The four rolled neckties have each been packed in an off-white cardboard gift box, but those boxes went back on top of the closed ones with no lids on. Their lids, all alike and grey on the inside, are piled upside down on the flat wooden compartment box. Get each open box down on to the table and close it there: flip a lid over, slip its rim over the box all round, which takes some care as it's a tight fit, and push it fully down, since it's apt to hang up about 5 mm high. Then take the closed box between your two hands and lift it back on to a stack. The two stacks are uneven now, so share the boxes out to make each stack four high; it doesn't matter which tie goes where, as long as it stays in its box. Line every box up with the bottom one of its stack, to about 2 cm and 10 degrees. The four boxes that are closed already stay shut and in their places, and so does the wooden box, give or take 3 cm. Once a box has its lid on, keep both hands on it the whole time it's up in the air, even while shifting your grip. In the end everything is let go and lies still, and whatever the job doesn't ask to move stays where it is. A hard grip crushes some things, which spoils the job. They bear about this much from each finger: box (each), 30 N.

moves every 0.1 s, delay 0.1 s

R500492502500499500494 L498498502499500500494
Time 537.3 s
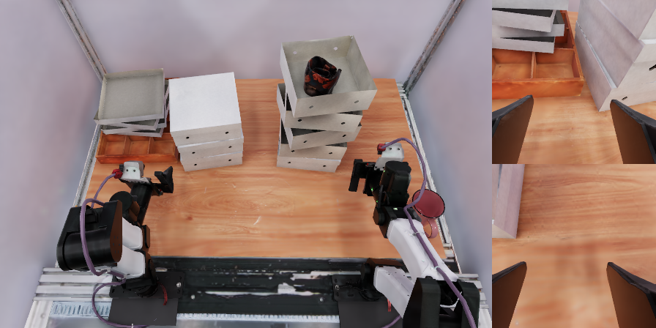C560 R589720369512550586599494490086 L429715376513502599598488487086

R500483505501499500494 L495497504498500500494
R500468509502498500488 L492493508497499501488
R499451516505497501488 L488489512497499501488
R499443518507496501488 L487487516497499501488
R500443517506496501488 L485483521497500502488
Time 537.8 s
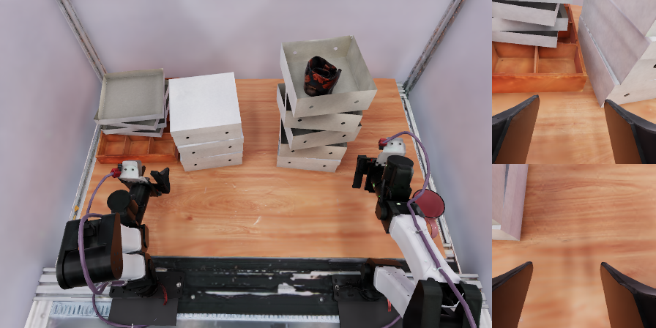C560 R589712372510550586599495491069 L426715376511506599599486490069

R500448513504496500488 L484483522495500502488
R500448512503496500488 L483482523495500503488
R500448513503496500488 L481479524494500503488
R501450513502495500488 L480479524493500503488
R501452512502495500488 L478478524493500503488
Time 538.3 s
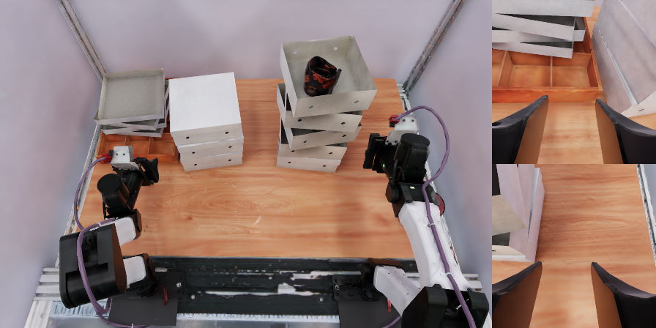C560 R589693377507545589600497494048 L420712382508515599599486494048

R500451512502495500488 L477476525493500504488
R499450512503495500488 L475475525492500504488
R499450512503495500488 L475475526491500504488
R500450512503495500493 L473476526490500503493
R500450512503495500500 L473478526489500503500
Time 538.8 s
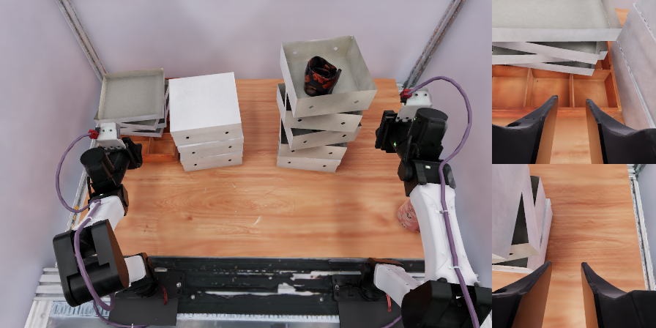C560 R589676382503542591600498498028 L411704391504524597599488498029

R500450511502495500500 L473478525489500503500
R500450511503495500500 L473478526489500503500
R500450510503495500500 L473478525489499503500
R500452510503495500500 L472478525489499503500
R498453512502495500500 L471482528489498503500
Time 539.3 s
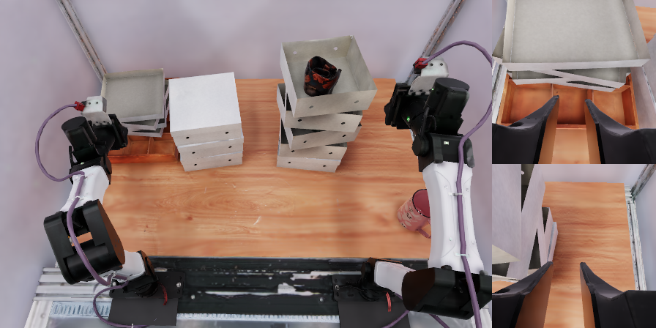C560 R589658388498539592600499502028 L401698401502538593599490502029

R496453514503495500500 L469485531489497504500
R495461512502496500500 L472488528490497504500
R487469518502495500500 L473491528490497504500
R480475524502495500500 L472490528490497504500
R478479526503495500500 L474488527492497504500
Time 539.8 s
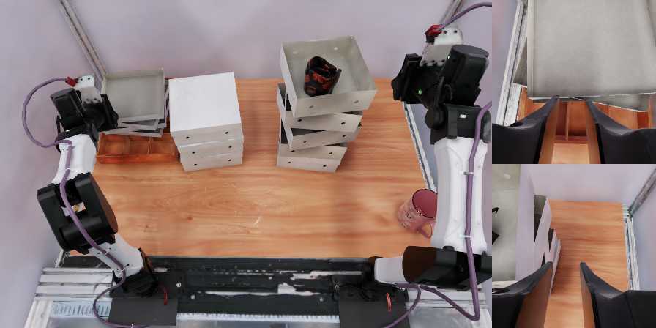C560 R587644395495536593600499506028 L392697412499550586600492505029

R475483529503496501500 L475489526492497504500
R479484528504498501500 L478491521492497504500
R480481528505500501500 L479489521494497504500
R484482524505501501500 L482489517495498504500
R488481521505501501500 L485490514496498504500
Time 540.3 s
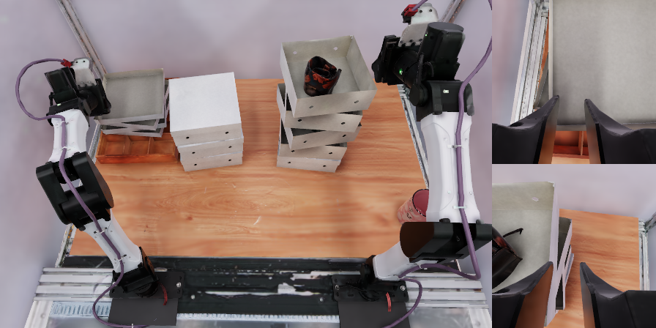C560 R576643406487536592599500514028 L385698422496559581599494509029

R492481517505502501500 L486489514496499504500
R493481515505502501500 L487487514498499504500
R493484512504501501500 L489487513498499503500
R494487510504501501500 L491488511499499503500
R496488508504501501500 L492487510499500503500
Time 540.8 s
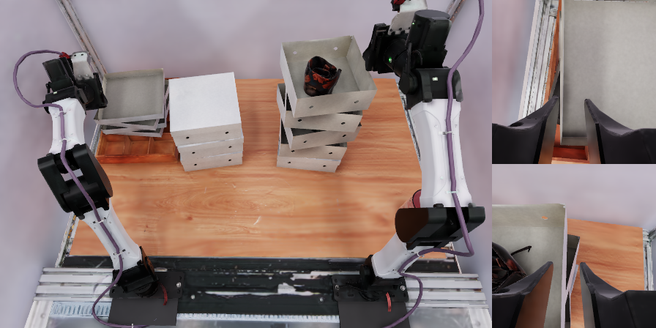C560 R573640412487534593599500514028 L382698425494564577599496512029

R497488506503501501500 L491487510500500503500
R497486505504501501500 L491486511500500503500
R498485505504501501500 L491486512500500503500
R499488503504502501500 L493486510501500503500
R499488502503502501500 L494487506501500503500
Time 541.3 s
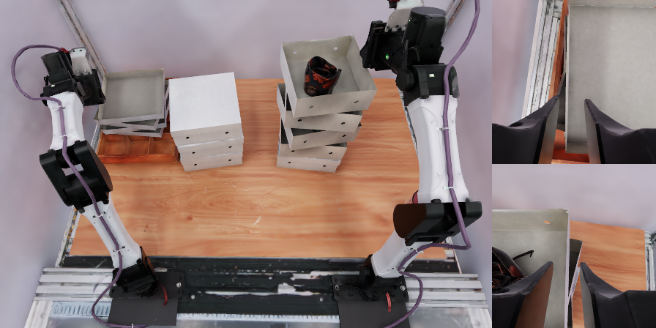C560 R572640414486534593599500514028 L380698428493566575599497512029

R499488502503502501500 L496488503501500503500
R500488502503501501500 L496486504502500503500
R500489502503501500500 L496485506503500503500
R501490501503501500500 L495484506504501503500
R500494500 L496485506504501503500
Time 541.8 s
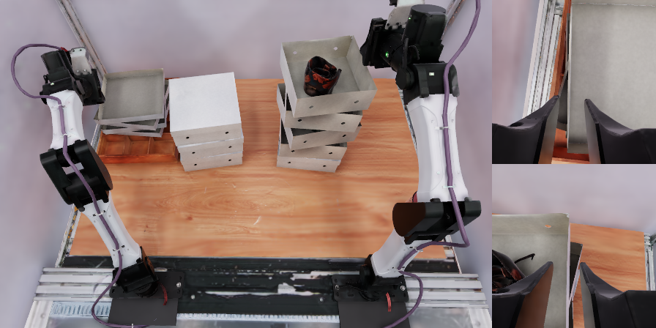C560 R572638414487532594599500513028 L379697428492566574599498513029

R500497500 L498491504502501502500
R500498500 L500496502
R500498500
R500498500 L500502499
R500498500 L500503499
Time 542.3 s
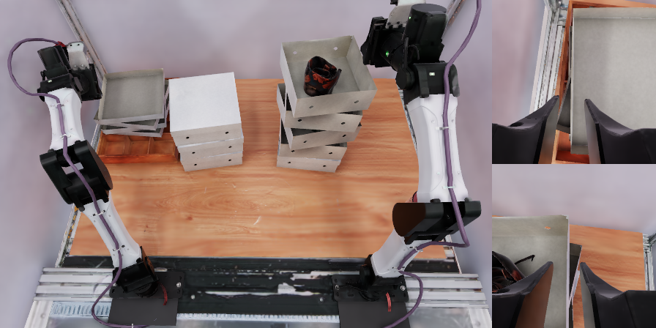C560 R572638414488532594599500513028 L379694429491564576599500512029

R500498500 L500503500
L500502500
hold
hold
hold
hold
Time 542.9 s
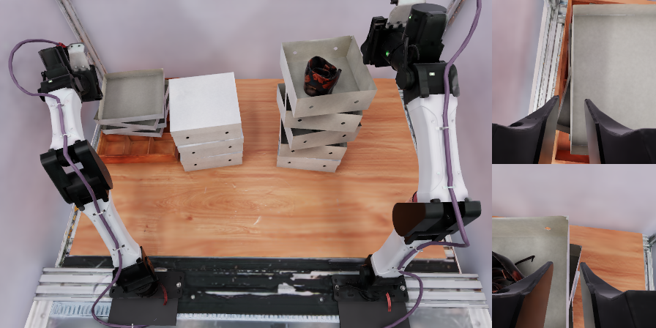C560 R572637414488531594599500513028 L379695429492565575599499512029

L501498500
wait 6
R500505499 L500504500
R499511498 L499509499
R499522497 L499520499
R499527496 L499530498
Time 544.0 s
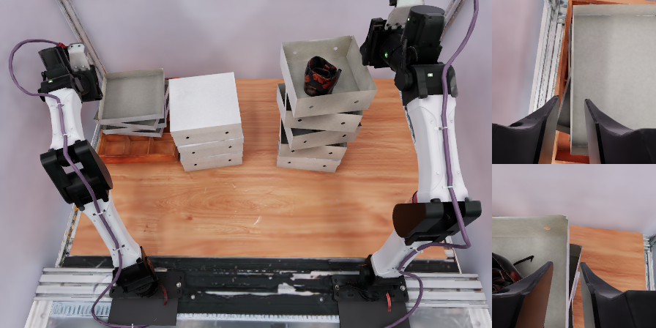C560 R572642415488533594599500513028 L379697429492565575599499512029

R499525496 L500529498
R499519498504500500500 L499518501503500501500
R499508500505500500500 L497503504505500502500
R499501501505500500500 L497496504505500502500
R499499501504500500500 L498496502504500502500
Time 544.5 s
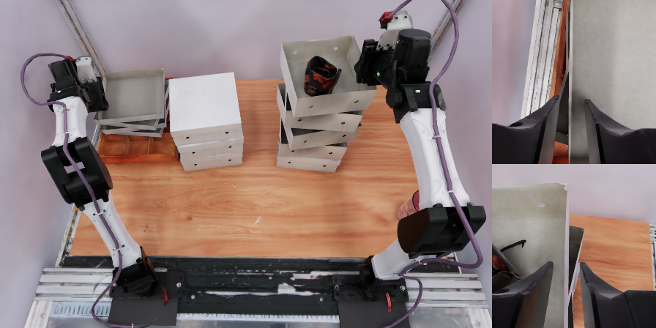C560 R572651413488533594599500513028 L379707429492567574599499512029

L499498499503500501500
R499502498 L500498498
R499502498500500500494 L500497498502500501494
R500503497499500500494 L500496498502500501494
R499503497499500500488 L500496498502500501488
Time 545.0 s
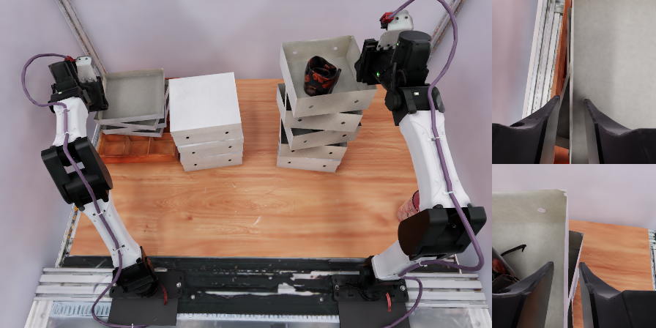C560 R572651414488531594599500513025 L379707429492566575599499512026

R500503497499500500488 L499496498501500500488
R500503497499500500489 L499496498501500500488
R499503498499500500492 L499496499501500500492
R499503499499499500493 L499497499500500500493
R499503499499499500495 L499497500500500500495
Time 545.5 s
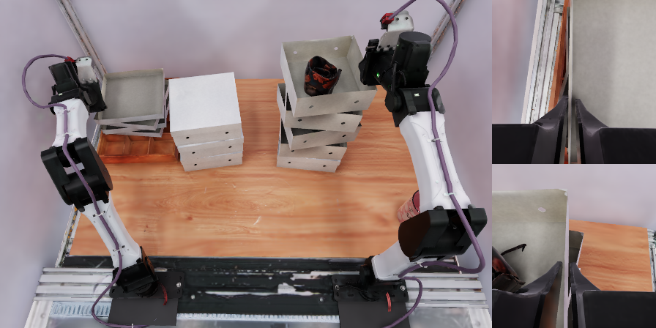C560 R571651413488530595599500513003 L379707429492565576599499511003

R500503500 L499498500
R501503500 L499498500
R501503500 L499498500
R501502500
L500497500
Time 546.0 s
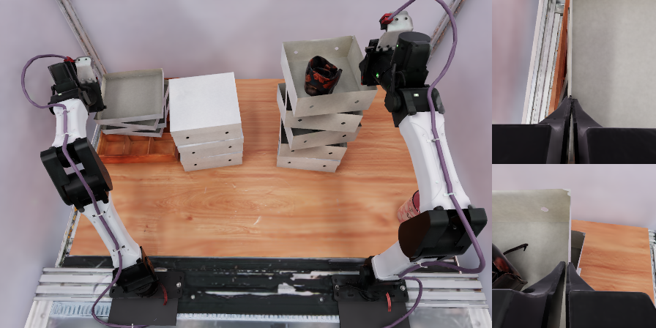C560 R571651413488530594599500513001 L379707429492565575599499512002

R500501500 L500496501
R499494500 L500489501
R499486500 L500482501
R500480500 L500479501
R500476501 L501480500
R500479504 L501490499
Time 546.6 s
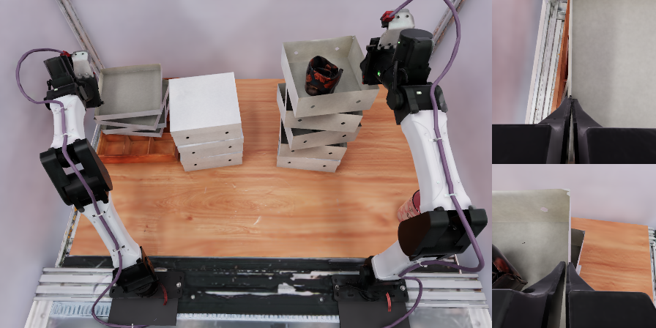C560 R571648412488532594599500513001 L378700429491564576599500512002

R499487504 L501498498
R499492504 L501503499
R499492505 L501504499
R500491506 L500503501
R500490507503500501500 L500502501
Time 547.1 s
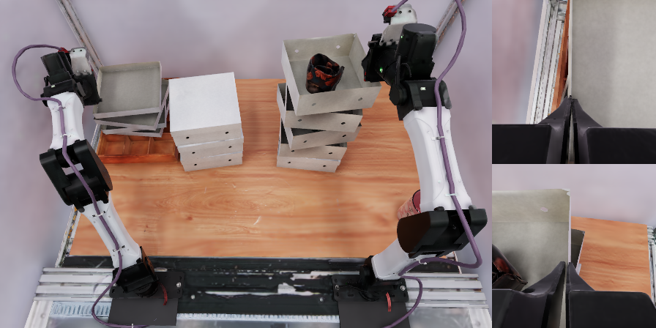C560 R571647412488534593599500513001 L379699429492565576599499512002

R499490506503500501500 L500502502
R499491504503500500500 L500502502
R499492502 L500503501
R500495501 L500504501
R501496501 L500505501
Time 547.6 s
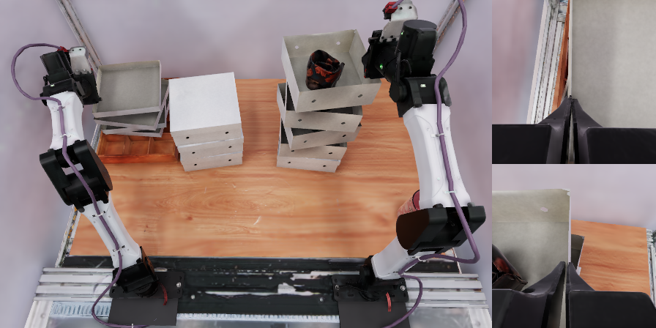C560 R571645413488532594599500513001 L379698429491564576599499512002

R500498501 L500505501
L500505501
L500505501
L500505501
L500505500
L501503500
hold
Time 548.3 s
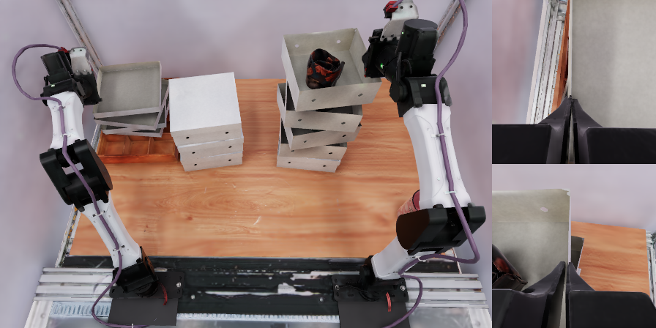C560 R571645413488531594599500513001 L379699429492565576599499512002

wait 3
R495501492 L501500496
R489501484 L501499492
R481501472 L501498486
R476502460 L501497480
R476498454501502501500 L501490478
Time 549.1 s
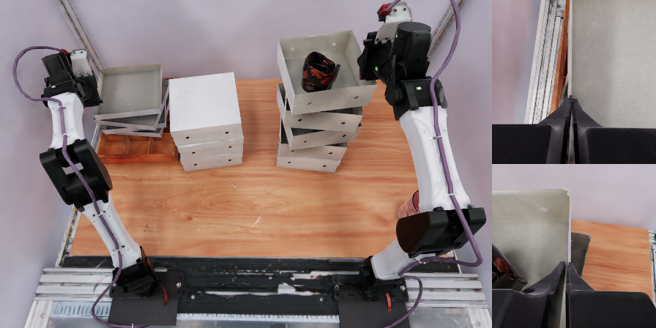C560 R566646409486533594599498515001 L379703427493568573599498512002

R478495452501504502500 L501479478504501502500
R480498454500505502500 L501473480506502503500
R481503456499505502500 L502474480506502503500
R490510468497505501500 L501480485505502503500
R491513468496506501500 L501484485504501502500
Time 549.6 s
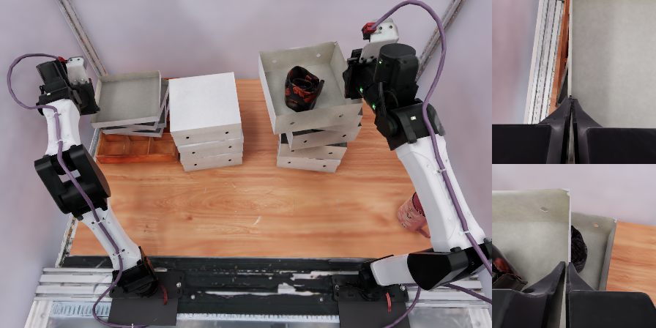C560 R554641393484527595599499517001 L379699419493567574599498511002

R490514466495506501500 L502486484504501502500
R485516459495506500500 L502487480503501501500
R489514465495505500500 L502485484504501502500
R492513465496506500500 L501482485504502502500
R494513465496507500500 L502484483504502502500
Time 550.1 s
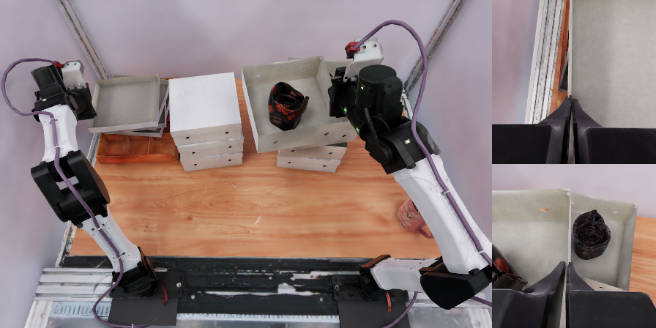C560 R545641382484527595599500517001 L379698414493567574599498511002

R489517460495508499500 L503487480503502502500
R492516467495506499500 L503489482503501501500
R495516468495507498500 L503487483503501502500
R497517469495509498500 L503487482503502501500
R492517462495508497500 L504488479503502501500
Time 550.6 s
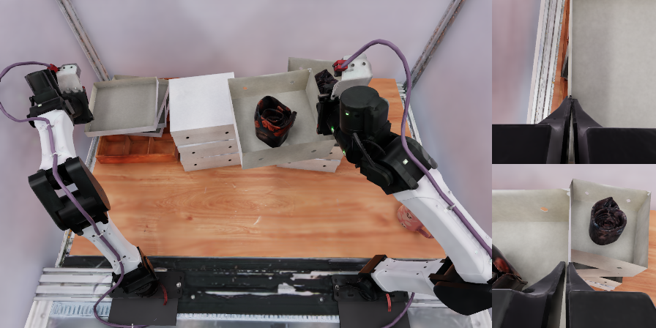C560 R537641370485527595599501515001 L379696409494566575600498509002

R495515469496506498500 L503489483503501501500
R499520475497509498500 L504489481
R500526479498510498500 L505490479502502501500
R497529479498509497500 L505492478
R492541483497507496500 L504491476
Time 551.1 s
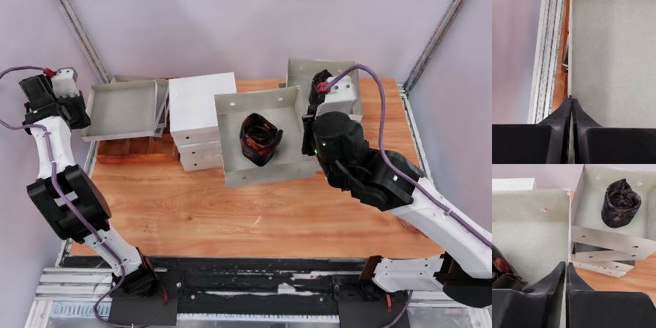C560 R527645359484529594599502516001 L379694403494565576600499509002

R496545491498508497500 L505491476
R495551496499509497500 L506494475
R498538497500507498500 L506496479
R494533497501506500500 L506497479499502500500
R492533498502506501500 L507498478
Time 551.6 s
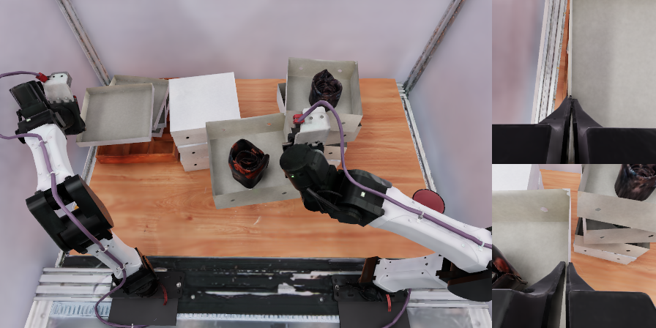C560 R523659355487531594599500513001 L378690397494564577600500509002

R489544498501507500500 L508498475499503499500
R492539498500506498500 L507499478
R491539499500506498500 L507497478
R492538499501506499500 L508498478
R490545497501506499500 L509499475
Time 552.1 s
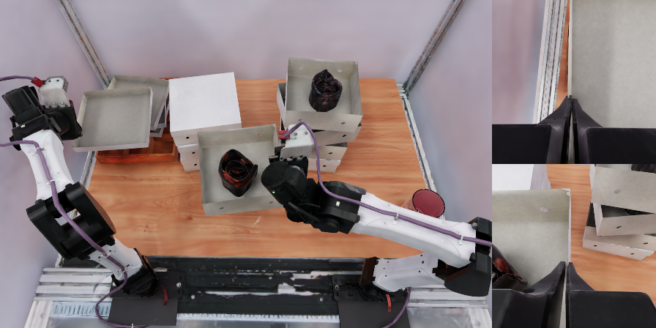C560 R516671354489531594599502511001 L378689391494564577600500507002

R494539498501505498500 L509499479
R493540498501505498500 L508499479
R493539498502506499500 L508500479499503499500
R491544497502506499500 L508501475498503499500
R495538497501505497500 L508501479499502499500
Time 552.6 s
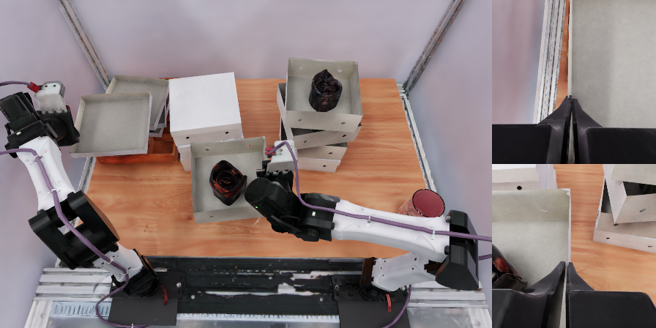C560 R509685353489531594599502511001 L378687385495564577600500507002

R496539498501505497500 L509501479
R496538498502506498500 L510501478499503498500
R493544497502506499500 L509501476499503498500
R498540497501505497500 L508502480499502498500
R498540497501505497500 L510502479498503498500
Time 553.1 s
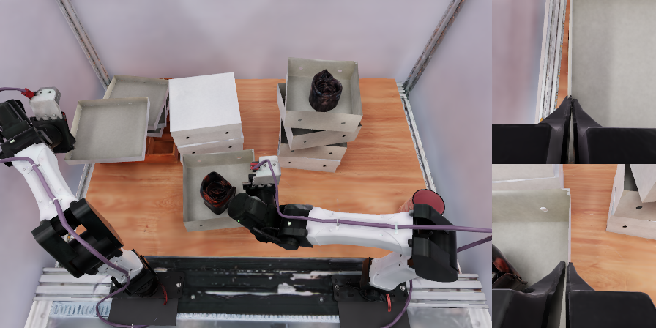C560 R502699352490533594599501510001 L378686379495563577600501506002

R498537498502506498500 L511502479498503498500
R494543497503506498500 L510502476498503498500
R499538496502505496500 L510503480499502498500
R501539496502505496500 L511502478499502498500
R502537498503505497500 L511503476499503498500
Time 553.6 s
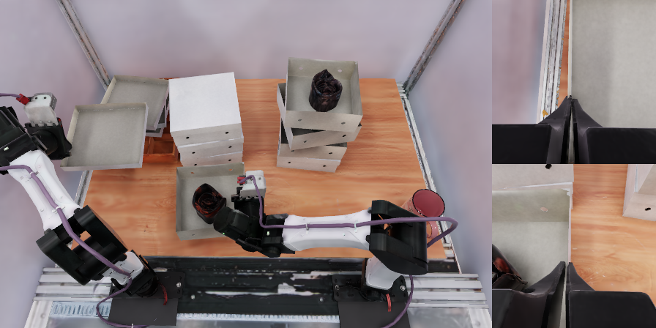C560 R495711351491533594600502509001 L378684374495563577600501505002

R503534499503506498500 L510503477498503498500
R507536498503505496500 L510504479498503498500
R511533498503505496500 L512504483498503497500
R514525499503505497500 L512506487499503497500
R516521500503505496500 L511506490499502497500
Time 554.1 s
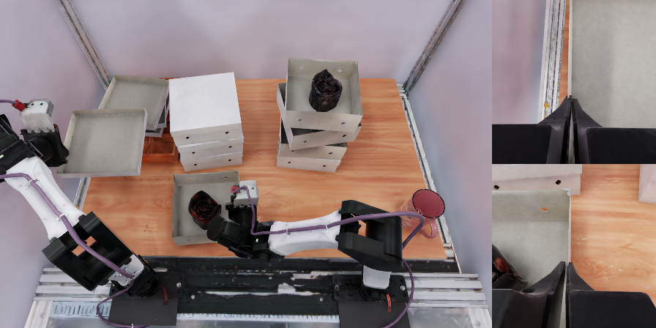C560 R492722350491533594600503508001 L378683368496564577600502504002

R517514500503504496535 L511506493499502497500
R517510500503504495535 L510506494499502497500
R519509499503504494527 L509506495499502497500
R521511498502504492500 L509506495499501497500
R522512498501504491500 L508505495
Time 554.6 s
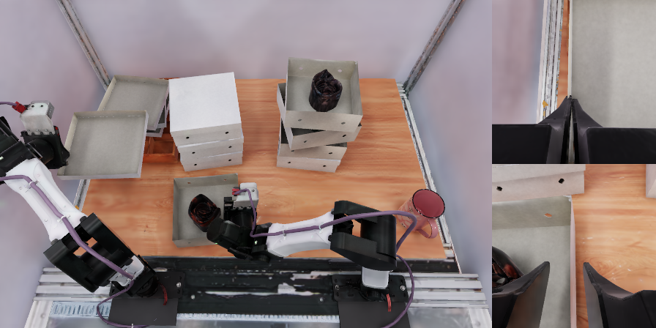C560 R490723351490531595599508507036 L379683367497564577600500503002

R522513498501504490500 L505503496
R520512498501503490500 L503501498
R515509498500502492500
R510506498500501495500
R504493499
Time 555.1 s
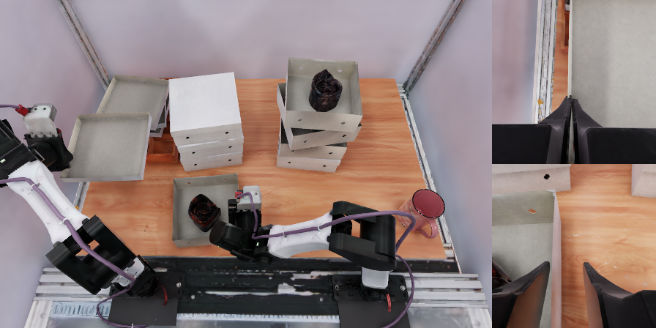C560 R495725350496530595600502504036 L381684366499564577600499502002

R503483500
R502471500
R500462500
R496456501
R493455501500499504500
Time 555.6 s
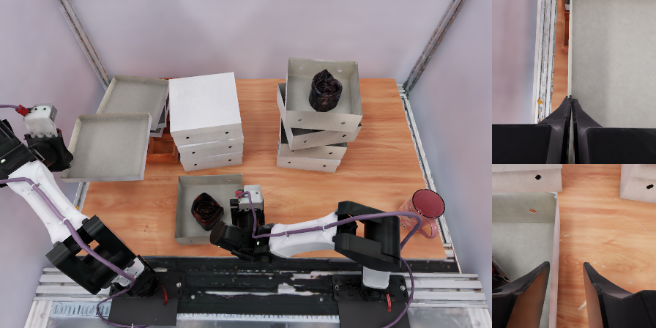C560 R498721350498531595600496503036 L381684366499564577600499502001

R493460501500499504500
R493469501500499504500
R494471501500499504500
R493472501500499505500
R492469501501499506500
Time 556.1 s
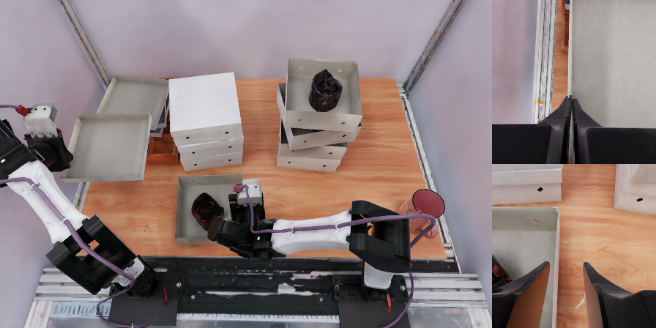C560 R498716350499532595600493503036 L381684366499564577600499502002

R490467502501499508500
R491467502501499508500
R491468501501499508500
R491470501501499507500
R491473501501499507500
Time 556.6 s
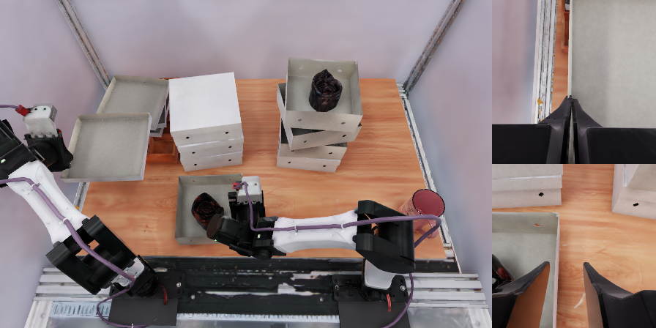C560 R498712350499532595600493503036 L381684366499564577600499503002

R491476502501499507500
R492477502501499507500
R492477502501499508500
R491477502501499508500
R492479502501499507500
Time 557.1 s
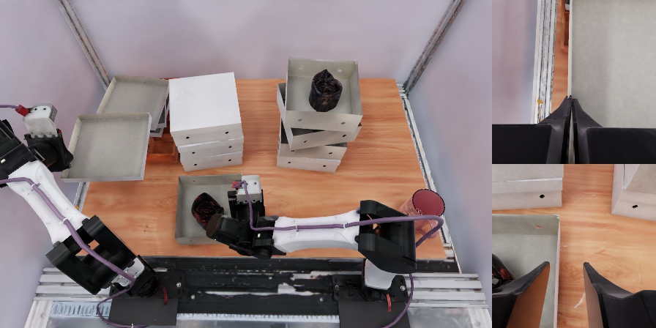C560 R497709350498531595600495504036 L381684366499564577600499503002

R493486501500499505500
R497496500
R498503500
R499505500
R499505500
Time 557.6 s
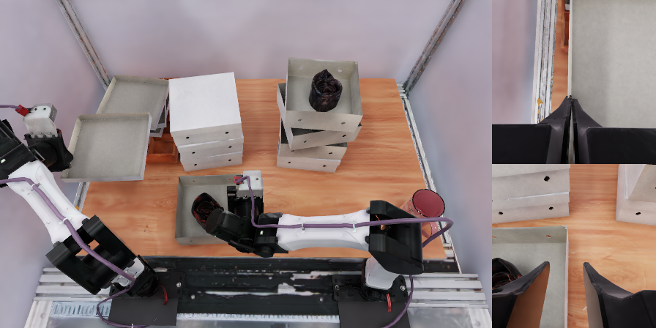C560 R496705350496530595600500504036 L381684366499564577600499503002

R499505499
R499505499
R499504499
R499504500
R500503500
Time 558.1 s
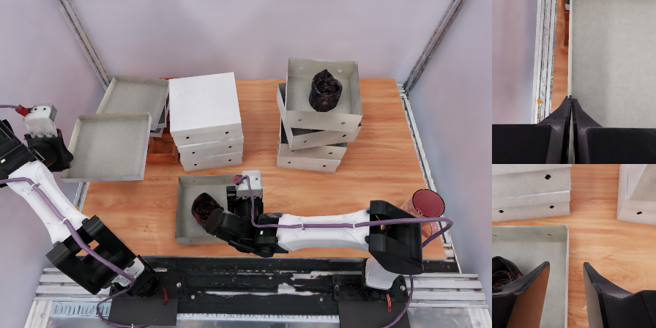C560 R495705350496531595600500504036 L381684366499564577600499503002

R500503500
R500503500
R501503500
R501503500
R501503500
R501503500
R501503500
R501503500
R501503500
R501500497499498503540 L507496500501502499500
R501496494499496507540 L514492499502504499500
R502492491498494510533 L521488498503506498500
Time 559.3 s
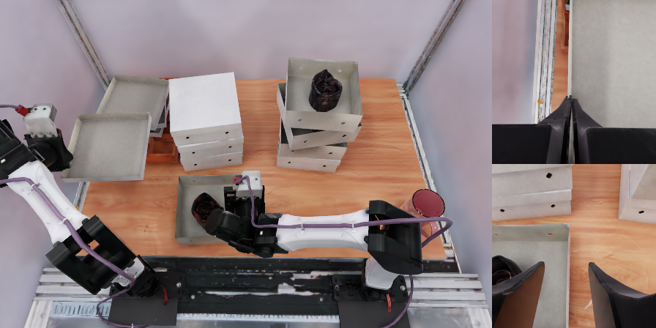C560 R495707350495532595600500506074 L381684366499564577600499503002

R502482490498493514506 L528483497505508497500
R500474490498493518500 L533481496505510496500
R499473489498492519500 L535480497505511496500
R499477488498492518500 L536482498505511496500
R499480487497491517500 L536481499506511497500
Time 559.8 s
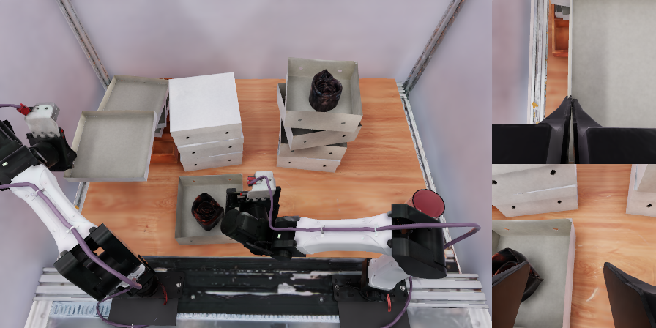C560 R498703347483533593598515512079 L387679365504560580600497497002

R499480487497491517500 L535479499507511497500
R499479487497491517500 L535479499508511497500
R502475484497489520500 L543486498508513496500
R504472481496488523500 L552492497508514495500
R502476484497490520500 L545497497506512495500
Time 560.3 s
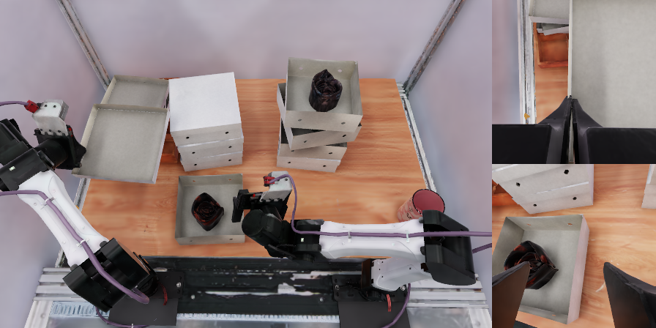C560 R501699342468533589592532521079 L398674365513553584599497486002

R501473483496489522500 L545497497508512496500
R501475482495489523500 L543498499509511496500
R502481484495490519500 L538501500507510496500
R503476483495490522500 L542499500508511497500
R502473482495489524500 L542496500510511497500
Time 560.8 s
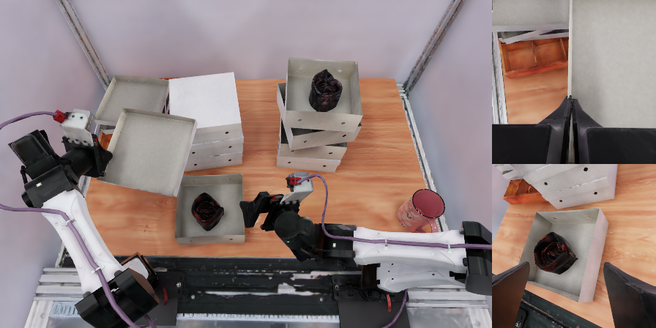C560 R503691336452528583581551529079 L413676363524547585597496475002

R502480484496490520500 L537499500508510497500
R504476484495489522500 L540498499508510497500
R504473484495489524500 L541497500509510497500
R503477486495490521500 L535499501508509497500
R504475484495490522500 L536501500508508497500
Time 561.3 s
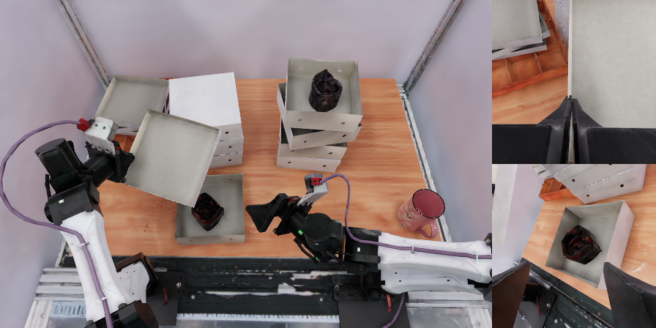C560 R506686331438520576564568535079 L430678361538538584592495460002

R504472483495489523500 L534498501509506498500
R504478486495490520500 L529499502507505498500
R507476487496491520500 L533498502508506498500
R507475487496491520500 L532497503509505498500
R506480488497492517500 L528498503508504499500
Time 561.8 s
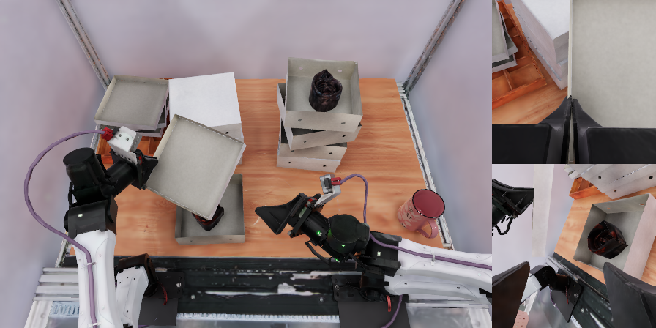C560 R509680327429510569546581536079 L443680359549530582587496450001

R505482490497494515500 L531498500509505498500
R503484492498495513500 L531496501509505498500
R502487494498496511500 L529499501508504498500
R500485495499496510500 L533500498507506498500
R498482496500496510500 L531502498506506498500
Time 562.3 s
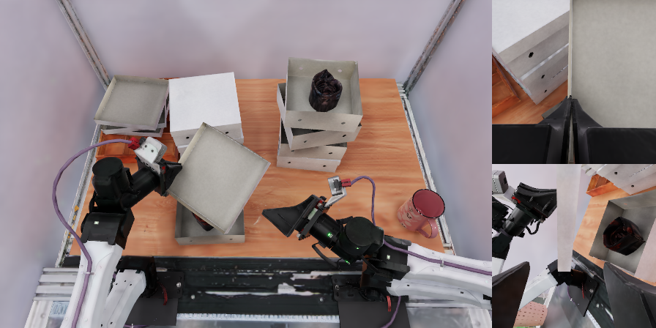C560 R511677324425504566536586536079 L458683357561524576578498438001

R492483501501496509500 L523500499505504499500
R488484505501496509500 L514497501504502499500
R483487512501498508500 L503493505504498499500
R479490514501498507500 L499494506504497499500
R484488509501497507500 L499496505503498500500
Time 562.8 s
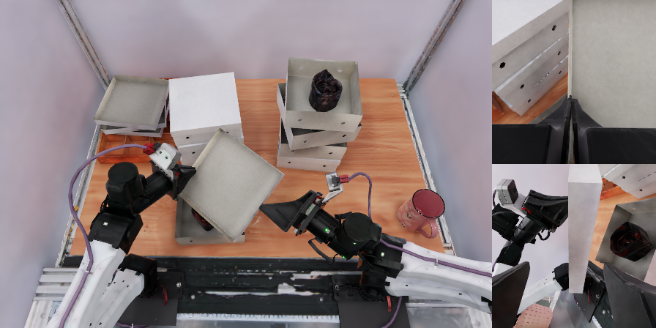C560 R507677328425502566535586537079 L464684355565521573575498434001

R489487506501497508500 L499496504502498500500
R493485503501497509500 L500495503
R493487504501498509500 L500495503
R493494504501498506500 L500495503
R495494502501498506500 L500496502
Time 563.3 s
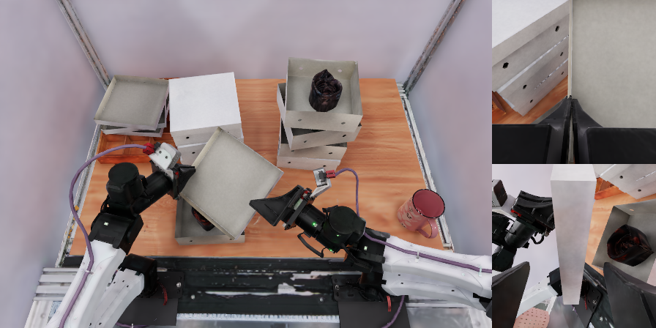C560 R503680331425503566535587536079 L464684356564521574576499435001

R497494500500498505500 L500497501
R498494500500499505500 L501498501
R498496500500499504500 L501498500
R498499501500499504500
R499499500500499504500
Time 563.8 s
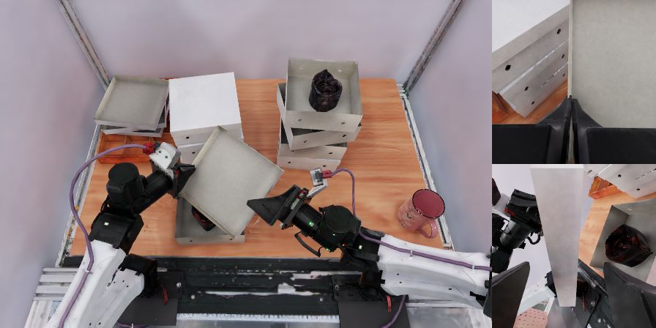C560 R502682332425503566535586536079 L464683356564520574576500435001

R500495500500499504500
R500491500500499505500
R500489500501499505500
R500489500501499505500
R500489500500499505500
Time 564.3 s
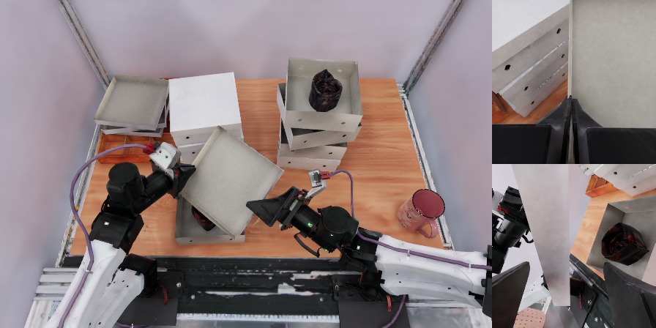C560 R502683332425504566535586536079 L464683356564520574576499435001

R500491499500499505500
R500493499500499504500
R500494499500499503500
R500497499
hold
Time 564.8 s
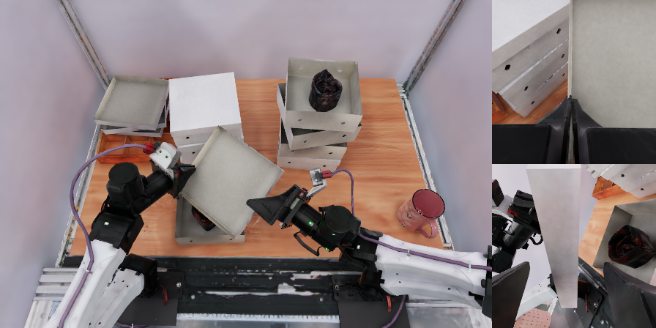C560 R502681332424501565531588536079 L464683356564520574576499435001

hold
hold
hold
hold
hold
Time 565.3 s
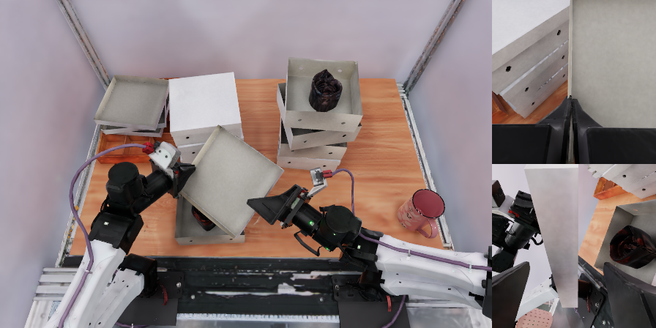C560 R502680332424500565531588536079 L464683356564520574576500435002

R500501500500500499493
R500501500500500499493
R500501500500500499486
R500501500500500499486
R500501500500500499486
R500501500500500499486
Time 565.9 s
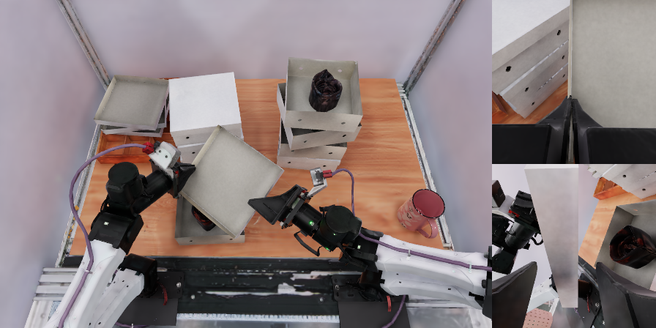C560 R502680332424500565531588536059 L464683356564520574576500435002

R500501500500500499486
R500501500500500499486
R500501500500500499486
R500500500500500500486
R500499500501500500486
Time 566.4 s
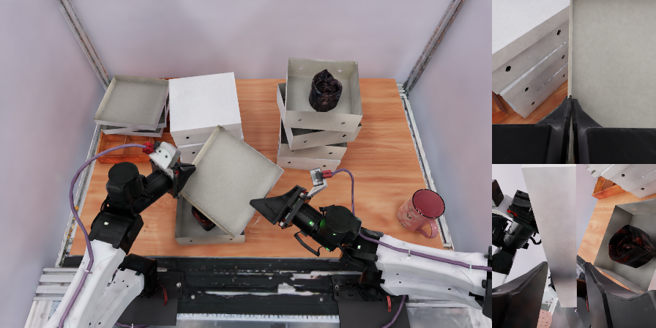C560 R502681332424501565532588536034 L464683356564520574576500435002

R499499500501500500486
R500499500501500500486
R500499501501500500491
R500499501501501500492
R500499501500500500493
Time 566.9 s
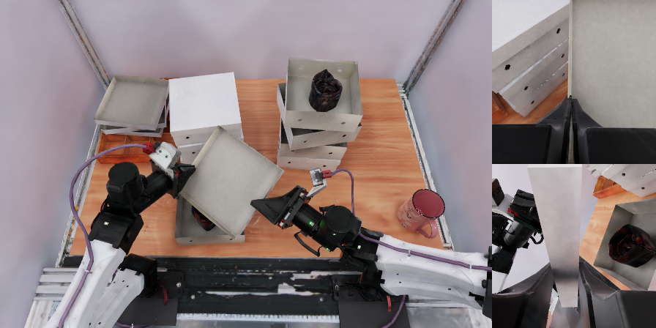C560 R502681332424501564531588536024 L464683356564521574576499435001

R500499501500500500493
L500499500501500500521
L500499500501500500521
L500499500501500500518
hold
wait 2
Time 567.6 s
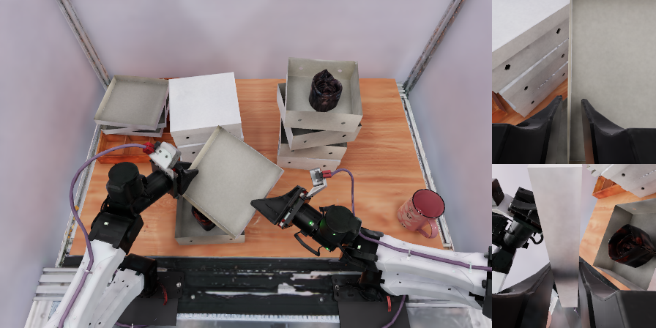C560 R502681332424501565532588536024 L464683356564520574576499435022

hold
L497492498
L494485495
L484475497
L474472499
L478484499498501501500
L479499504494504501540
L480511509491507501540
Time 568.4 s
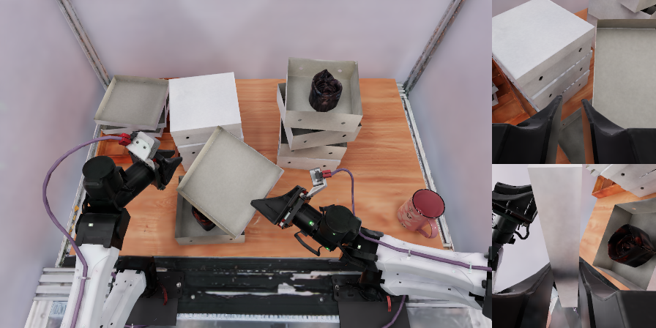C560 R502681332424501564532588536024 L455670357560514579579503439033

L477512513491506501540
R500498500510501493490 L475514509488505498527
R500499500519501485490 L480516500486507495522
R500499500534501472490 L482519490481506491510
R500498500544502463490 L483524485477504489500
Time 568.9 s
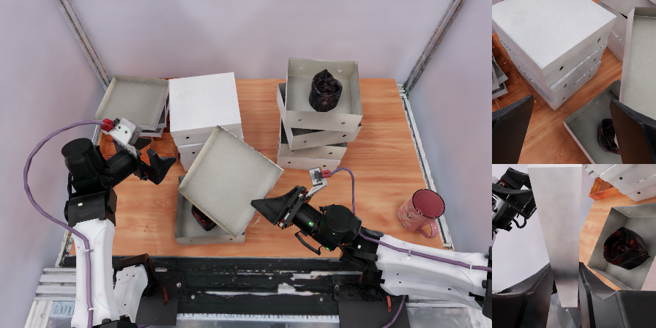C560 R502681332423500564539579547024 L442673364559523578581493441086

R500499501552502456490 L487529479474505487500
R502502503556504452490 L489531476472504485500
R505504506558505450490 L488530475472503484500
R506504507559505450490 L489530473471503484500
R507500507560505450490 L490528472472503483500
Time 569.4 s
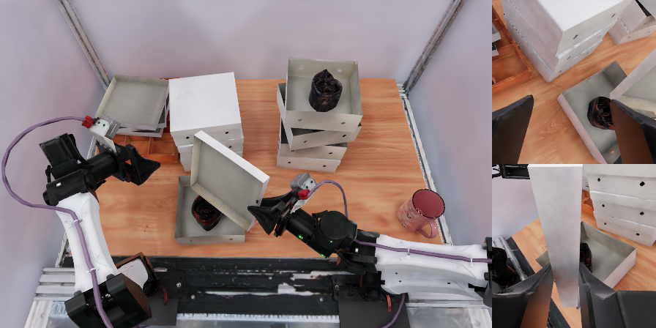C560 R501681330422501562562510578024 L432682361560537571580467450086

R507497507560505451490 L492525472472503483500
R506493506561505452490 L494522471473502482500
R505489507561504454490 L495518471475501482500
R506488507561504454490 L497513474479501485500
R506490506561504454490 L500510477482501487500
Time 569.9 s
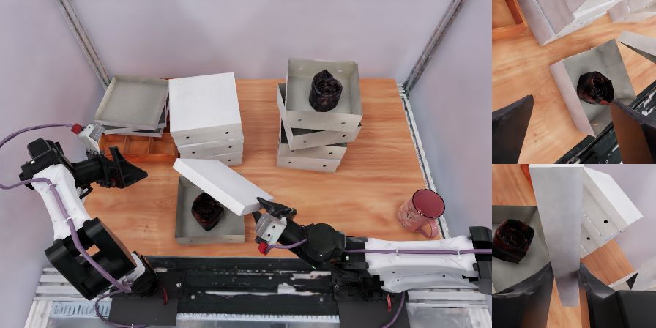C560 R501682331422503562541427555024 L423692357565547559573442465086

R507493503554504459490 L505504481487502491500
R507498502547504464490 L507500484491501493500
R506504497533500475490 L508497487494501494500
R504506492521497484490 L508497489495500494500
R500513485513490490490 L507497490495500495500
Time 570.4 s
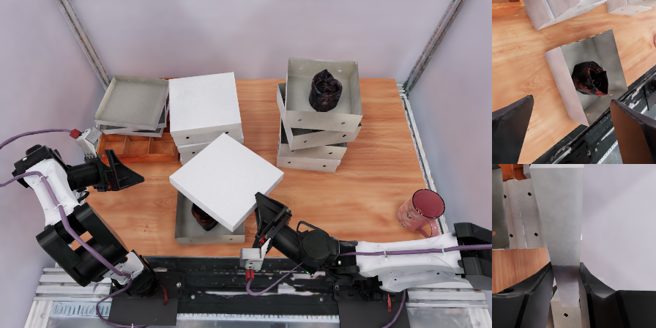C560 R501681332423501563505401509024 L423694354568549555571437468086

R496518479509485493490 L507497490495500495500
R492521484507480495490 L506497491496500495500
R489521490505478496490 L506498492496500496500
R485519500504477497490 L505498495497500497500
R484520505504477497490 L503499497
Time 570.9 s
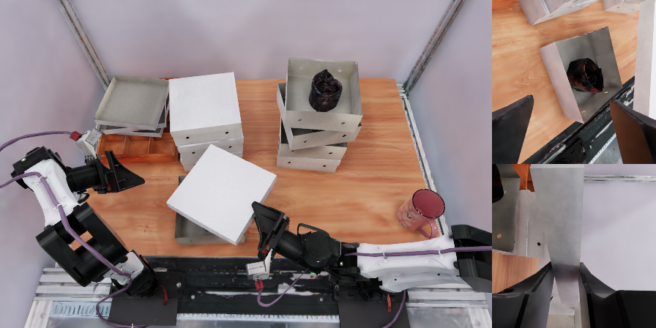C560 R499687331413504549496400501024 L424694352569548553569434470086

R480523504504475496490 L502500499
R479524502504473495490
R478522500505471496490
R479517499505472497490
R481506495505476500490
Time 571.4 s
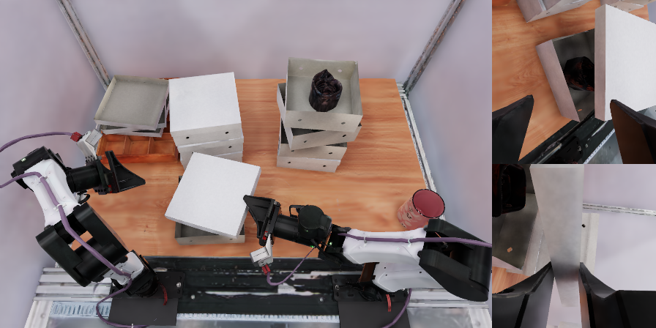C560 R494701339405515527484401499024 L425693352570548553568433471086

R481496493506478503490
R483491494506481504490
R486495497506483503490
R489498498505486502490
R491498497504488502490
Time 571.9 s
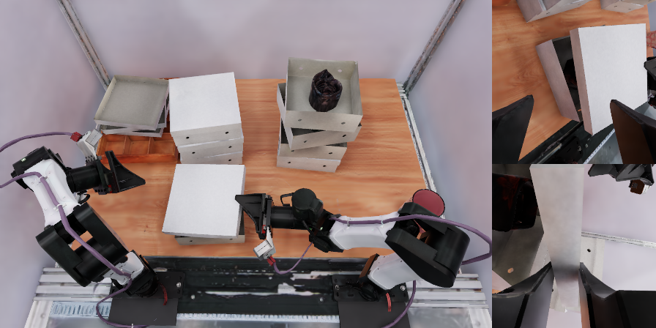C560 R489703340402516509484402493024 L425693352570548553568433471086

R493497495503491502490
R494497496503492501490
R494498498503492501490
R494501501503492500490
R495504501502493500490
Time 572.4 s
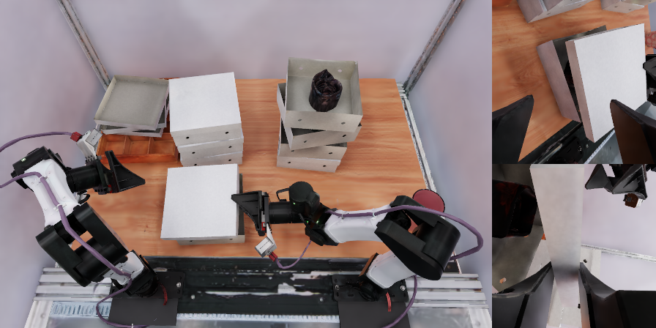C560 R486703341401515501485402489024 L424693352570548553568433471086

R497504498501495499490
R498502495500496500490
R499500495
R499500496
R499500497
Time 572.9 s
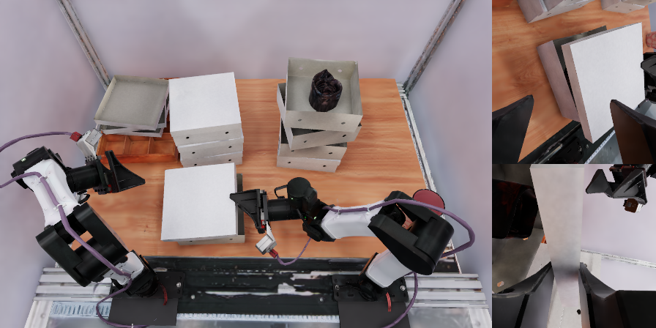C560 R486704341401515498485402488024 L424693352570548553569433471086

R499500497
R500501498
hold
hold
hold
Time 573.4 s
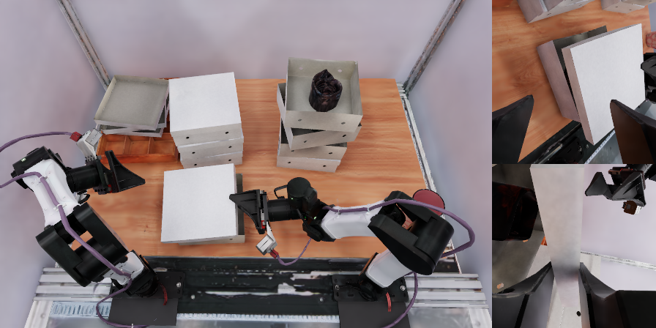C560 R486704341401515497486402488024 L424693352570548553569433471086

hold
R500502502
R500504504501500500490
R501508507501501499490
R501509511502502499490
R502508511503502500490
R501507509503501501490
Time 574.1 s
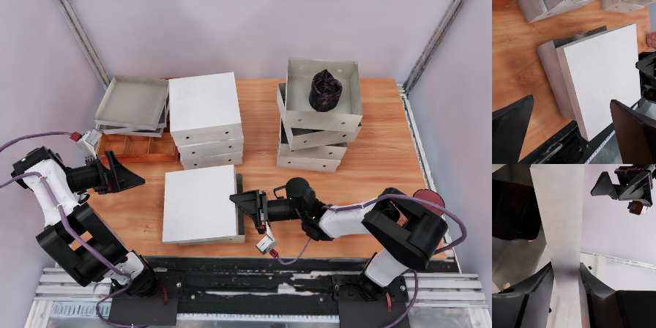C560 R486708342401517497484402488024 L424693352570548553569433471086

R500507506
R500508503
R501507504501499501490
R502507505
R502504510
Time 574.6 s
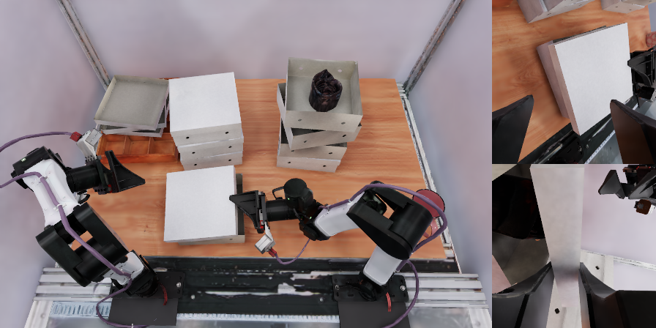C560 R486712344401517497484402487024 L424693352570548553569433471086

R501503513
R500501515499501501490
R500499516
R500499514497502501490
R501500515495503501490
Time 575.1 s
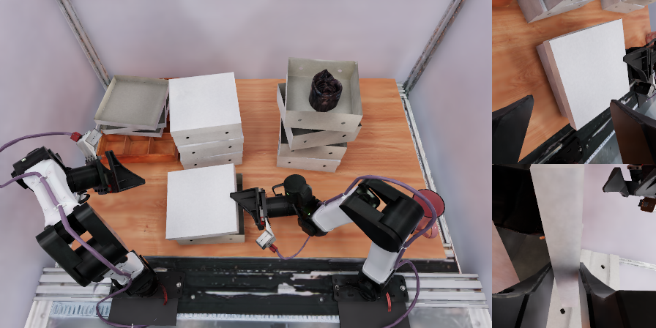C560 R485714347401516495485402488024 L424694352570548553568433471086

R502500514494504501490
R502501512493504501490
R505501510494503501490
R506501509495503500490
R511501508496503500490
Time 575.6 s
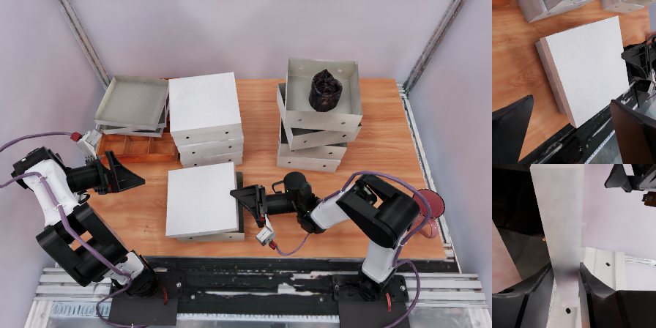C560 R486714349401515495485401493024 L424694352570548553568433471086

R514502506496502500490
R514502504497502500490
R515503502497503500490
R515504500497503499490
R515504499496503499490
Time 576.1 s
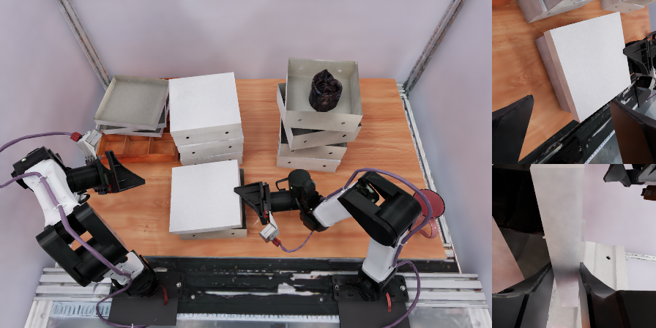C560 R489715351401514496486401494024 L424694352570548553568433471086

R515502500497502499490
R515501500497502500490
R515500500497502500490
R512499499498503500490
R509498499498502500490
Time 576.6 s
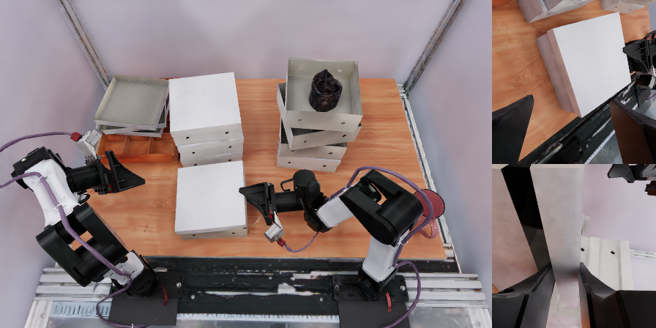C560 R492716351401515496485401496024 L424694352570548553568433471086

R507498499
R507498499
R507498499
R507498499
R506498499
R503500499
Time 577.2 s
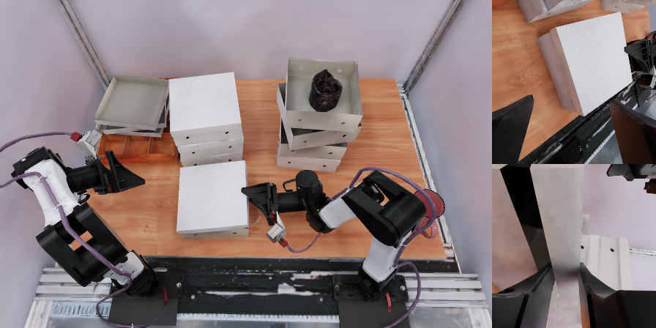C560 R494715351401514497486401497024 L424694352570548553568433471086

hold
R500502500
R500503500
R500502500
R500502500
R500502500
R500503500
R500502500
R500502500
R500502500
R500502500
R500502500
R500502500
R500502500
R500502500
R500502500
R500502500
R501502499499500499514 L507506499
R502502499499500499507 L515512498
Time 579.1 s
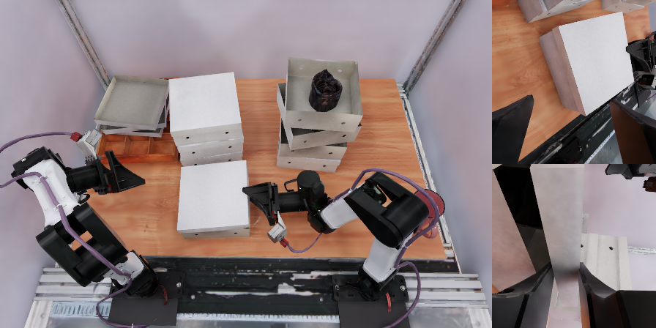C560 R494715351401514497486401498024 L425694352570548553568433471086

R506501499500500500505 L525520497
R508495500 L530523499
R510491501504500502500 L530524502504499502500
R512488502504499503500 L527527506504498502500
R514487500504498503500 L524528509504497501500
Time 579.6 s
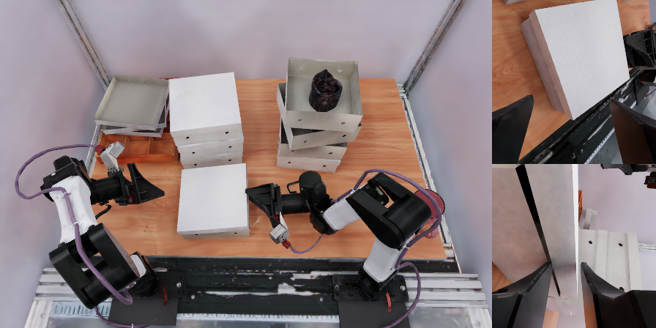C560 R497717351401517499483401502030 L437703347572549549566430472086

R513488499503497503500 L521528511504496501500
R511480496499497503540 L519527514505496502500
R509471495494497503540 L518526516505495503500
R505464494488499505540 L519517518505495504500
R502463494481501506518 L518508520505494505500
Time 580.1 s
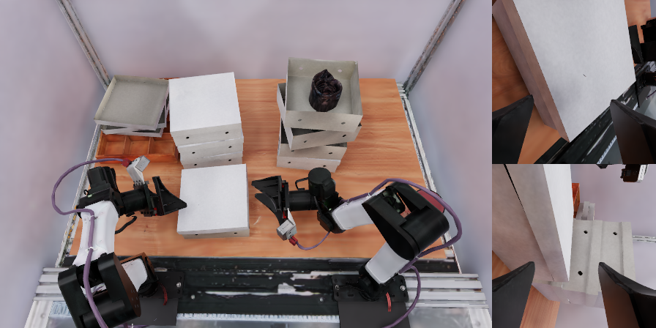C560 R502710352401515502485401506073 L451717344575547546563427472086

R498472495477504509513 L515498522506493505500
R496478496475505510500 L513494522506492505500
R495479498476508512500 L507493520504492504500
R496478497477509514500 L504492518503492503500
R497472498479511516500 L495483517503493503500
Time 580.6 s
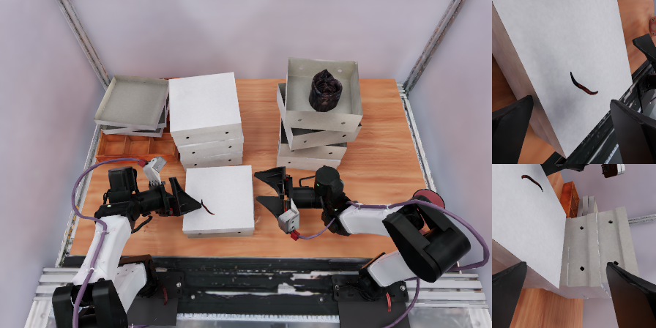C560 R502704350401508506495408538086 L459717345574548547564429471086

R497469500480512517500 L488475515504494503500
R498467502481512517500 L498464515505495503500
R498467502482512517500 L509455515506496503500
R499473503487510514500 L512463512506497503500
R500478503489509513500 L521473512504496503500
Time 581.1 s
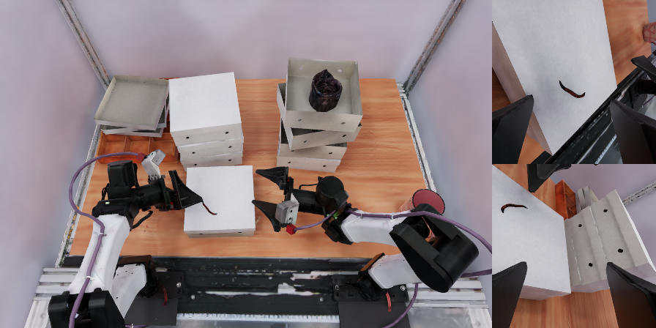C560 R501698349402498519513422561086 L462707346575547547564430469086

R500482503489509512500 L526483514502493503500
R500483502489509512500 L534485517503492503500
R500485501488509513500 L537486522506491502500
R500488502487510514500 L537488529508488501500
R501490503490509513500 L529490531509487500500
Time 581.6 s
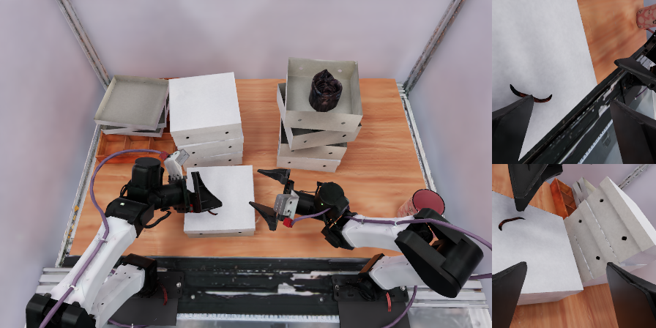C560 R501698348404495529526438574086 L477707342575551541564430469086

R501493503488510514500 L519501530508487500500
R500497503486512515500 L509510528507486500500
R500501503483512516500 L498522520503487503500
R500501503483513516500 L493528512500490505500
R502494506488511514500 L492523510500492505500
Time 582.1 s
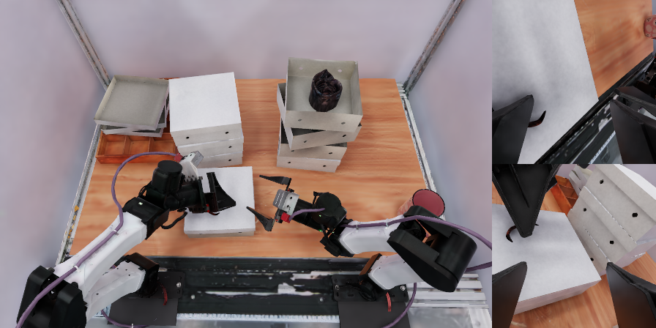C560 R501703347409495542540459582086 L482712344572553544567430474086

R502493505488512515500 L489529504497493508500
R501495504487512516500 L485538500494493510500
R500500502484513517500 L488524505498493508500
R501502503482513517500 L491510511502493505500
R502498504483513517500 L487496513504494503500
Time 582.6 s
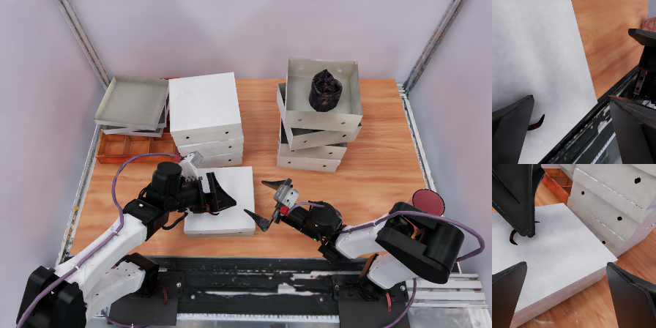C560 R501708346416497555554483582086 L482712345573551545566430473085

R502495505485513517500 L484482516506494501500
R502496504487511516500 L481470518509494500500
R501499503487511515500 L470471514508495501500
R501500503486511515500 L463469510509497501500
R500498502488510514500 L464472506509499500500
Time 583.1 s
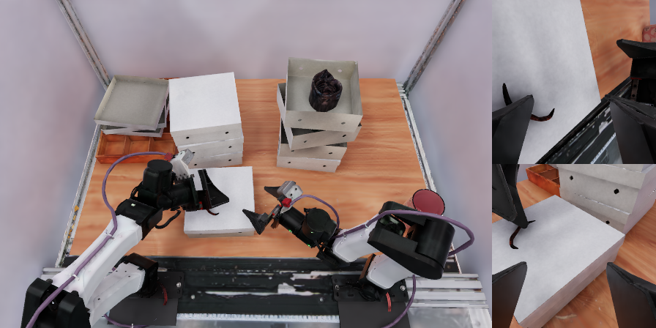C560 R502711346425500566566508575086 L474709347570551550568430477086

R500498502488509514500 L463481500508501501500
R500501503487510513500 L464489495507504501500
R500502502488509511500 L466492494507504501500
R499506501485510512500 L467497494507505501500
R498509501482510512500 L468500492508506502500
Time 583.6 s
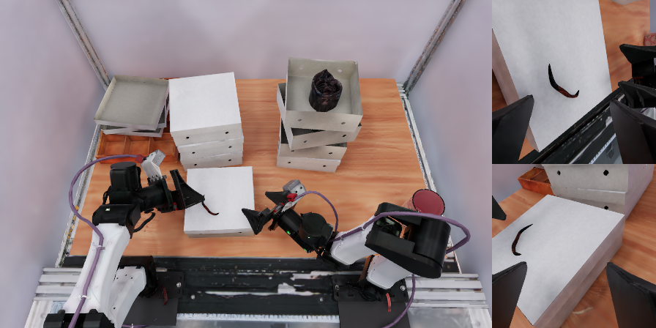C560 R503714346432504574571529564086 L458709344569550553568429479086

R498509502481511513500 L476512495508506502500
R497508503482511513500 L485521498508506502500
R495502503486510513500 L494525499508507502500
R492498504488509513500 L499527501507505502500
R491495505489508512500 L498520507508502503500
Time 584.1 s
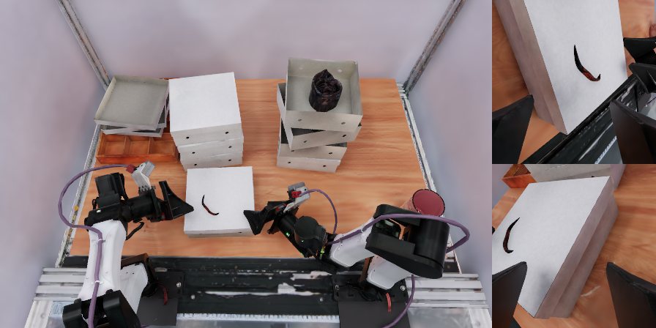C560 R504721345441516579574549546086 L453718340571549550566428477086

R490495505491507511500 L498514511509501504500
R490494504492506510500 L497510513509501503500
R490491504495504509500 L497507513508501503500
R490492504494505509500 L497505512507500503500
R489492505493506510500 L498502510506500503500
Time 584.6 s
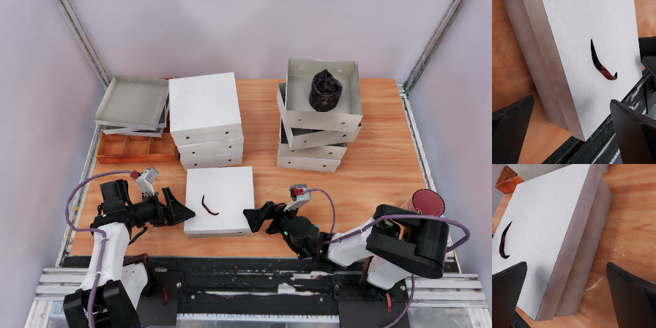C560 R504724345445524580574559533086 L453723341571549550566429475086

R488493505491507511500 L498500510506500503500
R488490505494505510500 L498499509506500502500
R489491504494505510500 L497499509505499502500
R490491504495505509500 L497499508504499502500
R489489505497504508500 L497498508504499502500
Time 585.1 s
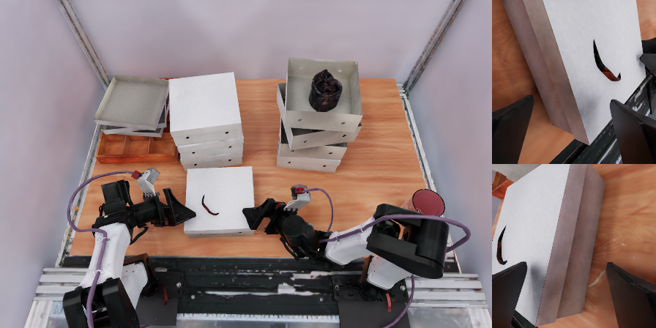C560 R504727345449531581572567519086 L453724341572548551566430473086

R489486505500503507500 L497498508504499502500
R490486505502501505500 L497498507503499502500
R490485505503501505500 L498499505
R490485505504500504500 L498500503
R490485505504500504500 L499500502
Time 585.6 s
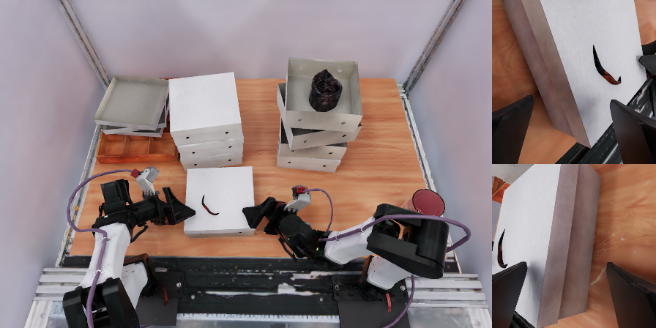C560 R503727345450532581570570515086 L453723343571547553567432470086

R491486505504500503500 L499500502
R494489503503500503500 L499501501
R496493502503500502500 L498501501
R498496501 L498500501
hold
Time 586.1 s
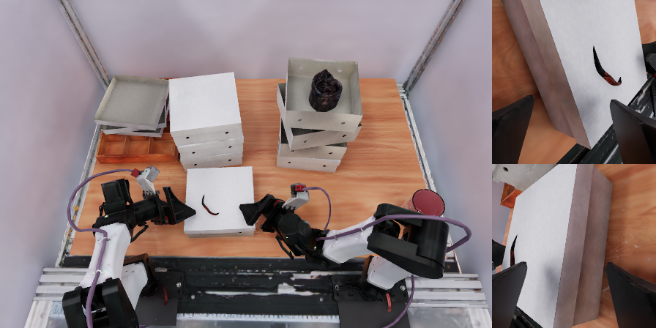C560 R501723346449528582567572517086 L453723343571547553567432471086

hold
R501503500
R501503499
R501503499
R501502499
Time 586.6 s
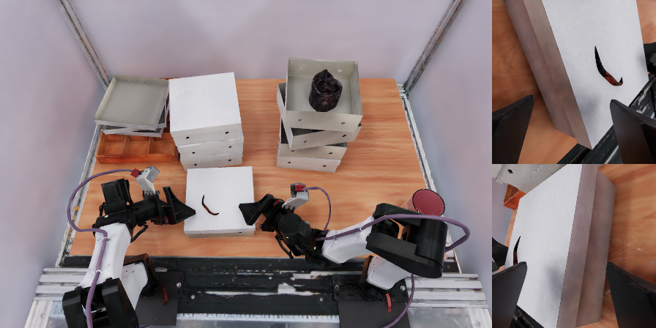C560 R501723346449527582567572518086 L453723343570548553568432471086

R501502499
R501502499
R501502500
R501502499
R501502500
R501502500
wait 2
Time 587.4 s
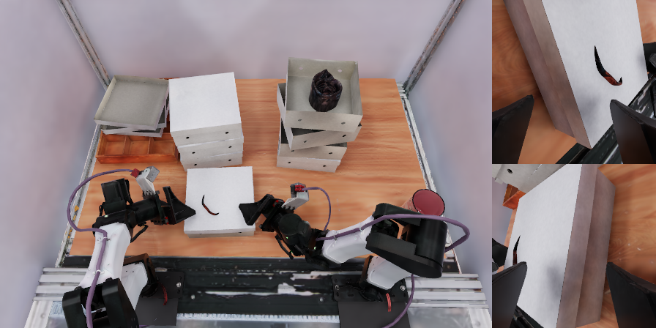C560 R501723346449527582567572518086 L453723343570548553568432471086

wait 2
R499503500 L502501501
R498504500 L505502501
R495505501 L510504502
R491503502 L514506502
R486499502 L516507502
R481494502501499503500 L516509501499496499500
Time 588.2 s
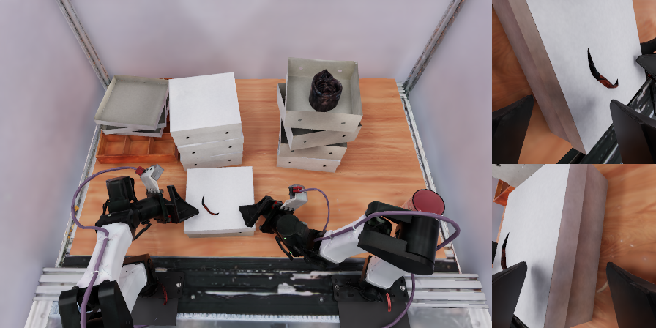C560 R500727346450530581570570517086 L457723343572548550567432469086

R477489500501498505500 L514507500499496498500
R477487498501497506500 L512505500499497497500
R483488498501498506500 L506505500499497497500
R484487497500497508495 L505504498499499496495
R483485496500495510495 L506504495499501495495
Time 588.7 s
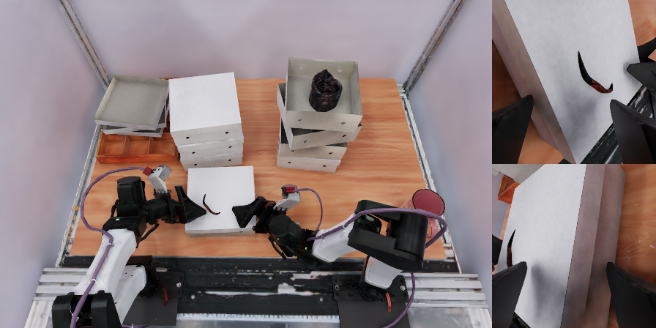C560 R496727346449529581569570519085 L461723343572547551567432469085

R480483495500494511495 L507503493499502495495
R478481493500493512495 L508502491498503494495
R478480491500492513495 L508502489498504493495
R477479489500491514495 L508501487498505492495
R479478488500491514508 L508500486497506491495
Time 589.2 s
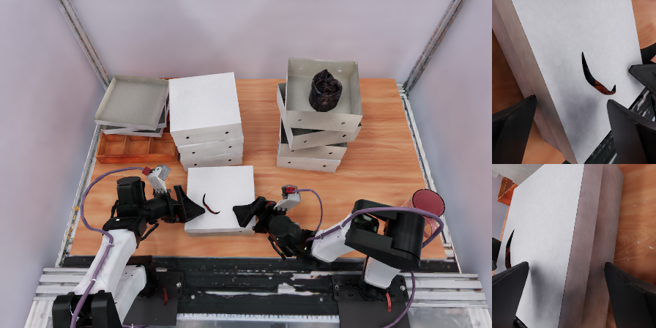C560 R496727346449528582568571518081 L460724344570548553568433470078

R480477487499491513500 L508498484498506491495
R481476486499491513500 L510497483497507491495
R481476485499491513500 L511496482497507491495
R482476486499491512500 L512497483497507492495
R482475487499492512500 L512496484498507492495
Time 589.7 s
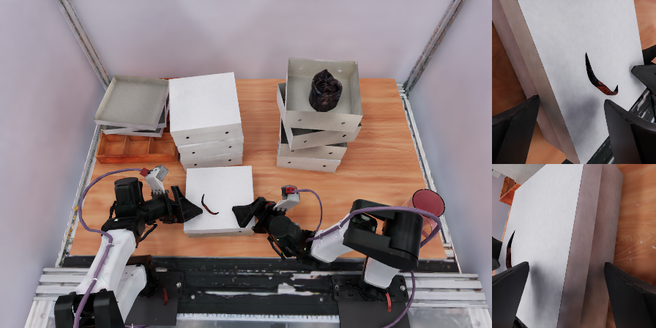C560 R495727346449527581568571519081 L458724344570548553568433472071

R482475487499492512500 L513495485498507491495
R482476487499492512500 L513495485498507491495
R482476488499492512500 L513496486498507491495
R482477487499492513500 L513495486498507491495
R481477487499492512500 L513496486497507491500
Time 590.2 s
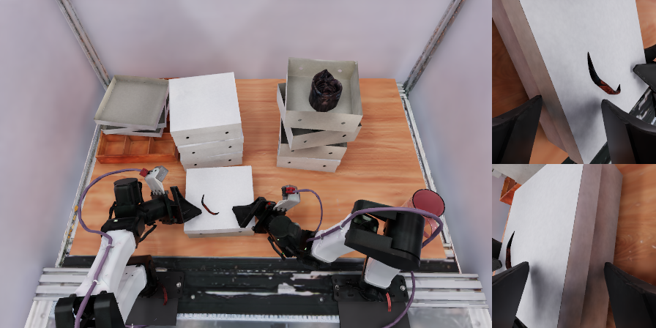C560 R496726346449527581568571519081 L458724344569549553569433471065

R481477487499492512500 L514495486497507491500
R481477488500492512500 L514495486498507491500
R481476488500492512500 L514494486498507491500
R482474487499492512500 L514491485497507490500
R482473487499492511500 L514489484496507490500
R483467487499492510500 L514481484496507490500
R483461488499492510500 L514474484496507490500
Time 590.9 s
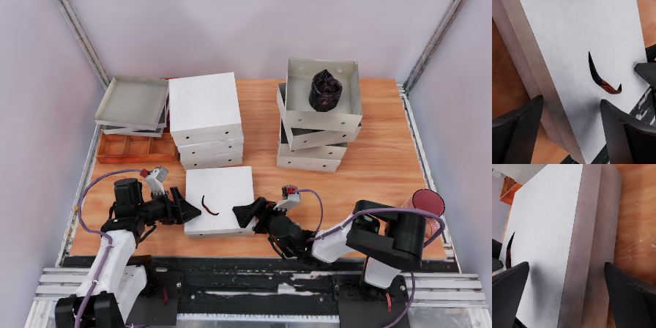C560 R496726345449528581568571519081 L458725342570550552569433472064

R484455488499492509500 L514465486497506490500
R485453489498492508500 L514462487497506491500
R484452489498492507500 L513461487497505491500
R485451489499492506500 L514460487497505492500
R485451488499492506500 L514460486497505492500
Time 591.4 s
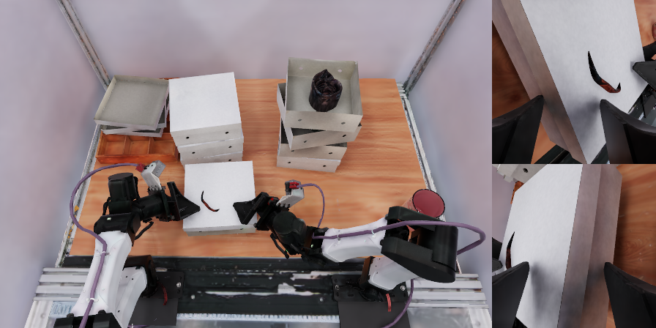C560 R497715345448527581567572519081 L459712342570548553568432471063

R486450488499491506500 L514458486497505492500
R486448488499491506500 L514456487497504492500
R487447488499491505500 L514455487497504492500
R488445487500491505500 L514454486497504492500
R488444487500491505500 L515453486497504492500
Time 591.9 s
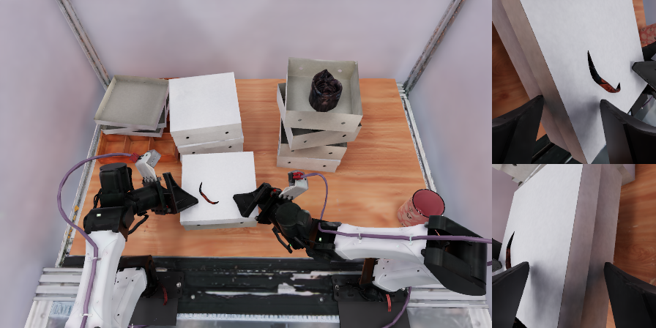C560 R497701345448526581566572520081 L459698342570547554568433470063

R488443487500490505500 L515451486497504492500
R489442486500490504500 L515451486497505492500
R489442486500490504500 L515450486497505492500
R489443486500490504500 L516451486496506491500
R489445485499490505500 L516453486496506492500
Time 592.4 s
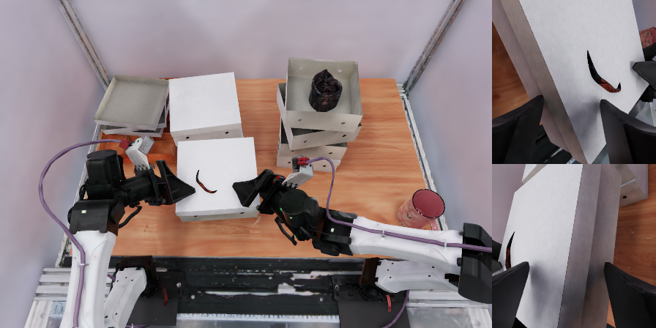C560 R498683345447525581566572521081 L460680341569546557569435469063

R488445485499489505500 L516454486496506491500
R485444484500488507500 L517454488497507491500
R482442484500486508500 L518453489499508491500
R478447492501485510500 L516458499500509491500
R474450499501483510500 L514463508500509491500
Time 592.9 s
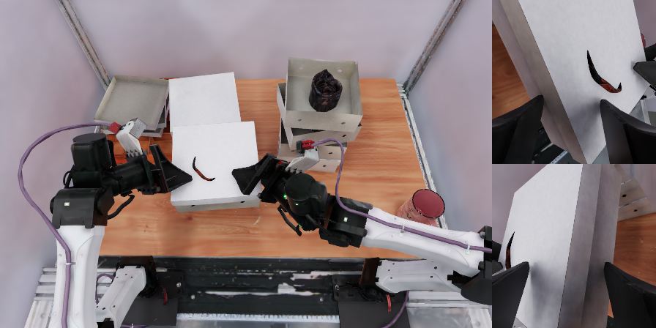C560 R498666345447523582567571523081 L461664342568544558570436467063

R469462511500483510500 L510475520499509491500
R466470519500483509500 L507483527498508491500
R467476511500483509500 L508488520498509491500
R467475512501483509500 L508486522501509491500
R467472514502483510500 L508481525503509492500
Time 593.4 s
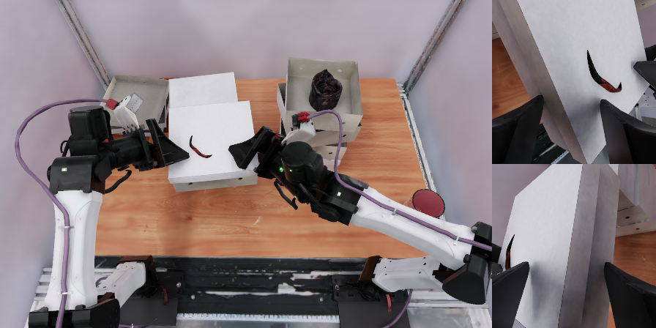C560 R496665358448526581568570521081 L458663354567548556570433474063

R467468511503483511500 L508477521505509491500
R467468516503484511500 L508476525506509491500
R466470518504484510500 L508478527506509491500
R468469513504484510500 L510478522506509491500
R468470516504485509500 L510478526506510491500
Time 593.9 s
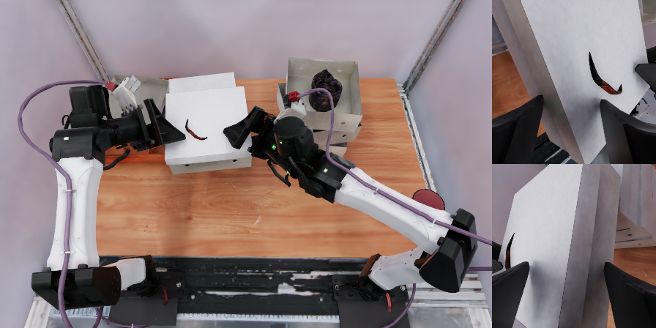C560 R492663372446527580568570522081 L455662368566549557571434476063

R467471517503485509500 L510478526505510490500
R468470511504485509500 L511476520505510490500
R467472514503485509500 L512479523504510490500
R468474515502484508500 L512480524504510490500
R469473508503484508500 L514478517504510490500
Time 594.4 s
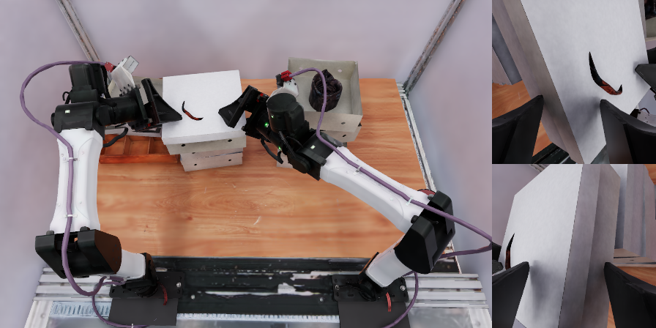C560 R489662385446526580568570522081 L451661381565549558571434476063

R468475509502484508500 L514480518503510490500
R468477508502485508500 L515481517503511490500
R466473513502485508500 L514478523504510490500
R464475515502484508500 L513480524503510490500
R465477511502484508500 L515483521503511490500
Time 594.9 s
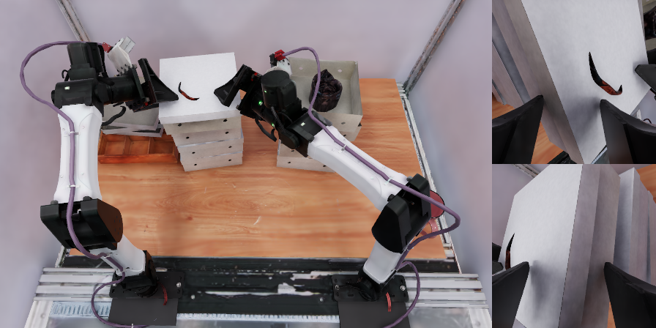C560 R486660399446526580567570522081 L448659395565548559571434475063

R466475508504484509500 L516483519504511491500
R467480499503485509500 L518489510503511491500
R468485493503485509500 L519494504503511491500
R470495485502485509500 L520504496501511491500
R471500482501485508500 L521509493501511491500
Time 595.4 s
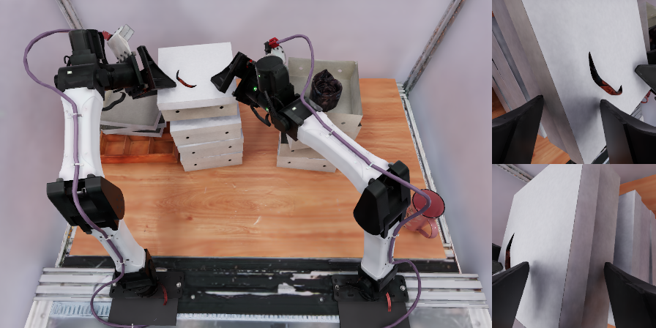C560 R483662408446525580567571523081 L446660403564548560572435475063

R472499481501485508500 L522508491500511490500
R472501479500485508500 L521508488499510491500
R473497479501486509500 L520502487501509492500
R473497479501486509500 L520502487501509492500
R474494478501486509500 L520498486502508492500
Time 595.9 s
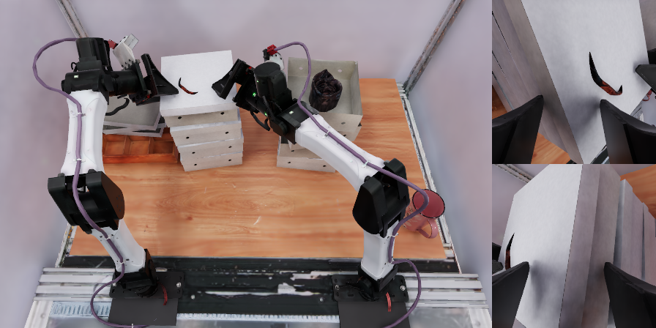C560 R484670408447529580569570521081 L446669404566550557571433477063

R475491477501487509500 L520495484502508492500
R476494476500487508500 L519498484500508492500
R477497474499487507500 L518500483499508492500
R478499474498487506500 L518502482498507493500
R478499474497487506500 L518502482498507493500
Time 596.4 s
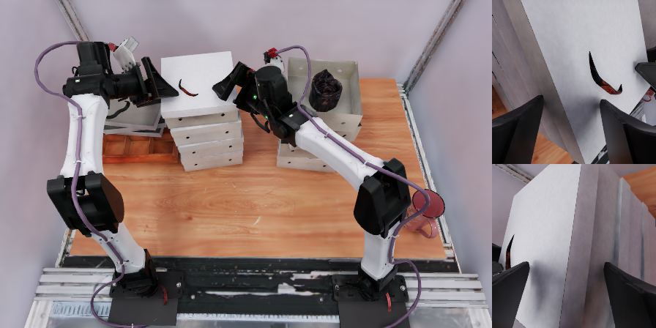C560 R484670408446526580567571522080 L446669403566548558570434475063

R479500473497488505500 L517503481497507493500
R480501473497488505500 L516504480496506493500
R480501473497488505500 L516504480495506493500
R479501474496488504500 L516504481495506493500
R479501474496488504500 L515504481494506493500
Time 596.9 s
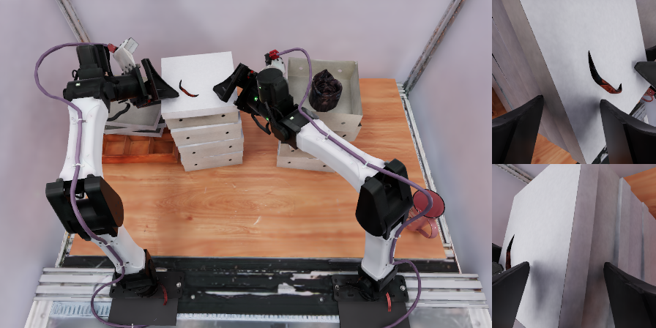C560 R484670408446525581567571523080 L446669403566546559570434473063

R479501474496488504500 L515504481494506493500
R479501474496488504500 L515504481494506493500
R479501475495488504500 L516504482494506493500
R479501475495488504500 L515504482494506493500
R479501476495488504500 L515504483493506493500
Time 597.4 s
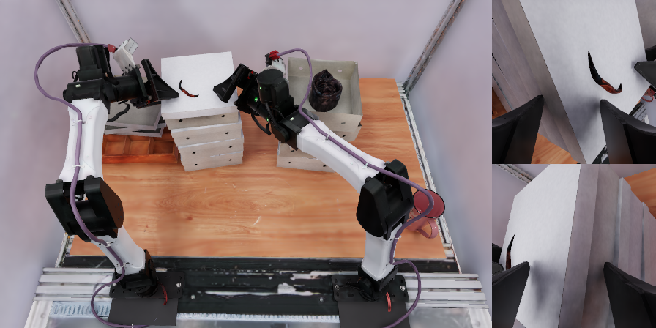C560 R484670407446524581567571523080 L447669402566546560570434473063

R479501476495488504500 L515505483493506493500
R482501478496489502514 L513504484494506495517
R485500479497489501500 L510504485495506496517
R491500483498491498496 L504503488497506499513
R500499489500493494494 L495500495501504503500
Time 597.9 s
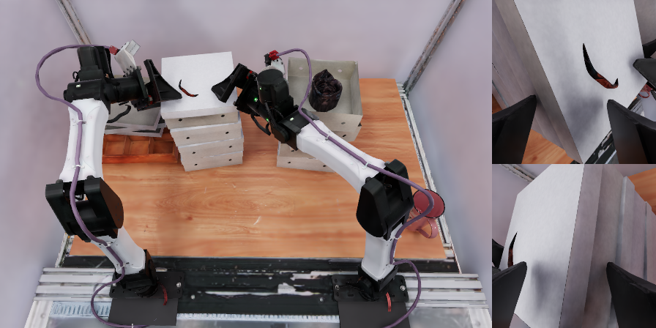C560 R484670407445524580566571524084 L448669400568546557569433472080

R505497492502494491500 L490497498504504506500
R511494495504494488500 L486493503507503508500
R513489497507493483500 L485489507512505511500
R516486499509493479500 L484487509515506513500
R516477497512492477494 L486480508517508515494
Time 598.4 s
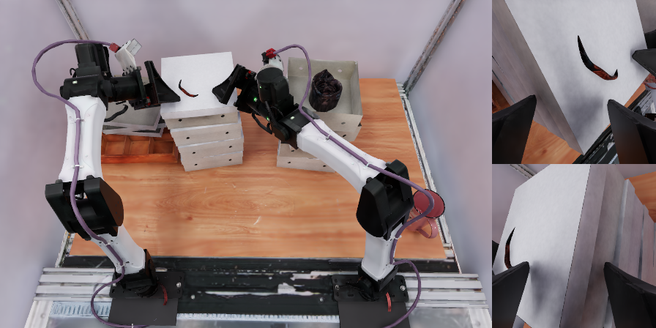C560 R484669406444526578572562531080 L446667399568548555571441463080

R516469498514493476494 L488475506518510516494
R525462498513496478488 L481474507517507516488
R533458497511499479488 L474477508514504516488
R545472498506503482488 L464494512509498514488
R556482500502507484488 L456509518504493512488
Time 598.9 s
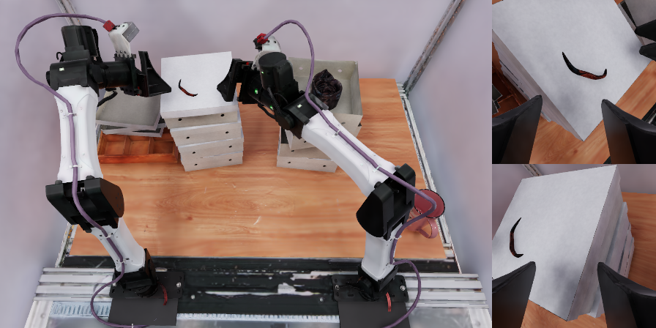C560 R488660404444530577581540543063 L442655402567547558575462445063

R564487502501510487488 L453521520501490510488
R568485503501512489488 L452525524501489510488
R568483501501512491488 L453525525502488510488
R567487500500512491488 L453525526504488511488
R551492500500510492488 L464520522504490509488
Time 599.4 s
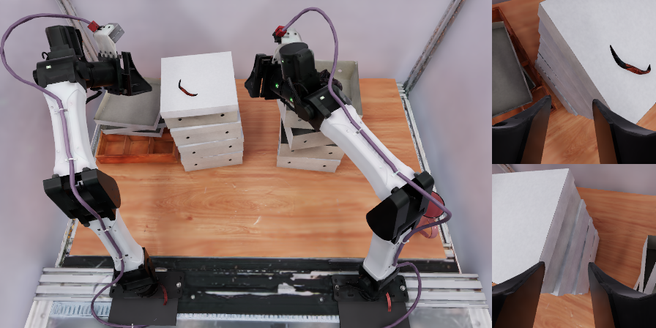C560 R507658406455538581589531534041 L428663407557552564582468453042

R550496500499510492488 L462523524503490509488
R551498499499510491490 L460524526504489509490
R560498499498512491495 L454529529504488509494
R553493500500511493500 L460526524503489508500
R553490499501511493500 L459525525503489508500
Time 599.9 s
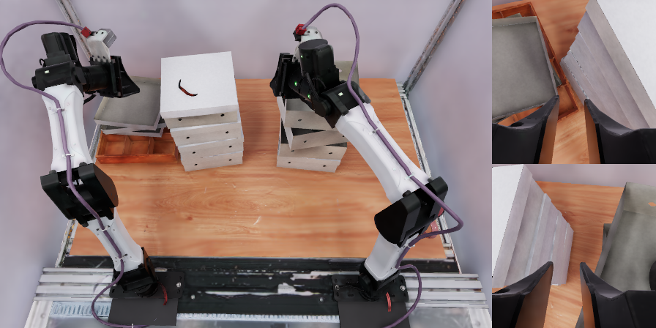C560 R521660407467544583594525524028 L418671412547555569588473461028

R553491497500510492500 L458524525504489509500
R559494497499511491500 L454527527504488510500
R551493498499510492500 L460523522503490508500
R552493498500510492500 L458525523503489508500
R552493497500510492500 L457525523504489509500
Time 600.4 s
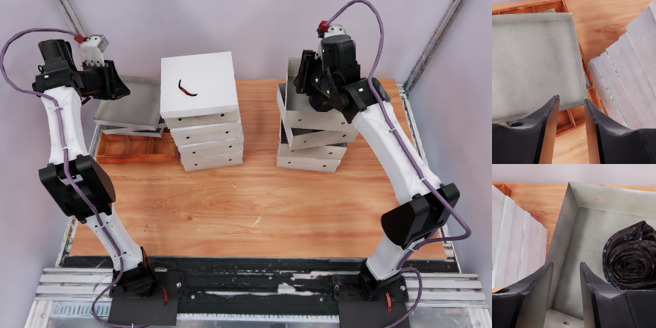C560 R535661408477549584597519515028 L408679418538557573593479469028

R559491497500511491500 L452528526504487510500
R550490496500510492500 L459523521504489509500
R550491496500510492500 L458524522503488509500
R550491496500510492500 L457524522504488509500
R558490498500511491500 L452525525504487510500
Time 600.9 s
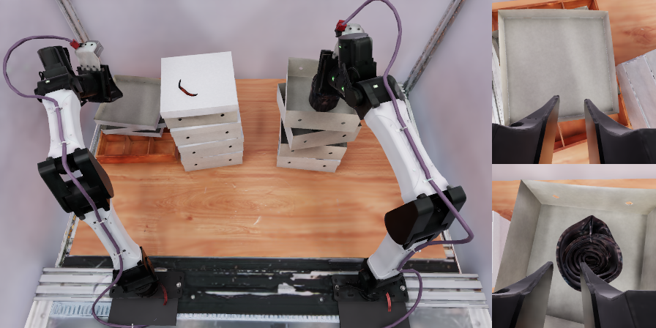C560 R549663409488553584599512507028 L398687423527559576596485477028

R550487498501510492500 L458522520504489508500
R545486497501509493500 L458522519503488507500
R537484496502507493500 L461518517503489507500
R536483497502507494500 L462515518504489508500
R537483498503507494500 L463515517504490507500
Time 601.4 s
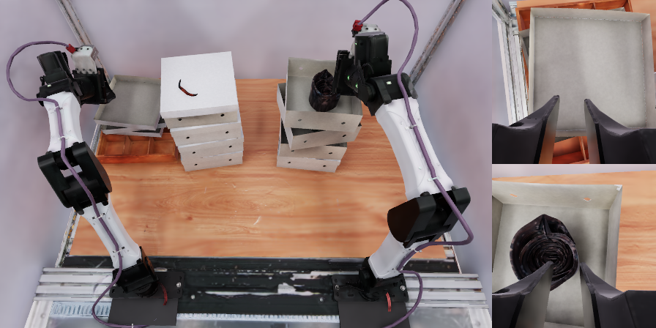C560 R562664409498556583600506498028 L389696428518560578598491485028

R533483498503507495500 L466511515504490507500
R527484498503505495500 L471505513504491506500
R523485498503505496500 L473502511504492506500
R520484498503505496500 L474501511504493505500
R519484498503505497500 L474501511505493505500
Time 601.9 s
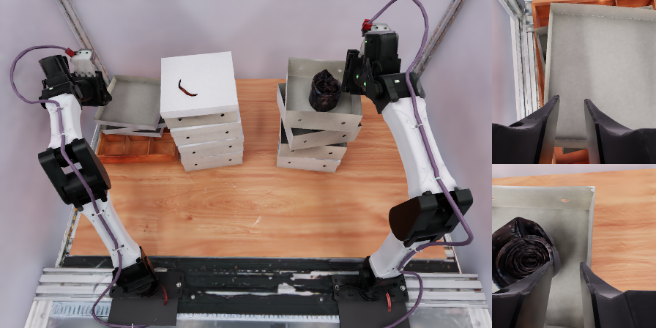C560 R567664410502557582600503496028 L384700431513561578599494489028

R519484498503505497500 L473501511505492505500
R520485499503505497500 L473498512505492506500
R520486499503505496500 L474498511505492506500
R519486499503504497500 L477498510504493505500
R517486499503504497500 L479496509505494504500
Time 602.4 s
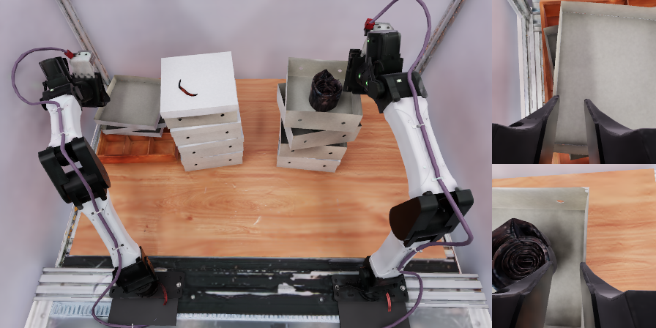C560 R568664410503557582600502494028 L382703432510561579600496491028

R516486499503504497500 L480493508505494504500
R515486499503504497500 L481491508505495504500
R514486499503504497500 L481492507505495504500
R513488499503503498500 L482492507505495504500
R510492498501502499500 L483492507504495503500
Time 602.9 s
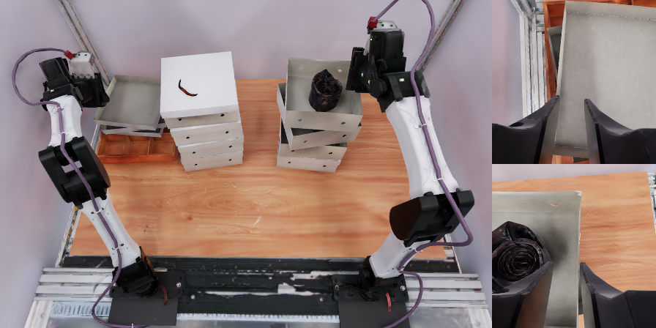C560 R571661410506555583600501492028 L380703433508560580600497493028

R505496498 L488494505503496502500
R501497498 L495496504502498501500
R498498499
R498501499 L502500500
R498501499 L503501499
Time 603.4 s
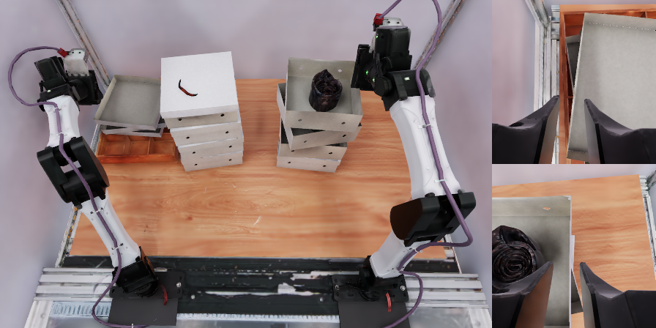C560 R573660409508555583600500491028 L376701434503557582600500497028

R498501500 L503501499
L503502499
R498501500 L503501499
L503502499
L502502499
L502501499
L502501499
L502501499
L502502499
L501502499
L501501499
L501501499
L501501499
R500507500 L501508499
R500513500 L501514499
R500525500 L501525499
R500528501502501500500 L501530500
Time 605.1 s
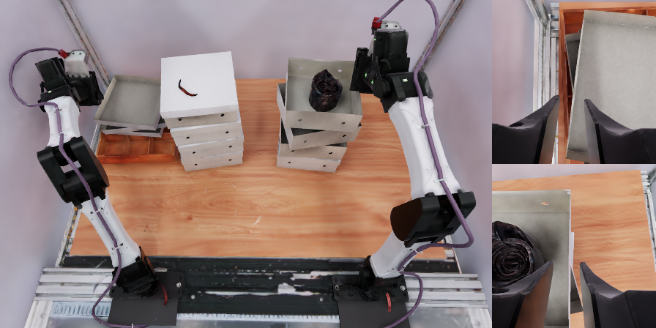C560 R573665409508558581600499491028 L376705433504559581600499497028

R500518502504500500500 L499522502
R500510505506500500500 L498513504503500501500
R500504507507501501500 L497506506504500502500
R500501505506501501500 L498505506504500502500
R500498504505501500500 L499505504
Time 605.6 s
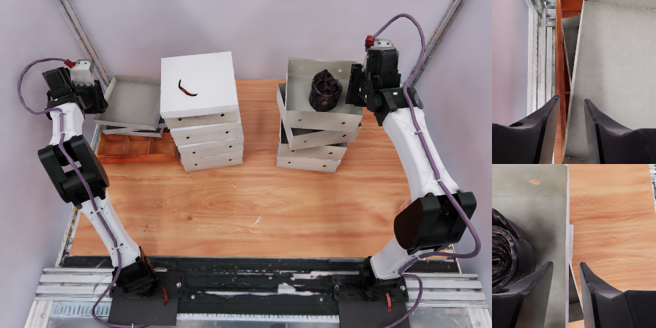C560 R573675408508558581600499491028 L377711433504559581600498497028

R501495504505501500500 L499503503
R501494503504501500494 L498501503502500501494
R502495502503501500494 L498501502501500501494
R502495501503501500488 L498501502501500501488
R501495501502501500488 L499501502501500500488
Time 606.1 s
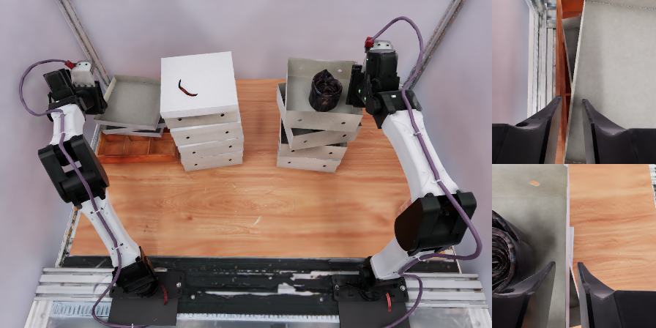C560 R573675409508556582600500491022 L376712433503558581600499497022

R501496501502501500489 L499502501501500500489
R501497500501501500492 L500502501500500500492
R502498500501501500494 L501503500500500500494
R502499500501501500495 L501501500500500500495
hold
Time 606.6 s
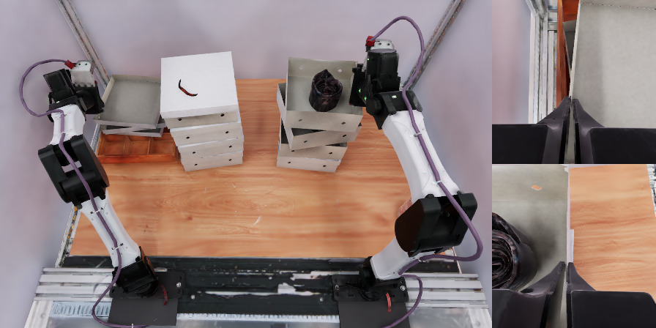C560 R573674409508555583600500491001 L376711434503557582600500497002

hold
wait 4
R500493500 L500494499
R500486500 L500487499
R500479500 L500480499
R500473501 L500474499
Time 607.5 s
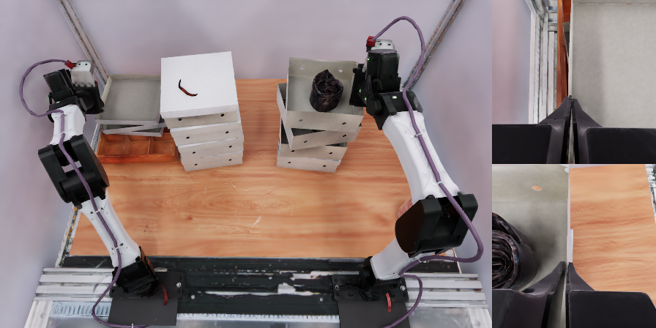C560 R573672408509555583599499490001 L376711434503557582600500497001

R499478502 L500474499
R498491503 L499476501
R498505503496499500500 L499480501
R498509503495499500500 L499481502
R498506504496499500500 L499480503
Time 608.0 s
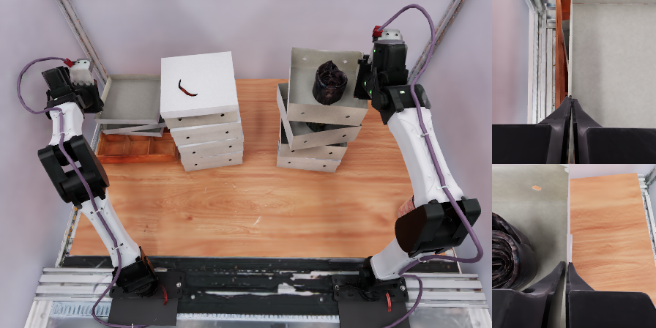C560 R574666408509552585599500489001 L377710433504559580600498497001

R497504504497499500500 L499479504
R497502504 L498481504
R498500502 L499487502
R499498501 L499494499
R499497500 L500497498
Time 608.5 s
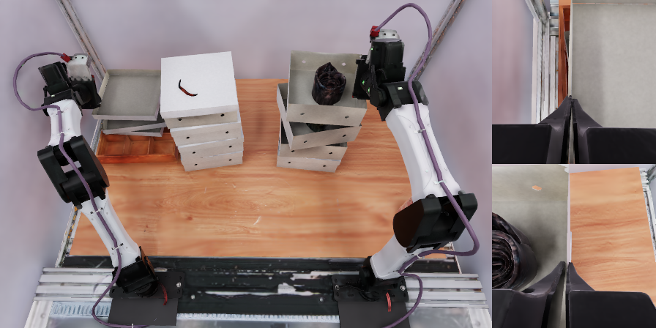C560 R574667409510555583599499489001 L376706434503558582600499497001

R498498500 L500497499
R498500500 L501497500
L500496500
L500496500
L500496500
L500496500
L500497500
L499497500
L500497500
L500497500
L500497500
hold
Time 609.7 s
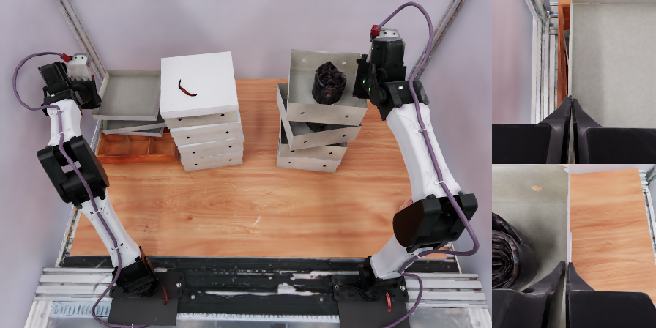C560 R574667409510555583599499489001 L376705434503558582600499497001

hold
L500502500
L500502500
R495501492 L500501496
R490501484500499500500 L500500491
R483501471 L501498484
R480499460501499501500 L502496479
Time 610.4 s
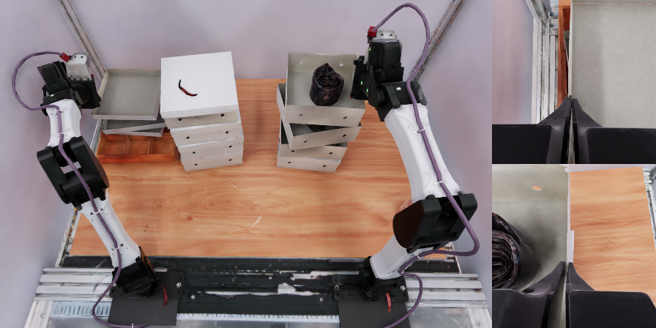C560 R570669407507557582600499493001 L377704432503558582600499497001

R482492456 L500496478
R484489454503502501500 L498496478
R486493455503504500500 L497498478500500500500
R486500455500504500500 L498501477
R494505466499505499500 L499503483
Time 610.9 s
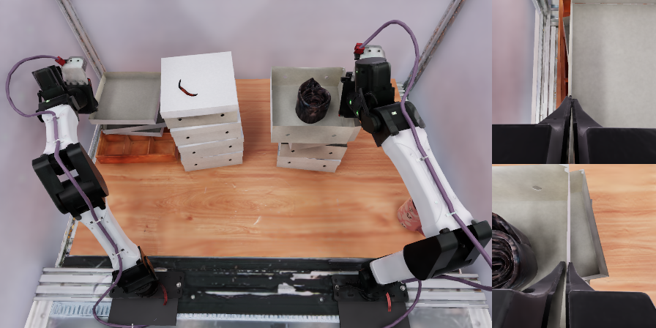C560 R559666391501554584600501498001 L377700424501557582600499499001

R495505467499506499500 L500503483
R495505465499506499500 L501503482
R491506458498506499500 L502504478
R495504466499505499500 L502503483
R497503466499506499500 L502501484500502499500
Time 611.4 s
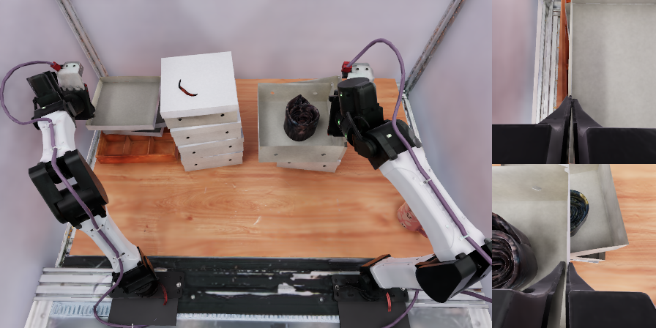C560 R550665378498554584600501502001 L377698417500557582600500500001

R498506465499507498500 L503503482
R494508459499507497500 L504506478498503498500
R497507467499506498500 L502506483499503499500
R500506468499507498500 L502505482499503499500
R501506468499508497500 L504507480498503498500
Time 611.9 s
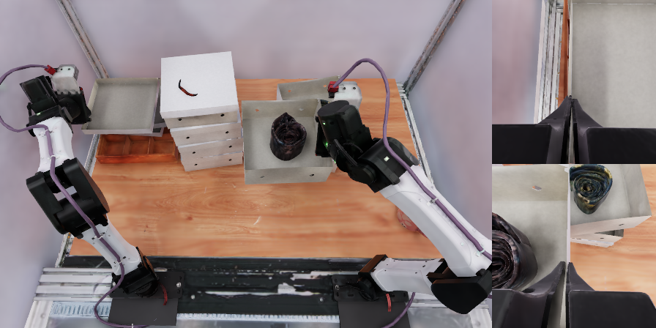C560 R543665366496554584600503503001 L377694411498556583600501502001

R496507462500508497500 L505508476498503498500
R488513463500506497500 L504505473498503498500
R490518470501508498500 L504504470498503498500
R496519480502509497500 L505505474497503498500
R495529490502509496500 L506508475496503497500
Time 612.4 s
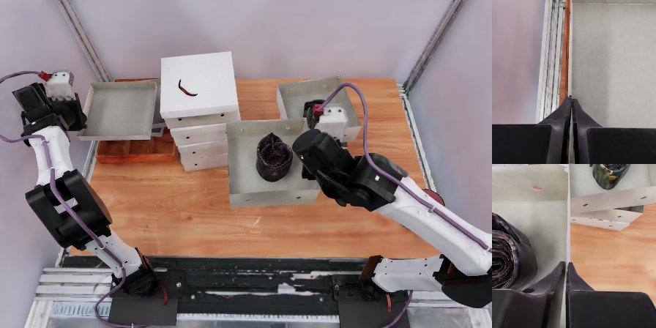C560 R532668352493555583600504506001 L377690402496554584600502503001

R493535498502509495500 L507511476496503497500
R488541503502508495500 L507514474495504496500
R491529506503507497500 L506516479495503496500
R488527507504506499500 L506514480495504496500
R486526508505505500500 L507514479496504496500
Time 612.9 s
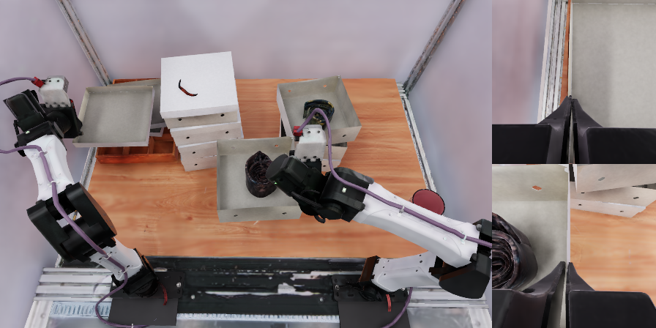C560 R526681350496558581600501504001 L377688396496554584600503504001

R481533507505505499500 L507514475495504496500
R487528507504505497500 L506514479496503496500
R486528507504505498500 L507512480496503496500
R486527508505505499500 L508513480496504496500
R482533507506504499500 L507514476495504495500
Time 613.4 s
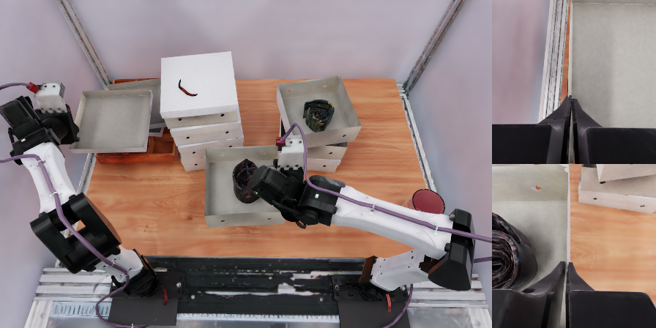C560 R517691350495558581600502504001 L378686389495554584600503504001

R488528506505504498500 L506515480495503495500
R487529506505504498500 L507514480495503495500
R486527507505504499500 L509515480495504495500
R482533507505504499500 L509515476495504495500
R489529505505504497500 L507515481495504495500
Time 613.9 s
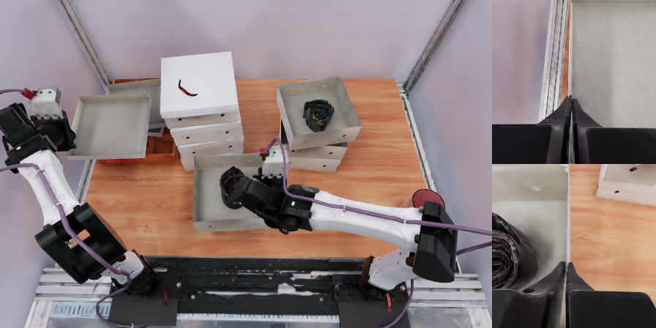C560 R508703350494558581600502506001 L378684382494554584600503505001

R489529505505504497500 L508514481496504495500
R488528506506504498500 L508515481496504495500
R484533507506504499500 L508515477495504494500
R491527506505504498500 L508515481496504494500
R492529506505504498500 L508513480496504494500
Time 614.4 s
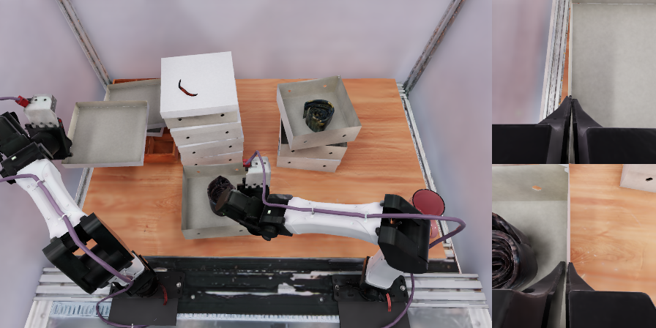C560 R499716350493558581600501508001 L378681375493554584600504506001

R491529506505504498500 L509513478496504494500
R493526506505504498500 L509515479495504494500
R498528505505504497500 L509515482495504494500
R503523505505504498500 L510516486496505494500
R506516506506505499500 L509519490496505493500
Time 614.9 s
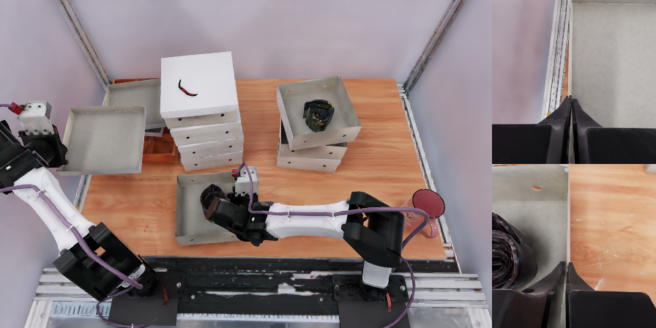C560 R493726350492558581600502508001 L379679368492554584600505506001

R510516505505505498500 L507519493496504493500
R512511505505505497535 L507519497496504493500
R513506504505504497535 L507519499496504493500
R514504504505504496527 L506519499496504493500
R516506503504504494500 L506519499496504493500
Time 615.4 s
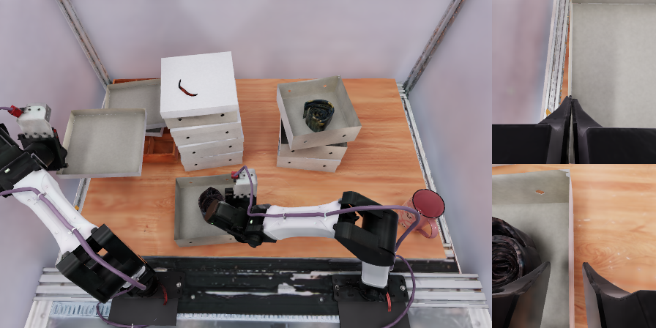C560 R491728351490557582600506508036 L379679367493554584600504505001

R518506503504504493500 L505518499496503494500
R518506502504504493500 L503515500497502495500
R516506502503504493500 L502509500498501497500
R512504501502503495500 L500502500
R508502501501502496500
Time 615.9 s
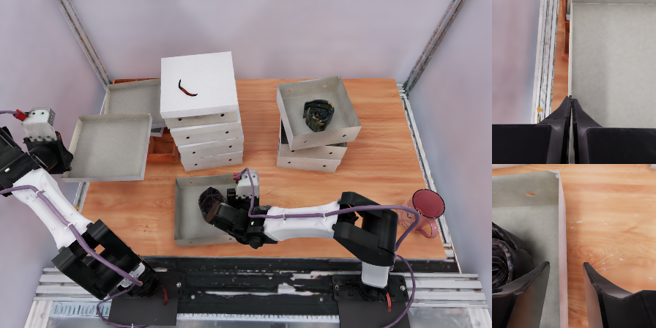C560 R494729352495554584600502505036 L381684366499558582600499502001

R505492500
R503482499
R501470499
R497460500
R495453502501499504500
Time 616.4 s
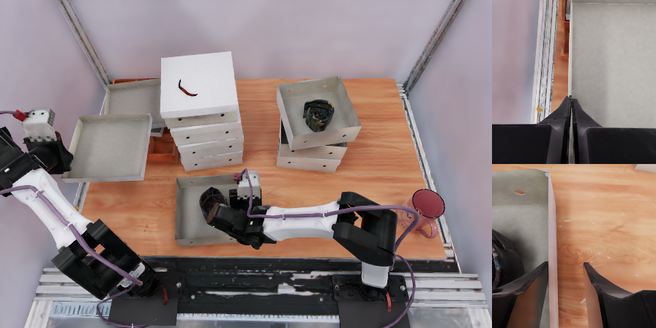C560 R497728351500555583600495504036 L381684366499558582600499502001

R495453502501499505500
R495457501501499505500
R495466501501499504500
R496471501501499504500
R496472501500499504500
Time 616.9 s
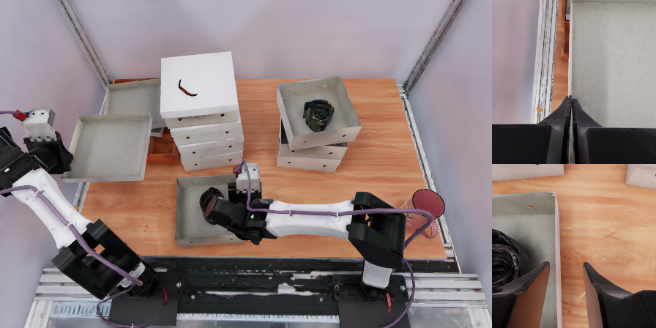C560 R497720351499555584600496504036 L381684366499558582600499502001

R494470501501499504500
R493467502501499505500
R493467502501499506500
R495468501501499506500
R495471501501499506500
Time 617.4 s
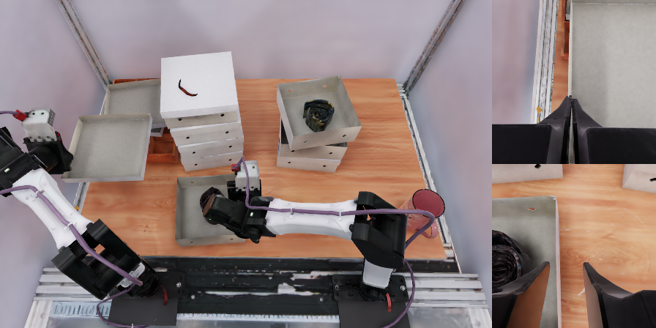C560 R497716352500555583600495504036 L381684366499558582600499502001

R495473501501499506500
R494476501501499505500
R493477501501499505500
R493477502501499506500
R493478502501499506500
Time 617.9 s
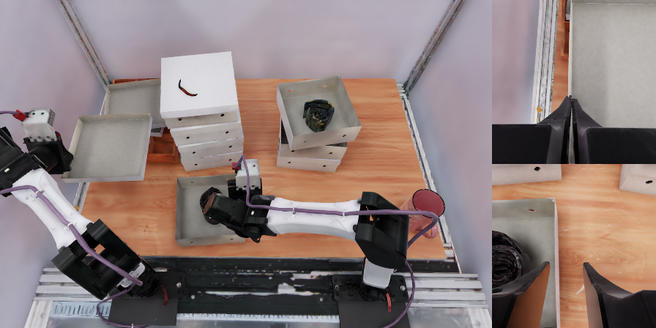C560 R497714352500555583600495504036 L381684366499558582600499502001

R494481501501499506500
R496487501500499504500
R498495500
R499502499
R500505499
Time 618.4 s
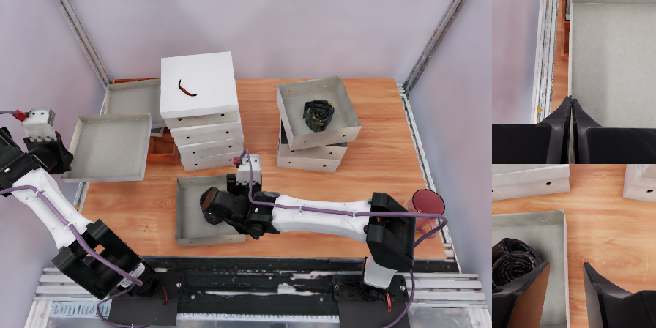C560 R495708352497553584600501504036 L381684366499558582600499502001

R500505499
R499505499
R499505499
R499504499
R499504499
R499504499
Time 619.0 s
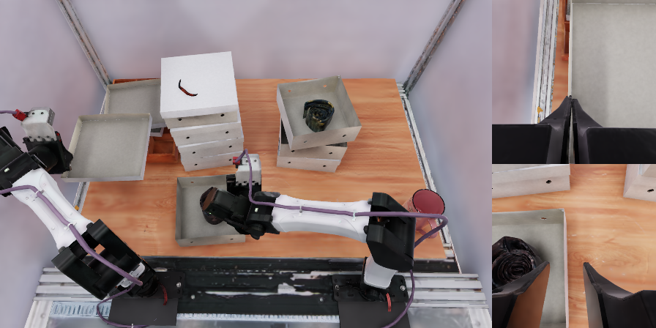C560 R495709352496554584600500505036 L381684366499557582600499502001

R500503500
R500503500
R500503500
R500503500
R500503500
R500502500
R500502500
hold
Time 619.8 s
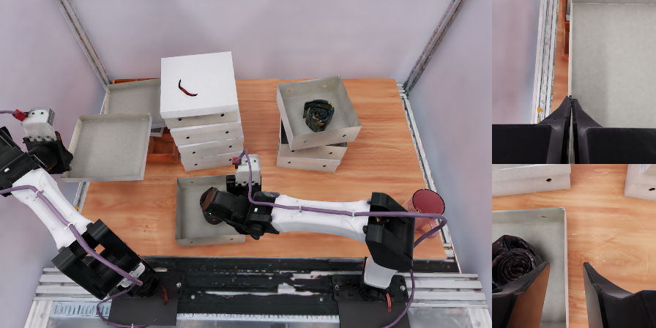C560 R495709352496555584600500505036 L381684366499557582600499502001

hold
hold
hold
R500497498500499504540 L506501494501503500500
R500494496500498508540 L512501487502506499500
R501488491500496514533 L521502475504510498500
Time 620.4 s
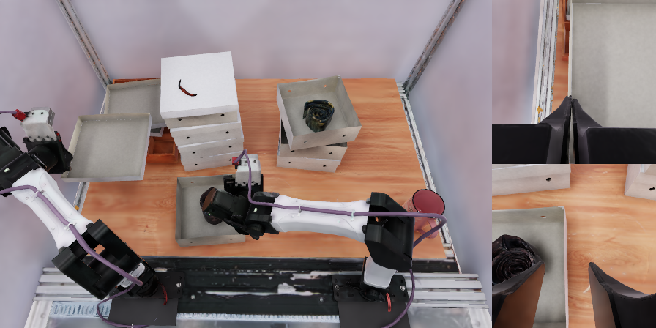C560 R495710351496555583600500505074 L380683366498557582600500502001

R504481487500494520506 L532504465505514496500
R502475488501494522500 L538509465504515494500
R498473489501494522500 L538512472503514492500
R495477490501494520500 L536513478502513491500
R497484489500494518500 L534514480502512491500
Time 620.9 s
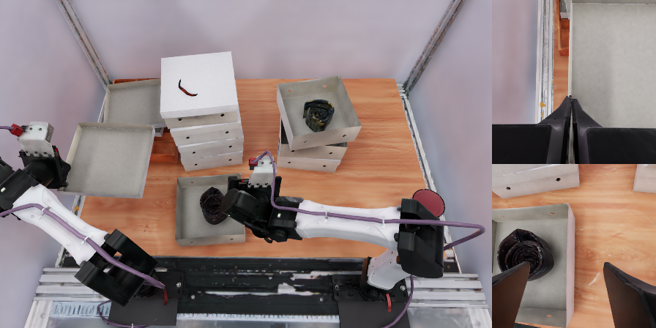C560 R497704348481553583598520510079 L385680355504551586600504494001

R499485488499494517500 L532512480502510491500
R502478485500493522500 L540511484504511490500
R504473482500492526500 L548509488506511490500
R506471480500491528500 L558509495506513489500
R504469481500491529500 L563507500507513489500
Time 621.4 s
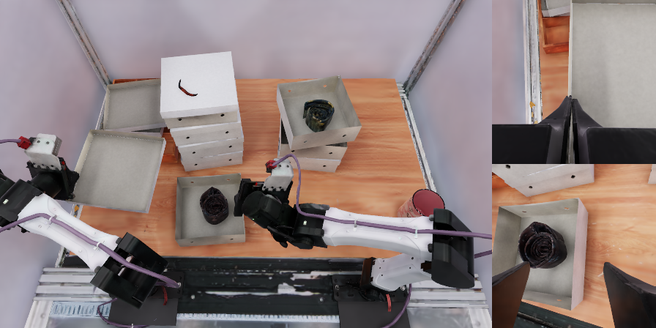C560 R501699342465548580591539516079 L393681350511547587599503486001

R499474485500493525500 L554507503505512489500
R499477485499493524500 L553508506505511488500
R500478484499492524500 L550507507505510489500
R501482485498493522500 L544509507503509489500
R502477484499493524500 L545508507503509490500
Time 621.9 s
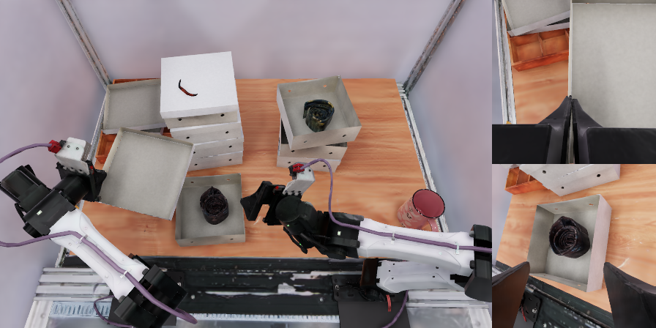C560 R504692337448538576577559523079 L412681352525540588596502472001

R502474484499493525500 L544506507504508491500
R502479486499494522500 L538510506502507491500
R504477485499493524500 L538511505502506492500
R504474485499493526500 L536509507502505493500
R504479487499493522500 L529512506500503494500
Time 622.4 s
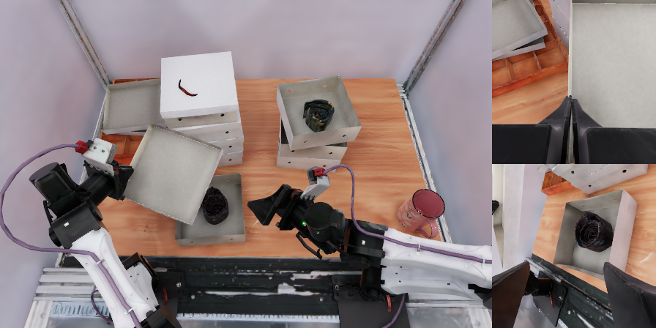C560 R507686331436526572560575526079 L429679353538531587591501459001

R506476486499493524500 L532509507501504495500
R506473485499493525500 L531509509502503495500
R504480487499494521500 L524511507501502496500
R505480488500494520500 L527509507502503496500
R505482488500494519500 L526506510503501496500
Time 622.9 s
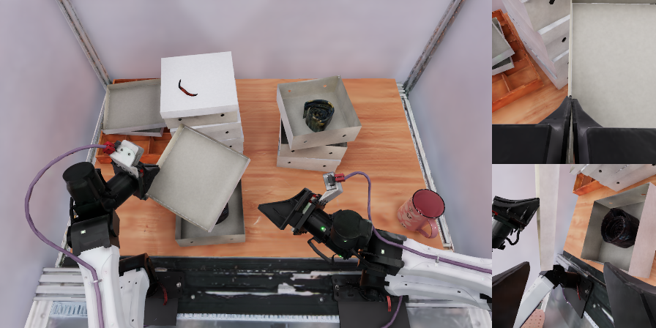C560 R510679327428511569541587528079 L442679355549525584586501449001

R505488490500495515500 L523508509502501497500
R504487492500496513500 L529510507502504497500
R501487494500496511500 L528510507502503497500
R500491495500496509500 L528512506501504497500
R498492495501496509500 L531514503499506497500
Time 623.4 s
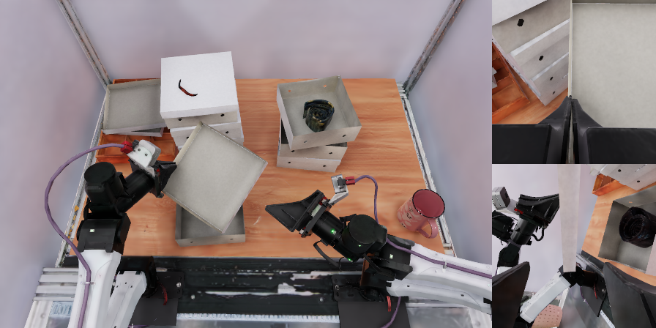C560 R512676325425504566530591529079 L457679355560520577579502438001

R495491497501496508500 L527516505498505498500
R491489501502497509500 L519518506497502499500
R486489506502497509500 L513519505496501500500
R482492512502498508500 L503516505497498500500
R480496515502498506500 L499513504498497500500
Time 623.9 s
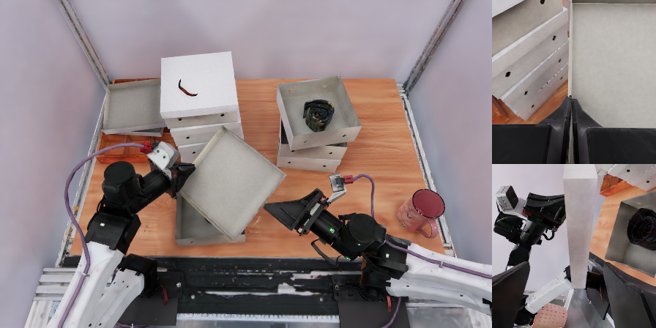C560 R509675327425501566527592530079 L464679355565518573574501433001

R485492509502497507500 L499514504497498500500
R490492505502497508500 L500515503497498500500
R494489502503497509500 L500515502497499500500
R494493503502498508500 L500514502497499500500
R494500503501498505500 L500509501
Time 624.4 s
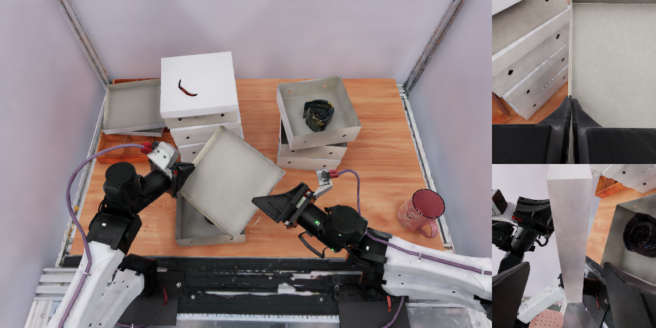C560 R504678331425502566528591529079 L464682356564519574576500434001

R496501500501498505500 L501503501
R498500499501498505500
R499500499501498505500
R499502500501498504500
R499504500500498503500
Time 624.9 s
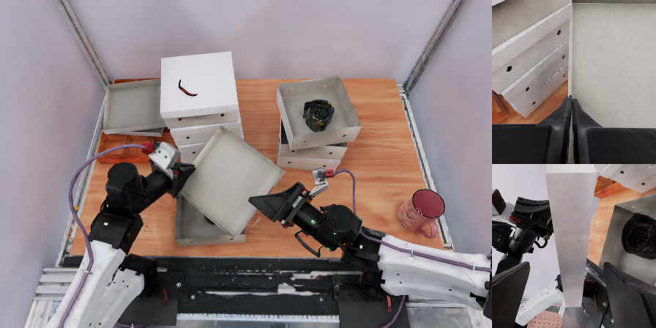C560 R503680332425503566529591529079 L464682356564520575576500435001

R500503499500498503500
R500499498501498504500
R500497498501498505500
R500497498501498505500
R500497498501498504500
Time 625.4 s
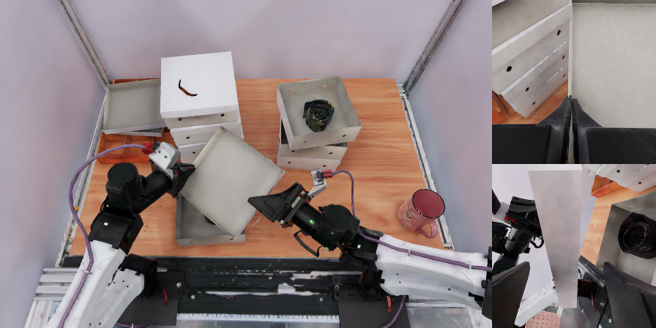C560 R503682333425504566529591528079 L464683356564520575576500435001

R501497498501498504500
R501497498501498504500
R500495498501499504500
R500495498501499503500
R500495499
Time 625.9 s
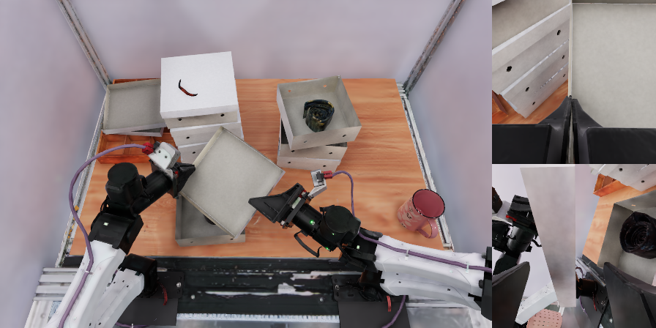C560 R503682332424501565526592529079 L464683356564520575576500435001

R500497499
hold
hold
hold
hold
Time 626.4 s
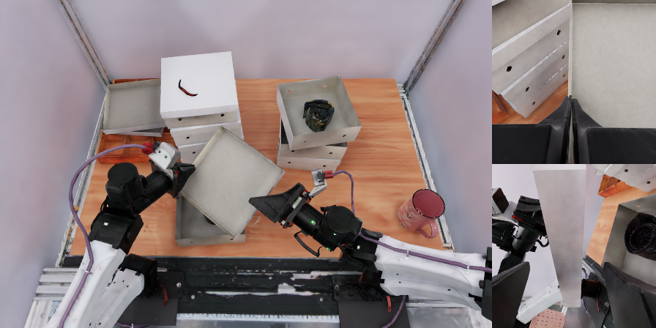C560 R503681332424499565525592530079 L464683356564520575576500435001

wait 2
R500503501499500499493
R500503502499500499493
R500503502499500499486
R500503502500500499486
R500503501500500499486
R500503501500500499486
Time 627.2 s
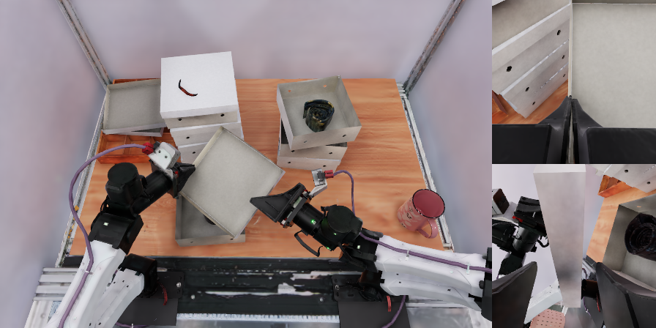C560 R503681332424499565524592530059 L464683356564520575576500435001

R500503501500500499486
R500503501500500499486
R500503501500500499486
R499503500500500499486
R499503500500500499486
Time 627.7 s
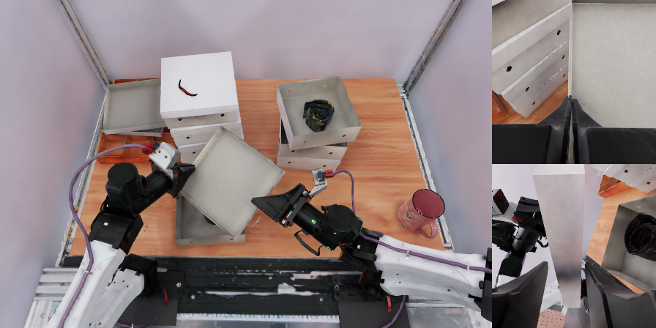C560 R503681333424500565525592530034 L464683356564520575576500435001

R499502500500500499486
R500501500500500500486
R500500500500500500491
R500500500500500500492
R500500500500500500493
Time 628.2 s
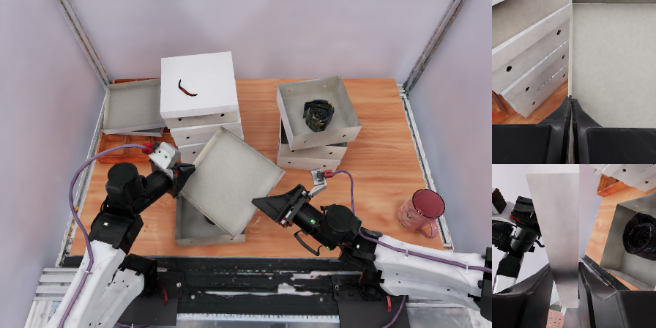C560 R503682333424500565525592529024 L464683356564520574576500435001

hold
L500500500500500500521
L500500500500500500521
L500500500500500500517
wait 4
L497493498
L495486495
L486475498
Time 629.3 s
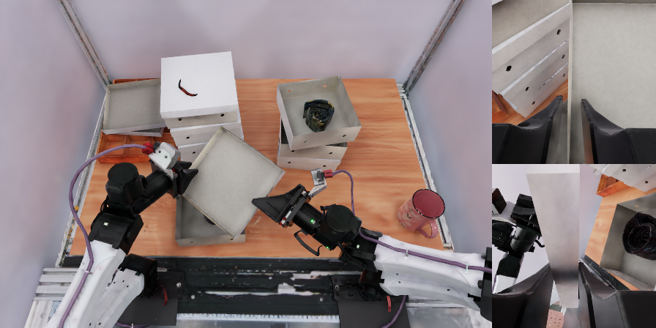C560 R503682333424500565525592529024 L464684356564521574576499435021

L477461501
L480460503504501499500
L479471507503503500540
R501505500 L469479518504499501540
R501506501 L467480521504498501540
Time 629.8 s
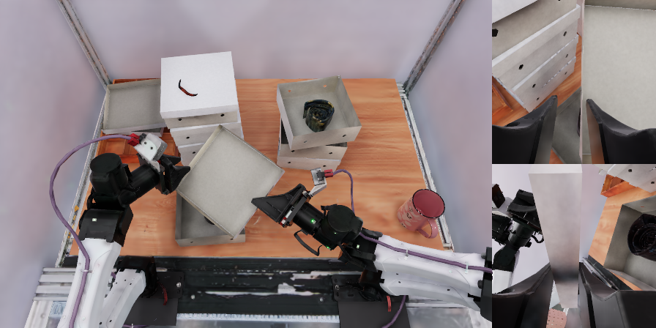C560 R502681332423499564524592530024 L455677358562522575578496437060

R501503501509502490490 L471486512500499498527
R501500501519502483490 L477490502498500496522
R501498501535502471490 L478495491494497493510
R500493501547501463490 L478500484491493490500
R500486502555501457490 L481505479488492488500
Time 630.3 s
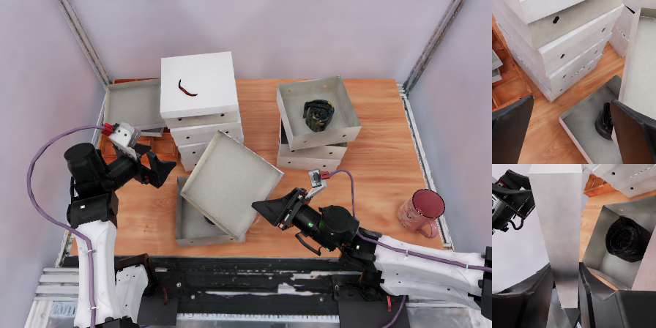C560 R503687332423505564545575548024 L441679362555525579583486446086

R500480504560501455490 L482508476486491487500
R501480506562502454490 L483513476483490485500
R502484507563503452490 L484516475482490484500
R503485508563503452490 L485517475482489483500
R503481509564503453490 L485517475482489483500
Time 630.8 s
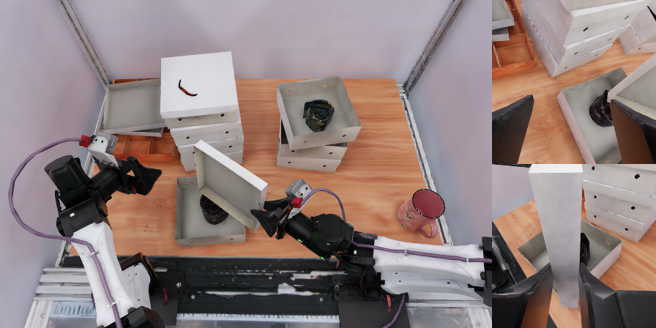C560 R502688331422506562562495578024 L431685355544533583588465467086

R503474509564503455490 L485517476482490484500
R502471508564502456490 L486516477483491485500
R502471507564502457490 L491509481487493487500
R502472506564502457490 L495502485492496491500
R502475505557502462490 L502494490498499495500
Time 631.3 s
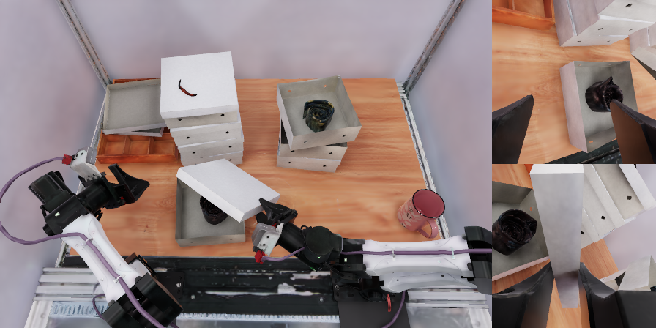C560 R502686332423505563531416545024 L423695348537546581583445493086

R503480503550502466490 L504489494501501497500
R500485499535499479490 L504487497503502499500
R497488494522496489490 L504486499504502499500
R492496488513489495490 L503485500504502499500
R486502483509483498490 L503485500504502499500
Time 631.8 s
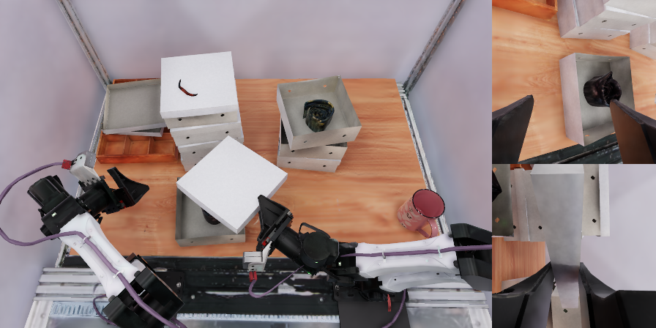C560 R503686333422504563500400506024 L424696347538547580582444495086

R482507486507478498490 L502487500504502499500
R479507491505476499490 L502492500
R479505502505476500490 L502497500
R477505504505474500490
R475505504505472500490
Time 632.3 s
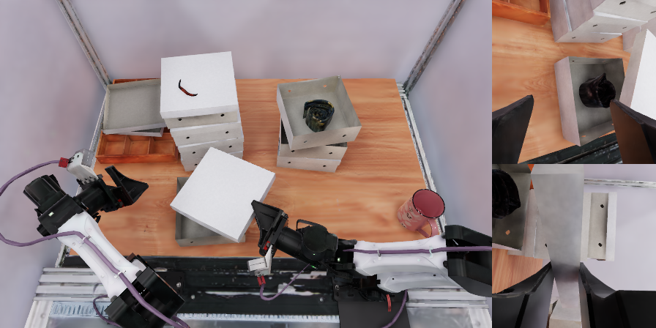C560 R499694334411510545490401501024 L424692347539544581582443491086

R474504502505470501490
R472502500505469501490
R472496499506470503490
R474485496507474506490
R475477497508476508490
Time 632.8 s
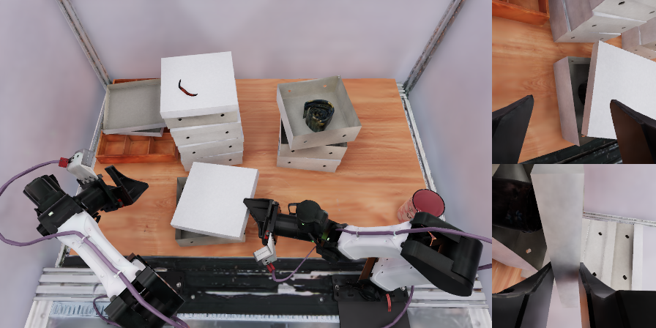C560 R493706339404520521480402500024 L424692347540544581582443491086

R478476498508479508490
R481479500508482506490
R483482501507485505490
R485483500506486505490
R488484500505489505490
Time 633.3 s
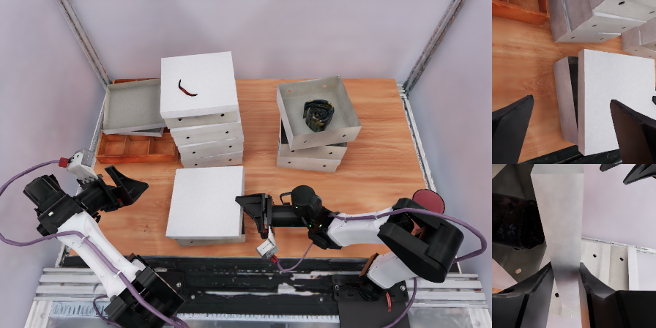C560 R489706340402517504482402493024 L424692347540544581582443491086

R489487501504491504490
R490488501504491503490
R488488504505490503490
R490488504504492503490
R492489502503494503490
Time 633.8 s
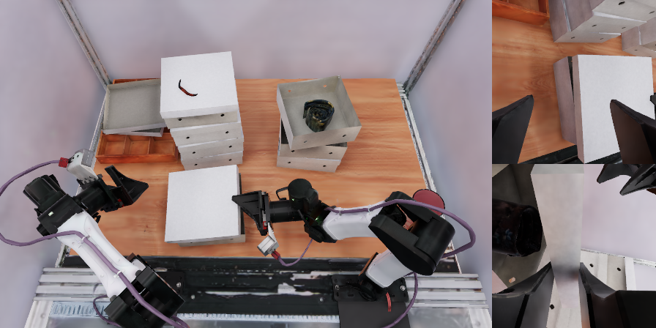C560 R487706342401517497483402489024 L424692347540544581582443491086

R494490499502495502490
R494489499502496502490
R495490500501497502490
R495489501501498503490
R495489501501498503490
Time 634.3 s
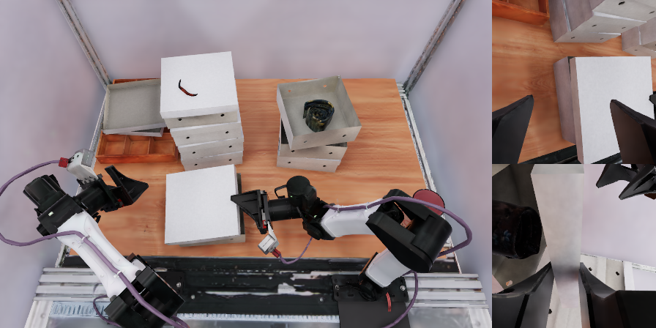C560 R486705341402517494484402488024 L424692347540544581582443491086

R497493501
R498496501
hold
hold
hold
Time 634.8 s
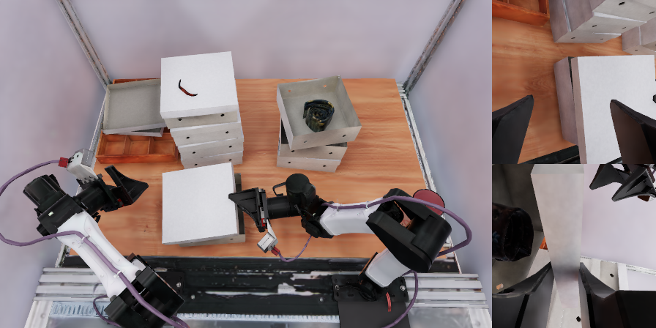C560 R485704341401515493486402487024 L424692347539544581582443491086

hold
hold
hold
hold
hold
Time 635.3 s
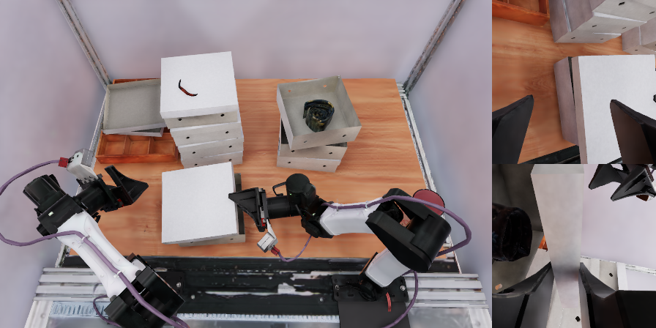C560 R485703341401515493486402487024 L424692347539544581582443491086

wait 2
R501503501501501499490
R500505502
R500511504502501499490
R500516505503502499490
R501516505504502500490
R501514503505501501490
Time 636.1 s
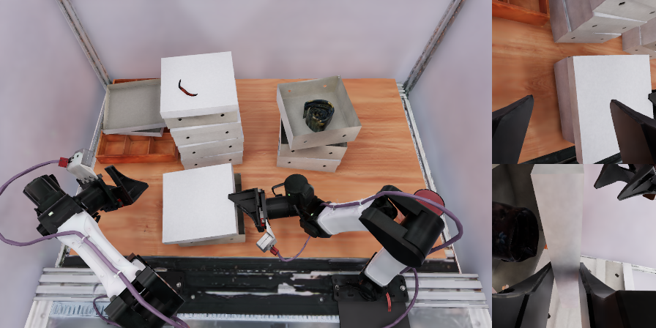C560 R484708342402516493485402489024 L424692347539544581582443491086

R502512501504501500490
R504514500503501500490
R504514500
R504515502502500499490
R505514506
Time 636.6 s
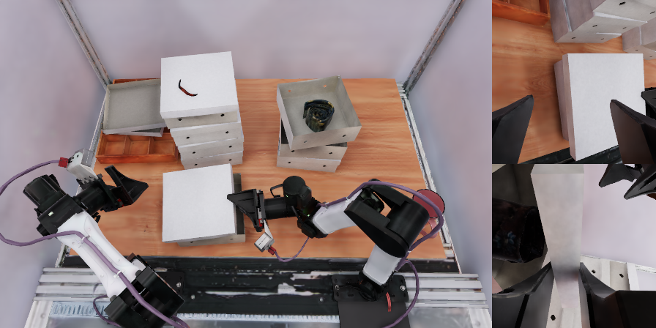C560 R484710344401515494486402487024 L424692347539544581582443491086

R504510508
R503506509500499499490
R500504512500500500490
R500503512498501500490
R500504509497501500490
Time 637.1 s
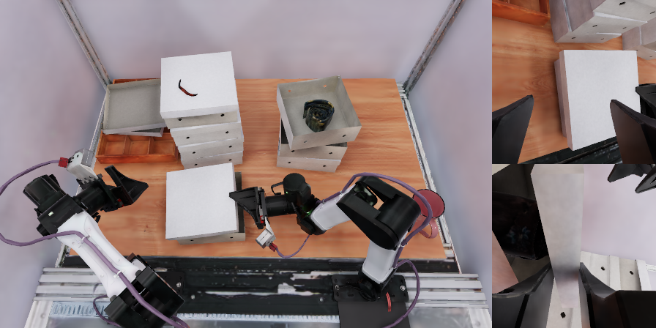C560 R485714348401515493486402489024 L424692347539544581582443491086

R501504507495502499490
R501504506495502499490
R503503506496502500490
R505504504496501500490
R510505502497501500490
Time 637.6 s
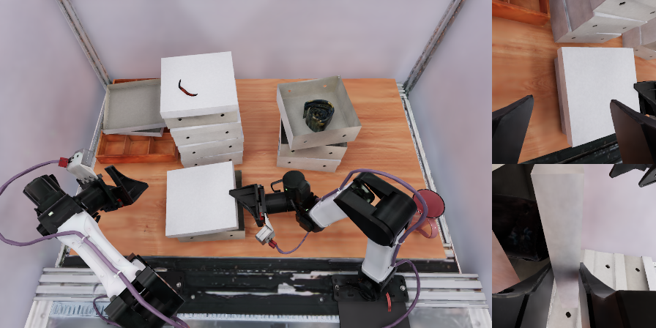C560 R485715349401514493486401494024 L424692347539544581582443491086

R514505501
R513505499
R514507496
R513507495
R514507495
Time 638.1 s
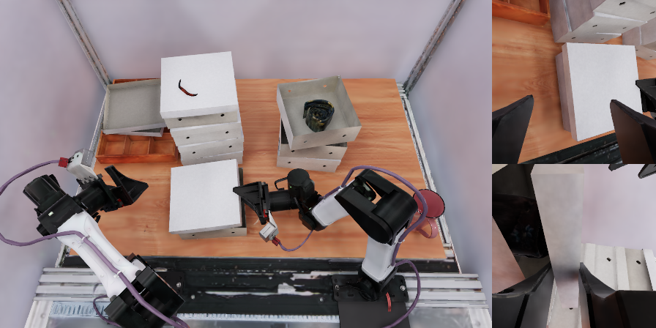C560 R488715351401513494487401495024 L424692347539544581582443491086

R514505494498500499490
R514504494
R513503494
R510501494
R507500493
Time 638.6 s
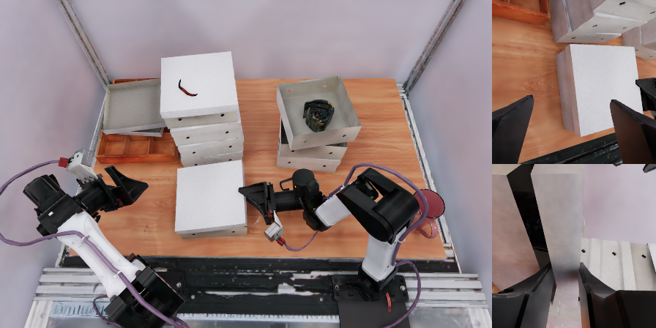C560 R491717352401514495486401497024 L424692347539544581582443491086

R505500493
R505500493
R505500493
R505500493
R504499494
R503499495
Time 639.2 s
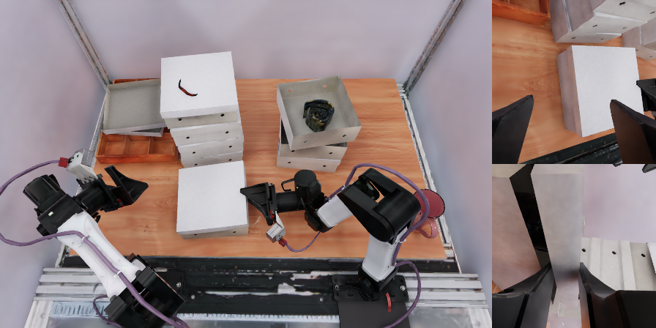C560 R493716351401514495486401497024 L424692347539544581582443491086

R501500497
R500501498
R499501499
R500501499
R500502499
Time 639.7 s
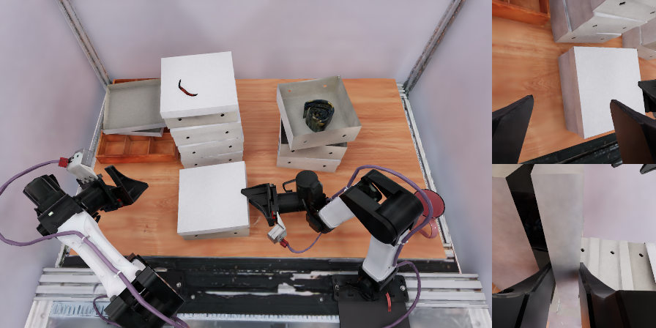C560 R493716350401514495486401496024 L424692347539544581582443491086

hold
hold
hold
hold
hold
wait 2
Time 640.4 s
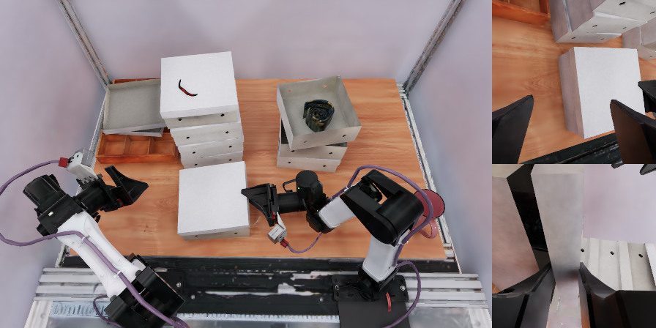C560 R493716350401514494486401496024 L424692347539544581582443491086

R500501499499500499514 L505506502500498501500
R501501499499500499507 L509512504500497501500
R505501499499500499505 L519523507500495501500
R509498500 L525533507500493500500
R511497501 L522534509499492499500
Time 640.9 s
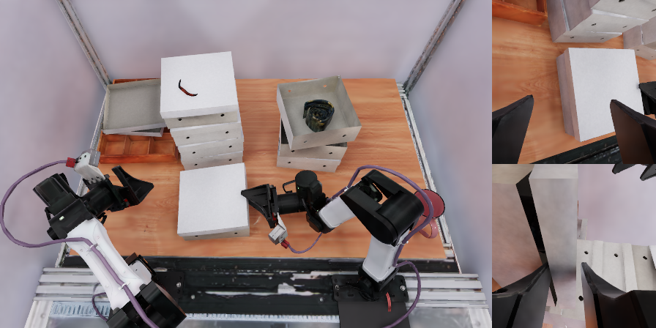C560 R494717349401515493485401498030 L431697347539544581583445490086

R514499501498501499500 L519532512500491499500
R515501501495501498500 L517532514501490498500
R516502501493502497500 L519533513502491499500
R514492502490503498500 L518534511502491499500
R512483503487505499500 L515534512501490499500
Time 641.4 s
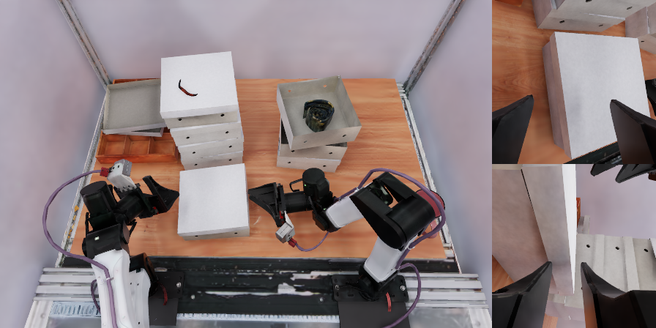C560 R499716350402516493484401502030 L442708348540544580582444490086

R508482503487505500500 L508528511501490499500
R509475508485508502500 L510520510501491500500
R510473513482511503500 L513510510503492500500
R509479513484511502500 L510506509504494501500
R513479519484515503500 L512505507503495500500
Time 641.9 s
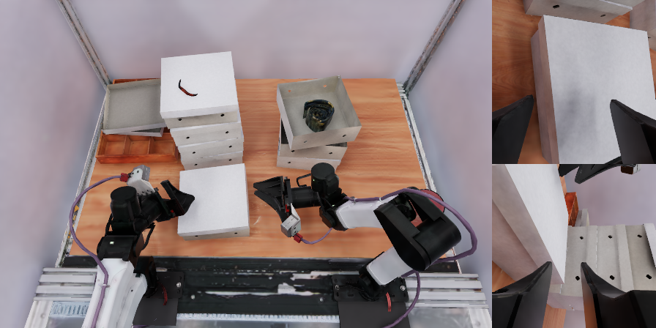C560 R503706351401512497488402517030 L453716348542546579581443490086

R517483525482519503500 L510504507502494500500
R523483531479523504500 L515506502500498501500
R526480533478525505500 L517509497498502502500
R527479532477526505500 L501503501498497502500
R527480532476526505500 L489494505499493501500
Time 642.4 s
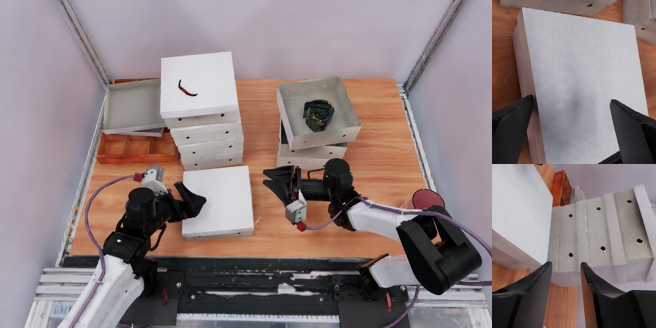C560 R510698357401508514497407537030 L459717347542547577582444490086

R525481532478525505500 L486477511502489499500
R524480532480524506500 L488462515505487498500
R520483530483522505500 L493460515506488498500
R519484527484521505500 L508469512505491498500
R519482526486520505500 L523481508502495499500
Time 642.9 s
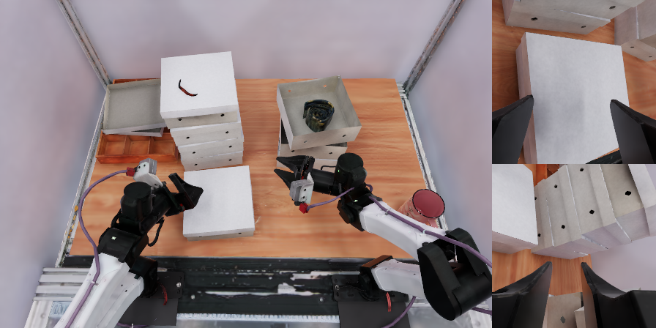C560 R517693363406510533511417555030 L457705351536542583581441494086

R520480526487520505500 L534486506501497499500
R517482523490517504500 L524486510503495499500
R517482523490517504500 L523485513505493497500
R517482522490517504500 L526486513506494497500
R520479524490518505500 L536488510506497497500
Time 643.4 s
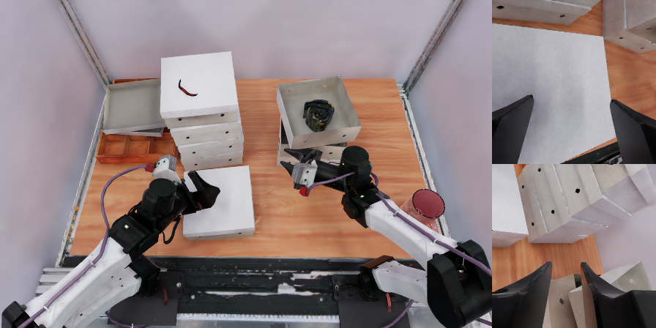C560 R521689368411513544521426564030 L471705350539546579582443493086

R518478522492516505500 L532489509505497497500
R521475524490519505500 L525498510505496497500
R524473526487522506500 L521506509504496498500
R527469528486524507500 L510518505502496501500
R529467528486525507500 L500531499498497504500
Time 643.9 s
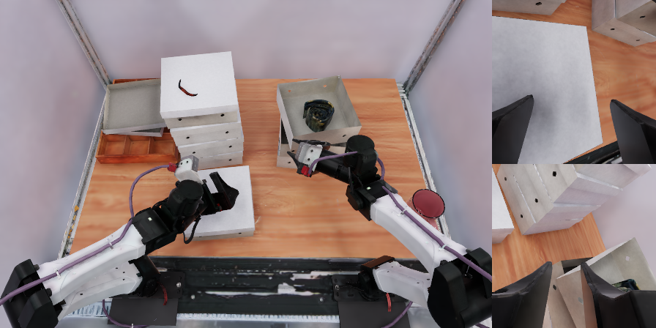C560 R527682374419516557535437569030 L483709349542549577583445490086

R525475523488521506500 L490531498498496505500
R526478524487522506500 L483535495496496507500
R528480526486523507500 L479543491494497510500
R532484531485525507500 L480539492495497510500
R535491535483527508500 L481535491495498510500
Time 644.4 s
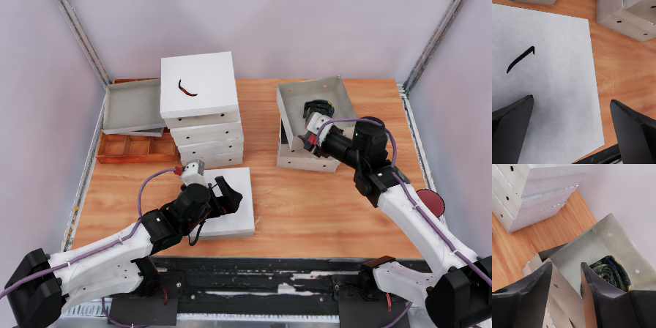C560 R535673381431521569553450568030 L483713349541549576583445491086

R536501534482526507500 L483520494496499508500
R536507532482525507500 L485505496498500505500
R529504526486521505500 L485501497499500504500
R528502525487521505500 L476493495499502504500
R529500527487522506500 L471482494501503502500
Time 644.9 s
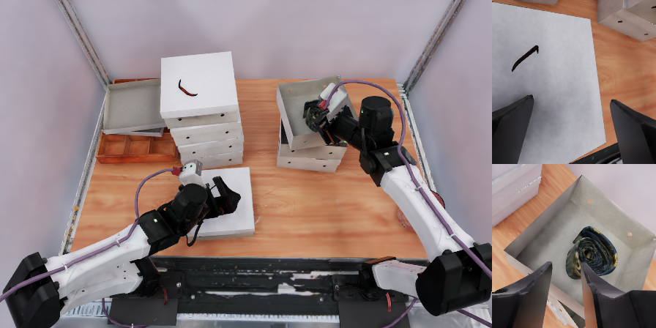C560 R545676389447534577571467563030 L481713348541551576583445492086

R526498525490519505500 L474480495502503501500
R528500525490520505500 L471486490502505500500
R528501524489520504500 L467499485501506502500
R526499524491519504500 L466509484499506503500
R529499527489521504500 L463515485500504503500
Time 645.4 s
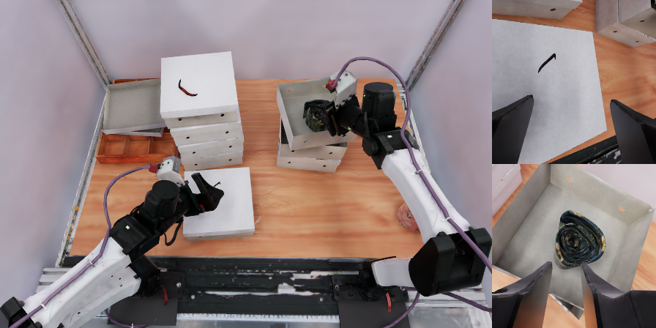C560 R552677396459545579582481553030 L468703347543544579580441489086

R532502527487522504500 L462522485501504503500
R527500523490519503500 L472528488498504504500
R528501523490520503500 L478535489499503503500
R527503520489519503500 L488540491498504503500
R526500522491518503500 L488542493499502503500
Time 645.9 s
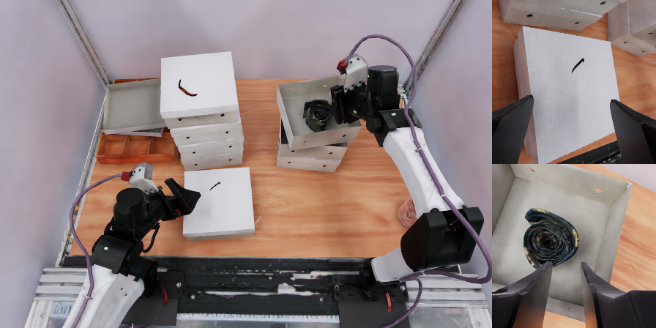C560 R560679402470556578591492541030 L455708345540541582580441490086

R526500523492518503500 L491538495499501502500
R524501520493516502500 L498532495499503502500
R521498520495514501500 L502530495499504502500
R519497519497513500500 L501526497499503502500
R517497517498512500500 L500521499
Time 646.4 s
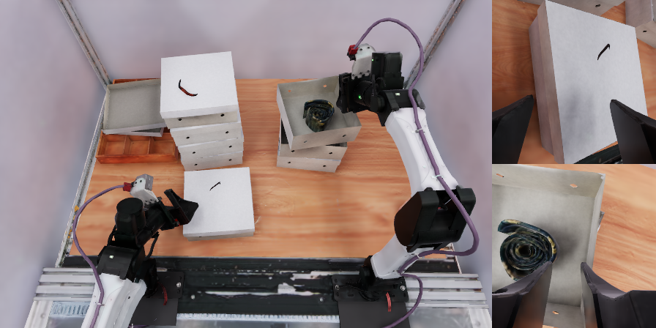C560 R566680408478563575596499529030 L453718343540545580581442492086

R514497514499510499500 L500515501
R514496515500509499500 L500511502
R514496516501509499500 L500508502503501501500
R515495518501509499500 L500507503503501501500
R515495519501509499500 L500508502
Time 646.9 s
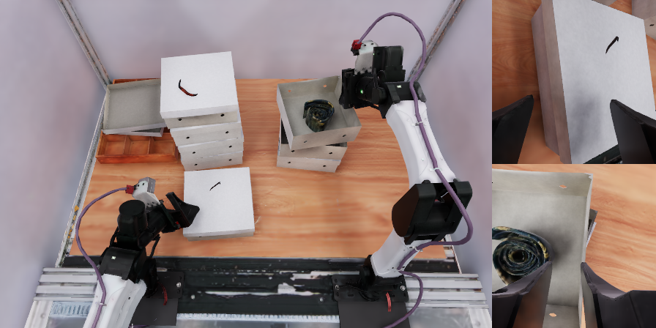C560 R568680410481565573597502524030 L453721343540545580581442492086

R514495517501508498500 L500508502
R512495514502507498500 L500508502
R510496511502506498500 L500507502
R509496511503506498500 L500507502
R509495511503506498500 L500506502
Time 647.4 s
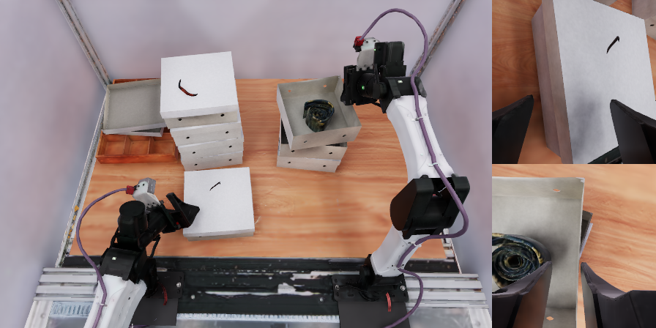C560 R569680411482566573597502522030 L453722343540545580581442492086

R510495512503506498500 L500502502
R508495511503505498500 L501499502
R506496508503504498500
R503497505502502499500
R501497504
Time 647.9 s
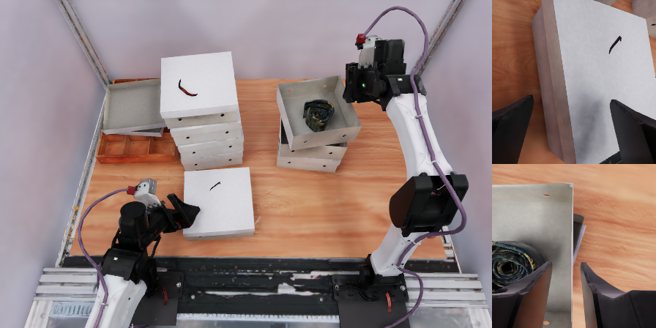C560 R571679414487566574599500517030 L453722343540544580581443490086

R499497503
R499498502 L499502499
hold
hold
hold
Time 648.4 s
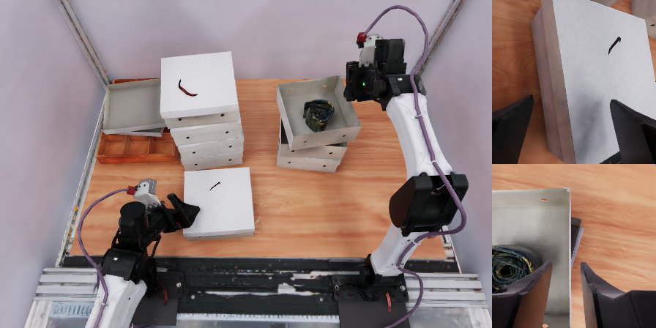C560 R571679414487565575599500517030 L453722344540543581581443490086

L500502499
L499502499
hold
hold
hold
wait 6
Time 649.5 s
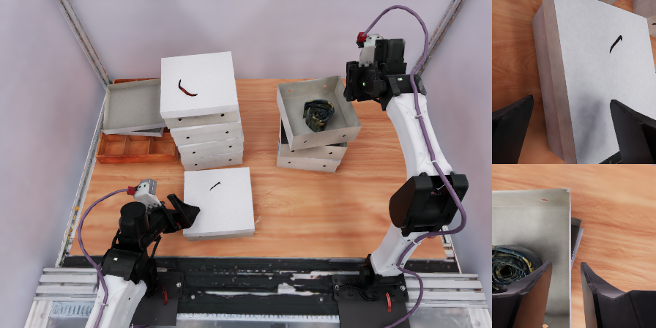C560 R571679414487565575599500517030 L453723343540544580582443491086

hold
R500507500
R500513500
R500525500
R500538498
R501532496
R500521497
R501510500505500500500
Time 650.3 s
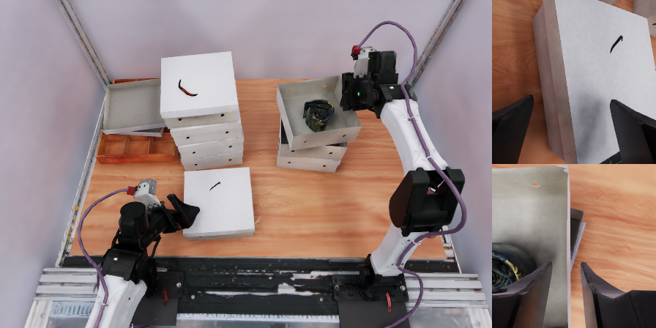C560 R571690414487568573599500517030 L453723343540544580582443491086

R501506499504500500500
R501503496503500500500
R501495496504500500500
R501494496503500500494
R501496493502500500494
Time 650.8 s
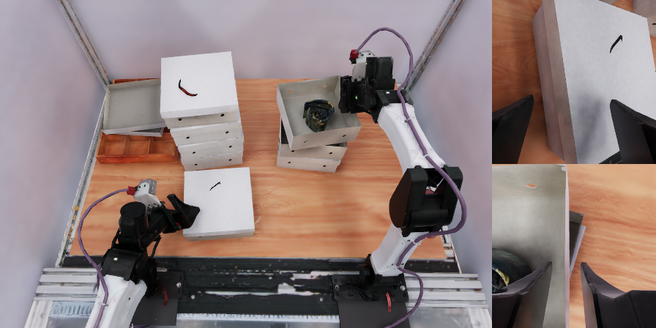C560 R571694416487566574599500517029 L453723343540544580582443490086

R501495493502500500488
R501495493502500500488
R501495493501500500488
R500495496501500500491
R500498498500499500493
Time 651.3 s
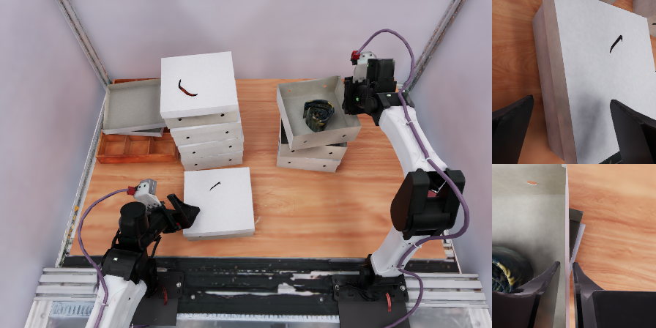C560 R572692414488564576599500517009 L453723343540544580582443490086

R499502499499499500494
R499504500
R500504500
R500504500
R500504500
R500504500
R500504500
R500496500
R500489500
R500482500
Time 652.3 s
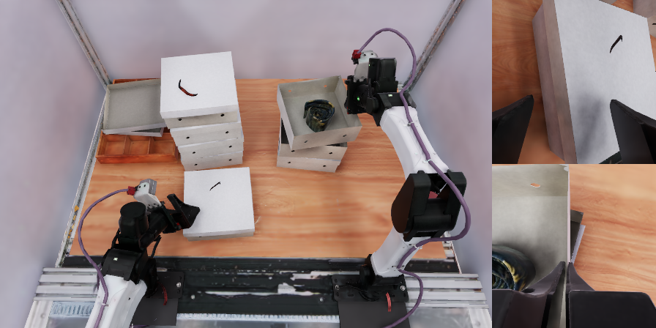C560 R572691414487564575599500517001 L453723343540544580582443490086

R499476500
R499480503
R498488503
R498496503
R499498503
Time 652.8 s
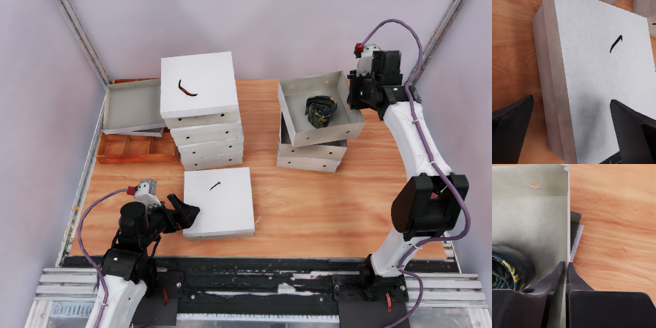C560 R572686413487565575598499517001 L453723343540544580582443490086

R498496505
R498495506
R498494505
R499495503
R499497501
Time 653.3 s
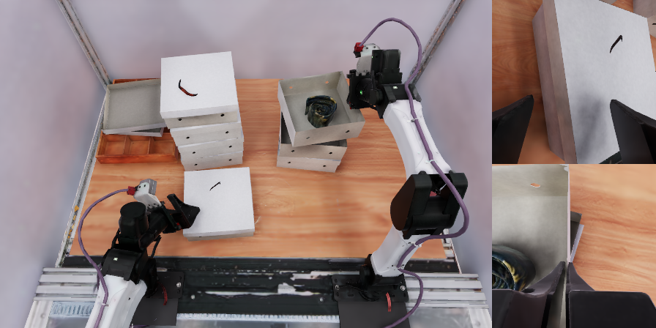C560 R572686414487565575598499518001 L453723343540544580582443490086

R499498501
hold
hold
hold
hold
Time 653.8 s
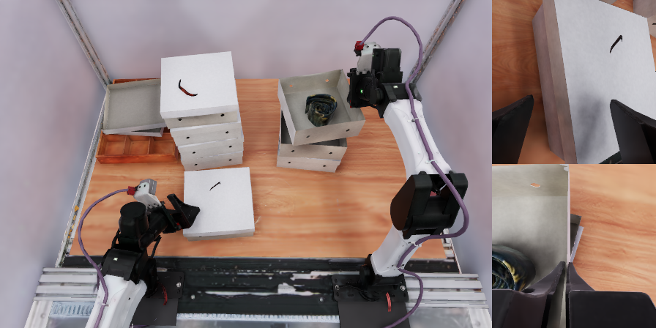C560 R572685414487565575598499517001 L453723343540544580582443490086

hold
R508499498500502500500
R517497496
R531495493500504500500
R543492491500506500500
R545490489501506500500
R544489488501505499500
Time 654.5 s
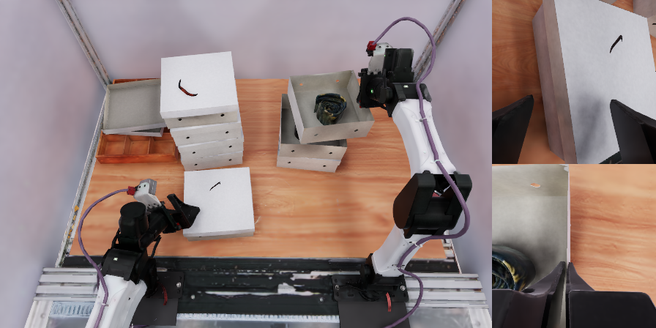C560 R583686414492566575600501510001 L453723343540544580582443490086

R542488487502503499500
R542488486503503499500
R529487489503501498500
R529487488503501498500
R529488488503501498500
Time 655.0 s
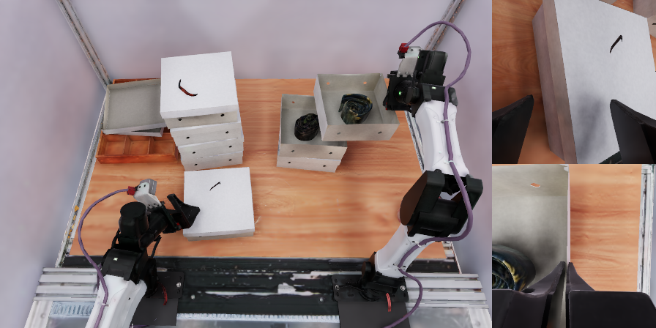C560 R600686411498567575600501502001 L453723343540544580582443490086

R537488486503502499500
R532488488503502498500
R533488489503503498500
R531488492503502498500
R537488492504503498500
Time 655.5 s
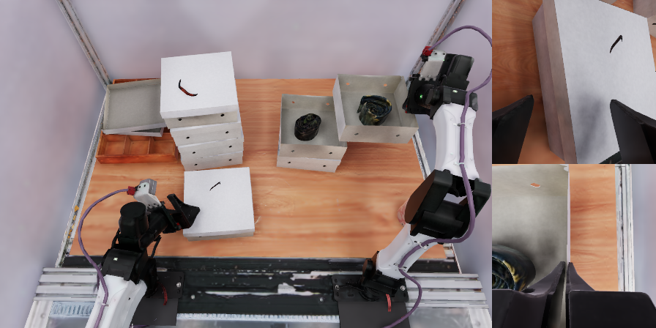C560 R613685408502566575600501496001 L453723343540544580582443490086

R532490493503502498500
R535498495503503497500
R534503499503502497500
R533506501503502497500
R529519502503502497500
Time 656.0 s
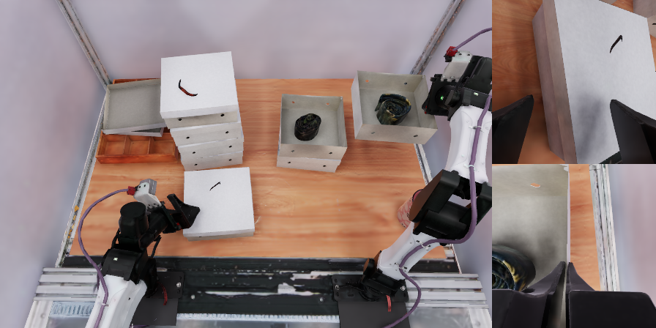C560 R627684406509564577599500488001 L453723343540544580582443490086

R520530503503501497500
R510531504503499498500
R504540502502498499500
R504538503503498498500
R504540503503498497500
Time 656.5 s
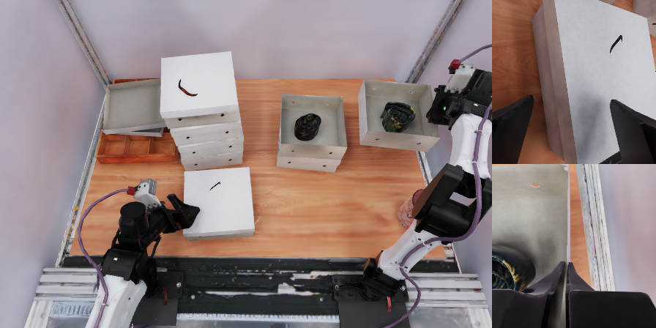C560 R632696406511563577599500486001 L453723343540544580582443490086

R502543501502498498500
R503543502503499497500
R502545502503499498500
R502548500501499498500
R501548500
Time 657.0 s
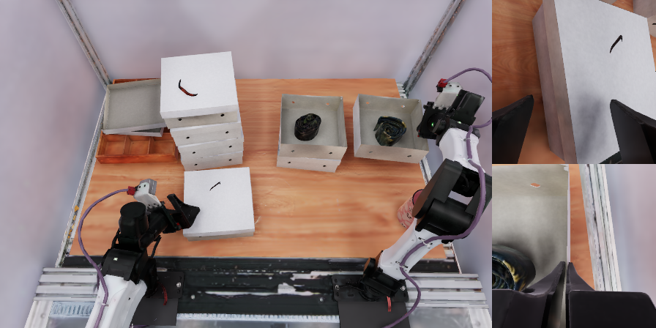C560 R631713405510564576599500486001 L453723343540544580582443490086

R501539500501499499500
R500535499
R500531498501499499500
R499527497
R499524496500499499500
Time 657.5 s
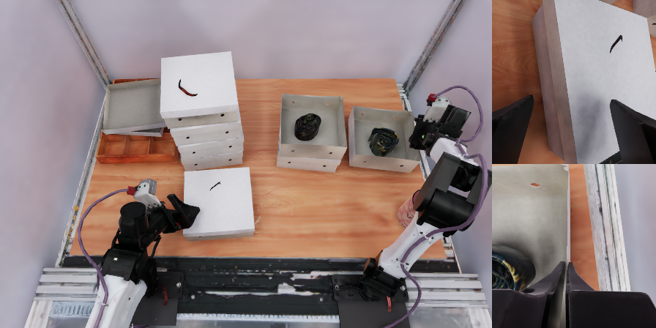C560 R631726405510564576599500486001 L453723343540544580582443490086

R499517496
R499511497
R498509495499499500535
R496511492498499501535
R494506489496499502527
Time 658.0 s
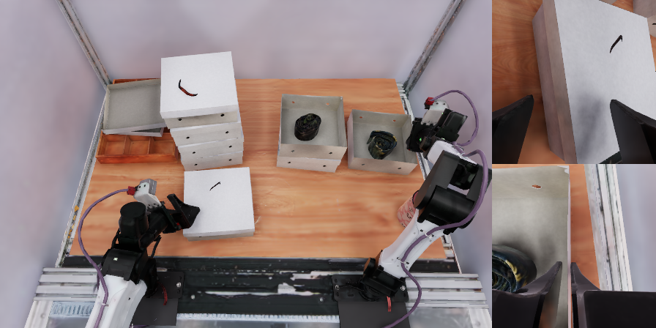C560 R631728405510564576599500487034 L453723343540544580582443490086

R493501487494499503500
R494480487495500502492
R496456490496500501494
R490436496500501499494
R482425498502502498500
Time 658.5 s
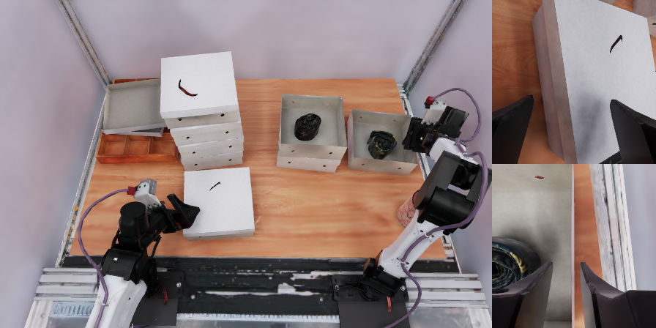C560 R631722405508567574599502487029 L453723343540544580582443490086

R462435496
R447451493
R437463493496501500500
R438466493496503500500
R448469494498505499500
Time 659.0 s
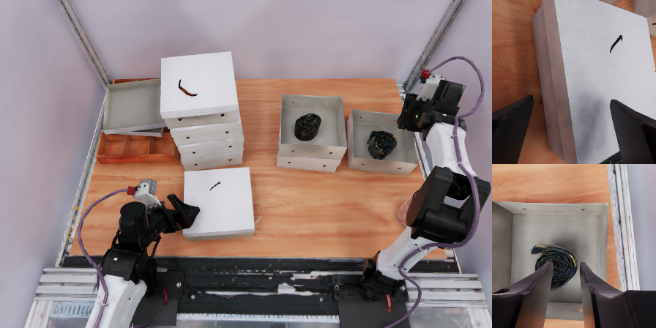C560 R612701407506565576600502491028 L453723343540544580582443490086

R457471494499506499500
R464476494500506498500
R465484494499506498500
R463489494500506498500
R460492494500505498500
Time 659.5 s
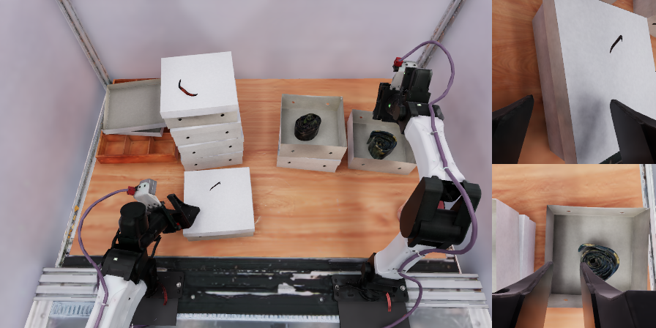C560 R593694409506565576600502491028 L453723343540544580582443490086

R474491494501505498500
R476492494501506498500
R475492494501506498500
R467492495501506498500
R473492496501504498500
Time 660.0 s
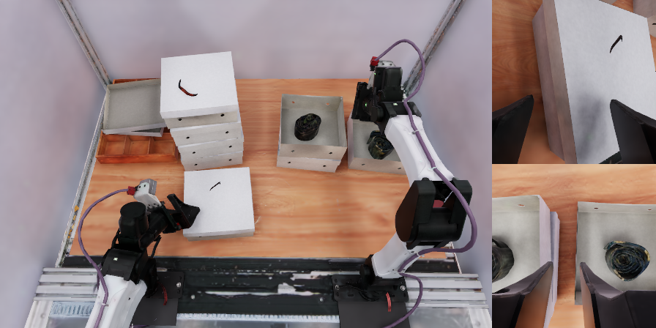C560 R578694409506565575600502491028 L453723343540544580582443490086

R472493497501504498500
R474497498500505498500
R469500499499506497500
R475503499498504497500
R473507499497504497500
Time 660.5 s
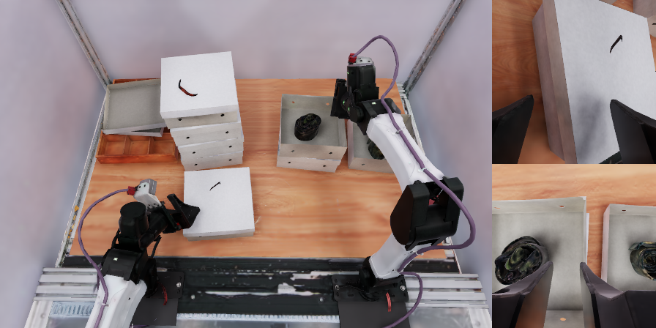C560 R562691410504563577600503493028 L453723343540544580582443490086

R475509498497505497500
R469507500498506496500
R475506498498505496500
R473506498499504497500
R476506499499505497500
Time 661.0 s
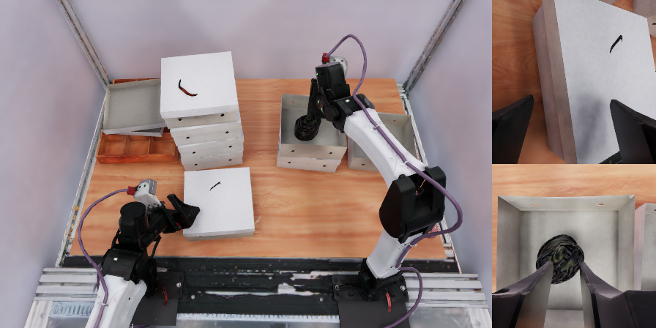C560 R547692410502564576600503495028 L453723343540544580582443490086

R471505502499505496500
R477505501499505496500
R475509499499503496500
R481511498498504496500
R483510501499504496500
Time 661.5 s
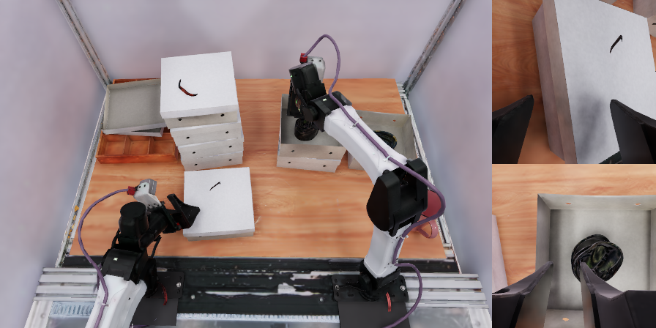C560 R534693412501564577600504495028 L453723343540544580582443490086

R485509502499504496500
R487509499499504495500
R494507497499504495500
R497506498500504495500
R500506498499504495500
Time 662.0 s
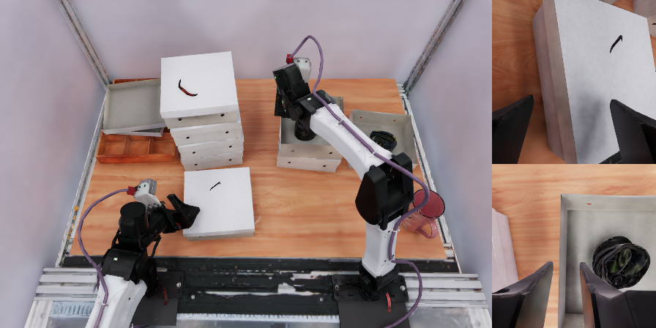C560 R527695413501564577600504495028 L453723343540544580582443490086

R499506499499504495500
R498507499499503495500
R498508497499503495500
R498509497499503495500
R500507498500503495500
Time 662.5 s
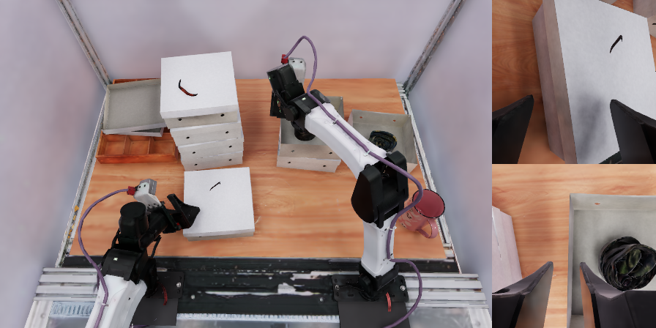C560 R524695413501565576600504495028 L453723343540544580582443490086

R502505498500503495500
R505504498500503495500
R506504498500504496500
R506504498500504496500
R506504498500504496500
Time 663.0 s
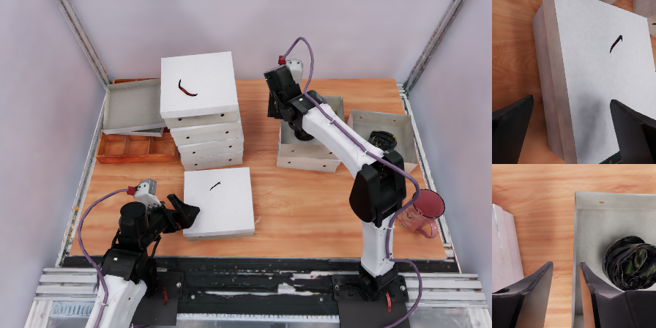C560 R523696413502564576600503495028 L453723343540544580582443490086

R506504498500503496500
R504504498499502497500
R503504498
R502504498
R501502499
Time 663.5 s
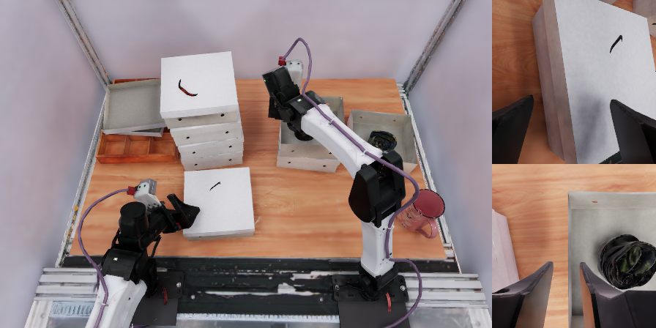C560 R524697413506564576600500492028 L453723343540544580582443490086

hold
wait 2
R499506500
R499512500
R499525500
R499535500
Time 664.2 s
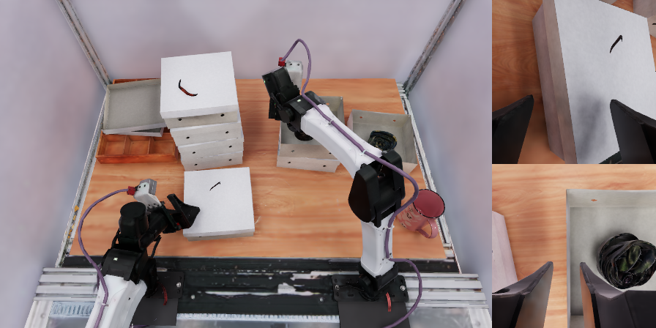C560 R524699413507565576600499492028 L453723343540544580582443490086

R499529500
R497521503503499502500
R495515505504499502500
R496511505504499502500
R497507503503499502500
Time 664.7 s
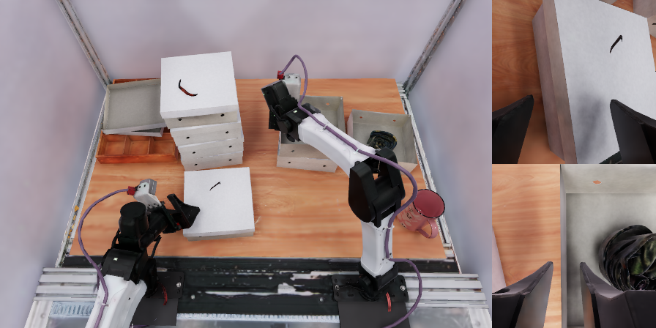C560 R525709412507566575600498492028 L453723343540544580582443490086

R497504503
R498503502502499501494
R498502501501499501494
R499502501501499500488
R499503500501499500488
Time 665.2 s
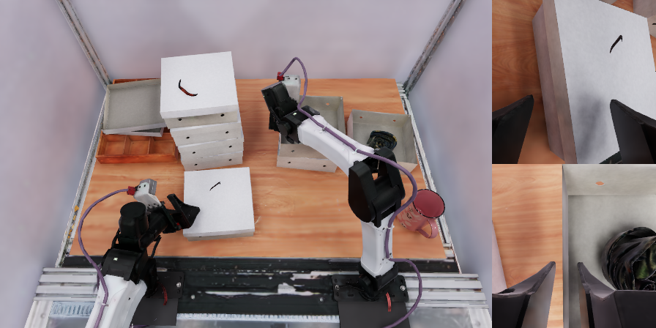C560 R524710413506565576600499492020 L453723343540544580582443490086

R499503500500499500489
R499502499500500500492
R499499500500500500494
R499499500500500500495
hold
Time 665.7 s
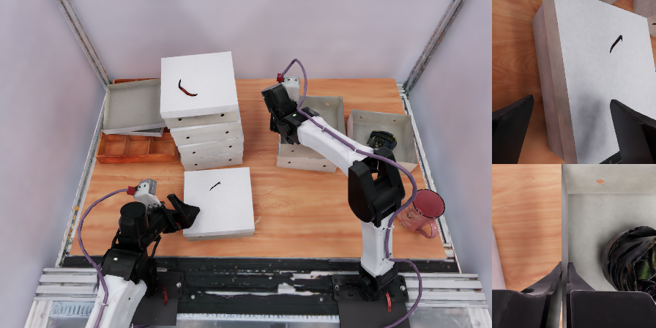C560 R524711413506565576600499492001 L453723343540544580582443490086

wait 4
R499498500
R499491500
R500484500
R500478500
R500473502
R501479501
R502486500
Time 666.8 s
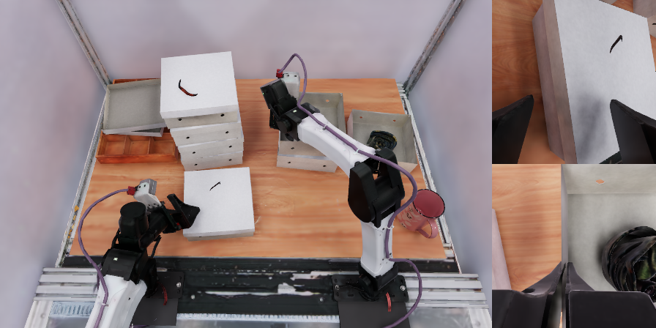C560 R523705413506564576600500493001 L453723343540544580582443490086

R503494499
R503495499
R502494501
R501493501
R501493502
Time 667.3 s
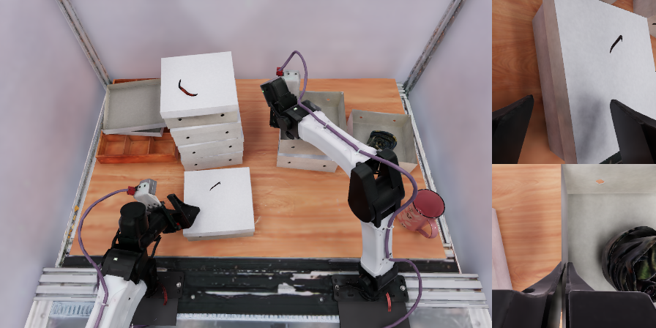C560 R524705412507566575600498493001 L453723343540544580582443490086

R501494502
R501496501
R501498501
R501498501
R501498501
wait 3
R503499491
R506499482501500501500
R511499469
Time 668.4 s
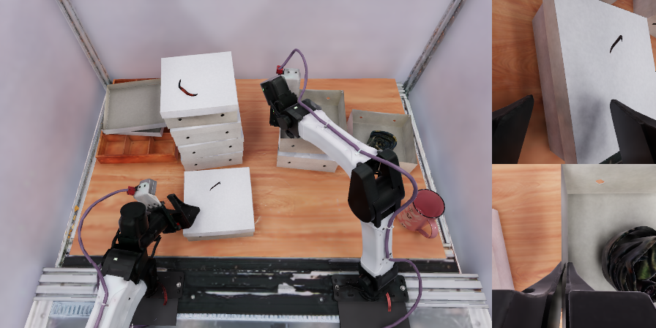C560 R524704412507565575600499493001 L453723343540544580582443490086

R516497458502501501500
R515490456504502502500
R514488457505503502500
R516492458504503502500
R519498457503504501500
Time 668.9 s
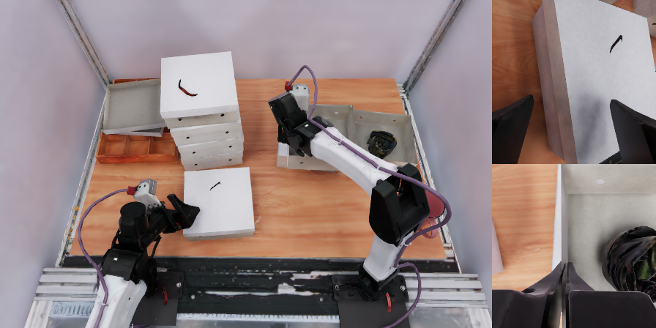C560 R530703395506566575600499493001 L453723343540544580582443490086

R517502467502504500500
R516502466502504499500
R517503464501504499500
R521507456500504498500
R519505463500503498500
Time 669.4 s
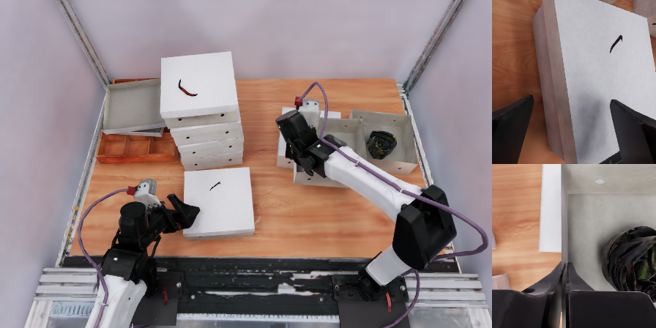C560 R534703381506565576600500492001 L453723343540544580582443490086

R520503462500503499500
R519505459501503499500
R520508455500503498500
R519514453502502499500
R518519457503502501500
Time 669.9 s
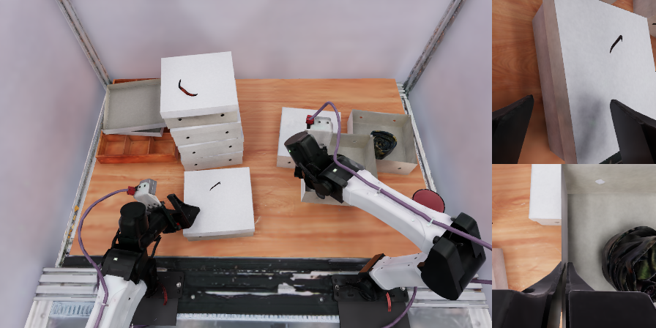C560 R538700367504563578600504492001 L453723343540544580582443490086

R520535464502502500500
R518544474501503499500
R516548484501504499500
R510535492501503499500
R509534493501502499500
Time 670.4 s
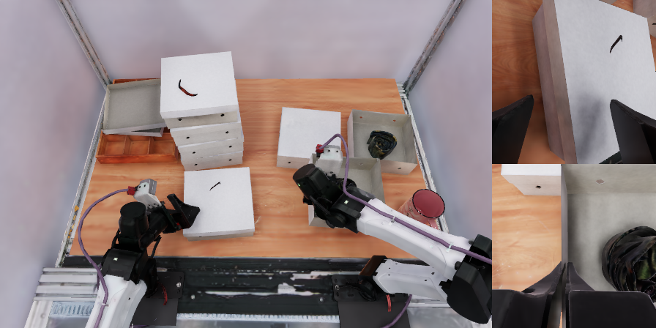C560 R544715355504564576600503492001 L453723343540544580582443490086

R509533494502502499500
R510534492502502499500
R511535492500502497500
R509529495501502497500
R508523498501502497500
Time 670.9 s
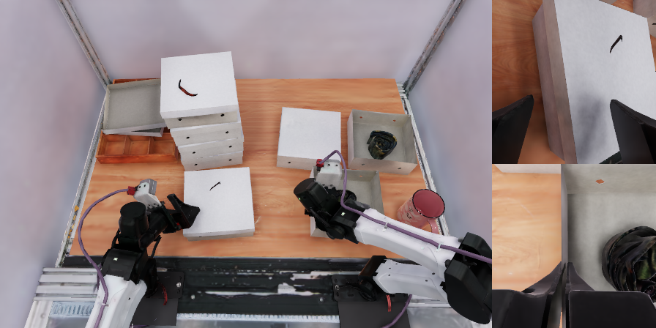C560 R546724352504564576600503492001 L453723343540544580582443490086

R509522497500502496500
R509518496500502496535
R509514496500502496535
R513515493498502494528
R516517488495501492500
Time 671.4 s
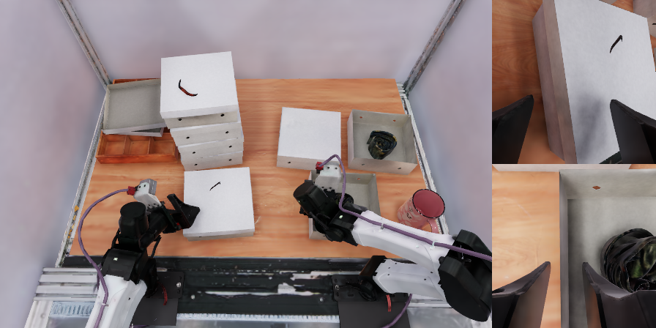C560 R546726353505563577600503491035 L453723343540544580582443490086

R517506487494501491500
R518494485493501491500
R507469491496500497540
R493445499500500505540
R476445500502497512539
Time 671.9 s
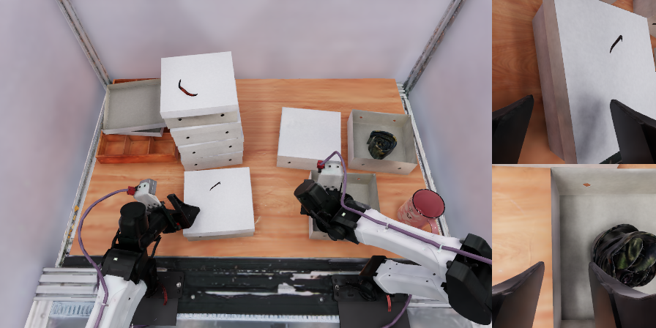C560 R547718352506564577600501491074 L453723343540544580582443490086

R465458495500493516513
R464482489497491514508
R466495488495490513500
R467497491496491513500
R465495493497491515500
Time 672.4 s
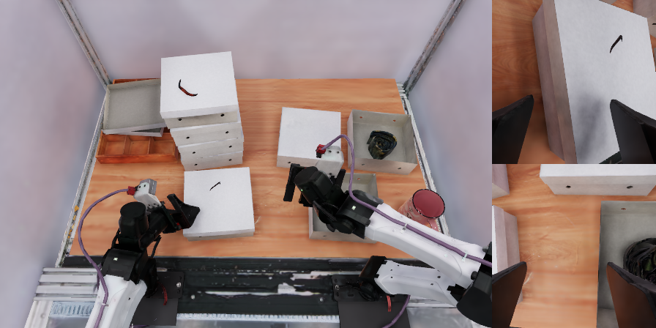C560 R535704352488561578598519499086 L453723343540544580582443490086

R461494496499491516500
R459494497500491517500
R458495497501491518500
R459497497501491518500
R456508496501489520500
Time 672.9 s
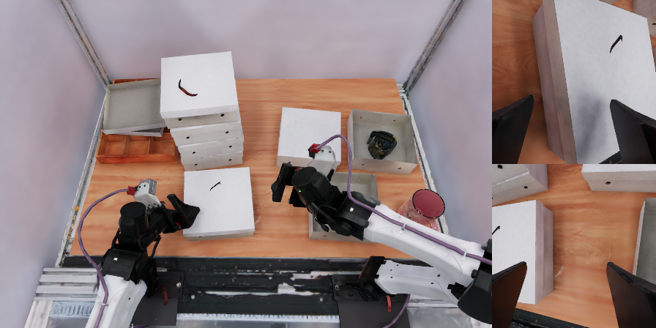C560 R523699351470555578592537509086 L453723343540544580582443490086

R453521494500487521500
R463527492498489516500
R461528491498488516500
R459522491500488519500
R459529490500487519500
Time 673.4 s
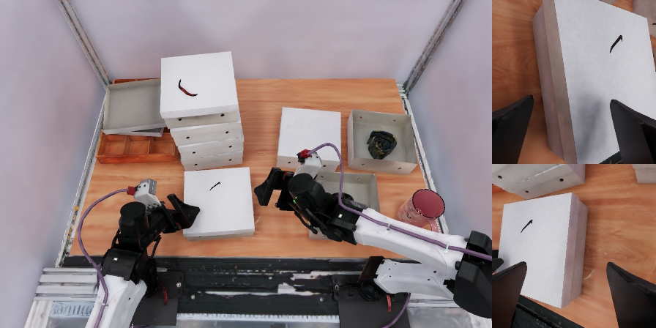C560 R510705350453547574582554518086 L453723343540544580582443490086

R463533488499487517500
R472522490499490514500
R477514492500491514500
R481511492500492513500
R487514492500493510500
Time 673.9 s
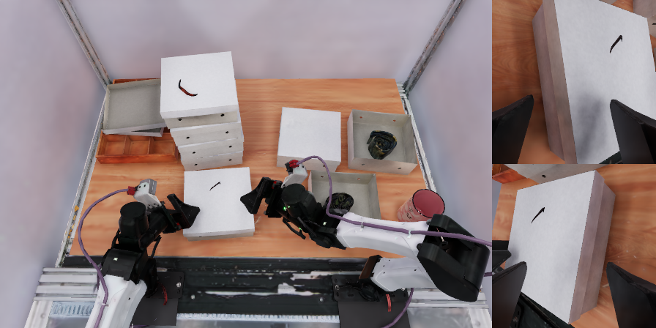C560 R501714349440540569572565525086 L453723343540544580582443490086

R493519491498494506500
R497517492498495505500
R498516492498495504500
R500519492498495502500
R502518493498496501500
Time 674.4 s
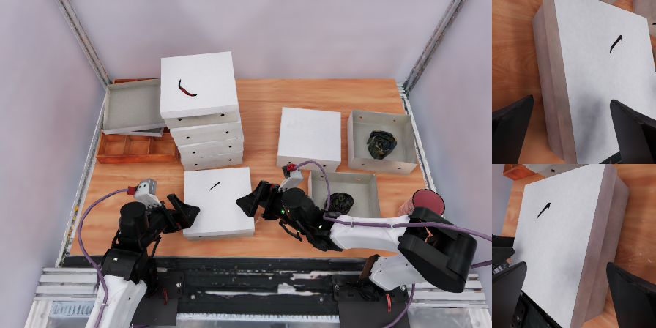C560 R498718348436538567568568527086 L453723343540544580582443490086

R503517493498497501500
R505518494497497500500
R506520494497498500500
R506519494497498499500
R505517494497498499500
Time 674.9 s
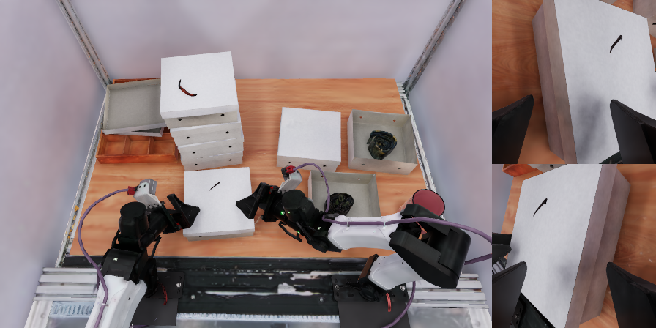C560 R498720347435538566567569527086 L453723343540544580582443490086

R505514494497498500500
R505512494497498500500
R505513494497498500500
R505514494497498499500
R505512494498498499500
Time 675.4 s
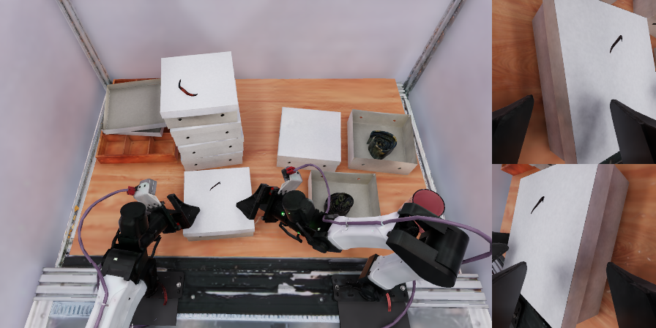C560 R499722347434538565567569527086 L453723343540544580582443490086

R502507496
R500501498
hold
hold
hold
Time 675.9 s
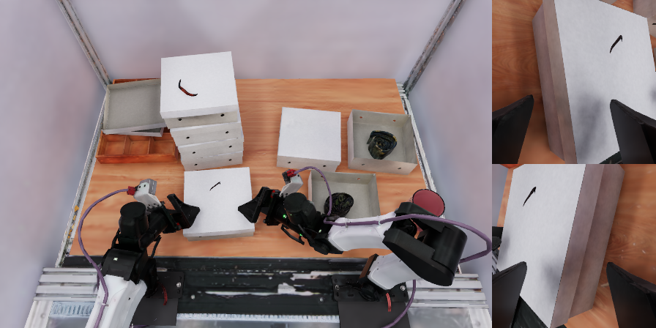C560 R499724346433539563567569527086 L453723343540544580582443490086

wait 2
R499502501 L503501500
R498503500 L505502499
R493503500 L509504499
R489502500 L511506499499498500500
R484499499 L512506501499496500500
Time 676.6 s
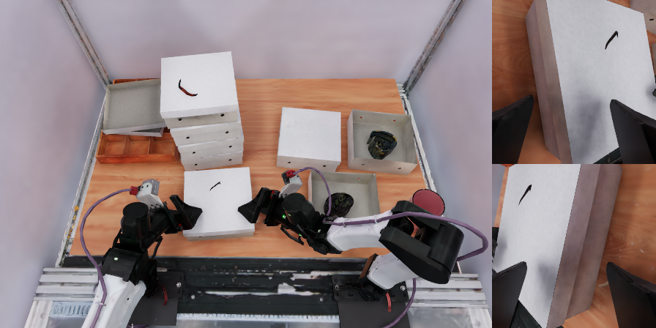C560 R499726346434541563568569526086 L456723342543544579581443487086

R480495501 L511507503499495500500
R477489500502499504500 L509506504499495499500
R476486499502498505500 L508505505499495498500
R482486501502499505500 L506504504499496497500
R482483499503498506495 L507501502500499496495
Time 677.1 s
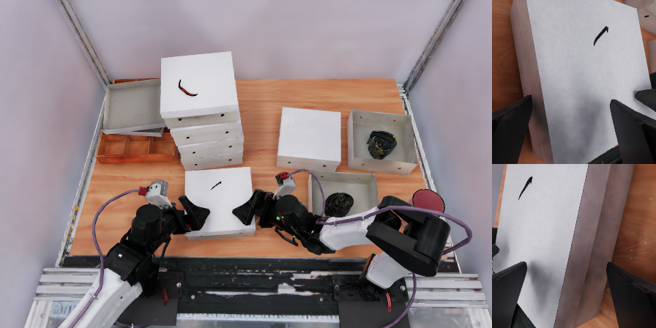C560 R495727345433541561566570527086 L461723342542543580581443488086

R482481498503497508495 L507500500500501495495
R480479497503496509495 L509499498500503494495
R479478497503496509508 L512497497500505493495
R479477494503495510500 L512497495500506492495
R479476493503494511500 L513496493501507491495
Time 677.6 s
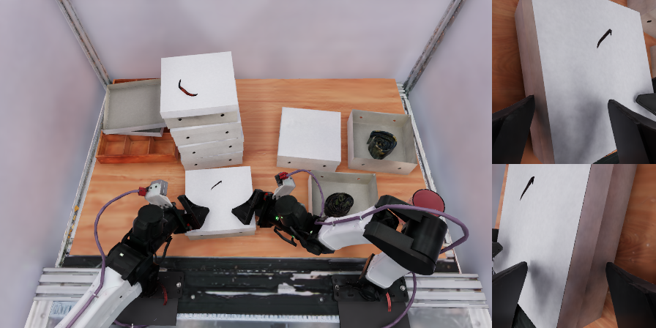C560 R495727345433540562566570526085 L460723343540543581582443490079

R480475492503494511500 L513494491501508491495
R481474490503493511500 L513493489500509492495
R482473489502493510500 L514493489499509493495
R482473488502493510500 L515493488498510494495
R483473488502493510500 L516493489498510494495
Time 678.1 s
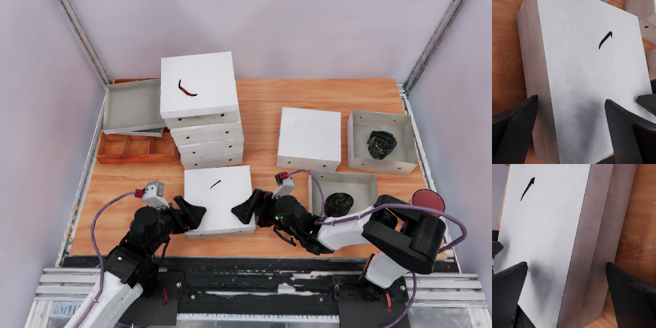C560 R494727345433539563565571526085 L459723343540541582581442490073

R483474488502493510500 L516492490499509494495
R482473488502493510500 L517491491499509493495
R482473489502493510500 L517490491500509493495
R482473489502493510500 L517489491500509493495
R482472489502493510500 L517489492500509493495
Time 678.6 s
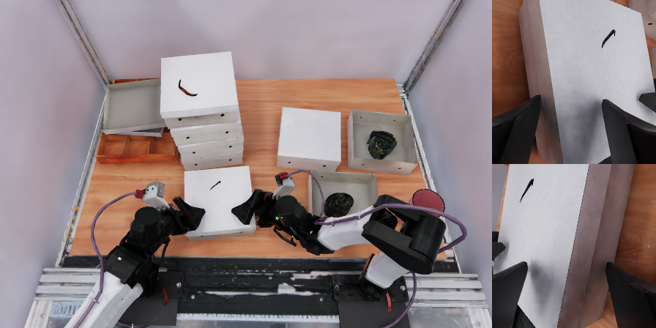C560 R495727345433539563566571526084 L458724342539543581581442491067

R482472489502493510500 L517488492500509493500
R482472489502493510500 L518488492501510493500
R482472489503493510500 L518488492501509493500
R482470488502493510500 L518484492501509493500
R483467488502493509500 L517481493501509493500
R483460488502493509500 L517471495502508492500
R484453488502493510500 L516462497503506491500
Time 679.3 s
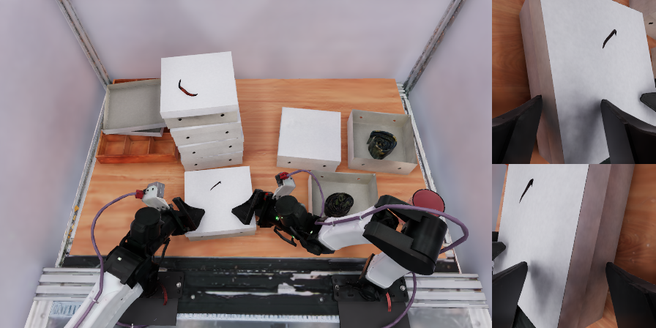C560 R495727345433540563566570526084 L459723342540542581581442491065

R487451488502493509500 L518457499504504491500
R489452488502493508500 L521456501504502490500
R495457488502494507500 L526461499503503490500
R499460488502494507500 L530463498502503489500
R503461488502494507500 L535461498503503488500
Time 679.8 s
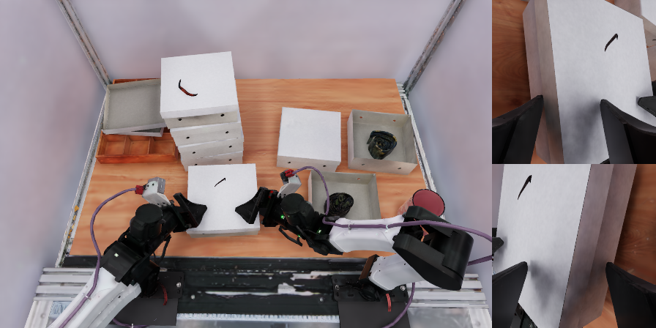C560 R499720343433540563566570526084 L462716342540542581581442490064

R507461488503494507500 L538459498503504487500
R510462486503494507500 L541457498503504486500
R511463484503493507500 L543456497503504486500
R512464483503493507500 L544455496503504486500
R513465482502492507500 L544456496502504486500
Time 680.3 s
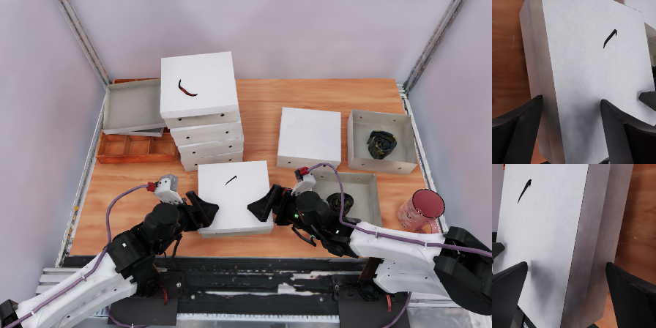C560 R508713342436541565568569524084 L472710340543542580580442487064

R513464481502491507500 L545455495502505486500
R512464481502490507500 L547455495502506486500
R511464481503489507500 L549455494502507486500
R509464481504488507500 L550455495502508486500
R507464485504487508500 L549457498502507486500
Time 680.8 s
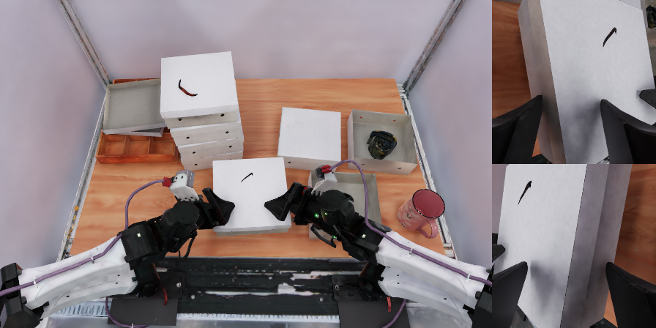C560 R520706341438539568568569523084 L483703339546542578580442484064

R506464489505487508500 L549457502502507486500
R505464493505487508500 L547459505502507486500
R504463494505486507500 L547459507503507486500
R504462495505486507500 L546459508503507485500
R504462496505486506500 L546458508503508486500
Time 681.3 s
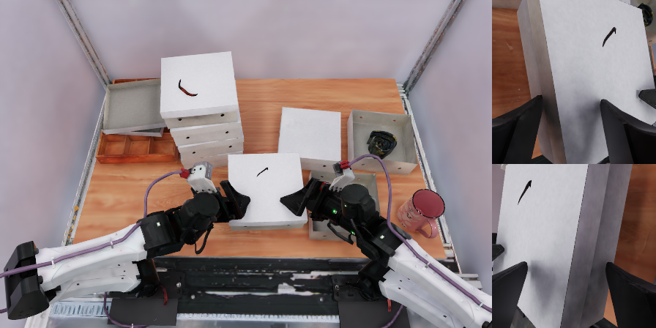C560 R528704343438539569568570522084 L492700342546542578580443483064

R503462495506486506500 L545458509503508486500
R502462495506486506500 L545459508502509487500
R502463495506486506500 L545461507502510487500
R503463495506485505500 L545462507502510488500
R503464495506485505500 L546463507502510488500
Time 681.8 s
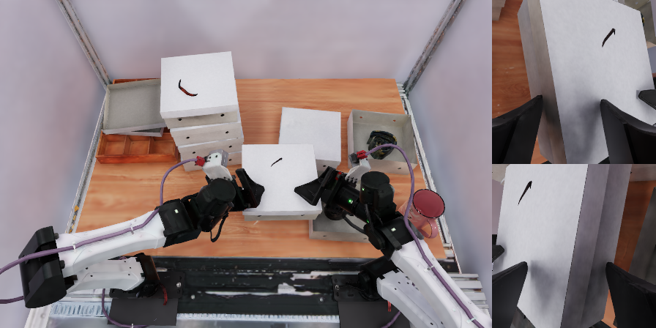C560 R539699349440539570568570519084 L502695349548542577580442482064

R503465495506485505500 L546464506502510489500
R503466495505485505500 L546464507502510489500
R503466495505485505500 L547465507501510490500
R505466496505485505500 L548465507501510490500
R506466497505485505500 L549465507501510490500
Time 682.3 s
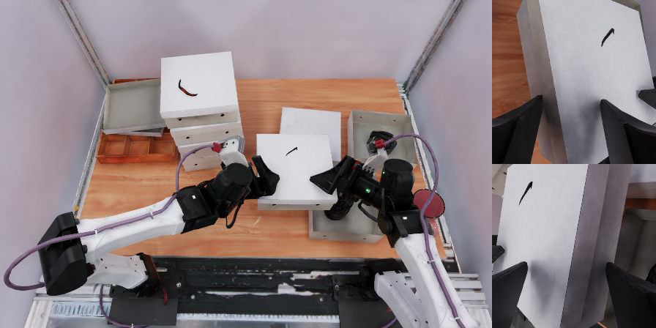C560 R549694354442538572569570517084 L512690355550541577579442480064

R507467497504485506500 L551466507501511491500
R507467498504486506500 L551467507500511492500
R508466500504487506500 L552467507500511492500
R508466502504488506500 L552467506500512492500
R508467507505489505500 L551468505500513491500
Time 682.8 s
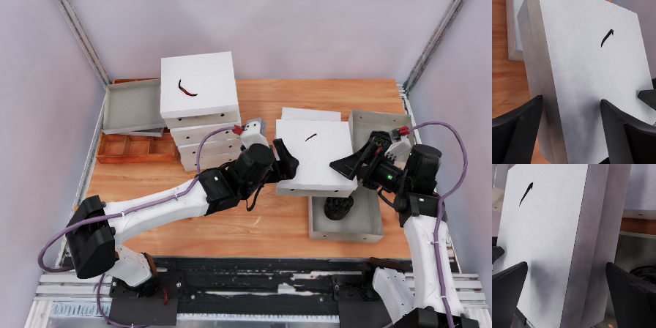C560 R562688361445537575569571515084 L525684363552540576578442477064

R507468511506490505500 L550469504501514491500
R499474515506490504500 L543476507501515491500
R492479518507491504500 L537480510501515492500
R483485523507490503500 L529487516501515492500
R479487528508490503500 L525490520502515492500
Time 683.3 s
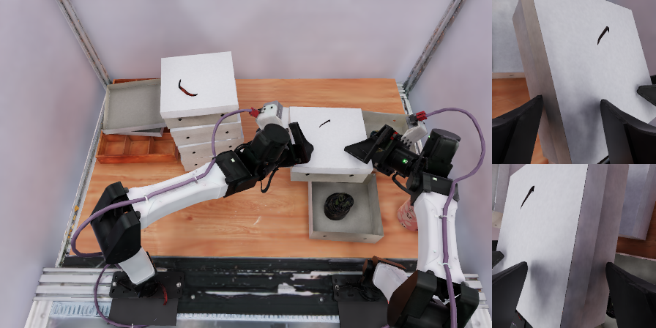C560 R569686371448536577570571514084 L533683372555540573577442474064

R475490533507491503500 L523493525502515492500
R475490537507492504500 L523494527503515492500
R478484527507493504500 L526488516503514492500
R478482528507493504500 L526487515504514491500
R477481528507493503500 L526486515504514492500
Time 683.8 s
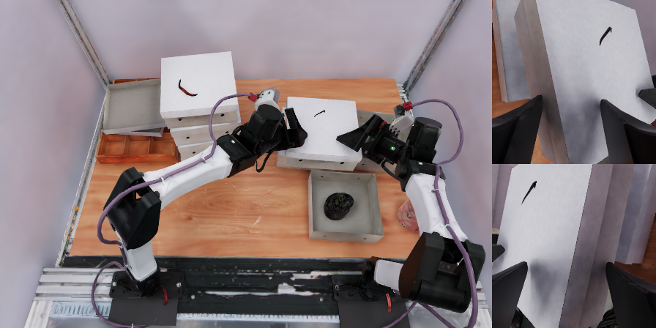C560 R567693383447537576569571513084 L531689386556542571577443473064

R477481528507493503500 L526486515504513492500
R476484524506492503500 L526489513503513492500
R476484519506492504500 L526488508503513492500
R475482516506491504500 L526486506503512492500
R475480514506491504500 L525484504503511492500
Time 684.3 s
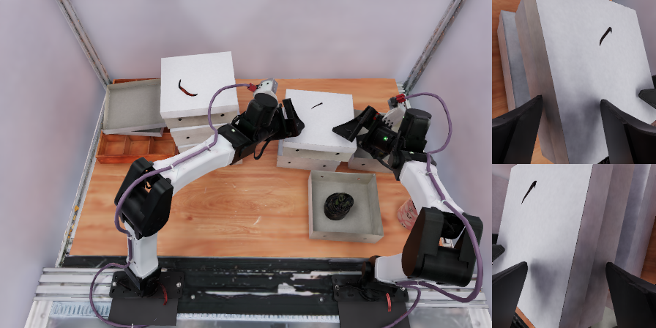C560 R566697392449537577569571512084 L530693397558542570577443471064

R474479511506491504500 L525483501503511492500
R475478507506490503500 L525482497503511492500
R475478505506490503500 L525482496503510492500
R475479504505490503500 L526482495503510492500
R475479505505490504500 L526482496503510492500
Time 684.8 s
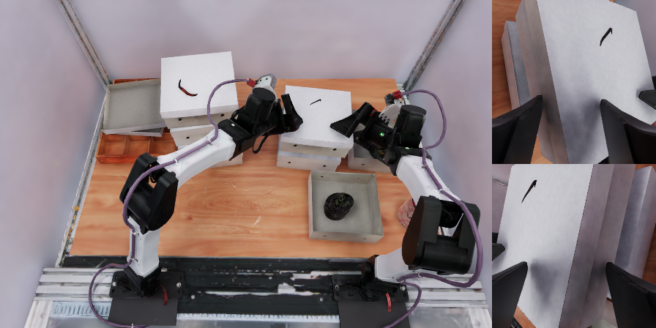C560 R566698396449537577569571511084 L530694401558542570577443471064

R474480505505490504500 L525483497503510492500
R473480504505490504500 L525482497503510492500
R474479502505490504500 L525482494503510492500
R475477501505490503500 L526480491503510491500
R476476501505490503500 L527479488503510491500
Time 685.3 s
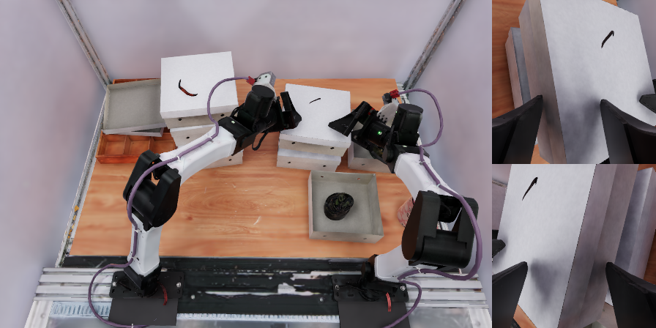C560 R565699397449538577569571511084 L529695404557543570577443471064

R476476500506490503500 L527479487503510491500
R476478499505490503500 L527480487503511492500
R476479498505490503500 L527481486502511492500
R477480498505490504500 L527481486502510492500
R477482497504490504500 L527484485501510492500
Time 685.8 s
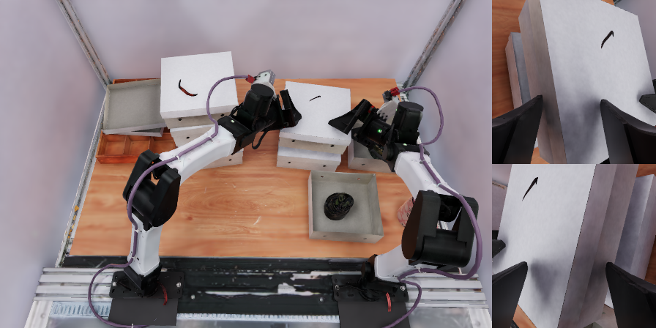C560 R565697399449537578570571512084 L529693405557541571577443470064

R477483496504490504500 L527485484501510492500
R477483496504490504500 L527485484501510492500
R477485497504490504500 L527487485501511492500
R477488497504490504500 L527490485501511492500
R478496498504491504500 L528498485501511492500
R478503497503491504500 L528505485500511492500
R478511496501491503500 L527514484498510493500
R477518493499491504500 L526521481497510494500
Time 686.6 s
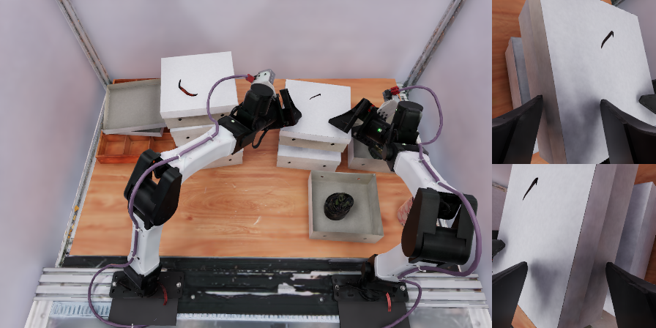C560 R565698400449535579570570514084 L530694407557539572576443470064

R477517491498491504500 L526520479496511494500
R478514490498491504500 L524518479496510494500
R479509491499492503500 L523513479496510494500
R479507491500492503500 L522511479496509494500
R480507491500492503500 L521511479496509495500
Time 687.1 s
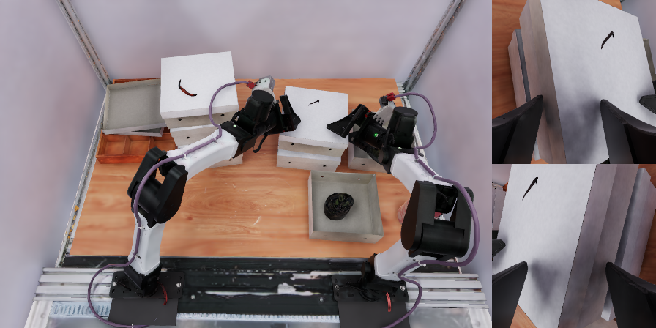C560 R565705400449538577570571511084 L530701407557541571577443471064

R480507491499492503500 L521512479496509495500
R481507490499492503500 L519512480496509495500
R482506490499493503500 L518512480496508495500
R483506490499493503500 L518512481495508496500
R483505490499493503500 L518510481495508496500
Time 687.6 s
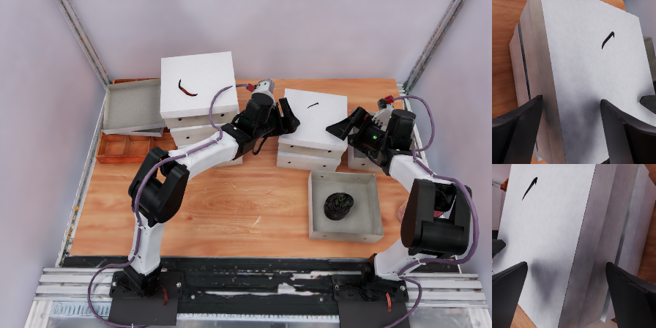C560 R565707400449538577570571511084 L529703406557541571577443471064

R483504490498493503500 L518509481495508496500
R483504491498493503500 L518508481496508496500
R483503491498493503500 L518508481496508496500
R483503491498493503500 L518508481496508496500
R483503491498493503500 L518508481496508496500
R483502491498493503500 L518507481496508496500
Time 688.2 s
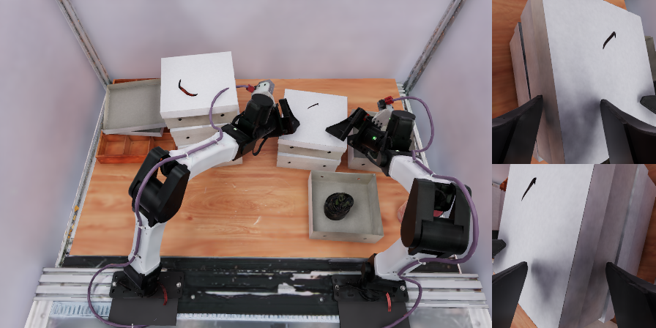C560 R565708400449538577570571511084 L529704406557542571577443472064

R483502491498493503500 L518506481496508496500
R483502491498493503500 L518506481496508496500
R486502492499493501506 L515507483496508498516
R488501492500494500500 L512507485497508499516
R495500494502494497500 L505507490499507503512
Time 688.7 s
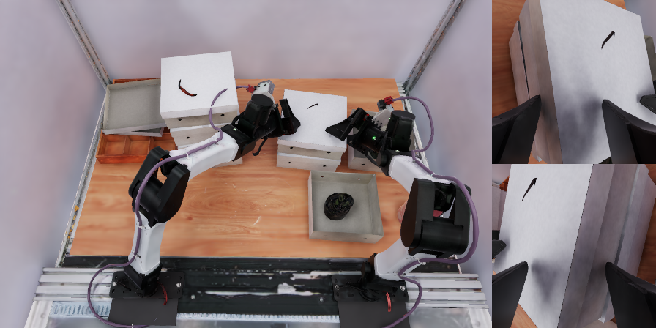C560 R565708399449538577570571512082 L530704406558541570576442471079

R502498496503496494500 L497508495501505507500
R507496498505496490500 L492508498503505511500
R512493500506496487500 L487506502504504514500
R515489501509494483500 L486501504507505517500
R517485501510494480500 L485494507510506520500
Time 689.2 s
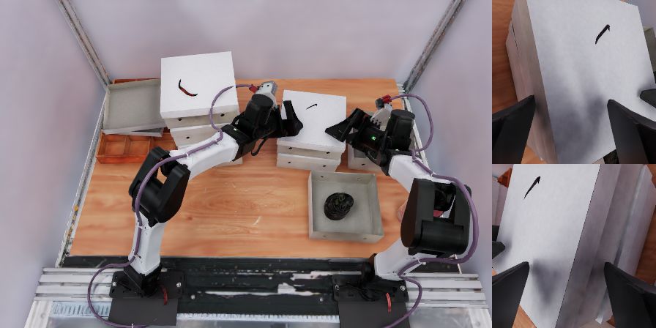C560 R565707400447538576574565519081 L530705405560543568578448464080

R517476499512493477504 L486480507514507522494
R517467497514493475500 L486470505515507523494
R520463487511496476504 L482466493513505522488
R523464479508499477504 L476463483510502520488
R524473477504502481500 L473464480508500516488
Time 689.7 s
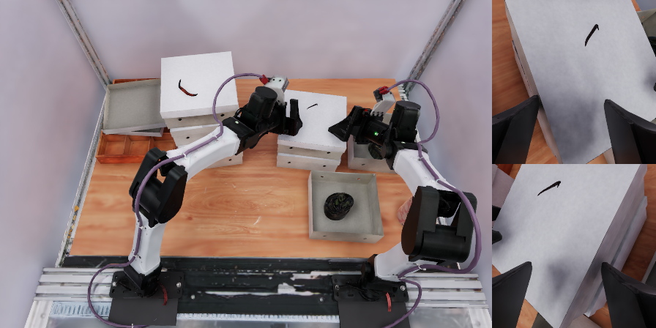C560 R566698398447539575582545535072 L530700403560546566580469449067

R529490471498507482504 L468459476506496512488
R534505467493511483504 L462463473505493509488
R537515461490514483500 L456474468502491510488
R537522455489515483504 L453485464499490510488
R536531452487515484504 L454489464498489510488
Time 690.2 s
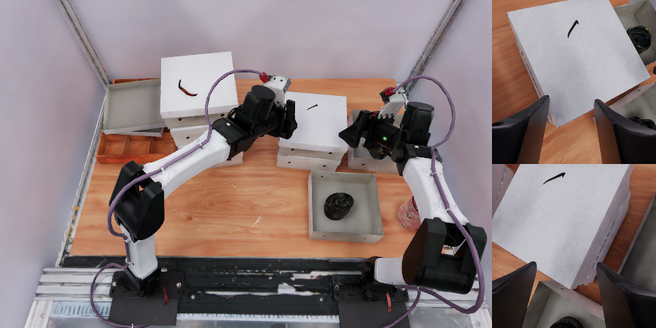C560 R572694387457546578590532531063 L525684391559544567580475446047

R536535451486515484500 L454491465497488510488
R531529464488513487504 L460497476497488509488
R530528463488513487500 L460497476497488509490
R530527461488513486504 L458498474497488509494
R533531454487514485504 L454499468496487510500
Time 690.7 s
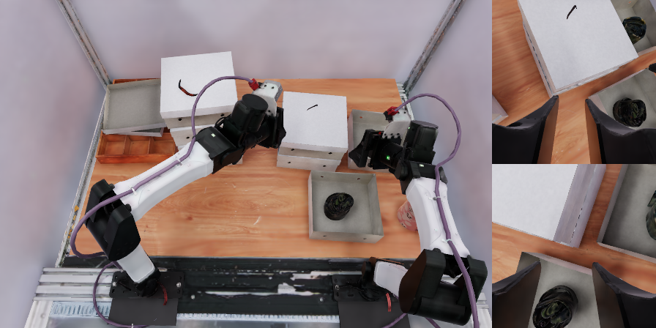C560 R578702375471558576595524518054 L518679379555546569583476450029

R529524462489512487500 L459498475497489509500
R530525461489513486504 L456497481498488508500
R530527459488513486504 L451502485497487509500
R532532451486514485500 L446507483496487511500
R528525460488512487504 L453507487497489510500
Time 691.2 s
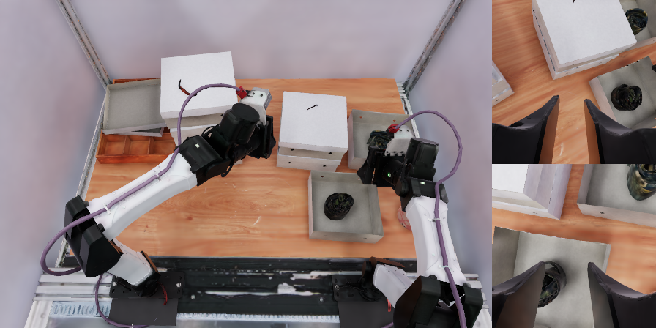C560 R584708362485567573599515506044 L510674370551549571586477455028

R527523464488511488500 L448507494498489510500
R525523466488510488504 L442512501497489510500
R526525464488511488504 L435517505496488511500
R522520468490509490500 L430516508496488510500
R519514476492508491504 L431515507497490510500
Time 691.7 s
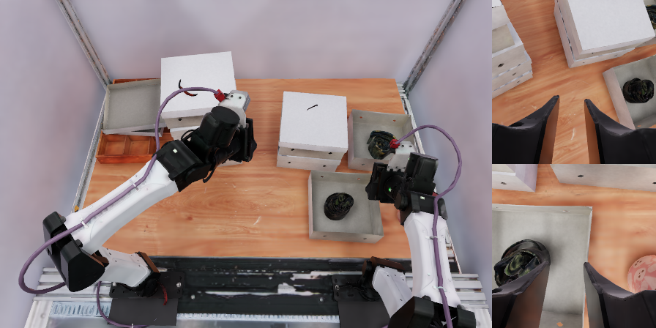C560 R588713353497572569600507498034 L495674369543551574590478463028

R517511482493506493504 L433515505497492510500
R515511484493505494500 L449515502497494510500
R513511485493505494500 L451516501496495510500
R513510486494505495500 L450517501495495510500
R513509487494504495500 L440519502495494510500
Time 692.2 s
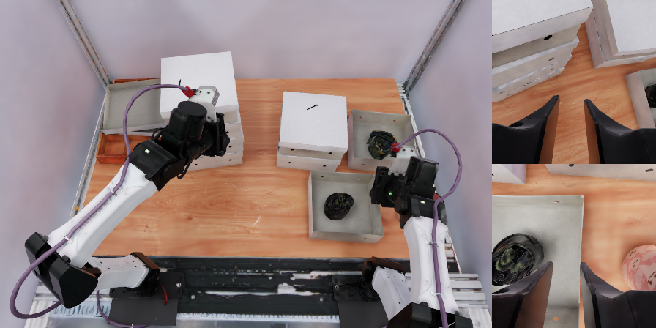C560 R589714352499573568600505496029 L480674373538553576592479468028

R512509487494504495500 L448517500496494510500
R512509487494504495500 L451515497496496509500
R510508488495504496500 L452515497495497509500
R507506492497503497500 L444518499494496509500
R504502496 L452518498494495509500
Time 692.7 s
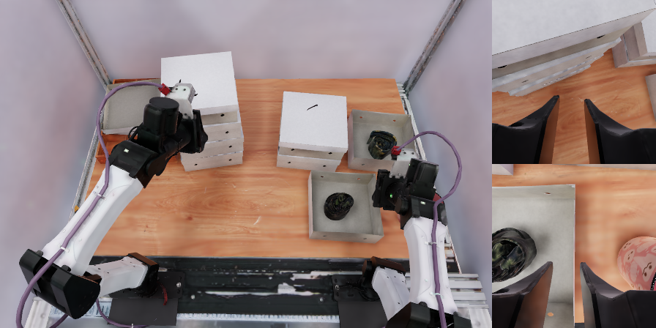C560 R592716349504576565600501493029 L463675376531554578595481476028

L455518495494497508500
L455517495494497508500
L445518497494496508500
L454516495494496508500
L457516493494497507500
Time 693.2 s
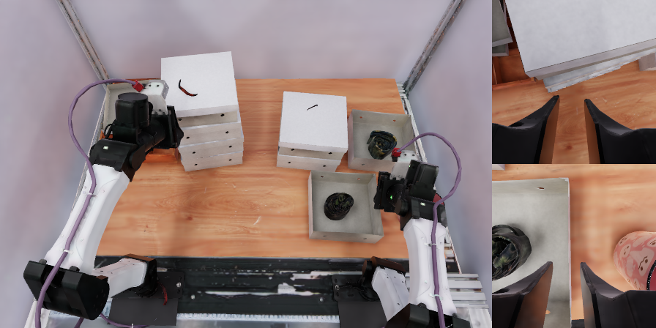C560 R592716349506577564600500492029 L447677380524556579597484482028

L458517493493498507500
L449517495493496506500
L457517495493496506500
L460517495492497506500
L460515496492498506500
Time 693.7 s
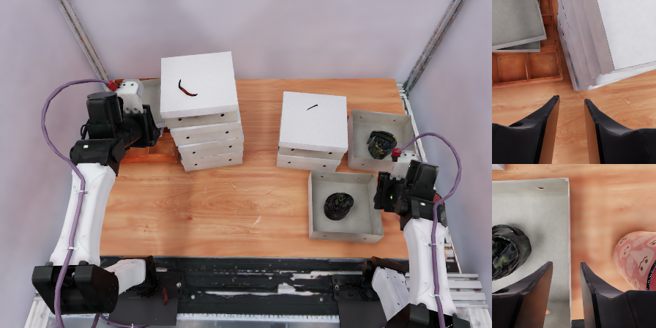C560 R592716349506577564600500492029 L434679381520558579598486486028

L452513498493497506500
L459508497494496505500
L462506500495497505500
L463505502496498505500
L456507505495497505500
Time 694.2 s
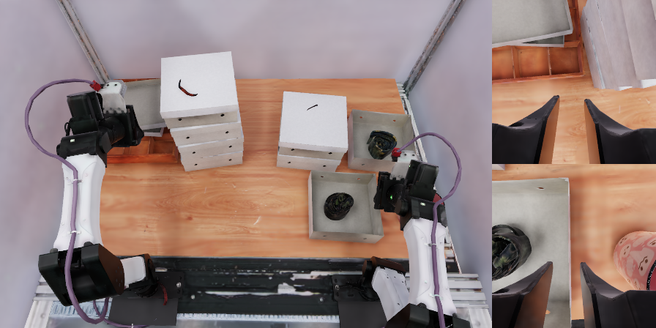C560 R592716349506577564600500492029 L421682384516561577599488490028

L453512512495495505500
L459514518495495505500
L464515522496496505500
L465514526497495505500
L462512528498494506500
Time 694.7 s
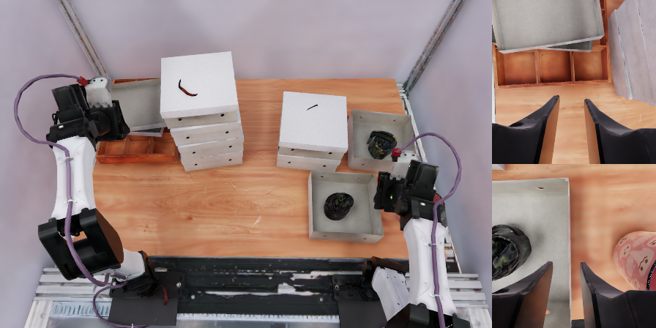C560 R592716349506577564600500492029 L408690392511566574599488496028

L461511530499493507500
L467506520499494507500
L465507520499493507500
L463507521498492507500
L458509528498491508500
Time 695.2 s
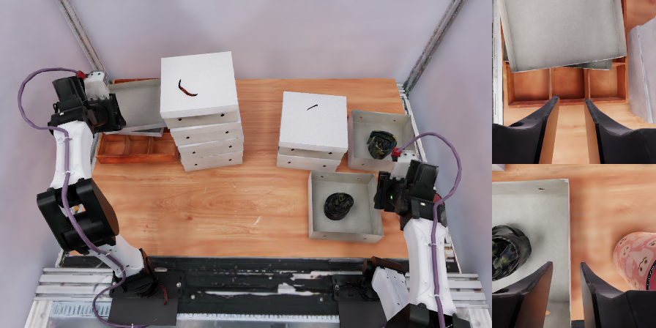C560 R593716349506576564600500492029 L402694403509567574599489498028

L463510519497492507500
L463512517497491507500
L461511518497491507500
L456509526498490507500
L462508519497491507500
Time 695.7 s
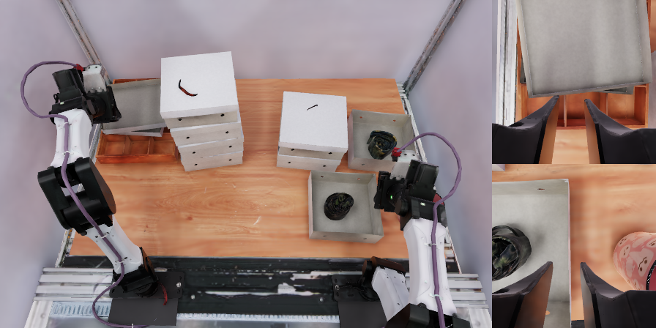C560 R593716349506576564600500492029 L393700415504567574600492502028

L463511514496491506500
L466509511496491506500
L465506513497491506500
L466509510496491505500
L469510505495492504500
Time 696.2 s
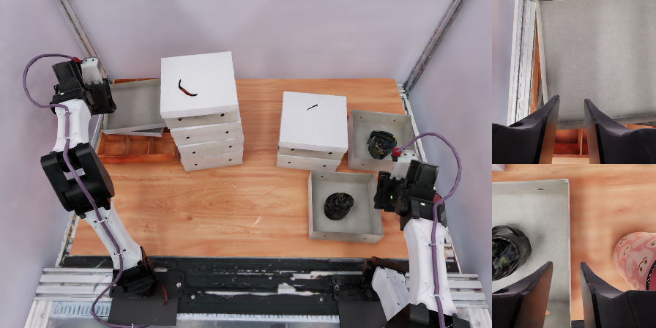C560 R593716349506576564600500492029 L387704425499568573600495506028

L473506500495492504500
L475504497495492504500
L477503494495492504500
L477504494495493503500
L477507494494493503500
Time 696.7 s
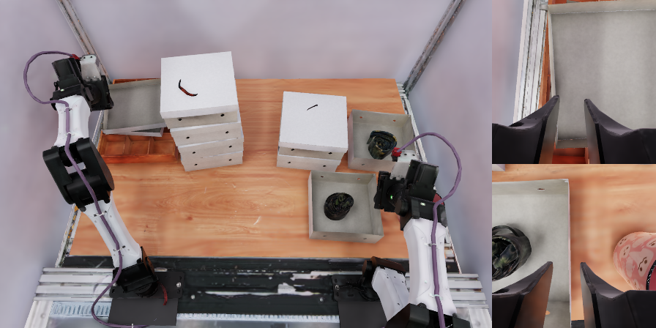C560 R593716349506576564600500492029 L384705429497567574600496508028

L477508494494493503500
L477509493493493503500
L479507490493493502500
L480505488494493502500
L481504486494493502500
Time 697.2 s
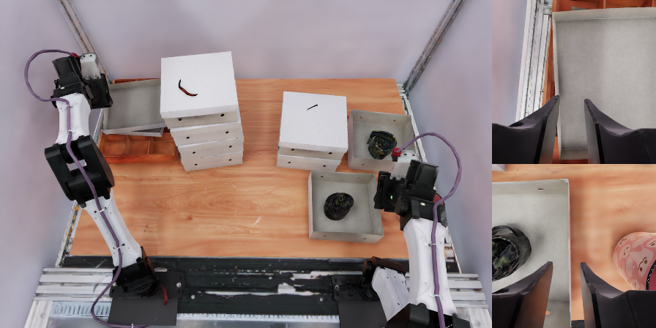C560 R593716349506576564600500492029 L382707432496567574600497508028

L482503486494493502500
L482503486494493503500
L482503486494494503500
L484503487495495502500
L489502491496496502500
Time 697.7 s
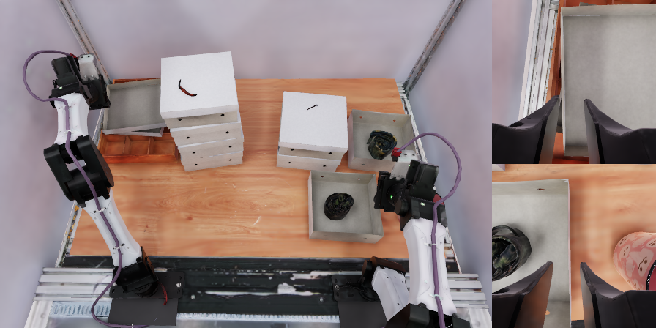C560 R593716349506576564600500492029 L379707429492570571599498513028

L495502495497498501500
hold
L503500501
L504502502
L504502502
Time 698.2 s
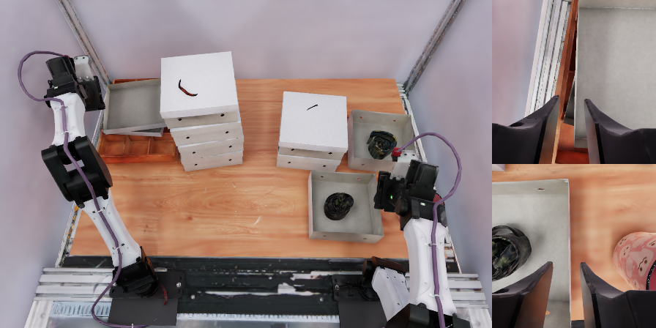C560 R593716349506576564600500492029 L377707427489571569599500516028

L503502502
L501501501
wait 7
R500507500 L501506501
R501513500 L502512501
R501526500499499500500 L502523501
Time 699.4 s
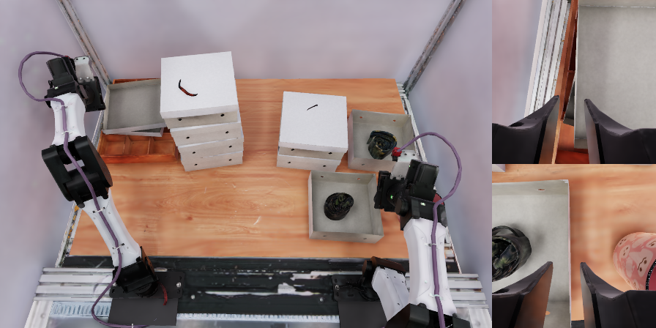C560 R593716349506575565600499492029 L376708428489571569599500516028

R500538498 L503533500
R499538496497499501500 L503529499
R499533496 L502520502
R500526499 L501514503
R500522499 L501511503
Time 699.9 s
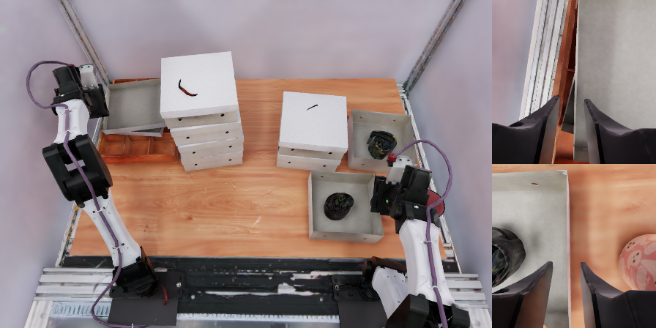C560 R593725350506576565600500492029 L376715428489571569599500516028

R500519497 L502512500
R500514497 L503510499
R499512496499499500504 L503509499500501499494
R499513494 L503509498499501499494
R498514492497499501504 L503509498499501499488
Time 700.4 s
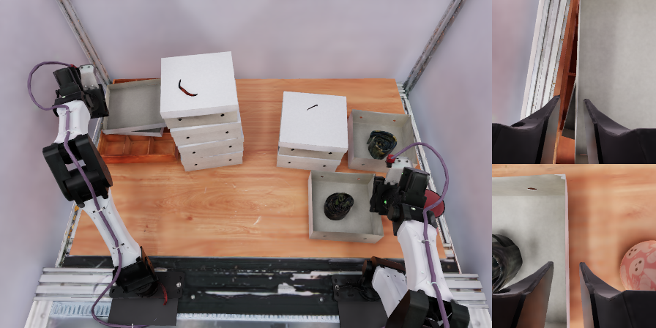C560 R593726351506575566600499492023 L376716428489571570599500516023

R498514492497499501504 L503508498499501499488
R499512492497499500500 L503505499500501500489
R500507495498499500504 L502502500500501500492
R501501499499499499504 L501500500500500500494
L499497501501500500495
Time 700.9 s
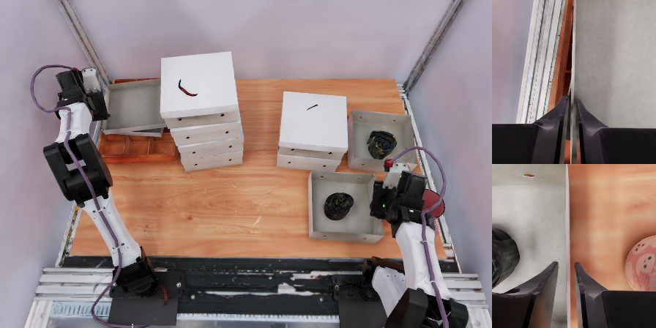C560 R593730349505577564600500492014 L378719428490571569599499515003

R500499500500500500504 L498497500
R500499500500500500504 L498497500
L498498500
R500499500500500500504 L499498500
L499498500
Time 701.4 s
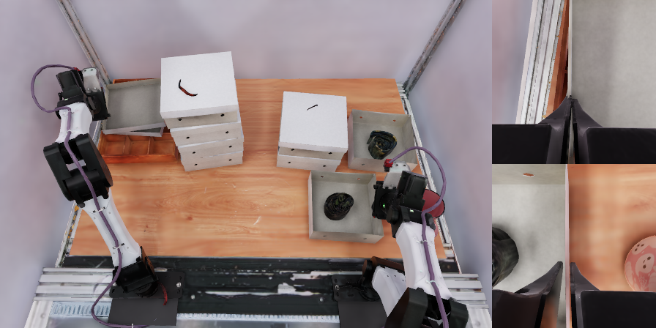C560 R593730349505577564600500493006 L378719428490571570599499514001

R500499500500500500504
R500499500500500500504
hold
R501499500500501499504
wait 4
R500492500 L501491500
R501485500 L501484500
R501478500 L500477500
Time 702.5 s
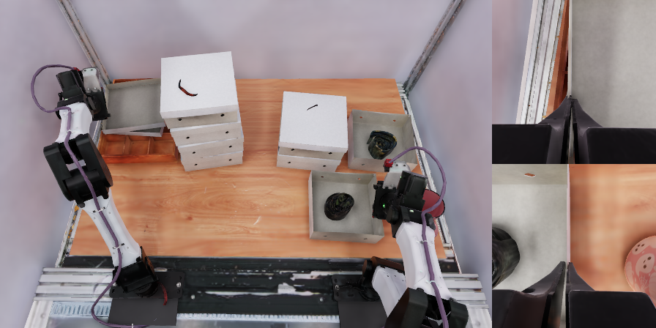C560 R593729348505577563600499492001 L378719428490571570599499514001

R501473502 L500470500
R500478503 L499471501
R499486502 L500477501
R498493500 L501484499
R499495501 L501486499
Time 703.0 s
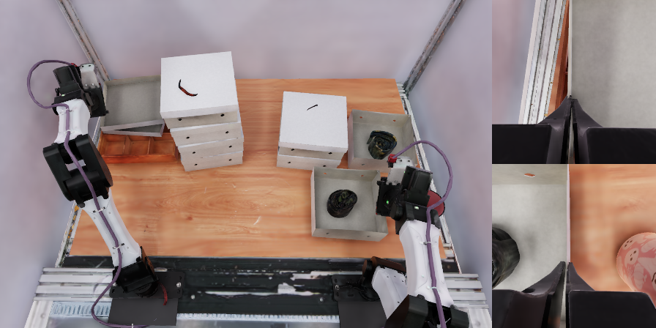C560 R593724348506577563600499492001 L377715428491572569599499514001

R499493503 L500485500
R499493504 L500484500
R500493504 L500485501
R499494504 L500488501
R499496503 L500491500
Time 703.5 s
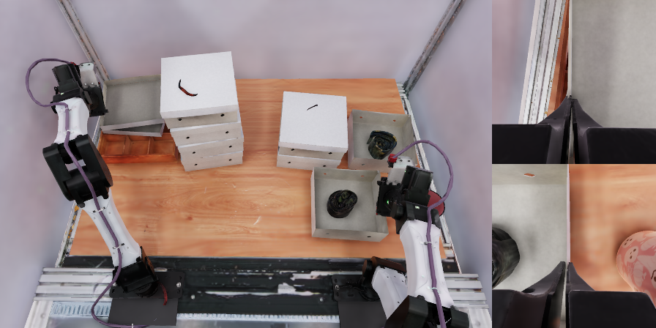C560 R593723348506577563600498492001 L378713428491572569599499514001

R499498501 L500493500
L500494500
L500495501
L499497501
hold
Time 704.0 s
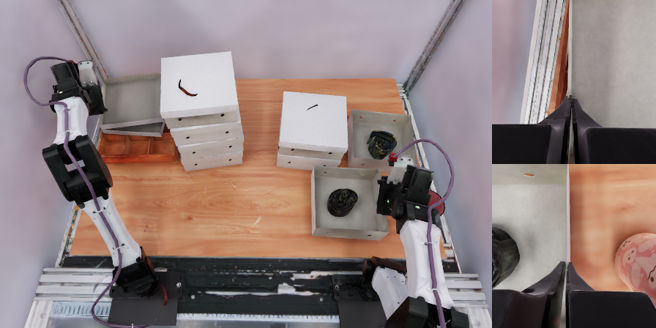C560 R593722349506577564600498492001 L378711428490571570599499514001

hold
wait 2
R491498501 L500499495
R483495501500499501500 L501497490
R471491501 L501493480499501500500
R466487501500500500500 L501492470
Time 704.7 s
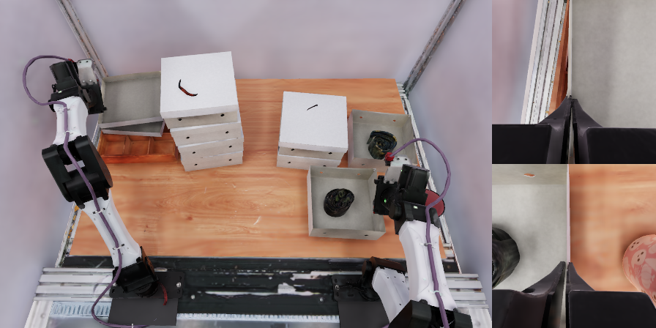C560 R588721349502576564600501496001 L378709427490570571599499514001

R472488500 L500498469
R473490499499505499500 L499502466497501500500
R473492499499507498500 L499506465496502499500
R475494500499507497500 L500510467495502499500
R472496502499507498500 L500507468496502499500
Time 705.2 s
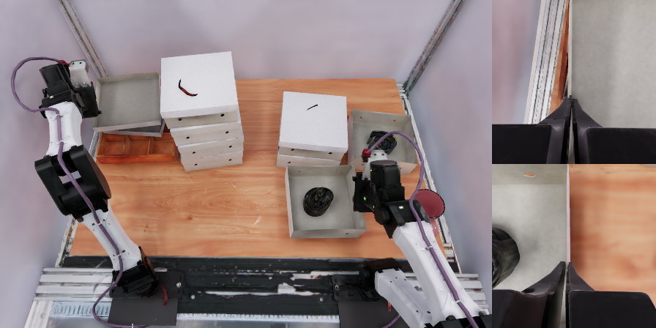C560 R570716349495576565600503505001 L379702417491569572599500513001

R473500503499509497500 L500507467496502499500
R473501504500509497500 L502508465495503499500
R468500505501508497500 L501508465495503498500
R469499506502508497500 L501509466495503498500
R467498508503508497500 L503510466495503498500
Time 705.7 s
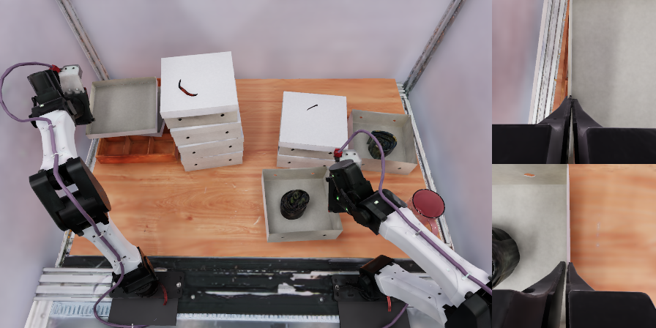C560 R554716349495578562600503505001 L378696407491567574599501511001

R480499508503508497500 L503515473494502498500
R479499508503508497500 L504515473494502498500
R476499509504507497500 L503514472494502497500
R467498510504506496500 L503515467494502497500
R475499508504504497500 L502515472494501497500
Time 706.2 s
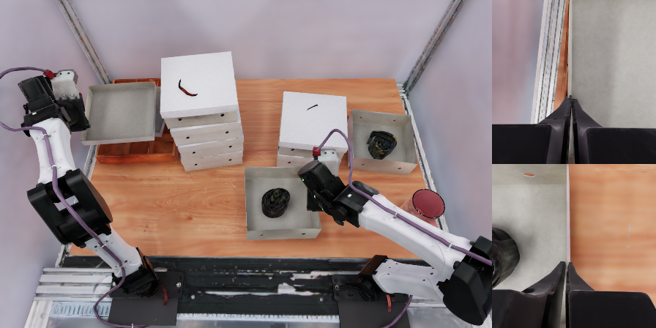C560 R539717349495579561600503505001 L379693399492567574600501509001

R477499509504506497500 L503513472494502497500
R476498509505506497500 L504514473494503497500
R466498511505505496500 L504516468493503496500
R474500508504503496500 L503518472493502496500
R477502508504504496500 L504516472494502496500
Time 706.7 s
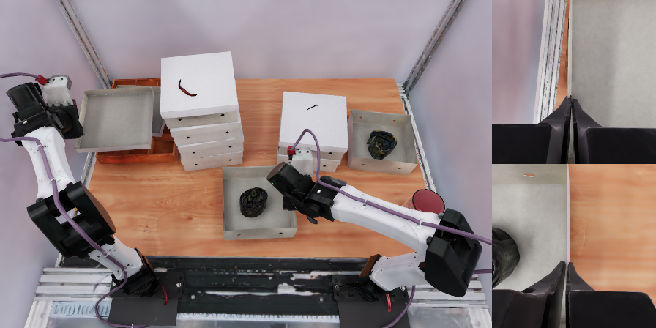C560 R524716349493579561600504506001 L379688390493567574600502508001

R477502508504504496500 L505515472494503496500
R468502509505504495500 L505516468494503496500
R476503507505503495500 L504516474494502496500
R478507507505503495500 L505516474494502496500
R479510508505504495500 L506516474493503496500
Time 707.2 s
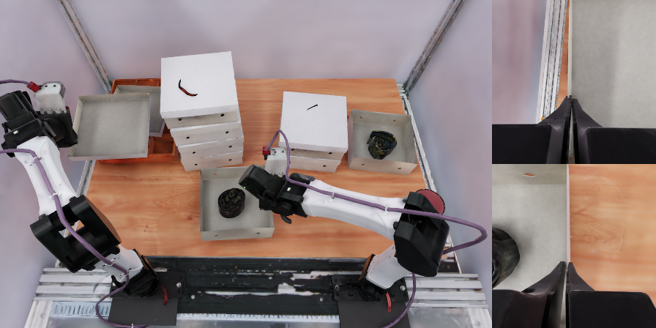C560 R511718349492579561600504507001 L379684382493566575600503507001

R470512510505504495500 L505517469493503495500
R478510509505503495500 L504518474493502495500
R479514507505503495500 L505517471493503495500
R480516508505503495500 L507515469493504495500
R482513510506503496500 L506517472493503494500
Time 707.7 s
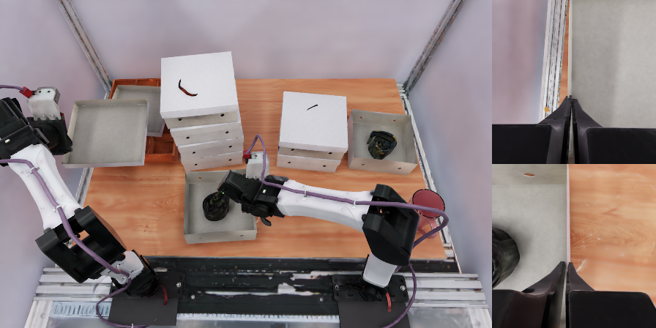C560 R499722350493580560600504506001 L379681374493567574600504505001

R489518508505503496500 L506517475494503494500
R498519507506503496500 L507518480494503494500
R502516509506503497500 L507522486494503494500
R504517509506503496500 L505523490494502494500
R507514508506503495535 L505523494494502494500
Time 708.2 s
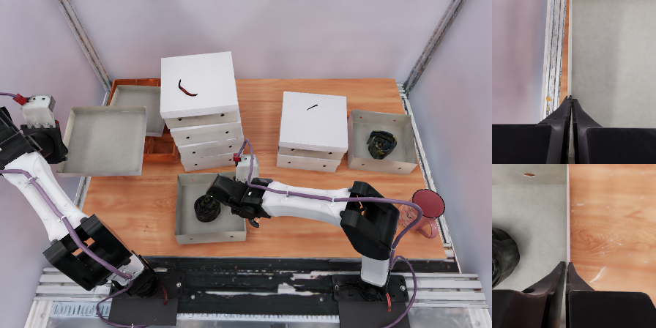C560 R493727351493579560600504506001 L380679367494567574600505504001

R509512507506503495535 L504524495494501493500
R512512505505502494527 L503524496494501493500
R514512504505502493500 L503524496494501494500
R516513503504502492500 L502522497495501494500
R517513503504502491500 L501518498496501495500
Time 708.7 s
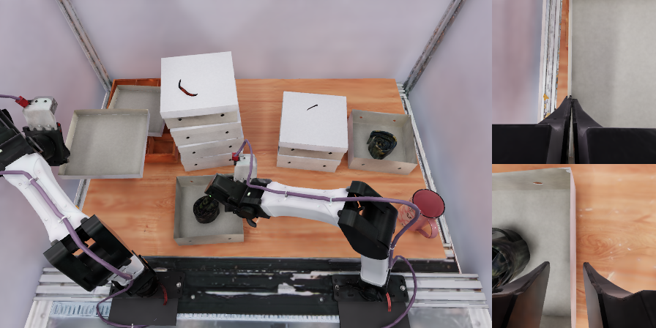C560 R492727352491578562600507506036 L381682366497569572600502503001

R515511503503502492500 L499511500497500497500
R511508503503501494500 L499504500
R507504502502501496500
R504492501 L500498501
R500480501 L500498501
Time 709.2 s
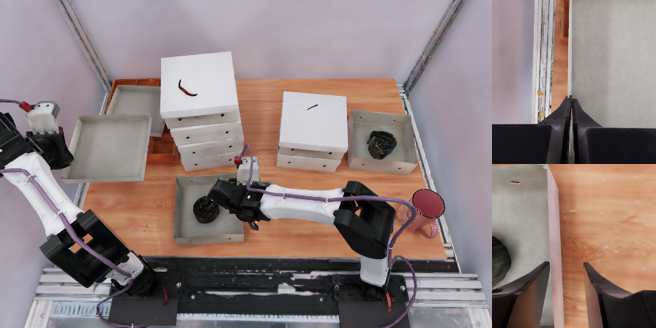C560 R496730352497577564600500504036 L381685366499571570600499503001

R499468500 L500498501
R497458500 L500498501
R496455501 L500498501
R499457500 L500498501
R501461499 L500498500
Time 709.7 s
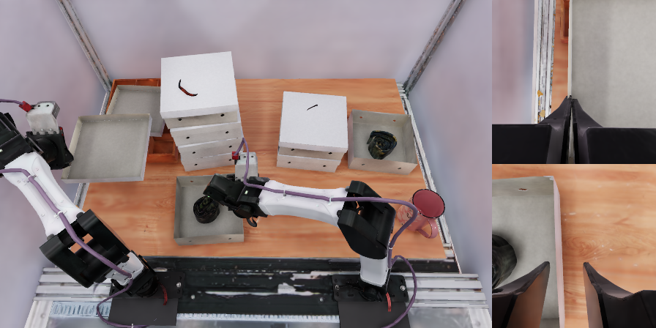C560 R495724353500577564600497504036 L381685366499571570600499503001

R501466499 L499498500
R500467499500499503500 L499498500
R499468499501499504500 L499498500
R498467500501500504500 L499498500
R498467500501500505500 L499498500
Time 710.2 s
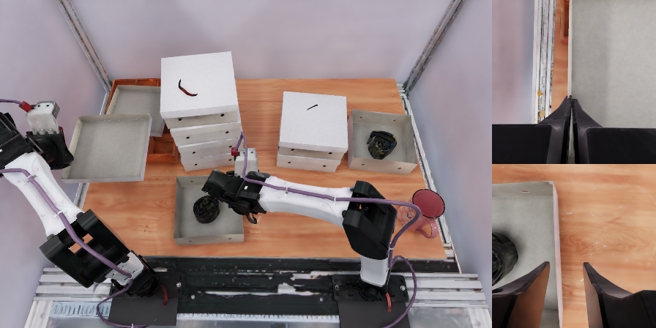C560 R496719352501577563600496504036 L381685366499571570600499503001

R497466500501500505500 L499498500
R498467500501499505500 L499498500
R498469500501499504500 L499498500
R498472500501499505500 L499498500
R498474500501500505500
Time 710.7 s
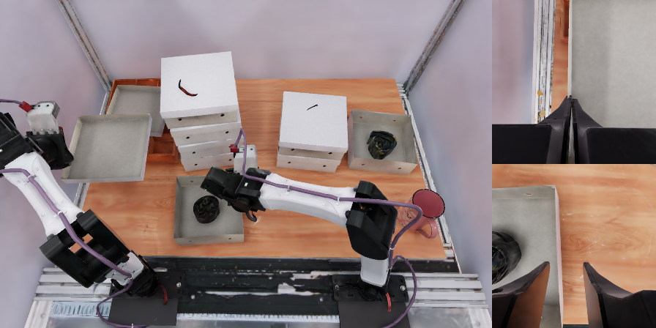C560 R496716353501577563600496504036 L381685366499571570600499503001

R498477499501500505500
R498477499501500505500 L499498500
R497476500501499505500 L499498500
R497478500501499505500
R498485500501499504500
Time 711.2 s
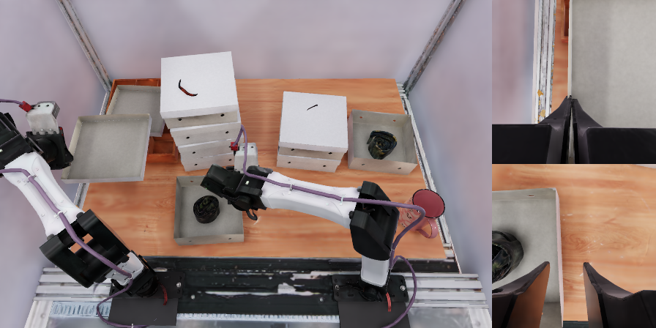C560 R495711353499576564600498504036 L381685366499571570600499503001

R499496499
R500504498 L500498500
R500507499
R500507499
R500507499
R500507499
R500507499
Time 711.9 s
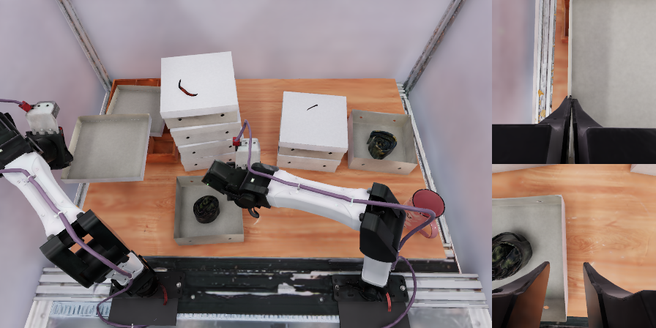C560 R495708353497576565600501504036 L381685366498571570600499503001

R500507499
R500506499
R500506499
R500506499
R500505500
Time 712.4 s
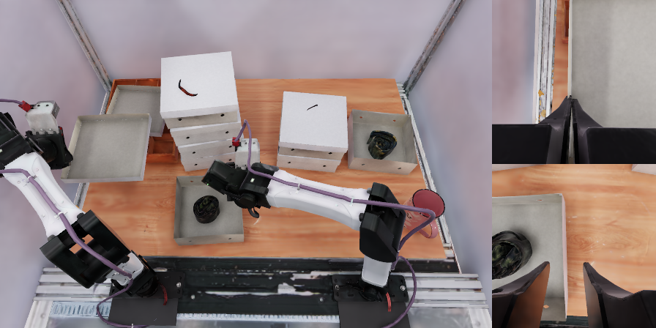C560 R495709353497576565600501505036 L381685366498571570600499503001

R500504500
R500502500
hold
hold
hold
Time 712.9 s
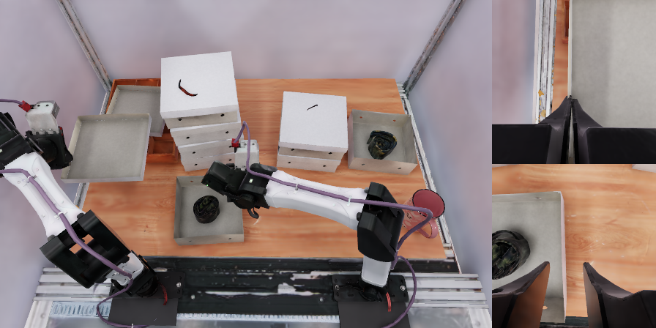C560 R495710352497577564600499505036 L381685366498571570600499503001

hold
R499496498501500505540 L505502493502504499500
R499492496502499509540 L510503485504507499500
R500486493503498513533 L516505478505510498500
R499474492505497517507 L521510472505511496500
R496464493507496521500 L524515471505513494500
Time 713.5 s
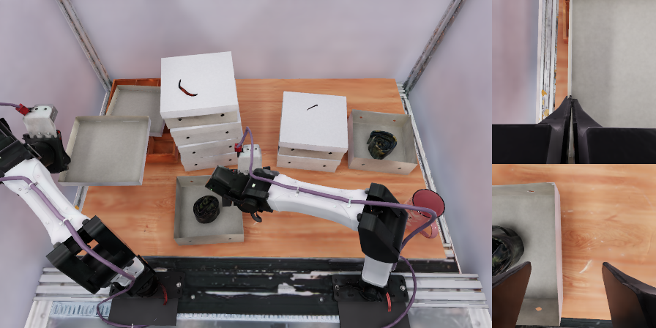C560 R497713350494577564600503505079 L381682361498567574600503500001

R494464493507496522500 L526518472504514492500
R494468492507495521500 L526518475505513492500
R494471492506495520500 L527515480505512492500
R494471491506495519500 L528513482506511491500
R494469491506495520500 L527511483506510491500
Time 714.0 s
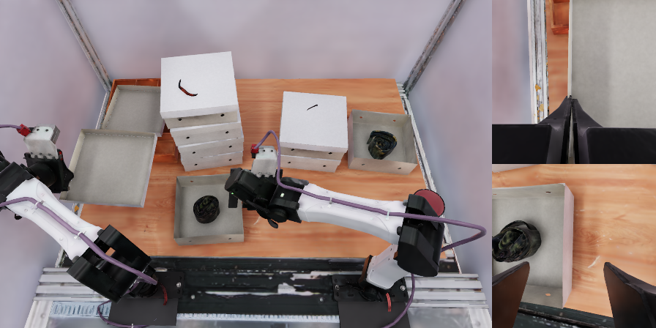C560 R499706347477570567597522510080 L386684351506563578600502491001

R498464487507495524500 L538511489508511490500
R502461483508494527500 L550510495509512489500
R500465487507495523500 L546509500508511489500
R498463488507495523500 L548505504508511490500
R496465489507494523500 L549505508508511489500
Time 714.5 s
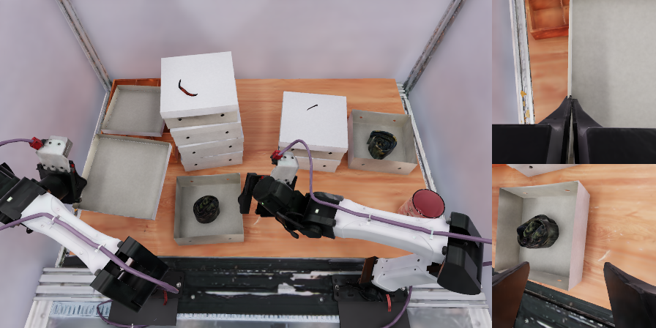C560 R502697342459558570589543516080 L397684348513555582599502483001

R499472487506494520500 L548508509507511488500
R502467485506494522500 L549504510508510489500
R501461485507494525500 L547502512509509490500
R501465486507494523500 L543504511508509490500
R502465485507494524500 L544503511508509490500
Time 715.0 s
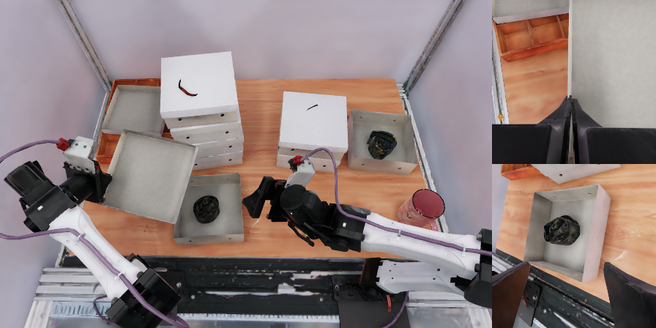C560 R506692337444544570577559524080 L415684351526547584596500470001

R501464485507494524500 L543502512508508491500
R501466486506495523500 L541506512506508491500
R502464484506494524500 L540505511506507492500
R503462484506494526500 L536504512505505493500
R503466485506495523500 L529506512504503494500
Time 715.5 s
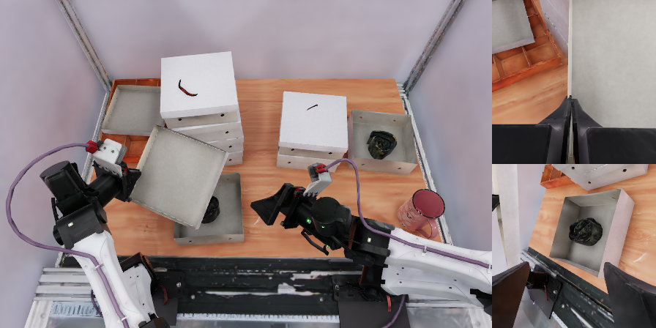C560 R509685332433526570561572532080 L433681353541534585590500457001

R505467484505495523500 L531505513505504495500
R505468483505494523500 L530504515506503495500
R505473485504495520500 L525505514505502496500
R504475488503496517500 L529504513505503496500
R501477490503496514500 L530504513506503496500
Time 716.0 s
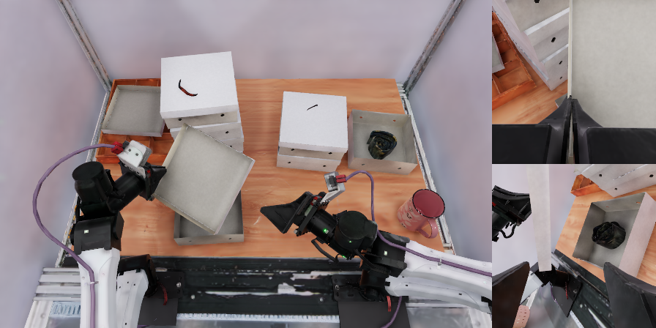C560 R512679327427509568545580539080 L447680354553526581584500446001

R500480492502496512500 L531506512505504496500
R499482493502496511500 L535510509504506497500
R497479493502495510500 L534511508502506497500
R496480494501496509500 L524513509501503498500
R492481499501496509500 L515514510499501499500
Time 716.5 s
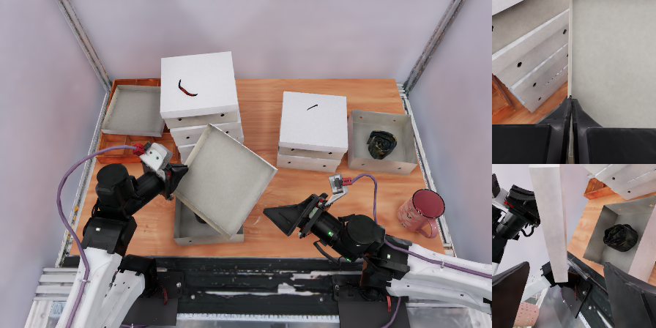C560 R512677326425503566539582541080 L463680354566519573574500433001

R487482503501497508500 L505515511
R482484510501497508500 L502513509
R479487515501498507500 L501514507
R484483512502499508500 L500515507
R488481507502498509500 L500516507
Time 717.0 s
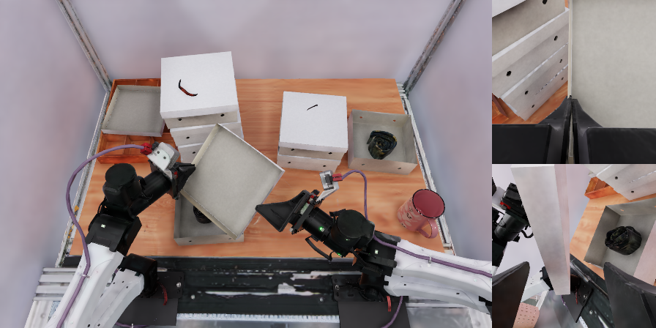C560 R506681330425506566542582540080 L464679355565518574575501434001

R492479503503498510500 L500516506
R493482505502498510500 L500516506497499501500
R493489505501499507500 L500515505497500501500
R495490503501499506500 L500508503
R497491501501499506500 L500502502
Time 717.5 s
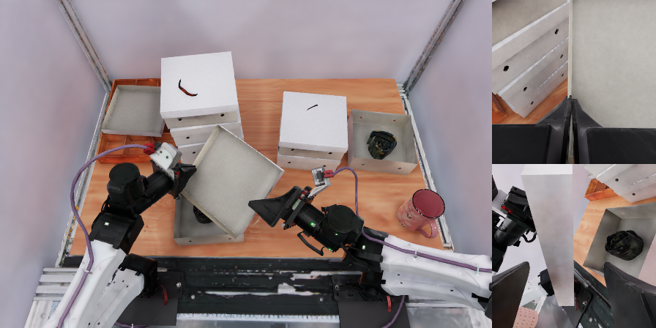C560 R503681332425503566539583541080 L464684356564521574576499435001

R498492501501499506500 L500498500
R498496501501499505500 L500497500
R497497501500499504500
R498495501500499504500
R498491501501499505500
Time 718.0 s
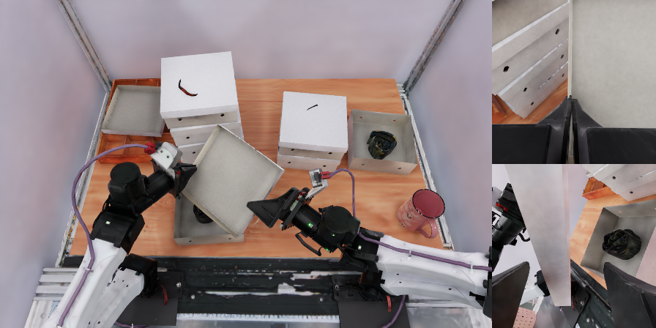C560 R503684332425504566540582540080 L465684357564520574576499435001

R499489501501499505500
R499489501501499505500
R500489500501499505500
R499488500501499505500
R499489500501498505500
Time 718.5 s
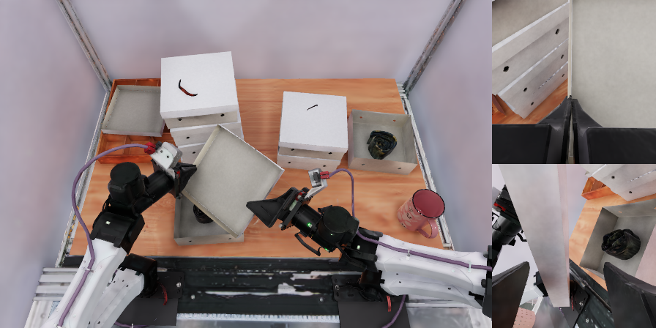C560 R503683332425504566539583541080 L465684357564520574576499435001

R500490500500499505500
R500492500500499504500
R499495499
R500496499
R500498499
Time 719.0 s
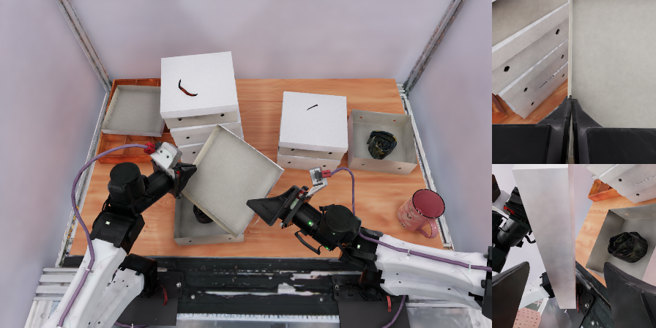C560 R502681332424500565535584541080 L464683357564520574576500435001

hold
hold
R502498500500500500493
R502497500500500500493
R502498500500500499486
R501500500500500499486
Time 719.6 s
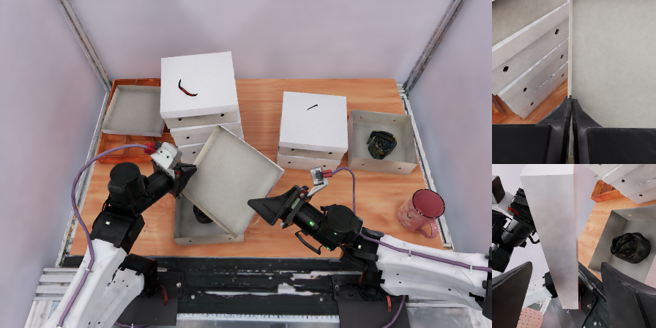C560 R503680332424499565534584542071 L465684356564520574576499435001

R500502501500500498486
R500503501500500498486
R500503501500500498486
R500503500500500498486
R500502500500500498486
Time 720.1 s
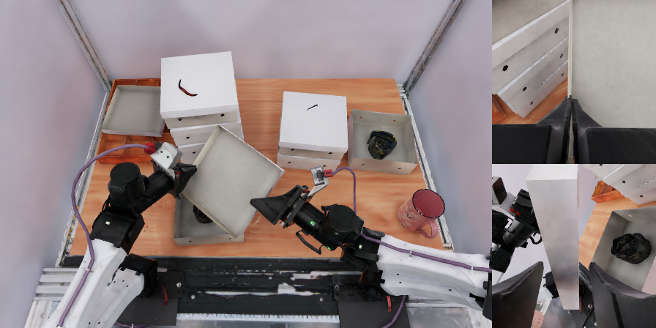C560 R503680332424499565534584541045 L465684356564520574576499435001

R500501500500500499486
R500500500500500499486
R500498500500500500486
R500498500500500500486
R501498501500501500490
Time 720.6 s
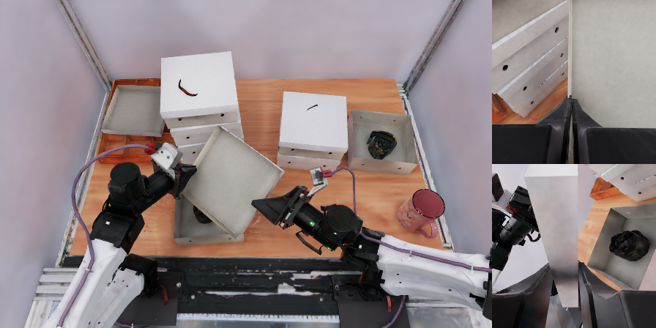C560 R503681332423501564535584541024 L464684356564521574575500434001

R501498502500501500492
R501498502500501500493 L500498500
R500498501500501500493 L500498501
R500498501 L500498501501500499521
R500498501 L500498501501500499521
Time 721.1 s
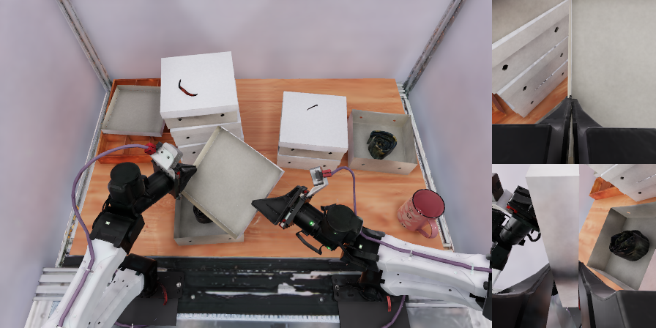C560 R503681332423501564535584541024 L464684356564521574575500434004

R500498501 L500498500501500499517
R500495501
R500494501
R500495500
R500496500 L501502500
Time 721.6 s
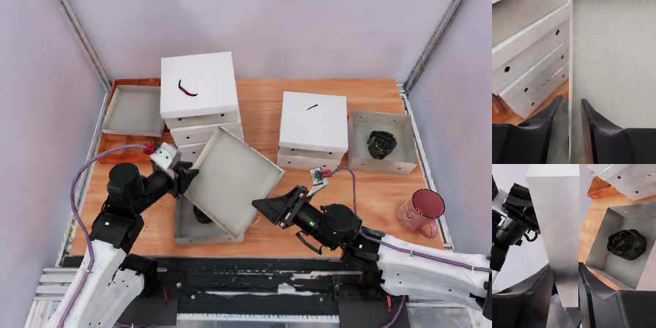C560 R503681332424502564536584540024 L464683356564519574576500435021

R500496500 L498496497
R499496500 L495490494
R499496500 L484481495
R499497499 L474472497
R500498499 L466477505498500501540
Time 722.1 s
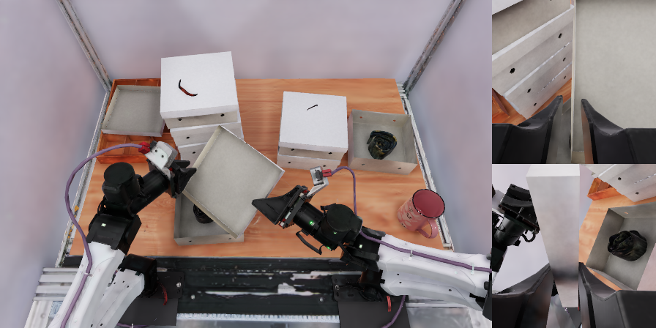C560 R503681332424501565536584541024 L460677357562517577578500437021

R500499499 L467489510496503502540
L477503510493506502540
R500500499509500492490 L479514506489505499528
R500501499518500484490 L480514500488503496522
R500500500532501472490 L479514490486499492511
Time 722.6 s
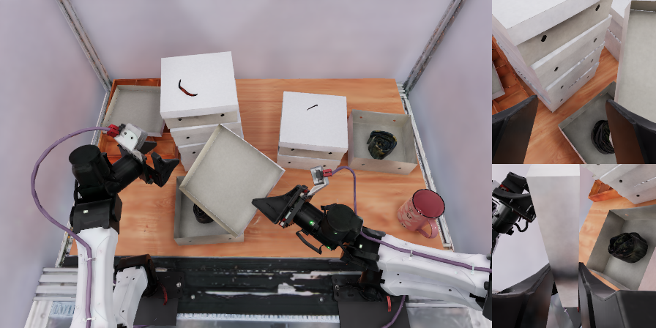C560 R503680333424500565539580545024 L445675362558520579581496441085

R500502500543501463490 L480516484484496490500
R501506501549502455490 L484521479481494487500
R502511503553503451490 L485524478479493486500
R503512505554504448490 L485524477477492485500
R504512506555505447490 L484525476477492484500
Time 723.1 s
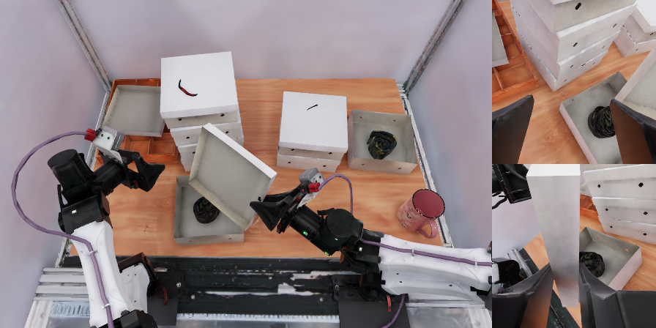C560 R502678331423497563561523576024 L434680358550527582586477455086

R504509506556505448490 L484525476476491484500
R505507506557505448490 L485526476477492483500
R505505506557504449490 L488524476477493483500
R505502506557504450490 L489522476479493484500
R504502506557504451490 L495517478483495486500
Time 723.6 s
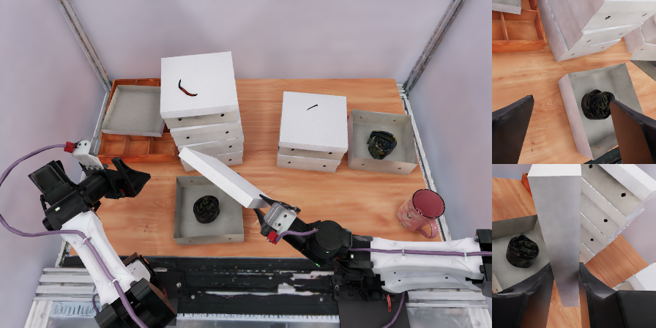C560 R502679332423499564552440561024 L423689353541541581586453480086

R504505504557503450490 L500512481486497488500
R504508503551503455490 L506506486491500492500
R505511502545503459490 L508501490495502494500
R503515498531499471490 L508500493497502496500
R501519494520495480490 L507499494498502496500
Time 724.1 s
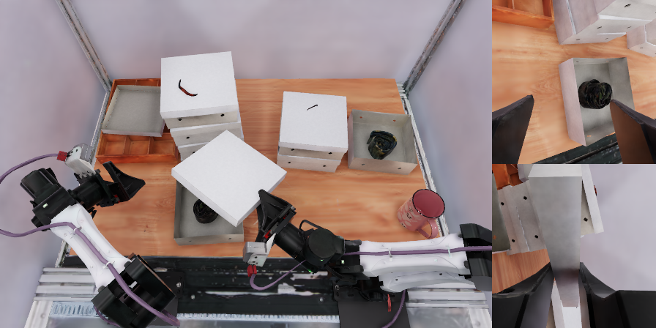C560 R503678333424497565513402511024 L422693349541546579583445489086

R498527489511488486490 L507498494498502496500
R494534485507482488490 L507498495498502497500
R489536488505478490490 L507498495498502497500
R485534494505476491490 L506499497499502497500
R481531501504475492490 L505499498499502497500
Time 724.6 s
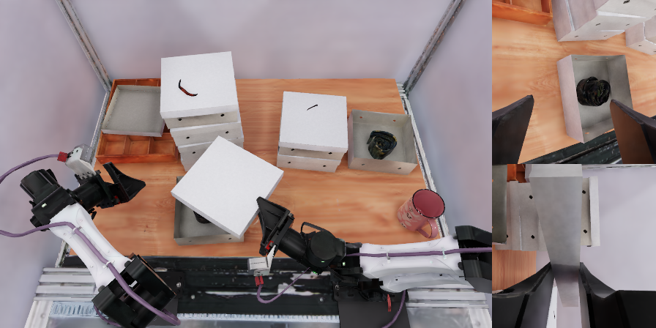C560 R502685332416500554500400501024 L423692348542547578582444489086

R477531502503473492490 L503499499
R474532502503472492490
R473531500503470492490
R472528499503469493490
R473520498503469495490
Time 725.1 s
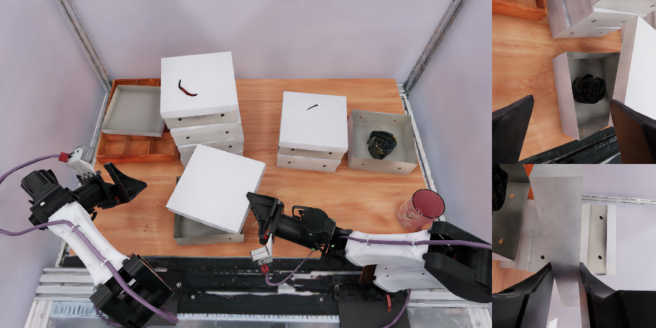C560 R495697339406510533488401497024 L424692348544546577581442488086

R477507495503473498490
R480503493503476499490
R484505492503479499490
R486510494502482498490
R489514496500484497490
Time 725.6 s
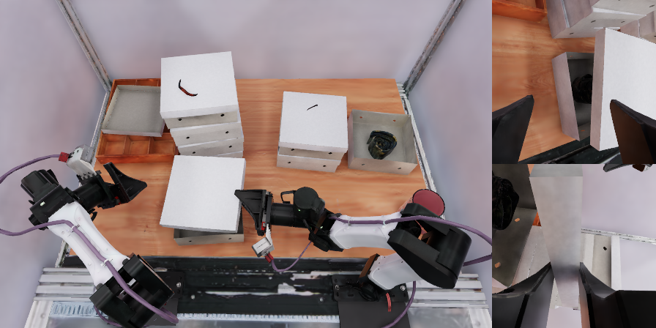C560 R488699342401511512488401490024 L424692348544546577581442488086

R491513496500486497490
R494509495499489498490
R495510496499490497490
R496512496498491497490
R495515499498490496490
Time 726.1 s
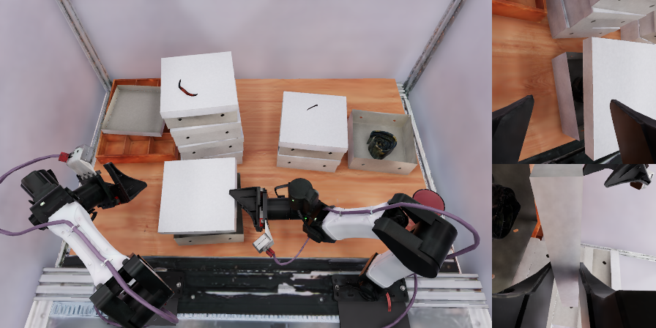C560 R485699343401511502489402485024 L424692348544546577581442488086

R497517498497492495490
R499516496496493495490
R501515494495495496490
R501515494495496496490
R502515496495497496490
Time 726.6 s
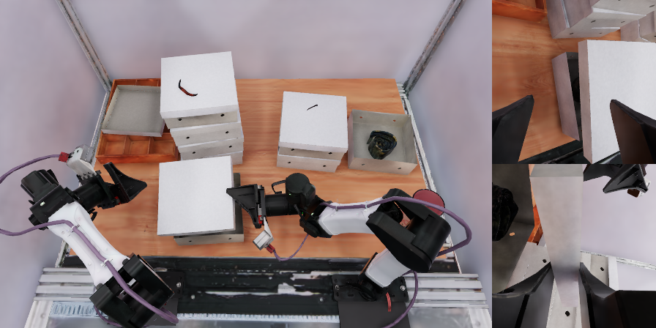C560 R484700343401512498489402483024 L424692348544546577581442488086

R502515496495497496490
R502514496495497496490
R502511497496498497490
R501507497497499498490
R501504499
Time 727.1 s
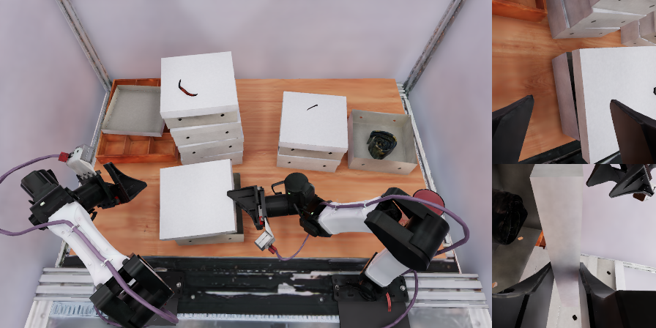C560 R484703342401514494487402486024 L423692348544546577581442488086

R501503499
R501502500
hold
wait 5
R500504500
R501506501501501499490
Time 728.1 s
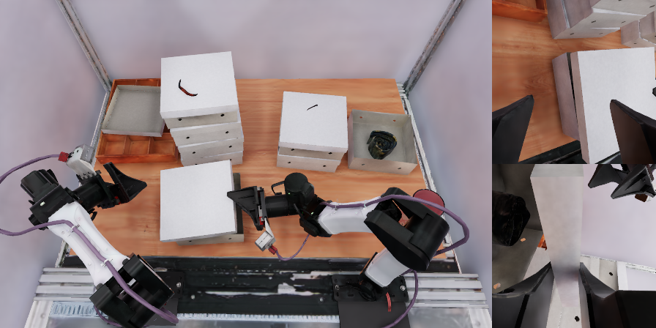C560 R484703342401515494486402487024 L423692348544546577581442488086

R501511502502502499490
R501513502503503500490
R501513503504503500490
R500510503505503501490
R499506502505502502490
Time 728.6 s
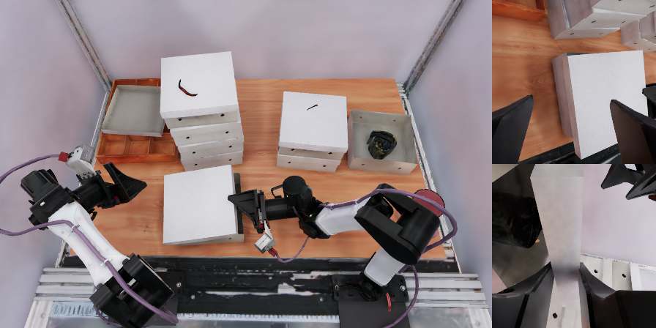C560 R485710343402518495482402490024 L423692348544546577581442488086

R499505501505501502490
R499505503505501502490
R499504505505500502490
R499500510505501502490
R499498514504501502490
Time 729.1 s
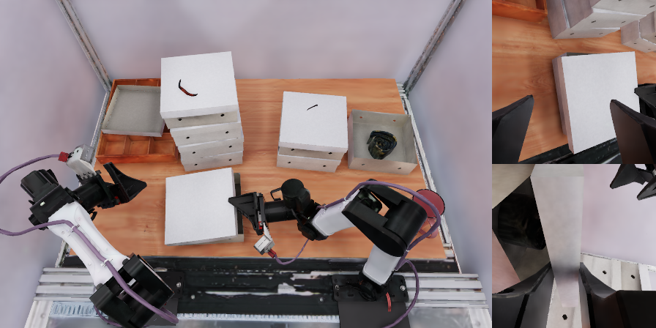C560 R484714343402518495483402490024 L423692348544546577581442488086

R499497517502501502490
R498497520501502502490
R498498519499503501490
R497498515497503501490
R498498512496503501490
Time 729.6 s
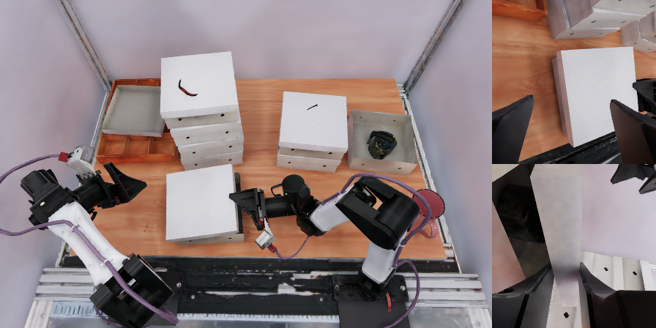C560 R485715347402516494484402490024 L423692348544546577581442488086

R498499512495503501490
R500500511495503501490
R502501510496503500490
R507502509496503500490
R511502508497503500490
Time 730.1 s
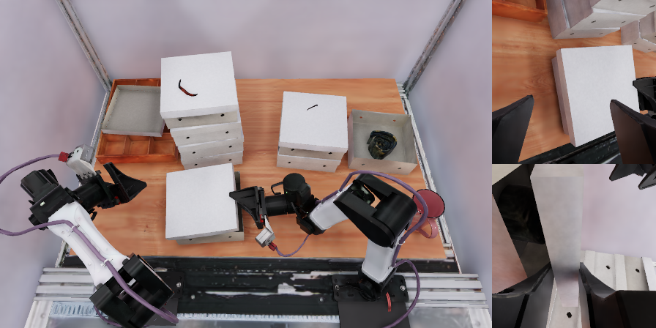C560 R485715348401515494486401494024 L423692348544546577581442488086

R511503507497503499490
R511503504498502499490
R510501502
R511500501
R511499501
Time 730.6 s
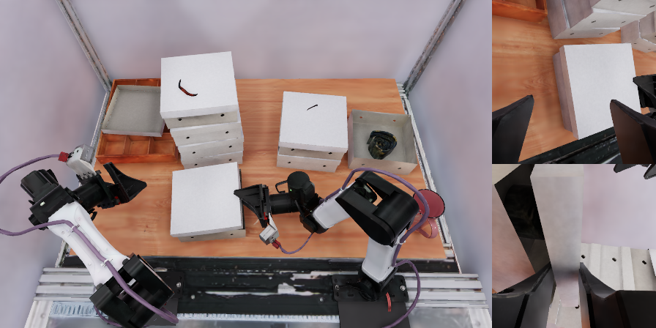C560 R489717350401516495484401498024 L423692348544546577581442488086

R510497500501502501490
R510495500
R508494500
R505494501
R503493501
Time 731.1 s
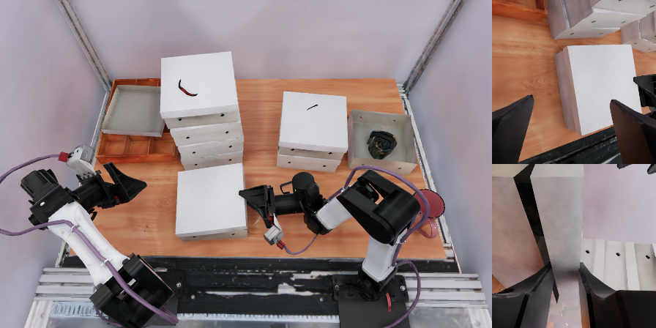C560 R492718350401516496484401499024 L423692348544546577581442488086

R502493501
R502493500
R502493500
R502493501
R501494501
R500496501
hold
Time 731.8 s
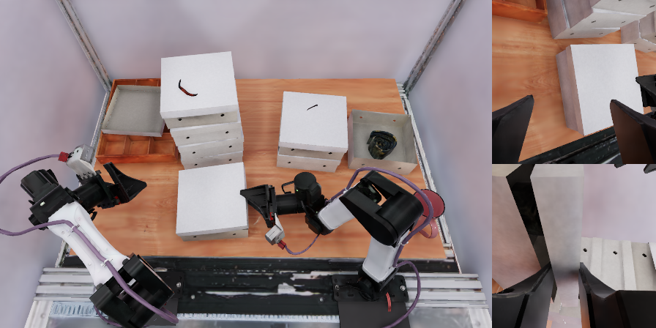C560 R492716350401515497485401498024 L423692348544546577581442488086

hold
hold
R501500501500500499514 L505507502500498501500
R502499500500500499507 L510513504500497501500
R506500500500500499505 L520524505500496501500
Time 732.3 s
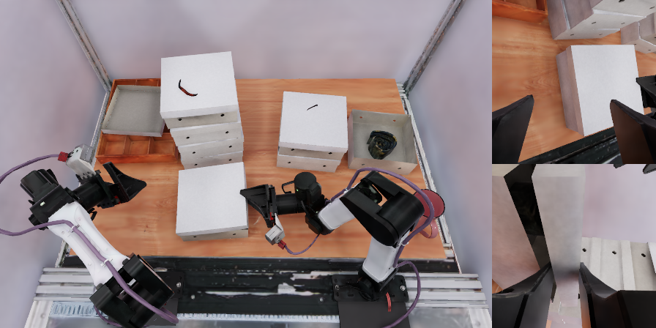C560 R492716350401515497485401498034 L424692349543545578581443488086

R509502499 L527534505499495500500
R510505497 L523536506498493500500
R512507495495498498500 L520536509499492500500
R513507494492497497500 L518535511499491500500
R514508493490497497500 L519536511500491500500
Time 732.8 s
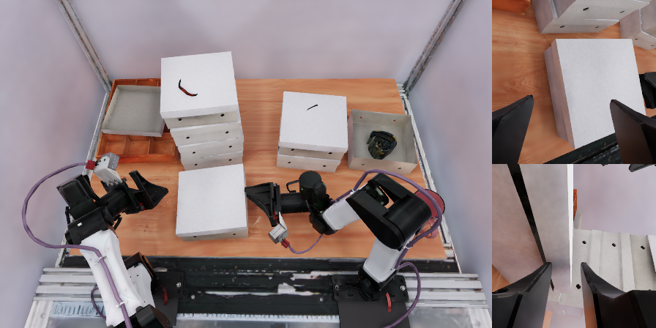C560 R497715352401516500484401499030 L438704348545545578581443486086

R511495494487499499540 L518536510500491500500
R508484494484500500540 L515537510499490500500
R504483494484500501540 L508530510499490501500
R501479495481502503518 L510521509500491501500
R498481497477503505513 L513513510502492502500
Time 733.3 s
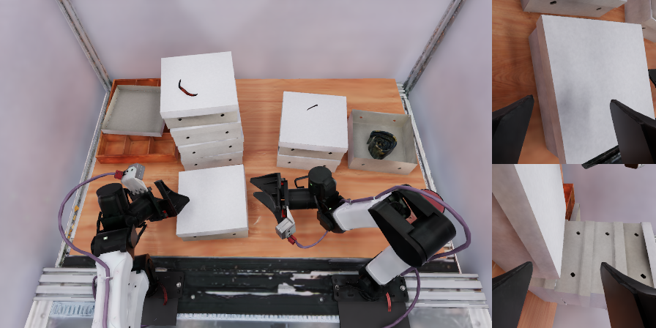C560 R501707352401513502487401508082 L448715348545547576580441489086

R497487496472506506500 L518508508502494502500
R496490496471508507500 L520507506501495501500
R496494496470510508500 L514506504500496502500
R497497494470510508500 L511508501499497502500
R497495495471511509500 L498502503498494502500
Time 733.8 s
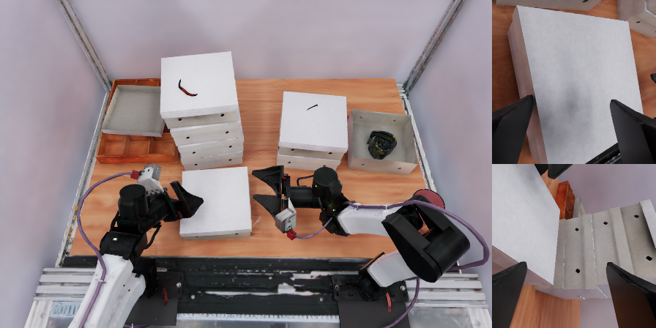C560 R501703350401507508496408538086 L458715347548547574580442485086

R497490496472512511500 L486494507498490501500
R497492497474511511500 L485480513500487501500
R498496498476511511500 L489465517504485500500
R499500500479509509500 L495463517505487500500
R498502500481509508500 L510473513504491500500
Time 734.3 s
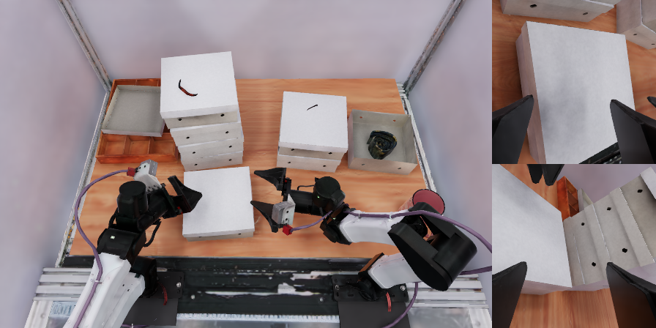C560 R501701349402501520512423562086 L457707349543544579580441490086

R498503500483508508500 L521484510502493500500
R498505499483508507500 L533489508501496500500
R498505500486506506500 L525487511503494499500
R498506500485506506500 L523485515505492499500
R497507500485506506500 L526486515506493498500
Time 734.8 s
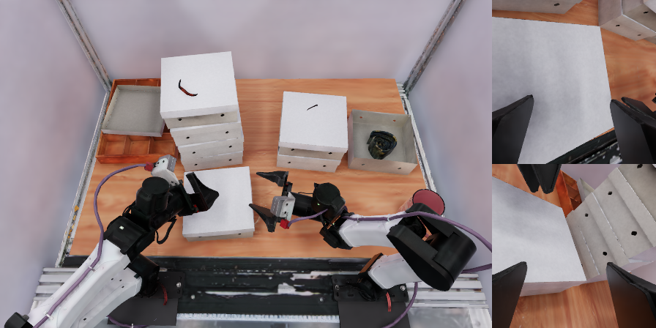C560 R501702349404499529522435573086 L469705348545548575580441489086

R497510498483506506500 L536489512506496498500
R497510498486505505500 L529491512506496498500
R497513499483507506500 L521501512505495499500
R497515499479509507500 L515509510504494500500
R497516498477510508500 L506521505502495503500
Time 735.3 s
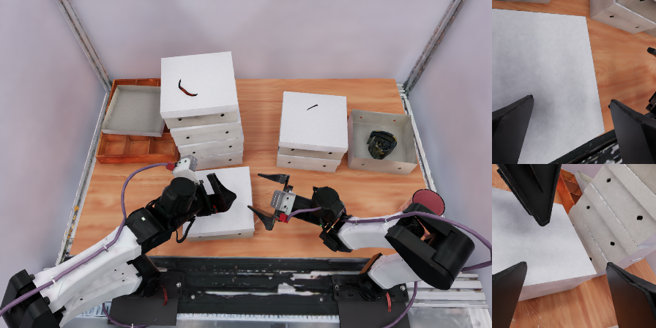C560 R501704348406499535530448580086 L480708348547550572581443487086

R498515499476510509500 L497533499499496506500
R498512500480509508500 L487536499497495507500
R498513500478509508500 L482538496496495509500
R498514499477510508500 L479544492494496511500
R498516498474511509500 L480537493495496510500
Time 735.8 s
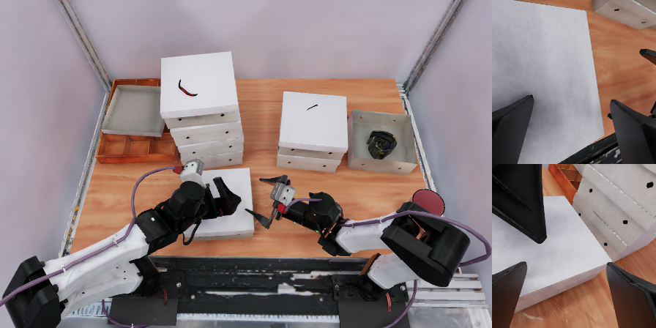C560 R501708348411501546544474586086 L483713347547552571582444487086

R498519497473512509500 L482532495496497509500
R499521497473511508500 L484517497497498507500
R500522498474511507500 L485502498499500505500
R500521499477509505500 L485493499501500504500
R499521498477509505500 L475486499502502504500
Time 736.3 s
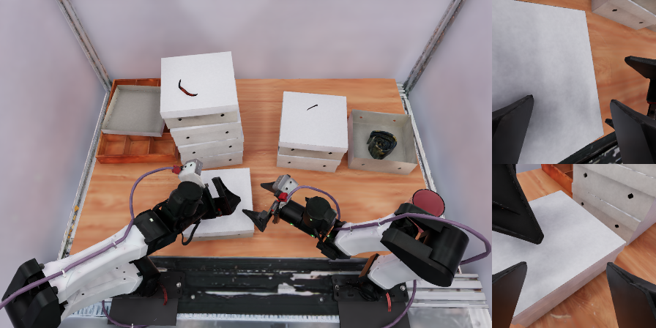C560 R501711347417506556556503583086 L481713347547552571581443488086

R498521496477509505500 L470476500504503501500
R498517496480508505500 L473475501505503500500
R497515497480508505500 L469485498504504500500
R497513498480509506500 L467497495502505502500
R496510498483508506500 L467506496501504503500
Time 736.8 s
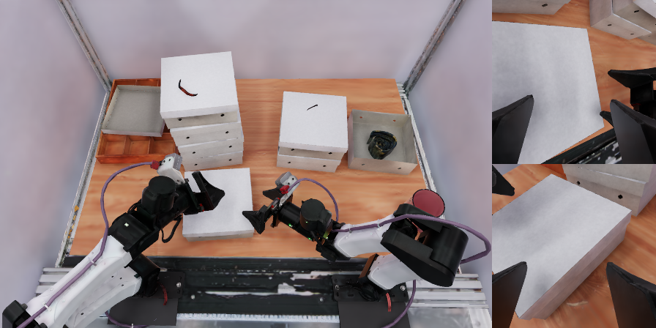C560 R502717346423517561563524574086 L469704348548546574579440486086

R494507498482508507500 L467514492501502503500
R493505499481509509500 L469524488501503503500
R493503500484508508500 L476528487499504503500
R491499501485507508500 L479537487498502504500
R490498501486507508500 L489539486498503503500
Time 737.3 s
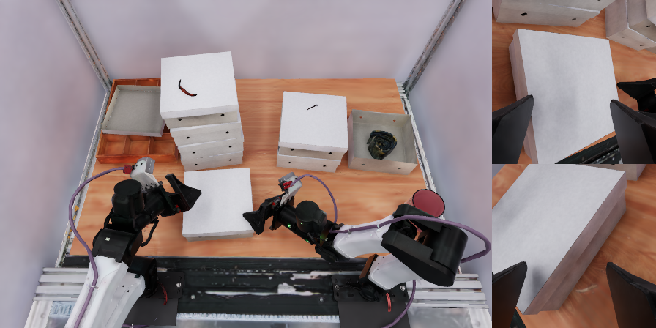C560 R503722345428526564568542560086 L455706348544544578580440488086

R490497501487506508500 L491540486499502503500
R490496501489506507500 L489536490
R490497501489506507500 L493530493
R489496502490505507500 L497527494499501503500
R489495502491505507500 L500525495499502502500
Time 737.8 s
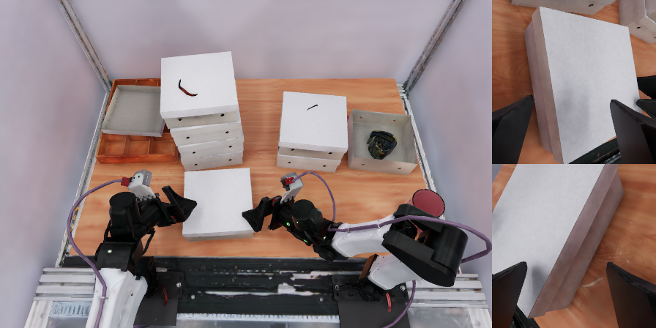C560 R502724345431532565570554547086 L453716344545544578580441488086

R490495502492504506500 L500523496
R491496502492504505500 L499522497
R490496502493504504500 L499518498
R489496503491505506500 L499514499
R489496504488507507500 L498512500
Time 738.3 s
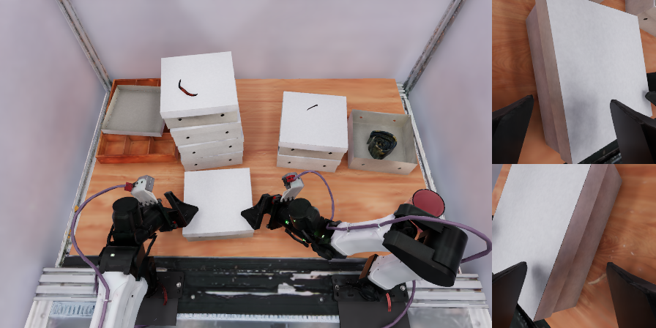C560 R502725345433536565570561538086 L453720342546545577579440488086

R488496503488507507500 L498511501
R489497504490506506500 L498511501
R491497503493504504500 L498511501
R492497503496502503500 L498511501
R492497503498501502500 L498508501
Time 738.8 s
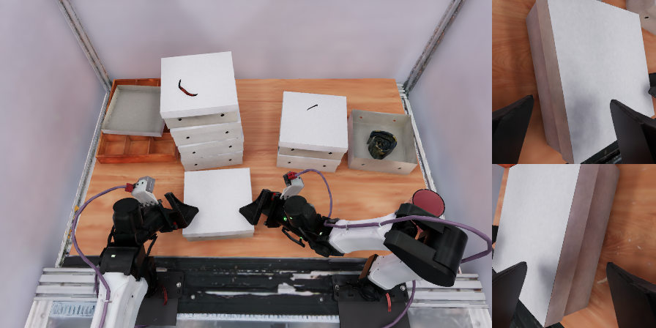C560 R501725345435541564568568526086 L453722342546546576580441488086

R491495503 L498502502
R491495502 L499498503
R492496502 L499498503
R496500501 L499500502
R498502500 L498501501
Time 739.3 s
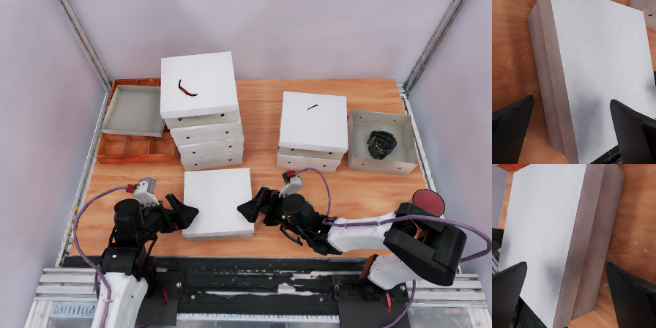C560 R499724346435540565567570525086 L453722343546545577580442486086

L499502500
hold
hold
hold
hold
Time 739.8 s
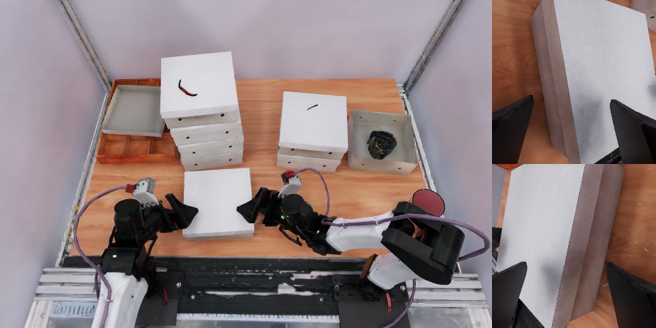C560 R499724345435540564568569525086 L452723343544545577581442487086

hold
R499500500 L503502499
R498501500 L505503499
R495502500 L510504499
R493502500 L513504500499498499500
R488500500 L515501502500497499500
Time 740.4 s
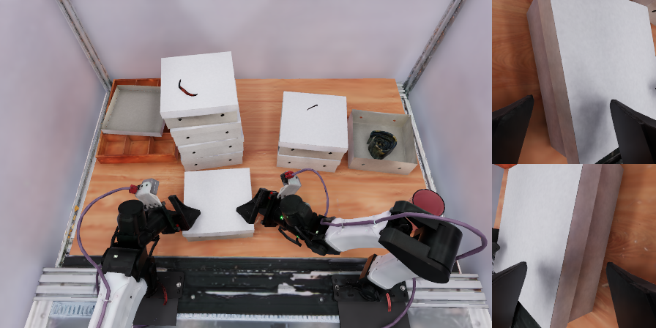C560 R498726345435541564568569525086 L455725341547547575581443485086

R486498500 L514499504500495499500
R484494500501499504500 L511496507501495497500
R484491499501498505500 L509495507501495496500
R489492500501498505500 L505496507500495496500
R487488497501496507495 L507494504500499495495
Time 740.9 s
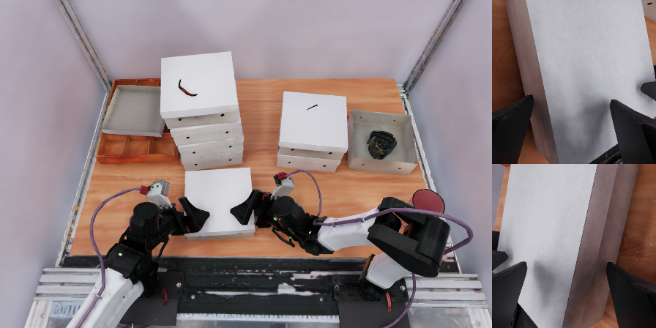C560 R494726345435541564568569525086 L460725341546546576581443485086

R485485495501495509495 L509492501501502493495
R483483494501494510495 L511491500501504492495
R482481492502493511495 L513490498501505492495
R481479491502492512495 L514489496501507491495
R481478489502491513495 L514489494501508490495
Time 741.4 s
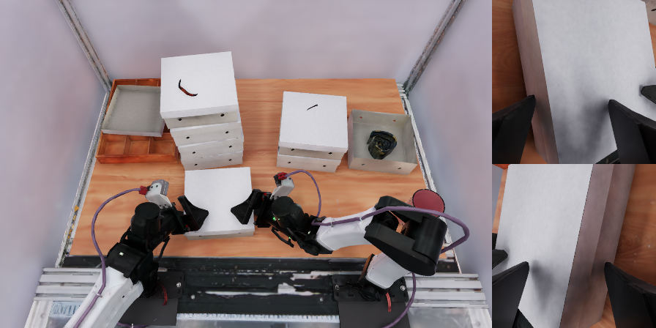C560 R494727346436540565568569525081 L460725342544546577582444487082

R482477487501491513508 L513488493501508491508
R484476486501491513500 L513487490501509491500
R484476485501491512500 L514486490500509492500
R485476484501491512500 L515486489500509492500
R485477484501491511500 L516487489499510493500
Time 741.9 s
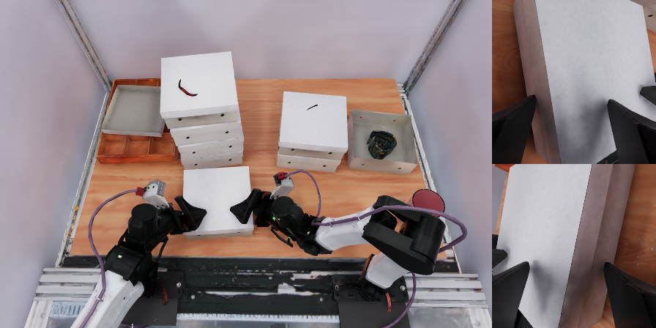C560 R493726346435539566567569525080 L458725342543545578581442488080

R486477485501491511500 L516486491500510493500
R486477485501491511500 L516486491500509493500
R486476485501491511500 L516486491500510493500
R486476485501491511500 L516486491500509493500
R486477486501491511500 L516486492500509493500
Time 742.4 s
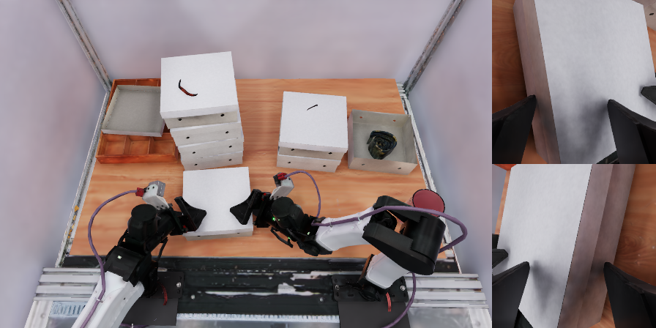C560 R493726345435539565567569526080 L458725342544545578581442488080

R486477487501491511500 L516486492500509493500
R486477487501491511500 L516486493500509493500
R485474487500491511500 L516482492501509493500
R485471486500491511500 L517478492501509492500
R485463485500490511500 L517468494502508492500
R485458485500490511500 L518460496503508491500
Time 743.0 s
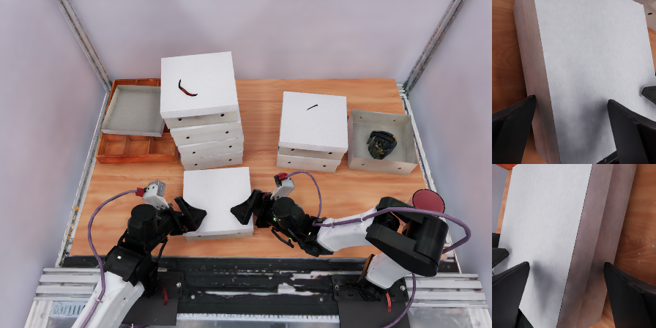C560 R494725345435538565567570526080 L459724342544544578580441488080

R489456484499490510500 L520454498503506491500
R492458484499490509500 L523451501504504490500
R497462484498490507500 L529452500503505490500
R501463486498491506500 L532452499503505489500
R504462487499491506500 L536451499503505488500
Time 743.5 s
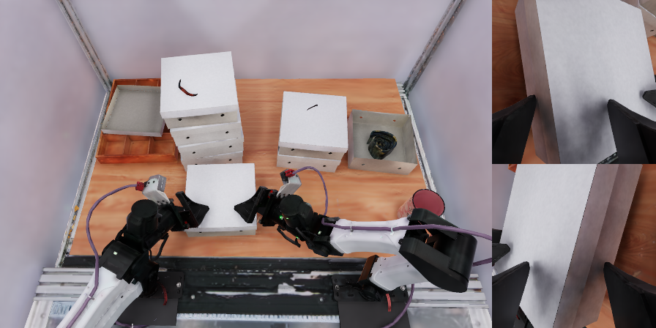C560 R498716343434538565566570526080 L463714342546543578580442486080

R507460487499491507500 L539448499503505487500
R509459488500491507500 L541447500503505487500
R510458488500491506500 L542445500503506487500
R510458488501491506500 L543444500504506486500
R510458489501491505500 L543444499504506486500
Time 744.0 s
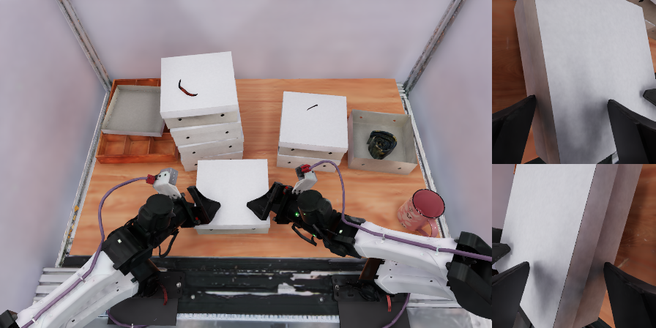C560 R507707341435538566566571525080 L472706341548544576580442484080

R511457489501491505500 L544442499504505486500
R511456489501491505500 L546440499503506486500
R512455488502490505500 L548439499503506485500
R511455487502489505500 L550440498502507485500
R511457488502488505500 L550443498502508485500
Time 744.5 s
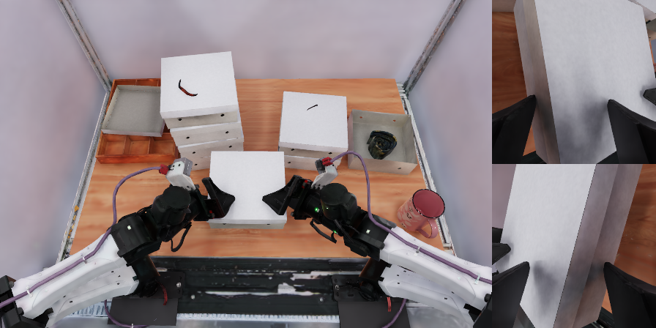C560 R518695341436536568567570525080 L482694341550543575579442481080

R510459489502487505500 L552445498502508485500
R510463490502487505500 L551449500501509485500
R510466492501486505500 L552451501501509486500
R509468492501486505500 L551453502500509486500
R508469492501486504500 L550454501500509486500
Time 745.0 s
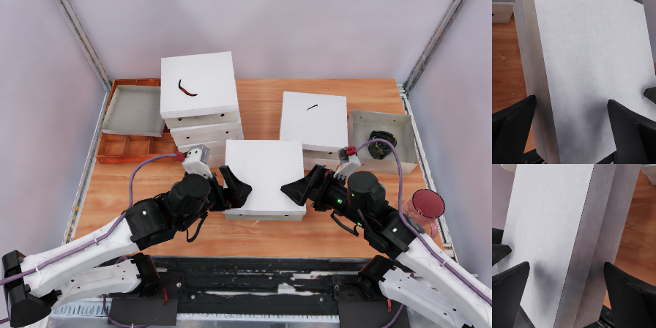C560 R529686344438535570567571524080 L493685344551542575579442479080

R507471490501486504500 L549456500500509486500
R506473489501485504500 L548457499501509487500
R506474488500485504500 L548457499500509487500
R505475488500485504500 L548458499500509487500
R504476487499484504500 L547459498500509488500
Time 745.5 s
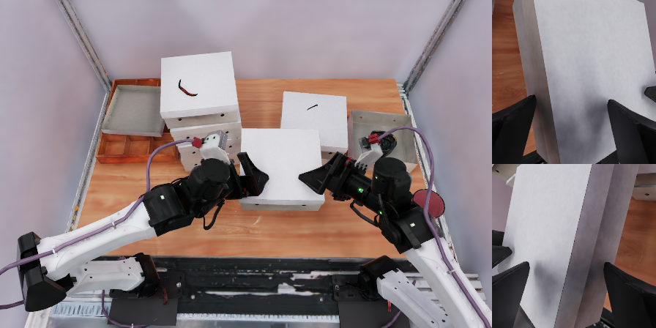C560 R539678348441534573568570522080 L503678348553542574578441478080

R502478486498483504500 L546463498499509489500
R501478485497482505500 L545464497499510490500
R501480485497482505500 L546465496499510490500
R503479486497483506500 L548465495499511490500
R504479487497484506500 L549465494499512490500
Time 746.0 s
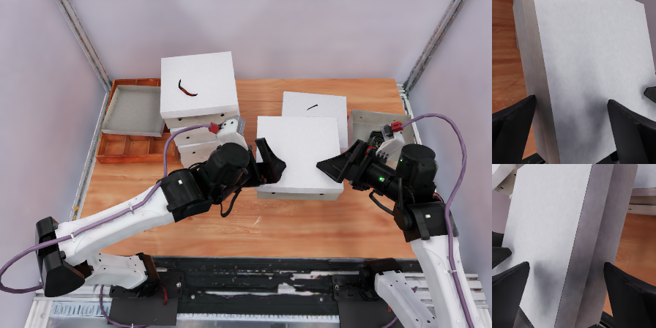C560 R548671351442534574569569522080 L513671352554541573577441476080

R505477495499486506500 L551464495499514490500
R506477501500488506500 L553464496500516490500
R502484511501489506500 L550471505500517490500
R499491519500488506500 L547478513501518491500
R490495512499487506500 L539481509500517490500
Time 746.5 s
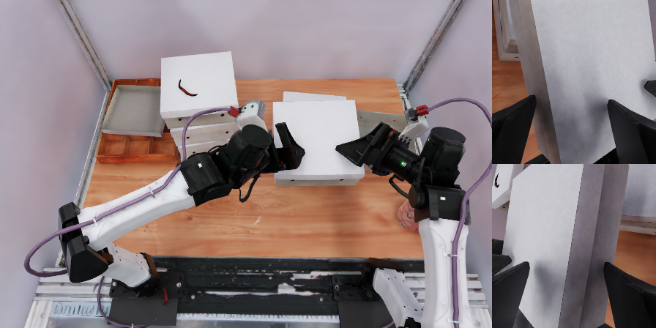C560 R558665360447532578571568520080 L523666359556541572576441474080

R488497515499486507500 L536483513501516490500
R487496518500487507500 L536483517502516490500
R487494518501487507500 L536481518503516490500
R487497523500487507500 L537484524503515490500
R487499524499488507500 L537486525503515490500
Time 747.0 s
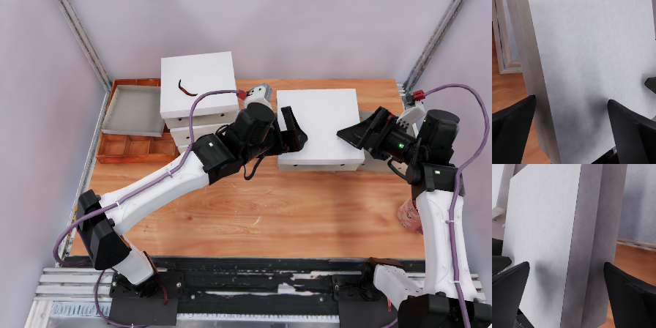C560 R560669372447534578571568519080 L525670371557544569577442473080

R486496520500488507500 L536484521503515490500
R485497523500489507500 L537485523503515490500
R485498524499489507500 L537487525503515491500
R484496519499489507500 L536485519503515490500
R483497519498489508500 L536487518503514491500
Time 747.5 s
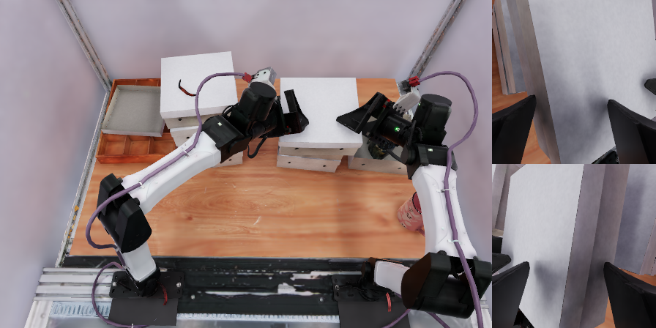C560 R563672386447533578571568519080 L528672386559544568576442472080

R482498515497489508500 L536487514503514491500
R481496514498489508500 L536485513503514491500
R480497511497489508500 L535486510502514491500
R478498505496489508500 L534487504502514491500
R477497502496488508500 L533487499501513491500
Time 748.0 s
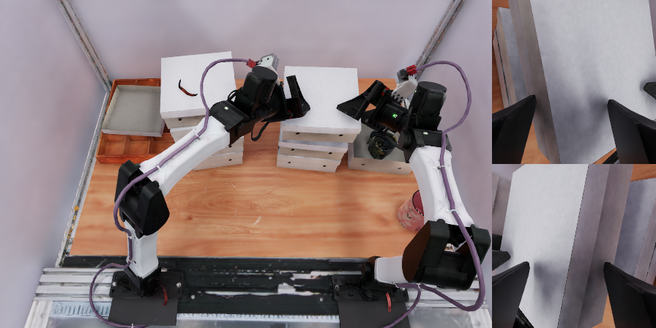C560 R565674395448533579571568518080 L530674398559543568576442470080

R476497500496488508500 L532487495501513492500
R476497498497488508500 L532486493501513492500
R475497495497488508500 L532487489501514492500
R475497494496488508500 L532487488501514492500
R475497495496488507500 L532487488501514492500
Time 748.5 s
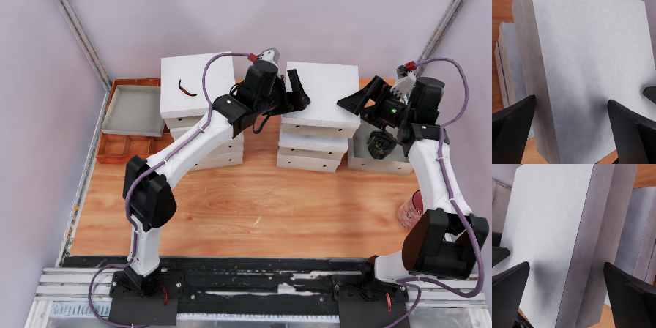C560 R566675398449533579571568517080 L531674402559543568576442470080

R475497497496488507500 L532487490501514491500
R475498495496488507500 L532487488500514491500
R474498492496488507500 L531488485500514492500
R474497490496488507500 L532487483500514492500
R474496490497488507500 L531486481500514492500
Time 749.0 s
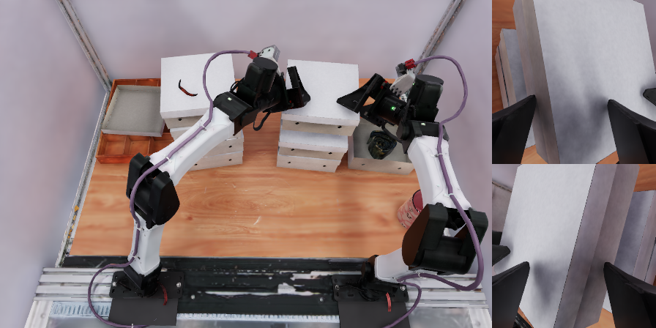C560 R566675400449534579571568517080 L531674405559542569576442470080

R474496490497488507500 L531487480500514492500
R474497489497488507500 L531487480500514492500
R474497489497488507500 L531487480500514492500
R474497489497488507500 L531487480500513492500
R474497490497488507500 L531487480500514492500
R474499490497488507500 L531489480500514492500
R474502490497488507500 L532491480501514491500
R475508490497488507500 L532497480501514491500
R475514490497488507500 L532503480500514491500
R474524489495488507500 L532511479499514491500
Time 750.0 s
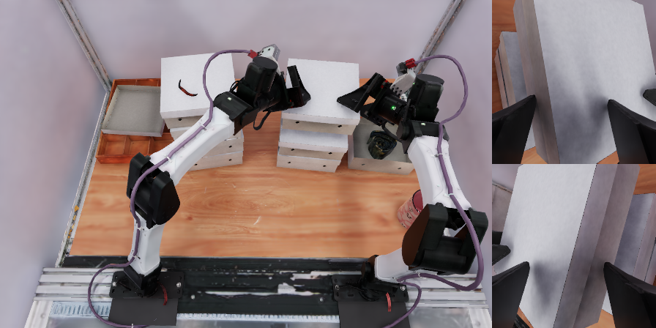C560 R566675401449533580571568518080 L531675405560540569575442469080

R473530488494487507500 L531517477498514492500
R474531487494487507500 L530518476497513492500
R474527486494487507500 L529516476497513493500
R474521486495487507500 L528510476498513493500
R475517487496488507500 L527506476498512493500
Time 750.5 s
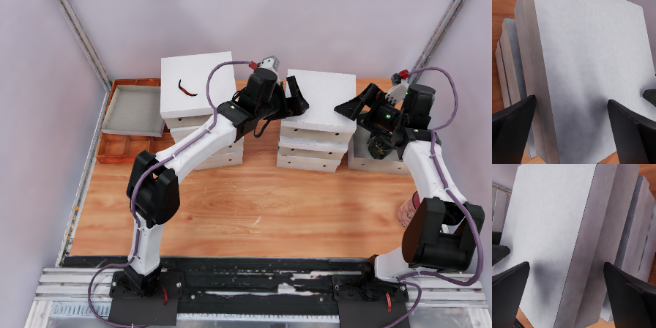C560 R566685400450536578571569514080 L532685405560543568576441471080

R476515487496488507500 L525505477498512494500
R476514486496489507500 L524505477497511494500
R477512487496489507500 L523504477497511495500
R477513486495489506500 L522504478497511495500
R478514486494489506500 L521505478497510496500
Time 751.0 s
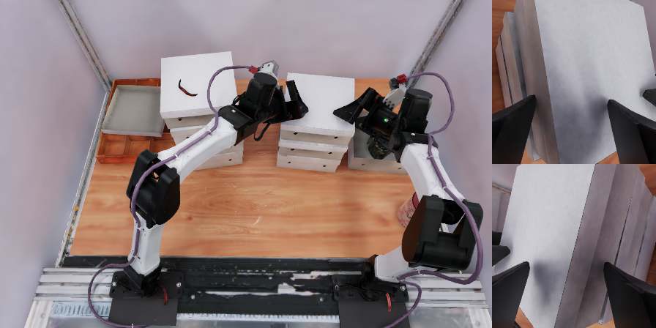C560 R566688400450536579571569514080 L532687405560543568575441471080

R479516485494490506500 L519508479496510496500
R479516485494490506500 L519508479496510496500
R479516485494490506500 L519508479496510497500
R479514485493490506500 L519508479496510497500
R479514485493490506500 L519508479496510497500
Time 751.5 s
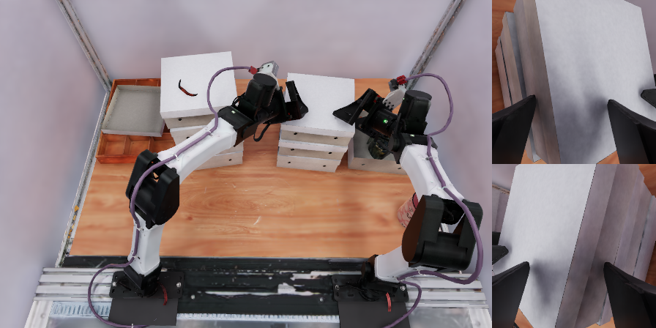C560 R566689400450536579571569514080 L532687405560542568575441470080

R479513485493490506500 L519508479496510497500
R479513485493490506500 L519508479496510497500
R479514485493490506500 L519508479495510497500
R479513485493490506500 L519508479495510497500
R479513485493490506500 L519508479495510497500
R482512486494490505514 L515507481496509499514
R485511487495491503506 L512506483497509500506
R492508490496492500505 L504505488499508504505
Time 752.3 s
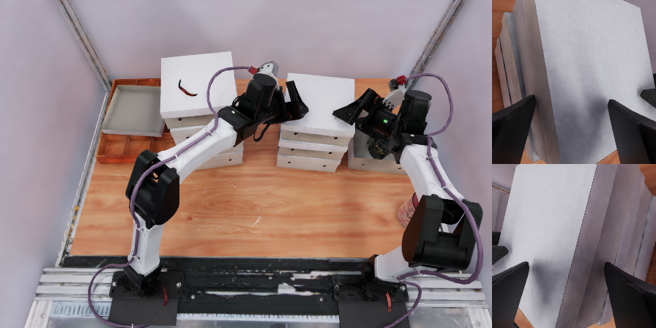C560 R566688400449535579571569515086 L532687405561542567574441469086

R500506492498494496500 L495504494500506508500
R506502494500494492500 L489500499502505512500
R513498497502495488500 L483496504505504514500
R515493499505494484500 L481489507509506517500
R517494499506494481500 L483484508512507519500
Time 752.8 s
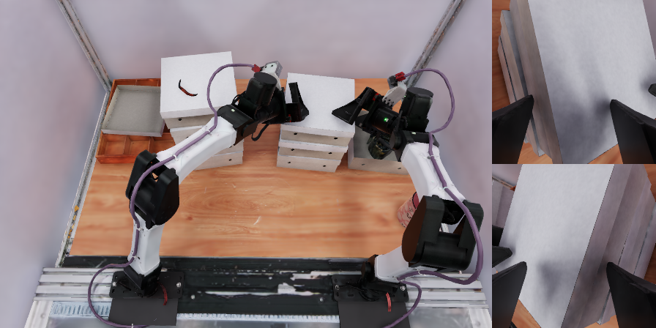C560 R566684401447534578575562523086 L531687404561545565577449463086

R516490495506493479494 L483473507514509520494
R516486492506492478494 L485465505516509521494
R523488491503495479488 L481467494513507519488
R531492490500499481488 L477473484509504517488
R534501489497502484488 L476483479504502515488
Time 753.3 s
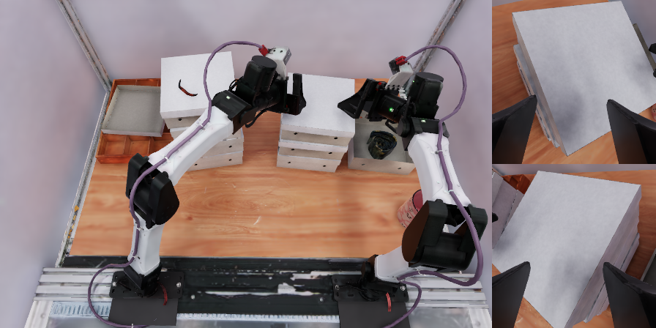C560 R570674402448534578584540537072 L528676404561545565579470447073

R541516490493506487488 L472476470503499511488
R545528492491508488488 L469468463504497507488
R550537495490511488488 L465466459504495504488
R541533496490509491488 L470475469503495504488
R541539498489510491488 L470482474501494504488
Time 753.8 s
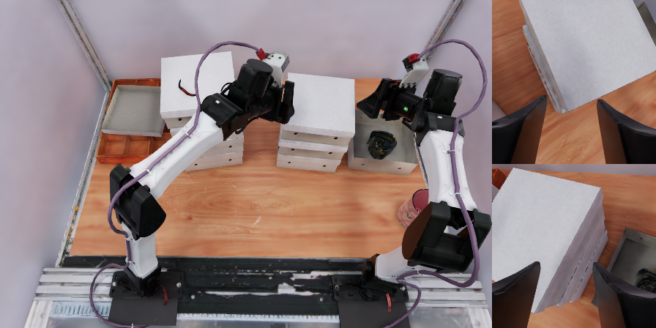C560 R582675402459540582590529531052 L520667391558548566581477446053

R543546498488510492488 L469491476499493505488
R550551498487512491488 L465498470497493506488
R543546496488510493488 L470497474498494505488
R542549496488510492489 L466493479499493503488
R542551496488510492493 L461496485500493503493
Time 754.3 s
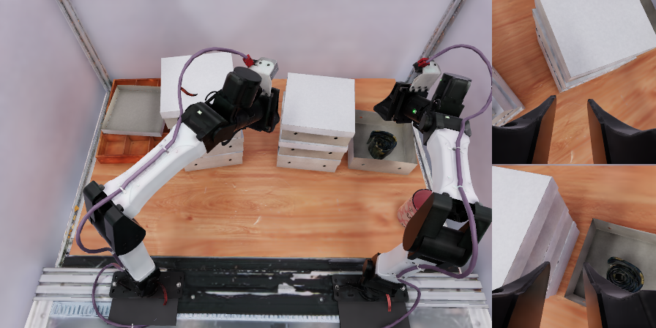C560 R593682403470546584595524521031 L512663382554549568583480448032

R548555496488512491500 L454505486498492504500
R542550495488511493500 L461505490498493504500
R543549494488511493500 L456505497499493503500
R544548495489511492500 L453507500500493503500
R550551495489512491500 L446513500499493504500
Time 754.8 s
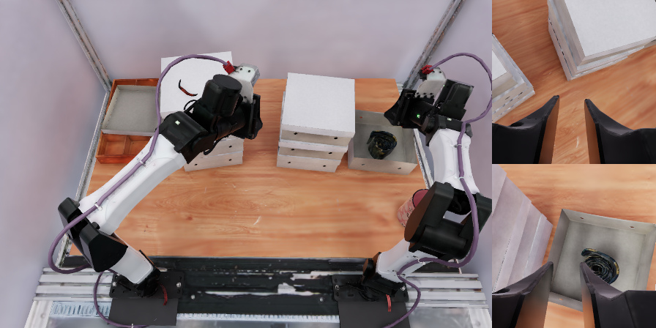C560 R604691405482551584598518511028 L500666377549552570586481454029

R543547493489510493500 L459507500500495503500
R543549492488510493500 L462503499501497502500
R543548492489510492500 L461506497501498502500
R548551493489512491500 L453512497500497503500
R542546491489510493500 L463507498500497503500
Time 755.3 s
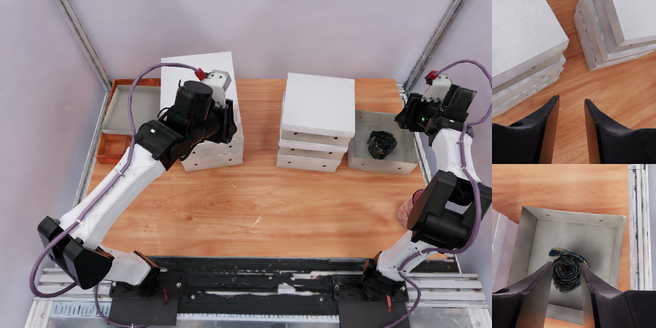C560 R617701408495555583600510500028 L483670377542555572590483460029

R539545489489510494500 L465503498501498502500
R536542488489509494500 L464506497501499503500
R537541489489509493500 L455513496499498503500
R532538487490508495500 L463509497500498503500
R526533487490506496500 L466507496500499503500
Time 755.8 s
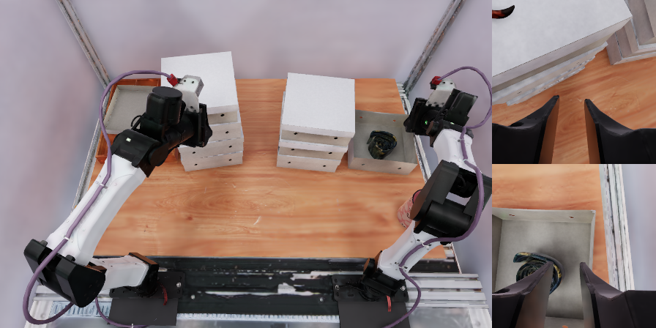C560 R626709409505559581600504491028 L468672377537555575593484466029

R521526486492505497500 L465509495499500503500
R518524487492504497500 L457514495498499503500
R516525486492504498500 L464512495498499503500
R515525485491503499500 L467512493498500503500
R513525485491503499500 L467513492498501503500
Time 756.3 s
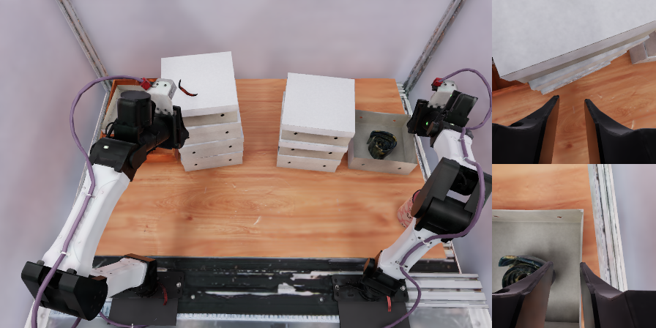C560 R628709409508559581599501489028 L455674377533555577594486470029

R513525485491503500500 L458517492497500503500
R513525485491503500500 L466514493497500503500
R510523486492503500500 L470514498497501503500
R505518488493502500500 L472516503497502503500
R499510492496500501500 L466520507497501503500
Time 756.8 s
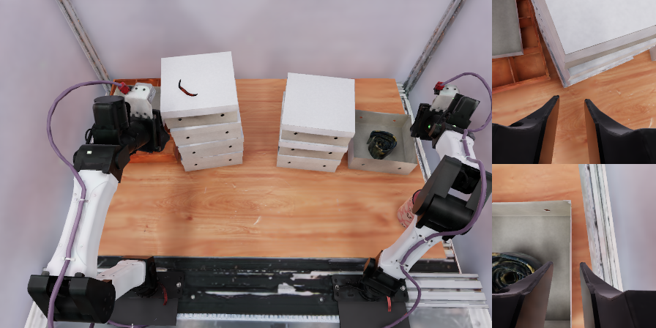C560 R632714407511563577599499486028 L441676377529555578596488473029

R497506495 L463525515496499503500
R497504497 L468526522496500502500
R498502499 L471523528498500502500
L479515522
R499498501 L478510524502500502500
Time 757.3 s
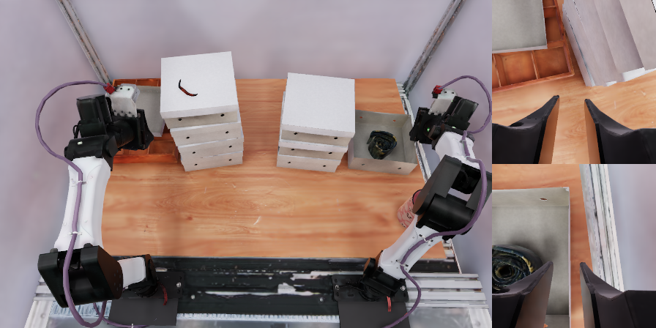C560 R632716405511565575599500486028 L427687384524562575597488479029

R499498501 L476507526503500503500
R499498501 L469509532503499503500
R499498501 L474506527502499502500
R499498501 L474501529504499503500
R499498501 L474497531505499503500
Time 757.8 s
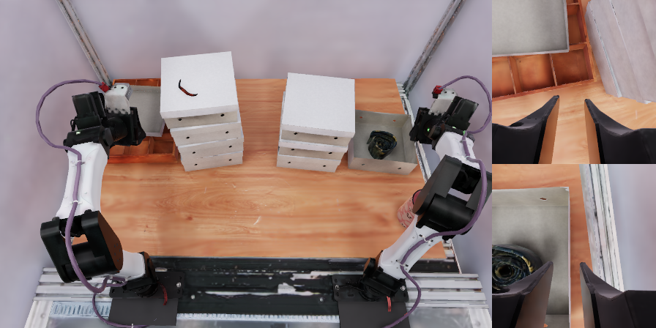C560 R632716405511565575599500486028 L419695391521564574598489482029

R499498501 L468498536505498503500
L473499529504499503500
L473503528503499503500
L472502529504499503500
L466502535504498503500
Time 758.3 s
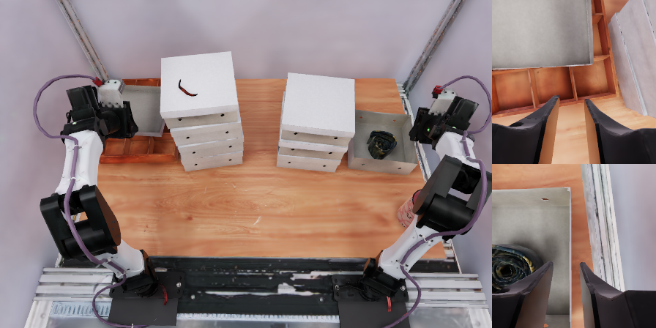C560 R632716405510565576599500487028 L410699401517564575598491485029

L471501529504498503500
L472503528503498503500
L472502529503498503500
L465502535504497504500
L469502527503497503500
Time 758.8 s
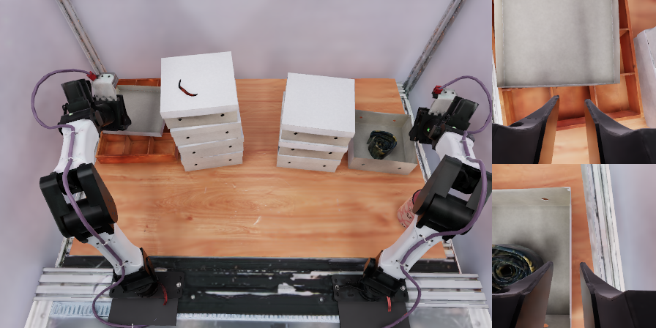C560 R631716405510565576599500487028 L401703412514564576599493488029

L468505525502497503500
L468505527502497504500
L462505534502496504500
L468505525501496504500
L468507522500496504500
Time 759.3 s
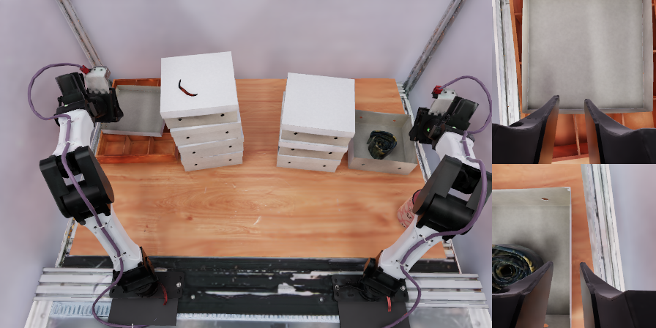C560 R632716405510565576599500487028 L391709422511564576599494491029

L470505519500496504500
L469502522501496504500
L471506517500496503500
L475508511499496503500
L480505507498497503500
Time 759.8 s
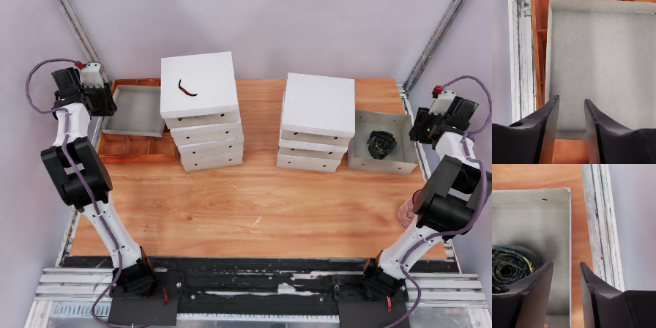C560 R632716405510564576599500487028 L384712430507563577600496494029

L482502506499497503500
L482500506499497503500
L482502504499497502500
L482503504498497502500
L482505503498497502500
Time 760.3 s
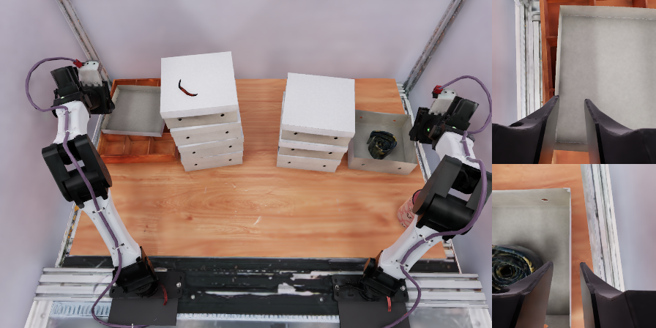C560 R632716405510564576599500487028 L381713433506563577600498495029

L483504504498497502500
L485503502498497502500
L486502500498498502500
L488501498498498501500
L488500497498498501500
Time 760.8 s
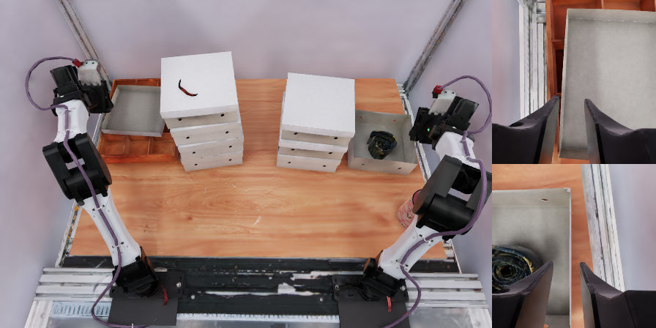C560 R632716405510564576599500487028 L380714434505563577600498495029

L489500497498498501500
L489501497498498501500
L491501497
L494502498
L498502499
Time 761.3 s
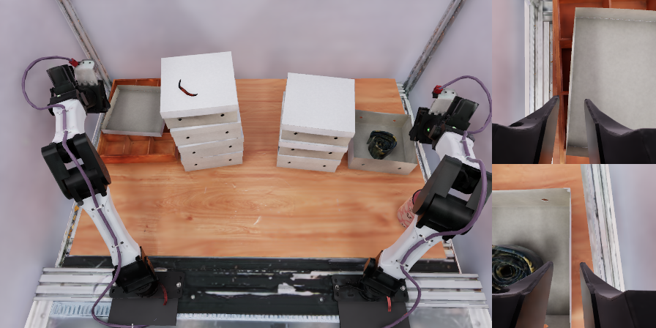C560 R632716405510564576599500487028 L377714434503564576600499497029

hold
hold
hold
hold
L501499501
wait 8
R500506500 L501505501
R501512500 L500511500
R501524501 L500522500
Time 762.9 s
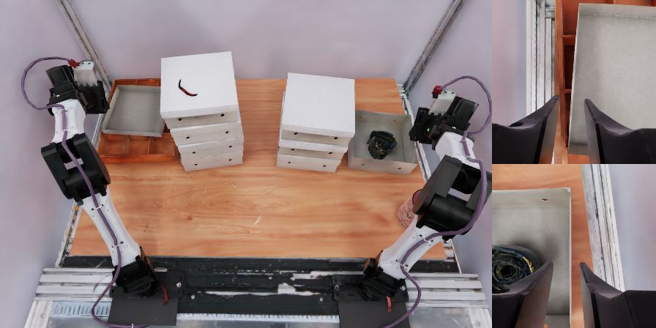C560 R631717405510564576599500487028 L376714434503564576600499497029

R502533502 L500533499
R502529503 L502533498
R503531504 L501528498
R503532504 L501522499
R503527503 L501516499
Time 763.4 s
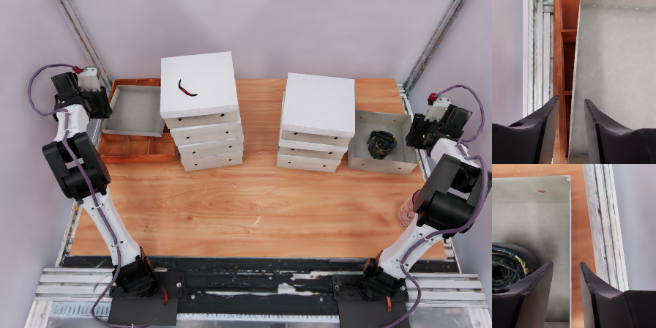C560 R631723405511563577599499487028 L376721434502564577600499497029

R502523502 L501513498
R502517502 L501512498
R502514502498500500494 L502513496498500499494
R501515501498500501494 L503513496498500499494
R501516500497500501488 L502514496498500499488
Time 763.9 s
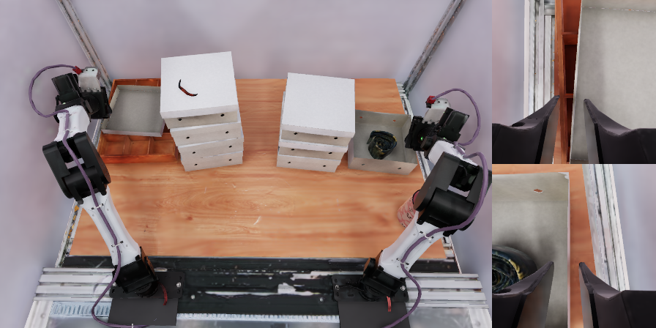C560 R632726405511562577599499487023 L376721434502563577600500497023

R500515499497500501488 L502512496498500499488
R500510499498500501489 L501507498499500499489
R500503500499500500492 L501503499500500500492
R501499500500500499494 L500500500500500500493
R501499500500500499495 L500499500500500500495
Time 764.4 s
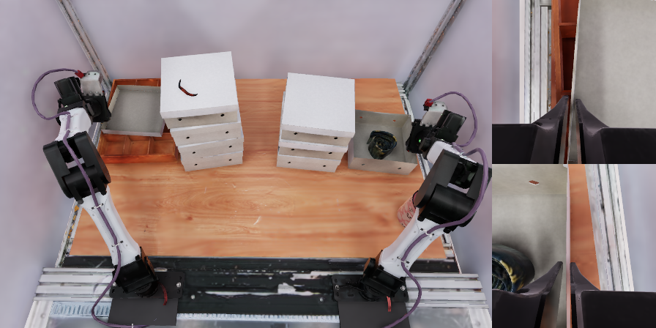C560 R632729405510565576599500487002 L377725433503565576600499497003

L499498500
L500497500
L500498500
L500498500
L500497500
R501499500 L500497500
R501492500 L500490500
R501484500 L500483500
R500478500 L500477501
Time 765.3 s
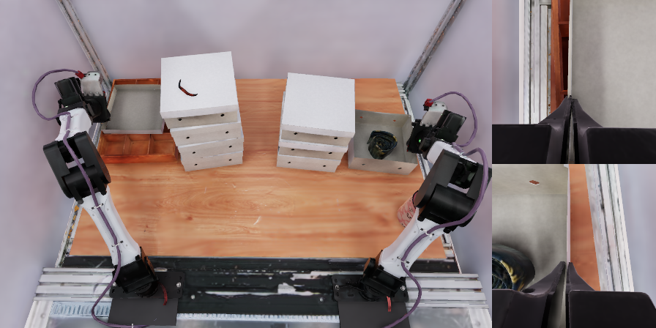C560 R632730405510565576599500487001 L377725433503565576600499497002

R500471500 L500470501
R500472500 L499473502
R500473501 L500479501
R500474502503499499500 L500484500
R501475503503499499500 L500484500
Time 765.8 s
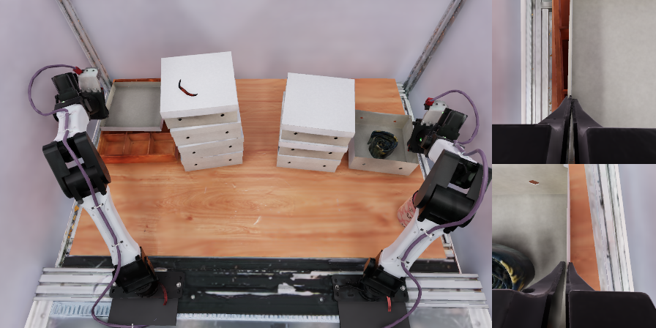C560 R632729404510567573599501486001 L377722433503566575600498497002

R501475504504499499500 L499483501
R501475504504499499500 L499483502503500501500
R501476504504499498500 L499483503503500501500
R501481504504499498500 L499484502503500501500
R500489504 L500486502
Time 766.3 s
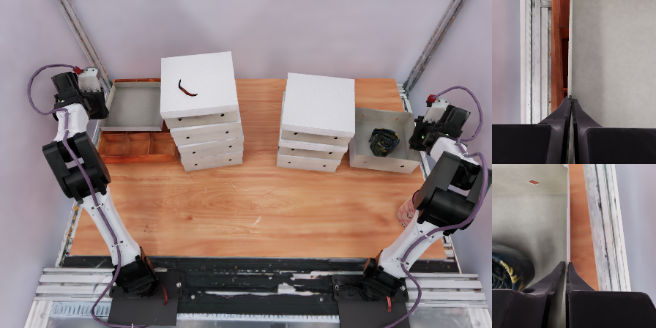C560 R632723405511565575599500486001 L377720433503566575600498497002

R499499502 L500489500
R499504501 L501492500
R499505501 L500494500
R499504501
R499504501
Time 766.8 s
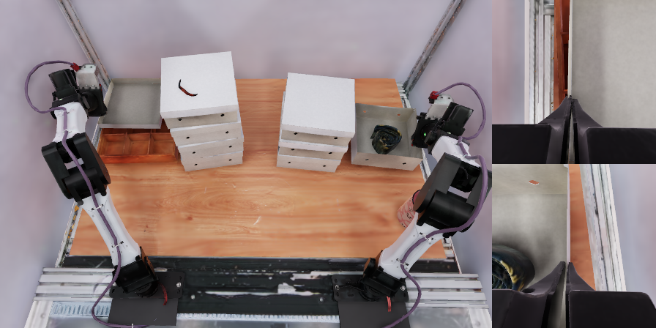C560 R632721405511564576599499486001 L377717433503565576600499497002

R499504501 L500503500
R499504500 L500503500
R500504500 L500503500
R500504500 L501503500
R500504500 L501503500
R500504500 L500503500
R500504500 L500503500
R500504500 L500503500
R500504500 L501503500
R500502500 L501503500
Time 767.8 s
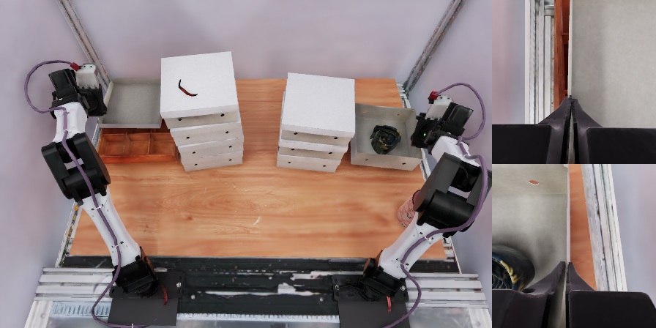C560 R632722405510564576599500487001 L377717433503565576600499497002

L500502500
L500502500
L500502500
R500491498 L501501497
R500482496 L501500495
R499467493 L501498491
R499453491 L501496486
R500441490 L501492484
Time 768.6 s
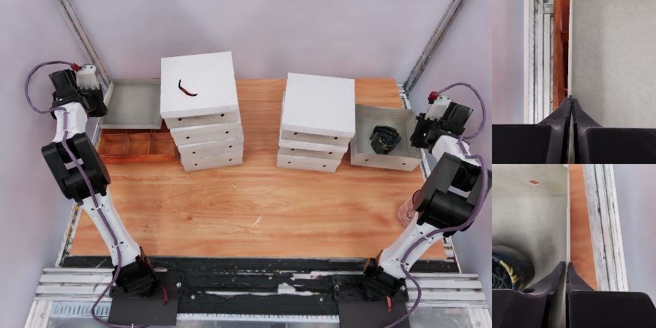C560 R632721405510566574599500487001 L377718432503566575600498497002

R499434484 L500487484
R497435478 L498484484
R494443473 L497487483
R492452465 L498490483
R490459459 L498492483
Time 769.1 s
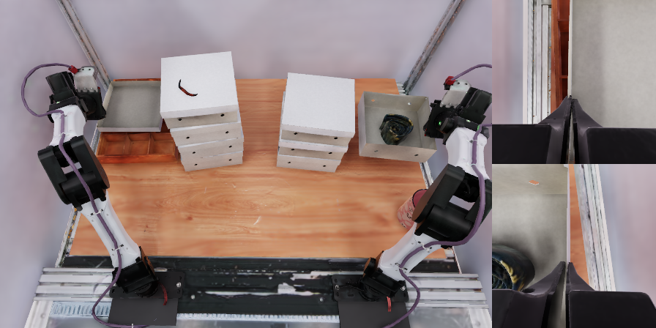C560 R633701400511563576599499486001 L378714427503565576600498498002

R489463454 L499492483
R488468450 L499491484501500501500
R486475448 L498490483
R484484446497498502500 L498491483
R483496444496498503500 L498491483
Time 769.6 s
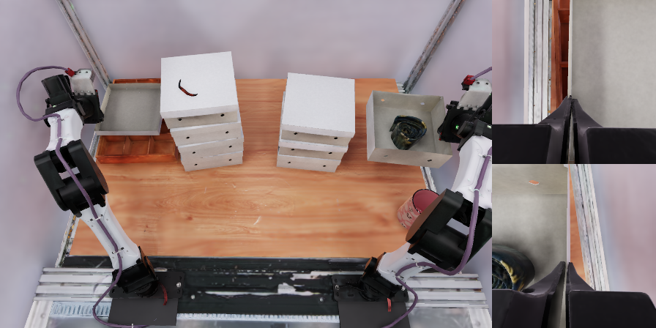C560 R632687385514561578599497485001 L378711421502565576600499498002

R482502444496498504500 L498493483
R481506443496498504500 L499493483
R482505458497498503500 L500496486
R480504460497497503500 L500496486
R478506459497497503500 L500497484
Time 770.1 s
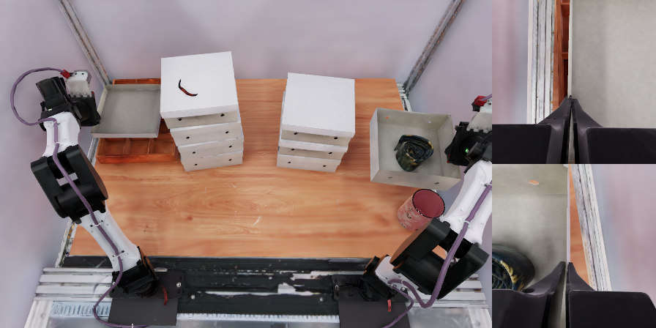C560 R630685369514562577599497484001 L378708417501564577600500499002

R477509452497497504500 L500497482
R470510450497498503500 L500496480
R462509455498497503500 L500495480499500499500
R456511460498496504500 L502496480
R451514467498496505500 L502498479
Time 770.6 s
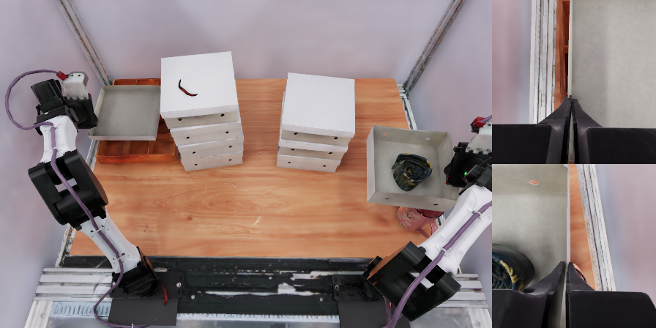C560 R623686353515562577599496485001 L378705413500563578600500499002

R449518473497497506500 L503500478
R448521478496497506500 L503502477497500499500
R446522485496498507500 L503501477
R449524489495500507500 L503501476
R457524492495503506500 L502501478497500498500
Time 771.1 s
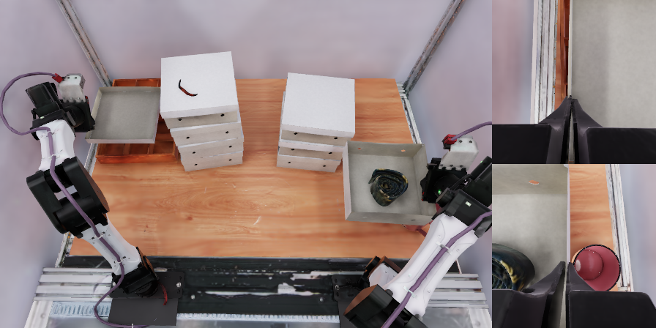C560 R604688347508560580600496493001 L378702408500563578600501500002

R461525493494505506500 L502500476497500498500
R464523495495507504500 L503501475497500498500
R477519496496509503500 L504504478497501498500
R478517497497510502500 L504502477497501498500
R481516499498512502500 L503501476497501498500
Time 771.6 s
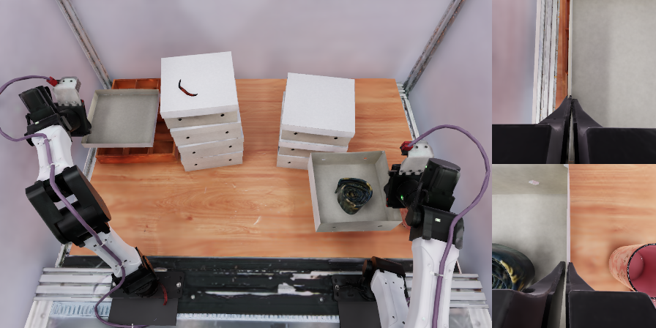C560 R587694346500563578600500500001 L378698402499562578600501501002

R473517501499510501500 L504502473497500497500
R468518501499509501500 L504501471497500497500
R471516502500511500500 L505500472497501498500
R473515504501513500500 L505501473496501498500
R485512505502514500500 L505505478496501497500
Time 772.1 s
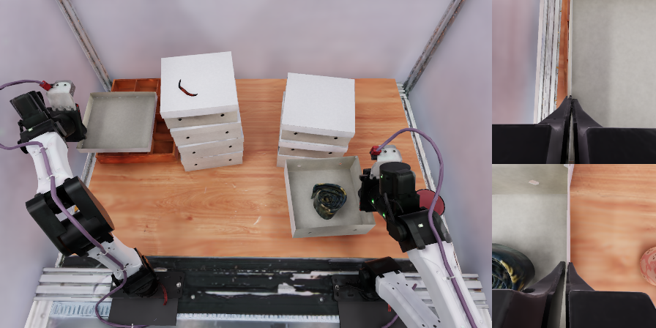C560 R569699346495564576600501506001 L378694394497561579600502502002

R485514507502514500500 L505507479496501497500
R482513507502514499500 L505508479496501496500
R477512507503511499500 L505508478496501497500
R469512507503509500500 L505506478496501497500
R471510508504510500500 L505505479496501497500
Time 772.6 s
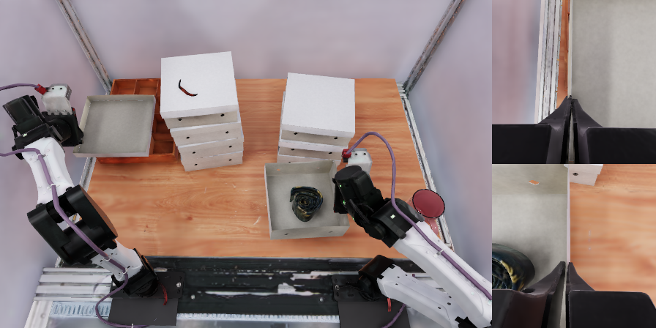C560 R555706347496568573600499506001 L378692389497562579600502502002

R470509509506510500500 L506505479496501497500
R480503509506509501500 L505508483496501497500
R478500510507509502500 L505509482496501496500
R475497512508509502500 L505509482496501496500
R466499512507507501500 L505509480496501496500
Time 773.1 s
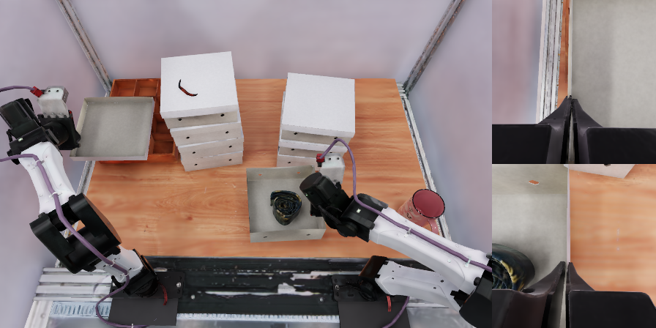C560 R544712347499569573600499503001 L379689385497562579600502502002

R472497511507506501500 L506509483496501497500
R473495512508507502500 L506508483496501497500
R472494512508507502500 L506508483496501496500
R464497513508506502500 L505508480496501496500
R472496510507505501500 L505509483496501496500
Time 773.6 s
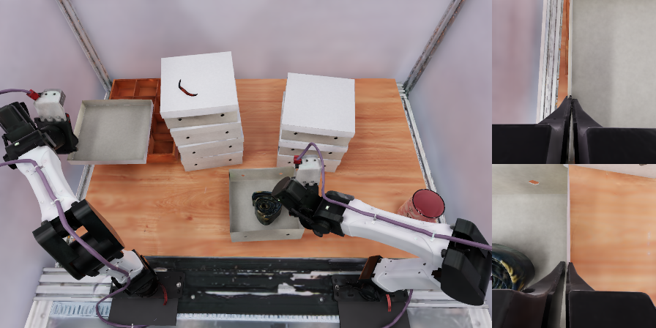C560 R529716348497569572600499505001 L379687380496562579600502503002

R473497511507505501500 L506509483496501496500
R472496511507505501500 L506509483496501496500
R463498512508505501500 L506508481496501496500
R472497510507504500500 L505509483496501496500
R473497509507505500500 L506509483496501496500
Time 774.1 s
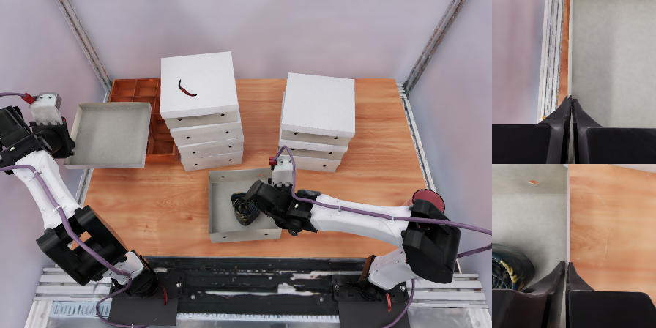C560 R514721350495569572600500507001 L379685376495562579600503503002

R472496510507505500500 L507509483496502496500
R464498511507504500500 L506509482496501495500
R474498509507504500500 L506509484497501495500
R476502508507504499500 L507508483497501495500
R475503509507504499500 L507507481497502496500
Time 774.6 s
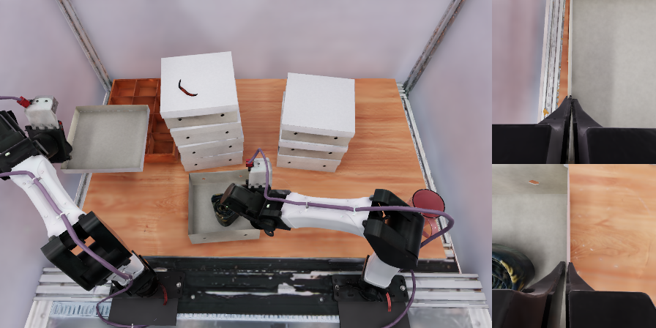C560 R502724351494569572600500508001 L379683372495561579600503504002

R477500509507504499500 L507509483496502496500
R485505507507504499500 L507510485496502495500
R496506506507505499500 L507511488496502495500
R502505507507505499500 L506512490496501495500
R504505506507505499500 L505511492497501495500
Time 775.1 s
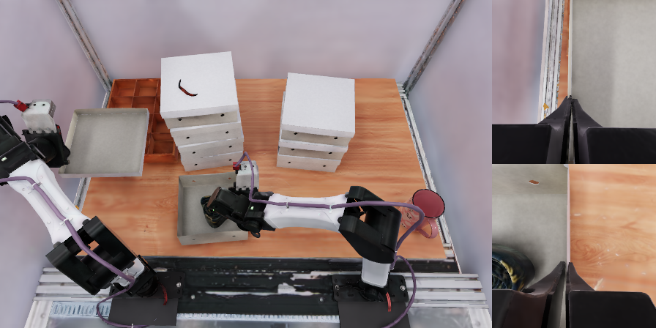C560 R494729352493568573600501508001 L379682368496562578600503504002

R506503505506505498535 L505510494497501496500
R509503504505504497535 L505511495497501496500
R511503503505504496528 L504511495497501496500
R513503502505504495500 L504511496497501496500
R515504501504504494500 L504511496497501496500
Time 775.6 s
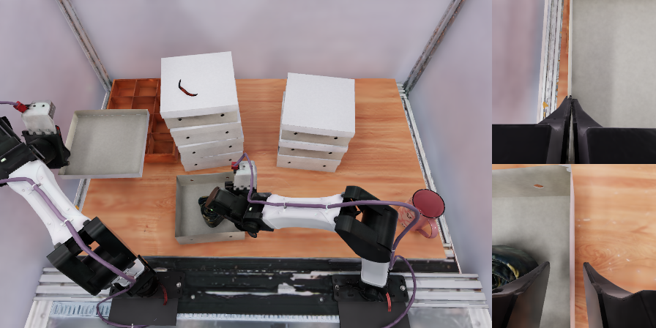C560 R491729353490566574600506508036 L380682367496563578600502503002

R517505501504504493500 L503509497498501497500
R516504500503504493500 L502506498
R513503500503503494500 L500504500
R509502500502502496500
R506491500501501497500
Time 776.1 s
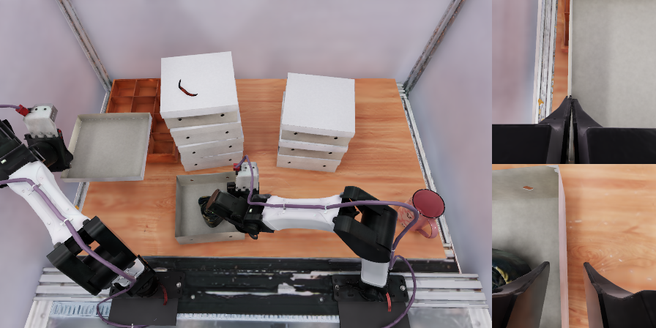C560 R494729353496564577600501505036 L381684366498564577600500502002

R504481500
R501468500
R496458501
R493451502501500504500
R494451502501500505500
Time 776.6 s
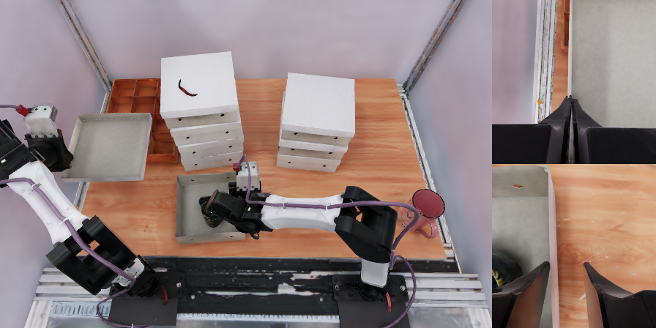C560 R497726353500565576600495504036 L381684366499564577600499502002

R495455502501500505500
R496464501501499505500
R496468501501499505500
R496470501501499505500
R494468502502499506500
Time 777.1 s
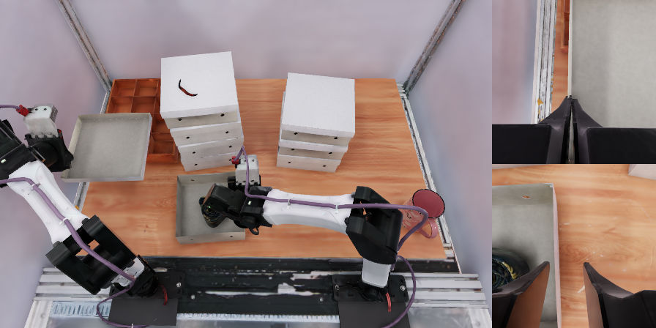C560 R497720353501566575600494504036 L381684366499564577600499502002

R493466502502499507500
R493465502502499507500
R493464502502499507500
R492467502502499507500
R493471502502499506500
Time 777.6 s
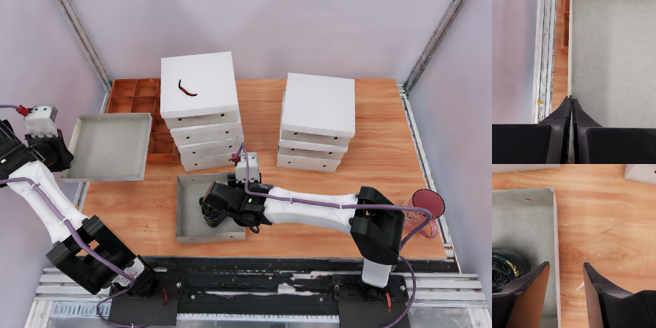C560 R497716353501565576600494504036 L381684366499564577600499502002

R493474502502499506500
R493476502502499506500
R493476502502499507500
R492476502502499507500
R493477502502499506500
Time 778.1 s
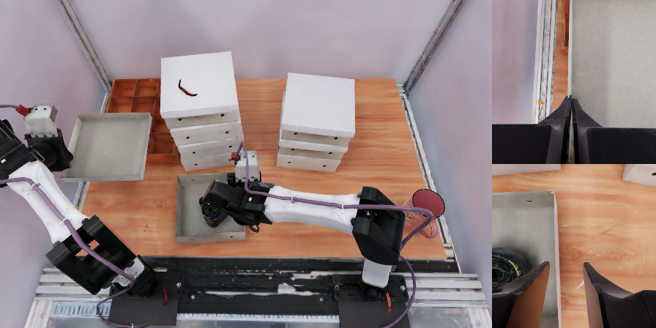C560 R497714353500565576600496504036 L381684366499564577600500502002

R495484501501499505500
R498494500
R500503499
R500506499
R500506499
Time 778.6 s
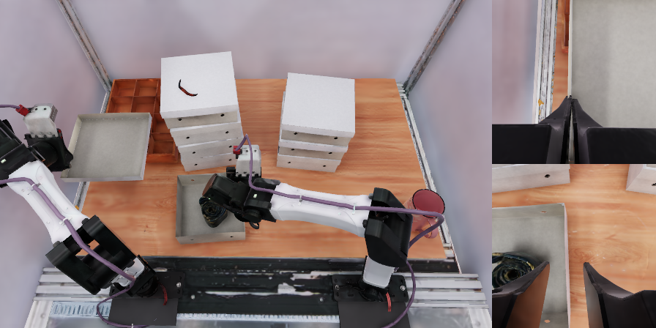C560 R495708354496563577600501504036 L381684366499564577600500502002

R500506499
R500506499
R500506499
R500506499
R500506499
R500506499
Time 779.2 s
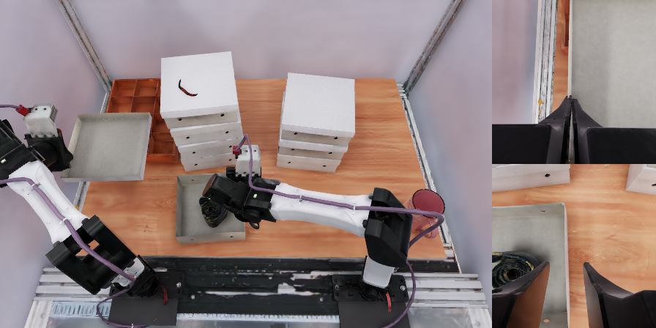C560 R495708354496563577600501504036 L381684366499564577600500502002

R500505499
R501505499
R501505500
R501504500
R501504500
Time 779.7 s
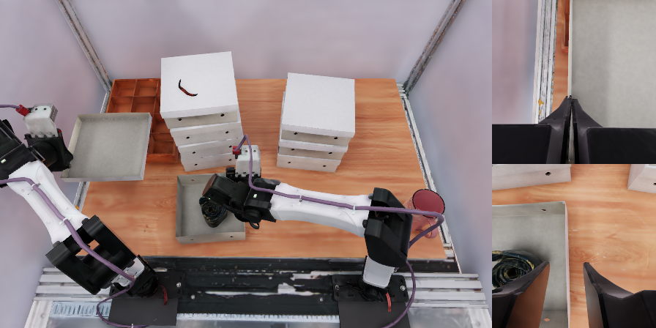C560 R495709353496564577600501505036 L381684366499564577600500502002

R500503500
hold
hold
hold
hold
R499495498501499504540 L507500492501503499500
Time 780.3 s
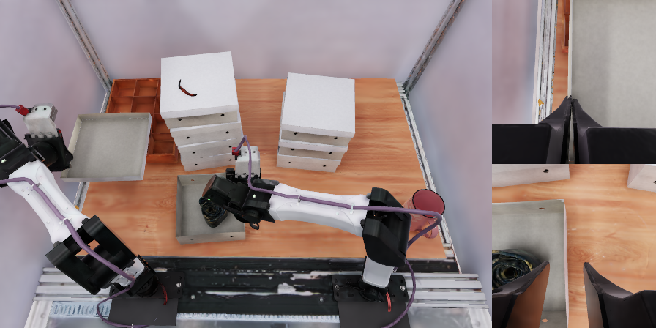C560 R495710353496564577600500505036 L381684366499564577600500502002

R499492495501498509540 L513500485502506498500
R500487492501497512532 L519500478504509498500
R500476491502496517506 L524496474505510498500
R497466492504496520500 L528494473506512498500
R495465491504495521500 L529494473506513497500
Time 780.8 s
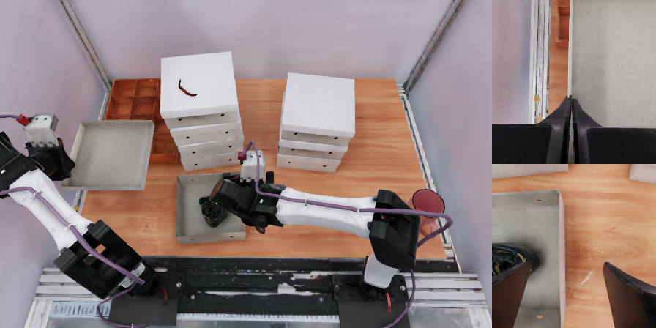C560 R498710351490564576599508507079 L384685360503561579600498497002

R495468491504495521500 L528496476506511497500
R495471489503494520500 L528498479506510496500
R496471488503494520500 L528498481506509496500
R495469488503494520500 L527496482506509495500
R498465485503493524500 L537495488507510495500
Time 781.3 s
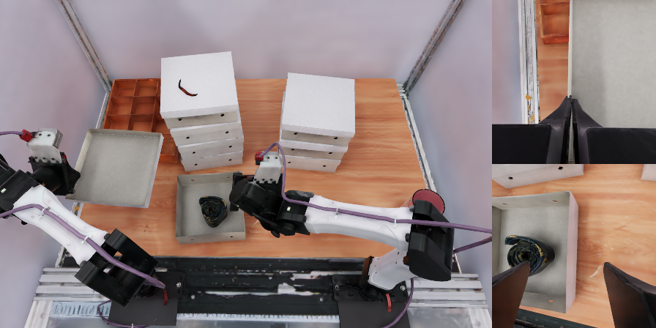C560 R499704347474559576596526512079 L390684352510556582599498489002

R502462482504492527500 L549496494508511494500
R501467485503493522500 L544496498507509494500
R499464486504493523500 L546494502508510495500
R496464486503493524500 L546493506508509494500
R499473485503493521500 L544497506506509493500
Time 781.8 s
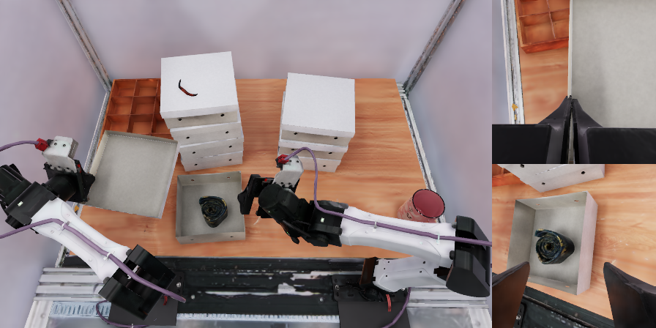C560 R502696342457549576586547519079 L403684350519549585598498479002

R501468483503493523500 L545494507507509494500
R500463483503493525500 L544491508508508495500
R500466484502493524500 L540494508507507495500
R501465483502493525500 L542494508507507495500
R502464483502493526500 L538494509507506495500
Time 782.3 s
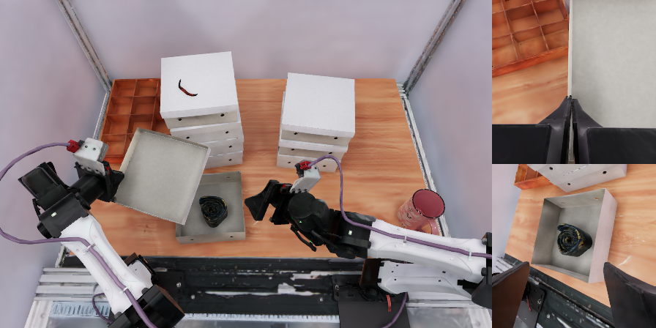C560 R506690336443537573573563526079 L421683352533540586594497465002

R501467484502494524500 L532496509506504496500
R503464482502493526500 L533495509507504497500
R503462481502493527500 L532493510508503498500
R503467483502493524500 L527493509507501498500
R504467483502493523500 L528491511508501498500
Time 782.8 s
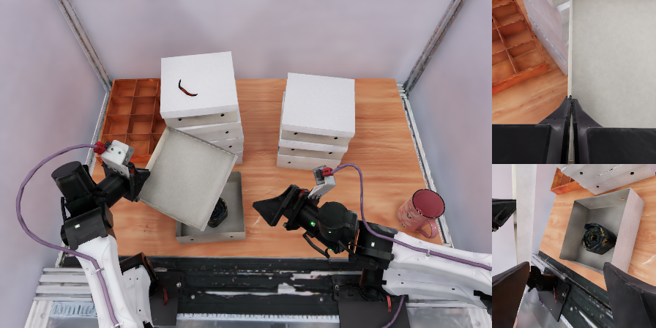C560 R509683331432520571555577531079 L439683353548532582587497450002

R505468483502493523500 L528490513509500498500
R504473484502494519500 L522491512508499498500
R503475486501494517500 L525490510508501498500
R500477489501495514500 L525489511508501497500
R500481491501495512500 L527490510508502497500
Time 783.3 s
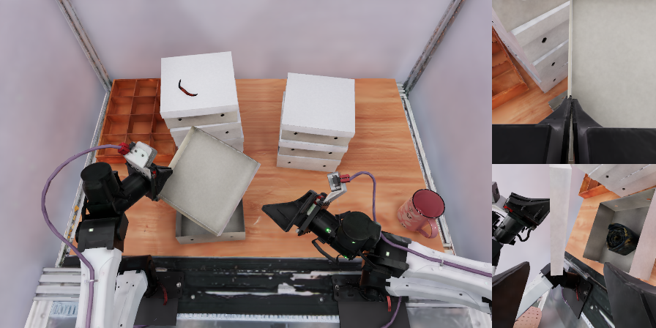C560 R512677327427507568540585535079 L451683355556525579582498442002

R498482492501495511500 L532495507506505497500
R496479493501495511500 L531497507505504498500
R491479498501496510500 L522498508504502498500
R487481503502496509500 L514498508503500499500
R482483509502497508500 L501495509503496499500
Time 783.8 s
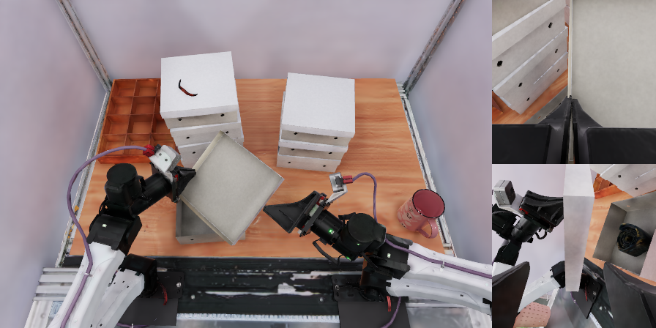C560 R511675326425501566534586537079 L465685354568522570572498431002

R479487514501498507500 L497493509503495499500
R484484511502498508500 L498494507502495499500
R488482507502498509500 L498495506502496499500
R492480504503498510500 L498495506502496499500
R493482504502498509500 L498495506502497499500
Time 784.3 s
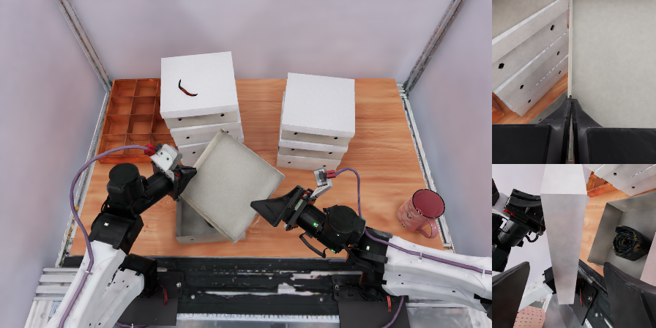C560 R504679331425504566536586536079 L465684355566521572574499433002

R494489505501498507500 L498496505501497499500
R496490503501498506500 L499498503
R497491501501498506500
R497493500501498506500
R497495500500499505500
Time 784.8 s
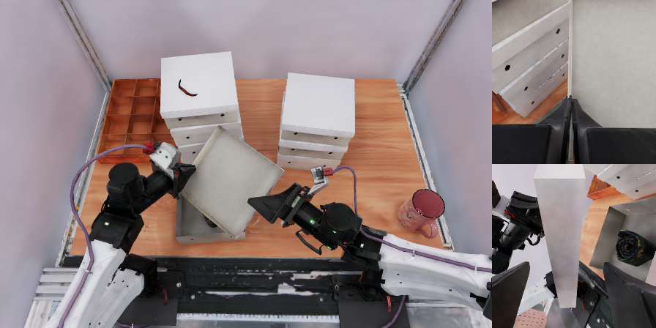C560 R503680332425504566536586536079 L464683356563520575576499435002

R498496501500499504500
R498493501500499505500
R499491500501499505500
R499490500501499506500
R499488500501499506500
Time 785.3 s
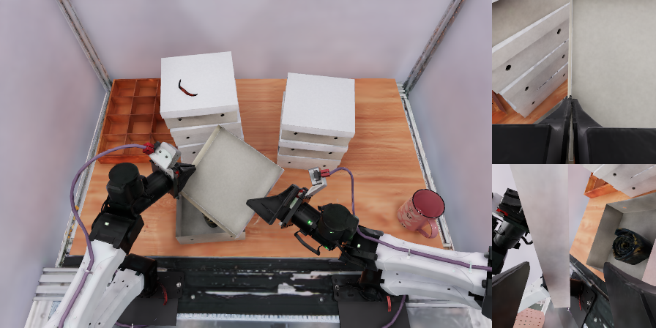C560 R502683333425505566537586536079 L464683356563520575576499435002

R499487500501499506500
R499487500501499505500
R500487500501499505500
R500488500501499505500
R500490499500499504500
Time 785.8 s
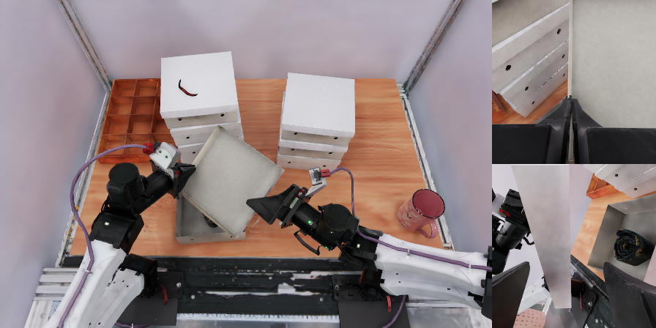C560 R502682333424503565535587536079 L464683356563520575576499435002

R500492499500499503500
R500494499
R500495499
R500496500
R500497500
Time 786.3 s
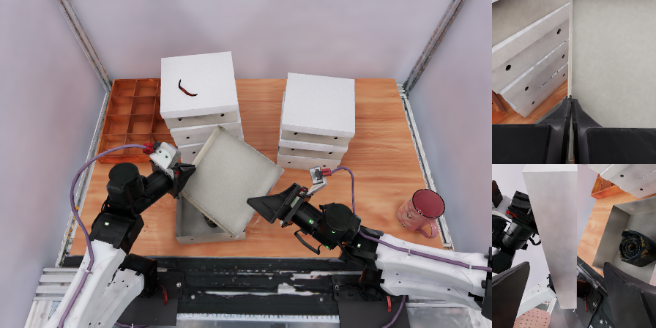C560 R502681333424501565532587536079 L464683356563520575576499435002

R500497500
R500498500
R500498500
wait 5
R500498501500500500493
R501499501500500500493
R501500500500500500486
R501501500500500499486
R501502500500500499486
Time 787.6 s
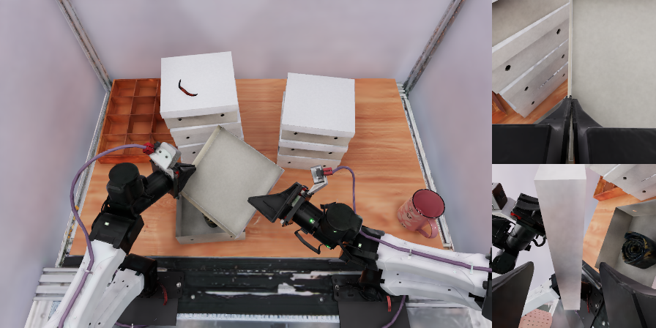C560 R503679333424500565531588537063 L464683356564520575576499435002

R500503500500500499486
R500502500500500499486
R500502500500500499486
R500502500500500499486
R500501500500500499486
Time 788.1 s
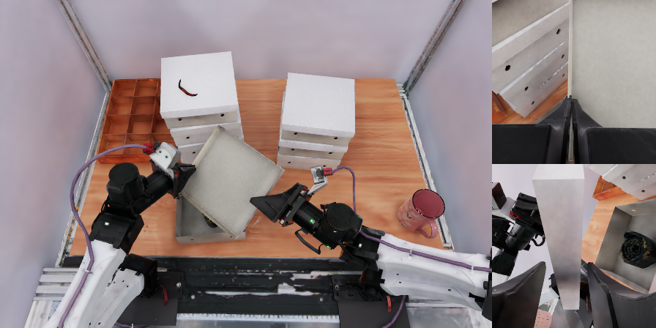C560 R503680333424501565532588536040 L464683356564520575576499435002

R500501500500500500486
R500500500500500500486
R500500500500500500486
R500500500500500500491
R500499500501500500492
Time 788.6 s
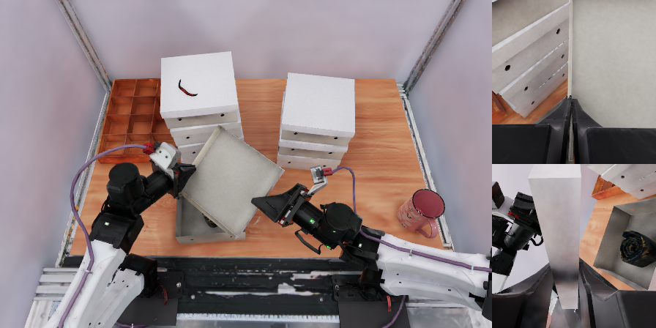C560 R503680333424501565532587536024 L464683356564520575576499435002

R500499500501500500493
R500499500501500500493
L500499500500500500521
L500499500500500500521
L500499500500500500517
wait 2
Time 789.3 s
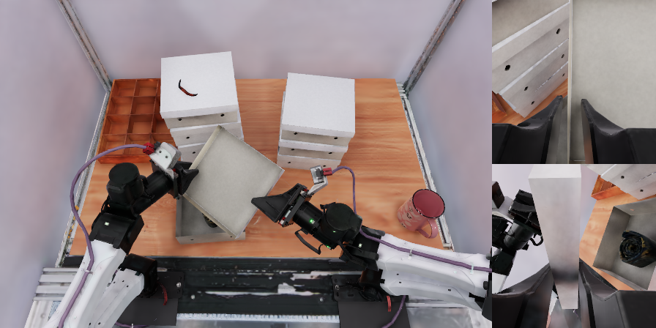C560 R503680333424501565533587536024 L464683356564520574576499435022

hold
hold
L497491497
L494484495
L482476498
L472473502
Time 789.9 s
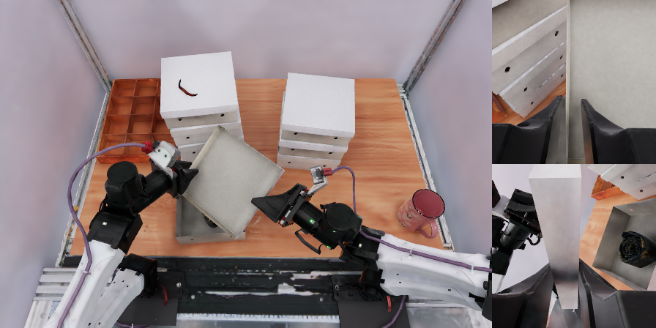C560 R503680333424501565533587537024 L463679355564519574576499434022

L474481503
L476493507498503501540
L477505511496506500540
L474507515496505500540
R500501500509500492490 L473511512492505496527
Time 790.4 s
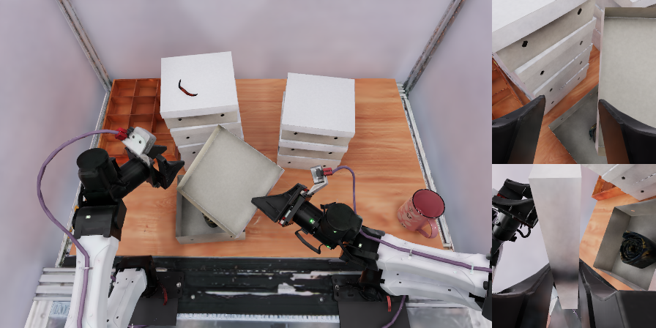C560 R503680333424501565532587537024 L449673361560520578580497439064

R500501500518500484490 L478513505490508492522
R500501500532501472490 L479517497486509488510
R500499500543501463490 L478522493483508485500
R500500501550502455490 L483525489481509483500
R502504503554504451490 L485526486480509482500
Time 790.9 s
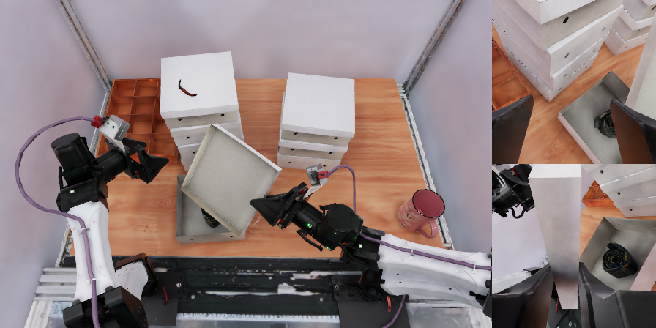C560 R502678332422497563550558564024 L437680365565526572576476440086

R503508506556505448490 L486524485480508482500
R505511507557506447490 L487523485481507482500
R505508508558506447490 L489521483482506482500
R506504508558506448490 L491518482483506482500
R505499507559505450490 L495511483487505484500
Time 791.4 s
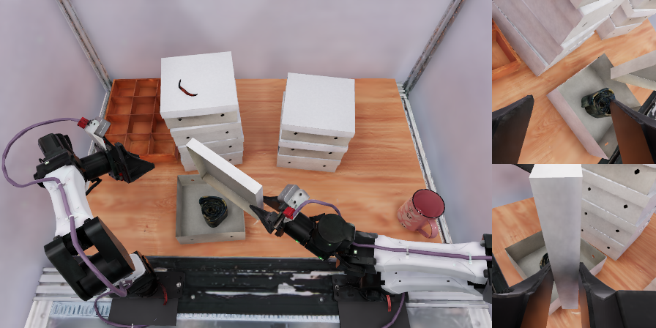C560 R502681331422501562560473575024 L428691365573531561566447447086

R505495507559505451490 L499506484490504486500
R505495506559504452490 L505499485495502489500
R506497505558504451490 L507492488498501492500
R506501504552504456490 L506490492500500494500
R506506503546504460490 L505490494500499494500
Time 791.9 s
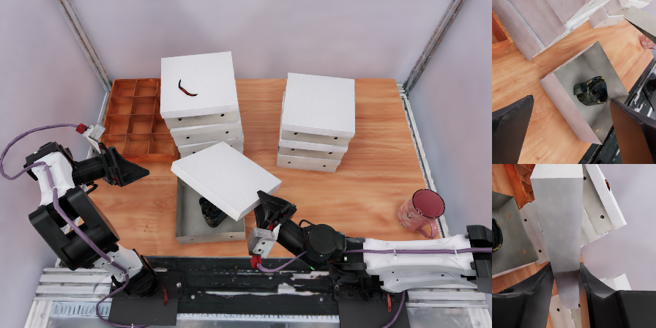C560 R502678333422498563527409531024 L426695362578531555560438449086

R500510501532500471490 L504491495500499494500
R494512498520497481490 L504492496500499494500
R483516494511489488490 L503493496500499495500
R473523490507482490490 L502495498500499496500
R468529489506477490490 L501498499
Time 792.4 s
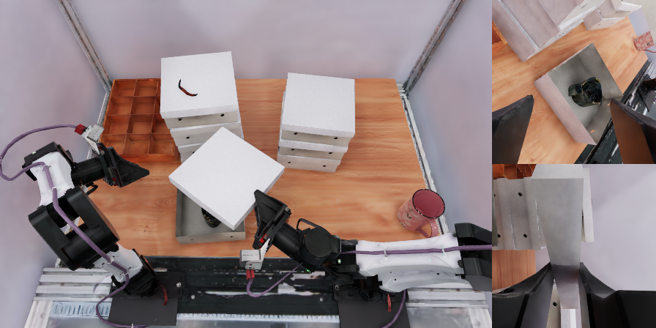C560 R499679333419499559504400503024 L427693361579527555558436449086

R466531489505475490490
R471531492504474492490
R476530496503473493490
R484529503503474494490
R488530505503473494490
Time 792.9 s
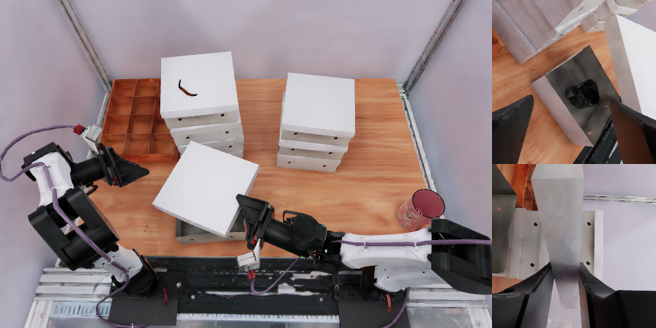C560 R489688335407505538493400497024 L427692361579526556557436449086

R489531505503472494490
R490531502502472494490
R491524496502476495490
R491516493502478497490
R491508494502481499490
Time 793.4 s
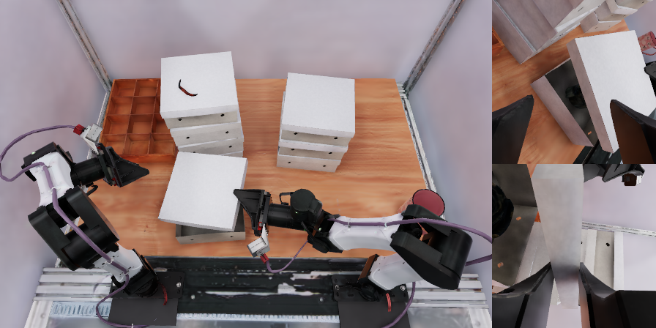C560 R488699341402513515486401493024 L427692361579526556557436449086

R492506499502484499490
R494508501501486499490
R494508499500488498490
R495507497500491499490
R496507497499492498490
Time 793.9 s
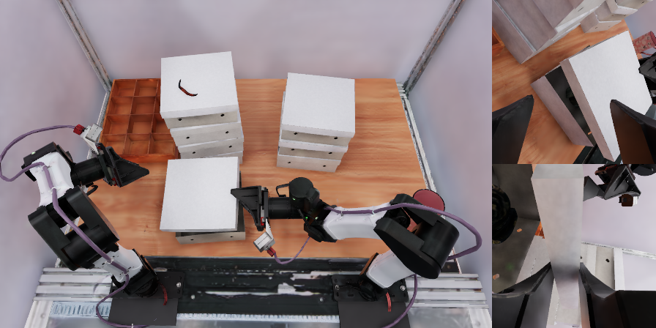C560 R486700343401513502487402488024 L427692361579526556557436449086

R497510499499492498490
R497512503498492497490
R498513503498493497490
R498511500497494497490
R499509496497496497490
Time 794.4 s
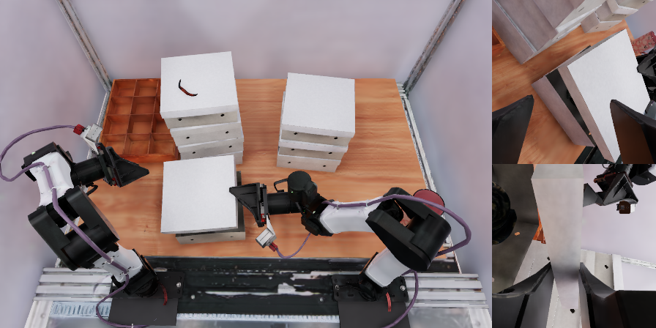C560 R485701345401512496488402484024 L427693361579526556557436449086

R499509496496497497490
R499510497496498497490
R499510497496498497490
R500509498496499497490
R500508499496499497490
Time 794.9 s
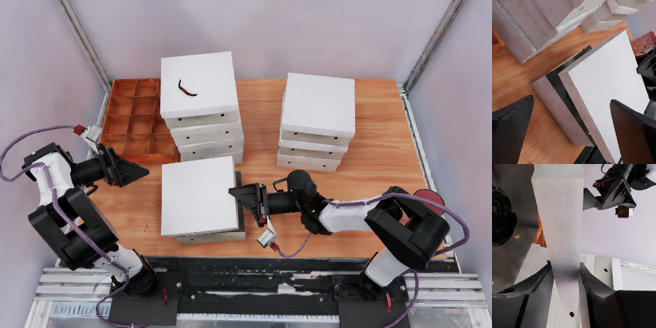C560 R485702344401513494488402485024 L427693361579526556557436449086

R500505499497500498490
R500502500
hold
hold
hold
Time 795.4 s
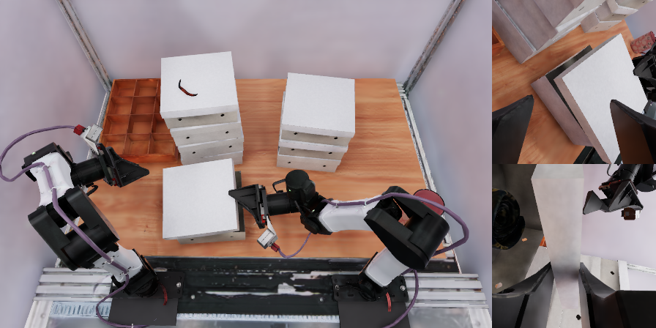C560 R485704344401515493486402487024 L427693361579526556557436449086

hold
R500501501
R500504502501501500490
R499509502
R499513502503502500490
R500513502504502501490
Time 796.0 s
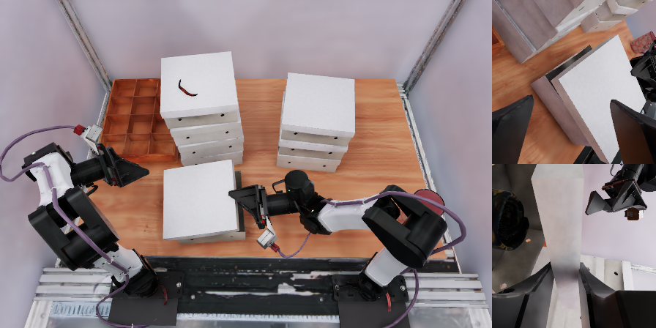C560 R485706344402517493484402489024 L427693361579526556557436449086

R500511501504502502490
R501512499504501501490
R503514498503501500490
R504515499
R504514501
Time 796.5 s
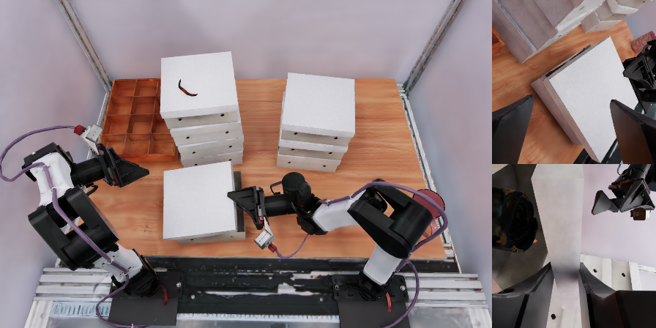C560 R484710345402516493485402488024 L427693361579526555557436449086

R504512505502500500490
R504509510
R503504512501500501490
R501500513501500502490
R499497512500501502490
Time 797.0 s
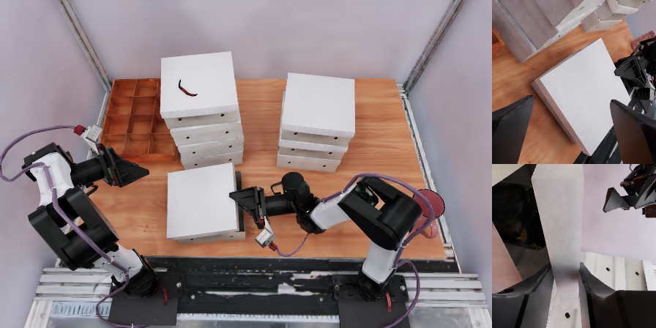C560 R485715348402518493483402491024 L427693361579526555557436449086

R500498511499502502490
R501498509497502502490
R501499508497502502490
R504499506497502502490
R506499505
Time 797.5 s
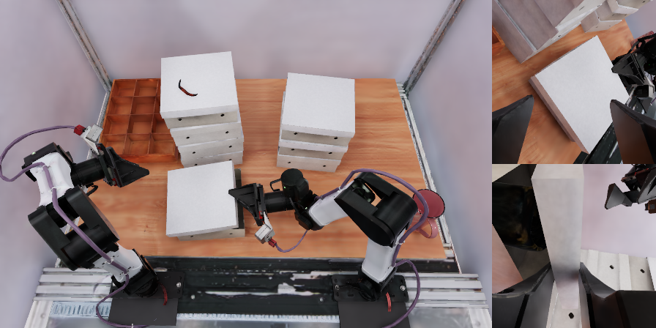C560 R484716350402517493484401495024 L427693361579526555557436449086

R511499504499501502490
R514500502
R513501500
R514503497
R514504496
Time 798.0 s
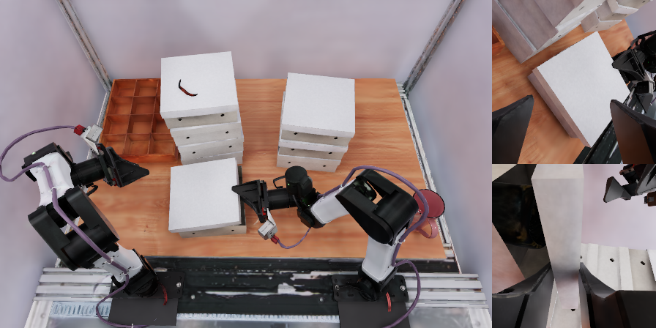C560 R487715352401515493485401496024 L427693361579526555557436449086

R515504495
R514502495
R513500495500501501490
R513499495
R511498495
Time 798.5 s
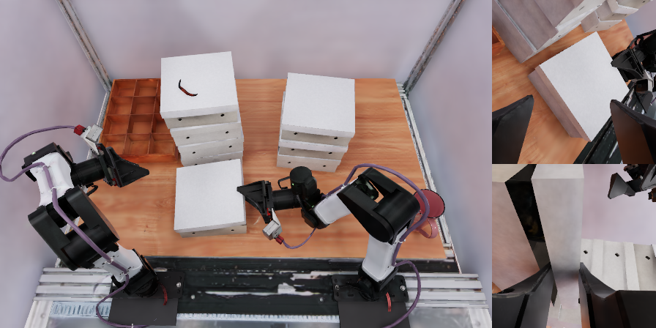C560 R491717352401516494485401499024 L427693361579526555557436449086

R509497495
R507497495
R506497495
R506497495
R505497496
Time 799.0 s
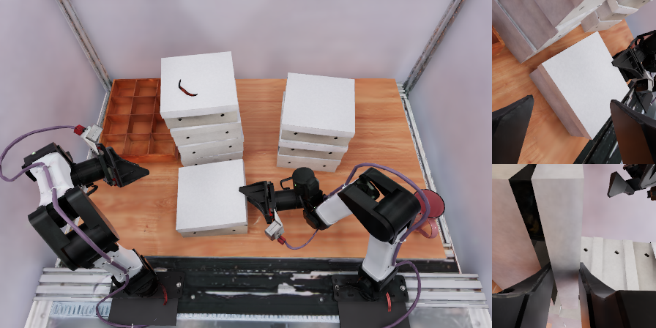C560 R492717352401515495485401498024 L427693361579526555557436449086

R502497497
R501498498
hold
hold
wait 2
R500499499501499500514 L505506496
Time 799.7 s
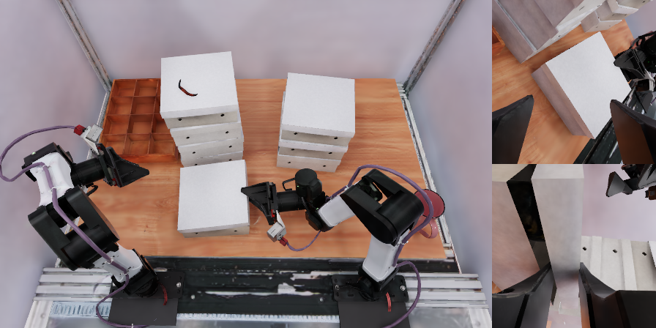C560 R493716351401515495485401498024 L427693361579526555557436449086

R501499499500499500507 L510512492501499501500
R505499499500499500505 L517521486
R509501499 L522524484504499503500
R511503499499500498500 L521522486506499504500
R513506499496500497500 L521525489506499504500
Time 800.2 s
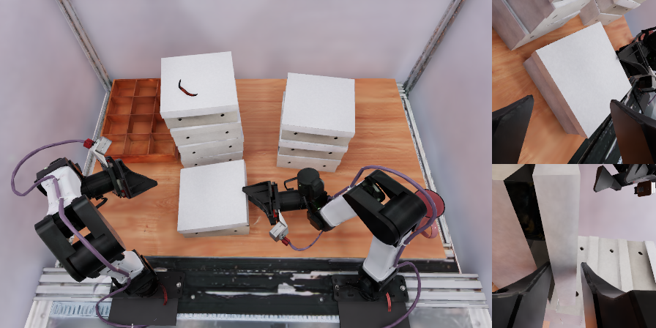C560 R495715351401513494487401498030 L434702354578527556557432453086

R515508500492500496500 L520527493506499504500
R515511499490501495500 L517525496506499504500
R513499501486503496540 L518524500505498503500
R510485501483504498540 L519524503503498502500
R506474502479506501540 L524517505503498502500
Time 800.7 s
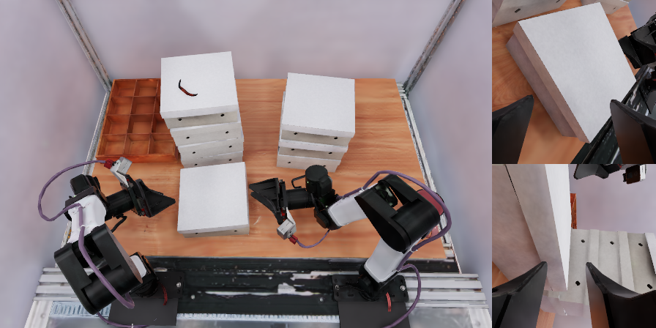C560 R500711352401513495486401504068 L444714347578527557557432454086

R503472504476508504518 L526508507503499502500
R500486503471510504513 L523497511505499502500
R498497503467512504500 L521491512506499501500
R498500503467514505500 L517491507503500500500
R498500502468515506500 L515493502501501500500
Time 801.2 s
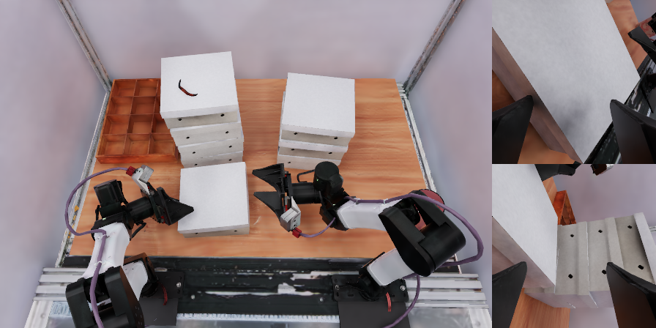C560 R501702351400506501494405531086 L455718345580528554556433452086

R499496503470515508500 L503485506500498500500
R499493505471516509500 L493478511500494500500
R500496506472516509500 L493466518502491502500
R500500507473516509500 L497454525506489504500
R500503508478514507500 L500456525508490504500
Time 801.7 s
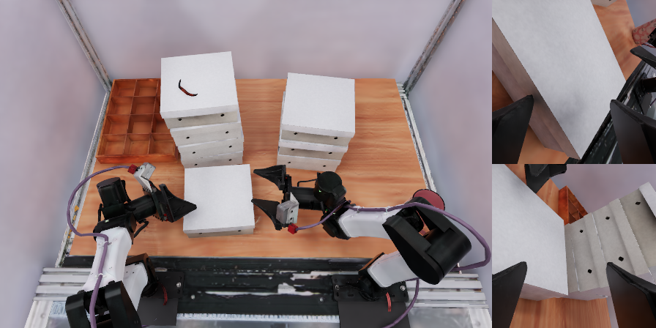C560 R501700349401500512507419558086 L456713347577529557558430458086

R500506508480513506500 L515462519508493503500
R500508508481512505500 L526470516508495501500
R500511507481512505500 L538472515509497500500
R501510507485510504500 L526473517511495500500
R500512507484511504500 L525479516510495499500
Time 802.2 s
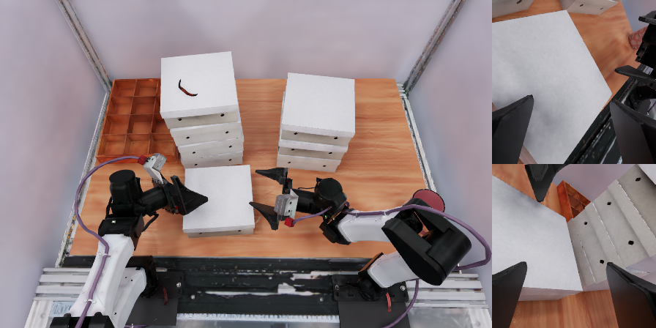C560 R501701349402497521518433572086 L468705347578529555558433453086

R500514507483511504500 L527484513509496498500
R500516506481511504500 L538488507509500498500
R500515507484510503500 L530490507508500497500
R501515508482511504500 L519502509505497498500
R500517507479513505500 L511512510503495499500
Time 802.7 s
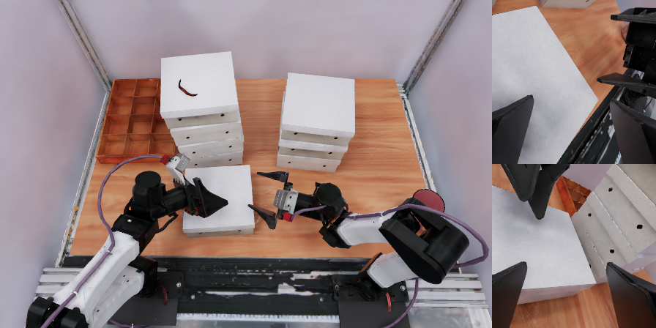C560 R501703349404496529526446580086 L479707346580530552556434451086

R500517506481511504500 L509509508503496499500
R500517506480512504500 L505515503500498501500
R501516507479513505500 L498519501498497502500
R501516506481512504500 L496524498496497503500
R501518505478513505500 L494534493492497505500
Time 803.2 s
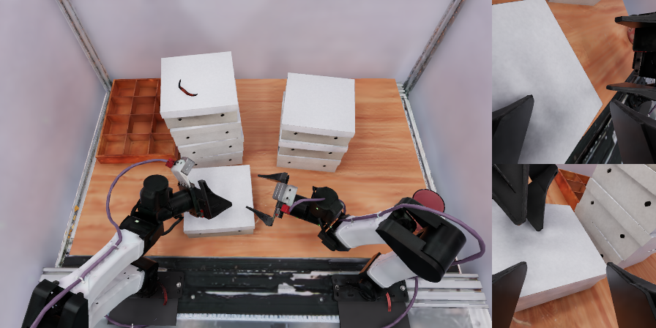C560 R500706349407498537536466587086 L480712346579530553557433452086

R502520506476514505500 L492543489487497507500
R502522505473515506500 L494536488489499507500
R502525505471516506500 L495527489490501506500
R503526505472516505500 L493512489493503504500
R503527505473515504500 L491497490496505503500
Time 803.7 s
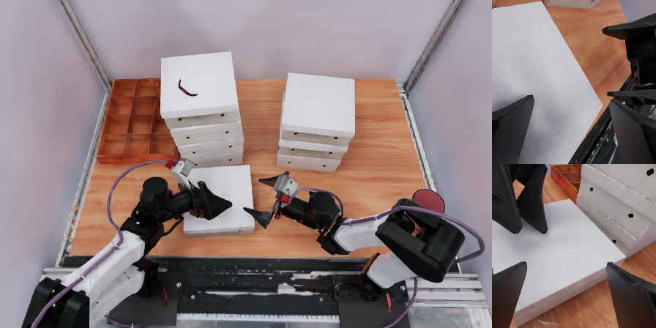C560 R500708348412500548548492588086 L480712346580528553556434451085

R504526505476514502500 L491487490498506502500
R504525504476514502500 L482479491500506501500
R503524504476514503500 L475472492504507500500
R502520503479512503500 L476470494507506499500
R502517504479513504500 L473473493509507499500
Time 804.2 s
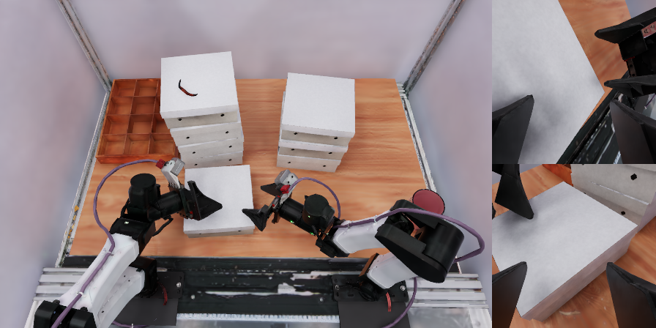C560 R500714348418510556557517581086 L470709345579533552558432456086

R502516504478514504500 L471479490510507499500
R501513504482512504500 L475484492509507499500
R500510505481513505500 L474486494512506500500
R499508506480514506500 L476487495515508502500
R497508506478515507500 L474498500515506502500
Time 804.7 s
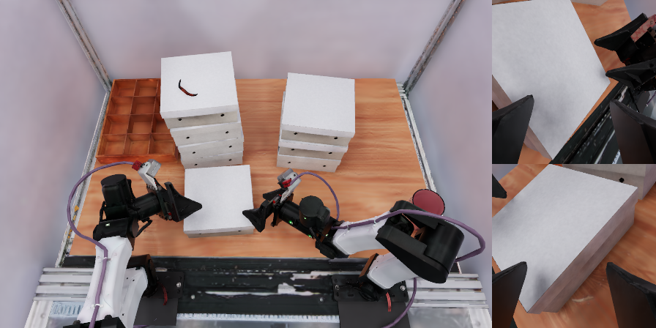C560 R502720347423521560563537568086 L458708343578530554558433454086

R495506506478515507500 L476510503513505502500
R495503507482513506500 L487512500511506502500
R496503507484512506500 L493513500510506501500
R496502507486511505500 L498513499509505500500
R496501507488511504500 L499515499507504499500
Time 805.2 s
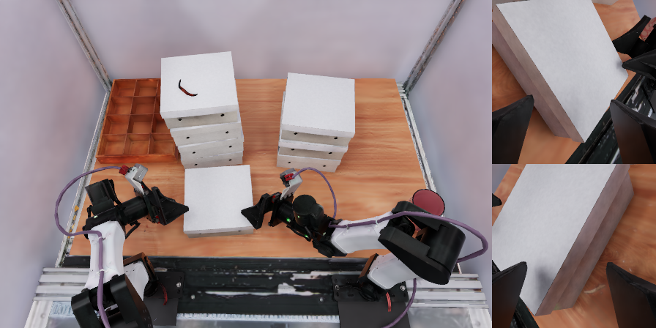C560 R501723346428531562567556550086 L451715343577529556559436452086

R495500508490510504500 L499514500505503499500
R496498508493508503500 L499507503507503500500
R496498508494508503500 L500502504508503500500
R495498508494508502500 L502501503508503500500
R494497509494508502500 L503501502507503499500
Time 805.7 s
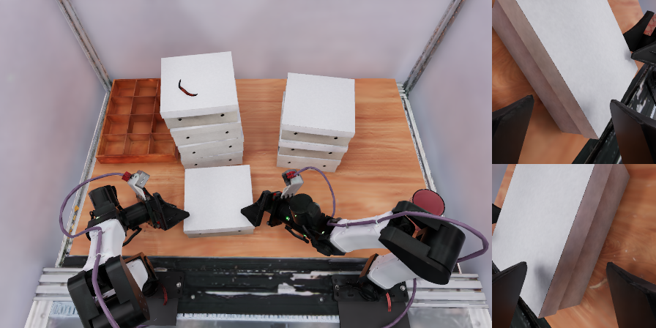C560 R501725346430536562567564538086 L450721342578530555558434453086

R495497509494508502500 L504501501507503499500
R495497509495507502500 L504501501506503499500
R496498508496507501500 L504499502506503499500
R496497509496507501500 L503497503505503498500
R495497510496507502500 L503496503505503498500
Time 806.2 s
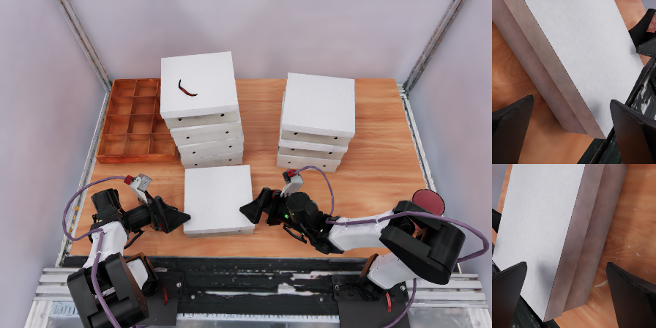C560 R500725346432539562567568531086 L451724342578530555559434453086

R495496510498506501500 L503495502505503498500
R496496509499506500500 L503494502505503499500
R496497508501505499500 L503493502506503499500
R497497509501505499500 L503493502506503499500
R497496509502504499500 L503493502506503499500
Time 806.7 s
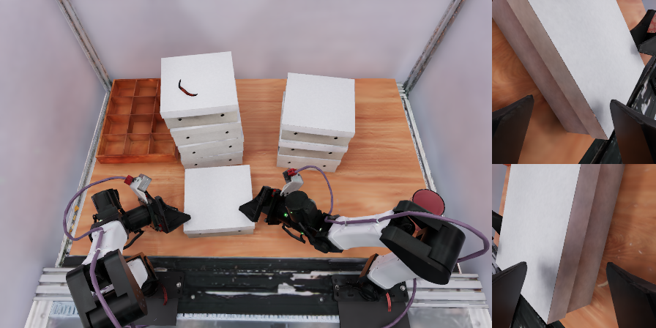C560 R500725347433540562566570526086 L451724342578530555558434453086

R497497508502503499500 L503494502505503499500
R498501504 L503495501504502499500
R500505501 L502497501
R501505500
R501503500
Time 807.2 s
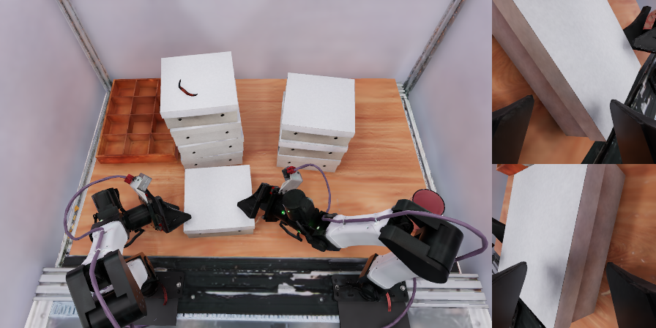C560 R499724348435539565567569525086 L451723342580526554556435449086

hold
hold
hold
hold
hold
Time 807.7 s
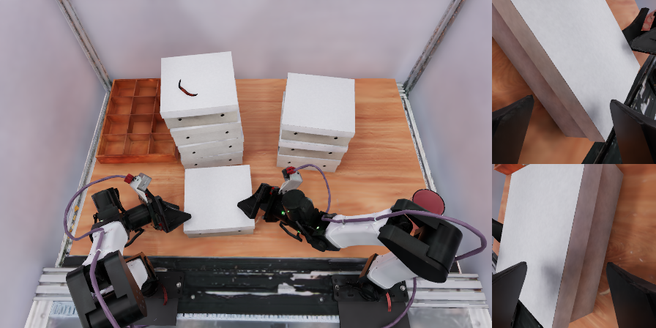C560 R499724348435540565568569525086 L452723342580526554556435449086

R498501499 L502502499
R497501499 L504503499
R494502499 L508504499
R491501500500498501500 L510504502500498501500
R486499500 L511503504500497501500
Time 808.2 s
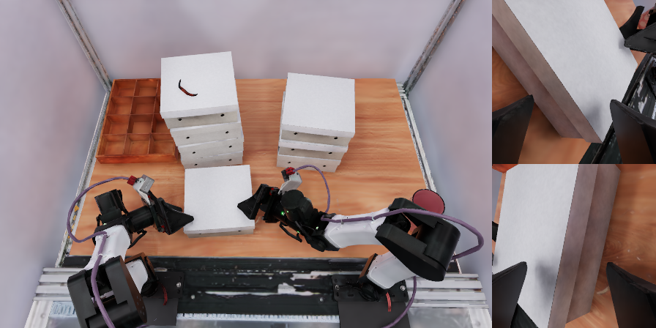C560 R499727348436542564569568525086 L455724340582524552553434447086

R482495501502498503500 L510503508500495502500
R479490499502498505500 L507501509499495502500
R479487498502497506500 L505500509498496501500
R485487499502499506500 L501500508498495501500
R484485497502497508495 L501500504498498499495
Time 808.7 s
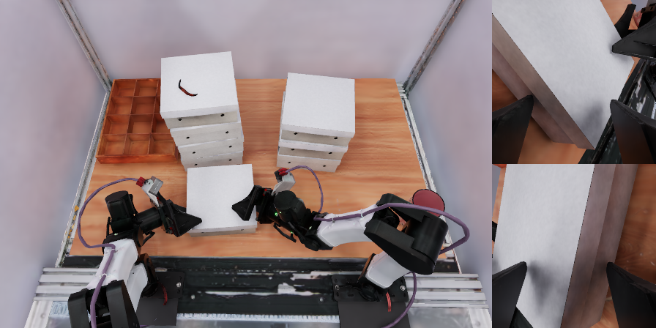C560 R495727348435542564569568526086 L459724340582525552554434447086

R482482494502495510495 L502499500499500498495
R480480493501494511495 L503499498499502498495
R479479492501493512508 L504497496498503497495
R479478490501492513500 L504497494498504496495
R478477488502491514500 L504497492497505495495
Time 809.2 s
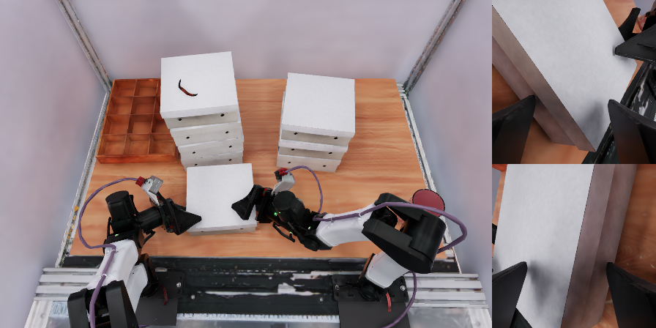C560 R495727349436541565569568525085 L459724341580526554556435449079

R480476487501491513500 L504495491498505494495
R481476485501491513500 L504494490498506494495
R481474484501490513500 L505492489498506494495
R482473484501491513500 L506491490498506495495
R482474484501491513500 L506490491498506495495
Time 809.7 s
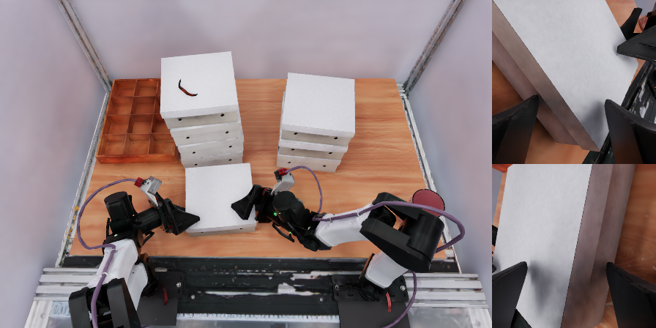C560 R495727349435540565568568526085 L458725341580526555556434449073

R482474484501491513500 L506490492498506495495
R482474485501491513500 L506489493498506494495
R482474484501491513500 L507489493498506494495
R482474484501491513500 L507489493498506494495
R482474484501491513500 L507489493499506494508
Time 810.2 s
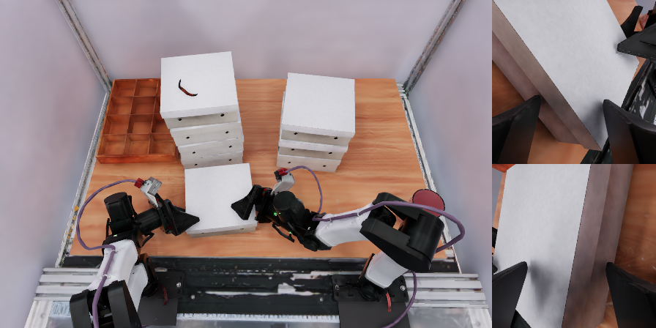C560 R495727349435540565568568526085 L458725340580526554556434450070

R482474485501491513500 L507489493499506494500
R482474485501491513500 L507489494499506494500
R482471484501491512500 L507486493498506494500
R483469484500491512500 L507483492497506494500
R483463483500491512500 L507476494497505494500
R484457483500490511500 L506469497498504494500
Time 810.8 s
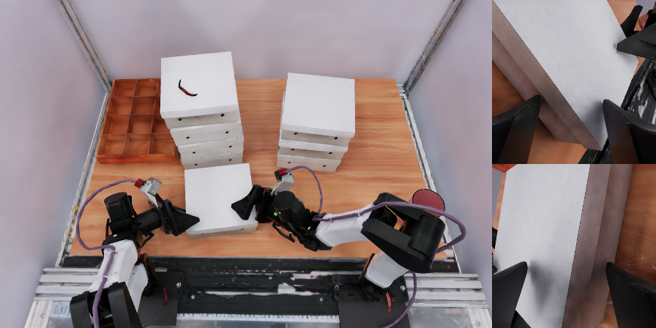C560 R495726349435540565568568526085 L458725340580527554555433451069

R488454483500490511500 L508463502500502495500
R491454483499490510500 L510462505500501497500
R497456483499491509500 L515464505501501498500
R502458484499491508500 L519466505500500499500
R506459483499491508500 L522466505501500499500
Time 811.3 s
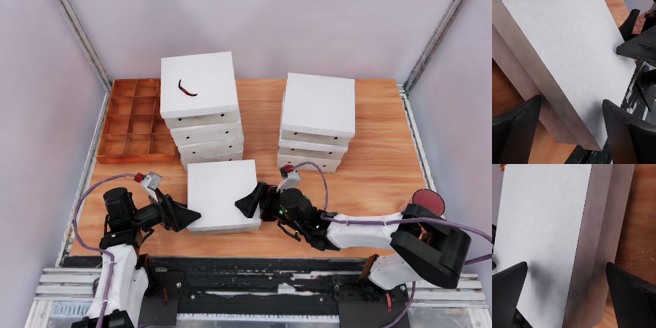C560 R499718347436540565568568525085 L462716340581525553554433449069

R508459483500491508500 L523463507503500499500
R509460482500490508500 L524460509504499498500
R509461481500490509500 L524458511506498498500
R510462480499489508500 L525456513507497498500
R511463479499489508500 L525452514509496498500
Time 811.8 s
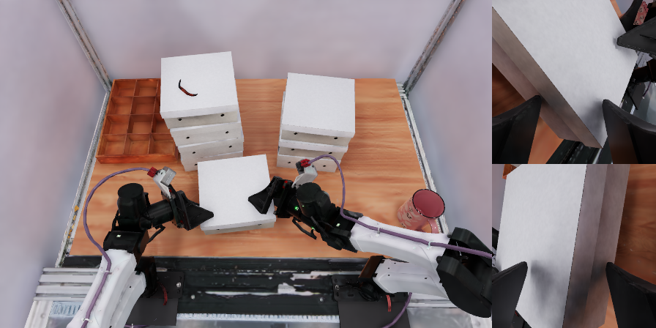C560 R509709347438541567570567524085 L472709338584527548551432448069

R512462478499488508500 L526449515510496497500
R513461478499488508500 L527447517510495496500
R514460478500488507500 L529446518510495496500
R514458478500488507500 L531444518510495495500
R515456478500488507500 L533442517510495495500
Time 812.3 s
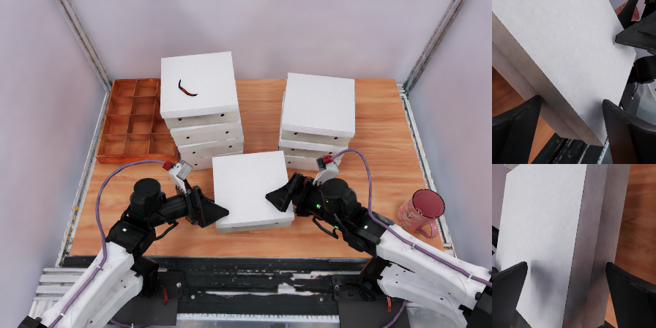C560 R521700344438540568570568523085 L484699336586527544549433444069

R516455477500487507500 L535440517510495494500
R516454477501487507500 L536439516510496494500
R515454476501486508500 L536439515509496493500
R513457476501486507500 L534441515509496493500
R510459475501485507500 L533442514508496492500
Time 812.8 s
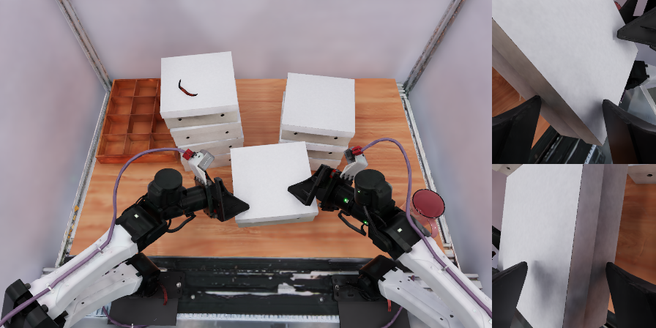C560 R534687344440539570570568522085 L497688336587527541548435441069

R507463475500485507500 L531445513507496492500
R505466474500485507500 L529447512507496492500
R503468474499484507500 L528449512506496493500
R501470473500484507500 L526450511506496493500
R500470473500483508500 L526451511506496493500
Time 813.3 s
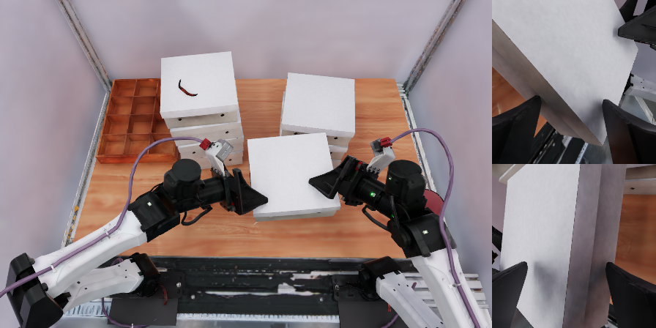C560 R545677343442538572570568520085 L507678336588526539546435440069

R498472472500483508500 L524453511506496493500
R496473472499483509500 L524456511505496494500
R494472471499482509500 L523455511505496493500
R494474473498483509500 L523456511505496493500
R494475473498483510500 L523457511505496493500
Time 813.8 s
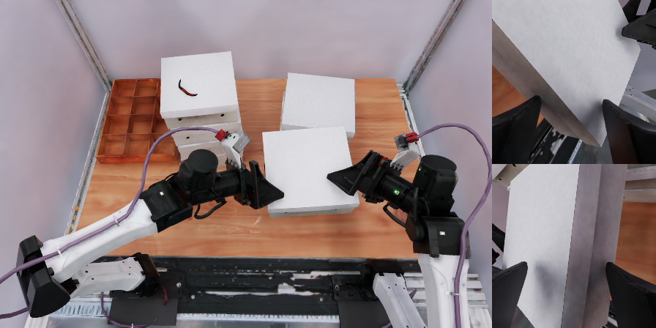C560 R553669342444537574571568520085 L515672336589527537545435439069

R494475474499485510500 L524457510505496493500
R494474475500486511500 L524456509505497493500
R495472482501489511500 L524456509506498493500
R497471490502491511500 L523456508506499493500
R495473499503492510500 L520459513506500493500
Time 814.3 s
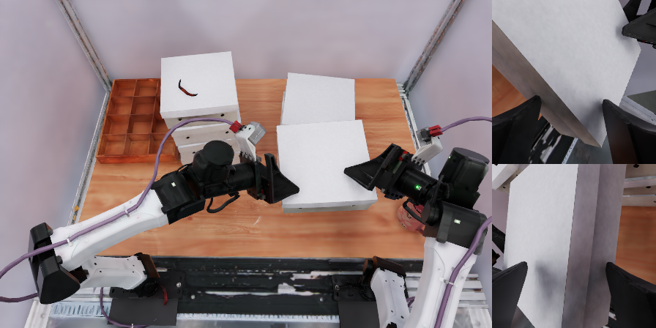C560 R561662342447536576571568517084 L523665336590526535544435438069

R494476506503493509500 L517462516506502493500
R489481513503492508500 L513467525506502493500
R487482519503492507500 L510469532507504493500
R485484527503492507500 L509470541507504493500
R484484531503493507500 L509470546508505494500
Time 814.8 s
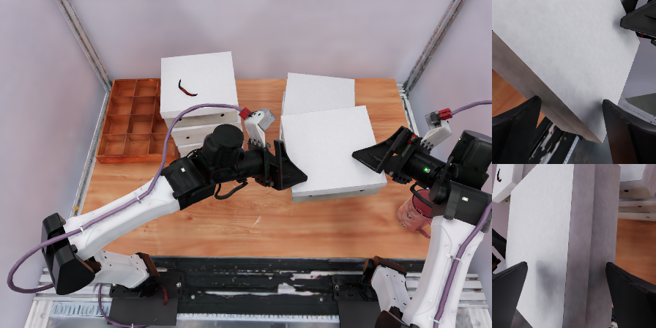C560 R564660352446536577571568518084 L526663344590528534543434439069

R485484522502494507500 L510471535508504494500
R484484522501494508500 L510471535508505494500
R484482523501494508500 L510471534508505494500
R483483522502493508500 L510469536509505493500
R482485526501492508500 L510471540509504494500
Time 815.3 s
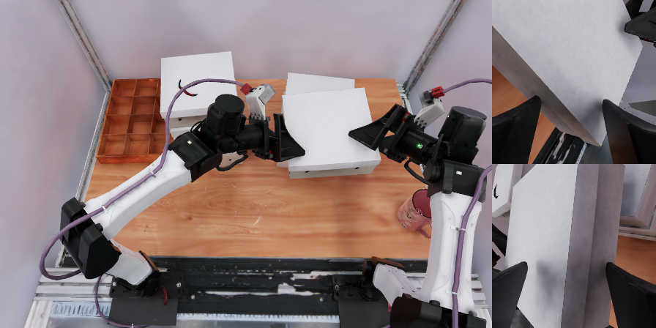C560 R564659366448535577571568517084 L526662361590529533543433439069

R481486526500492508500 L511473540509505494500
R481484520501492507500 L510471533509505494500
R480484521501492507500 L511472535509505494500
R479484521501492508500 L511473534508505495500
R479482525501492508500 L512472537508505495500
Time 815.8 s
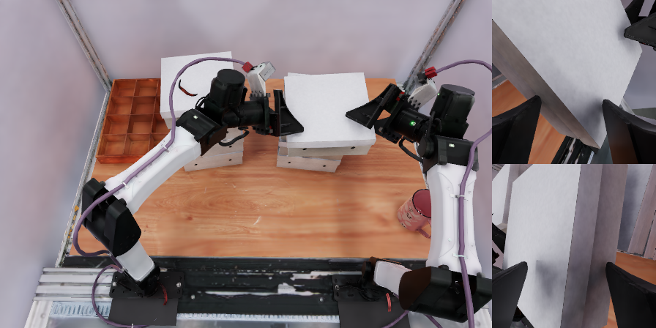C560 R565659379449537578572568515084 L527662375590529532543433439069

R477484526501492508500 L512475538508505495500
R476485522500491508500 L512477532508506495500
R476484519501491508500 L512478528507506495500
R475483509501490508500 L511478516507506495500
R474483506502490508500 L511478513507506496500
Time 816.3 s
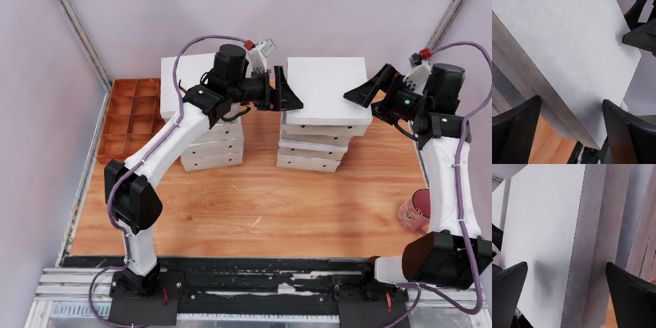C560 R566660392451537579572568513084 L528660391590529532542433439069

R473483504502490508500 L511478510507506496500
R474482503502490508500 L511477510508506496500
R473483503502490508500 L512480508508506495500
R473484500501489508500 L512481505507506495500
R473484499502489508500 L512480504507506495500
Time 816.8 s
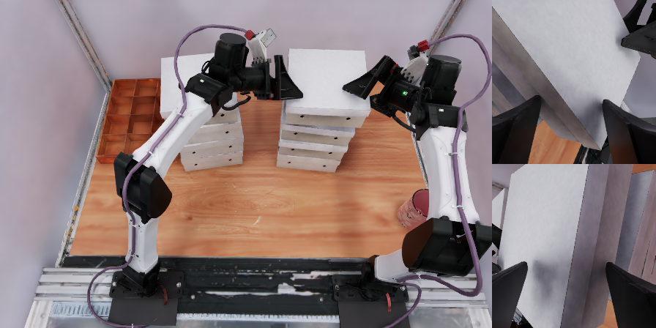C560 R566659397451537579572568512084 L528659397591528531542434438069

R472483498502489508500 L512479504508505495500
R472484495502489508500 L511480501508505495500
R472484495501489508500 L512479500508505495500
R471483496502489508500 L512478502508505495500
R472483495502489508500 L512478501508505495500
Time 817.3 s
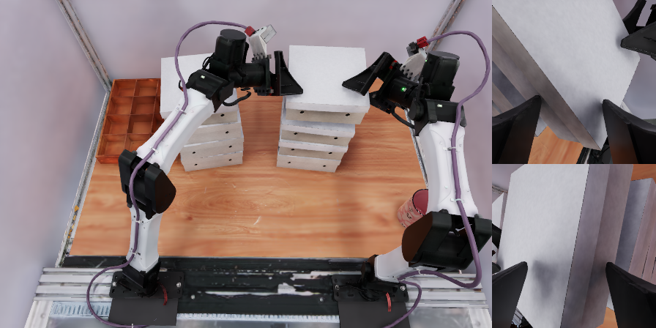C560 R566659400452537579572568512084 L528659400591528532542434438069

R471485493501488508500 L512480498508505495500
R471485491501488508500 L511483495507506496500
R471484490502488508500 L512482494507506496500
R471485489501488508500 L512482494507506496500
R471485489501488508500 L512483493507506496500
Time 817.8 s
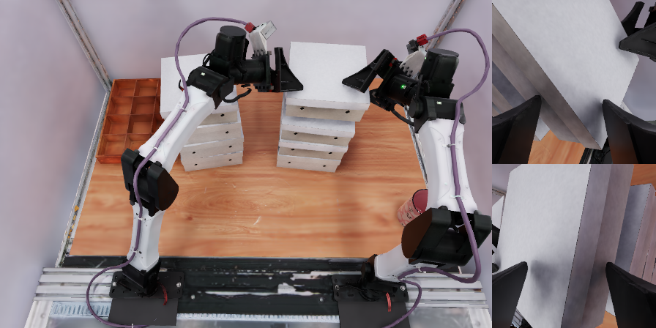C560 R566659401452537579572568512084 L528658401591527532542434437069

R471485489501488508500 L511483493507505495500
R471484489501488508500 L511483493507505495500
R471485489501488508500 L511483493506505495500
R471487489502488508500 L512485493507505495500
R471489489501488508500 L512487493507505495500
R470495489501488508500 L511492494507505495500
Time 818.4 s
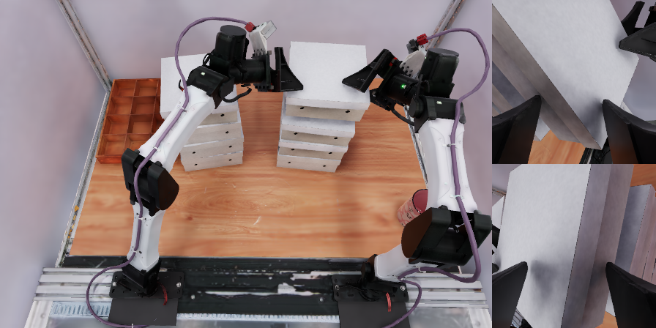C560 R566659401452537580572568512084 L529658401591527532542434437069

R470500489501488508500 L511496494507505495500
R468507488501488508500 L510499493507505495500
R468512487500488508500 L509496492508504494500
R468511485499488508500 L507491492508504493500
R468504484500488508500 L506485492509503493500
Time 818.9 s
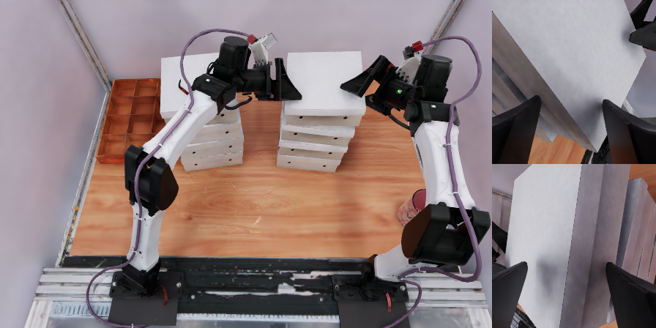C560 R567667402453540579573568509084 L529668402591529530542432440069

R469500483501488508500 L507487491508504494500
R470499483501489508500 L507490492506503496500
R470497482500489507500 L506493492505503497500
R470497482499489507500 L505496492503503498500
R471500482498489508500 L504498492502502498500
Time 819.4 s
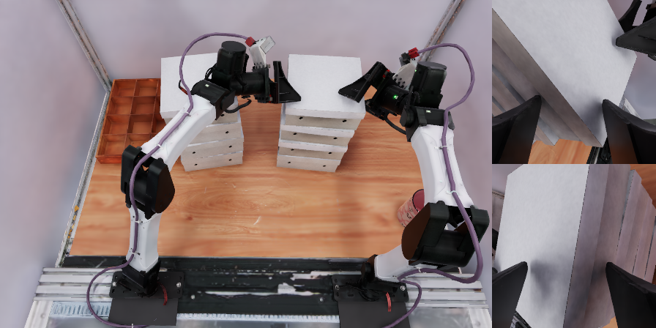C560 R567670402453539579573568509084 L529669401592526531540433437068

R471500482498489508500 L504499493
R472502481498489508500 L503502493
R473505481497490508500 L502504493500501501500
R472504481496490508500 L502504493
R472504482496490508500 L502504494
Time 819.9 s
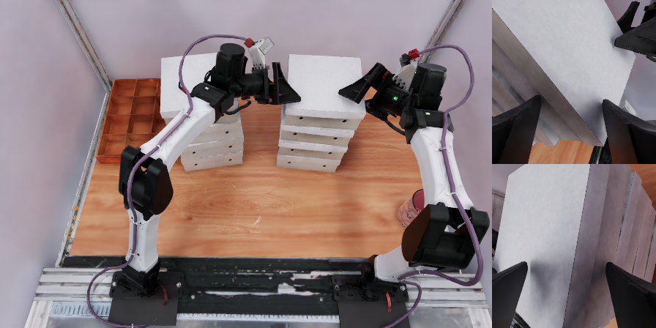C560 R567670402454538580573567511084 L529669401592524531539434436068

R472504482495490508500 L502504494
R473504482495490508500 L502504494
R473504482495490508500 L502504494
R473504482495490508500 L502504494
R472504482495490508500 L502504494
R472504482495490508500 L502504494
R473504482495490508500 L503504495
R474504482494490508500 L503504495
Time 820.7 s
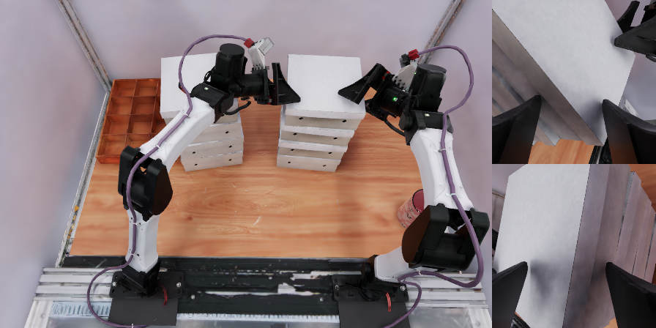C560 R566670402454537581573567512084 L528668401592524531539434436068

R474505483494490508500 L503504496
R474505483494490508500 L503504496
R477504484494490506514 L501504499500501501514
R479503485495490505500 L498503500501500502512
R486501487497491502500 L493502505504499503508
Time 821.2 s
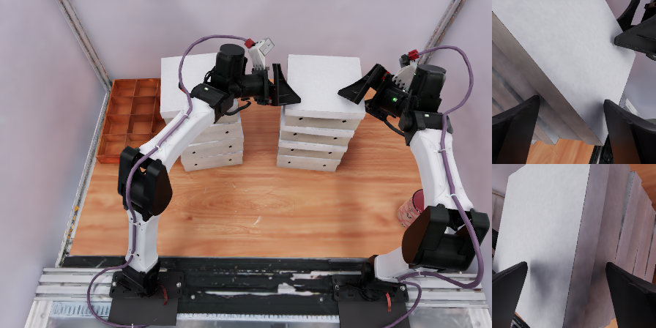C560 R566670402453537580573567511087 L529669400592525530539434436081

R493498489499492498500 L487498512507498504500
R499495491501492494500 L483496515510497505500
R504492494503492491500 L479493519513497507500
R507487497507491486500 L478488522518497509500
R510484501510491483500 L478483523522498510500
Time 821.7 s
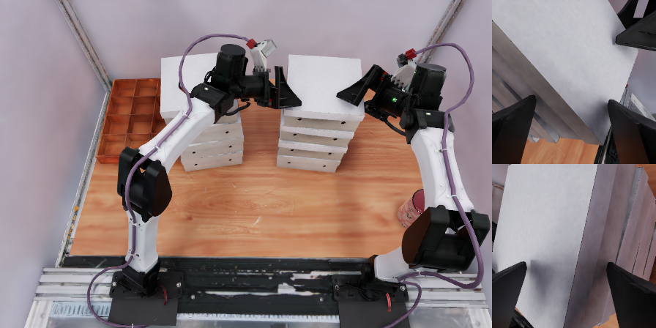C560 R566669400451539578576563516087 L528669399592527528539441429081

R510476500512490480500 L479473521525499510500
R510470497514489478500 L480463520527499509500
R512464484513493479500 L474455516526496508500
R515463471512497480500 L467454512523492506500
R518471459509503483500 L457466508516487505500
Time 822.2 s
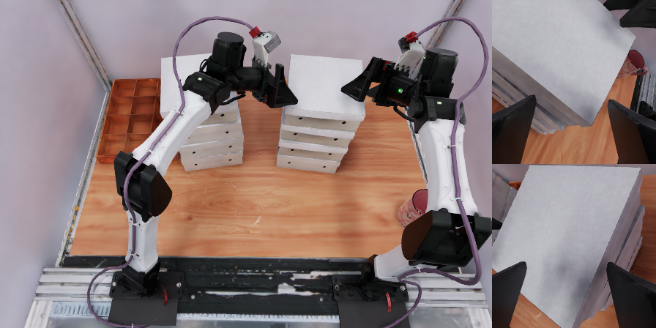C560 R567659399451539578585542532087 L525662398591531528539463416080

R522472451509508485500 L448466504513483503500
R526473450509512486500 L442465503512481501500
R523487464505511490500 L452467511512482499500
R524498469502512491500 L452472514511481499500
R526505471500513492500 L451478514509480499500
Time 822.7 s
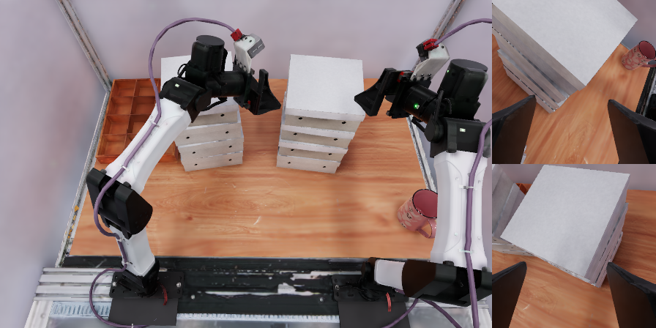C560 R571646382462533586591527530087 L512656390586534538548469418080

R529505465500514492500 L444482512508478500500
R524500470501512493500 L453475516510481499500
R520495474503510493500 L452469513511481498500
R518499479502509494500 L451470510510480498500
R520504480500509494500 L443478507508478499500
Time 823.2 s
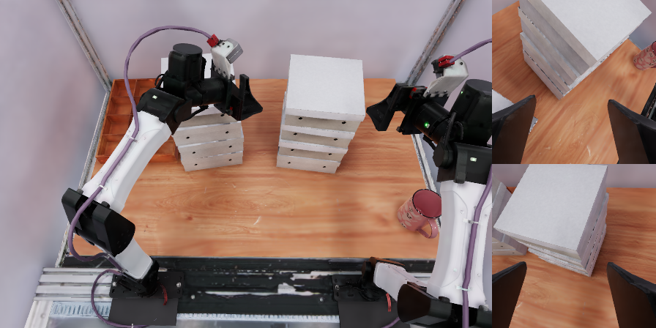C560 R576644371473532591595521521087 L499656387580536549559471425080

R518506485499508495500 L452477511508480499500
R514504490499506496500 L451476510508480499500
R511505495499504496500 L450478509507480499500
R511506498498504497500 L442484506505478500500
R511506499498504497500 L451483508505480500500
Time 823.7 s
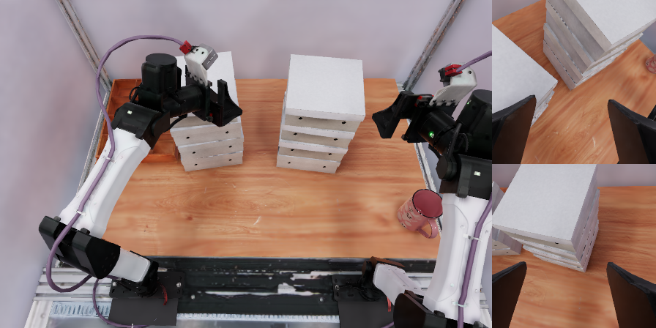C560 R578644367477533592597519517087 L484654383571536560570474433080

R510505499499504497500 L451480506506481500500
R510504499499504497500 L450482504506480500500
R510504500500503497500 L442486503505478501500
R508503499500503498500 L451486505505481500500
R506503499 L451482504506481500500
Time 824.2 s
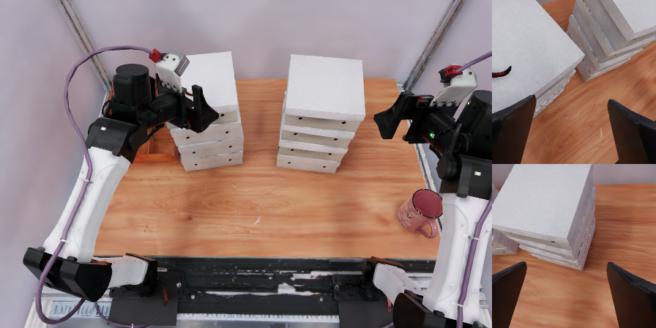C560 R580646367480534592597518514087 L470652378561537570579476444080

R502500500 L450483503506481501500
L442486501505479502500
L452486503505481501500
L452485501506482502500
L450486500505482502500
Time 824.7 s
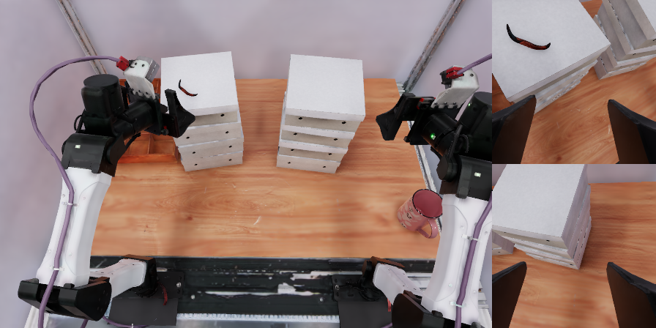C560 R581646367482534592598517513087 L457650374551536578586477454080

L442487499505479503500
L452487501505483502500
L457486499505485502500
L460487499505487502500
L459487500504486502500
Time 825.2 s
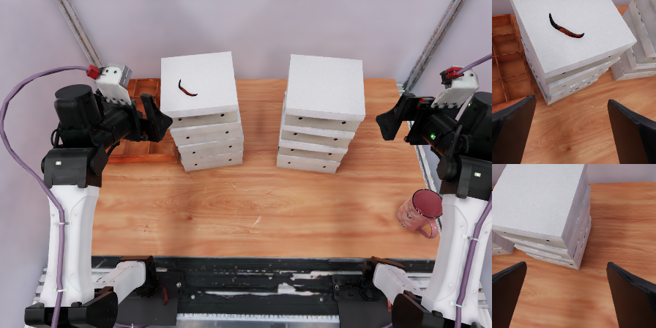C560 R581646367482534592598517513087 L443650370537537585593479469080

L463486499505487502500
L468485500505489502500
L474484502506491502500
L476484503506492502500
L478483504506493502500
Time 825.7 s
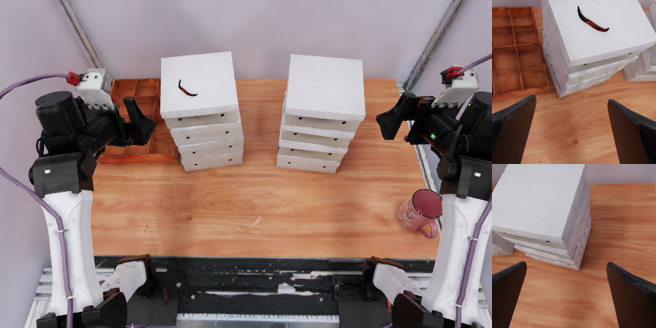C560 R581646367482534592598516513087 L435650368530539587595479477080

L477482503507492503500
L477481503507492503500
L478480503507492503500
L477480503507492503500
L479480504507493503500
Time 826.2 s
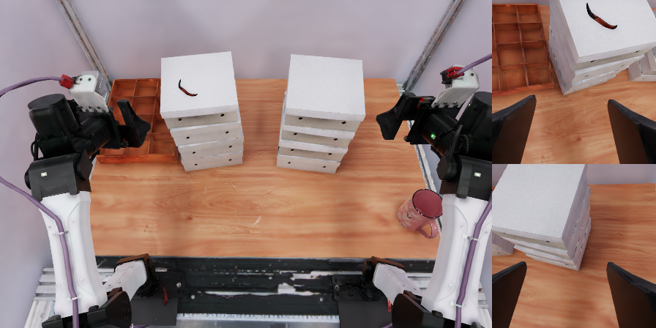C560 R581646367482534592598516513087 L432651367527540588596479480080

L482479505508493503500
L485478506508494502500
L486478506508494502500
L486478507508494502500
L486478507508494502500
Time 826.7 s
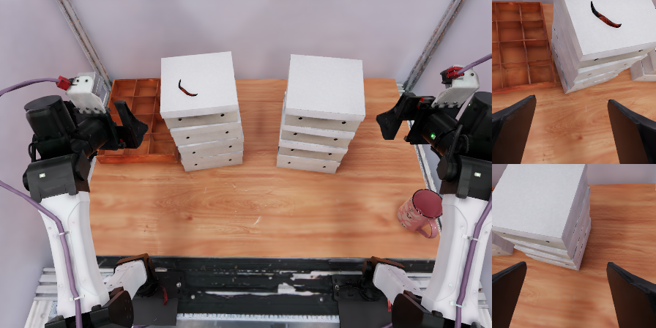C560 R581646367482534592598516513087 L431651366526540588596479481080

L487478507508495502500
L490481506507496502500
L493487506505497502500
L497494504503498501500
L498499502
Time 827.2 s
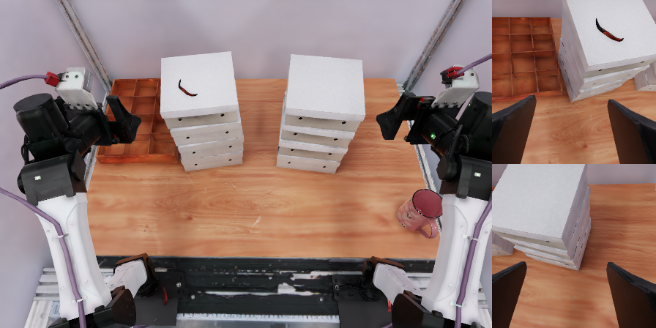C560 R581646367482534592598516513087 L428645367522533592597483483080

hold
L499503500
L500504500
L501504500
L501504500
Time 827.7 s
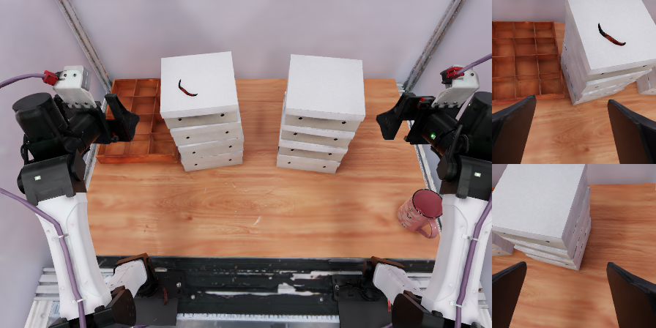C560 R581646367482534592598516513087 L427644368520533592597484484080

L501504500
L500504500
L500504500
L500504500
L501503500
L501503500
L501503500
L500503499
L501503499
L501502499
hold
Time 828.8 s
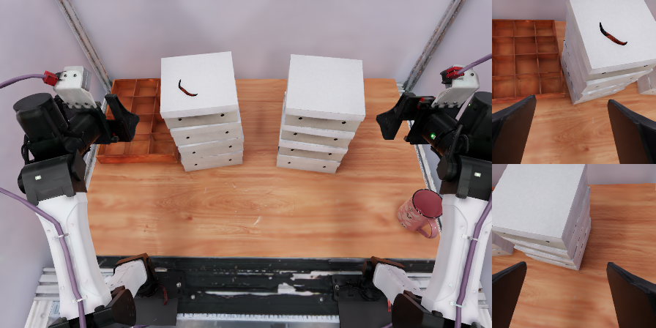C560 R581646367482534592598516513087 L427645368520533592597483485080

hold
hold
hold
hold
hold
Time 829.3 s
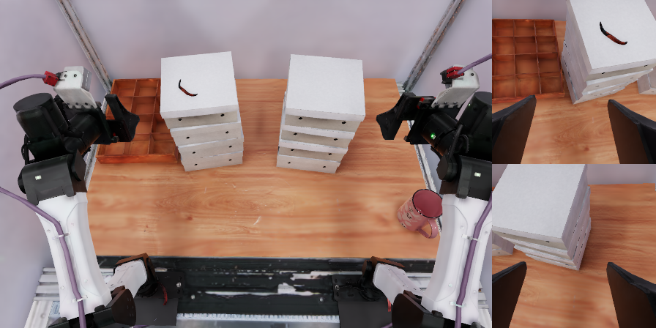C560 R581646367482534592598516513087 L427645368520533592597483485080

hold
hold
hold
hold
hold
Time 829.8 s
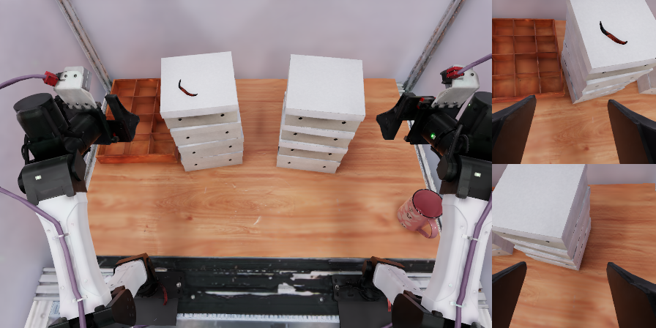C560 R581646367482534592598516513087 L427645368520534592597483485080

hold
hold
hold
hold
hold
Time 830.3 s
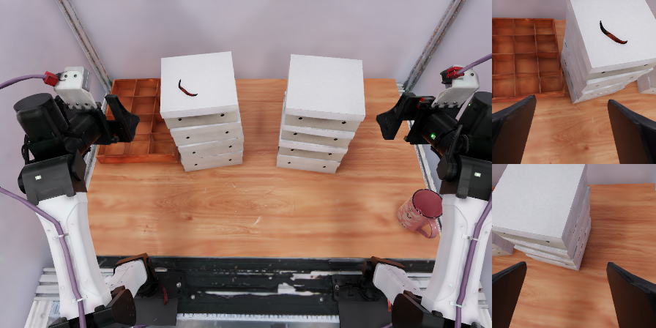C560 R581646367482534592598516513087 L427645368520534592597483485080

done
